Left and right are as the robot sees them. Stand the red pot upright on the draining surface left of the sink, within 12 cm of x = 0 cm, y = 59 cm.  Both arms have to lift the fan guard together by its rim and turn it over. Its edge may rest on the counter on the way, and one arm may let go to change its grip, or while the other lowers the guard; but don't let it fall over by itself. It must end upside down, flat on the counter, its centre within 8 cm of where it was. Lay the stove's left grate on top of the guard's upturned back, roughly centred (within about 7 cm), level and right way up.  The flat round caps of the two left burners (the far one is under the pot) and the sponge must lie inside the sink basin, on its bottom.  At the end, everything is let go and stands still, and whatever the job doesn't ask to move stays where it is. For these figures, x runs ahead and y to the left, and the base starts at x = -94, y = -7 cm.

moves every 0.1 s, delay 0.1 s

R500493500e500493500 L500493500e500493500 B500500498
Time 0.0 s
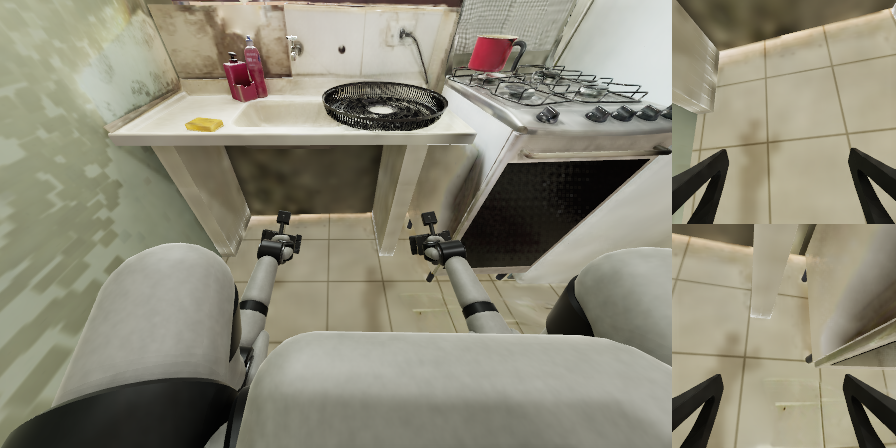C546 R583658386513567573598478503089e573605269 L449659388491565575598518496089e455605270

R499483502e500486501 L501486500e500486500
R499477502e500480501 L500480500e500480500
R499476502e500478501 L500478500e500478500
R499476502e500477501 L500478500e500478500
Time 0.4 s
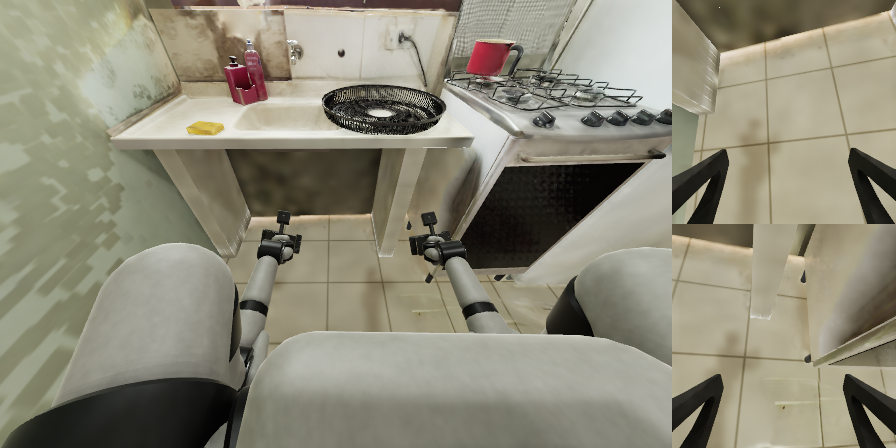C546 R589656380514567573598478501089e578603264 L455657384492565575598518494089e459603266

R499475502e500477501 L500478500e500478500
R499475502e500478501 L500478500e499478500
R500475502e500478501 L500478500e499478500
R500475502e500478501 L500478500e500478500
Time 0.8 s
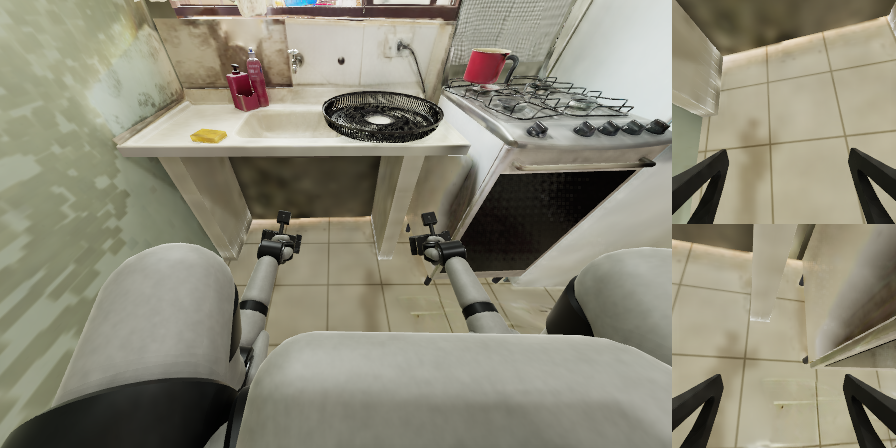C545 R587654384513567573598478503089e577600268 L452654387491565575598518495089e458601269

R499475502e500477501 L501478500e500478500
R499475502e500477501 L501478500e500478500
R500476502e500477501 L500478500e500478500
R500476502e500478501 L500478500e500478500
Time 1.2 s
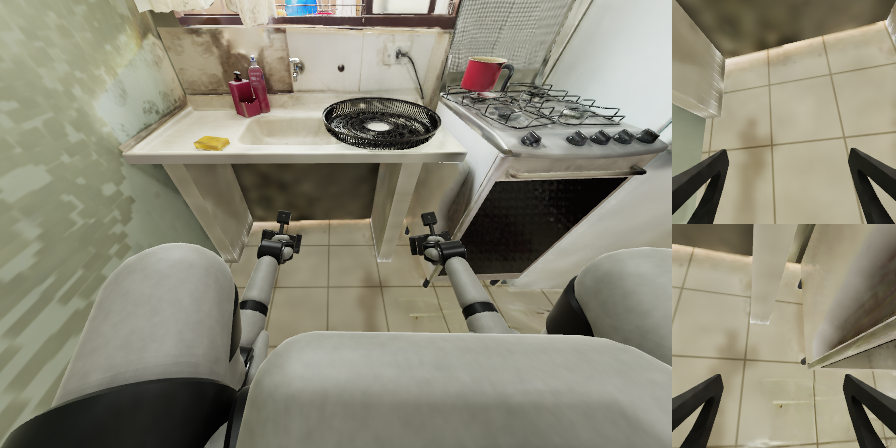C546 R585657377513567573598478503089e575604261 L451658380492565575598518495089e456605262

R499475502e500478501 L500478500e499478500
R499475502e500478501 L500478500e499478500
R499475502e500477501 L500478500e500478500
R500475502e500477501 L500478500e500478500
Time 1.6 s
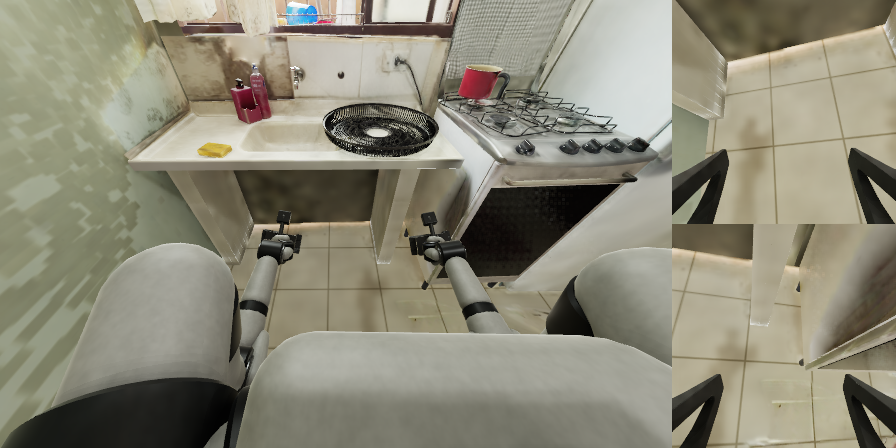C546 R590653381513567573598478503089e580599264 L456653383491565575598518495089e461600265

R500475502e500477501 L500478500e500478500
R499476502e500477501 L500478500e500478500
R499476502e500478501 L501479500e500478500
R499475502e500478501 L500479500e499478500
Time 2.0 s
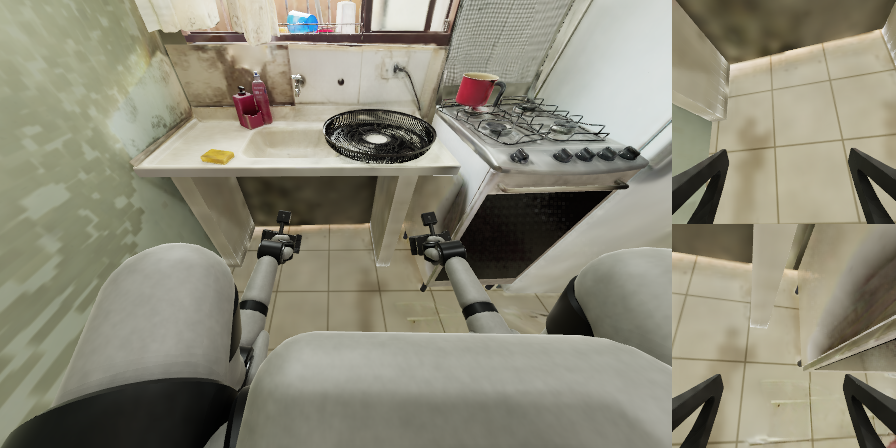C545 R584657378513567573598478502089e574604262 L450657381492565575598518495089e455604263

R499475502e500478501 L500479500e499478500
R500476502e500477501 L500478500e500478500
R500476502e500477501 L500478500e500478500
R499475502e500477501 L500479499e500478500
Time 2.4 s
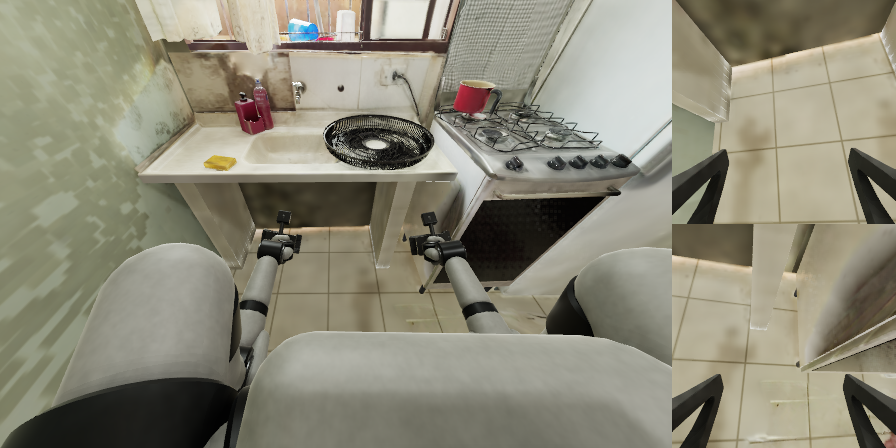C546 R583658380513567573598478502089e573605264 L449658383492565575598518495089e454605265

R499475502e500477501 L500479499e500478500
R499475502e500478501 L500479500e500478500
R499475502e500478501 L500479500e500478500
R499475502e500478501 L500479500e499478500
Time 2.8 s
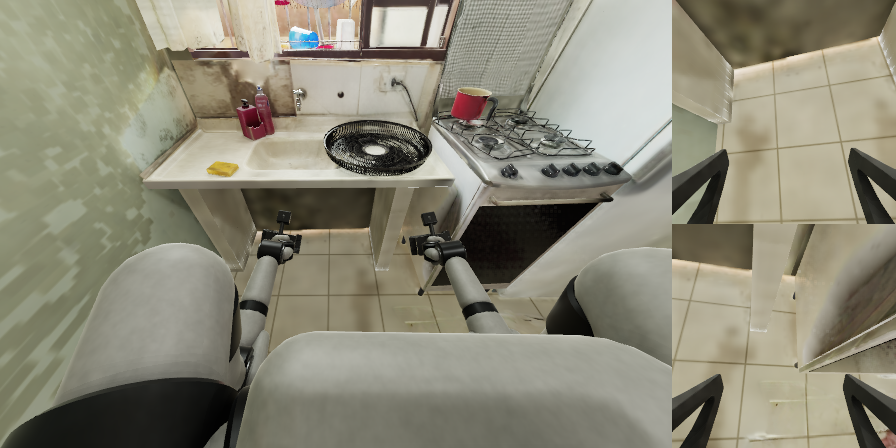C545 R588656381512567573598478503089e579603265 L453657383491565575598518496089e460604265

R499475502e500477501 L500478500e499478500
R500476502e500477501 L500478500e500478500
R500475502e500477501 L500479499e500478500
R499475502e500477501 L500479500e500478500
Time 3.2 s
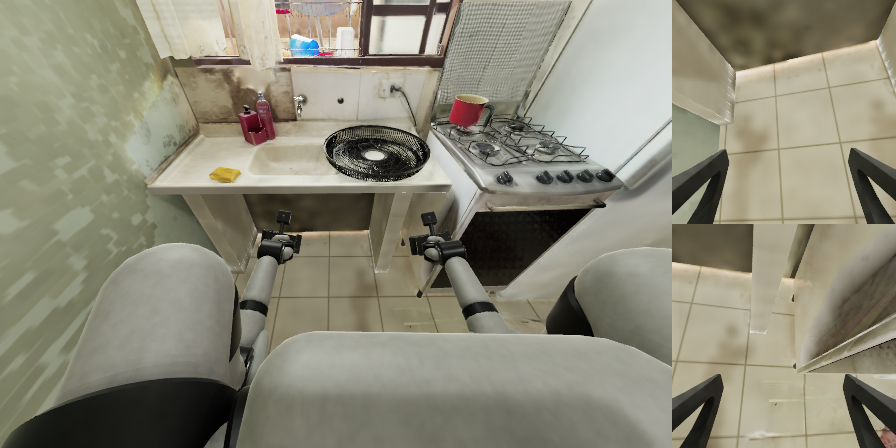C546 R588659382513567573598478502089e577606266 L453659385492565575598518495089e458606267

R499475502e500478501 L500479500e500478500
R499475502e500478501 L500478500e500478500
R500476502e500478501 L500478500e499478500
R500476502e500477501 L500479500e499478500
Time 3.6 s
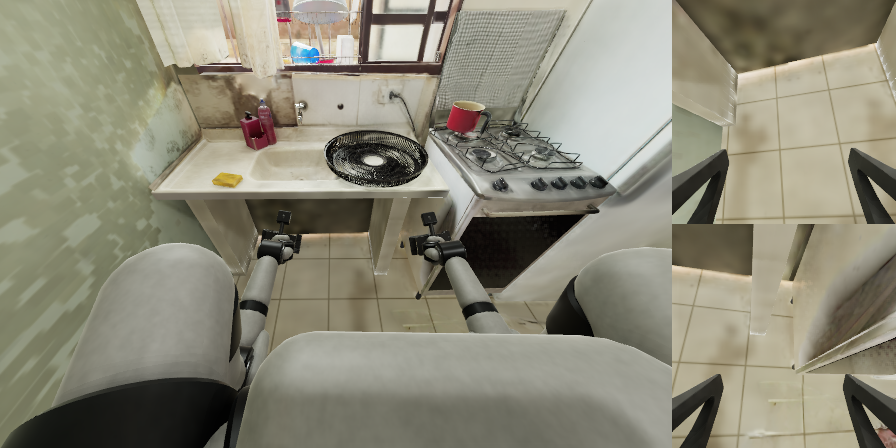C545 R586650386513567573598478502089e575597269 L452651389492565575598518495089e457598271

R499475502e500477501 L500478500e500478500
R499478502e500480501 L500481500e500481500
R499485502e500487501 L500489500e500488500
R501493501e500493501 L500495500e500493500
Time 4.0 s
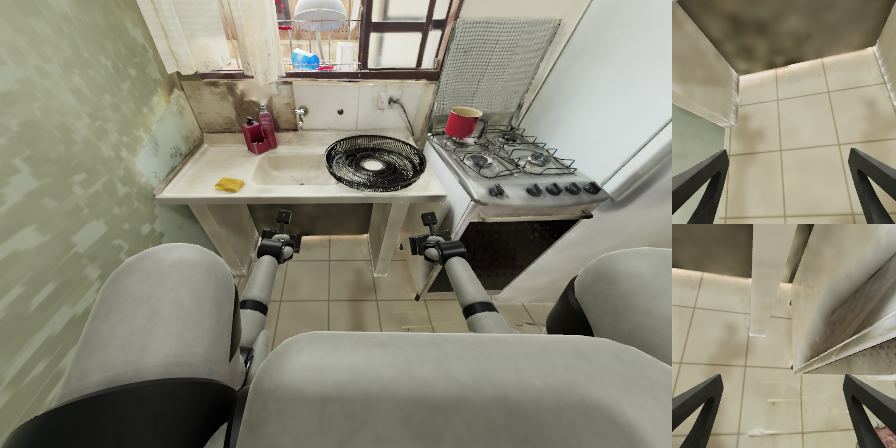C546 R584654385513567573597478503089e574602268 L450654387491565575598518496089e455602269

R500496501e499495501 Le500495500
R500496501e499495501 Le500495500
R500495502e499495501 Le501495500
R500495502
R500497501
R500497501
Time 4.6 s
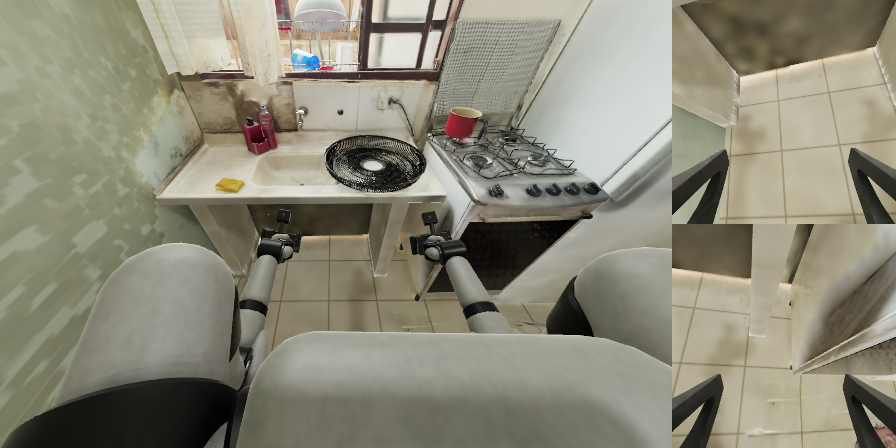C546 R584654385513567573597478503089e575602268 L449654387491565575598519496089e455602269

R500498501
R500498501
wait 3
R499492498499500501460 L502492498499500497460
R498483497499501502460 L503483497499500495460
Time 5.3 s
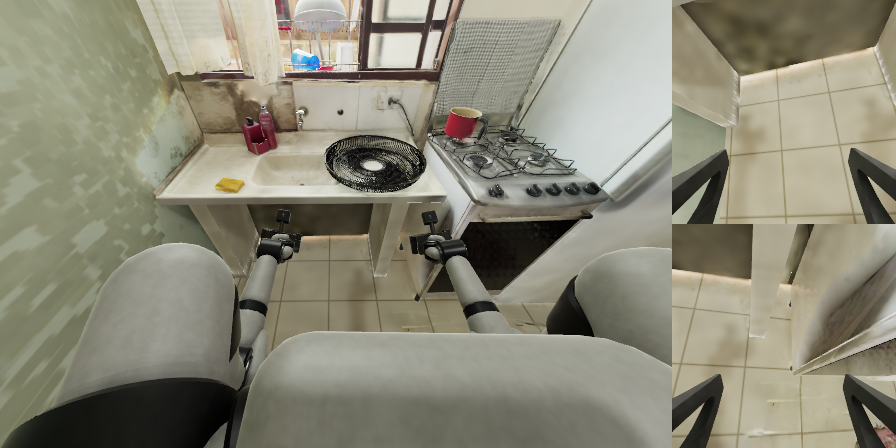C546 R584653385512568573598479503075e575601268 L450654386492566574598517496075e455602269

R495466495499501505466 L505464496498499490469
R495456492497502507486 L506454493497499486490
R495447490497502508500 L508442493497499483500
R492443490497501508500 L510440492496499481500
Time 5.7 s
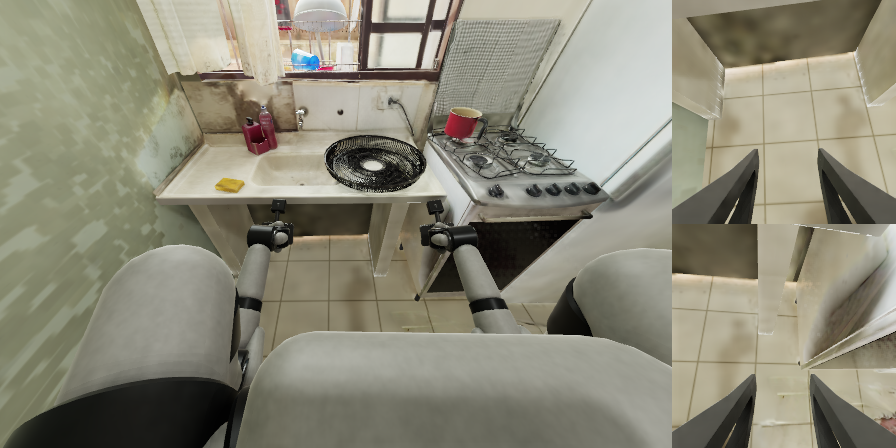C546 R582639383509571570599486501039e576601268 L452640384500570571600503497043e455602268

R492444492497501508500 L510440494497499482500
R492447493498501508500 L512440497499499483500
R492460496499501507500 L510456498499499487500
R493473498499501505500 L507469500500500491500
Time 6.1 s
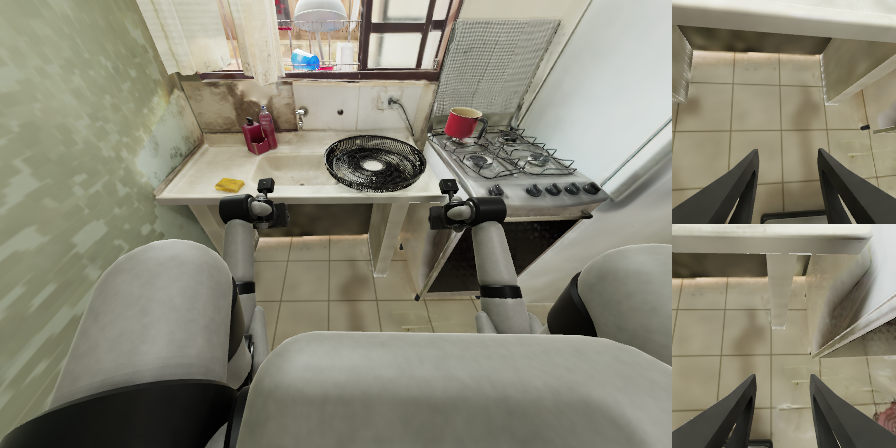C546 R580618379504574567600495499039e576600271 L455619380514573567598481500043e457601273

R496487499 L504484501500500495500
R499496500 L501492502
L501496502
L499497501
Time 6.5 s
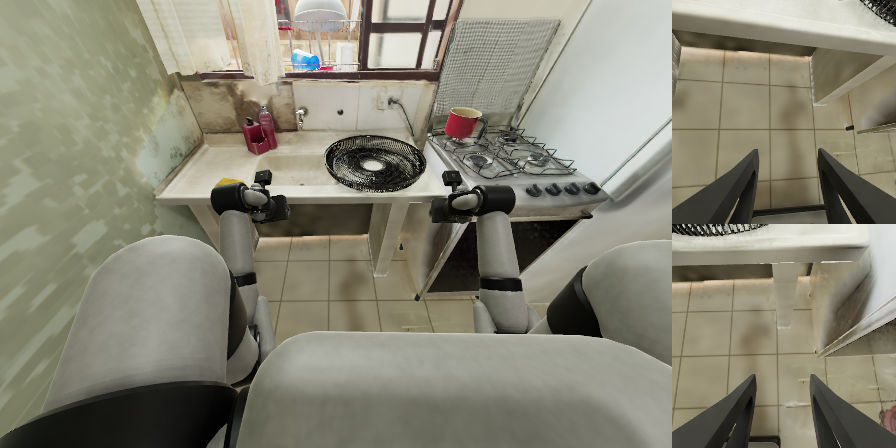C546 R579614379502575566600498499039e574599274 L457614379518573566597476500043e459600276

L499497501
L499497501
L500497501
L500497501
L500498501
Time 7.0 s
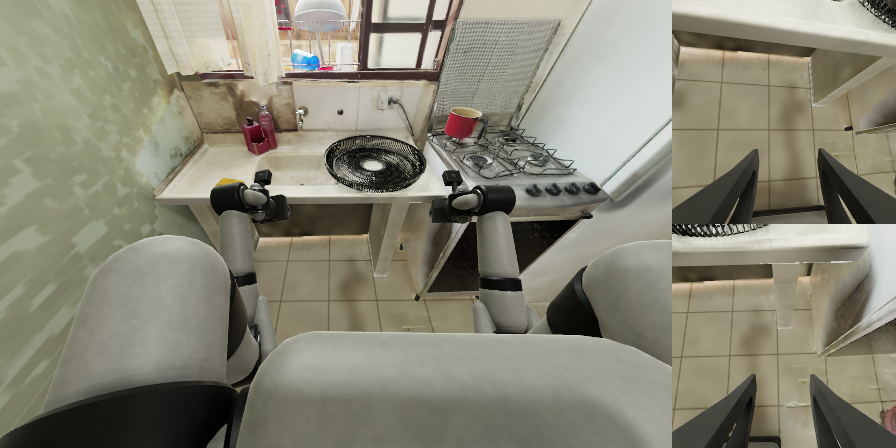C546 R579614379502575566600499499039e574599274 L457614380519573566597475500043e460600276

L499498501
hold
hold
B505498500
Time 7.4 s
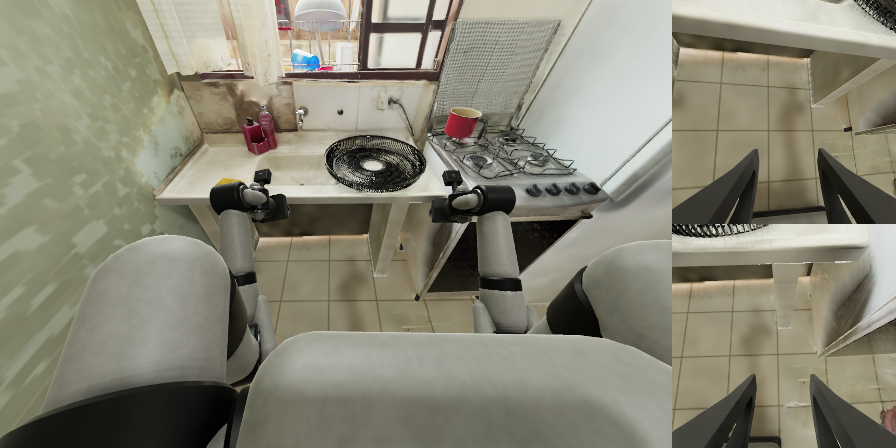C546 R579614379502575566600499499039e574599275 L457614380519572567597475500043e460600277

B509497500
B514496500
B518494500
B519494500
B519494500
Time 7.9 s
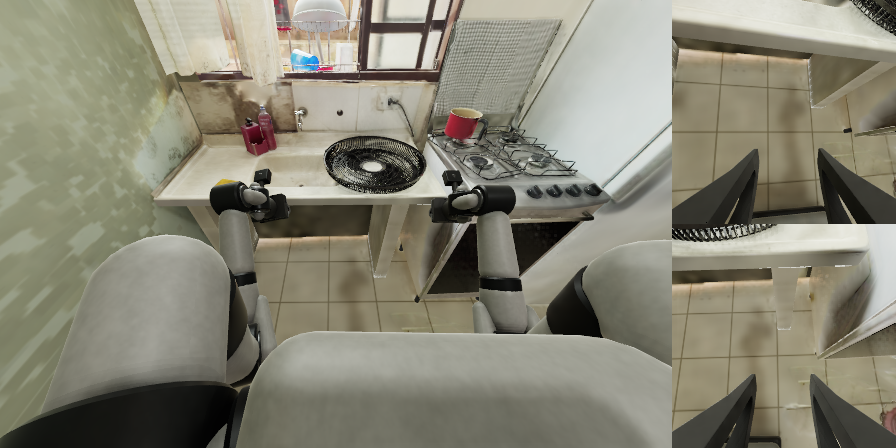C546 R580618379502575566600499498039e574604274 L458618381519572566597475499043e460605277

B519494500
B519494500
B518493500
B518493500
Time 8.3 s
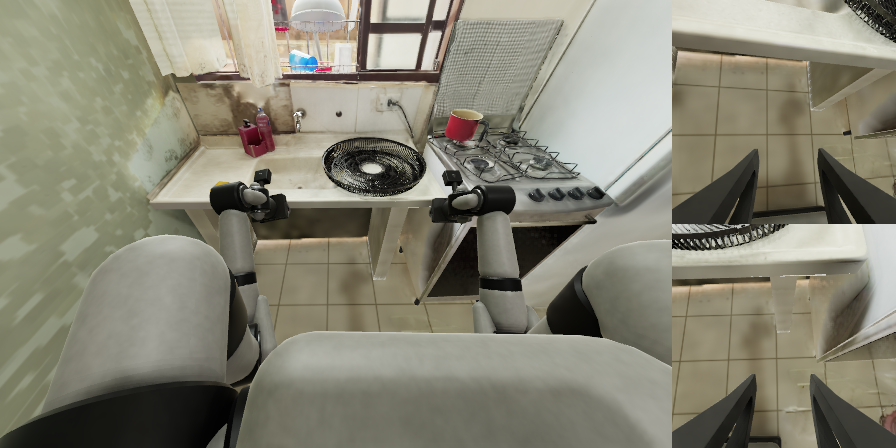C546 R581616378502575566600499498039e576602273 L459616380519572566597475499043e461602276

B518493500
B519494501
B519494501
B519494500
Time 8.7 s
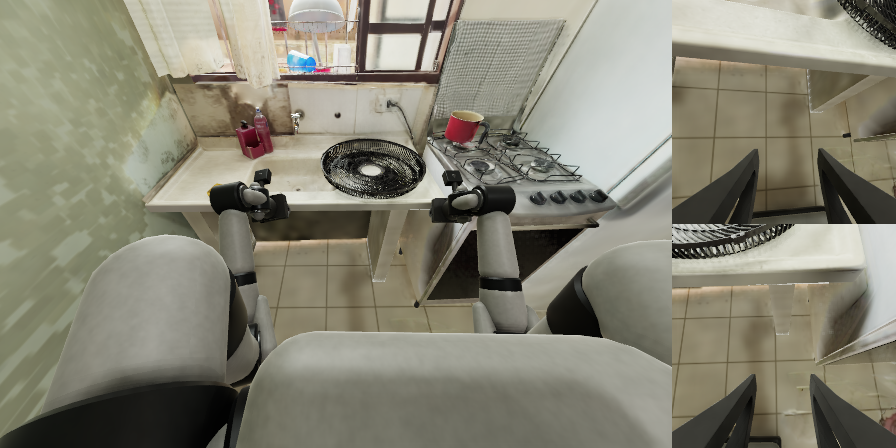C545 R578620372502575566600499498039e573606268 L456620374519572566597475499043e458606271

B519494500
B519494500
B519494500
B519494500
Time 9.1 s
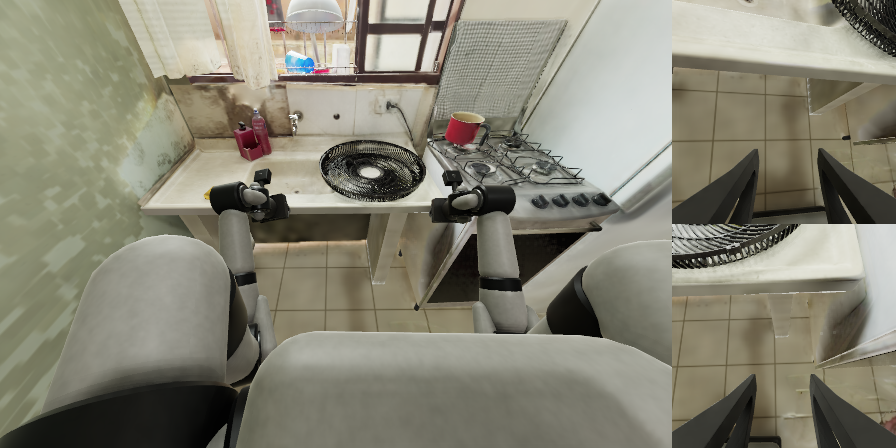C546 R582616377502575566600499498039e576602272 L460616379519572566597475499043e462603275

B518494500
B518493501
B518493500
B519493500
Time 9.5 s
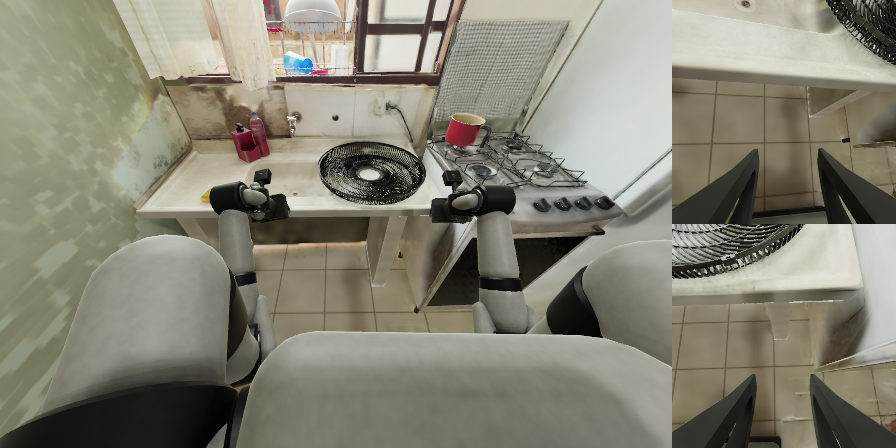C545 R585616379502575566600499498039e579602274 L463616381519572566597475499043e465603277

B519494500
B519494500
B519494501
B519494501
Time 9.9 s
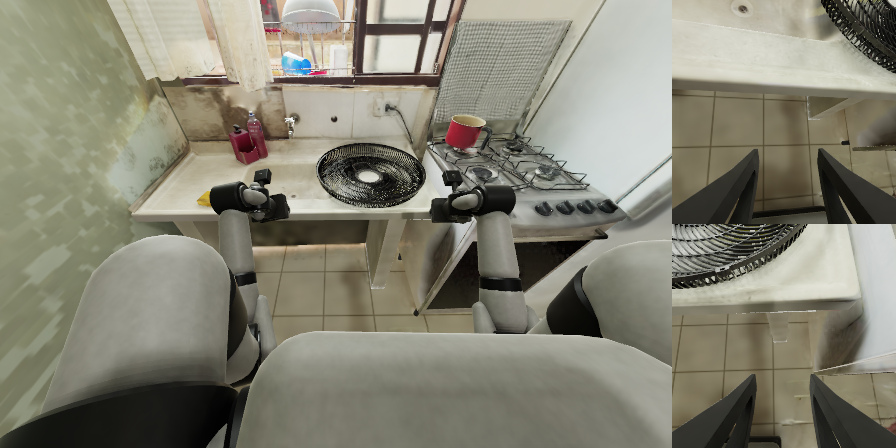C546 R581616375503575566600499498039e575601270 L459616377520572566597475499043e460602274

B519494500
B519494500
B518494500
B518493500
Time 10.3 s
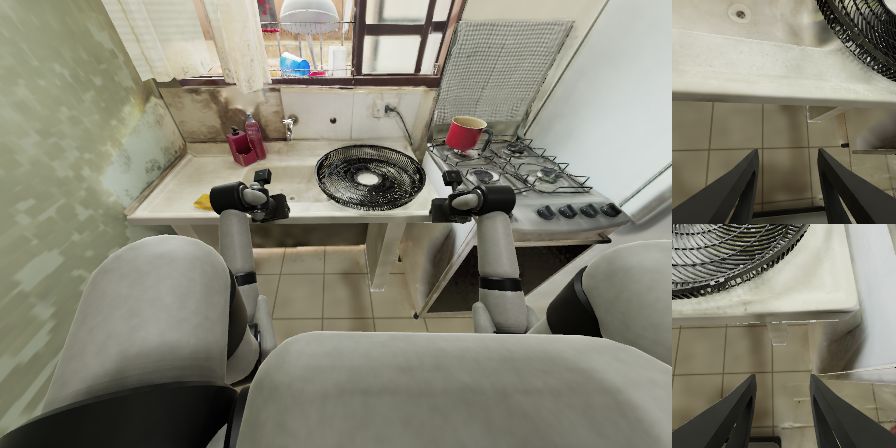C546 R583616370502575566600499498039e578602265 L461616371519572567597475500043e463603267

B518493500
B519493501
B519494501
B519494501
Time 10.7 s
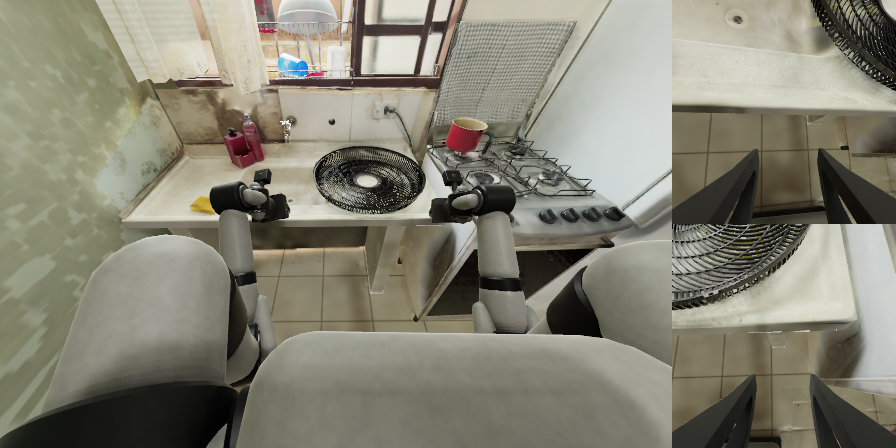C546 R580614375503575566600499497039e574600270 L458614378520572566597475498043e459601274

B519494500
B519494500
B519494501
B518494501
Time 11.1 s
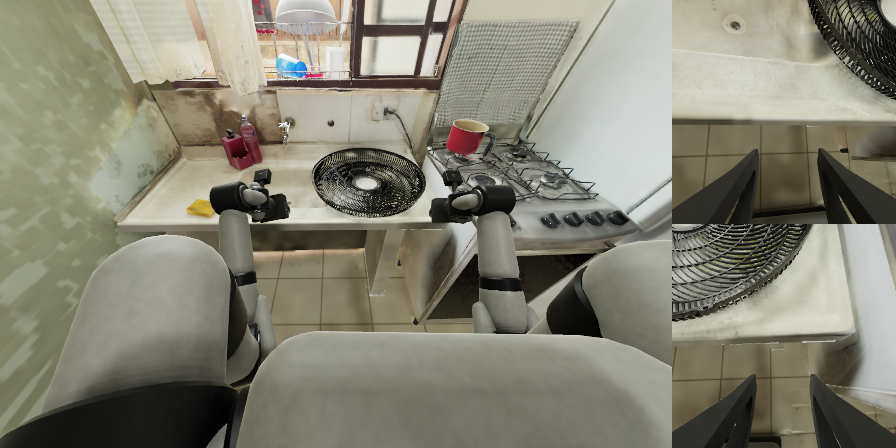C546 R580618377502575566600499499039e575603272 L458617378519572567597475500043e460604274

B518494500
B518494500
B519493500
B519493500
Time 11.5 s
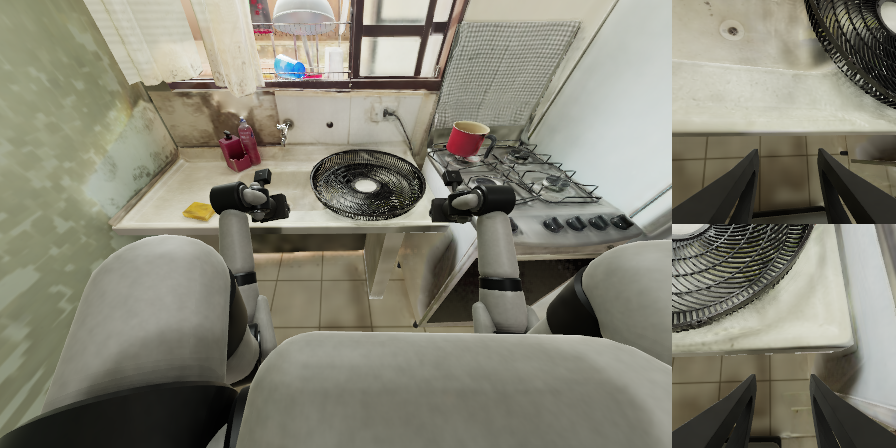C546 R581617379501575566600499499039e577603274 L459617379518572567597475501043e463604275

B519493501
B519494501
B519494500
B519494500
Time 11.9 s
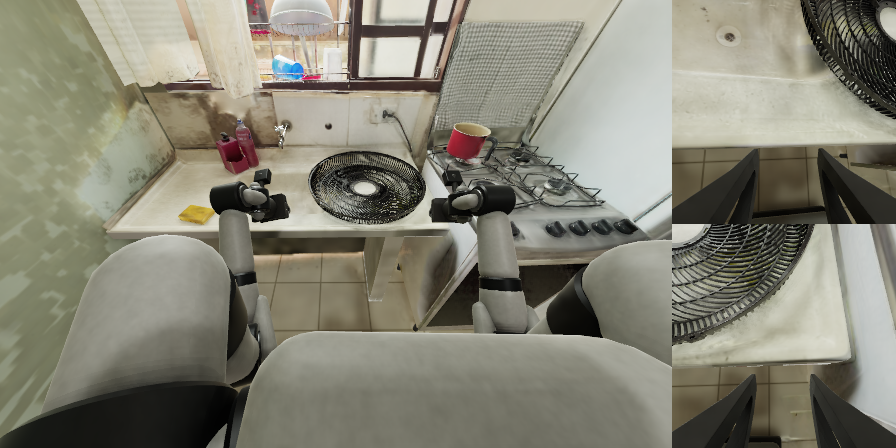C546 R581616370502575566600499498039e576601265 L459616372519572567597475500043e461602268

B518494500
B518494500
B518494501
B519494501
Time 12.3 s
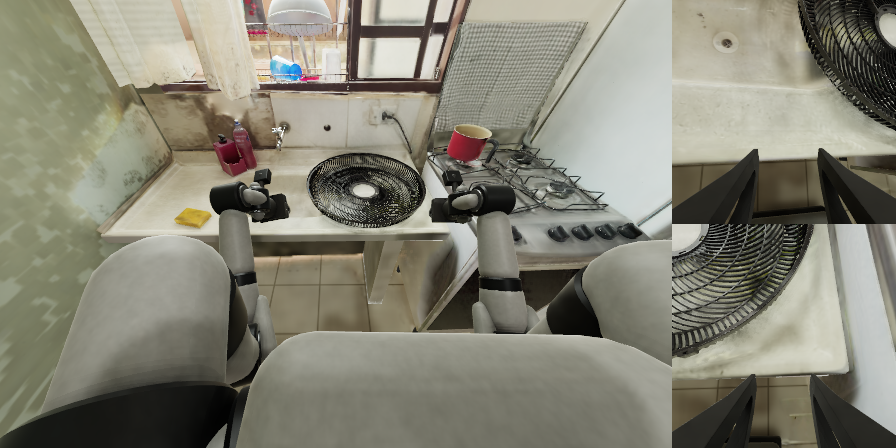C545 R581614375502575566600499498039e575600270 L459614377519572566597475500043e461601273

B519493501
B519493500
B519493500
B519494500
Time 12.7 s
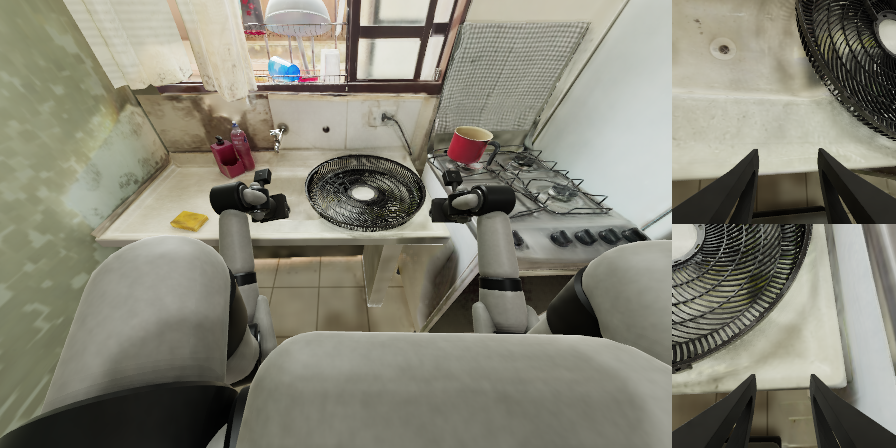C546 R579615377502575566600499498039e574601272 L457615378519572566597475500043e459602275

B519494500
B519494500
B518494500
B518494501
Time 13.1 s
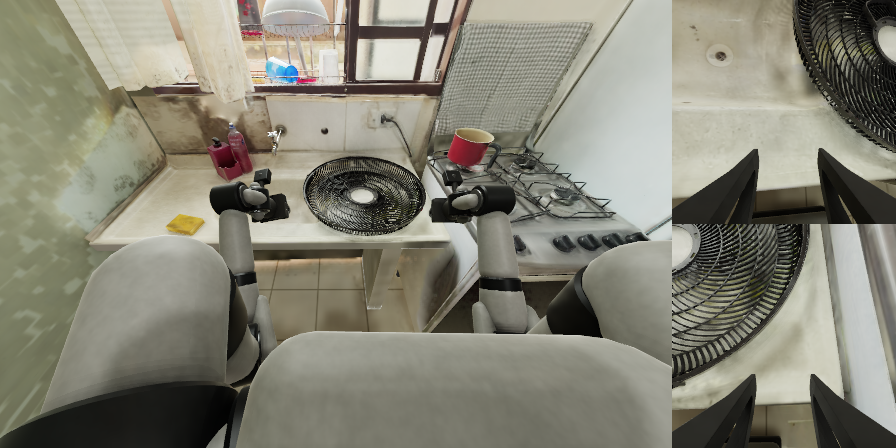C545 R580613380502575566600499498039e575599275 L458613382519572566597475500043e460600278

B518494501
B519494500
B519493500
B519493500
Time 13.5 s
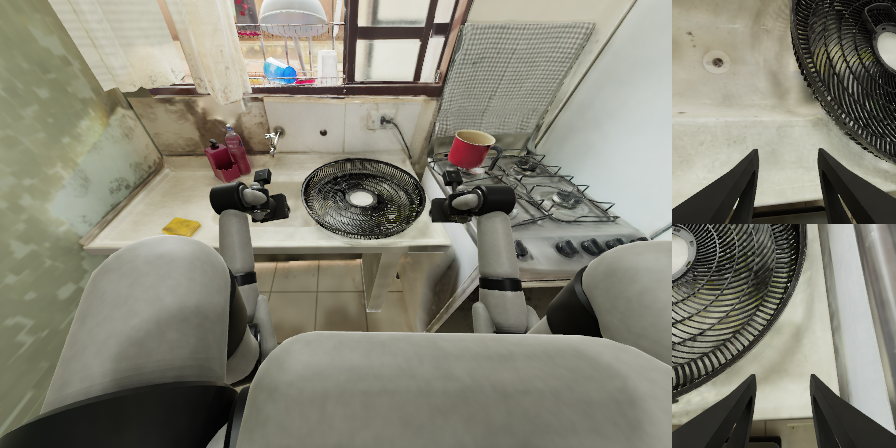C546 R583617374502575566600499499039e578603269 L461617375519572567597475500043e463604271

B519493500
B519494500
B519494501
B518494501
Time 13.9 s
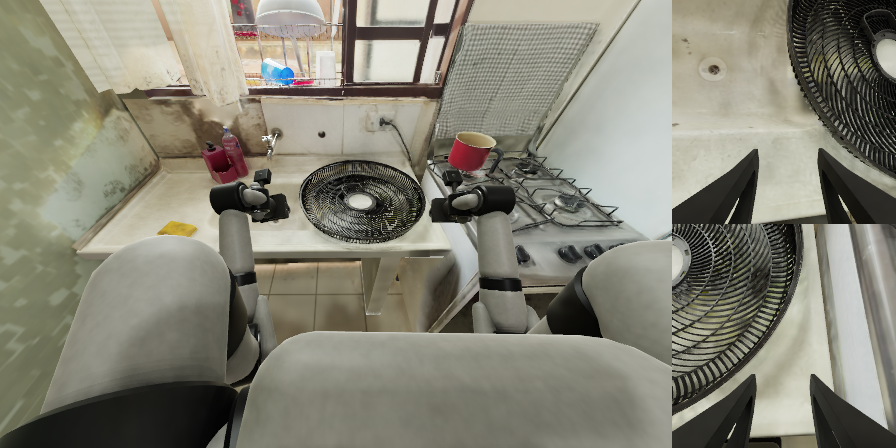C546 R579612378502575566600499498039e573598273 L456612380519572566597475499043e458598276

B518494500
B518494500
B519494501
B519494501
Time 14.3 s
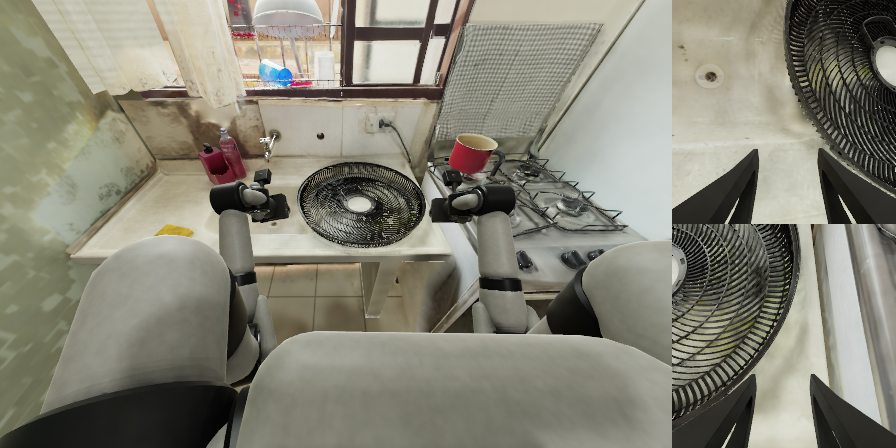C545 R580614377502575566600499498039e574600273 L458614379519572566597475499043e460600276

B519493500
B519493500
B519493500
B519494501
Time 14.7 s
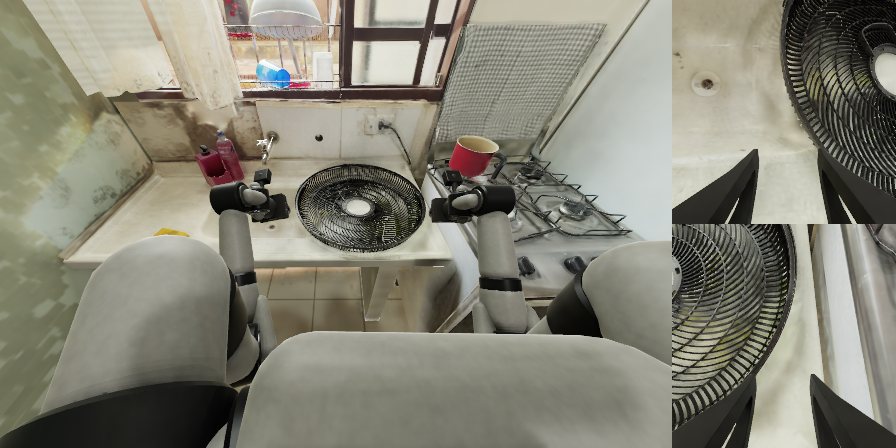C545 R580614376502575566600499498039e575599272 L458613378519572567597475500043e460600274

B518494501
B518494500
B518494500
B519494501
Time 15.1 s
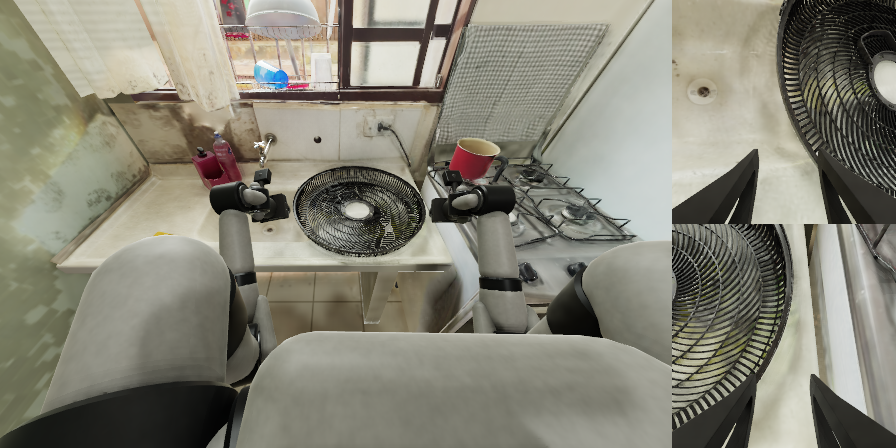C546 R582618374502575566600499498039e576604269 L460618375519572566597475500043e462605272

B519494500
B519494500
B519494500
B519493501
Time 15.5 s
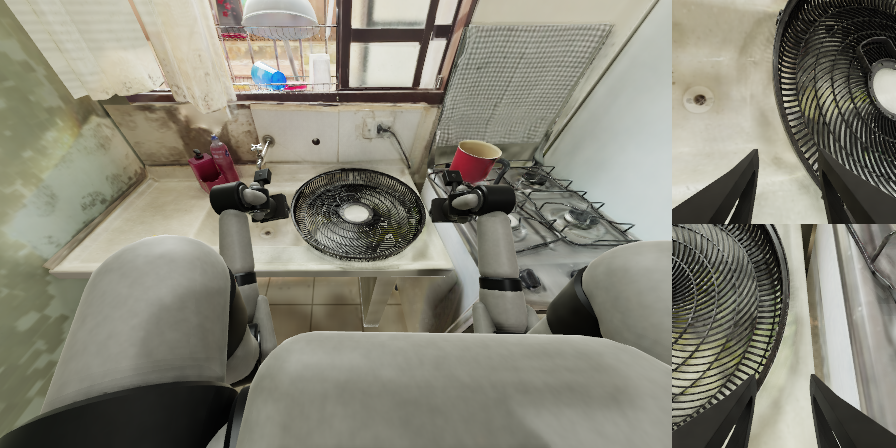C546 R579616377503575566600499497039e573602272 L457616380520572566597475499043e458602276

B519493501
B518493500
B518494500
B518494500
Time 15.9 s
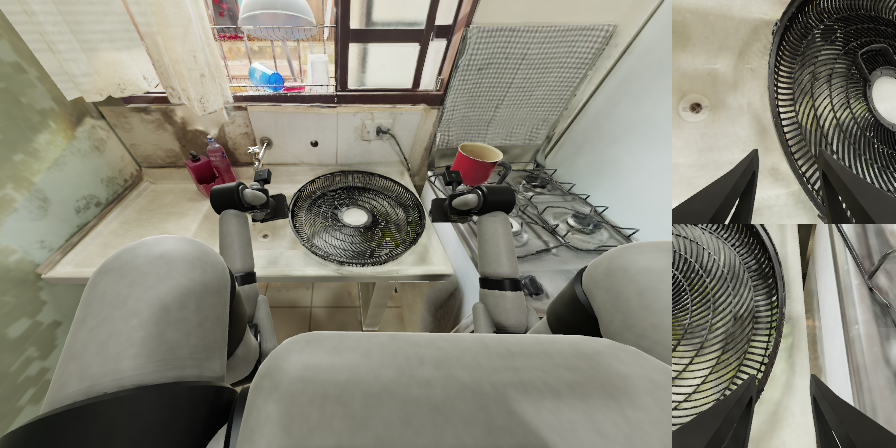C546 R579615375502575566600499498039e573601271 L456615377519572567597475500043e459602273

B519494501
B519494501
B519494500
B519494500
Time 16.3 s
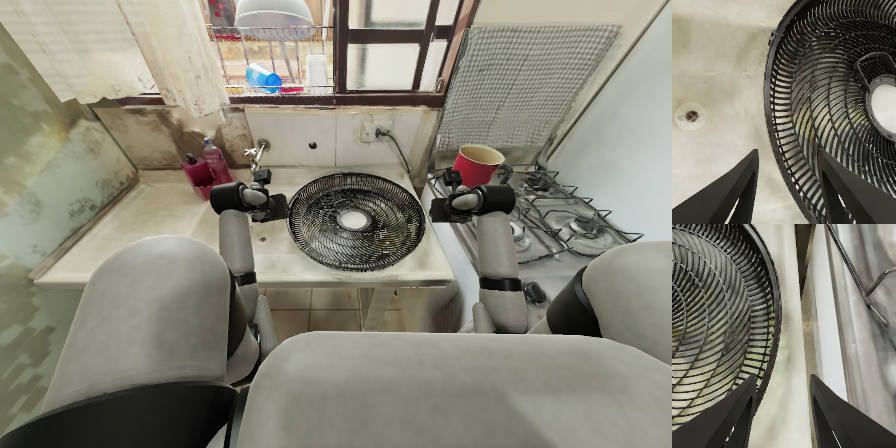C546 R581616377503575566600499497039e574602272 L459616380520572566597475499043e460603276

B514495500
B509496500
B505498500
hold
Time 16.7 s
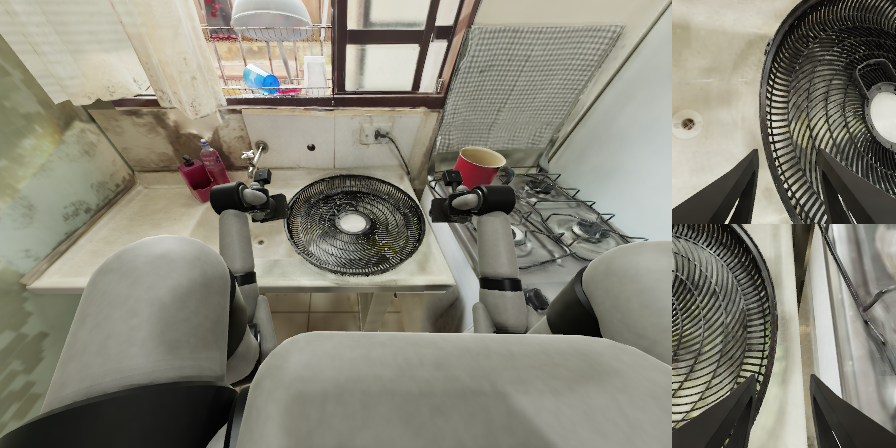C545 R580615377502575566600499498039e574601272 L457615379519572566597475500043e460602275

hold
hold
R498504507497500500500 L498505506497501500500
R497510514494500500500 L495511513494502500500
R494519527488499500500 L490520525489503500500
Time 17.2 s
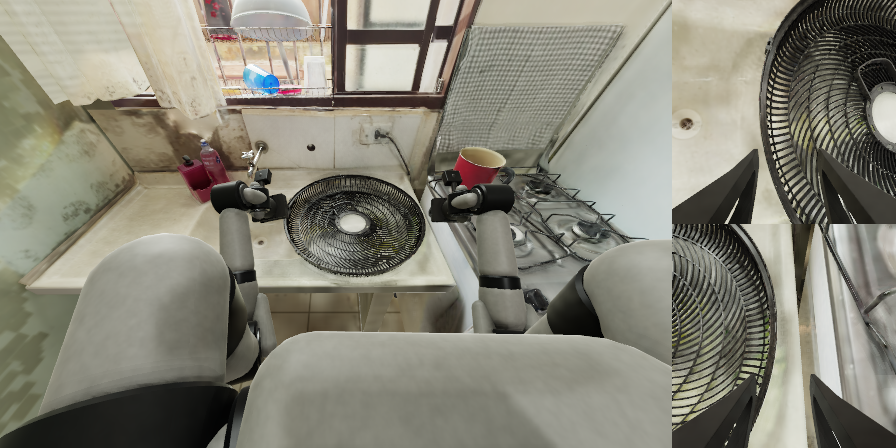C545 R579618379501578563600500498039e574598277 L456618381521575563596473500043e458598279

R493525536484499499500 L487526535485504501500
R495523535486499499500 L489525534486504501500
R494518531489499500500 L492519529489504502500
R497517521491499500500 L499517520491503502500
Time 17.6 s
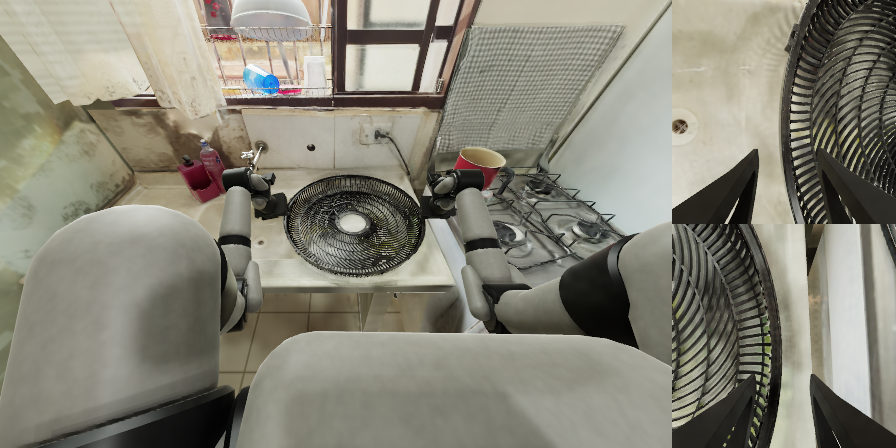C545 R578630390502589546600499498039e573588290 L454630391524585547596473500043e453586292

R497515514492499499500 L502515513492502501500
R498509510495500499500 L503509509496502500500e500470518
R497504508498499500500 L507505507498502500500e501476513
R498500505 L503499504
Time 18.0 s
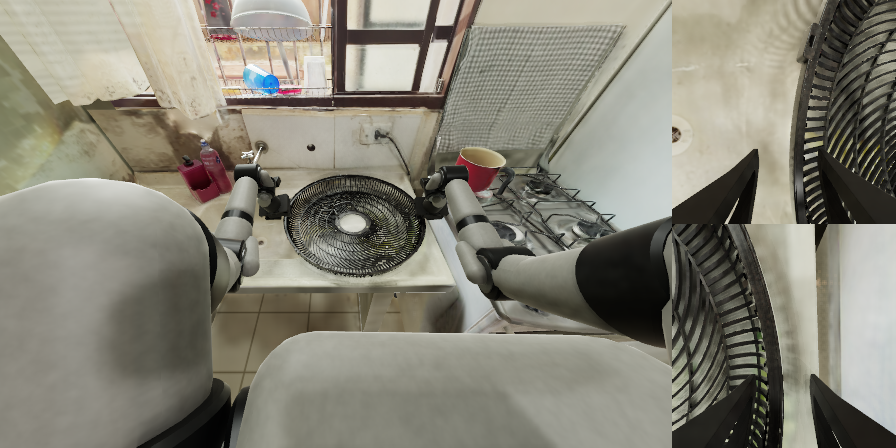C545 R578637394502593536600499498039e571578300 L455637395525589537596473500043e452574301

R500498502 L496498502
R500498501
R500498501
hold
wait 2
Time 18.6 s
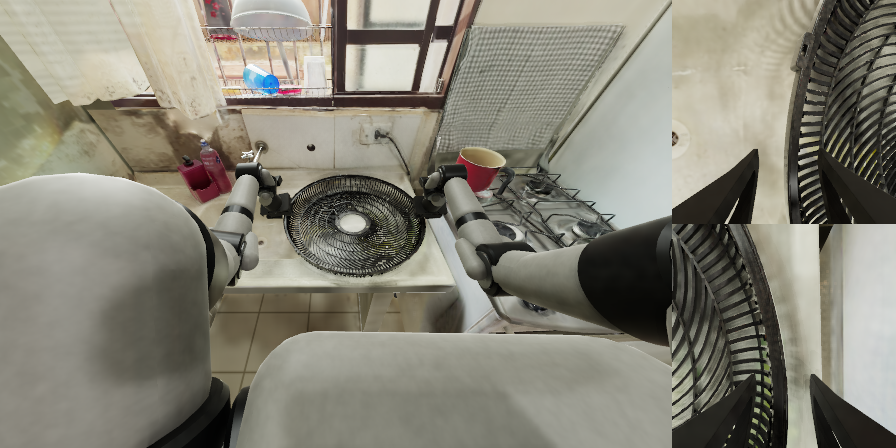C545 R578637395501593537600499499039e570576301 L455637396525590537596474500043e452571302

hold
hold
R500499500500500500461 L500499500500500500460
R500499500500500500461 L500499500499500500460
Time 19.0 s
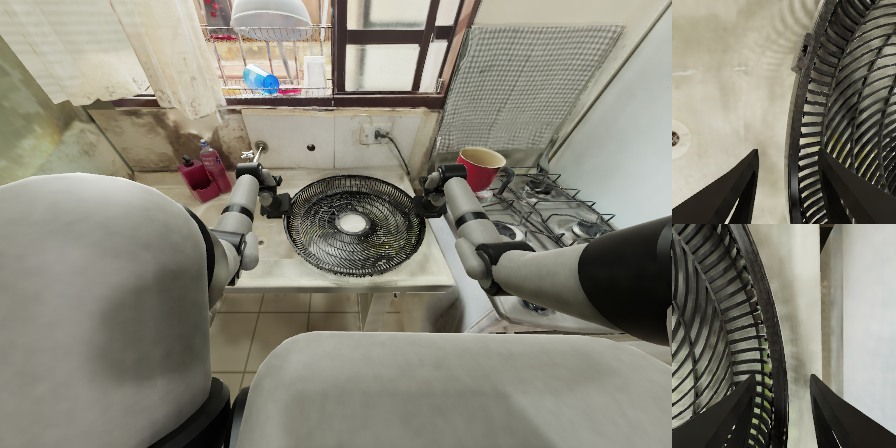C545 R577636395501593537600499499025e570576301 L455637396524590537597474500029e453571303

R501499499499500499476 L500499500499500500471
R504499499499501499485 L496499499500500501490
R504499499500501499485 L496500499500500501490
R504499499500501499485 L496499500500500501490
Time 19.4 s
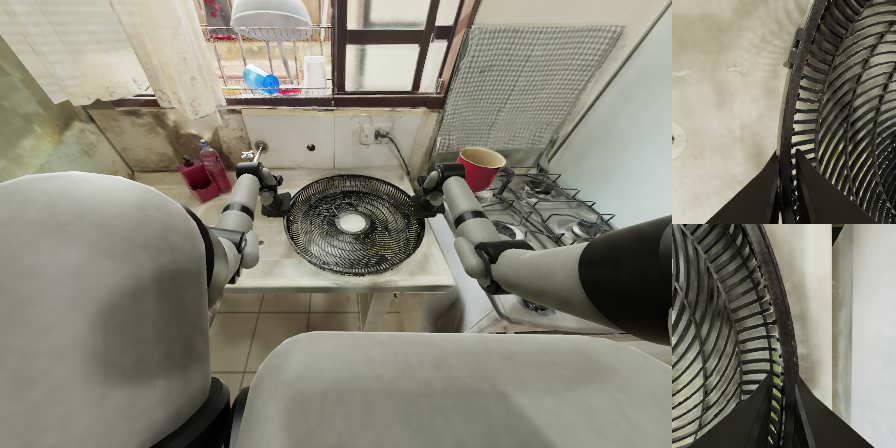C545 R576636396499593537600501500016e570576301 L456637397525589537596473499010e452571303

R504490493 L496490493
R504482488 L497480488
R505476487 L498476487
R506473488 L500476487
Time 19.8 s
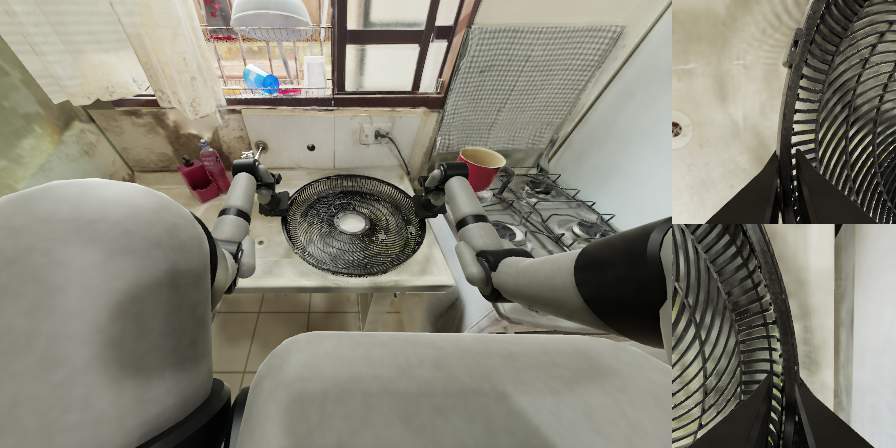C545 R575633392498593535600502500016e571579299 L455632393525590536597474499010e451574300

R506483492 L500485493
R506493498 L500495498
R506497500
R507497500
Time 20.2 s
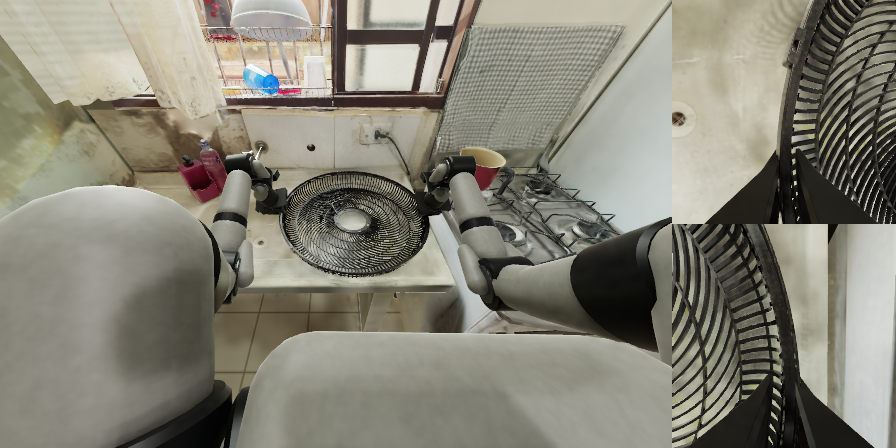C545 R575628389498594535600502500016e571581297 L455628391525590536596474499010e450578298

R506497500 L500498501
R506497500 L500498501
R506497500 L500498500
R506497500 L500498501
R506497501 L500498501
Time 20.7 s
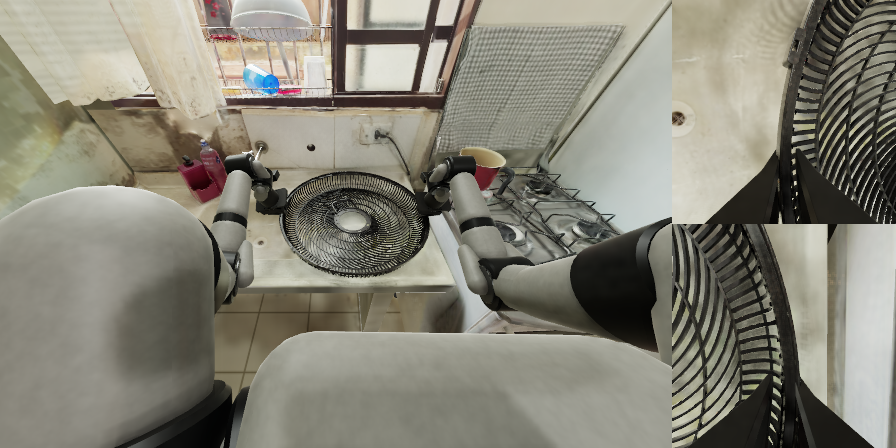C545 R575628389499594535600501500016e572581297 L455628390525590536596474499010e450578297

R505497501 L500497501
R505498500 L500498500
R504498500 L499498500
R504498500 L499498500
R504499500 L499498500
R504495500502501498490 L499495500502500501490
R503492501504500498490 L499492501504500501490
R502487502507500499490 L497486501507499500490
R501484501509500500490 L496483500509499500490
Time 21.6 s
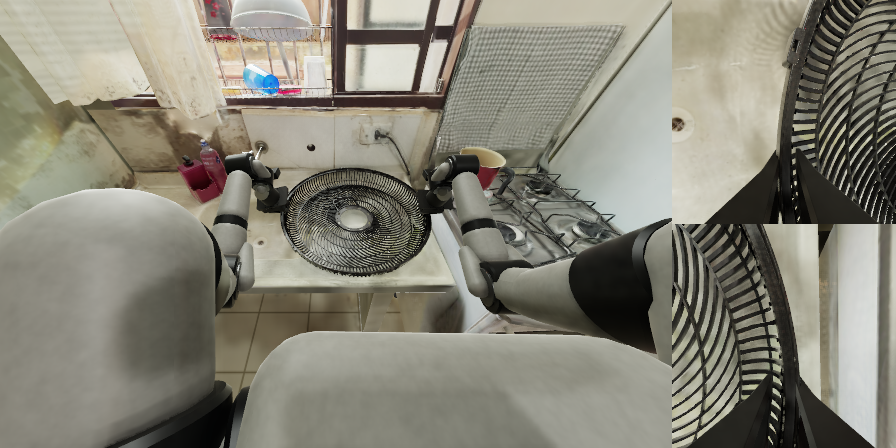C545 R576625390500592539600500500016e572583295 L456625391525588540596474497011e450580296

R500478502513500500490 L496476502513499501490
R500475503516500500490 L496472502516499501490
R500470504519500500490 L495469503519499500490e488515477
R499468504521500500490 L495467504520500500490e486514476
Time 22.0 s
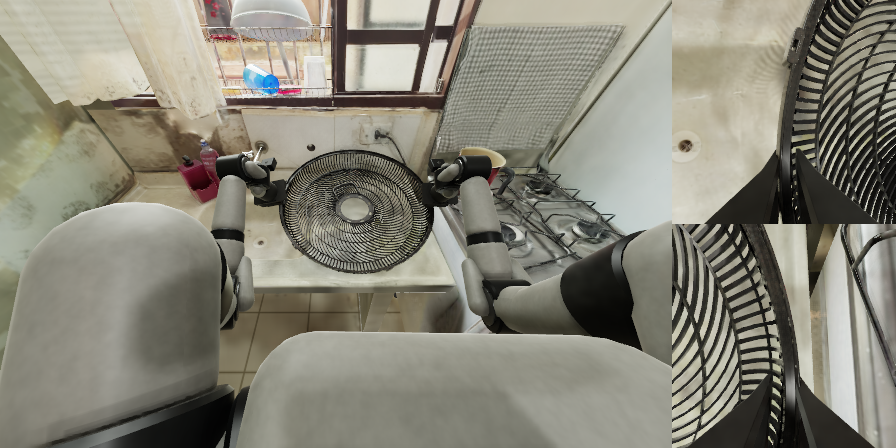C545 R576615392500582558600500500016e573589289 L457615393525578557596474492011e449587289

R499469504522500500490 L494467504521500501490
R500471505522500501490 L496469504522500501490
R500472505521500501490 L496471504522499500490
R500473504521500501490 L496472503521499500490
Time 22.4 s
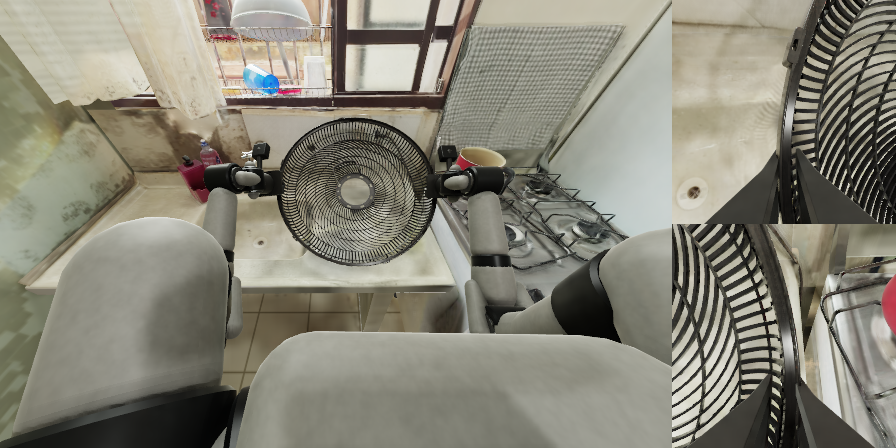C545 R576601394501559580600499500016e573597280 L456600396525556579596478485011e446593280

R499473504522500501490 L495471504522500500490
R499472505522500501490 L495472504522500500490
R499476505521500501490 L495476504522500500490
R499479505522499501490 L495479504522499500490
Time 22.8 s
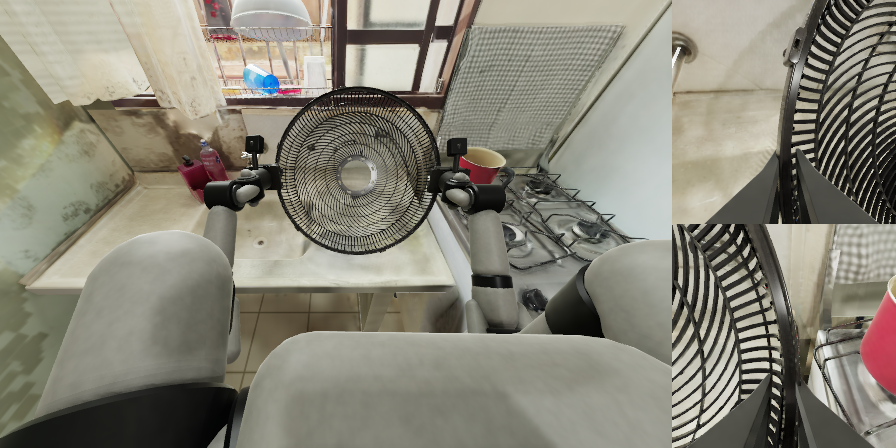C545 R576589397501531595600499499016e572601273 L456588398526528593596483478010e446597273

R499484505522499501490 L496483504522499501490
R499486505521499501490 L496487505521499501490
R498490505521499501490 L495491505520499500490
R497490505521499501490 L494491505521499500490
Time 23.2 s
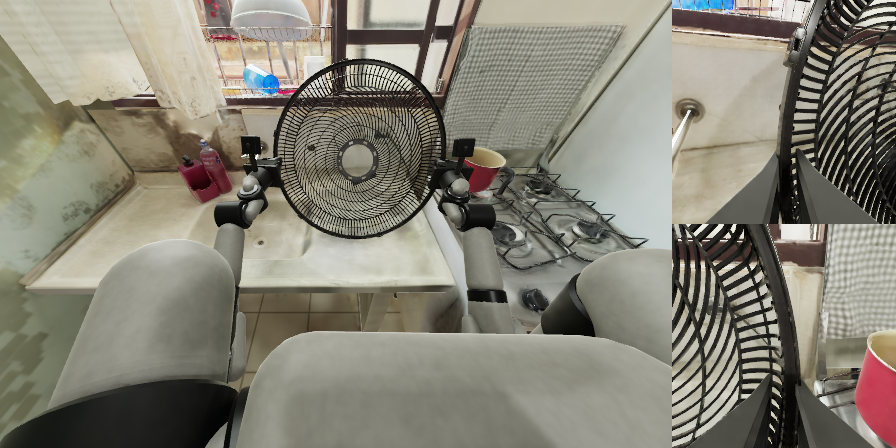C545 R576581398501498600600498499016e570604268 L457580400526497596596490474010e449601269

R498493505522499501490 L494494505521499500490
R498496506522499501490 L494497505522499501490
R498501506522499501490 L495501505522499500490
R499500506522499501490 L495501505522499500490
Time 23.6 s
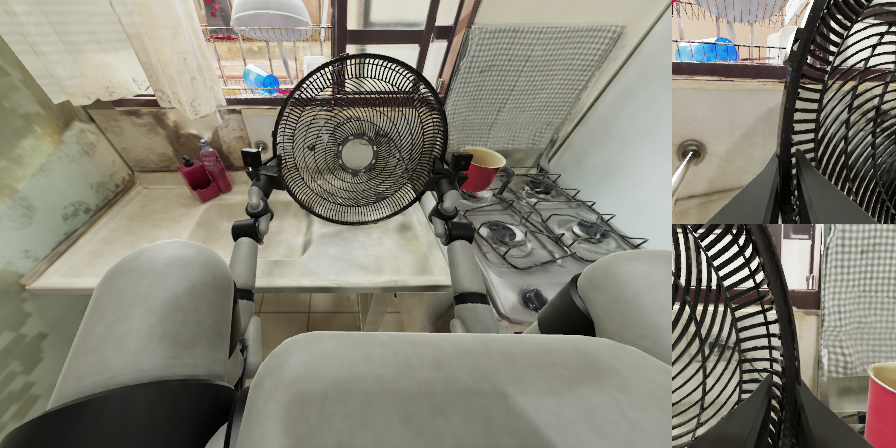C545 R576580400500464593600497498016e565603272 L456580402526464589596499472010e456601273

R500503505520498501490 L496502505520499500490
R499505505518498502490 L496506506518499500490
R497508505514498502490 L494509504514499499490
R497510505511498503490 L495512504510499499490
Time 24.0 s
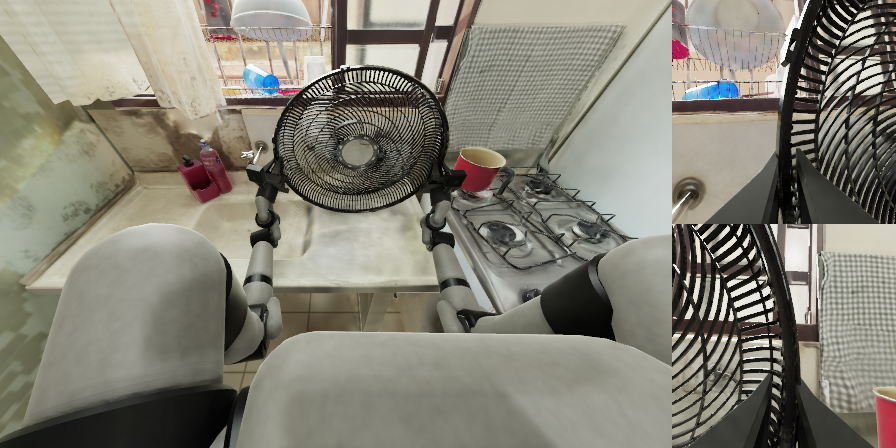C545 R576581401499442581600496498016e562597283 L457580404527442577596508473011e462596285

R497509505507498503490 L496512502507500498490
R498509505504499503490 L497512503503500498490
R498507504501499503490 L497510501
R498509500500499503490 L497512498
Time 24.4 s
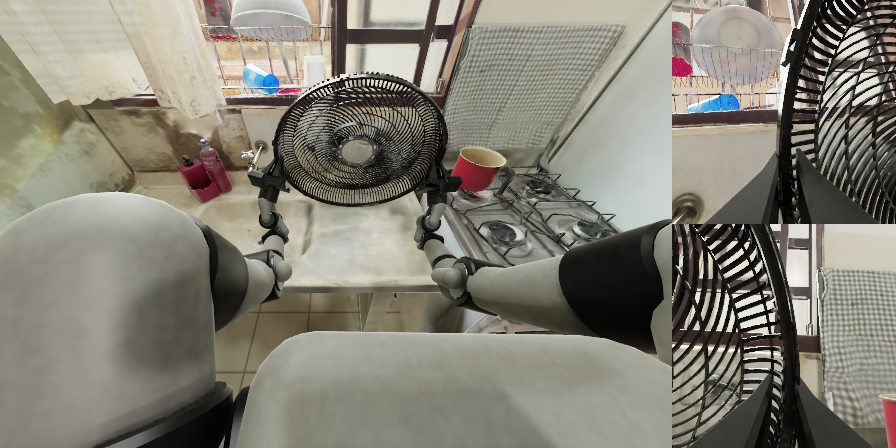C545 R576582403498434575600496499015e561584297 L457581405527434571596511474011e466582300

R497508500499499503490e497508497 L496511498
R497507500 L496511498
R497510500498499503490 L496511498
R497510500 L496510498
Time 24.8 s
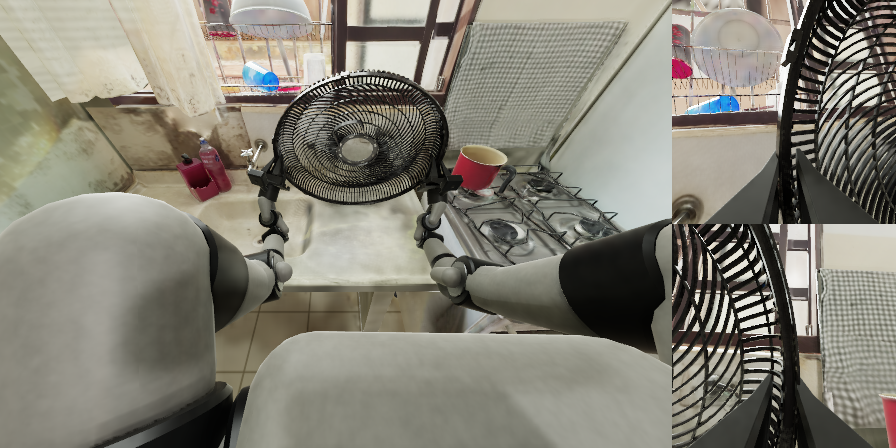C546 R577586396499433574600496498015e560589291 L457584399527434570596511473011e465588293

R497507500 L496510498
R498505500 L496510499
R498505500 L496510499
R498505500e500500501 L497510499
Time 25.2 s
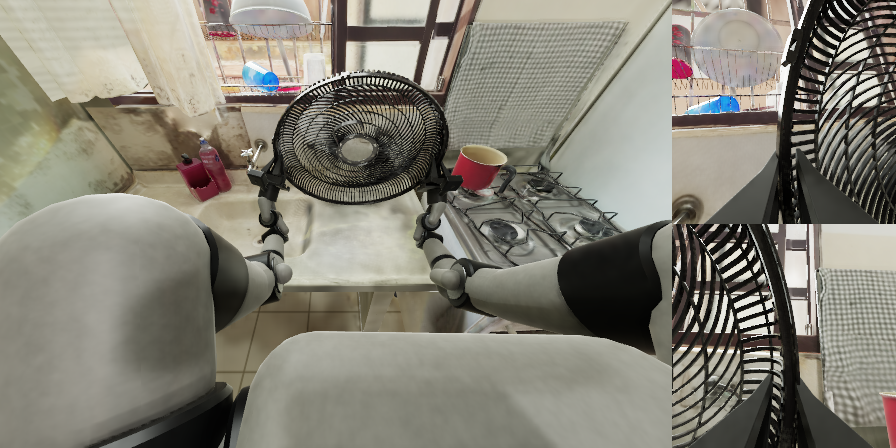C546 R576586396499433574600498498015e560590290 L457584399527434570596510473011e465588293

R499505500e500498502 L497510499
R500505499 L497510499
R499504500499500499524 L498510499
R499504500499500499524e499497503 L498510499
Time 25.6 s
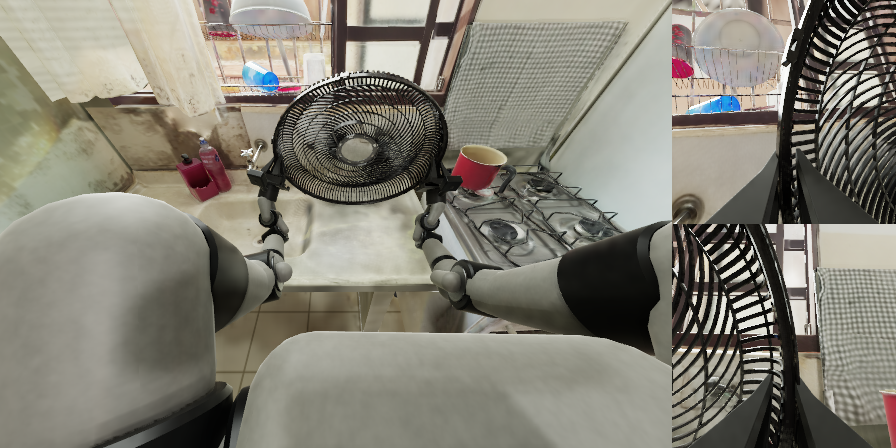C546 R576586396501433574600499498018e560590290 L457584399527434570596510473011e465587293

R498504500500499499520e499497504 L498509498
R496495501 L509502500500503502490e498503498
R497490502503499499500 L509501501500503502490e497504497
R494492502e500501501 L502505499
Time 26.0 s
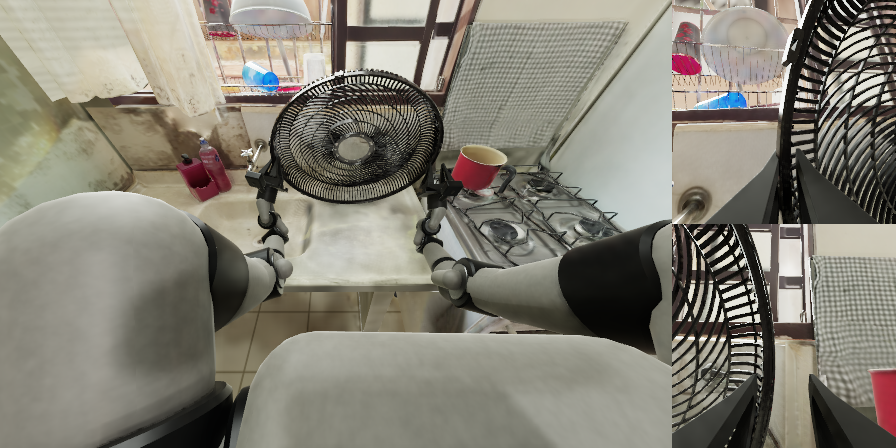C546 R578589396501435576600499497038e561590290 L456585399526434570596509474011e465587294

R496498500e501503499 L500507499
R504503497497501499500 L500507499e501499502
R504504493494502499500 L501505501e501494505
R498504485491501496500 L500504500e503495504
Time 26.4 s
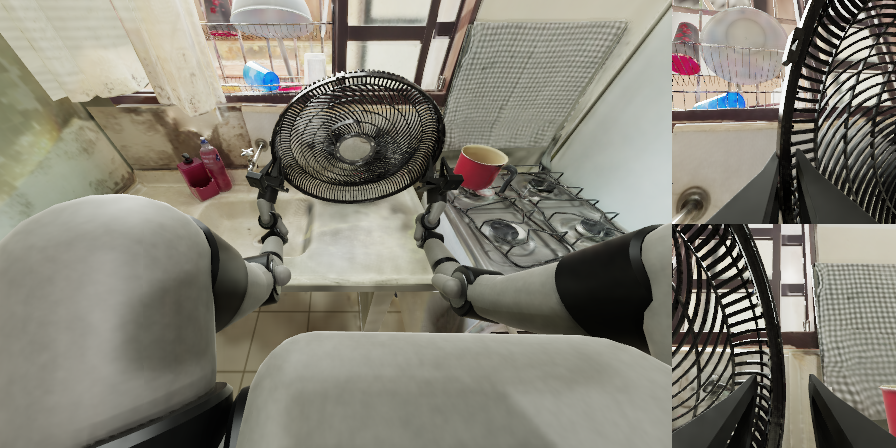C546 R577586396502435576600500498038e561594285 L455586398524434571596508474011e465588293

R498502480486502493500 L501502500e506499503
R499500480488502493500e508529453 L502501499e507500501
R497493473485503490500e510523451 L502501499e507500501
R491477470484503482500 L505502501
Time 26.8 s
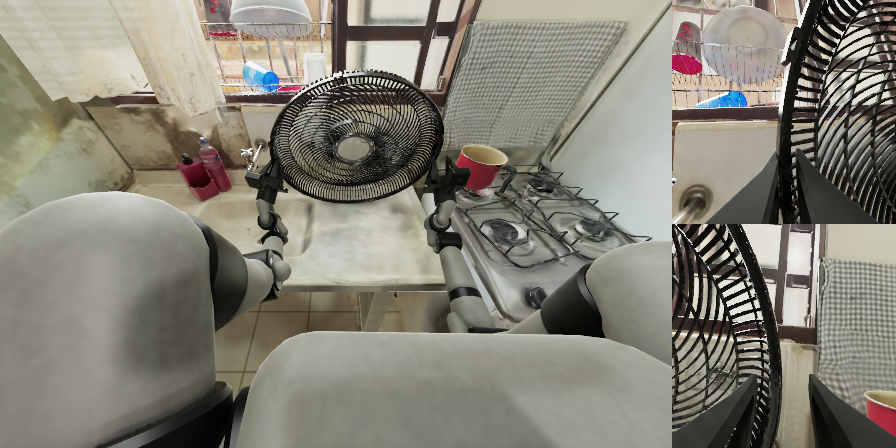C546 R576583389499448586600491496038e567608265 L454586398524434571596508475011e465587294

R489458463487502473500 L504501501
R483453470490497470500 L505501501
R480455476492492470500 L505501500
R473459482491485471540 L506501500
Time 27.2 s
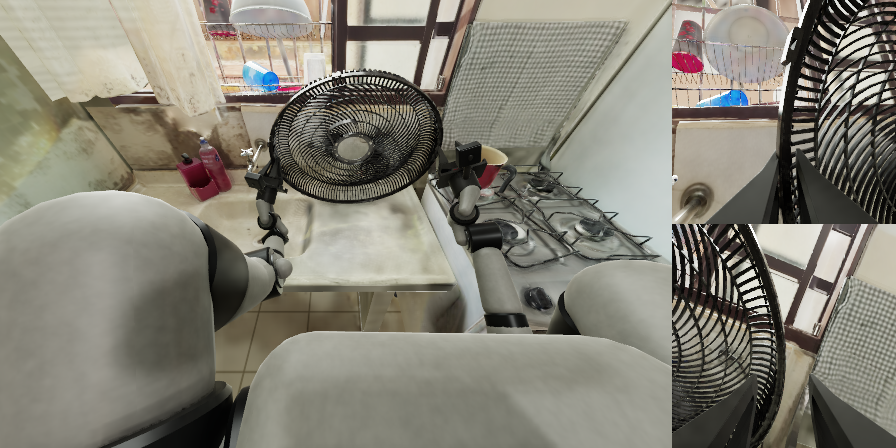C546 R571566377484467593591458500038e578609251 L454586399524434571597508475011e465586294

R470462485490481472540 L506501500
R467458486491479474538 L505501500
R467457486491479474519 L505501500
R464461488488481475508 L505501500
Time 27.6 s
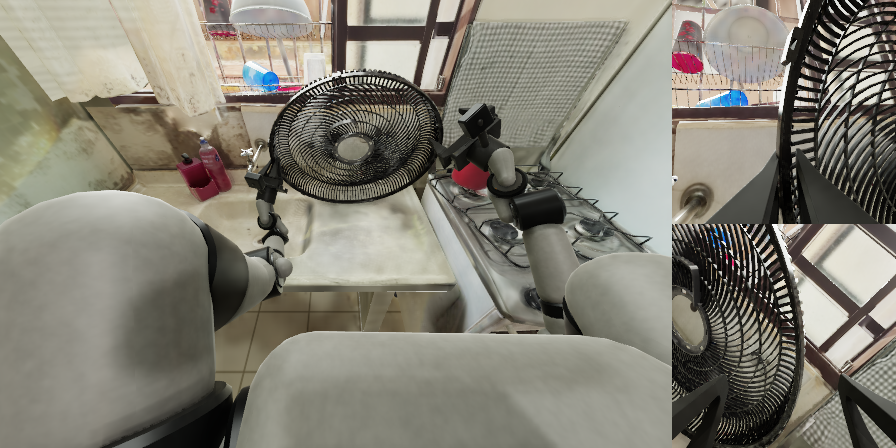C546 R560551372453493588565430529085e595598253 L454586399524434571597508475011e466586294

R462462490487483476500 L505501500
R454464495483487477500e533417545 L505501500
R449469500478492477500e522398550 L505501500
R449468502477495476500 L506501500
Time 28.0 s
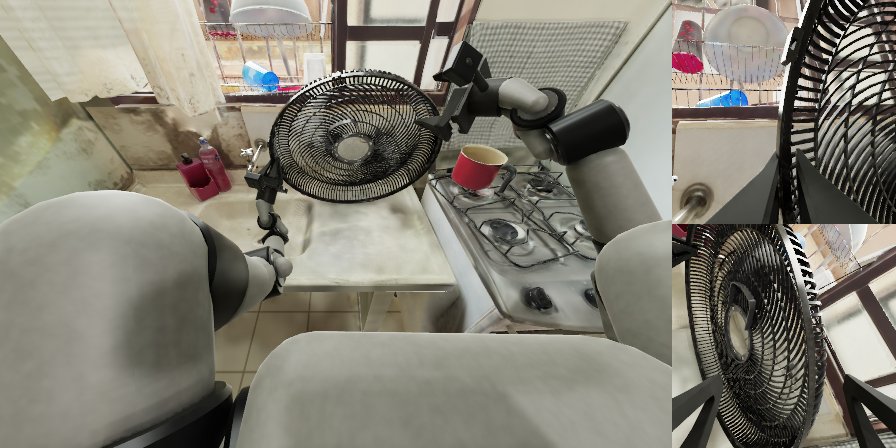C546 R540538370440536571530428562089e606568270 L454586399524434571597508475011e466586294

R449463503478496476500 L505501500
R449461503479496477500e458397542 L505501500
R445459502479496478500e440403536 L505501500
R455464499485497483500e445427523 L506501501
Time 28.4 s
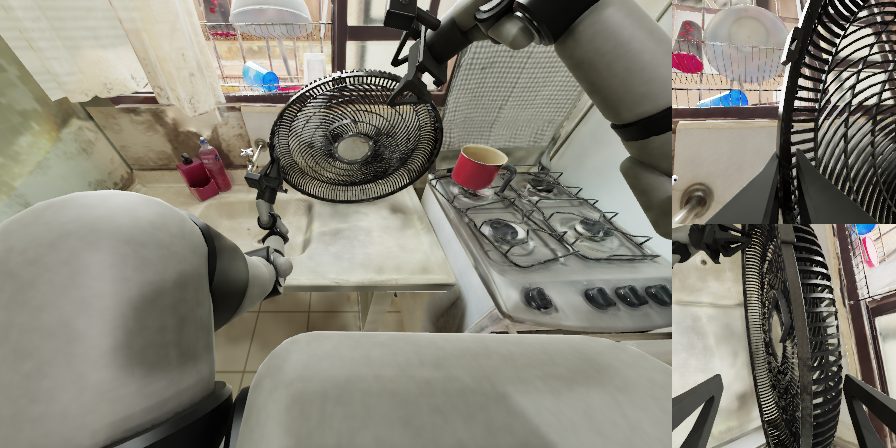C546 R523530373453574548508449586089e598534286 L454586398524434571596508475011e466586294

R465471497491497489500 L505501500
R484487498496499495500 L505501500e499505497
R497499501 L505500500
R502502501 L504501500
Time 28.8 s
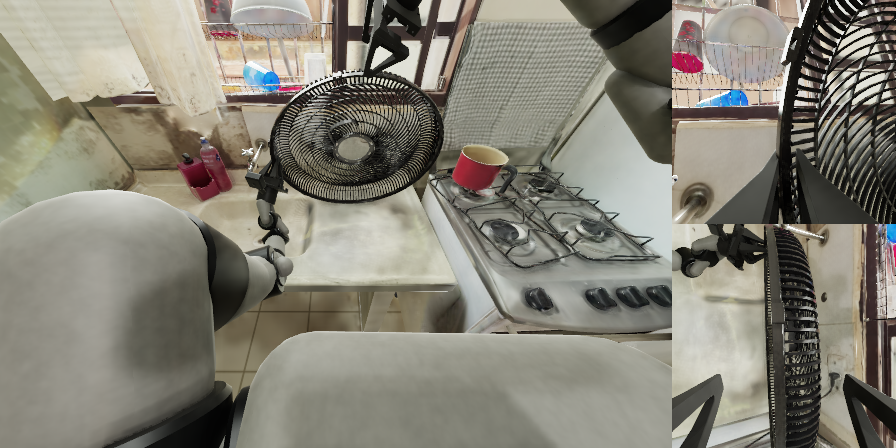C546 R514522372458581542501455589089e586519291 L455586399524434571596508475011e466586294

R501502501 L503502500
R502502501 L503502500
R502502500 L503502500
L503502500
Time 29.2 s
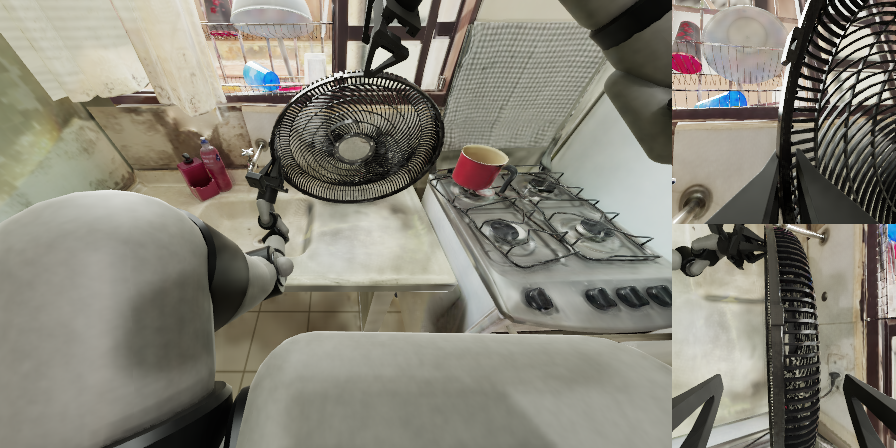C546 R514522372458581542502455589089e586519291 L455586399524434571596508474011e466586294

L502502500e498504497
L503502500e498504497
L501502500
L501502500
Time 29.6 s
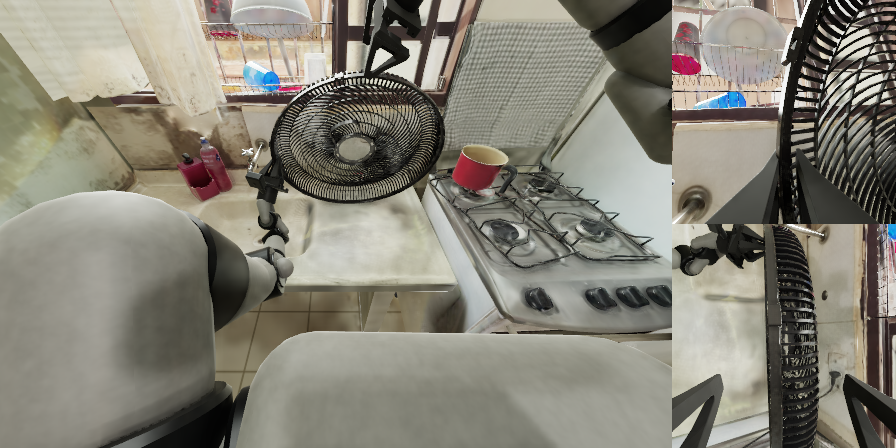C546 R514523372459581542502455589089e586519291 L455586398525434571596509474011e466587294

L500502500
L501502500
R501500504499499500500 L501502500
R501500508498498500500 L500502500
R501504513498498500500 L500502500
R498507513498497500500 L500502500
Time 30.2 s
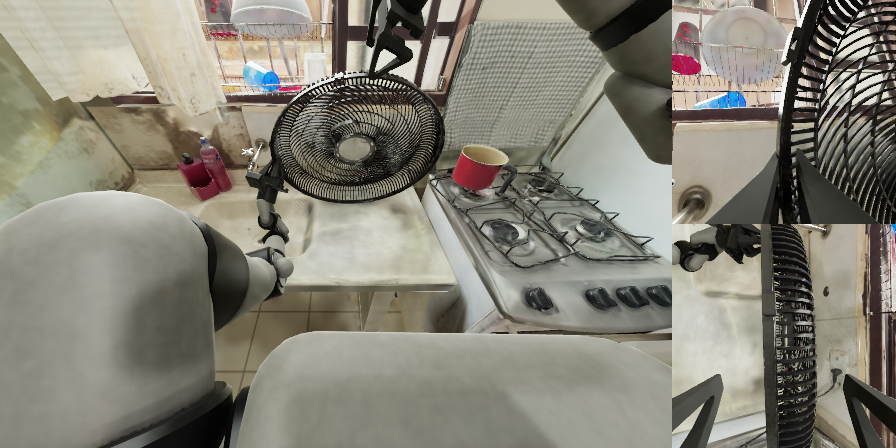C546 R516524375459582540501457590089e585519292 L455586398525434571596509474011e466587294

R497514512498497501500 L500502500
R498520512e498504502 L500502500
R497522510e499504502 L500502500
R496520508 L500502500
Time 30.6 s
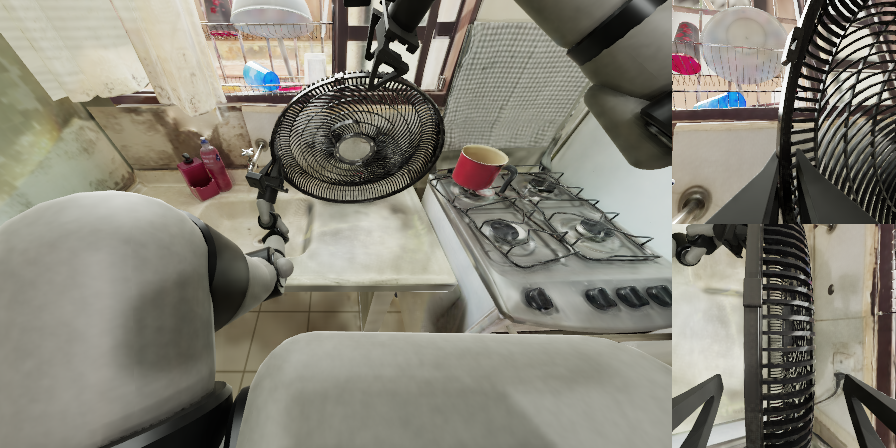C546 R517531380459584537499460592089e584521293 L455586398525434571596509474011e466587294

R496511506 L501502500
R496507504 L501502500
R496502502501499500495 L501502500
R496499501501499500495 L500502500
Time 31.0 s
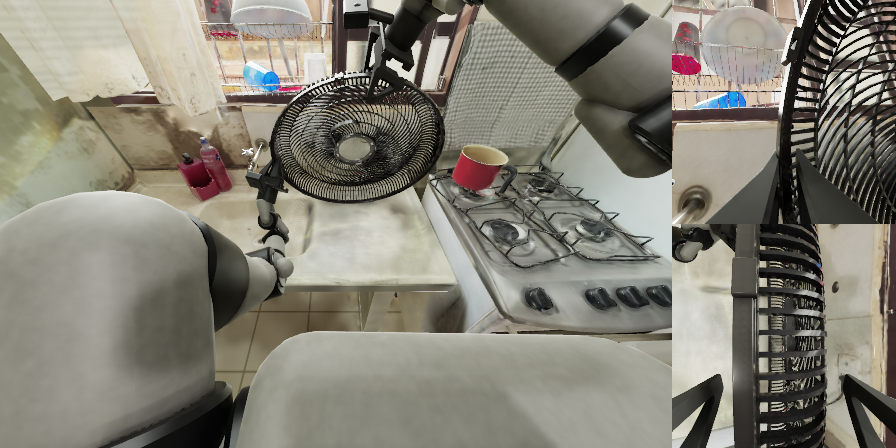C546 R517537382459584536500460592088e584523294 L455586398525434571596509474011e466587294

R495497500501499501492 L500502500
R496497500501499501492 L501502500
R496497500501499501492 L501502500
R497497500501500501492 L500502500
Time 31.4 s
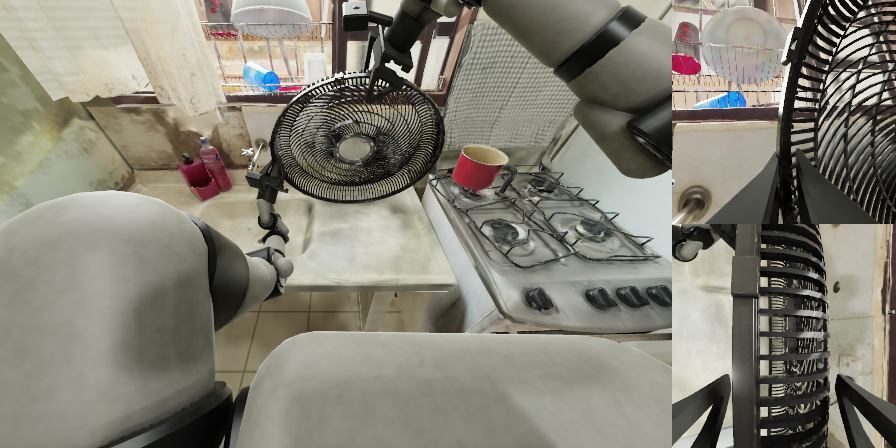C546 R517537382459584536499460592076e584524294 L455586398525434571596509474011e466587294

R497498500501500500492 L501502500
R499499501500500500492 L500502500
R499498500500500500492 L500502500
R500499500500500500492 L500502500
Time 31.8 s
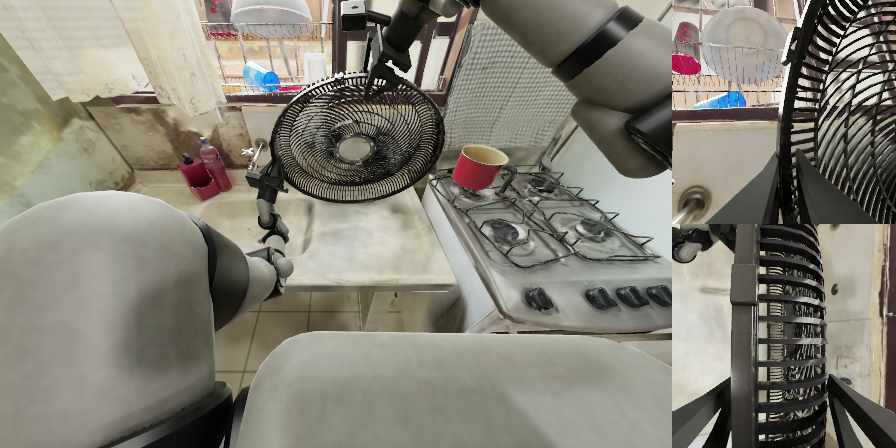C546 R516537382458583537499459591061e584524294 L455586398525434571596509474011e466587294

R501499500500500500492 L500502500
R501499500500500500492 L501502500
R501500500500500500492 L501502500
R500500500500500500492 L500502500
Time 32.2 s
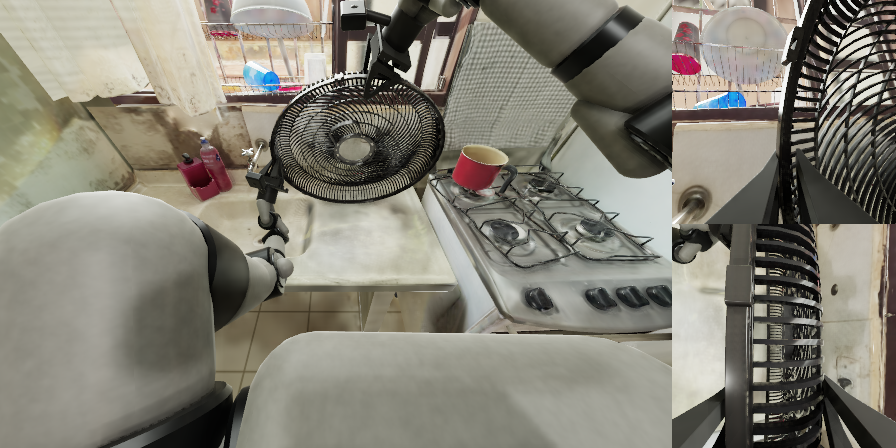C546 R516537382458583537499459591054e584524294 L455586398525434571596509474011e466587294

R500499500500500500495 L500502500
R500499500500500500495 L500502500
R500500500500500500506 L500502500
L500502500
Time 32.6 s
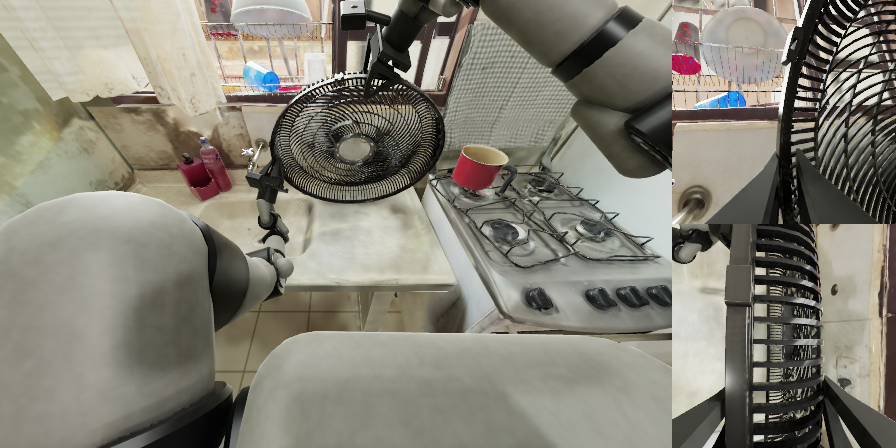C546 R516537382458583537499459591054e584524294 L455586398525434571596509474011e466587294

L501502500
L501502500
L501502500
L500502500
L500502500
L501502500
L500502500499500500534
L500502500499500500534
L500500500500500500527
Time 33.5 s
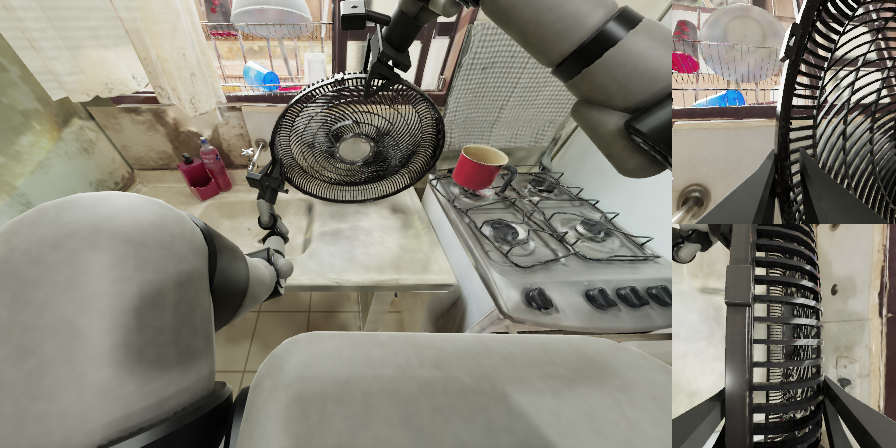C546 R516537382458583537499459591054e584524294 L455588398526435572596509473026e466587294

L498492502502499500507
L498489502
L499491502
L498496500
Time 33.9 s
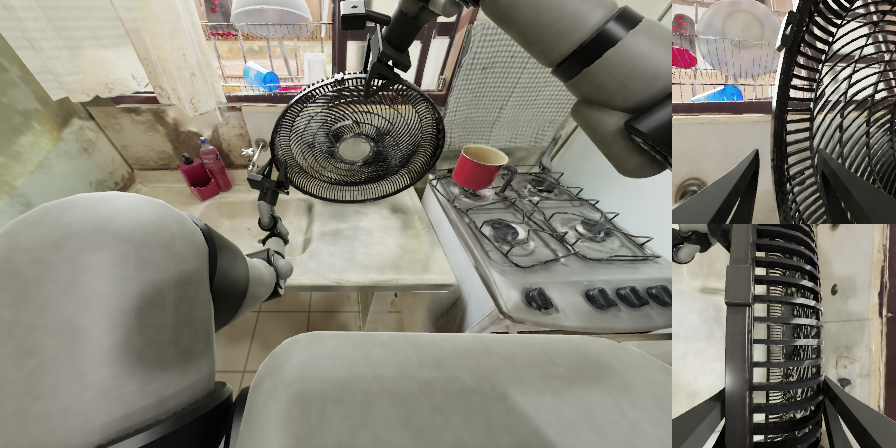C546 R516537382458583537499459591054e584524294 L455588399526435572596509473042e466587294

L499501494
L499503489
L491507484497499499500
L490506484496498499500e497551448
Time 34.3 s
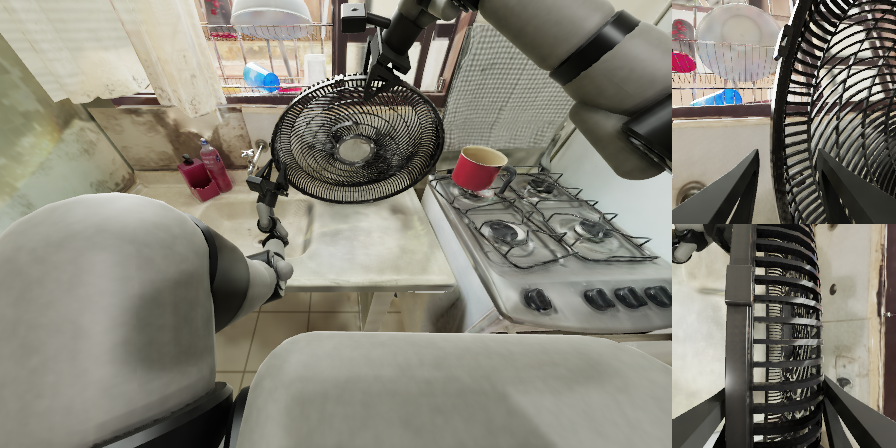C546 R516537382458583537500459591053e584524294 L455588397526435571596509473042e466590290

L488513476492498500500e493554438
R501504492502500500500 L476524474481497501500
R501507485503500500500 L465526477473495501500
R503514472507499501500 L465520477471494503500
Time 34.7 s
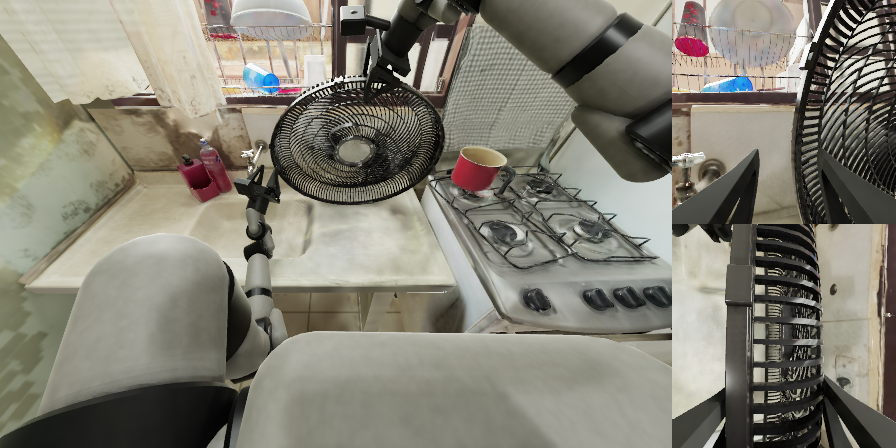C545 R515533386458582539498456590053e589521299 L446587394523452585597503475042e462603272

R505520462510499501500 L466517478470494503500
R508526455511499501500 L471520475469493502500
R511529455510500500500 L477524472469491501500
R512533455508500500500 L485528467470490499540
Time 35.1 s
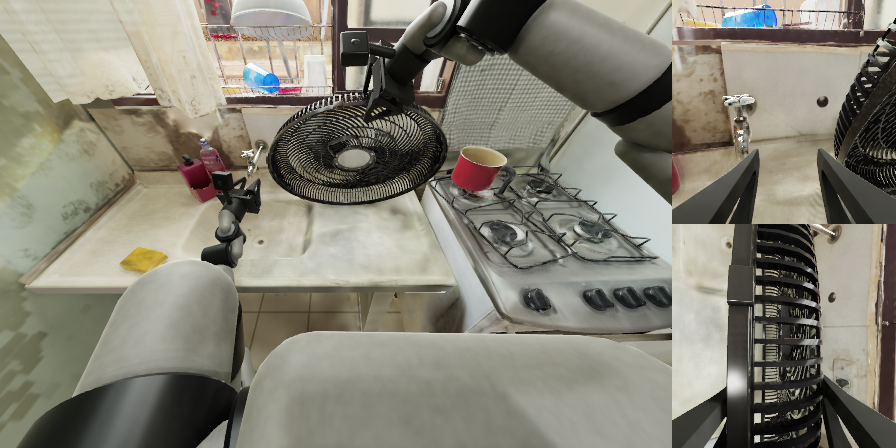C545 R515539371456575550496443582053e600525292 L436592387517488598599499483042e455607255

R512536456506501501500 L489528464471489499540
R512541456504501501500 L493529463471489499533
R511543457503500500500e513442445 L493529463471488499513
R515543458503500499500 L493528462471488499505
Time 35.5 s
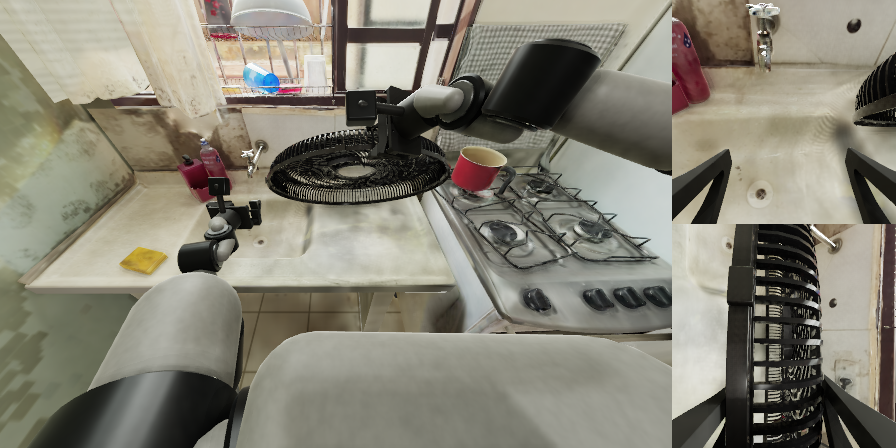C545 R515551352453566559495432573054e610524278 L432603373501531595600494500086e453608247

R518538464505502499506 L493527462471488499500
R515543465505501499500 L494523466473489499500
R512546466505500499500 L495517471476490499500
R510549473505500500506 L497512480484493499500
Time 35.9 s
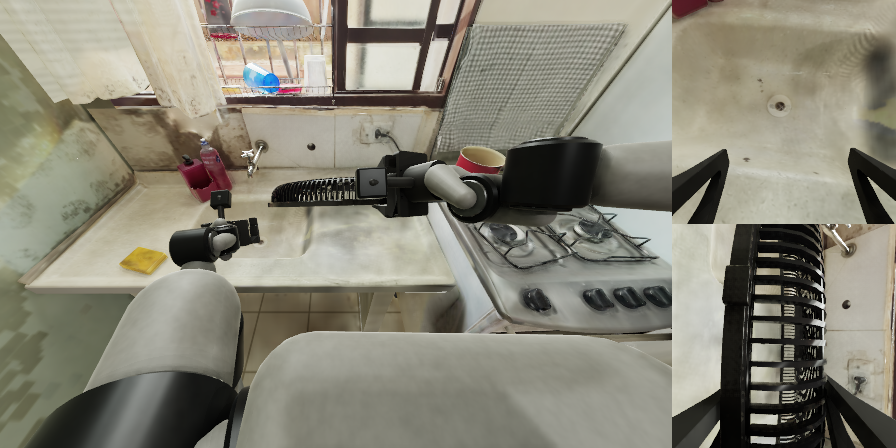C545 R519566337452559565495424565056e610510263 L430616356488568573598498518088e454608250

R509554476504500500500 L498508487490495499500
R507560483503500500500e498525523 L499505493494497500500
R505565487503500500500e496535532 L499501499
R503568491503500500506
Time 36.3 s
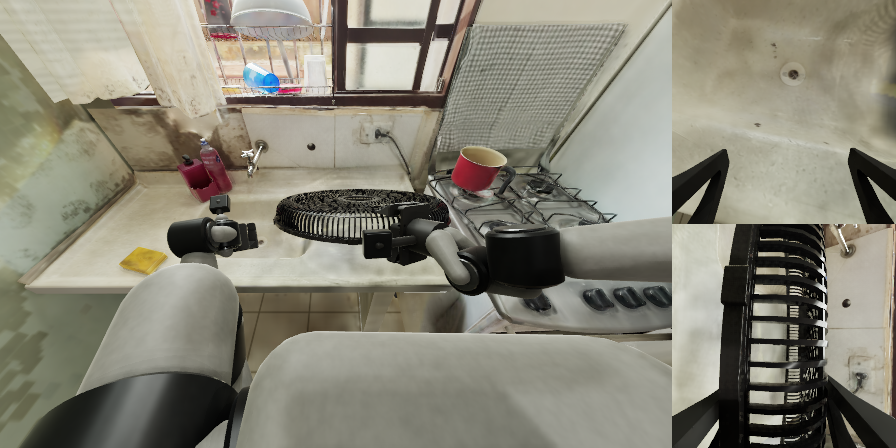C545 R522586330451548573496415552058e610520266 L429618351483576562597501525088e456608254

R501571489502500500500
R501572489502501500500
R502572487502502501506
R503566486501502501500
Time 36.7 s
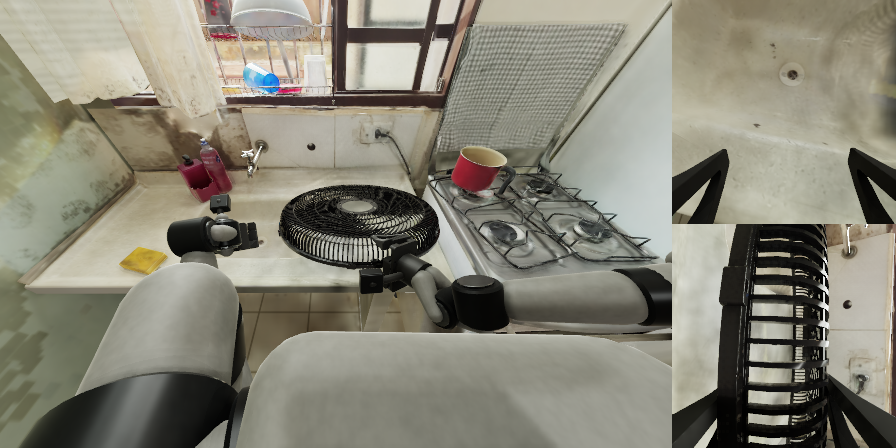C545 R522604331450538578495409541060e611542272 L429618351483577562597501525088e456608255

R503561486500501501500
R503552488500501500506
R502546488499501500500
R502541488498501501500
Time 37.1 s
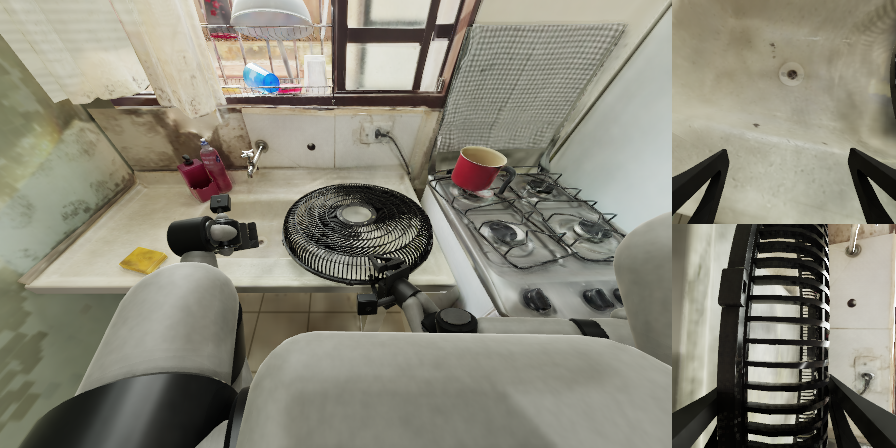C545 R522622330450529582496405532063e611565265 L429618351483577562597501525088e455608255

R502539489499501500506
R502533489
R501527490497500500500
R501518492497500500506e498512486
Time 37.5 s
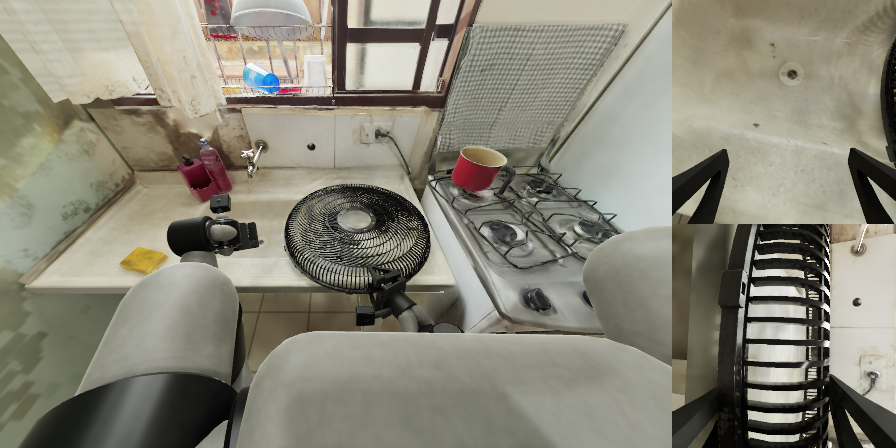C545 R523630329450526583497404528065e609574259 L429618351483577562597501525088e455608255

R501514492497500500500e499508490
R501513492495500499500
R501513492495500499500
R501513493495500499500
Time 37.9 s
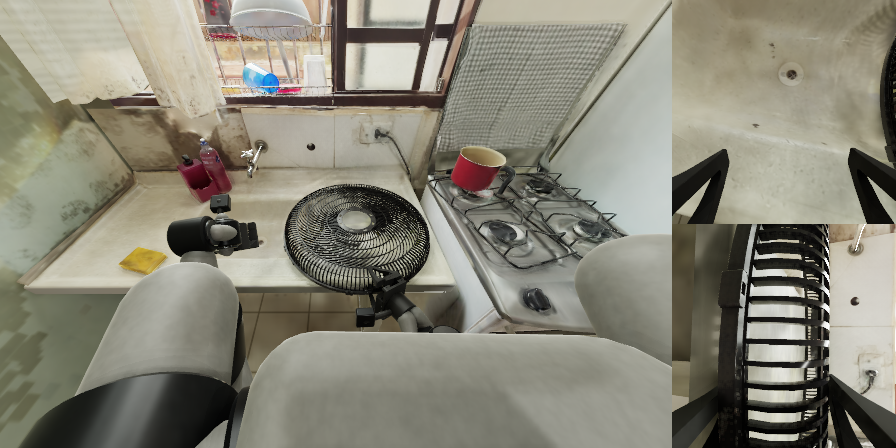C545 R522631329451525583498404527064e609575257 L429618352483577562597501525088e455608255

R501513492495500499500
R501513493495500499500
R501513493495500499500
R501513493495500499526
R501513493495500499526
R501515492495499499519
R500500500500500500506 B500500500
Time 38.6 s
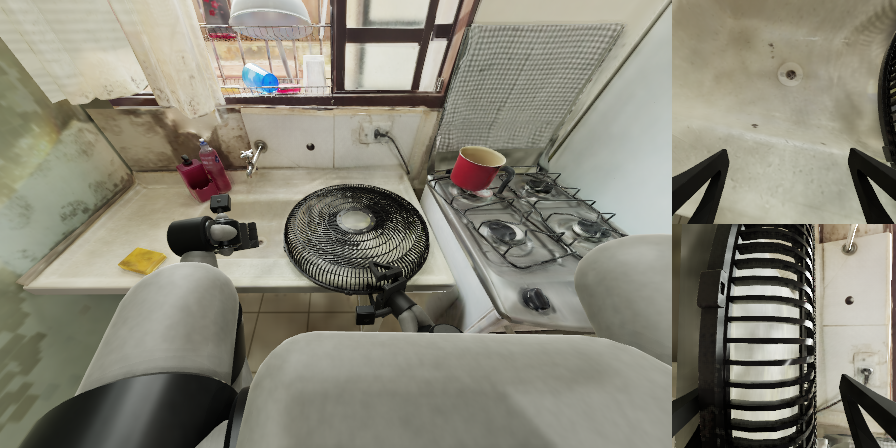C545 R522628329450522584499403525087e609575257 L429618352484577562597501525088e455608255

R500500500
R501501499
R501502499
R501502499
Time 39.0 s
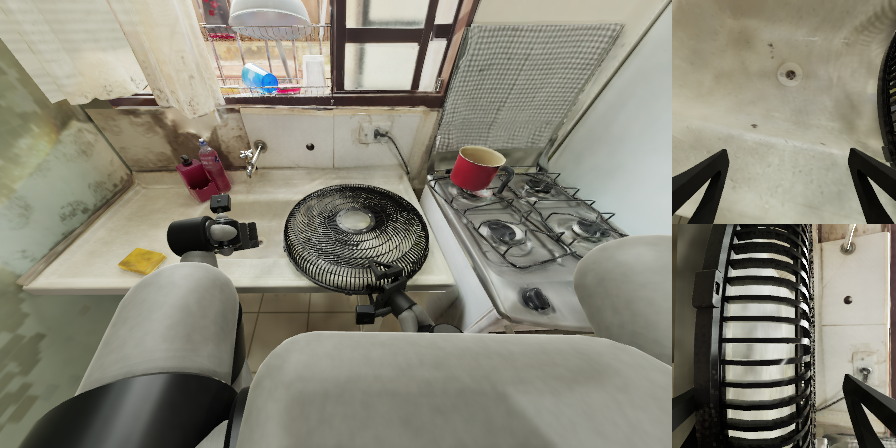C545 R522628329451522584500403526089e609575257 L429618352483577562597501525088e455608255

R501502499
R501503499
R500502500
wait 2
R500502499
R500502497
R500504494
R501504492e501509484
R501506494e499511482
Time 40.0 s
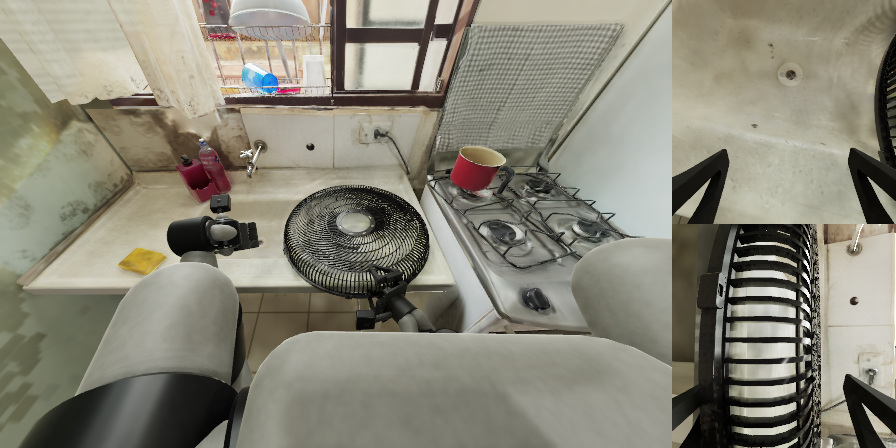C545 R523630327451525583498404528090e609576255 L429618352483577562597501525088e455608255

R500509494
R504512490
R510510490
R521504488501499501500e510496476
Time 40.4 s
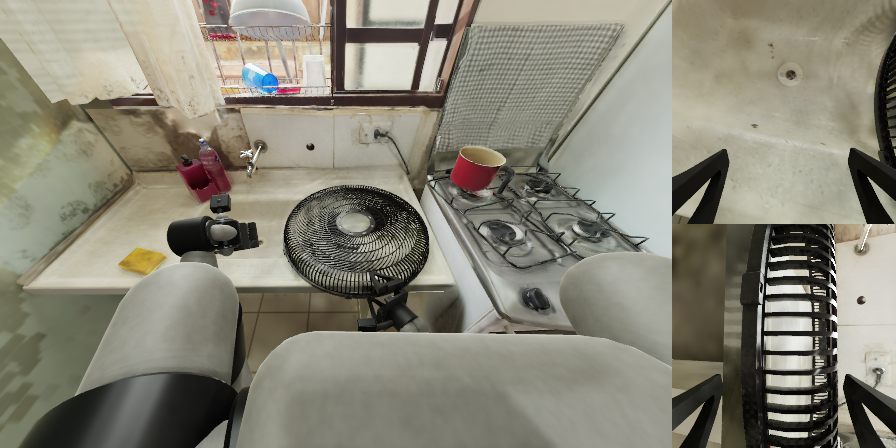C545 R524635324451526583498404529090e609578249 L429618352483577562597501525088e455608255

R529502483498498500500
R535498488488495500500
R536491498481493501500
R540478518479492500500
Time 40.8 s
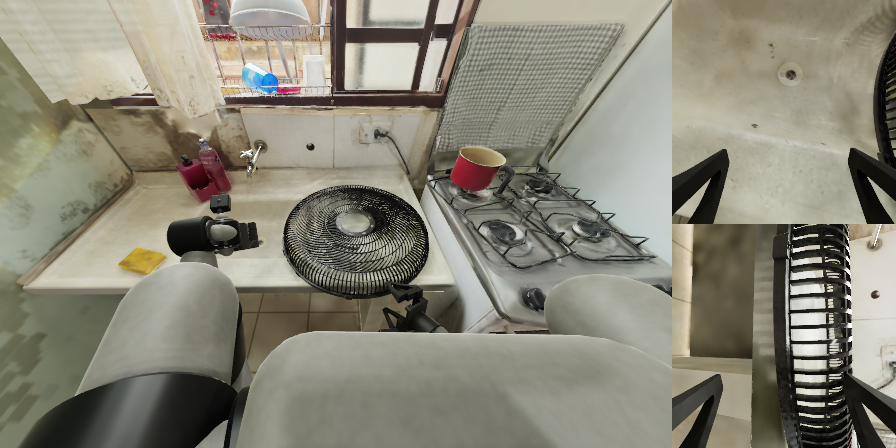C545 R535636318446535577498408540090e615568245 L429618352483577562597501525088e455608255

R541474527476492500500
R539469530477501504500
R540467532479510507500
R540468531481517509500
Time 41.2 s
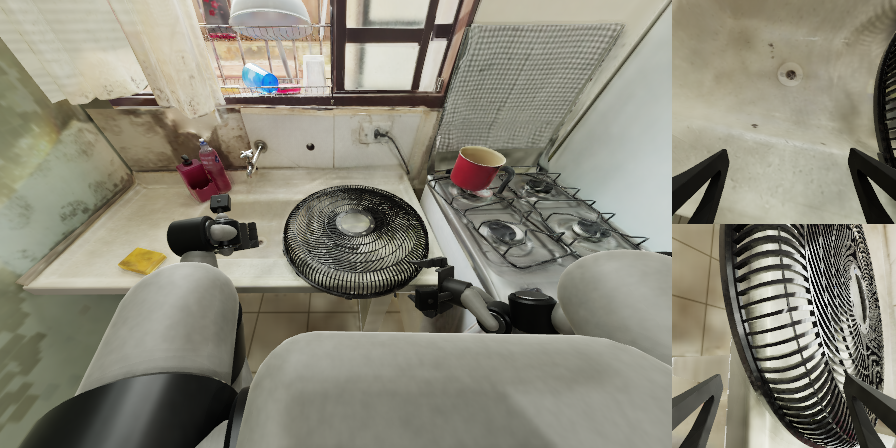C545 R552625328441557557505432573090e622539254 L429618352483577562597501525088e455608255

R541467533482521510500
R545467534485521510500
R546466533488519511500
R551467534492519512466
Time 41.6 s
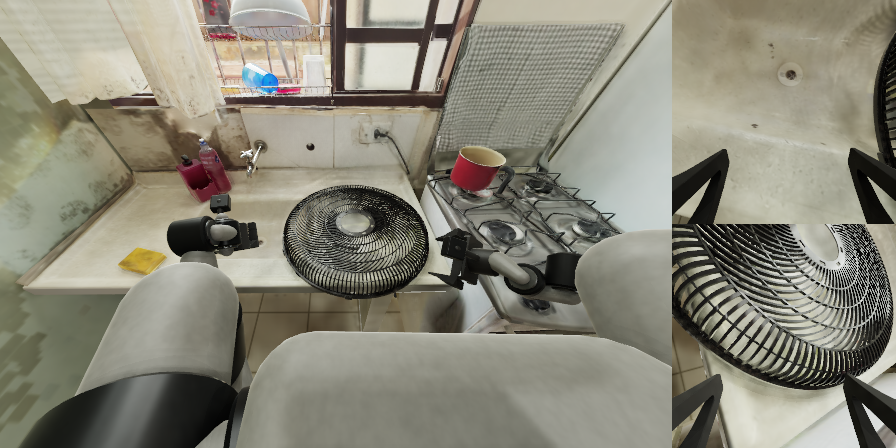C545 R567615337448563557534453582090e621526254 L429618352483577562597501525088e455608255

R553467535494519513466
R555470534495518512480
R555469534496516512500
R554471534498512512500
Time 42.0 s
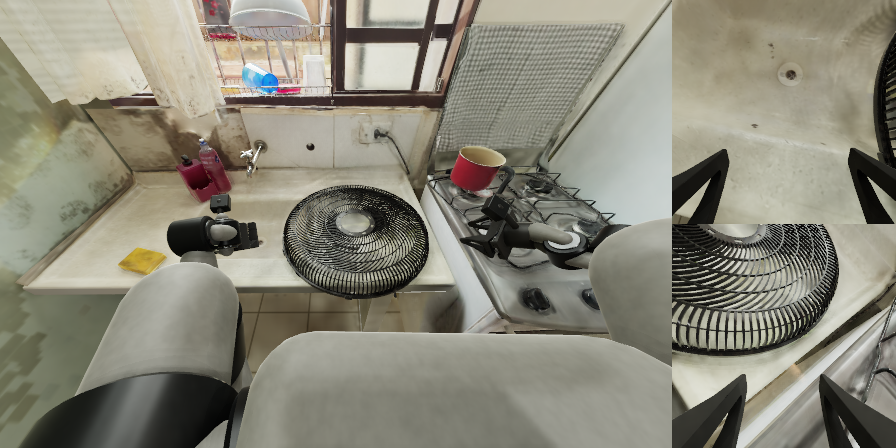C545 R589605349452561563561472574054e619519253 L429618352483577562597501525088e455608255

R554474535499509511500
R553477535501506511500
R551479534502505512500
R553482534501505512500
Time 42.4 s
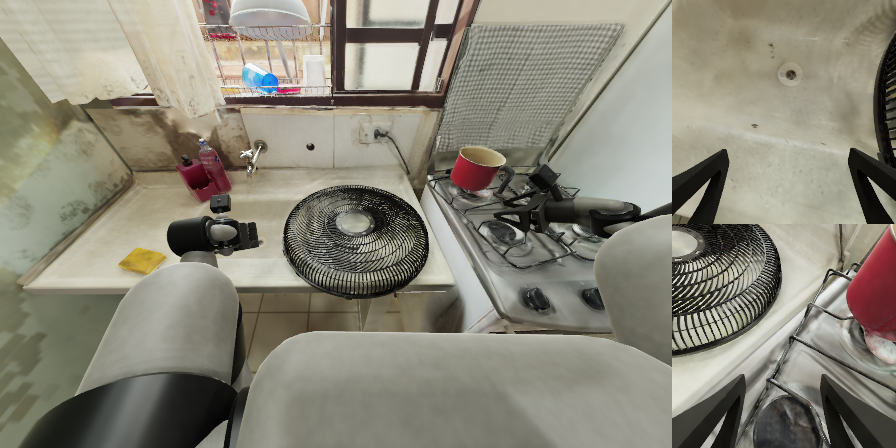C545 R614594362451556567573483567055e620523256 L429618352483577562597501525088e455608255

R551484534501504512500
R548487532501504512500
R544489530501504511500
R528494524500502509500
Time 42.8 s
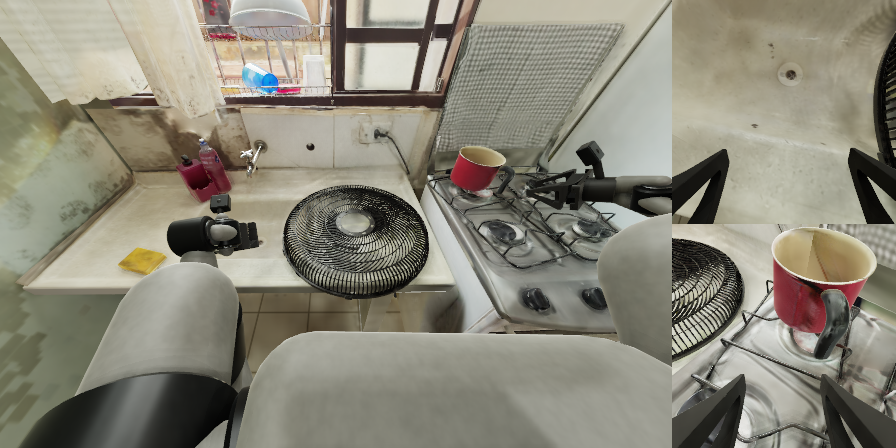C545 R638587373448548571578494562055e621537263 L429618352483577562597501525088e455608255

R515492520502501507500
R502494514502500503500
R496495510
R499497504
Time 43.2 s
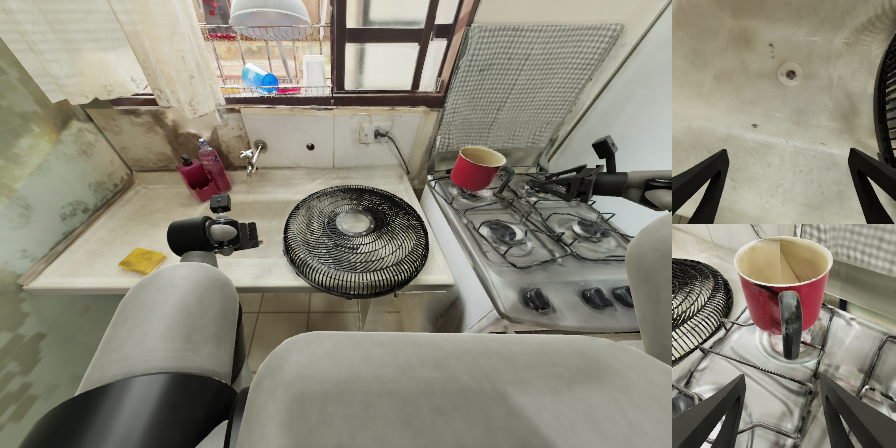C545 R645586379446544572580500560055e617546273 L429618352483577562597501525088e455608255

R499497503
R499498503
R499498503
R500498502
R500499502
hold
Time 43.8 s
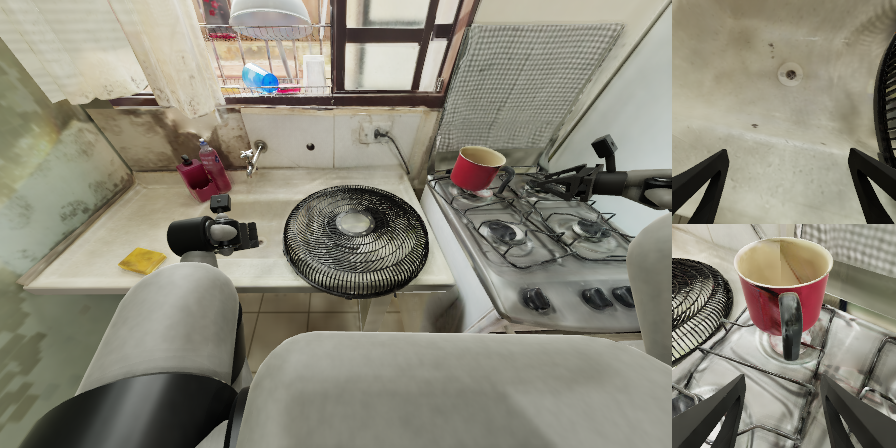C545 R645585379446544572580499560055e617546273 L429618352483577562597501525088e455608255

hold
hold
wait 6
R497504506500501500500
R493506512500502501500
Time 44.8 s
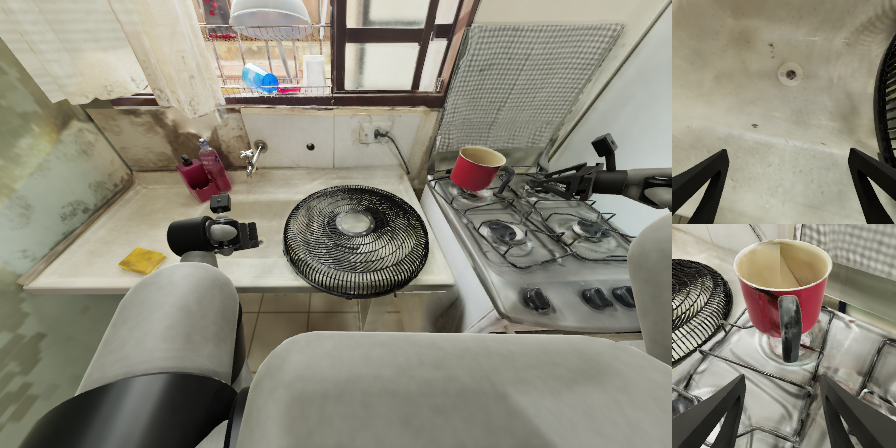C545 R645585379446544572580499560055e616546274 L429618352483577562597501525088e455608255

R484509525501502501500
R481512532501503501500
R477511534502502502500
R477511531
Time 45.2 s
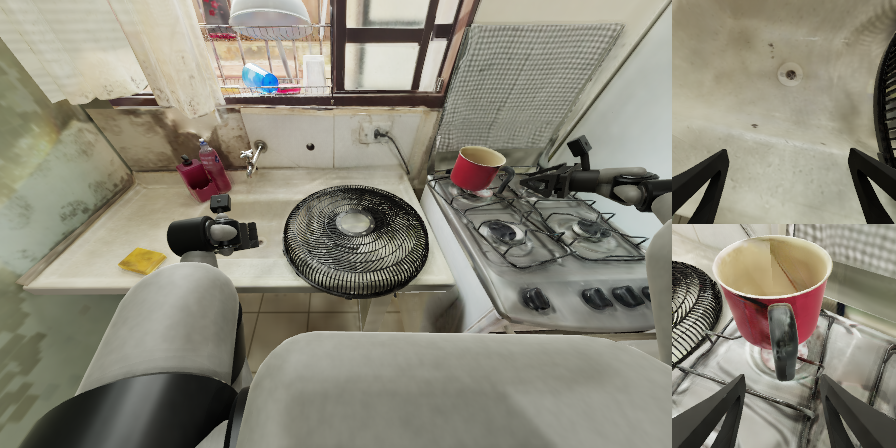C545 R640590389449544574582499557055e612549281 L429618352483577562597501525088e455608255

R482508524
R479505520e479504523
R483504514e486507513
R487505508
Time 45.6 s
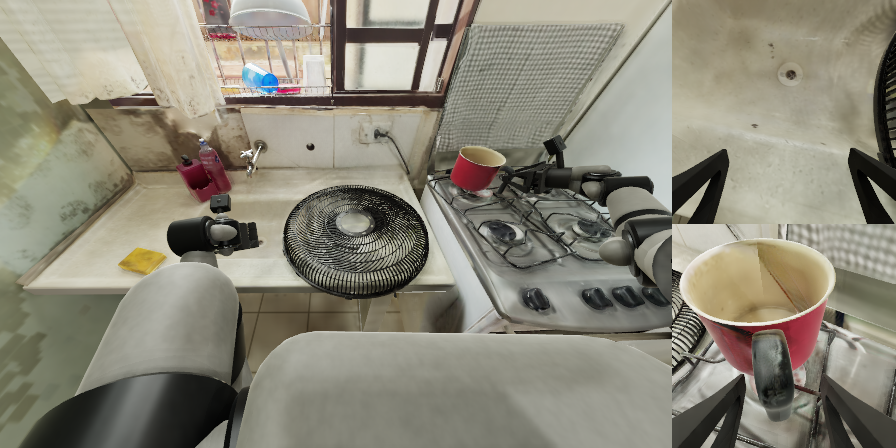C545 R634593399451543576583498555055e602552292 L429618351483577562597501525088e455608255

R493504503
R496504500
R497504499e504498497
R497503499e505497497
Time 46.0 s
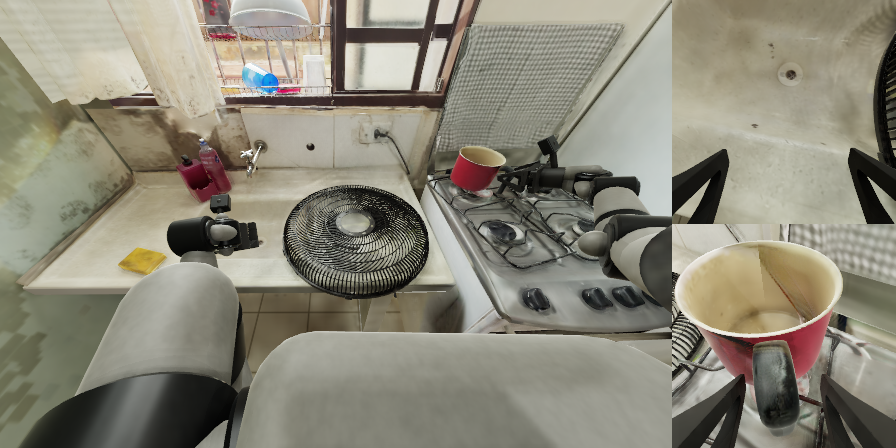C545 R633594399451543576583499555055e600554294 L429618351483577562597501525088e455608255

R497501500e506497496
Re507496495
Re508496495
Re508495495
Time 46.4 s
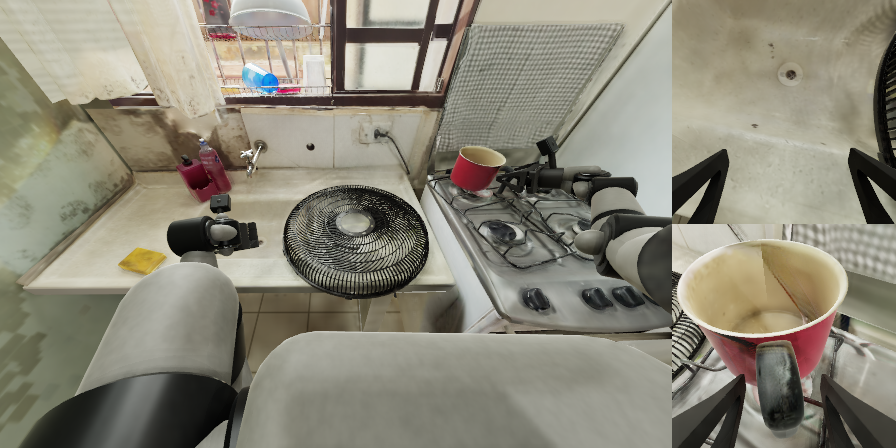C545 R633594399450543575583499556055e599555294 L429618351483577562597501525088e455608255

Re508495495
Re508495495
R500501500500500500460
R500501500500500500460
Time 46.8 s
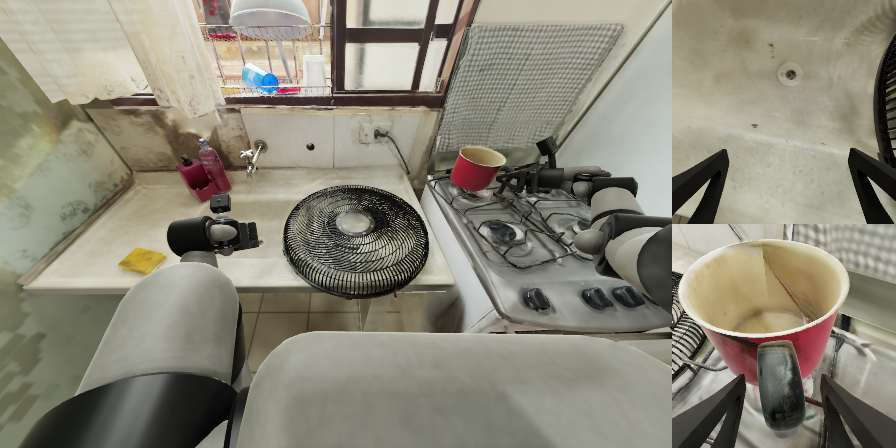C545 R633595399450543575583500556048e599555294 L429618351483577562597501525088e455608255

R501500500500500500460
R501501500500500500480
R501501500500501500486
R500501500500500500486
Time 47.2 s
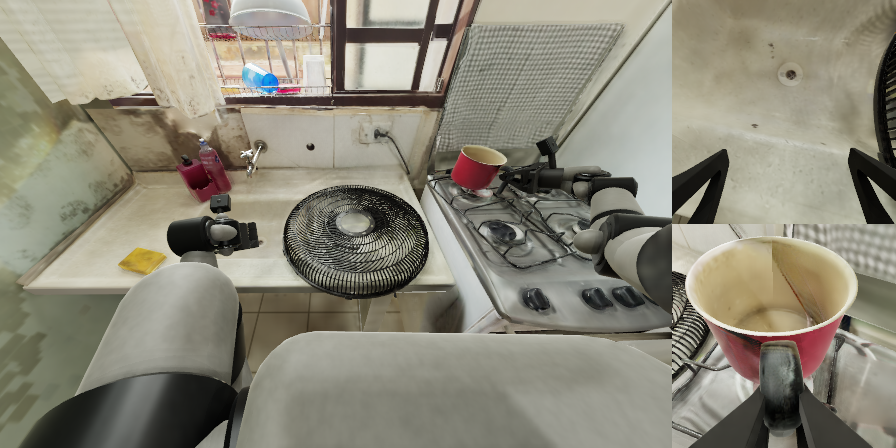C545 R633595399450543575583500556015e599553295 L429618351483577562597501525088e456607255

R501500500500500500486
R500489498
R497480498
R498478497
R503467498502502499490
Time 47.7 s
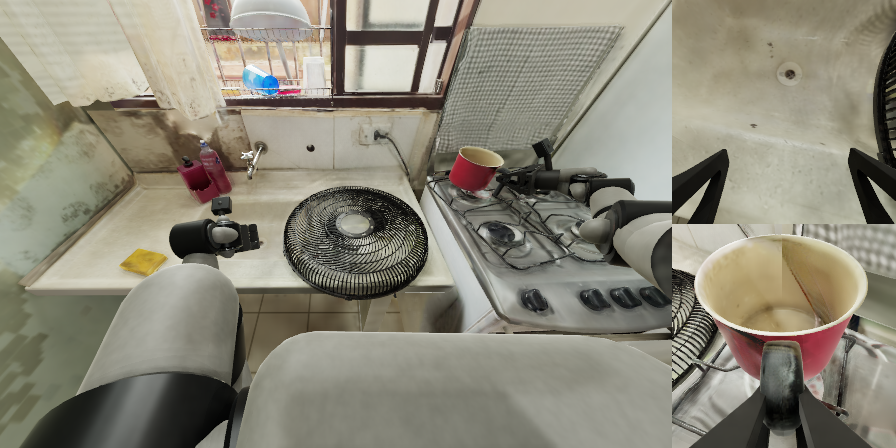C545 R630596398447544573582502558014e598548296 L429620352484577562597500525088e456608254

R503463498503502499490
R502467503503501498490
R502476506504500499490
R502489503
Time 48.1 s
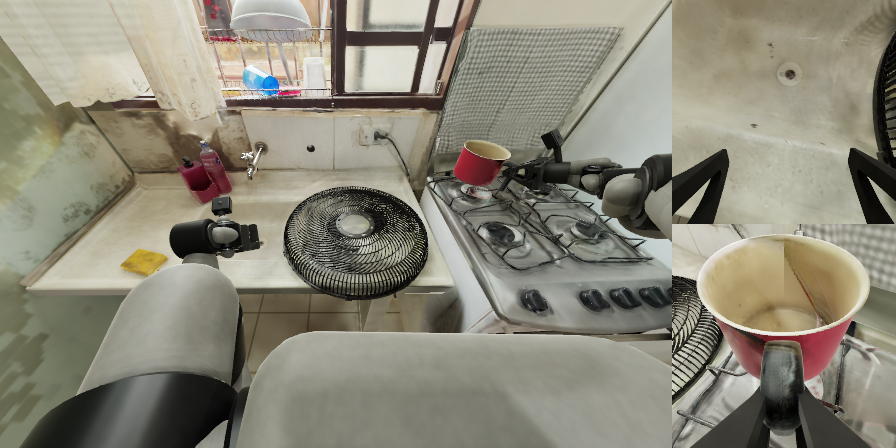C545 R630588396449544573582501557014e596535298 L429620352484577562597500525088e456608254

R502494501
R503493502
R503491502
R502492502
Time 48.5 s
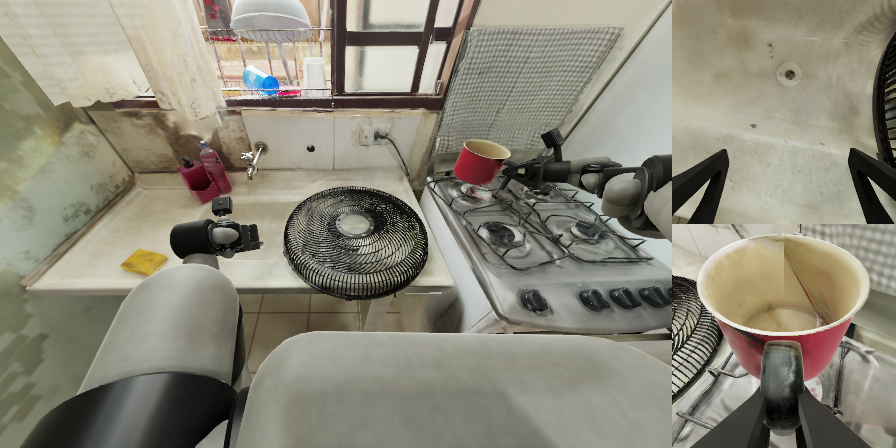C545 R630588397449544573582501557014e596535298 L429620352484577562597500524088e456608254

R502493501
R501494501
R500495501
R500498500
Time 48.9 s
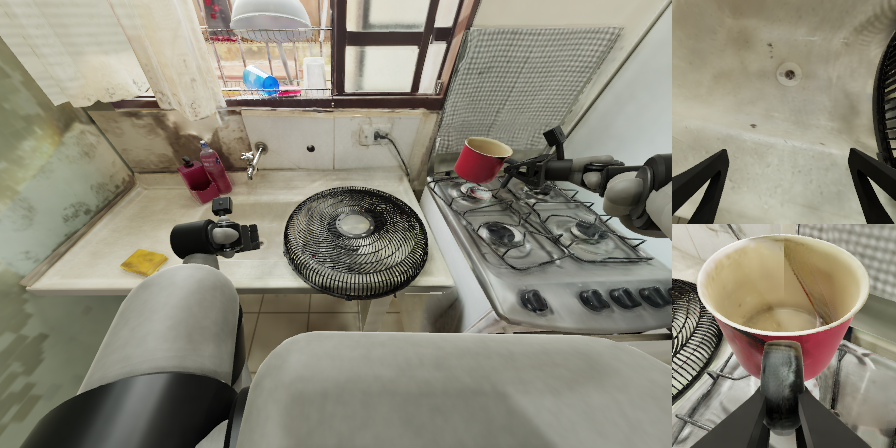C545 R630587397449543574582501557014e597535298 L429620352484577562597500524088e456608254

hold
hold
hold
R501498501e500499500
R503498502500501500490e501502500
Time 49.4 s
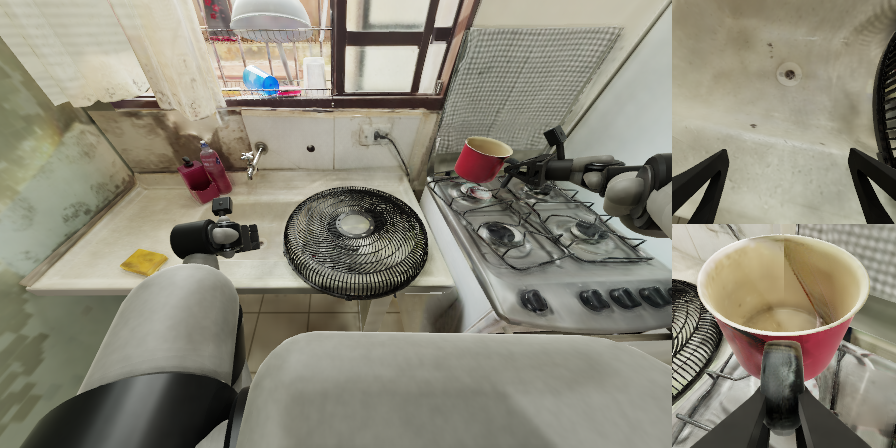C545 R631586397449543575583501556014e597535298 L429620352484577562597500524088e456608254

R504501504499502499490e502507499
R506504505499502500490e503513498
R510503506501503500490e506519496
R513502505501504500490e507521494
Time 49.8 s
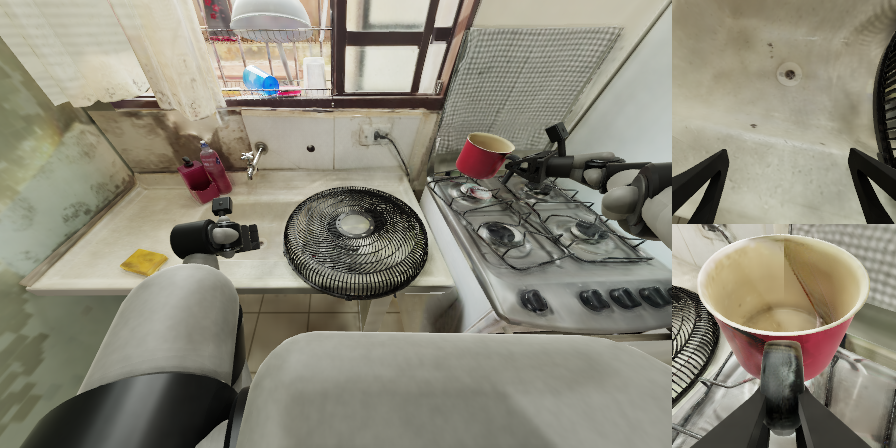C545 R632585399450541576584500555014e598538297 L429620352484577562597501525088e456608254

R512502505501505500490e507523493
R510500505501504500490e507526491
R508501503500503500490e507530490
R506502500500504500490e505531489
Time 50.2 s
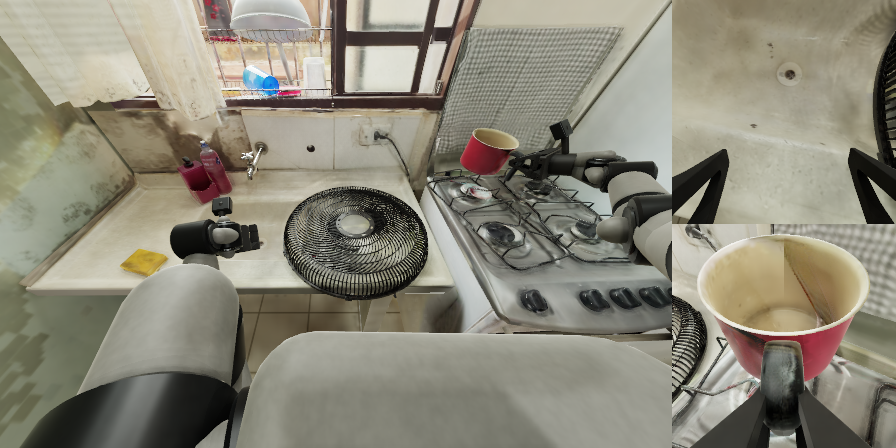C545 R636583402454538580586499551014e601548294 L429620352484577562597501525088e456608254

R501505499e505531487
R494505496500501500490e504530486
R491505493e505530482
R485505492e505529480
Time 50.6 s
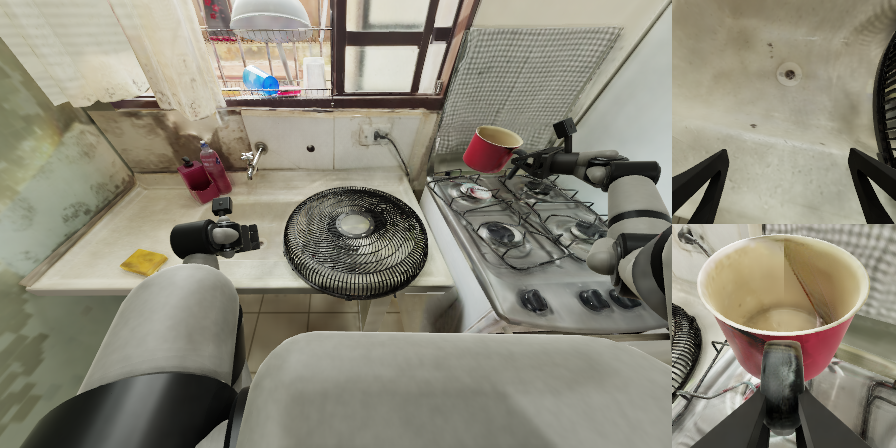C545 R634582402456537582587498548014e603561287 L429620352484577562597501524088e456608254

R485506488498501500490e505526479
R482505486497500500490e504524479
R478506485497498499490e503521479
R477507484497498499490e503519480
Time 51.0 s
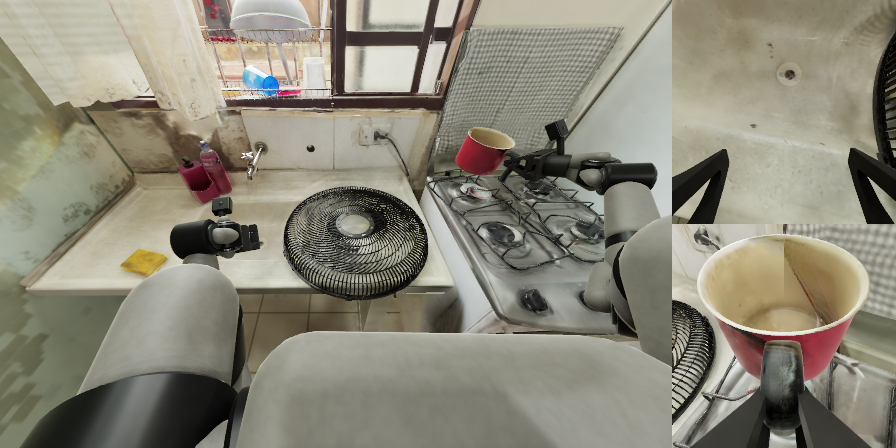C545 R628582398455539581587499549014e605570280 L429620352484577562597501525088e456608254

R476508484497498499490e502518480
R477508484497499499490e502515481
R479508485497499499490e501512483
R483508487497498499490e501509486
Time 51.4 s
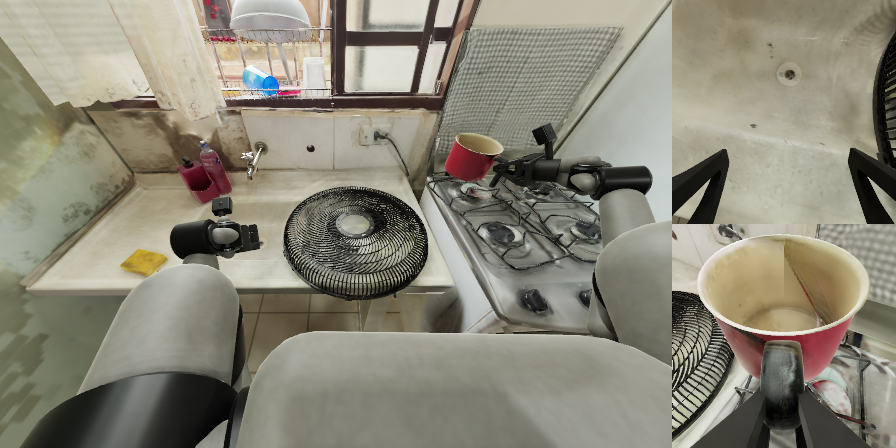C545 R617584392452541578585500552014e605576273 L429620352484577562597501525088e456608254

R489506490e500506490
R494504493e500504493
R498502497e500502496
R501502499
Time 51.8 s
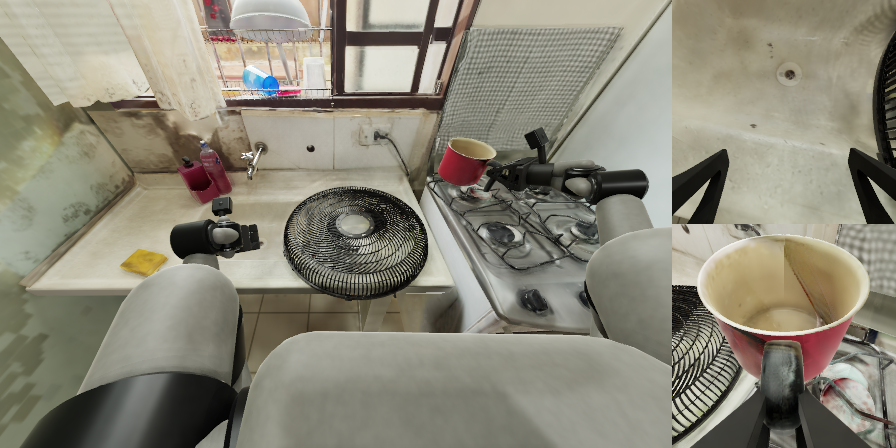C545 R612585389451543576584501554014e606579270 L429620352484577562597501525088e456608254

hold
hold
hold
hold
hold
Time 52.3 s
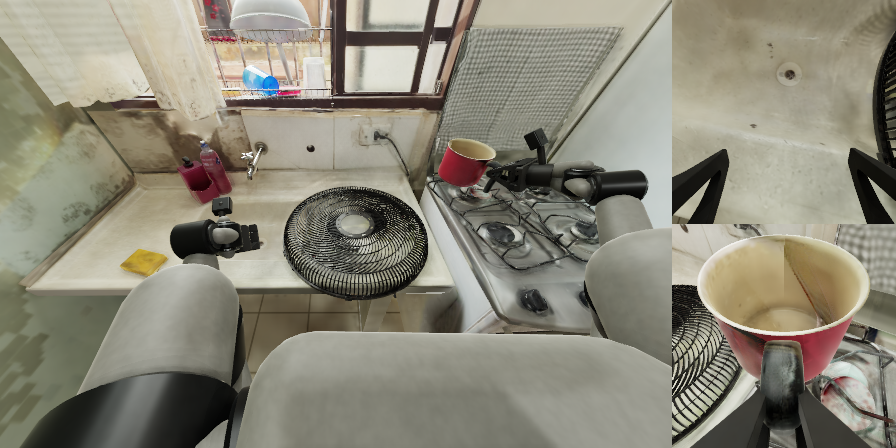C545 R612586389451543576584501554014e605580269 L429620352484577562597501525088e456608254

R492500496
R482500493
R461503486
R447505480499501500490
R436508476
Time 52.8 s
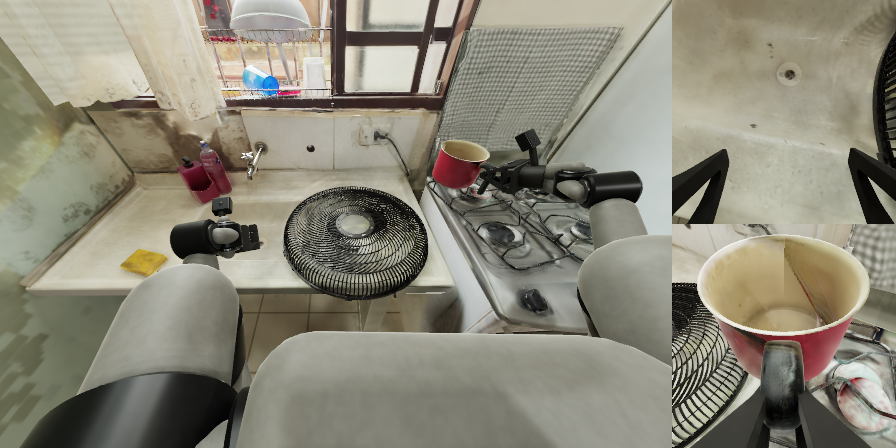C545 R603585385454544577585498552014e604584265 L429620352484577562597501525088e456608254

R436508475
R434510475500498502490
R433511476500497502490
R433513476499495502490
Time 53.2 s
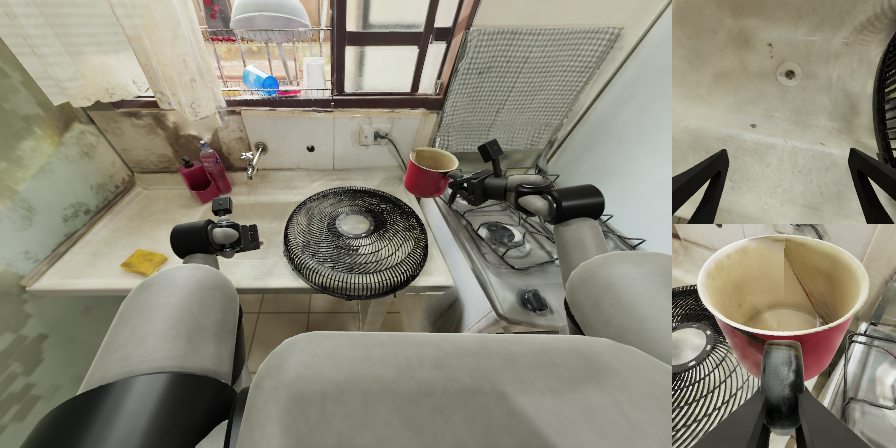C545 R577588376453545576585498553014e597593258 L429620352484577562597501525088e456608254

R436512477500494501490
R437512478500494500490
R438513478500495500490
R438513478500494501490
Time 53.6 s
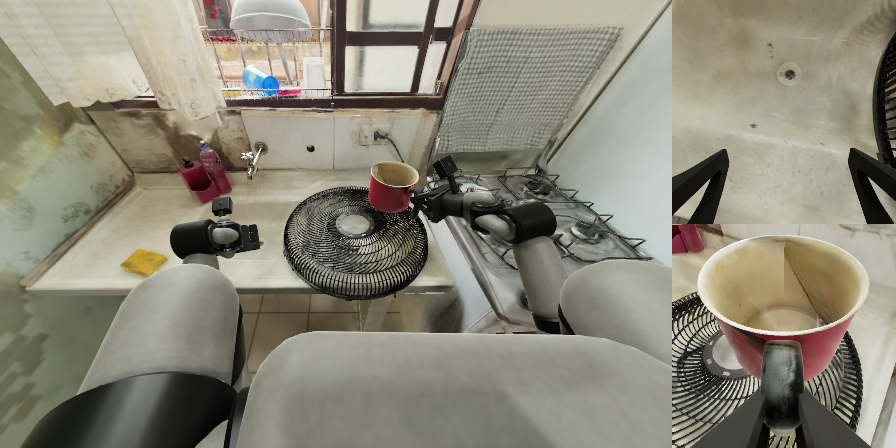C545 R549593367446544572580500560014e593598255 L429620352484577562597501525088e456608254

R439513477500492499490
R439510479501493499490
R437507480502493500490
R441505483502495500490
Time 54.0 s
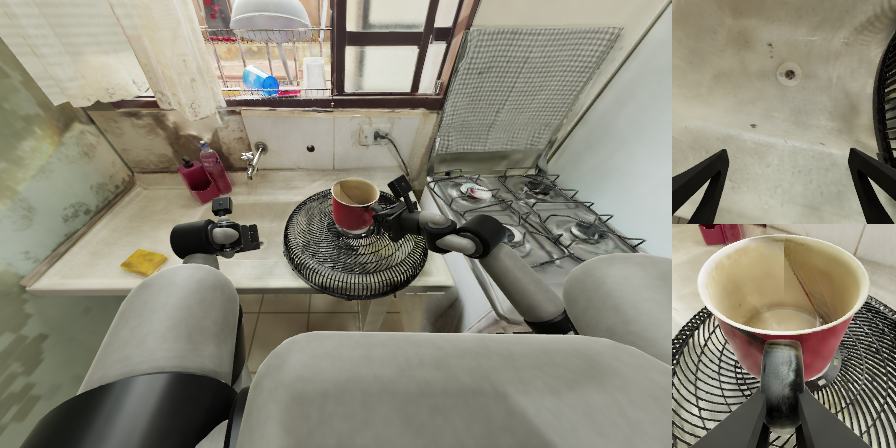C545 R523601356439546565573501568014e599592257 L429620352484577562597501525088e456608254

R442504485502495501490e481504518
R457501490502496501490e486501515
R471498495503498501490
R488495502503500500490
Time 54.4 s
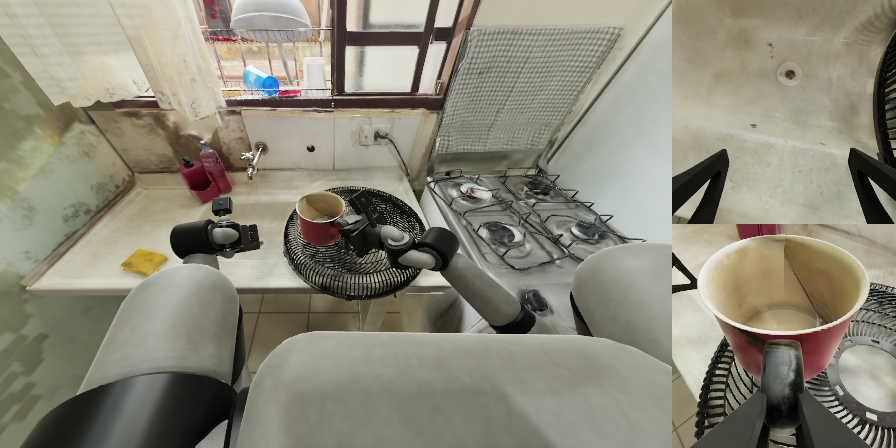C545 R503605350435546561568500573014e593594262 L429620352484577562597501525088e456608254

R493495501
R496495501
R496496501
R496497500
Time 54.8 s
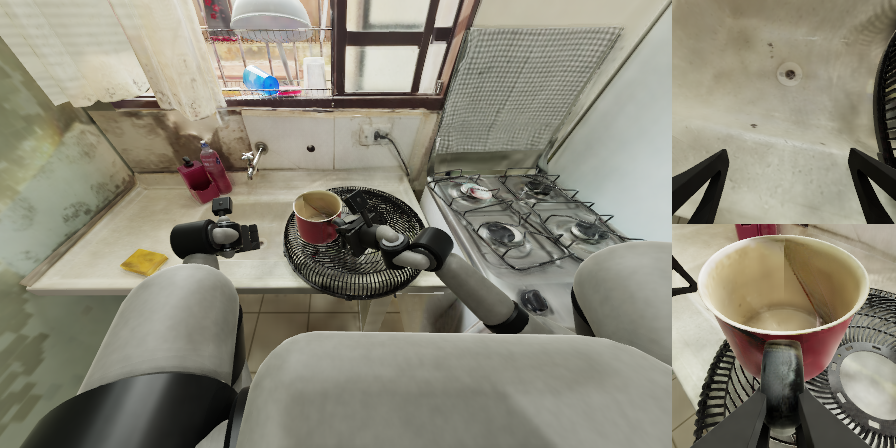C545 R501605350435545561568500573014e592594263 L429620352484577562597501525088e456608254

R496497500
R497497500
R499497501
R499497501
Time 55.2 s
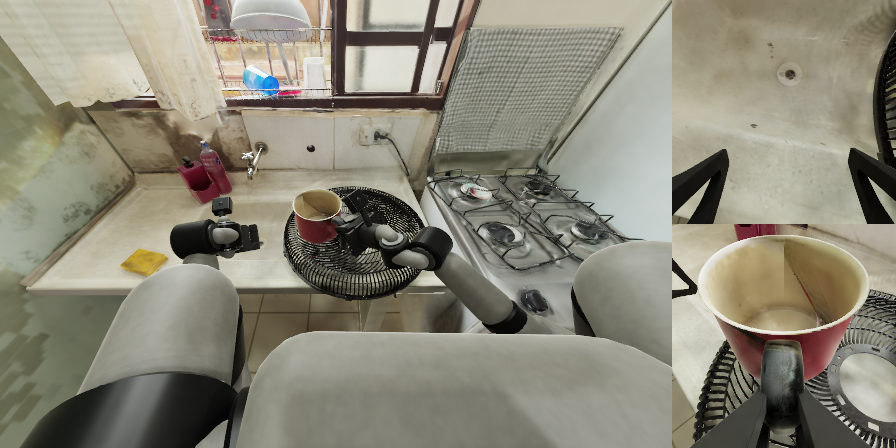C545 R501604350435545561568500573014e591594263 L429620352484577562597501525088e456608254

R499498500
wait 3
B504501505
B508502511
B513504515
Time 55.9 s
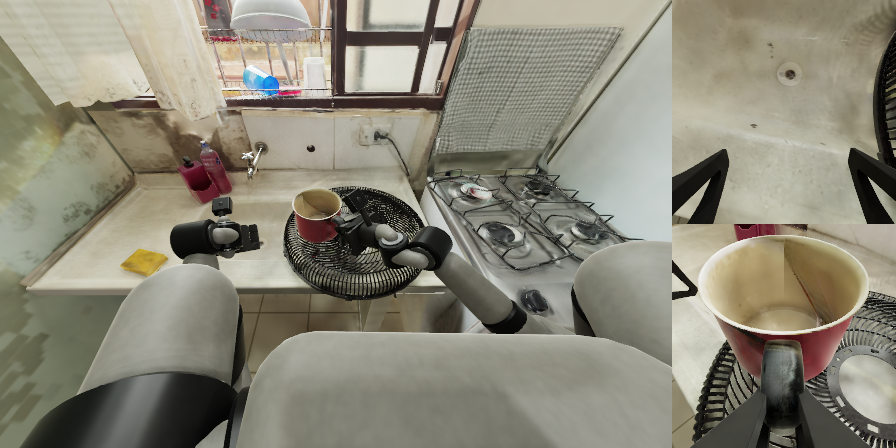C545 R501604350435545561568499573014e591594264 L429620352484577562597501525089e455608254

B516505518
B517505518
B517505518
B517505518
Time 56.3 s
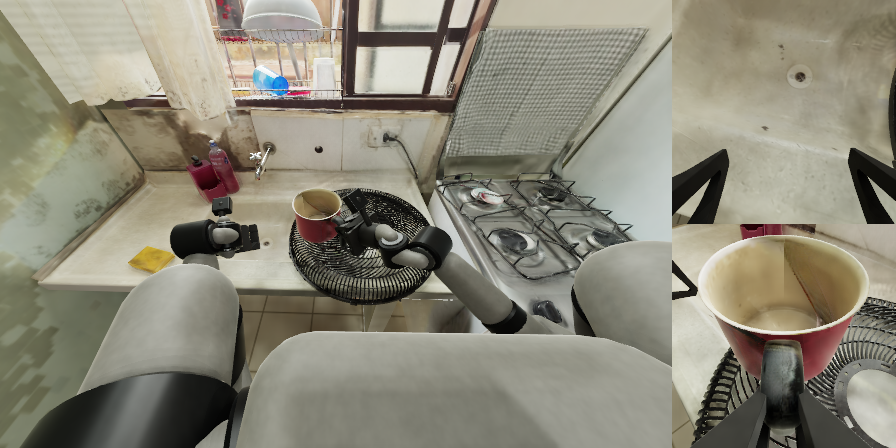C545 R498604350434545561568499573014e588595264 L426620351483577562597501525089e453608253

B516505518
B516505519
B516505519
B517505518
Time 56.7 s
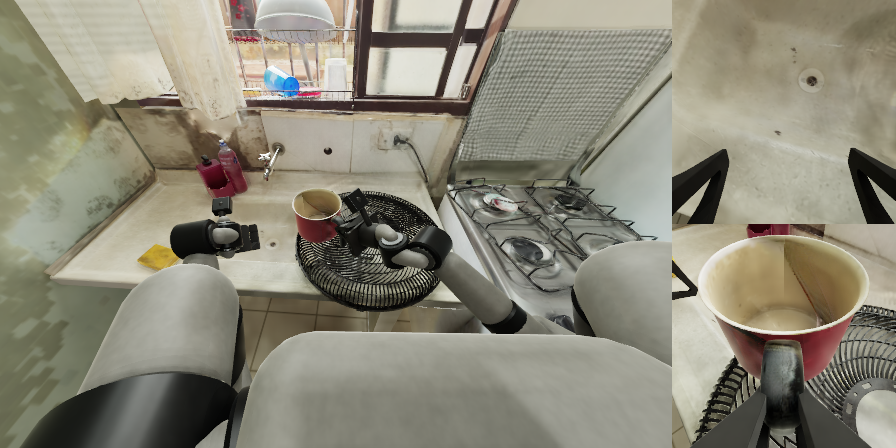C546 R501606348435545562569499572014e590596260 L429622350484577562597501524089e455610252

B517505518
B517505518
B517505518
B517505519
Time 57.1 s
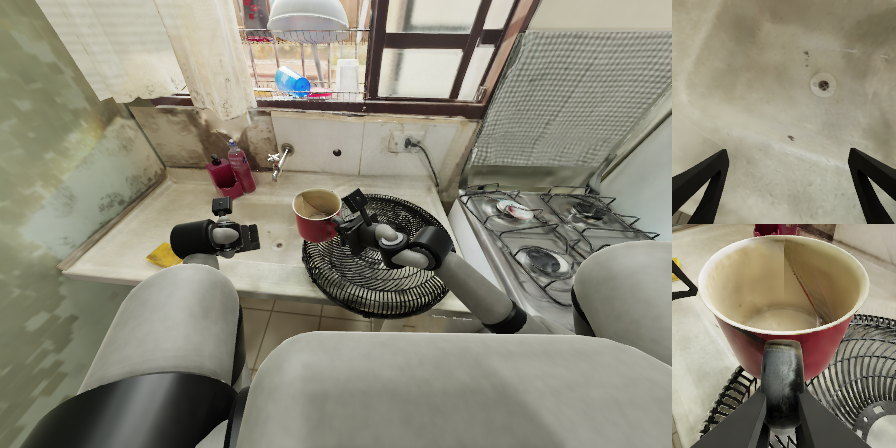C545 R503603349434545561568499573014e594593262 L431619349483577562597501525089e458607252

B517505518
B517506519
B517506519
B516505518
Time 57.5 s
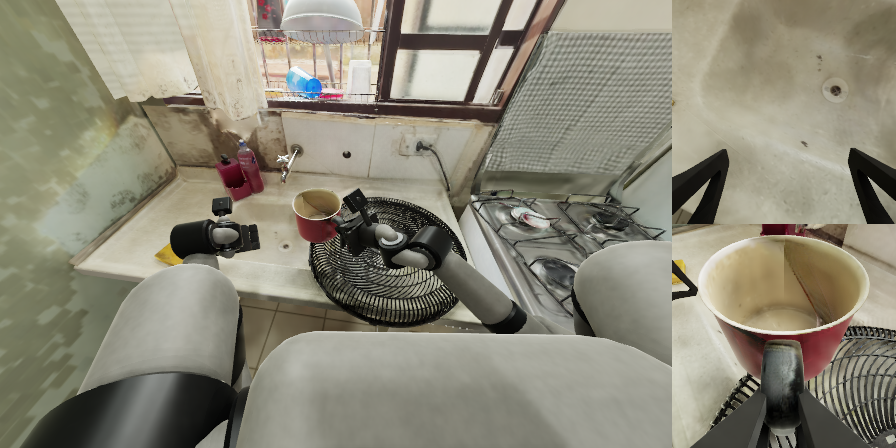C546 R499605346435545561568499573014e590596259 L427622347484577562597501525089e454609249

B516505518
B516505518
B517505518
B517505519
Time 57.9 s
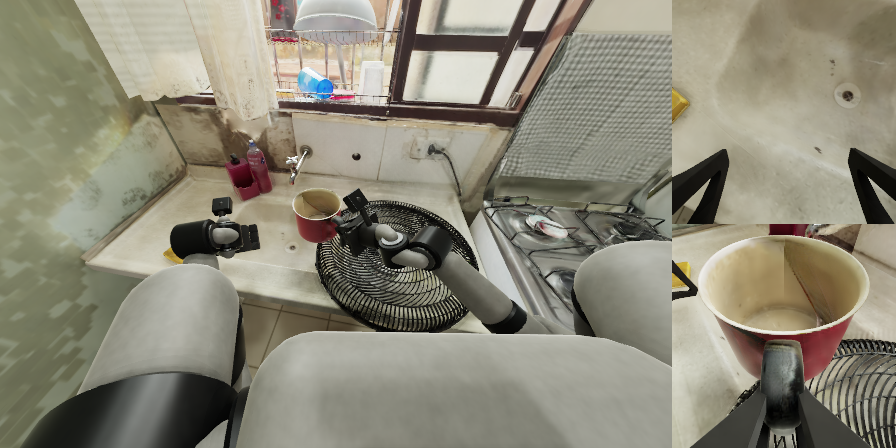C546 R501604351435545561568499573014e592594265 L429620352483577562597501525089e457608254

B517505519
B517505519
B517505518
B517505518
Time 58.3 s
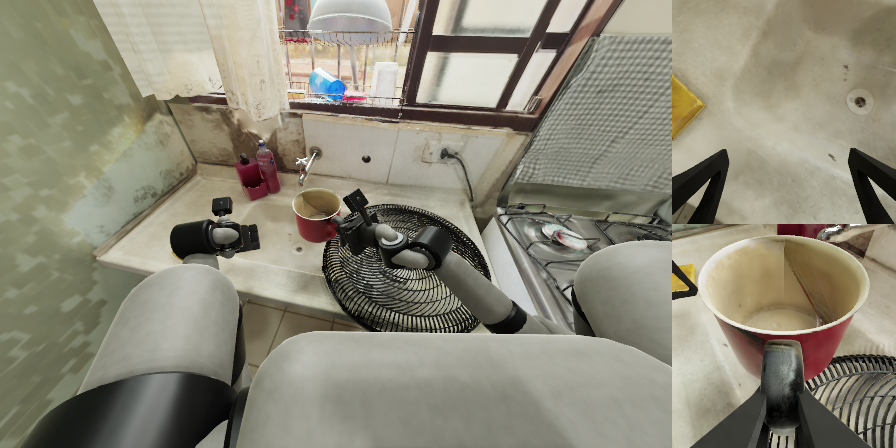C546 R504605349435545561568499573014e594596263 L432621350484577562597501525089e459609252

B517505518
B517505518
B517505518
B517505518
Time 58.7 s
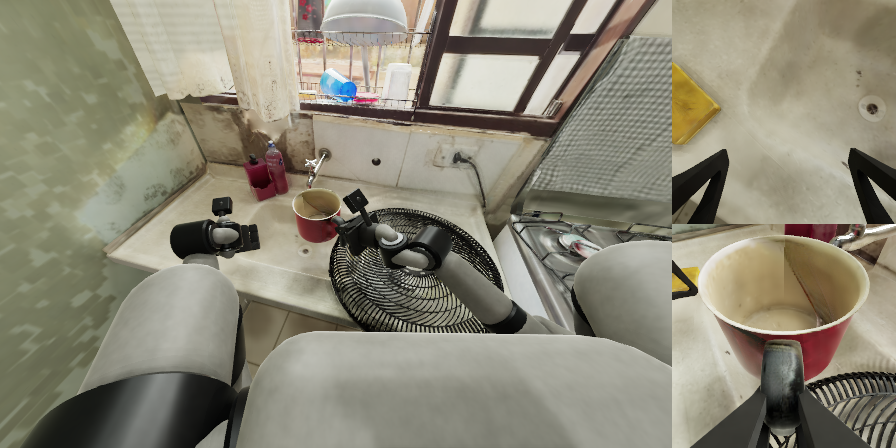C546 R497606350435545562569499573014e587596263 L425622352484577562597501524089e452609254

B517505518
B517505519
B516505519
B516505519
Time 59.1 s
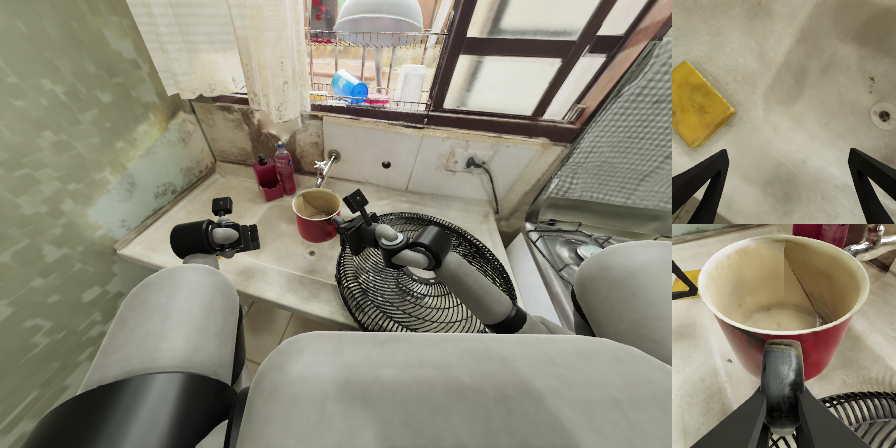C546 R501606348435545562569499572014e590596260 L429622350484577562597501524089e455610252

B516504518
B517504518
B517504518
B517505518
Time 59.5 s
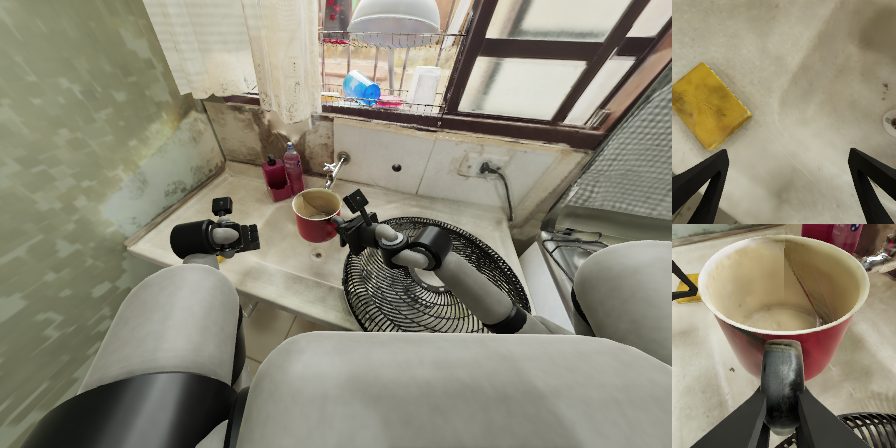C546 R503605351434545561568499573014e593595265 L431621352483577562597501525089e458609254

B517505519
B517505519
B517505518
B517505518
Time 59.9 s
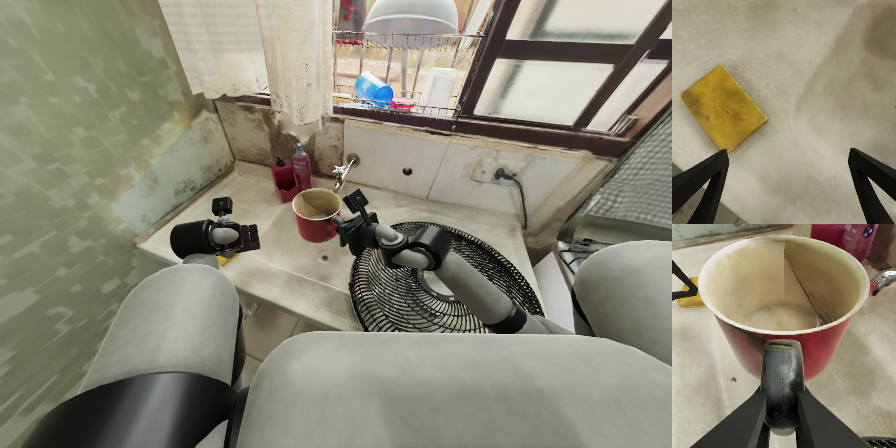C546 R501602348434545561568499573014e591593261 L429619348483577562597501525089e456606251

B517505518
B517505518
B517504519
B517504519
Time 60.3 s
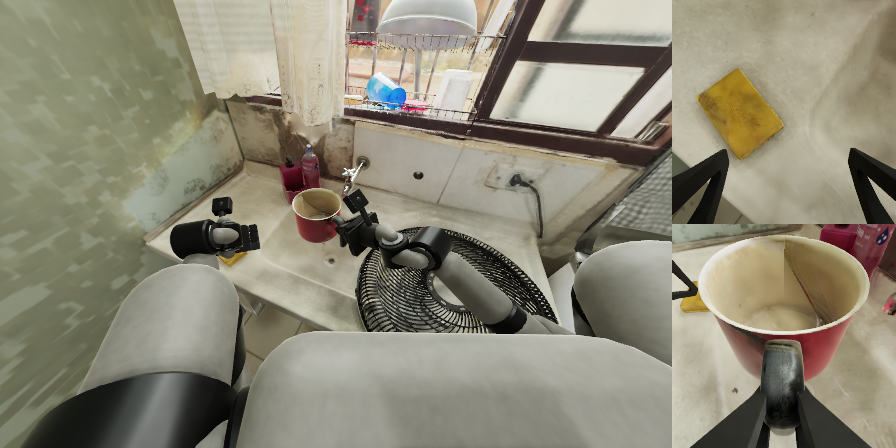C546 R501605350435545562569499573014e591595263 L429621352484577562597501524089e456608254

B517504518
B517505518
B517505518
B517505518
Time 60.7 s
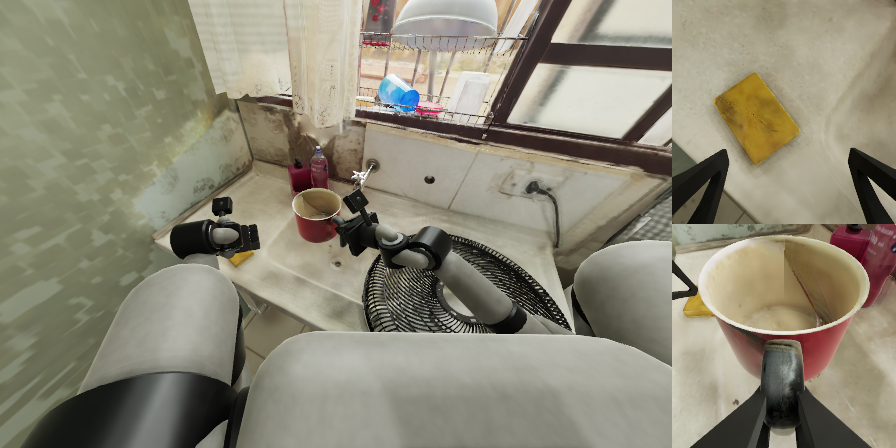C545 R502604351435545561568499573014e592594264 L430620352484577562597501525089e457608254

B517504519
B517504518
B517504518
B512503513
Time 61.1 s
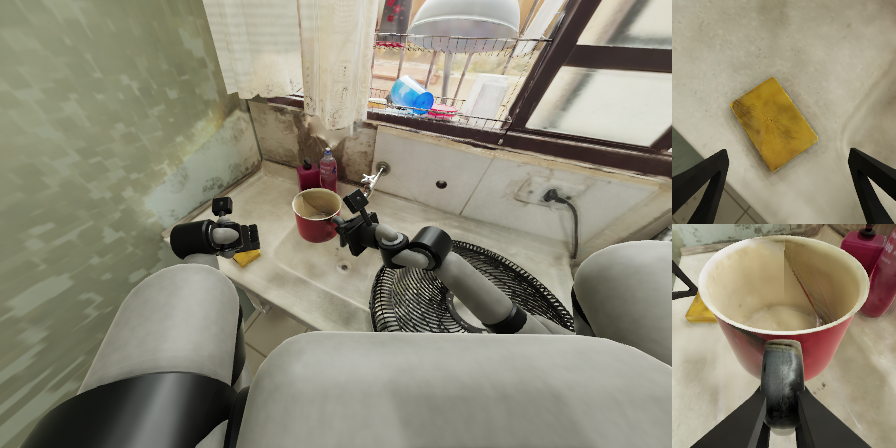C546 R503606347435545562569499573014e593596259 L431622348484577562597501524089e457610250

B508502507
hold
hold
hold
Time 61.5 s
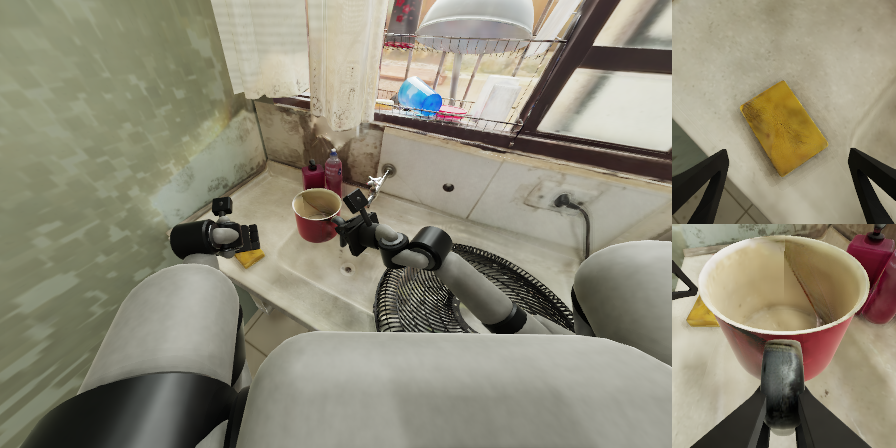C545 R503604349435545561568499573014e593594262 L431620350484577562597501525089e460608253

hold
L500503501500496499500
L499508502499491499500
L500516506498482498500
L501520510497476497500
L503523513497473496500
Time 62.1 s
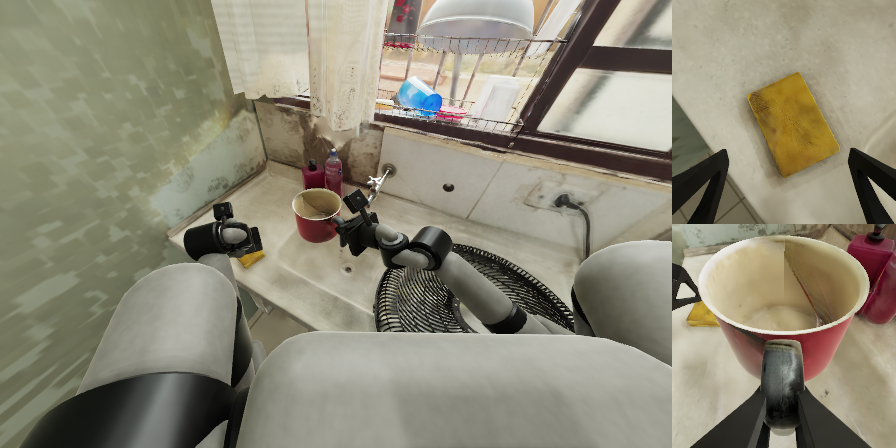C545 R503604349435545561568499573014e593594262 L429628350471580553589501546089e472608259

L503523513498471496500e573481545
L503522513499477496500
L503521515500485496500
L493517510499491499500
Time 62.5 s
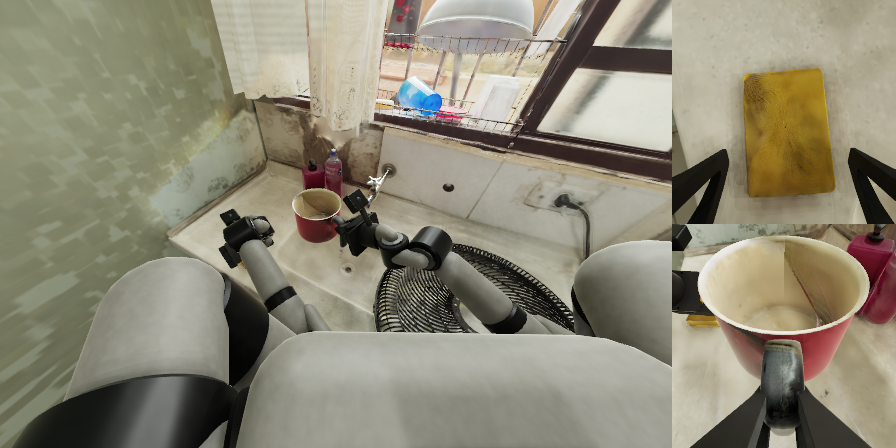C545 R503604349435545561568499573014e593594262 L430637355461582541572500570089e491604271

L491516508499496499500
L492509507
L494504506e508490511
L497500505e510491509
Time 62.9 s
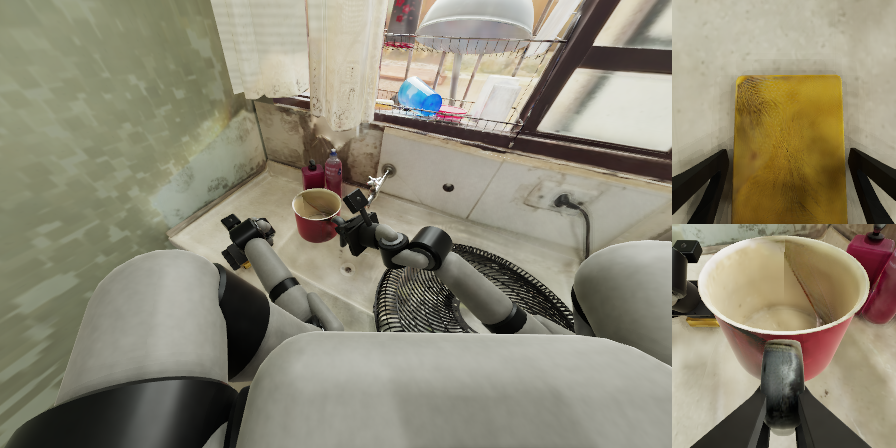C545 R503604349435545561568499573014e593594262 L427644357458583537568501574089e493600276

L502498504
L502498502
L501498501
L501498502
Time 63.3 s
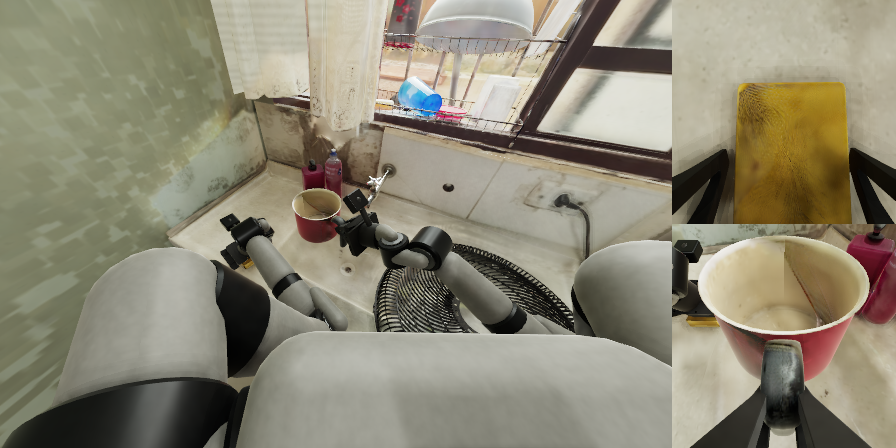C545 R503604349435545561568499573014e593594262 L426644358458583537568501574089e495599278

L501498502
L500498501
hold
L500498501
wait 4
L500499500500500500463
L500499500500500500463
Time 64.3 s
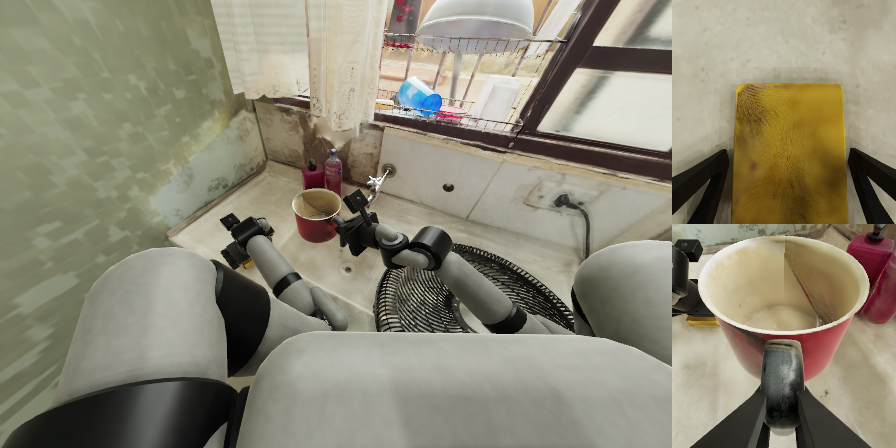C545 R503604349435545561568499573014e593594262 L426644358458583537568501574075e495599278

L500499500500500500477
L500499500500500500490
L500499500500500500490
L500499500500500500490
L499490499
L498481497
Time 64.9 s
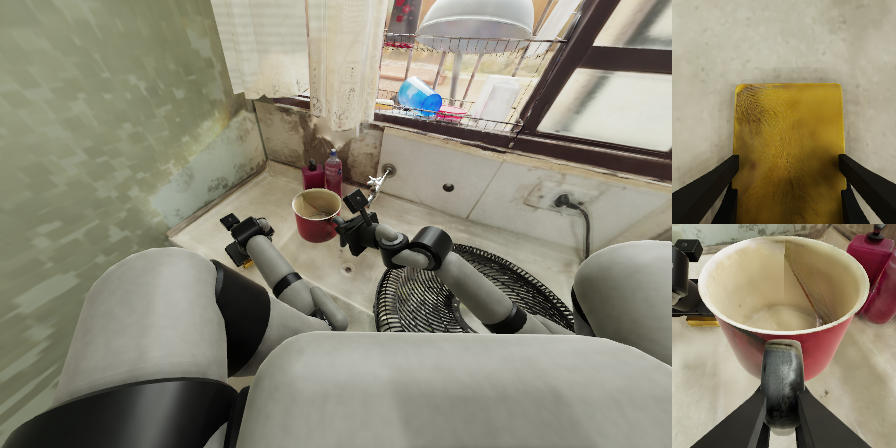C545 R503604349435545561568499573014e593594262 L426644358458583537567501574062e494599278

L492464495502505501490
L487454494502510502490e481507494
L476455490504519504490e451518477
L469463485504525504490
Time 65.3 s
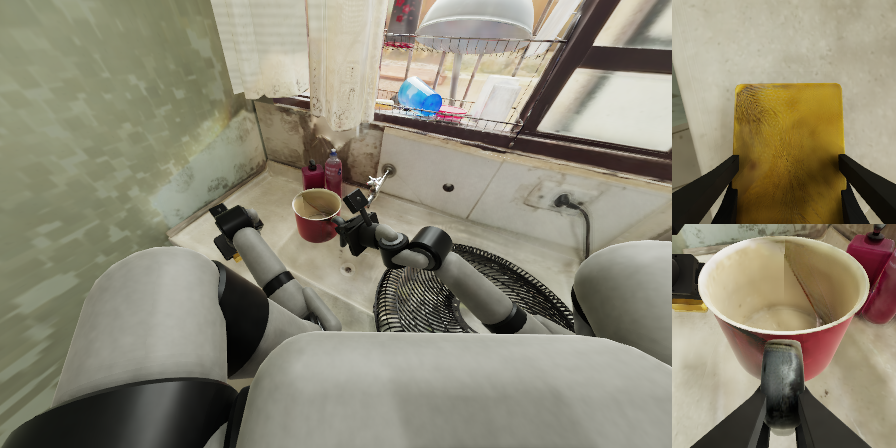C545 R503604349435545561568499573014e593594262 L422628356465581547577496564062e483602273

L463467482505530506490
L460472479504531507490
L462474479504530507490
L467475483504530506490
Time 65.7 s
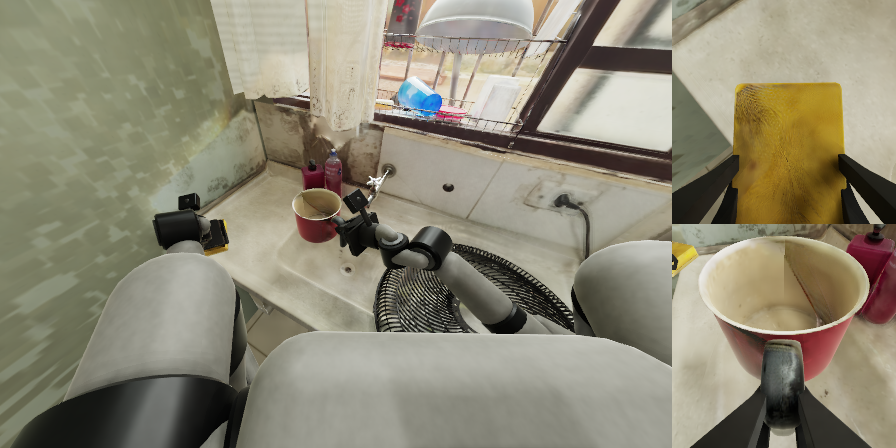C545 R503604349435545561568499573014e593594262 L410617351483575564595496530062e456605258

L478483487502523504490
L485492490500515503490
L497499495499507501490
L499502496
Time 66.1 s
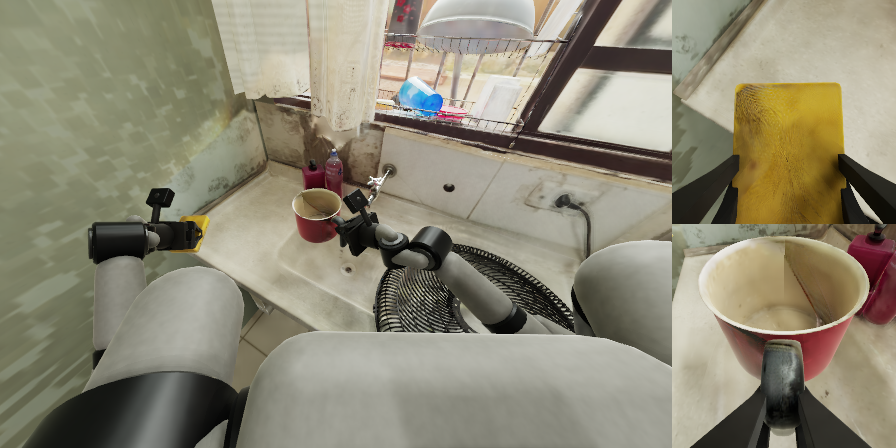C545 R503604349435545561568499573014e593594262 L401610348499571571600500502062e438599245

L500501498
L500501498
L500501498
L500501498
L500501499
hold
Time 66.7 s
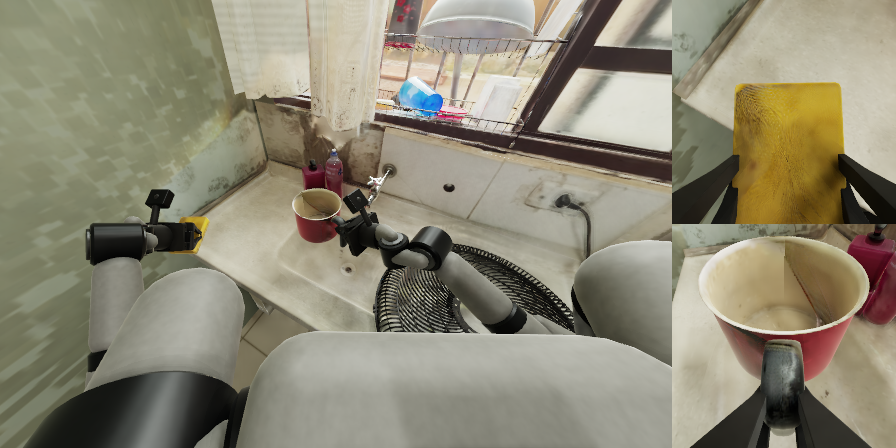C545 R503604349435545561568499573014e593594262 L401610347499571570600500502062e438599245

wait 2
R492500503
R483502506
R465504513501499501490
R453503520
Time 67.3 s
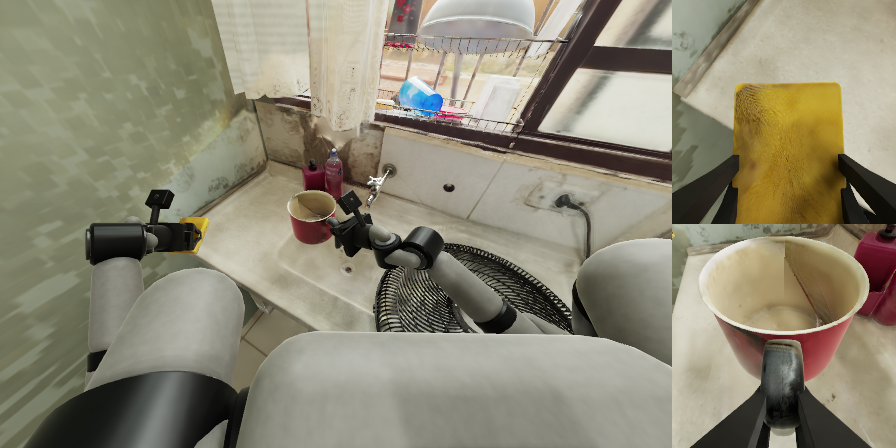C545 R496606350434545560567500574014e587595266 L401610347499571570600500502062e437598245

R442501523502499502490
R438499525502498502490
R436499525502498502490e441501524
R435499524502498502490e439497520
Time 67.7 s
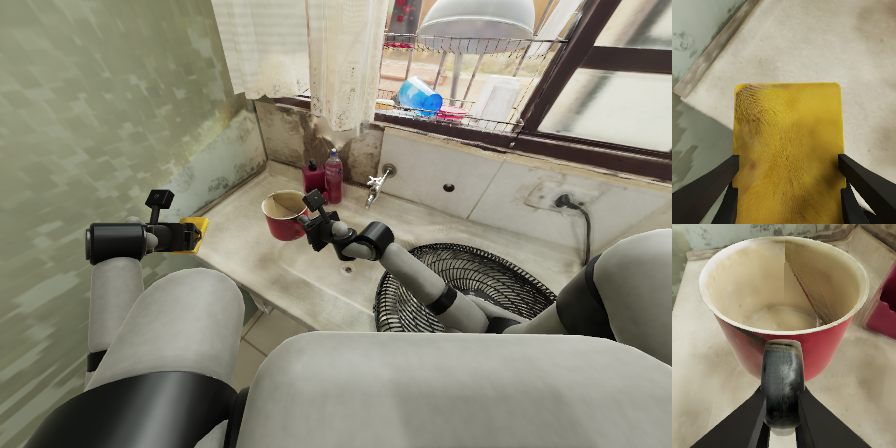C545 R474612360434545560566498575014e568597277 L401610347499571570600500502062e437598245

R432500521501497503490
R432500519501496503490
R439502521502497502490
R442507519501498502490
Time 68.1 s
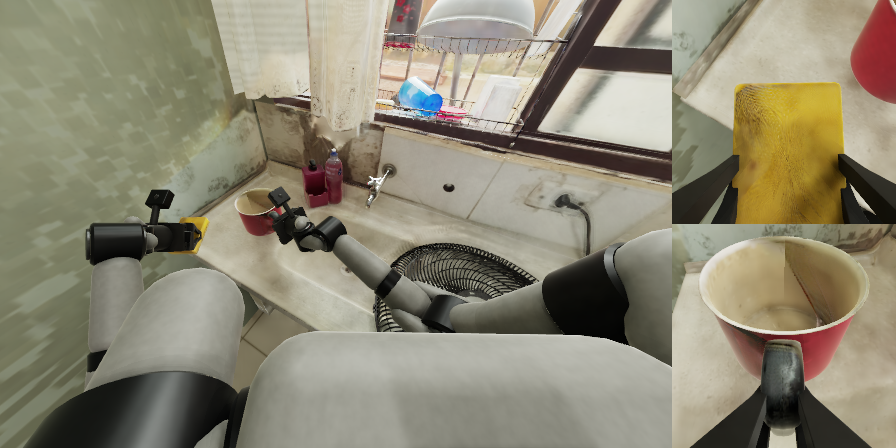C545 R452616367431544558564499577014e549594284 L401610347499571570600500502062e438598245

R455518513
R468525511501499502490
R482524506
R489519501
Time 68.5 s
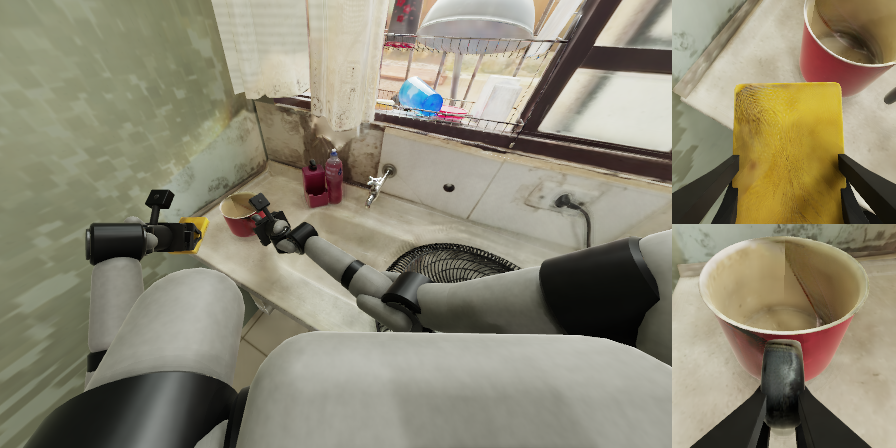C545 R437627373430543557563499578014e533585289 L401610347499571570600500502062e438598245

R492507500
R495504498
R498504498
R499502499
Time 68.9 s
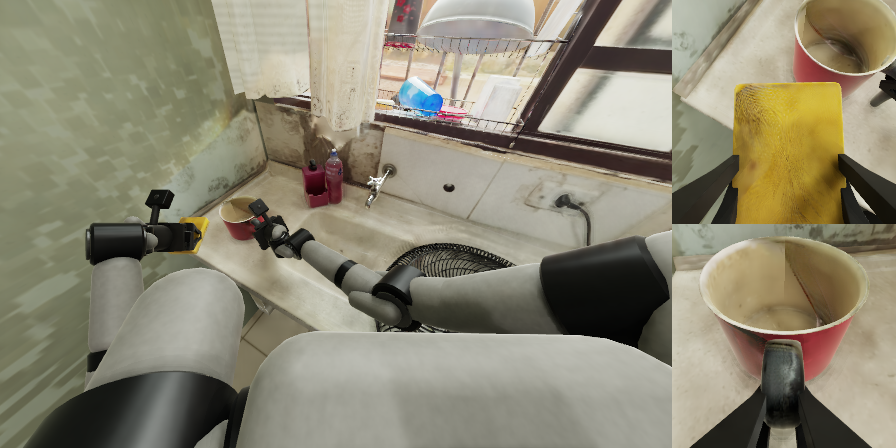C545 R435630373429541558563499578014e529583290 L401610347499571570600500502062e438598245

R499501498
R499501498
R499503498
R499501498
hold
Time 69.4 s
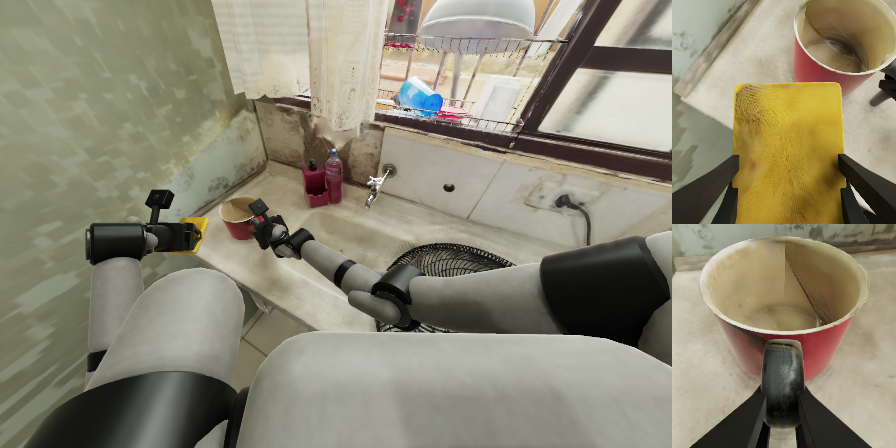C545 R435630373429541557562499578014e529582290 L401610347499571570600500502062e438598245

hold
R501502499
R501502499
hold
R500500500499499500527
R500500500499499500527
R501499501500500500522
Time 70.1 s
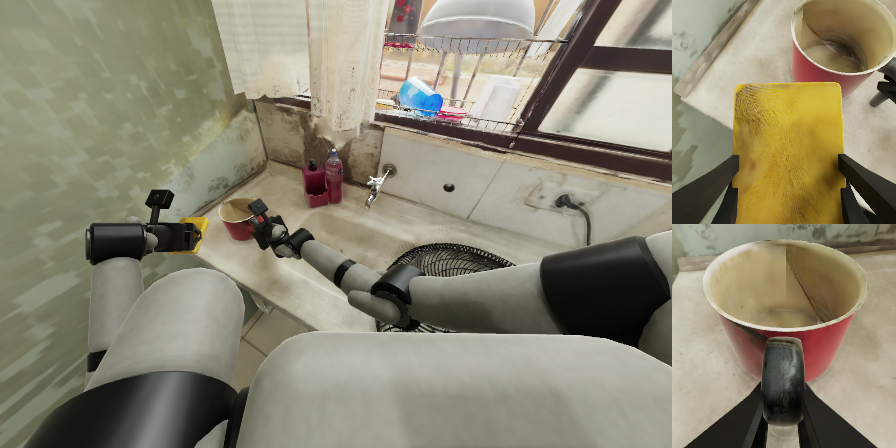C545 R434630373428541556561500579036e529582290 L401610347499571570600500502062e438598245

R501499501
hold
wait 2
R506496496
R511493492
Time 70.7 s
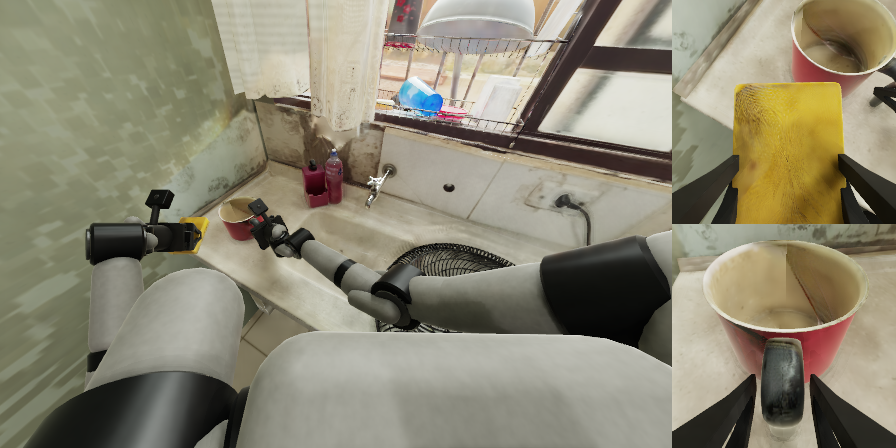C545 R435629373428541556561500579039e532584289 L401610347499571570600500502062e438598245

R527490484
R542492478498501498500
R556493474497502496500
R563492474497502495500
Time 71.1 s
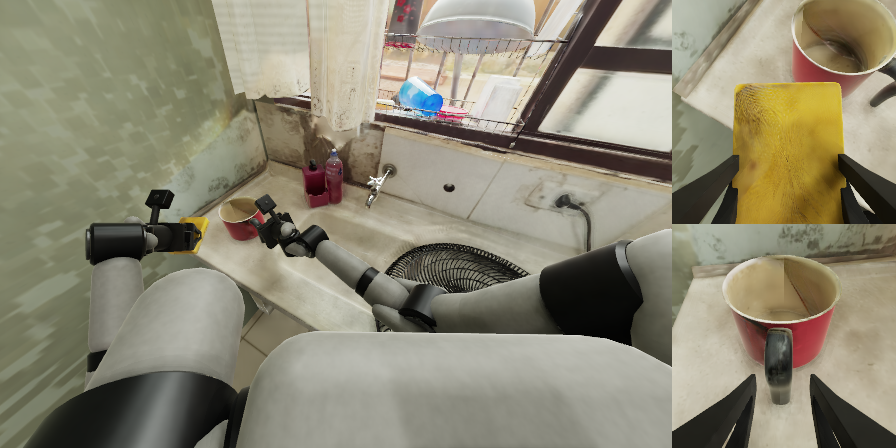C545 R445622367428541556562500579039e544592285 L401610347499571570600500502062e437598245

R565489473497501495500 L509499502500503500490
R565489473496500494500 L518499505500506500490
R565489474496501495500 L539498512500512500490
R566488476497502495500e548504471 L553497517500516500490
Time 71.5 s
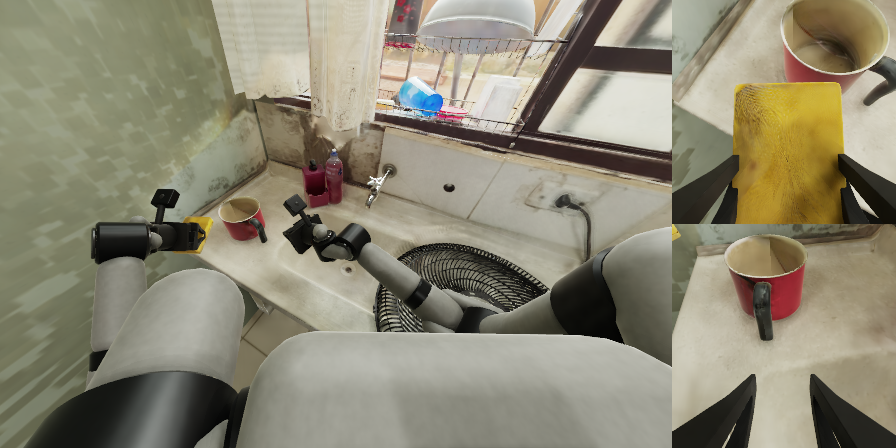C545 R473614356431547555562500578039e570597276 L407610349503572569600501495062e437598245

R566489474497501495500e547501469 L564497520501519499490
R563490471496500496500 L564497520501519499490
R563491471495500496500 L564499520501518500490e489491511
R562491470495500495500 L561500520501517501490e489489514
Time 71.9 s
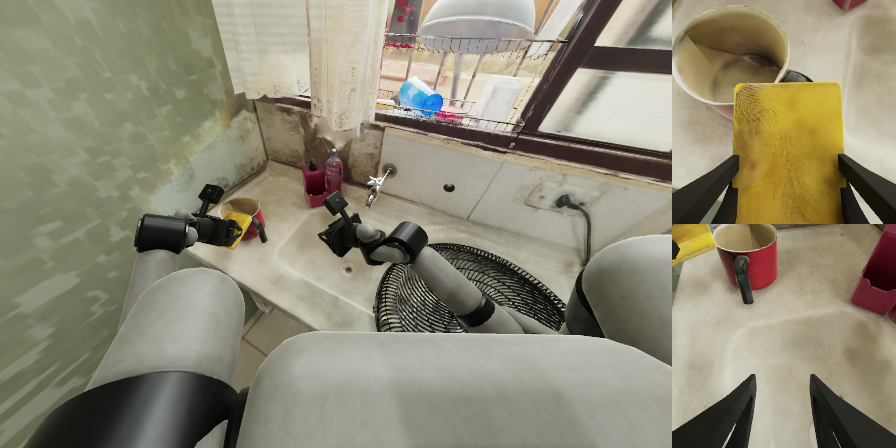C545 R500607347436552556565499576039e591591267 L434612356522572565595498469062e436598247

R561492468494499494500 L557508518499512503490
R565493472495500492500 L556513517498508503490
R577490476495501489500e567333500 L553519516497504503490
R587489478494503486500e538341478 L550523516496502503490
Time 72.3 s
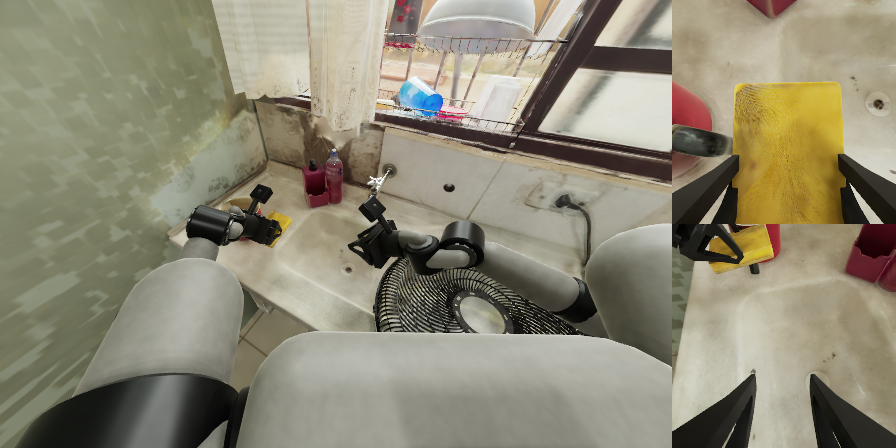C545 R518603333435559548561503579039e614559262 L459620361530576558589500455062e437597254

R590485480494503486500e513367458 L551527515496502503490
R582485482495502487500 L550527516497502504490
R570489477494501489500 L545532515497502503490e522501524
R568493472492500490500 L542535516497502502490e522501522
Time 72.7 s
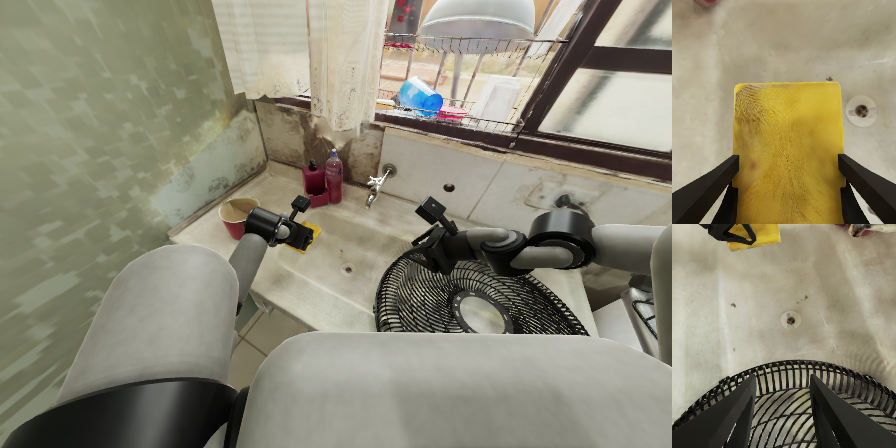C545 R548600325447572544563500577039e619518250 L478633364528581551588500452062e444599262

R568491474494500490500 L532542515
R568492473494500489500 L527547515
R567494470492500489500 L515550512
R569493472493501490500e479481461 L512549509
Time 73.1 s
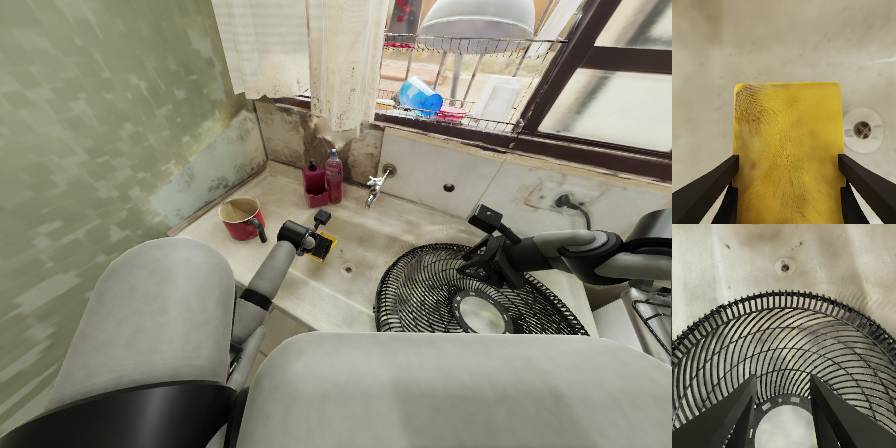C545 R576596312457584533561500579039e610498232 L490656370528583548587500451062e453601268

R568493470493501490500e481488465 L508534508
R564491472494499490500 L506523505
R564491472495498490500 L504509506
R564495467494499490500 L502503505
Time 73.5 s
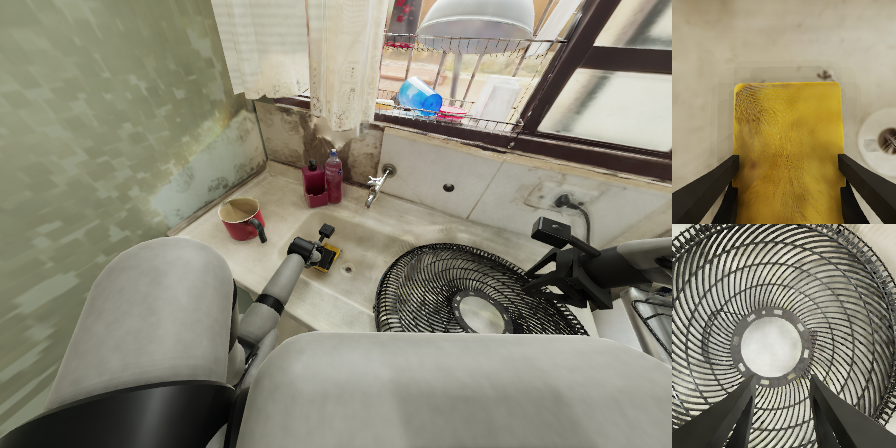C545 R601594300468592525560499580039e603493221 L492669370528583548587499451062e458602270

R564496464496497489500 L501498505501500501520
R561496463497494490500 L501496505501500501520
R560499459498493490500 L501496505502500501514
R559500459498492489500 L501497503
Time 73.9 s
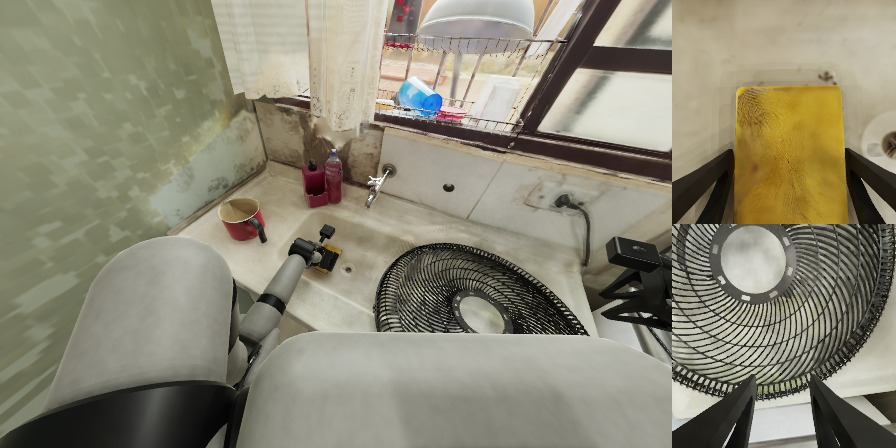C545 R624592289480596521554493584039e599490218 L492669371528583548587499451080e459602270

R558500458499492489500 L500488501
R558499459499492490500 L499478498
R558501458499492490500 L494459495
R556502460500491489500 L487448491501501499500
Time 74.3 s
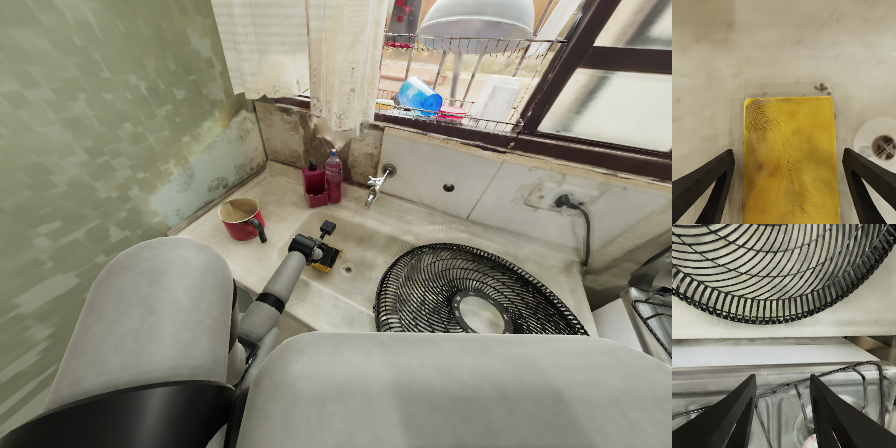C545 R649591272493598518543487589039e599490218 L492662371527582550587501451080e457601269

R554503461500491490500 L477444491503503497500
R554503461499491490500 L465447491504504496500
R552503463499491491500 L455451491506505496500
R548504465500491492500 L455453491507507494500
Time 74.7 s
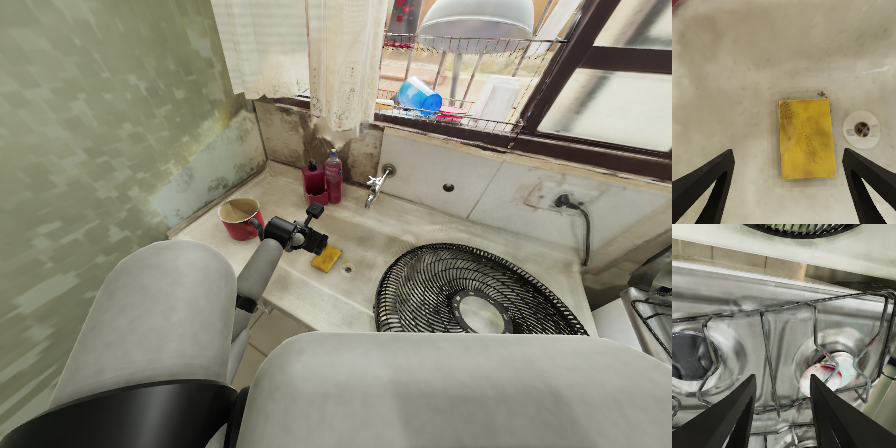C545 R675591253508598518527480594039e605496224 L480636369534577555585500447080e443597263

R535504476500494494500 L454454492507508494500
R522504485499496496500 L456453492507508494500
R508504496500497499500 L460453492507508495500
R499505498 L462456492507508495500e476481482
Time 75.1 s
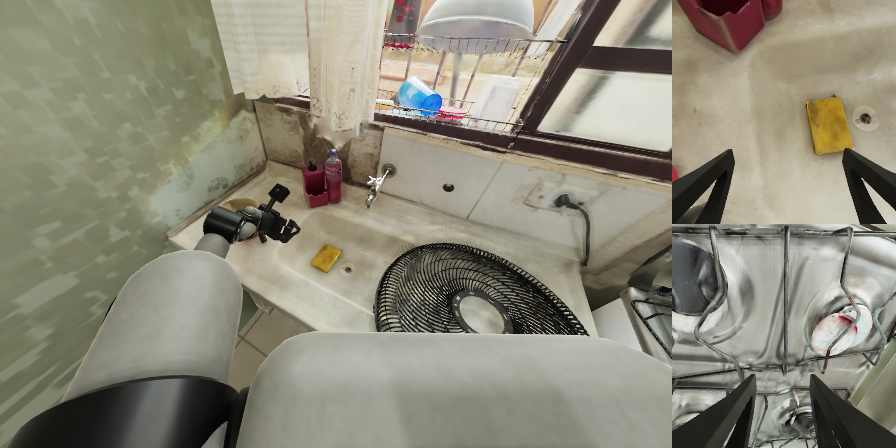C545 R686591246514597519520478596039e611501230 L460616368545567559579501439080e430591255

R498501498 L474469493505507495500e483485487
R499501497 L482480494502505497500
R499501497 L494494495500503498500
R498501497 L499498497
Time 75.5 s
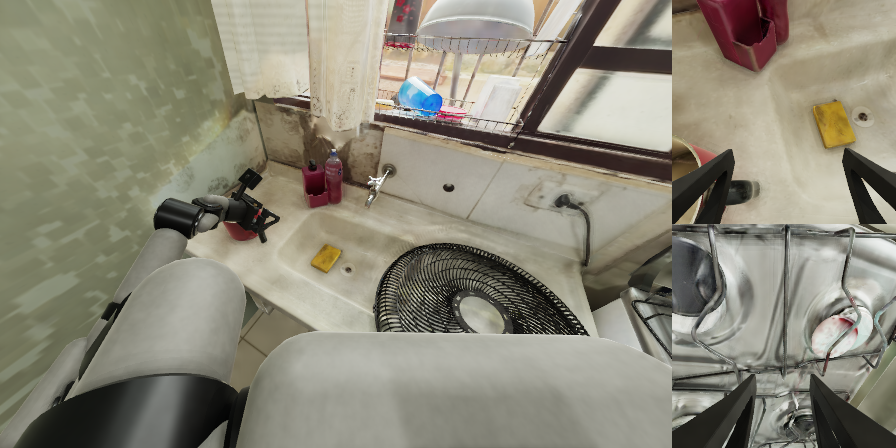C545 R686591246514597519520478596039e611502231 L453606366551562560575501434080e425587252

R499500499 L501499498
L501499499
L500498499
L501498499
L501498499
hold
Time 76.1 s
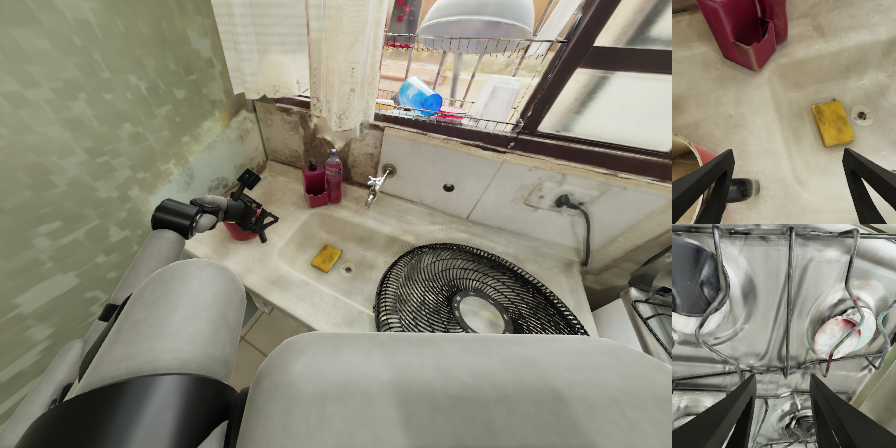C545 R686592245514597519519479596039e612502231 L452606366552561560575501434080e425587251

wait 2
R499509503
R499519506
R499534510
R499543514500501501500
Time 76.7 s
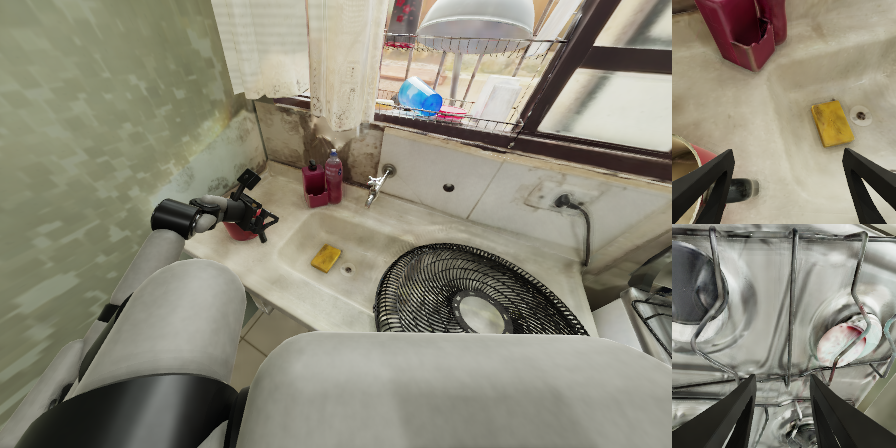C545 R685599247513597518519480596039e613506235 L452606366552561559575501434080e425587251

R500540513
R502533511
R504520505
R503513501
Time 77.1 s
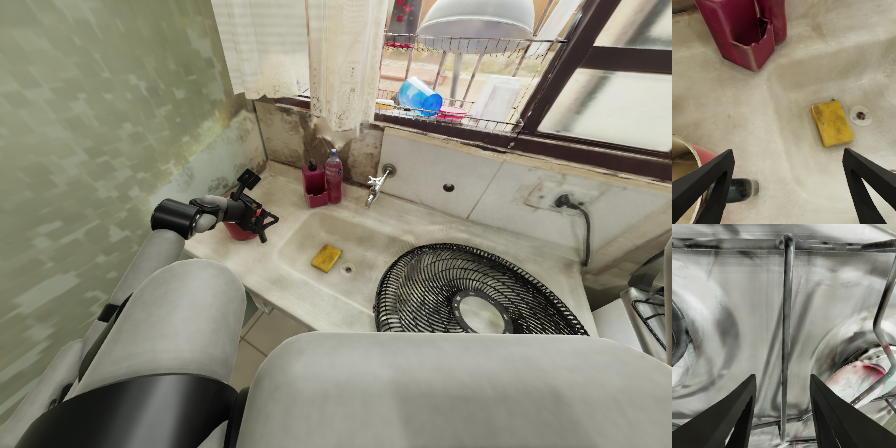C545 R685612251511598518519480596039e617513241 L453606366552561559575501434080e425587251

R503504501
R502500500
R502498500
R503497500
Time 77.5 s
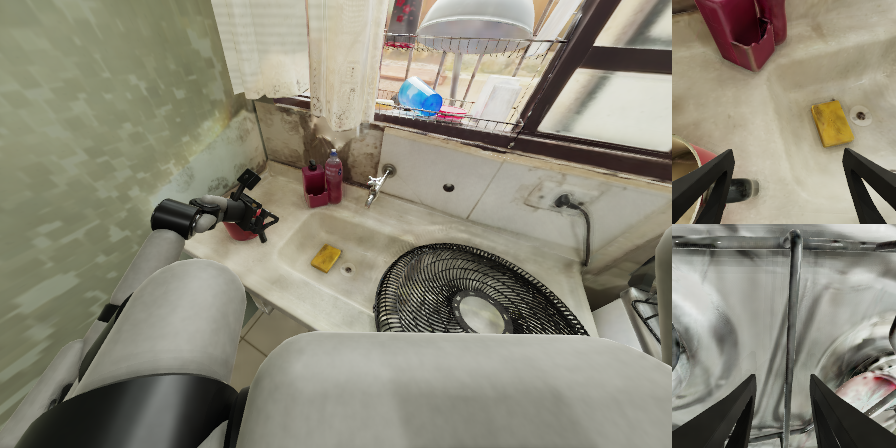C545 R685615251511598517519481596039e618515243 L453606366552561559575501434080e425587251

R503497501
R502497501
R502498500
R501498500
hold
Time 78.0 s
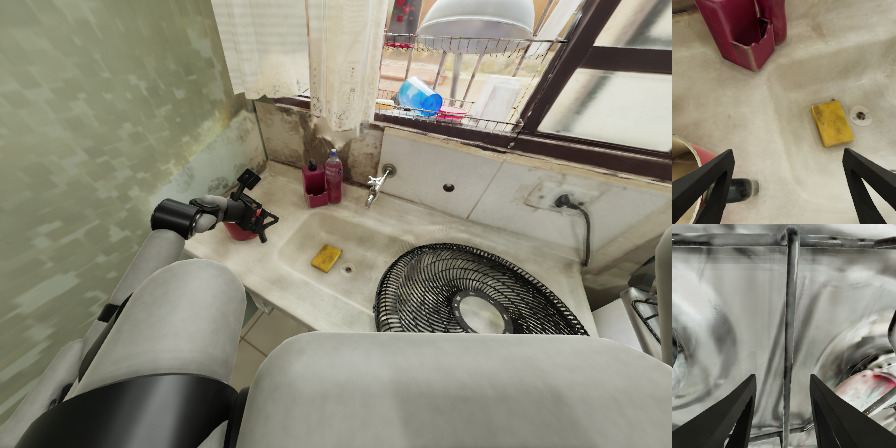C545 R686615251512598518520480596039e618515243 L453606366552561559575501434080e425587251

hold
R500499500500500500461
R500499500500500499461
R500499500500500500476
hold
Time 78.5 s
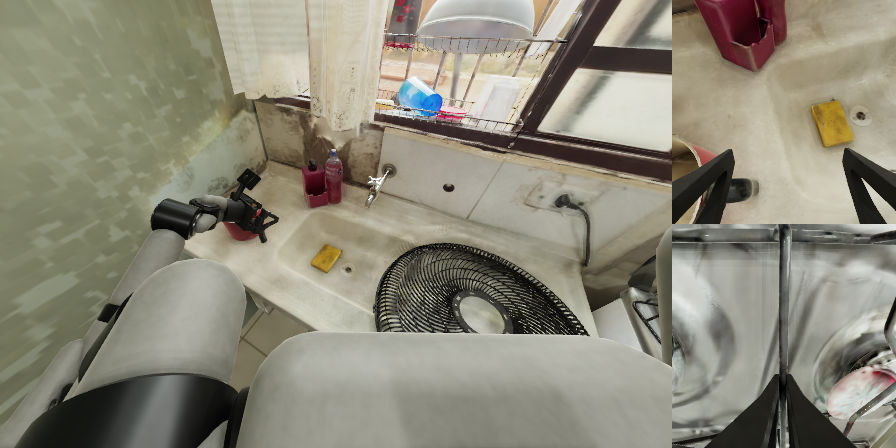C545 R686614251513597518520480596006e618515243 L453606366552561559575501434080e425587251

R499499500500500500495
R499499500500500500495
R499497500
R497495500
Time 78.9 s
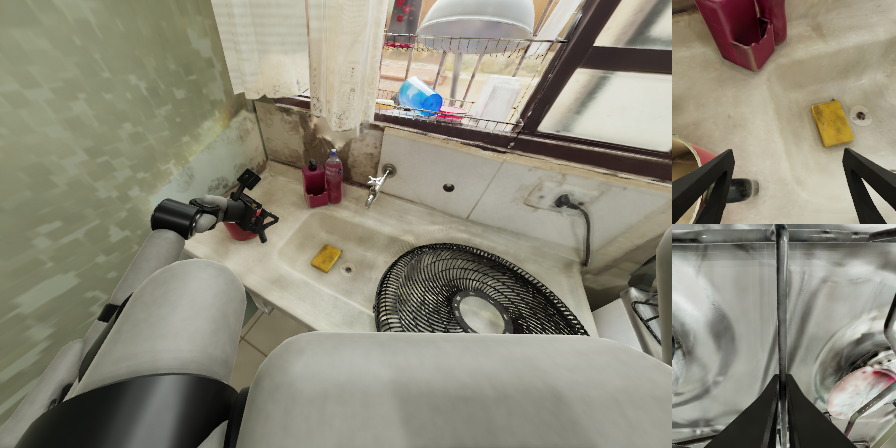C545 R686614251513598518520480596006e618515243 L453606366552561559575501434080e425587251

R496489501
R498483500
R502470497
R506460495
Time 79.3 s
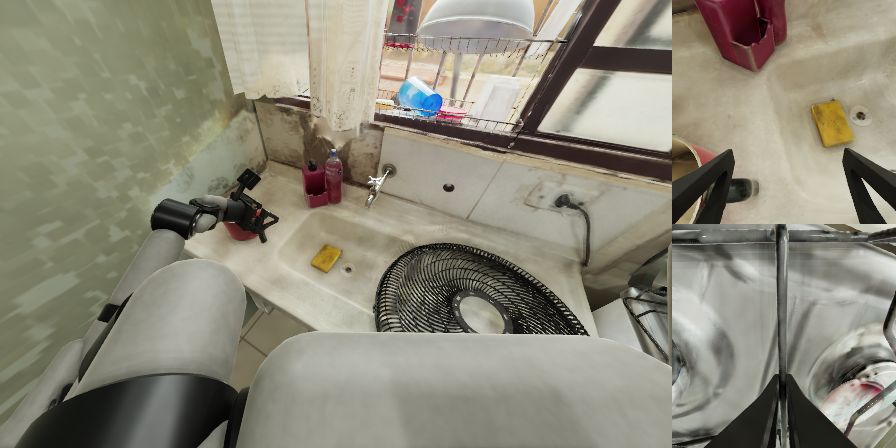C545 R682611252510598517520481596006e616510239 L453606366552561559575501434080e425587251

R507459498
R505466500
R503480499
R503490499
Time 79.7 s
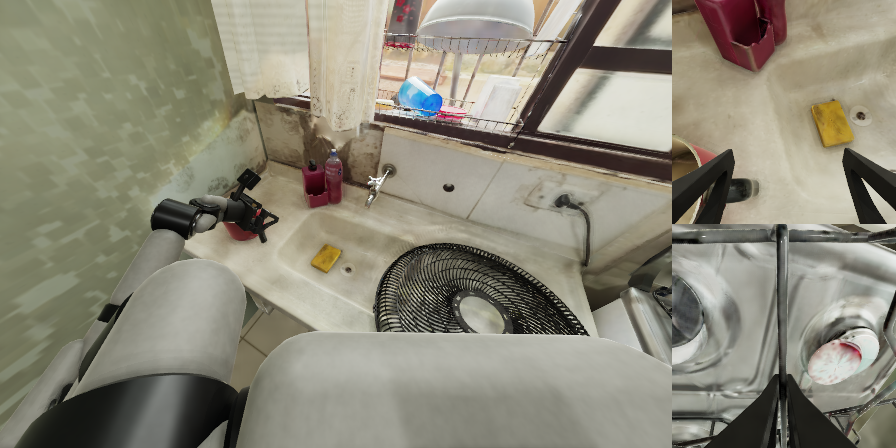C545 R684599251513598518521480596006e613505234 L453606366552561559575501434080e425587251

R502496500
R501496500
R501496500
R502496500
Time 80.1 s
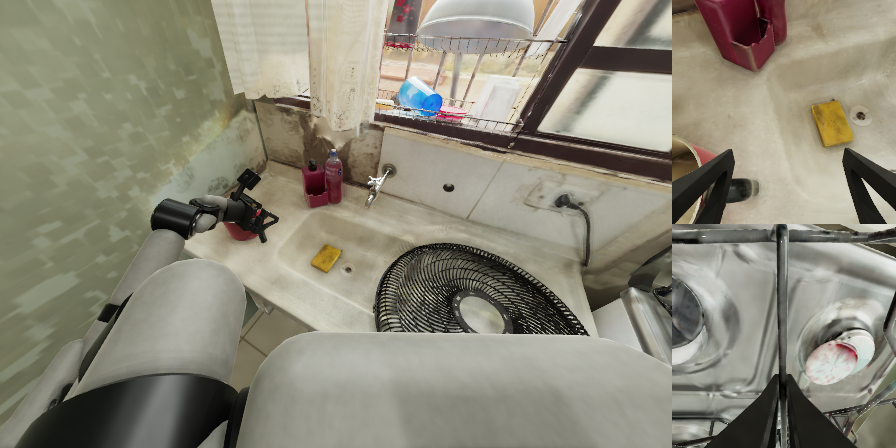C545 R683600252512598518520480596006e613504233 L453606366552561559575501434080e425587251

R503496500
R502496500
R502497499
R502498499
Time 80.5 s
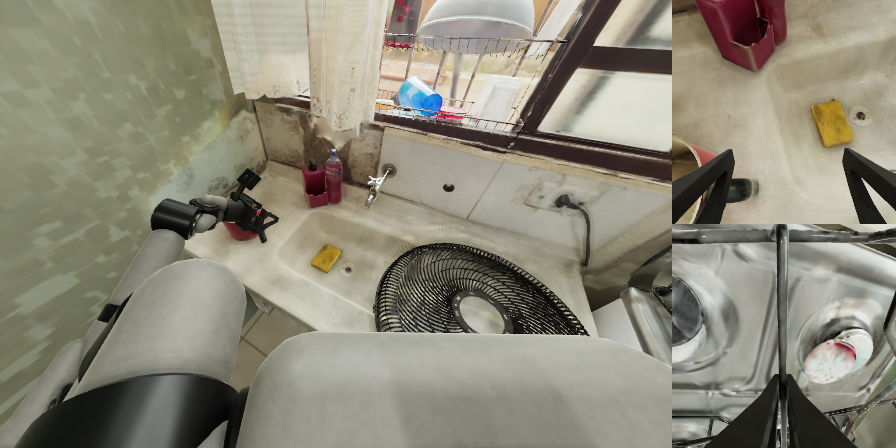C545 R684599252512598518520480596006e613504233 L453606366552561559575501434080e425587251

R501498499
hold
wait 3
R491500505
R482500510
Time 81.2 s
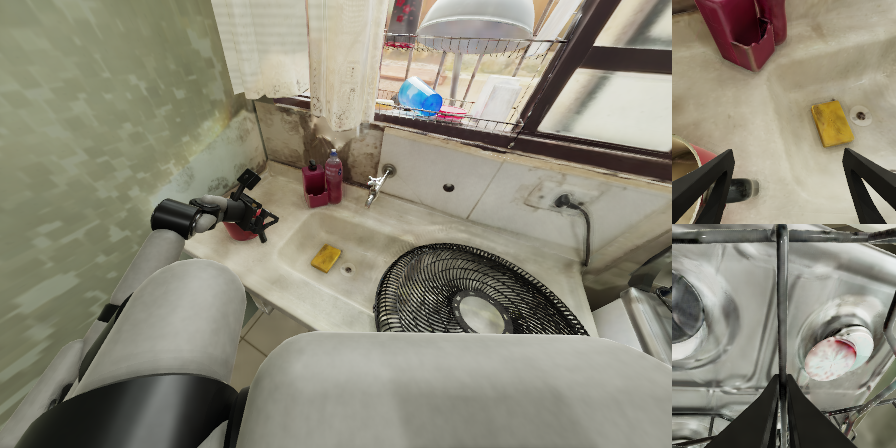C545 R684599252513598518520480596006e612503231 L453606366552561559575501434080e425587251

R464499519
R451498525
R442497529500500501495
R442497529
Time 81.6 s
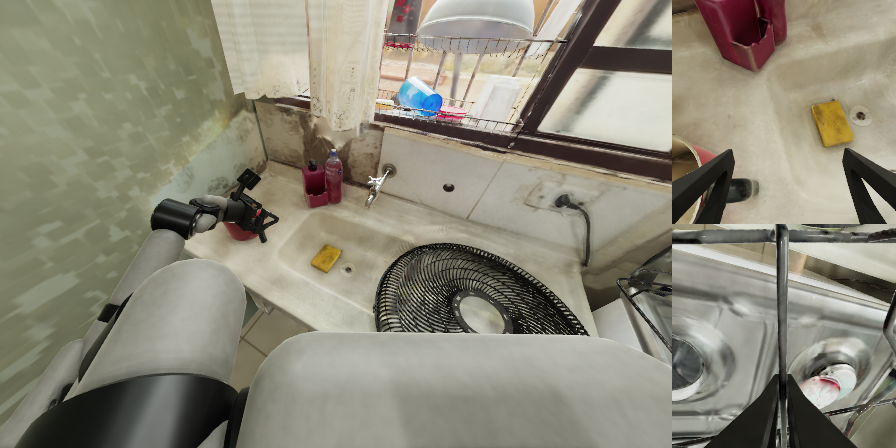C545 R667600260512598517520481596006e605497222 L453606366552561559575501434080e425587251

R441498531
R440498531
R439499531500499501495
R439500530e493494497
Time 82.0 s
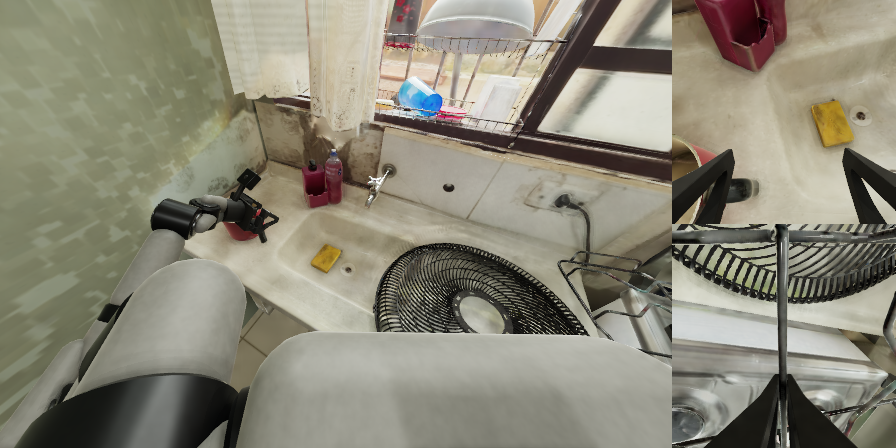C545 R643600272512598517520481596006e598492214 L453606366552561559575501434080e425587251

R439500531499499500495e498496501
R438501530
R437504529
R436506531499499502495
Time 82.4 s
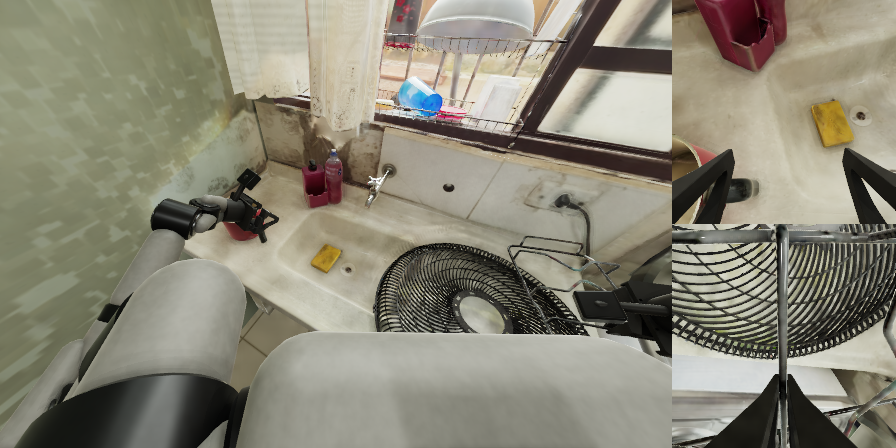C545 R621600284514598516521482596006e598492214 L453606366552561559575501434080e425587251

R437517530499498503495
R442527528499498503495e540534541
R449537523499497503495
R459540524501497502495
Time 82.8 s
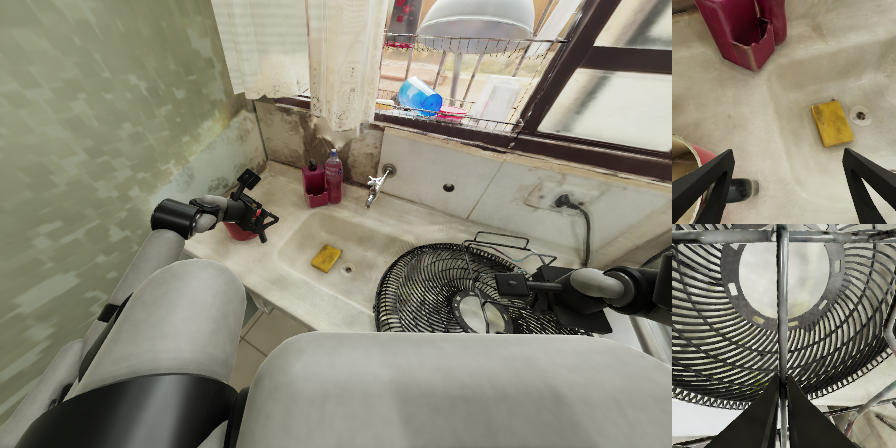C545 R599608295513598513521484596006e609501225 L453606366552561559575501434080e425587251

R472536515
R480530505499498502495
R490516502
R495508502
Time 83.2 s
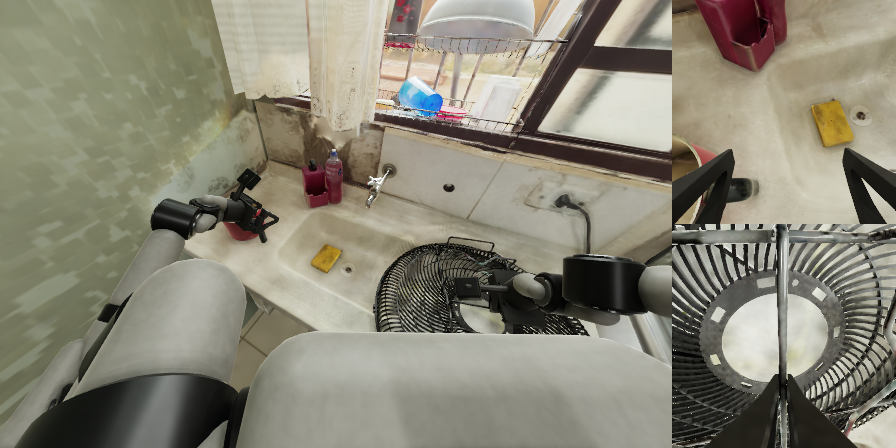C545 R591621301511598515519483597006e617512242 L453606366552561559575501434080e425587251

R495503500
R496502499
R496502499
R496502499
R496501499
R496501499
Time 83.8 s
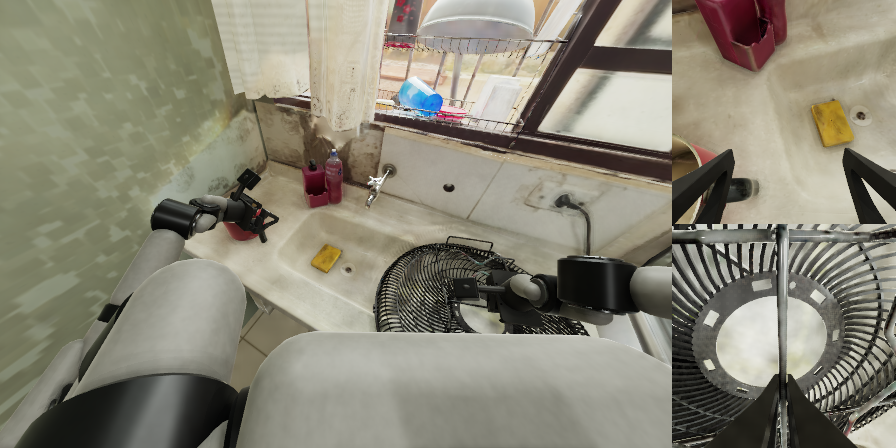C545 R591621301512598515519483597006e617513243 L453606366552561559575501434080e425587251

R497501499
R497501499
R498501498
R498500498
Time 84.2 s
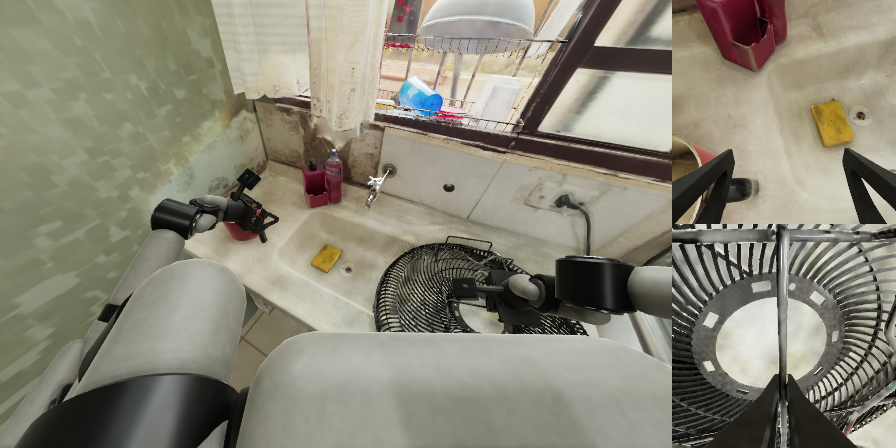C545 R590621301512598516519482597006e617513244 L453606366552561559575501434080e425587251

R498500498
R498500498500500501527
R498500499500500501527
R500499499499500500521
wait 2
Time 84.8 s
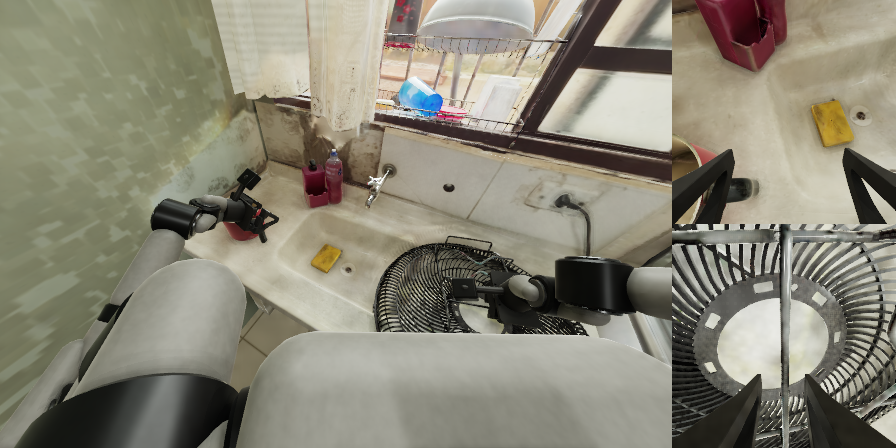C545 R590622301511598515519483597031e617513244 L453606366552561559575501434080e425587251

hold
hold
R500490498
R500481496
R513470489500502501500
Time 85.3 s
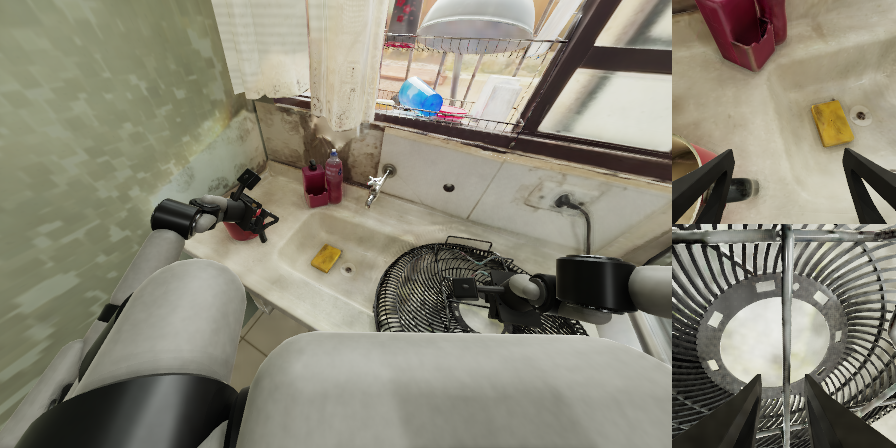C545 R590620301511598514519484597031e616511241 L453606366552561559575501434080e425587251

R524465480499503501500
R544468471498504500540
R553474466496504501540e467481432
R560479461495506501540e468490439
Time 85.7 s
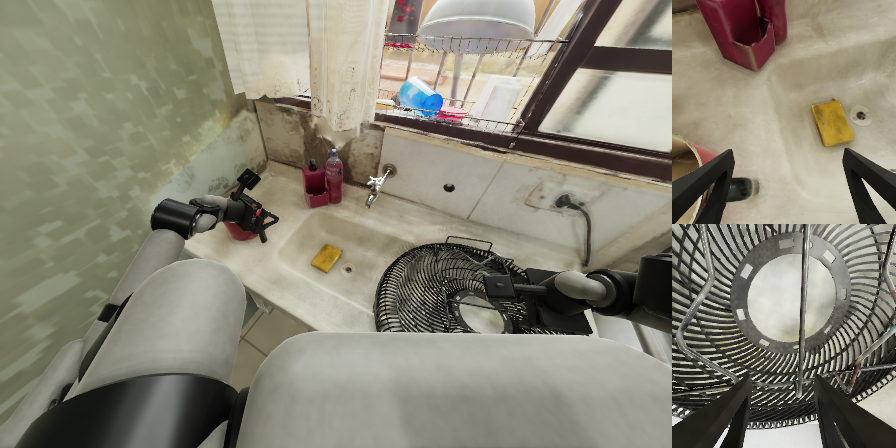C545 R598609292506599511521488597055e608501223 L453606366552561559575501434080e425587251

R564477466497506500525
R560479465497505501514
R559483458495506502500
R556488456496506502500
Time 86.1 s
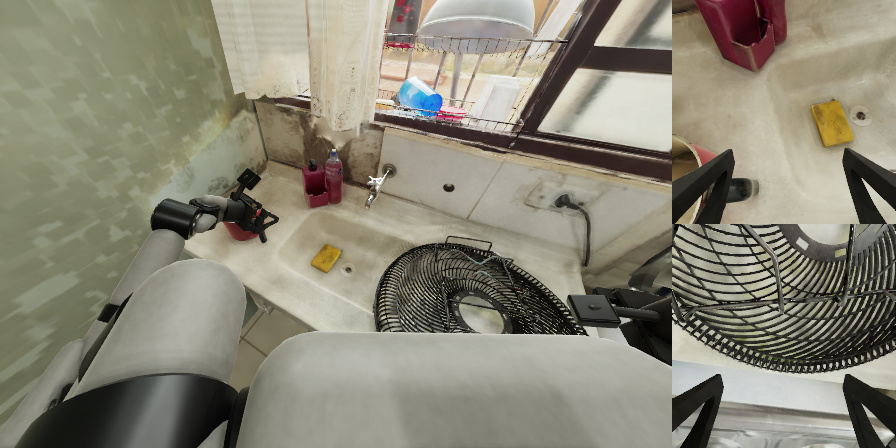C545 R625602274504600502528497596090e598498206 L453606366552561559575501434080e425587251

R554491457498506502500
R551496454499506502500
R550498453500506502500
R548503451500506502500
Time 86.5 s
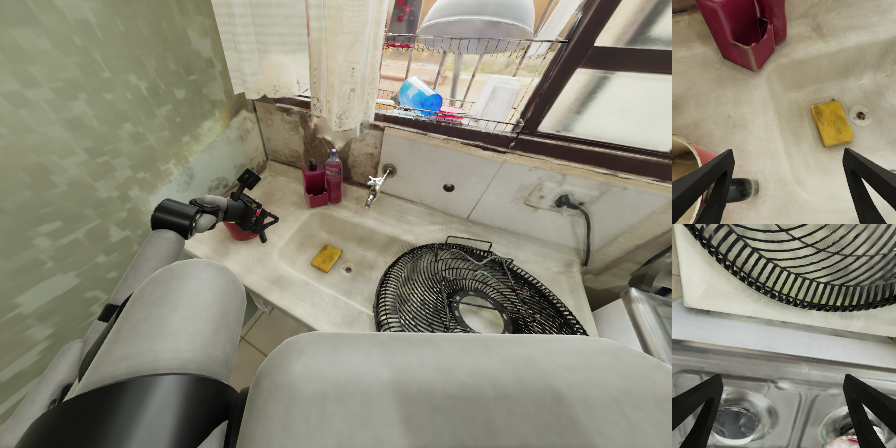C545 R644599258501600499533500594090e596497205 L453606366552561559575501434080e425587251

R547507451501506502500e515499521
R543508457501505502500e520502528
R541508458501504502500
R529507470501503502500
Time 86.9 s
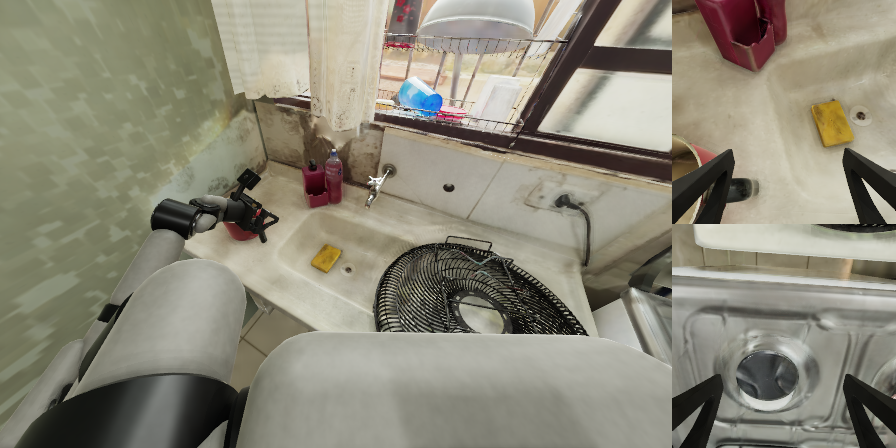C545 R663602237498600500541501591090e601498211 L453606366552561559575501434080e425587251

R521504483
R509502499
R501501503
R500499502
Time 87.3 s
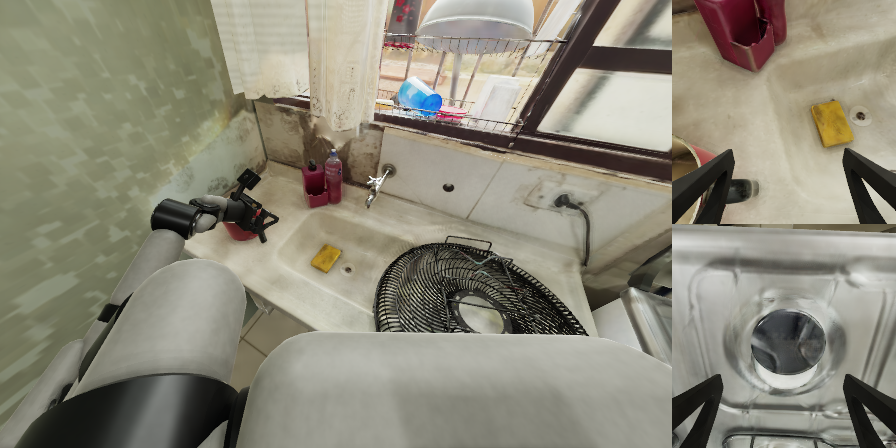C545 R670603229497600500543501590090e607502219 L453606366552561559575501434080e425587251

hold
hold
hold
hold
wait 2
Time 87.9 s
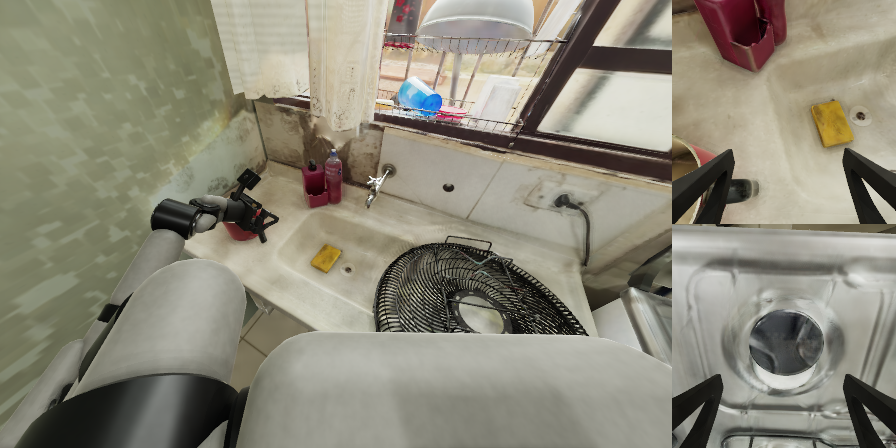C545 R670603229497600500543501590090e607502219 L453606366552561559575501434080e425587251

hold
R500503501
R499507501
R496514501
R496519504
R497520503
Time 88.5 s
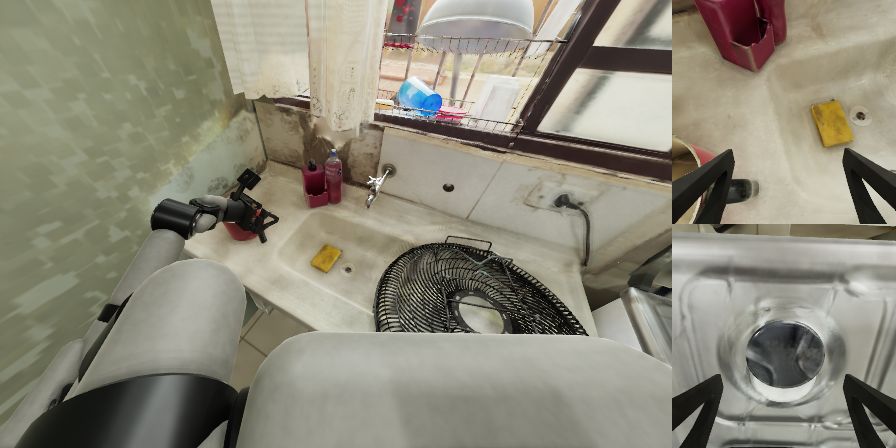C545 R668607230497600502543500590090e608503221 L453606366552561559575501434080e425587251

R498519503
R500515501
R500513501
R500509500
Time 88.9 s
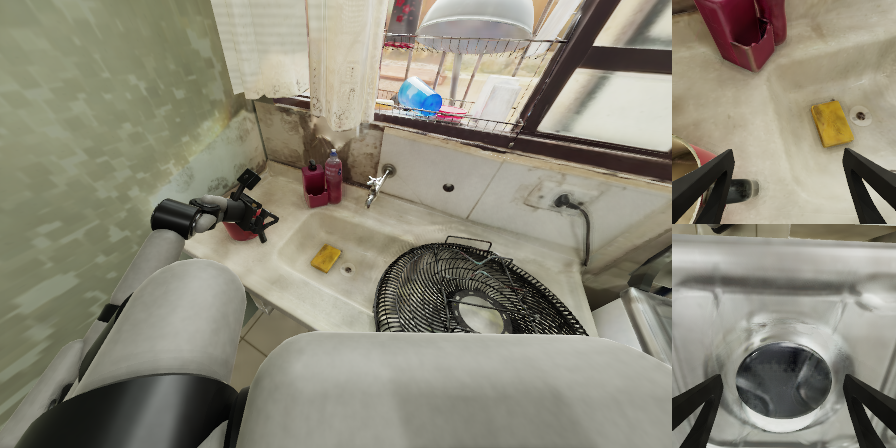C545 R668614231497600502543500590090e611506227 L453606366552561559575501434080e425587251

R499506500
R500502499
hold
hold
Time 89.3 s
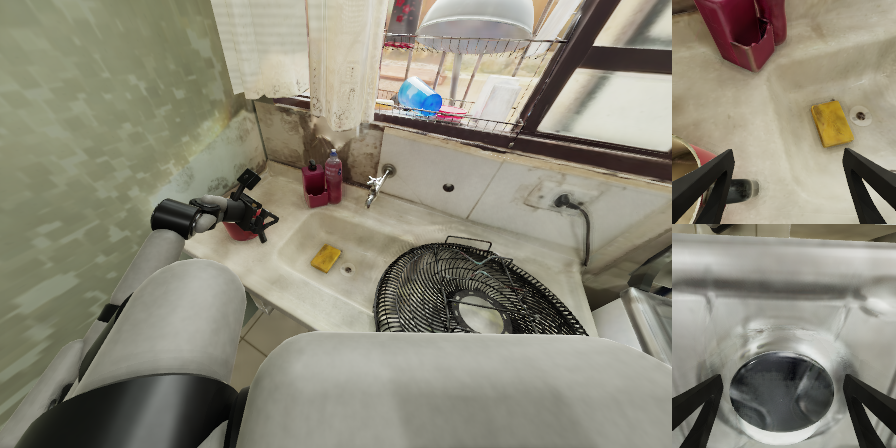C545 R667617231496600502543500590090e612507229 L453606366552561559575501434080e425587251

hold
hold
R500499500500500500469
R500499500500500500469
R500499500500500500482
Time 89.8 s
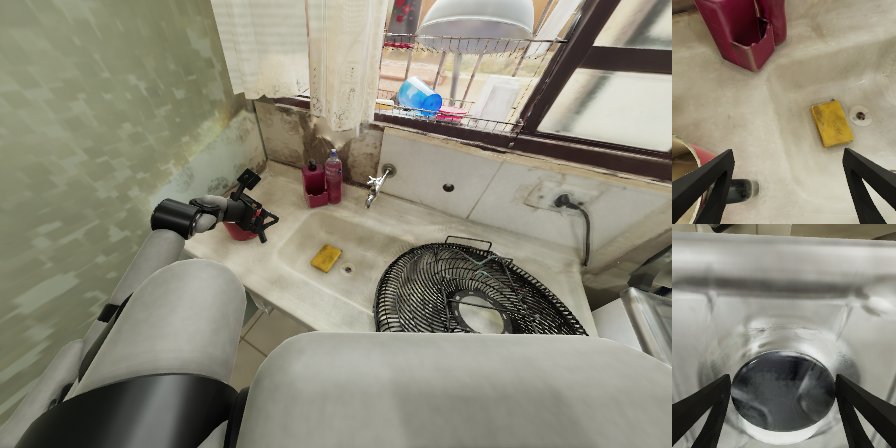C545 R667617231497600501543500590073e612507229 L453606366552561559575501434080e425587251

R500499500500500500486
R500499500500500500486
R500499500500500500486
R500487500
R500474500
R502465498
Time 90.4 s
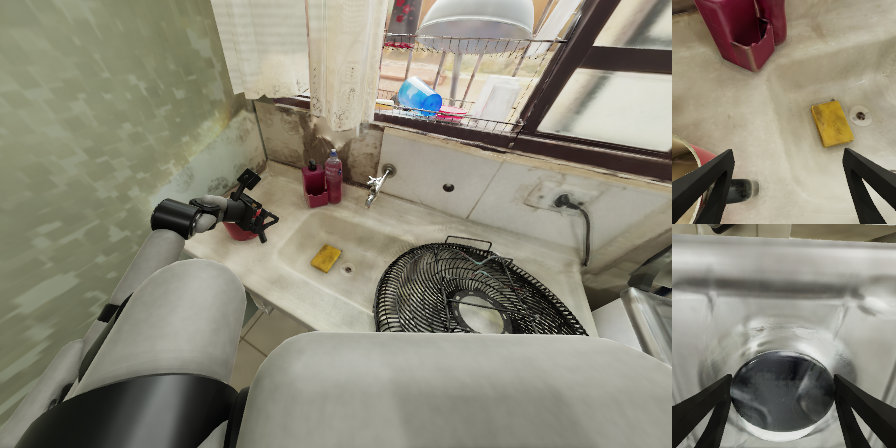C545 R668614232496600502543500590073e611506227 L453606366552561559575501434080e425587251

R502466494
R501479495
R500492496
R498499497
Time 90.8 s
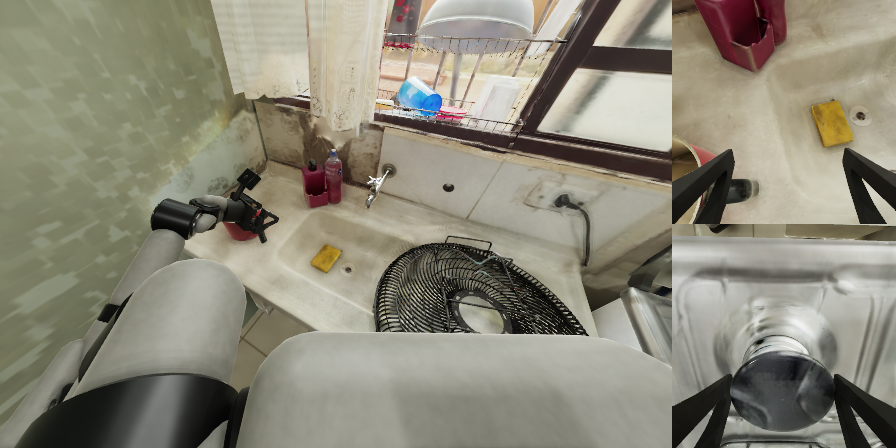C545 R669604231498600503545498590073e606502218 L453606366552561559575501434080e425587251

R498499498
R499499498
R499499498
hold
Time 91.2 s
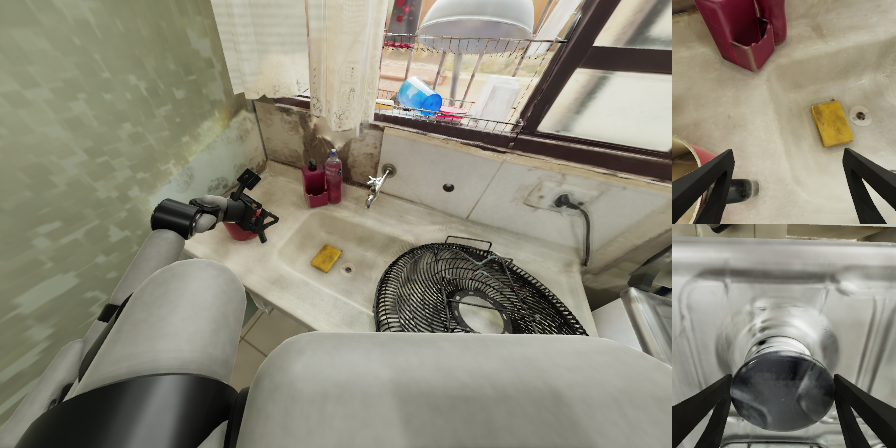C545 R669604231498600502544499590073e606502218 L453606366552561559575501434080e425587251

hold
hold
hold
R493498507
R487497514
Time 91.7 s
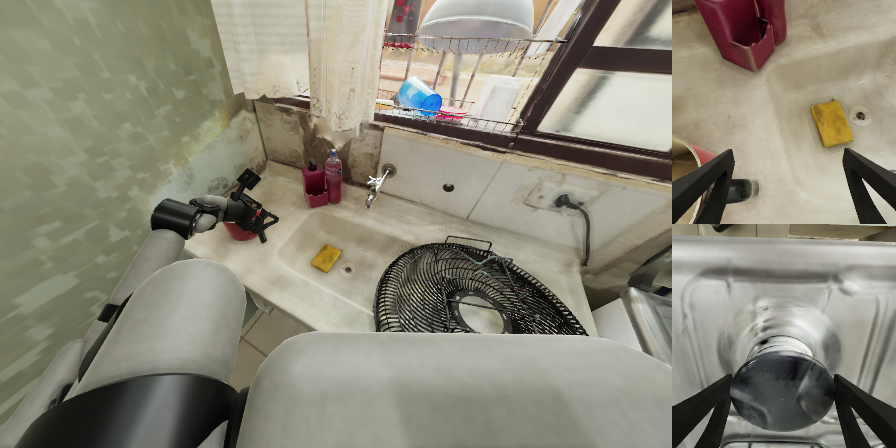C545 R668605231497600501543500590073e606501217 L453606366552561559575501434080e425587251

R477494529
R468493536
R460492544501500501490
R460492544
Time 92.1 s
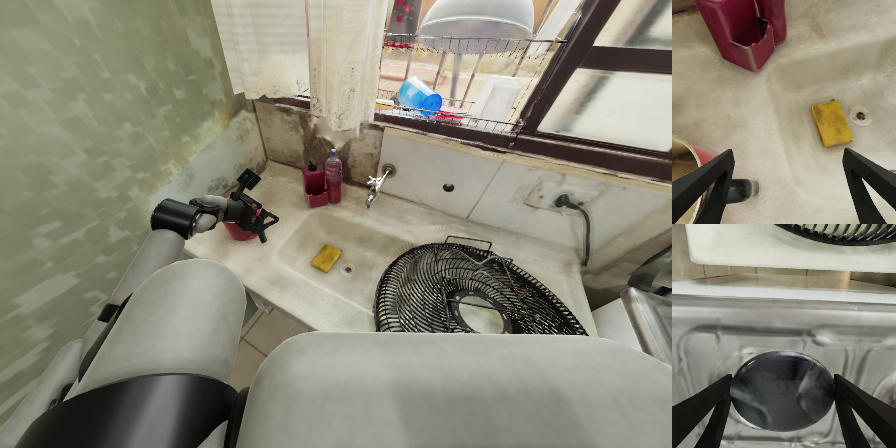C545 R656604245496600501542501591073e601499211 L453606366552561559575501434080e425587251

R459492546
R457492547502501501490
R457492548e500494504
R456492548e504495509
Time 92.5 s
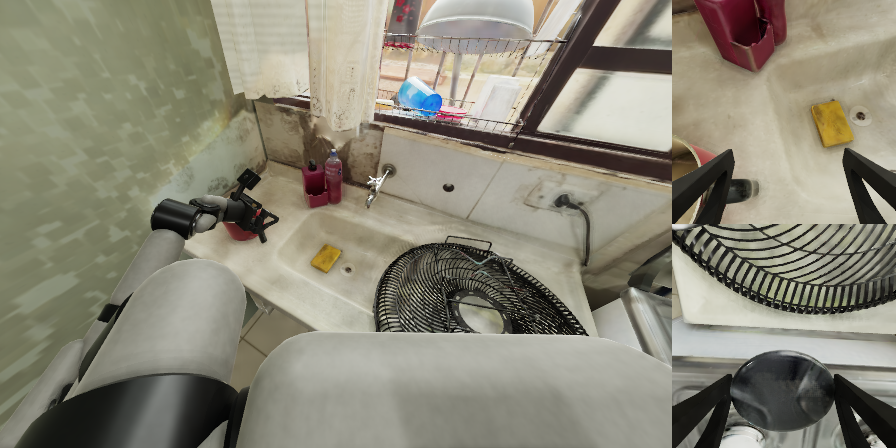C545 R639601264496600502542500591073e598497208 L453606366552561559575501434080e425587251

R454495545500501502490
R452498542
R450498545501499502490
R448499544
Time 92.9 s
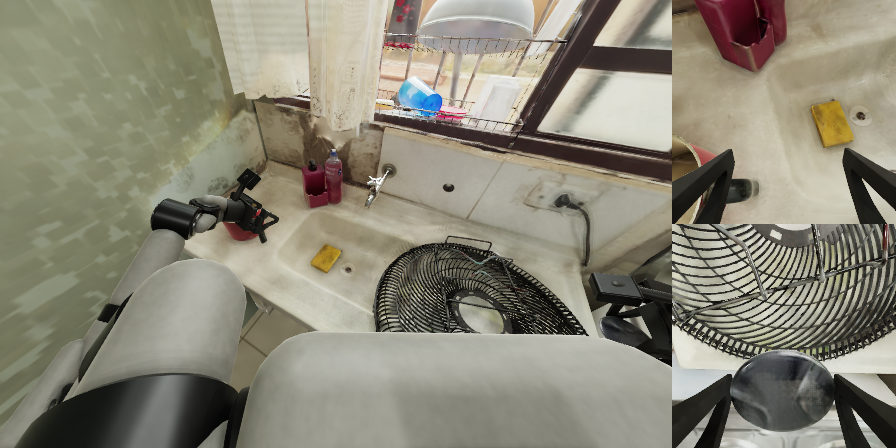C545 R619599285495600502543500590073e602497214 L453606366552561559575501434080e425587251

R447500542
R446500543
R443502540
R442503538
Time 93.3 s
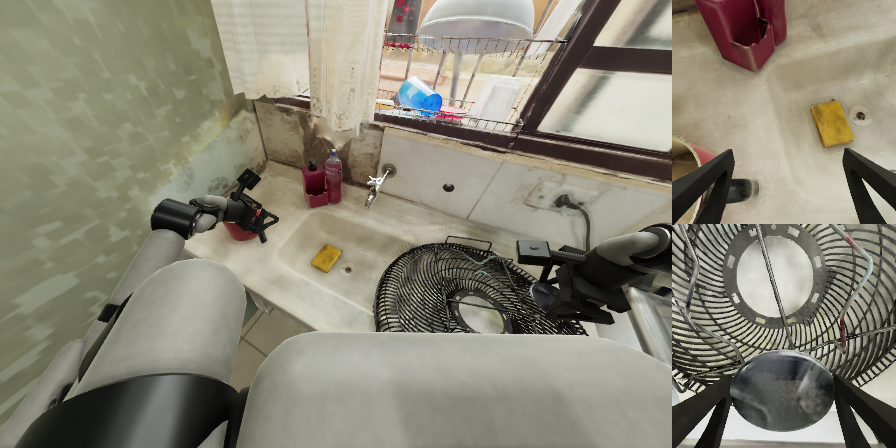C545 R602600299495600503544500590073e609501225 L453606366552561559575501434080e425587251

R440505535
R438506533499498500490
R436507530
R434509529
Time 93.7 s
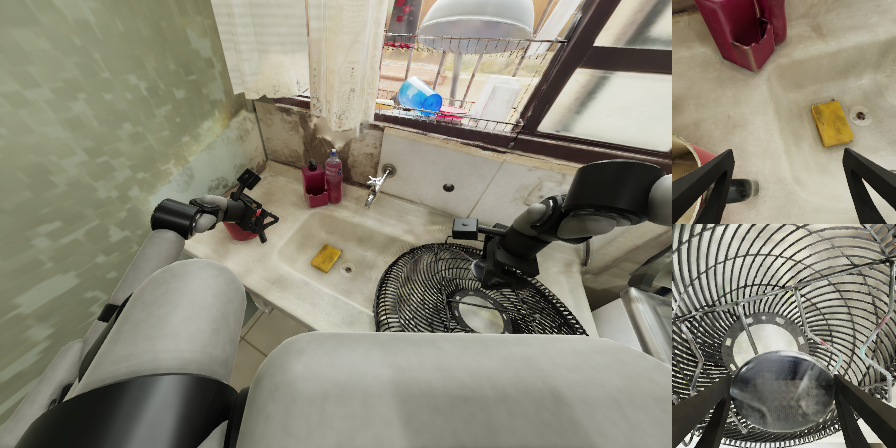C545 R579601314495600503543499590073e615510249 L453606366552561559575501434080e425587251

R437511527499498500490e484529572
R436511526e474530570
R434508526
R434507527500498500490
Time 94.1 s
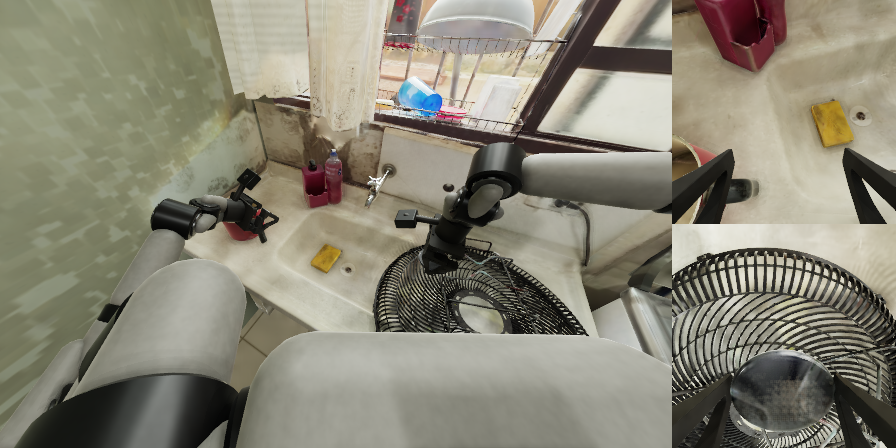C545 R555605325496600502542500591073e609523277 L453606366552561559575501434080e425587251

R439515521
R442519518499498500490e453523542
R454527515e457515531
R463532515
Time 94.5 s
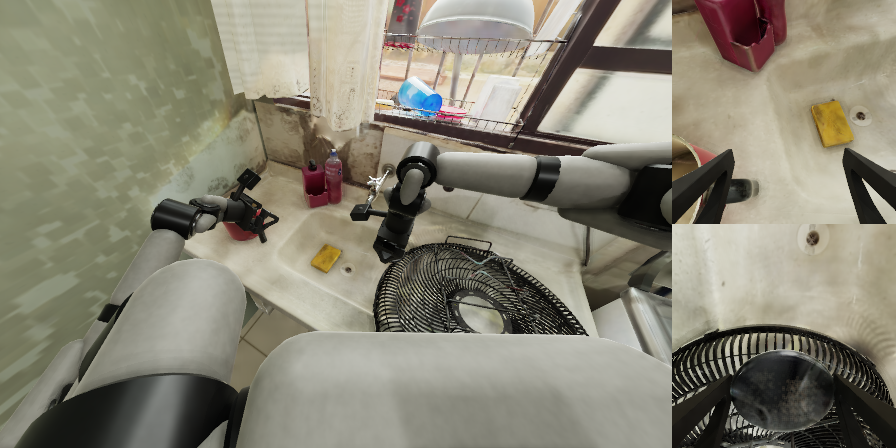C545 R533612335496600502542500591073e595536296 L453606366552561559575501434080e425587251

R477544512
R487555507e476525510
R496563502e480525506
R501562507
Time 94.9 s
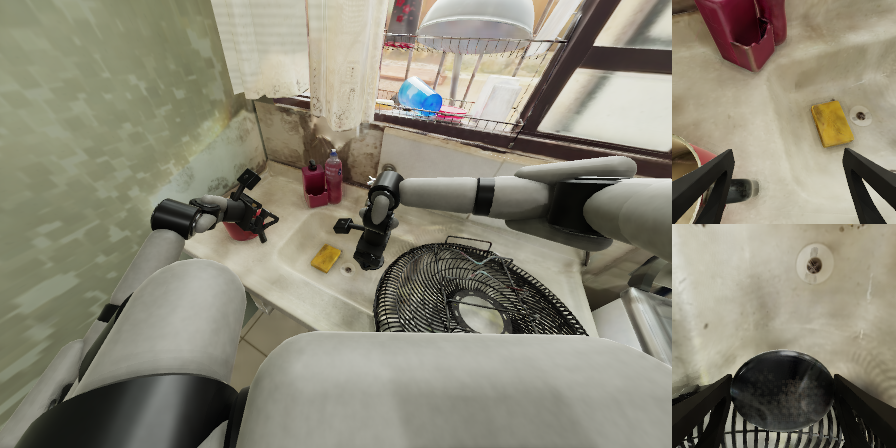C545 R526634341497600503541499591073e583546302 L453606366552561559575501434080e425587251

R504562511
R506562512
R506555512
R504548511
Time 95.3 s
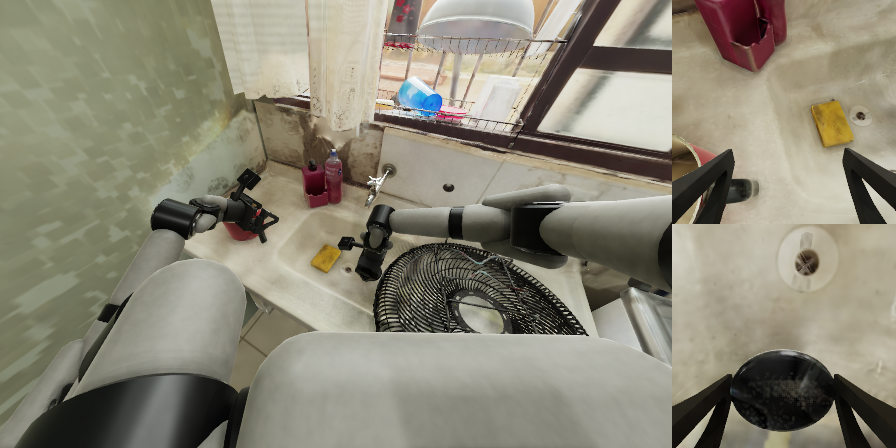C545 R529656347497600503541499591073e577555302 L453606366552561559575501434080e425587251

R500534505
R498524500
R497514499
R494508498
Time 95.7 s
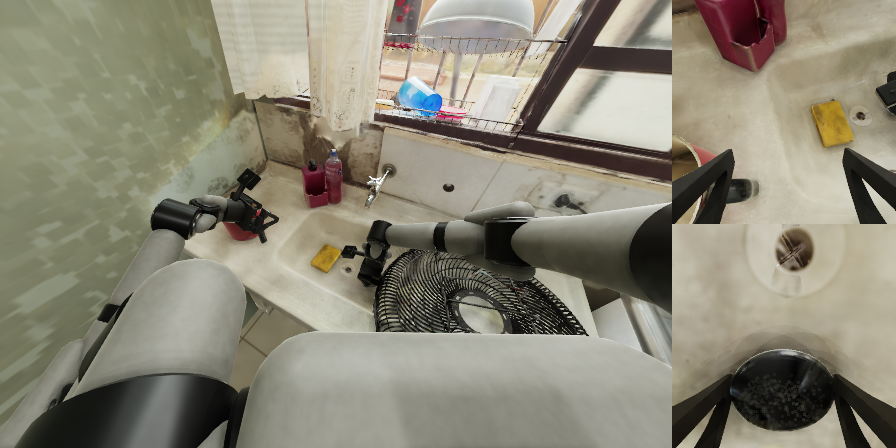C545 R530669349497600502541499591073e570562302 L453606366552561559575501434080e425587251

R498504499
R499502499
hold
hold
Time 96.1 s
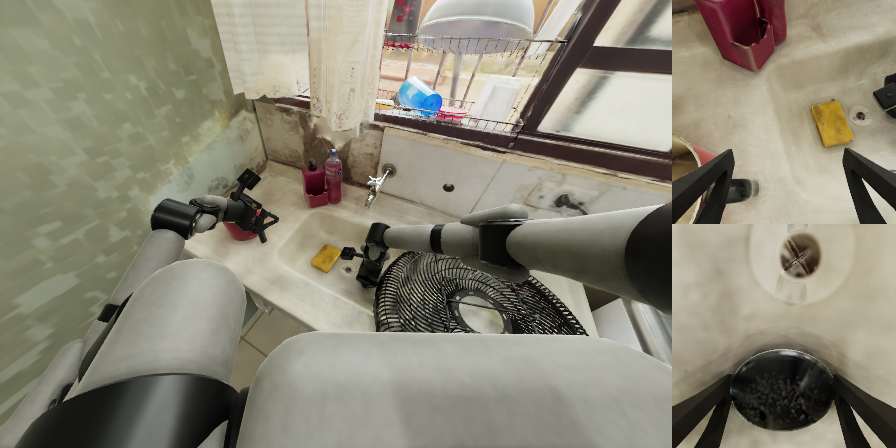C545 R530670349497600502541499591073e569562302 L453606366552561559575501434080e425587251

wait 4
R499500499499500500518
R499500499499500500518
R498500498500500500514
hold
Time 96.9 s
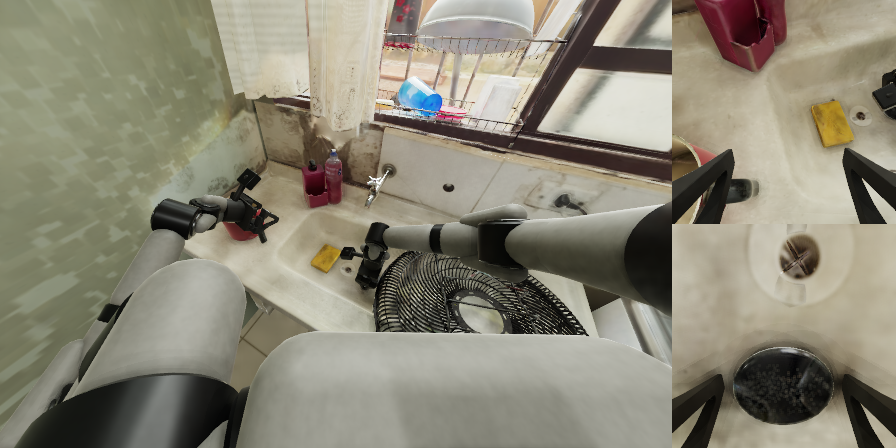C545 R530670349497600502541500591088e569562302 L453606366552561559575501434080e425587251

hold
R502501499
hold
R500494498
R499489498
R496472496
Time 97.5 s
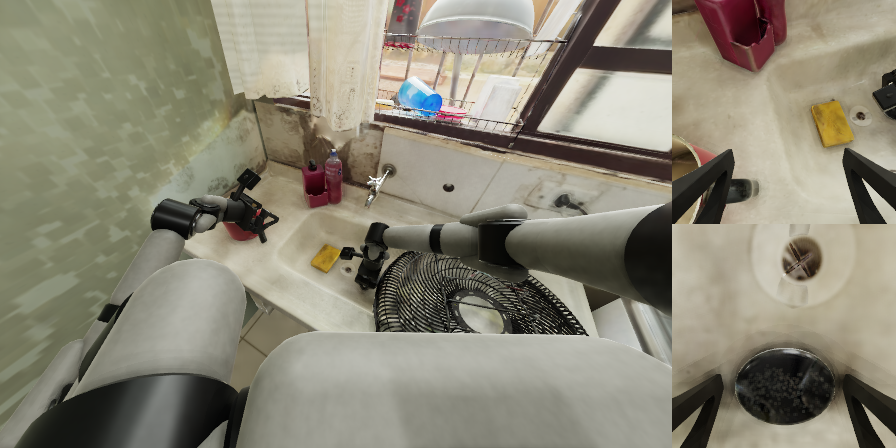C545 R529670348497600501540500592089e570562302 L453606366552561559575501434080e425587251

R498457495
R497444491
R496439487
R497435489
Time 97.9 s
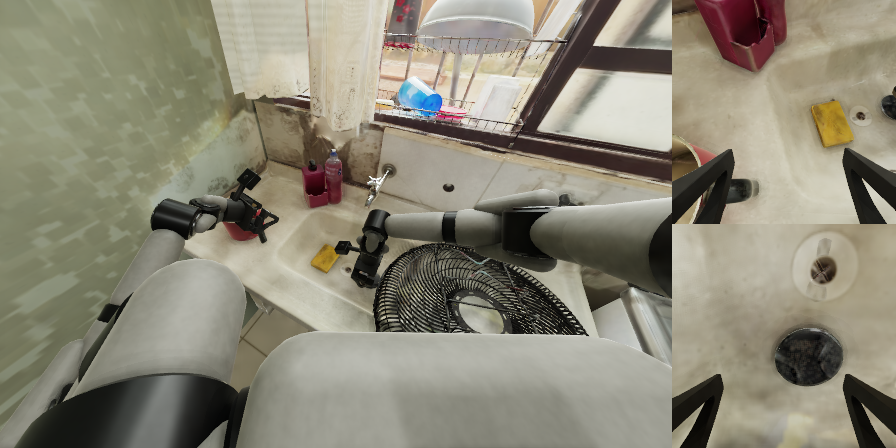C545 R525653343496600500540501592089e576555302 L453606366552561559575501434080e425587251

R499432495
R503432499e517470498
R505433499e514467497
R513441497501502499500
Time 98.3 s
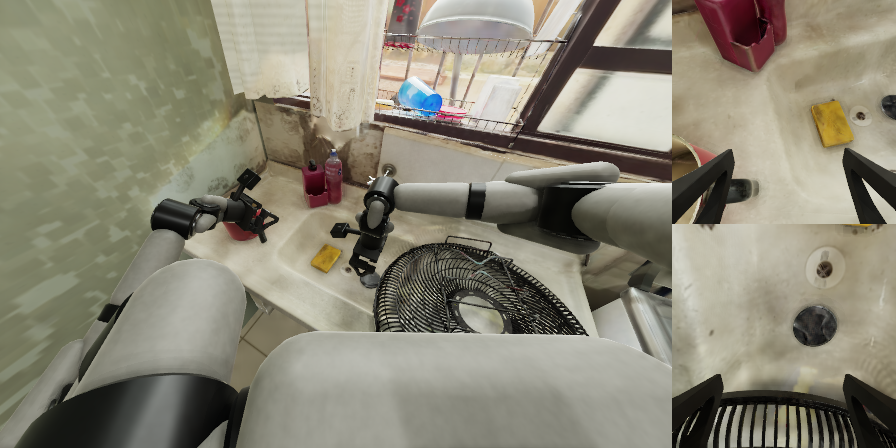C545 R523628338496600500541501591089e584544301 L453606366552561559575501434080e425587251

R520446495501503499500
R534458492502506499500
R542466488502508499500e529454474
R554477484502511499500e533452464
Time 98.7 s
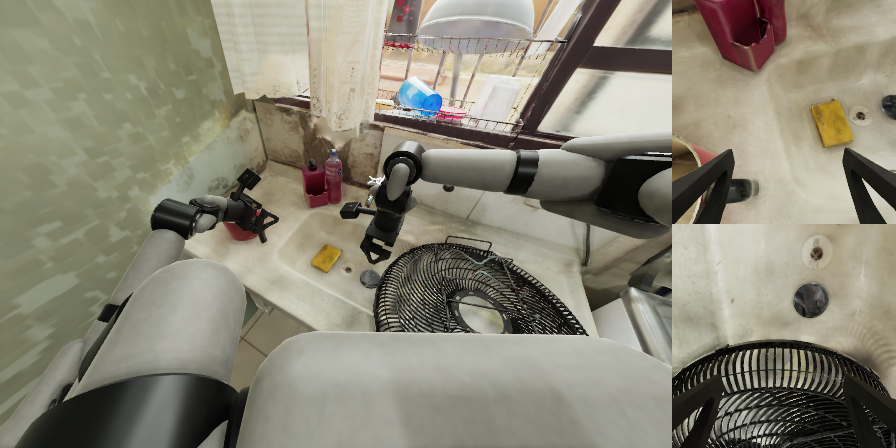C545 R533608333495600500546502589089e594530294 L453606366552561559575501434080e425587251

R560480483503512499500
R564485481502512500500
R567490477501513500500
R567490477501513500500
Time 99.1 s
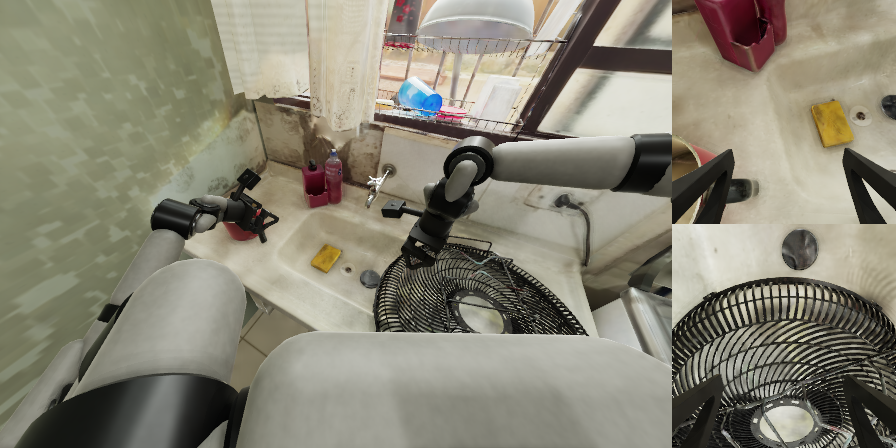C545 R553603326496600503558500582089e606518279 L453606366552561559575501434080e425587251

R567489476501512500500
R566489477502512500500
R566490476502513500500
R565491476501512500500
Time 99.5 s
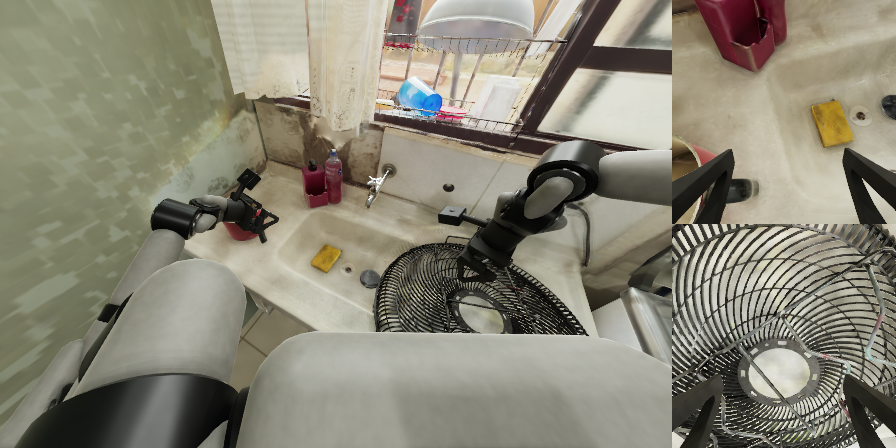C545 R582601314496600505572500570089e614509252 L453606366552561559575501434080e425587251

R565491476501512500500
R564491476502512500500
R564492475502513500500
R566494475502515500500
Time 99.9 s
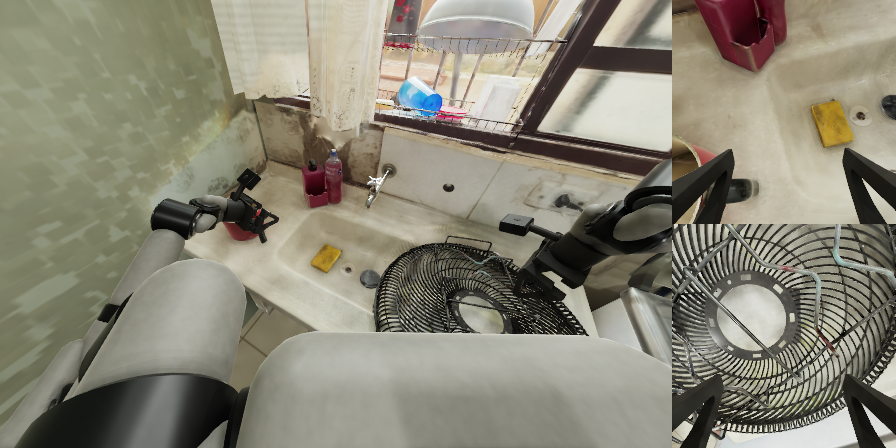C545 R606599304495600506582500558089e613504233 L453606366552561559575501434080e425587251

R565495475502515500500
R565496475501515500500
R564497475501515500500
R564499474501515500500
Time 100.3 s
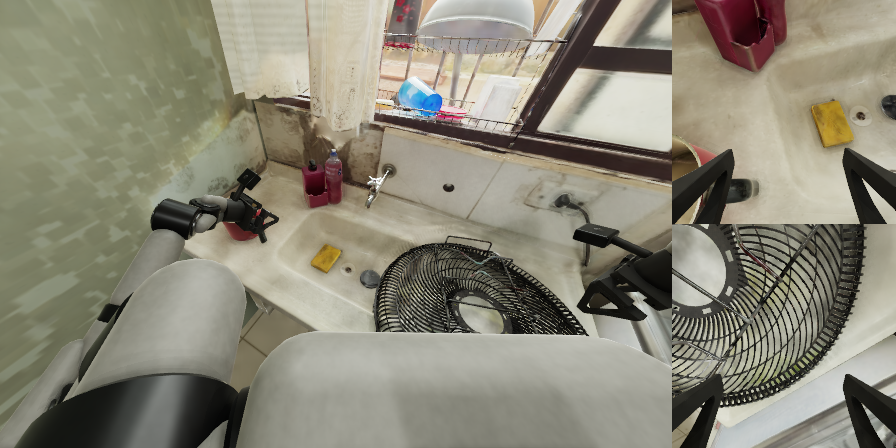C545 R633598294497599509592499540089e610502224 L453606366552561559575501434080e425587251

R563499475501515500500
R562499475501515500500
R560500476502515501500
R560499478502515501500
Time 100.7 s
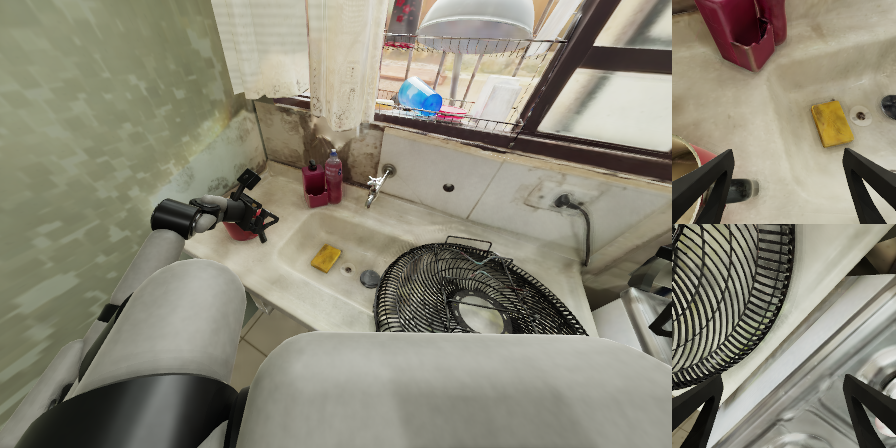C545 R656599284500599511598498522089e610501224 L453606366552561559575501434080e425587251

R560500478501515501500
R557503482502513501500
R556505482502513501500
R551511482501510502500
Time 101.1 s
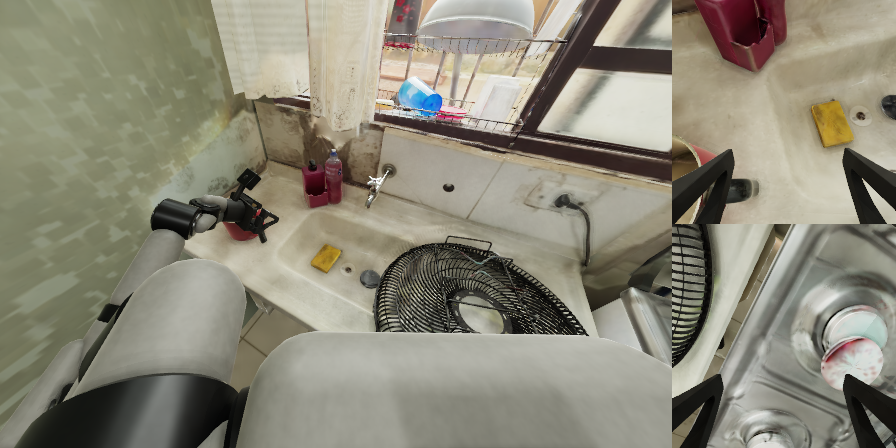C545 R682599273503599512600497500089e613505233 L453606366552561559575501434080e425587251

R547517485501507502500
R531519491500503502500
R517518496
R505510501
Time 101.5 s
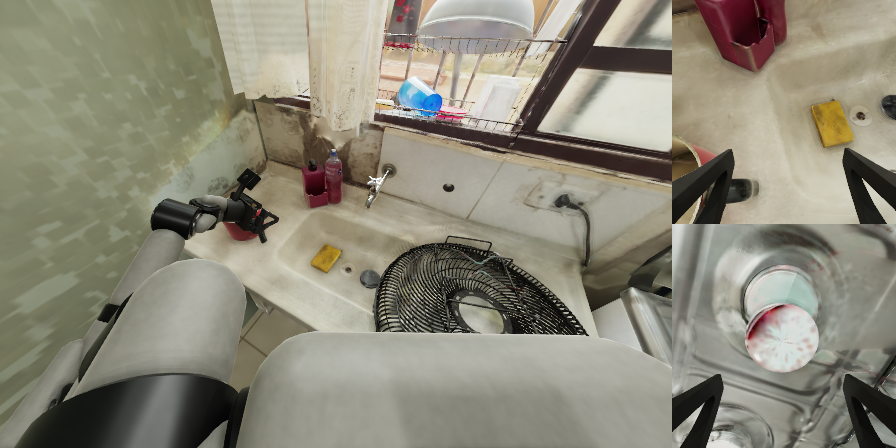C545 R700604265504599512600497491089e618514246 L453606366552561559575501434080e425587251

R500504504
R499498503
R500496504
R500496504
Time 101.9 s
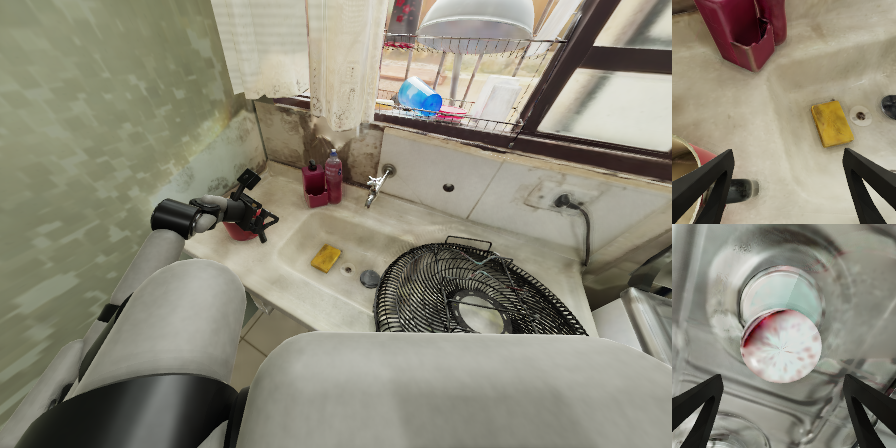C545 R700607266502599511600499492089e619518249 L453606366552561559575501434080e425587251

R500497504
R500497502
R500498502
R499498502
R499499501
R500499500
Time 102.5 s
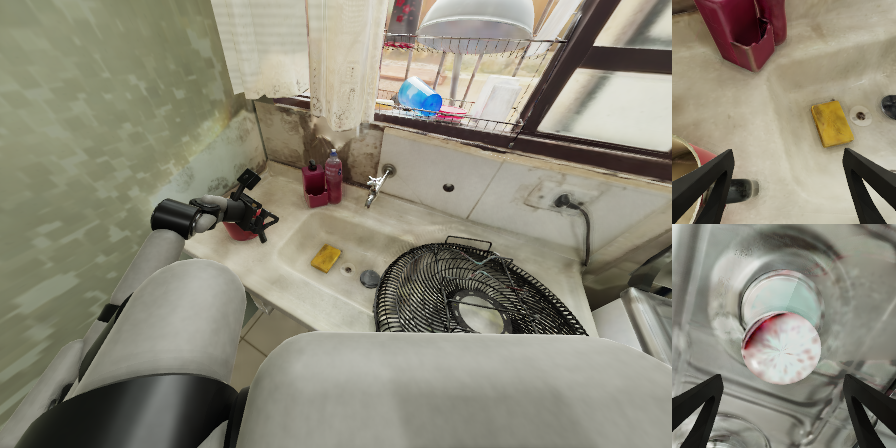C545 R700606267502599513600499492089e619517249 L453606366552561559575501434080e425587251

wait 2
R499504501502501498500
R499508502503503497500
R501515500503504496500
R502520500503505496500
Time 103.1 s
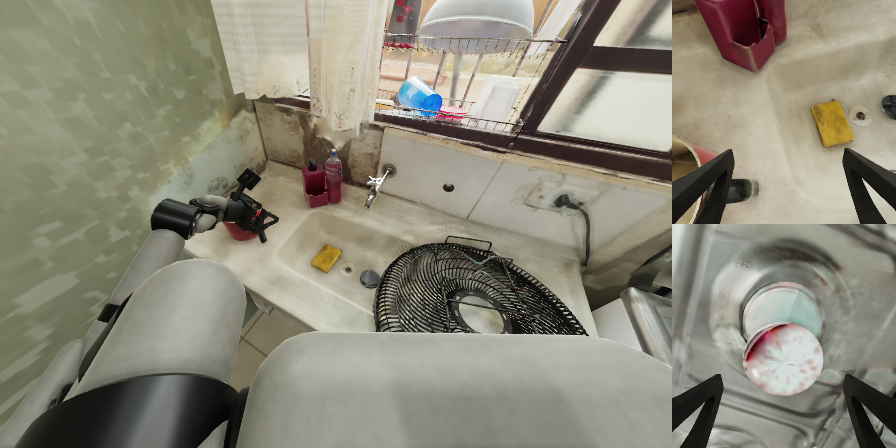C545 R700608269504598517599498489089e619518249 L453606366552561559575501434080e425587251

R501521499501503498500
R500518500
R499515503
R502509500
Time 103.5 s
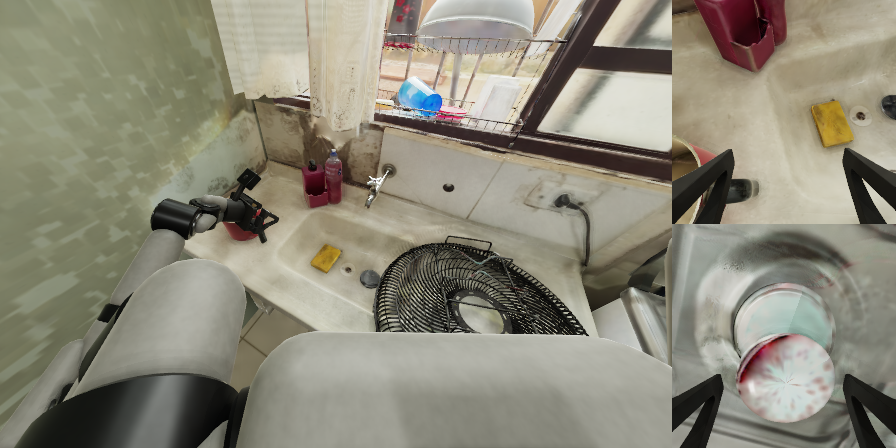C545 R699616269506598519599497486089e620521250 L453606366552561559575501434080e425587251

R504503500
R503501500
hold
hold
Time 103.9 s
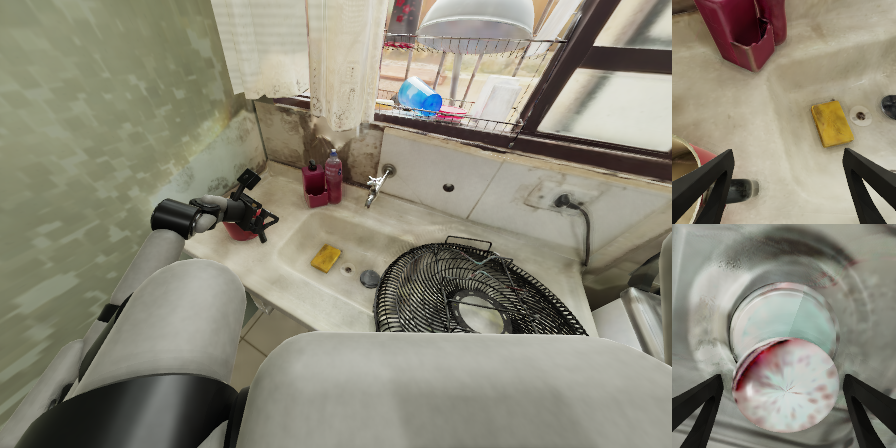C545 R700617269506598519599497486089e620523251 L453606366552561559575501434080e425587251

hold
hold
hold
hold
hold
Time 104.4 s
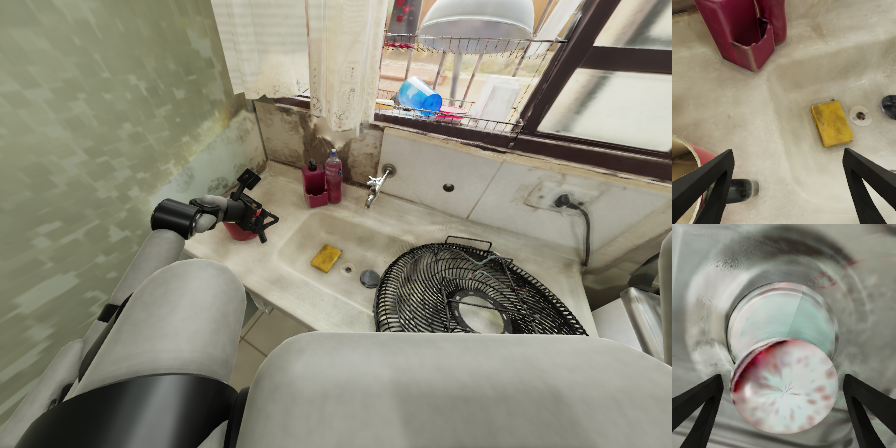C545 R700617269507598519599496486089e620523251 L453606366552561559575501434080e425587251

hold
R500499500500500500469
R500499500500500500469
R500499500500500500482
R500499500500500500487
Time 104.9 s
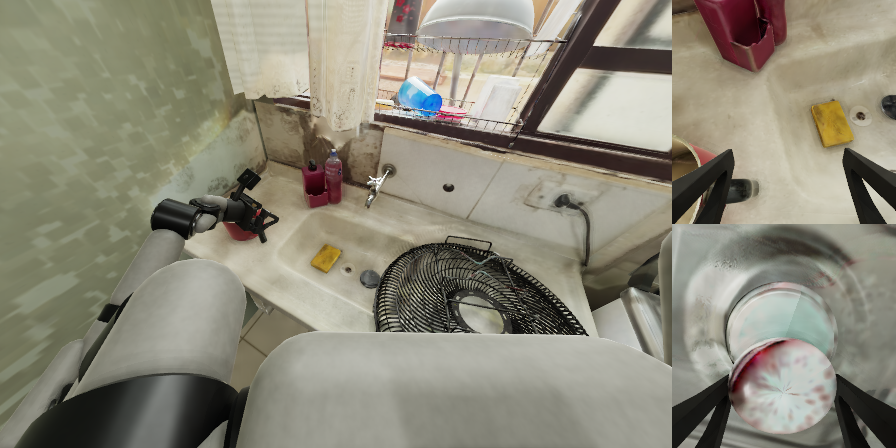C545 R700617269507598519599496486072e620523251 L453606366552561559575501434080e425587251

R500499500500500500487
R500499500500500500487
R500486500
R500474500
R501465498
R502462495
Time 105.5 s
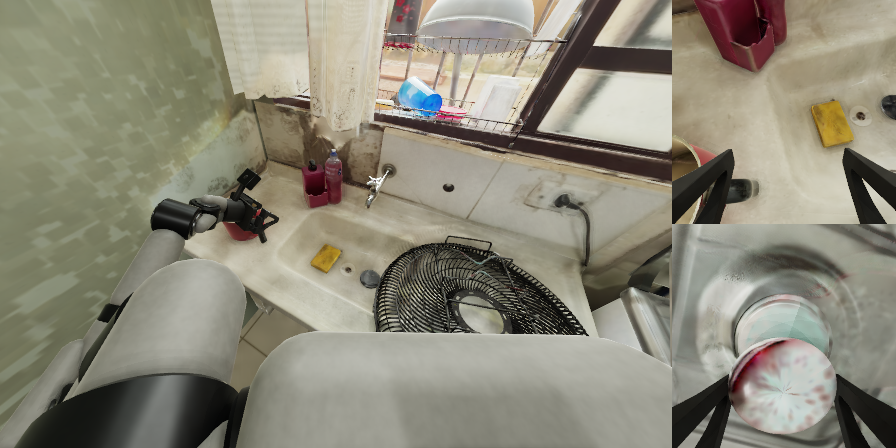C545 R701611270508598519599495486072e619519249 L453606366552561559575501434080e425587251

R500476496
R499490497
R498499497
R497500497
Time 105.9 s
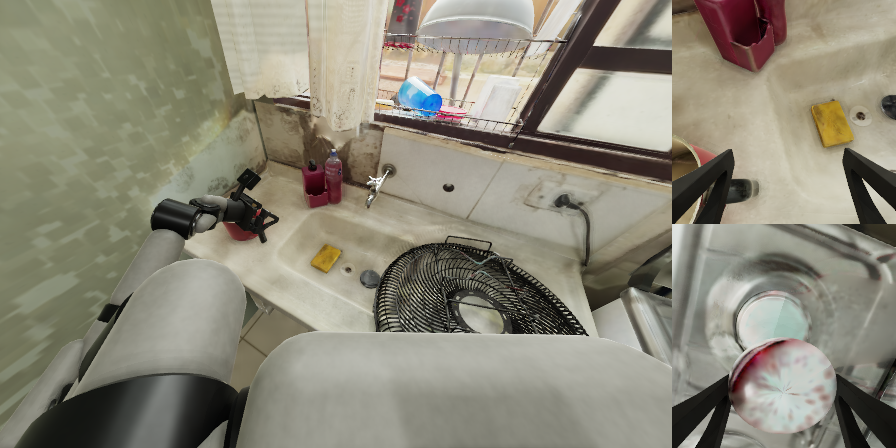C545 R701604269509598520599494485072e618515246 L453606366552561559575501434080e425587251

R498499498
R498499497
R499499498
hold
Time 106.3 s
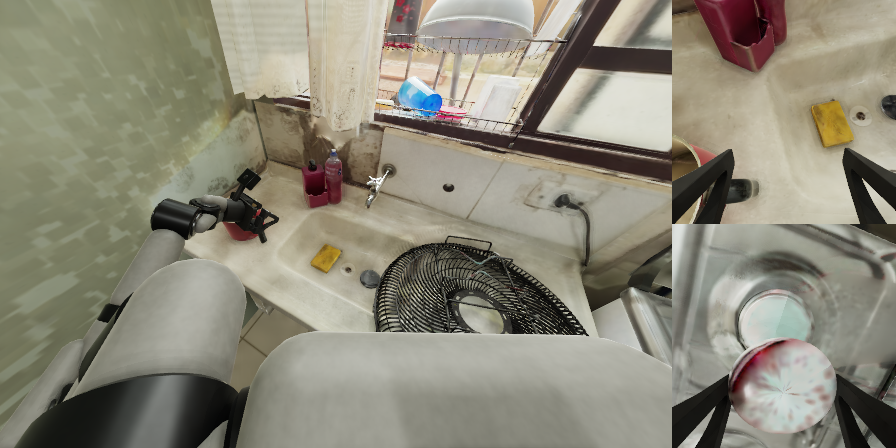C545 R701604269508598519599495485072e618515246 L453606366552561559575501434080e425587251

hold
hold
R490498503500499500490
R481497507500497500490
R466494515501494499490
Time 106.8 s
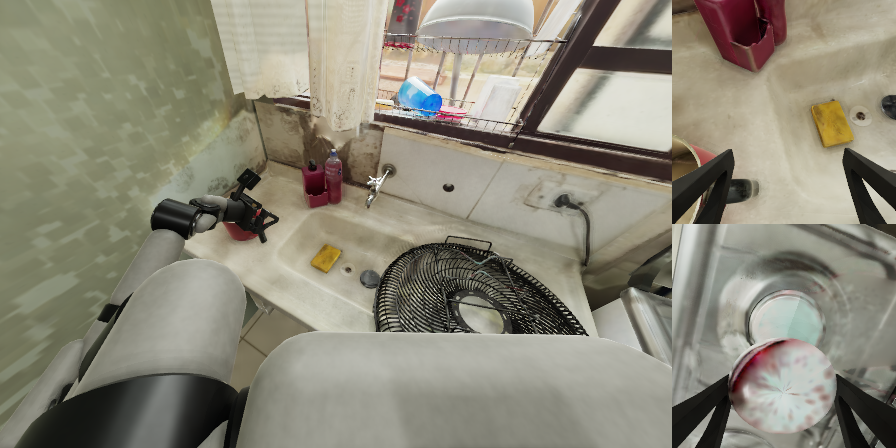C545 R697605271505598519599497487072e617513244 L453606366552561559575501434080e425587251

R456489517501493498490
R446487522501492499490
R444487524501491499490
R442488525502490499490
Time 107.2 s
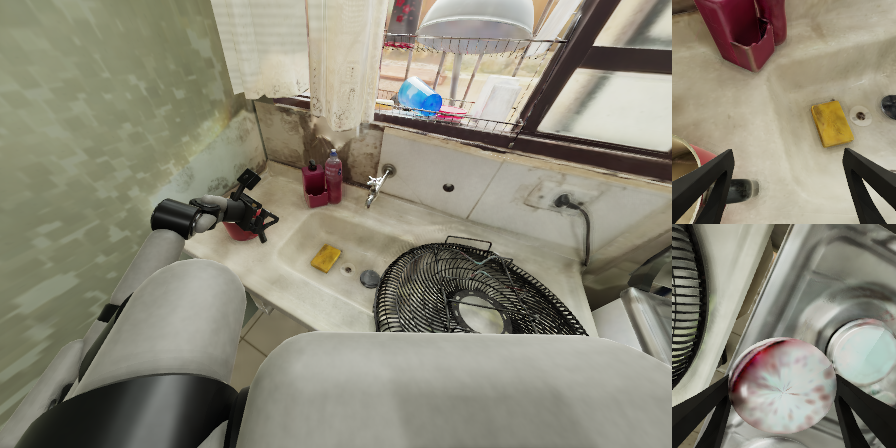C545 R676604279502598519600498499072e613505233 L453606366552561559575501434080e425587251

R442489523501491499490
R442490523501491499490
R442491524501491499490
R441493524501491499490
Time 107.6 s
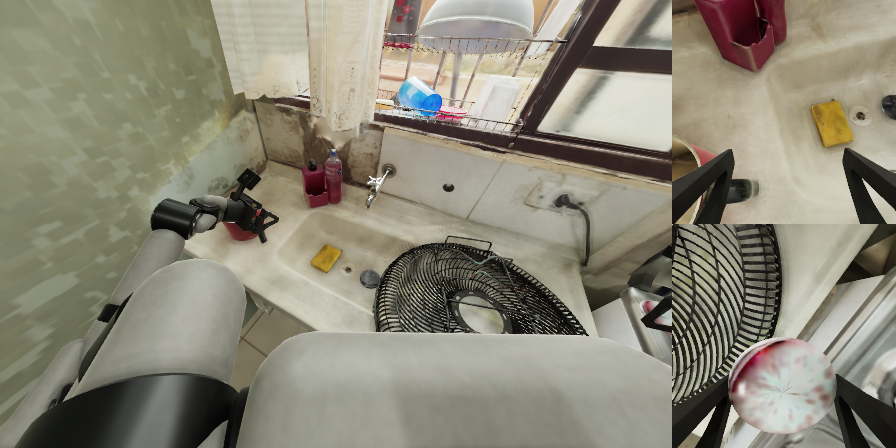C545 R648601290498598519599499515072e610502224 L453606366552561559575501434080e425587251

R440493525501490500490
R438495526501490501490e502497507
R437496527501490501490e505498514
R437499525500491500490
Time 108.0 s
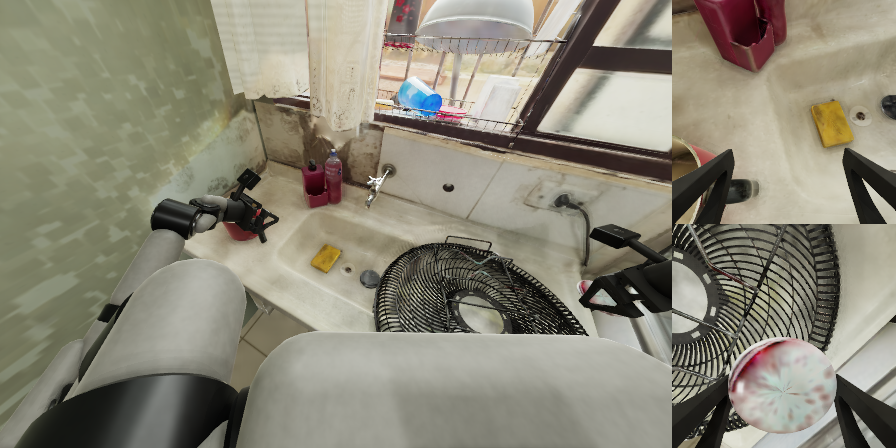C545 R623598302496598521595498530072e610502225 L452606366552561559575501434080e425587251

R437502521498491500490
R433502525499490500490
R433501529499490500490
R434503527498490500490
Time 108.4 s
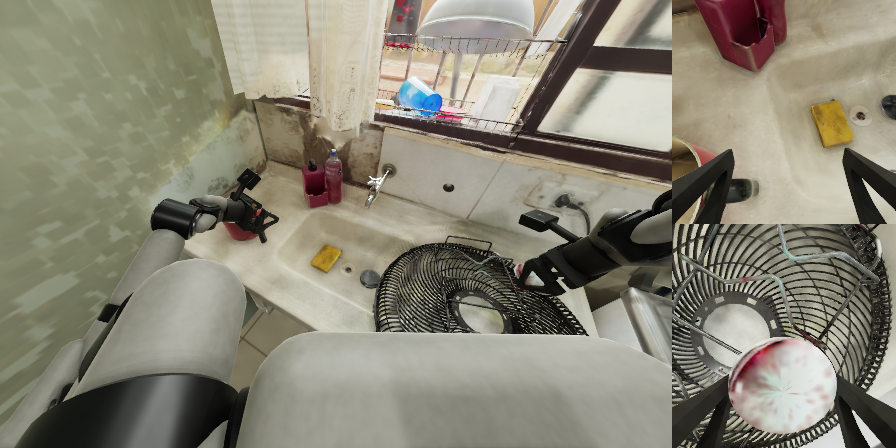C545 R602600309495598518592498539072e613505235 L453606366552561559575501434080e425587251

R433504526498490499490
R432505525498490499490
R431506526498490499490
R434507526498490499490
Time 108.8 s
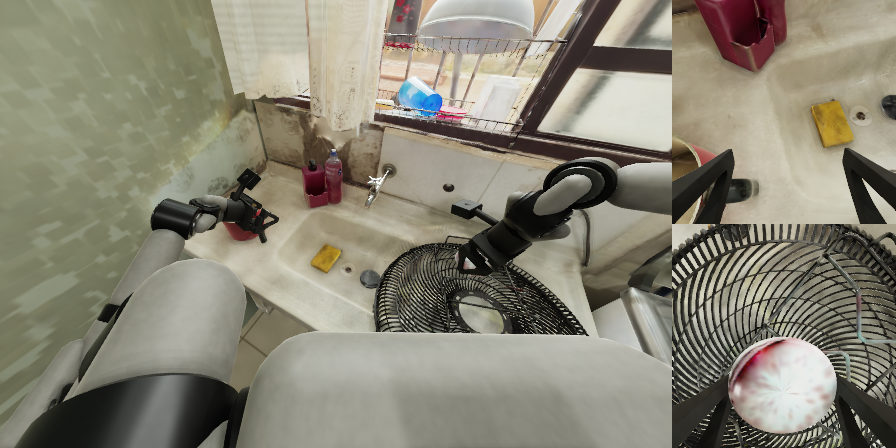C545 R575602320494599514586499551072e614511257 L453606366552561559575501434080e425587251

R433503528499489499490
R431498534502489498490
R430500531501489498490e441488553
R432504525499489498490
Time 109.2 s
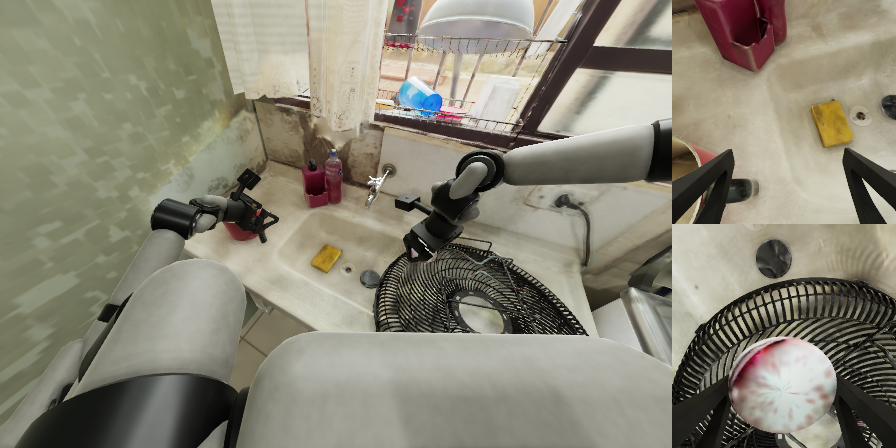C545 R547606332494599510578498563072e596510283 L453606366552561559575501434080e425587251

R432506525498490499490
R434510522498490499490
R438515519497490498490e440514530
R447524516498492499490e442516523
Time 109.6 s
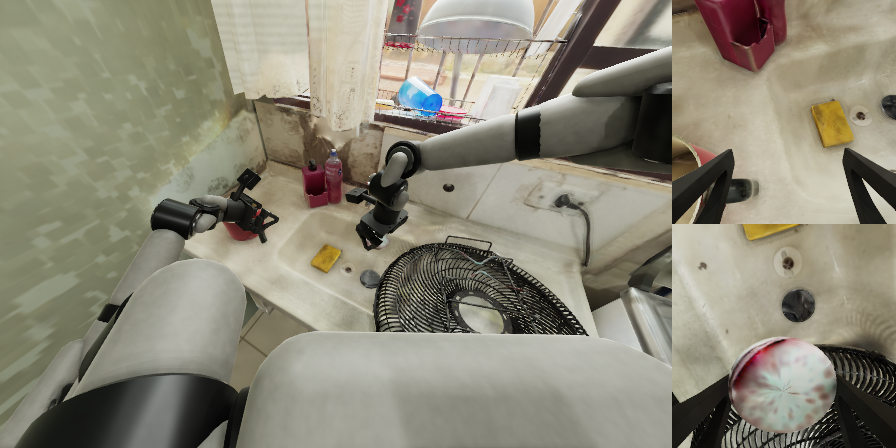C545 R525609342494600507570499571072e578514298 L453606366552561559575501434080e425587251

R453530516499493500490
R468545511499495500490
R478555508
R485561506e469541507
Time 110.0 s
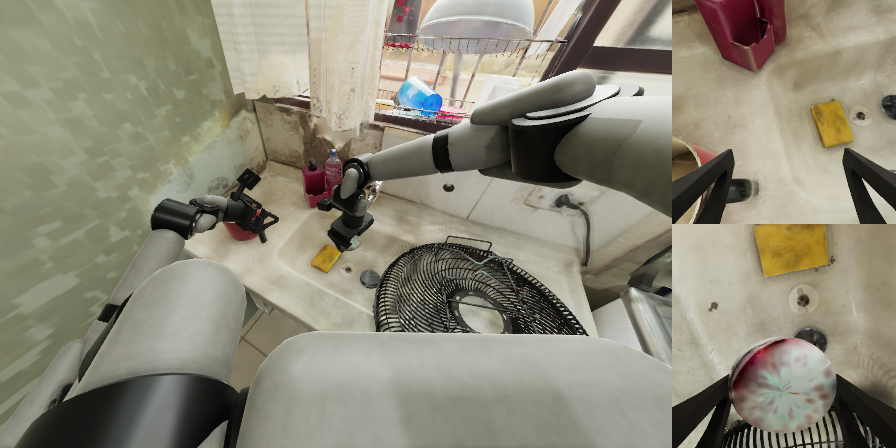C545 R510623349495600506565499576072e559525305 L453606366552561559575501434080e425587251

R491565507e469544503
R496565510
R499564513
R503558513
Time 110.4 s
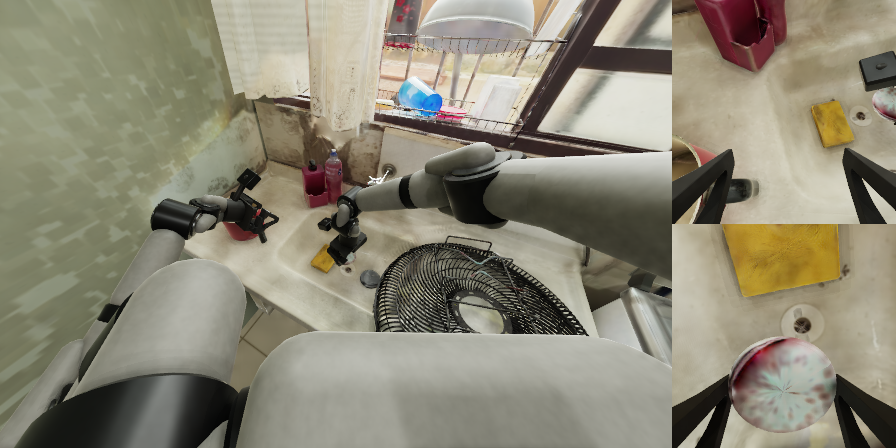C545 R511652356496600506565498576072e545544305 L453606366552561559575501434080e425587251

R502552511
R495537504
R490526497
R485515494
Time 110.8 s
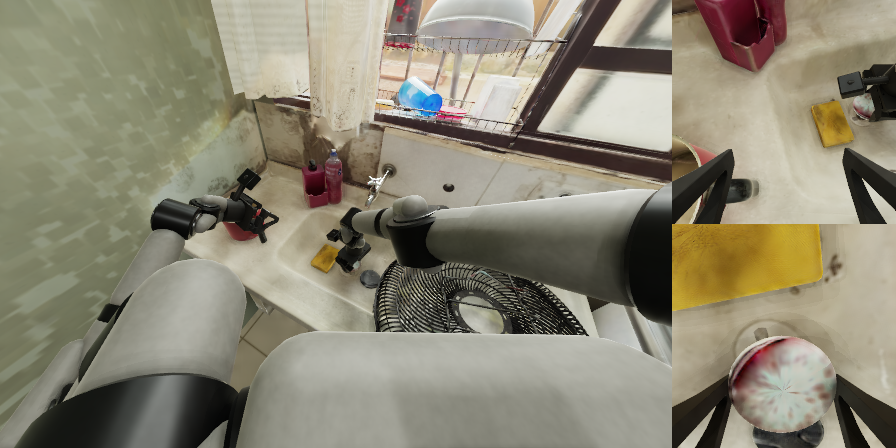C545 R515668360498600505565498576072e531558300 L452606365552562559575500434080e425588251

R491511499
R496507500e505502507
R499504501e508499509 L500498500
R500501501e509497509 L500497500
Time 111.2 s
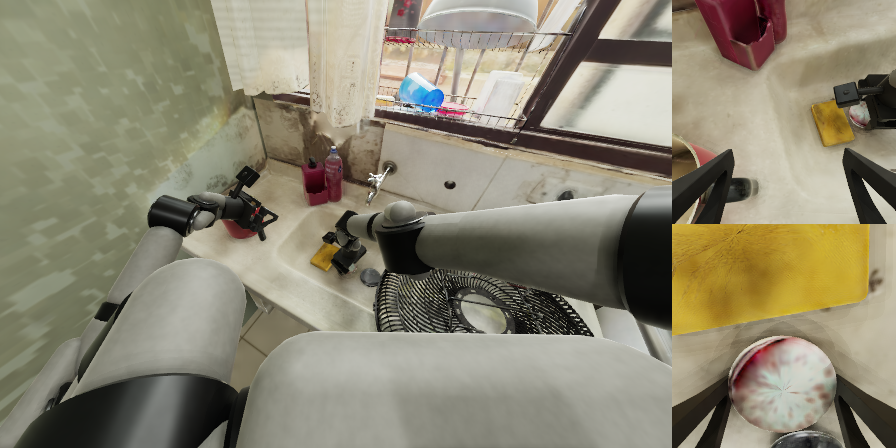C545 R512667360495600504565500576072e528558300 L453604367553561559574500433080e424587253

R501500503 L500497500
R504501502
R503501502
hold
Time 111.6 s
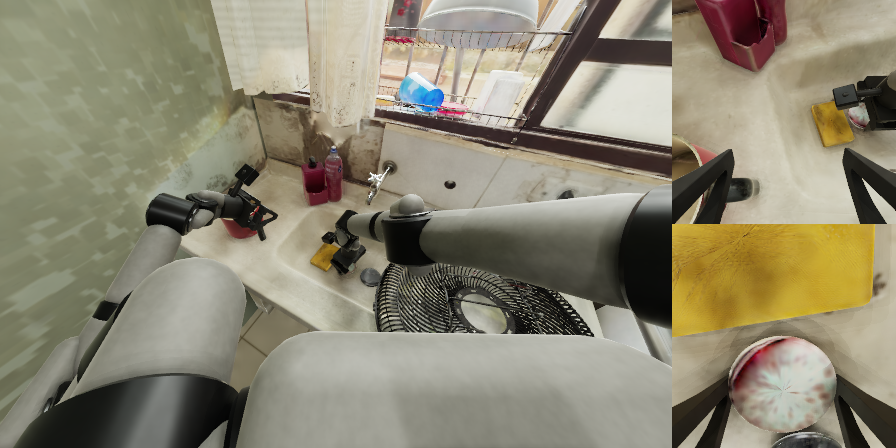C545 R511667360495600504564500577072e529557301 L453603367553561559574501433080e424586253

hold
hold
hold
hold
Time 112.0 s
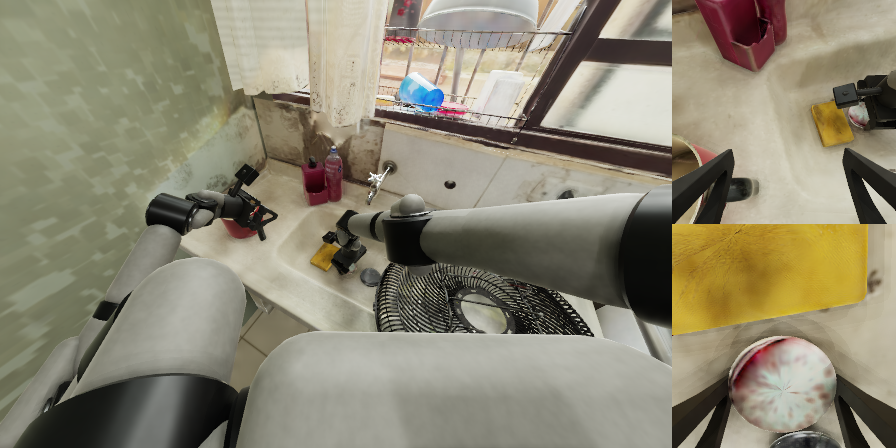C545 R512667360495600505565500576072e530557301 L453603367553561559574500433080e424586253

hold
hold
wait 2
R500501500500500500517
R500501500500500500517
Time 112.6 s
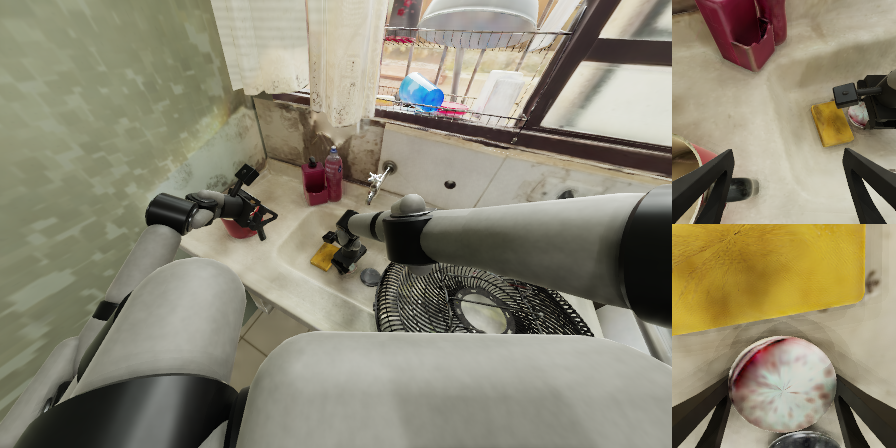C545 R512667360495600505565500576073e530557301 L453603367553561559574500433080e424586253

R500501500500500500513
hold
hold
hold
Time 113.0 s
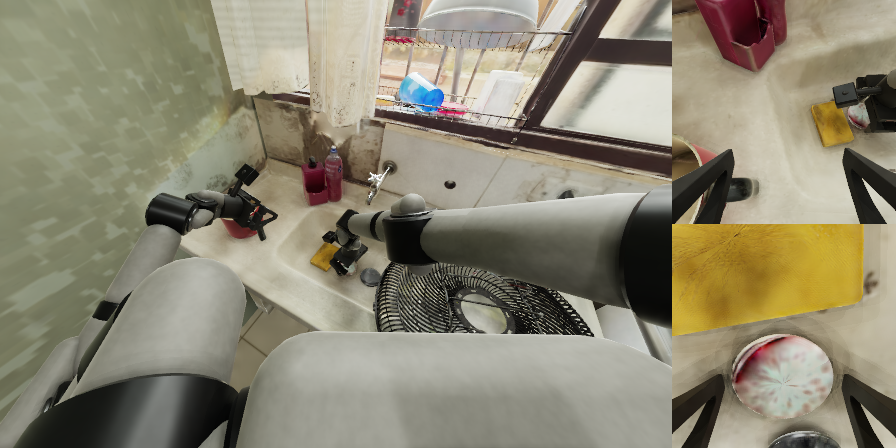C545 R512667360495600505565500576088e531556302 L453603367553561559574500433080e424586253

hold
R500496499
R500490499
R502473496
R502460493
R500447487
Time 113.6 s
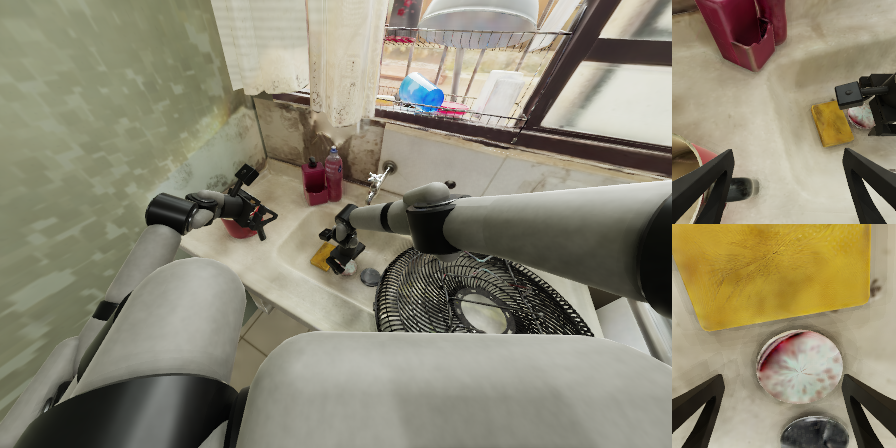C545 R508660357493600504565501576088e541552305 L453603367553561559574500433080e424586253

R497441484
R496439486
R498440491
R500455496e513471499
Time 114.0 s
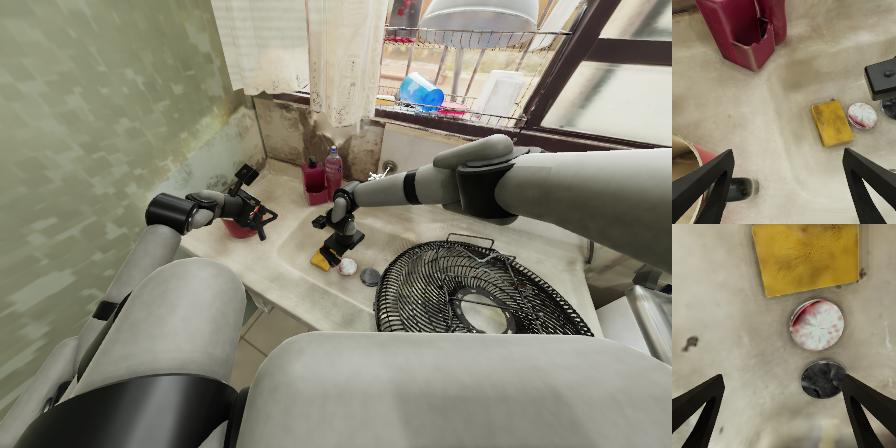C545 R505636351494600505564500577088e554537308 L453603367553561559574500433080e424586253

R501471498
R502488499
R502497499
hold
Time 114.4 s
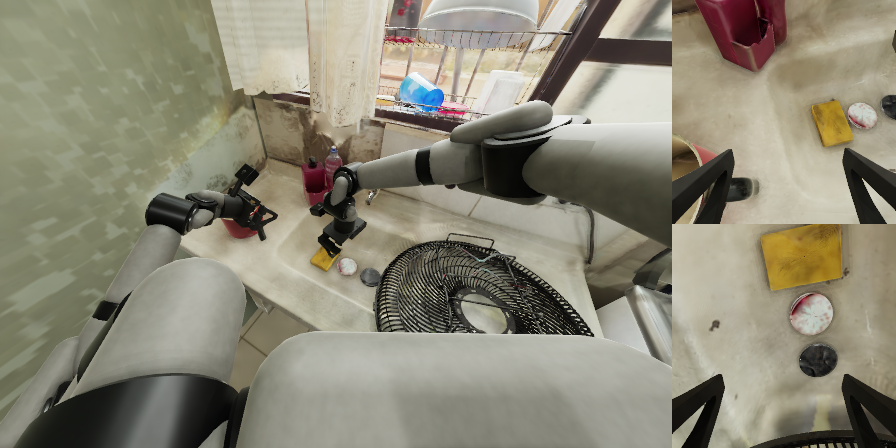C545 R505625350495600506565499576088e557530307 L453603367553561559574500433080e424586253

hold
hold
hold
hold
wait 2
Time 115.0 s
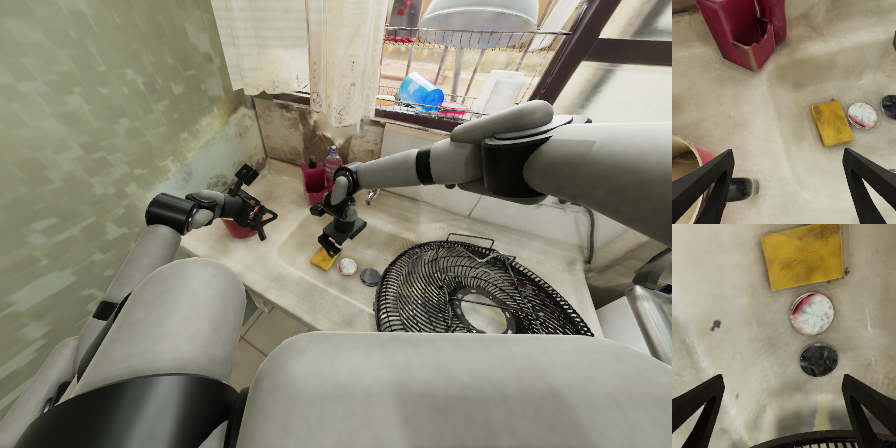C545 R505625350495600505565499576088e557530307 L453603367553561559574500433080e424586253

hold
hold
hold
hold
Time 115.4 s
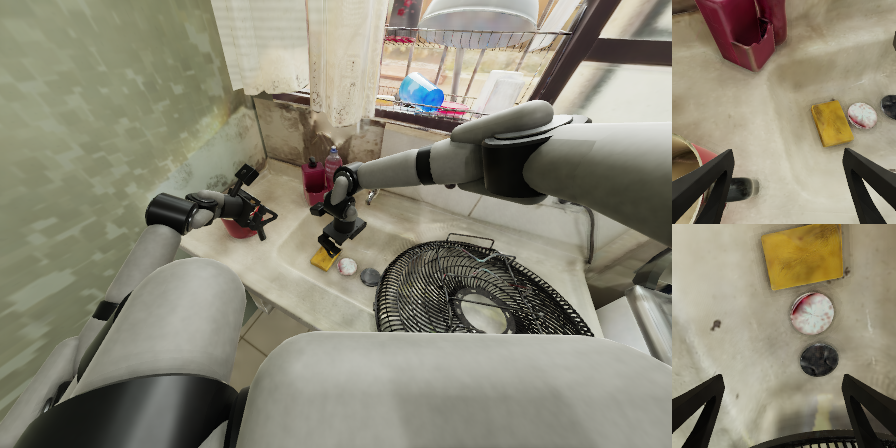C545 R505625350495600505565499576088e557530307 L453603367553561559574500433080e424586253

hold
hold
hold
hold
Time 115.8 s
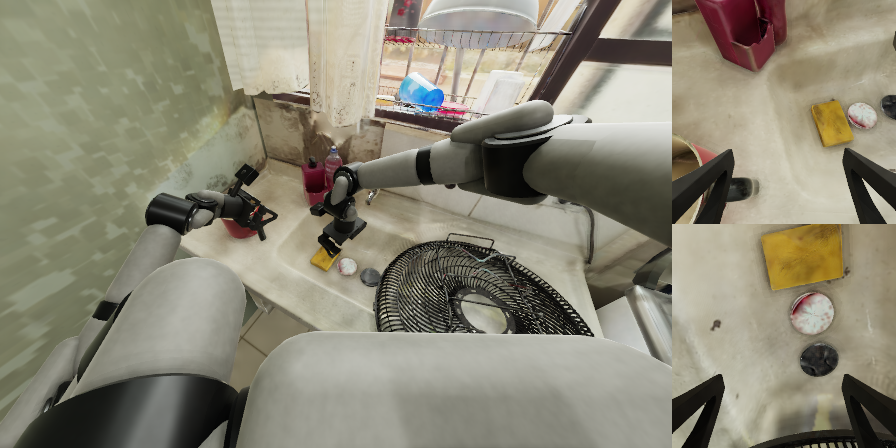C545 R505625350495600505565499576088e557530307 L453603367553561559574500433080e424586253

hold
hold
hold
hold
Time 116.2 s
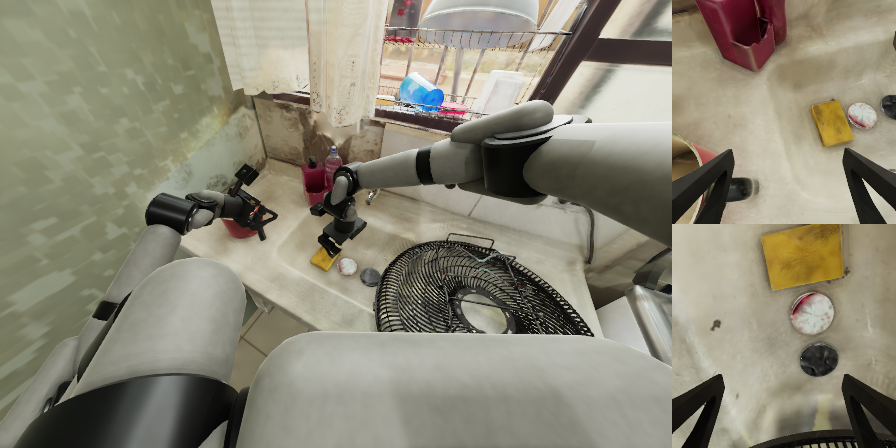C545 R505625350495600505565499576088e557529307 L453603367553561559574500433080e424586253

done
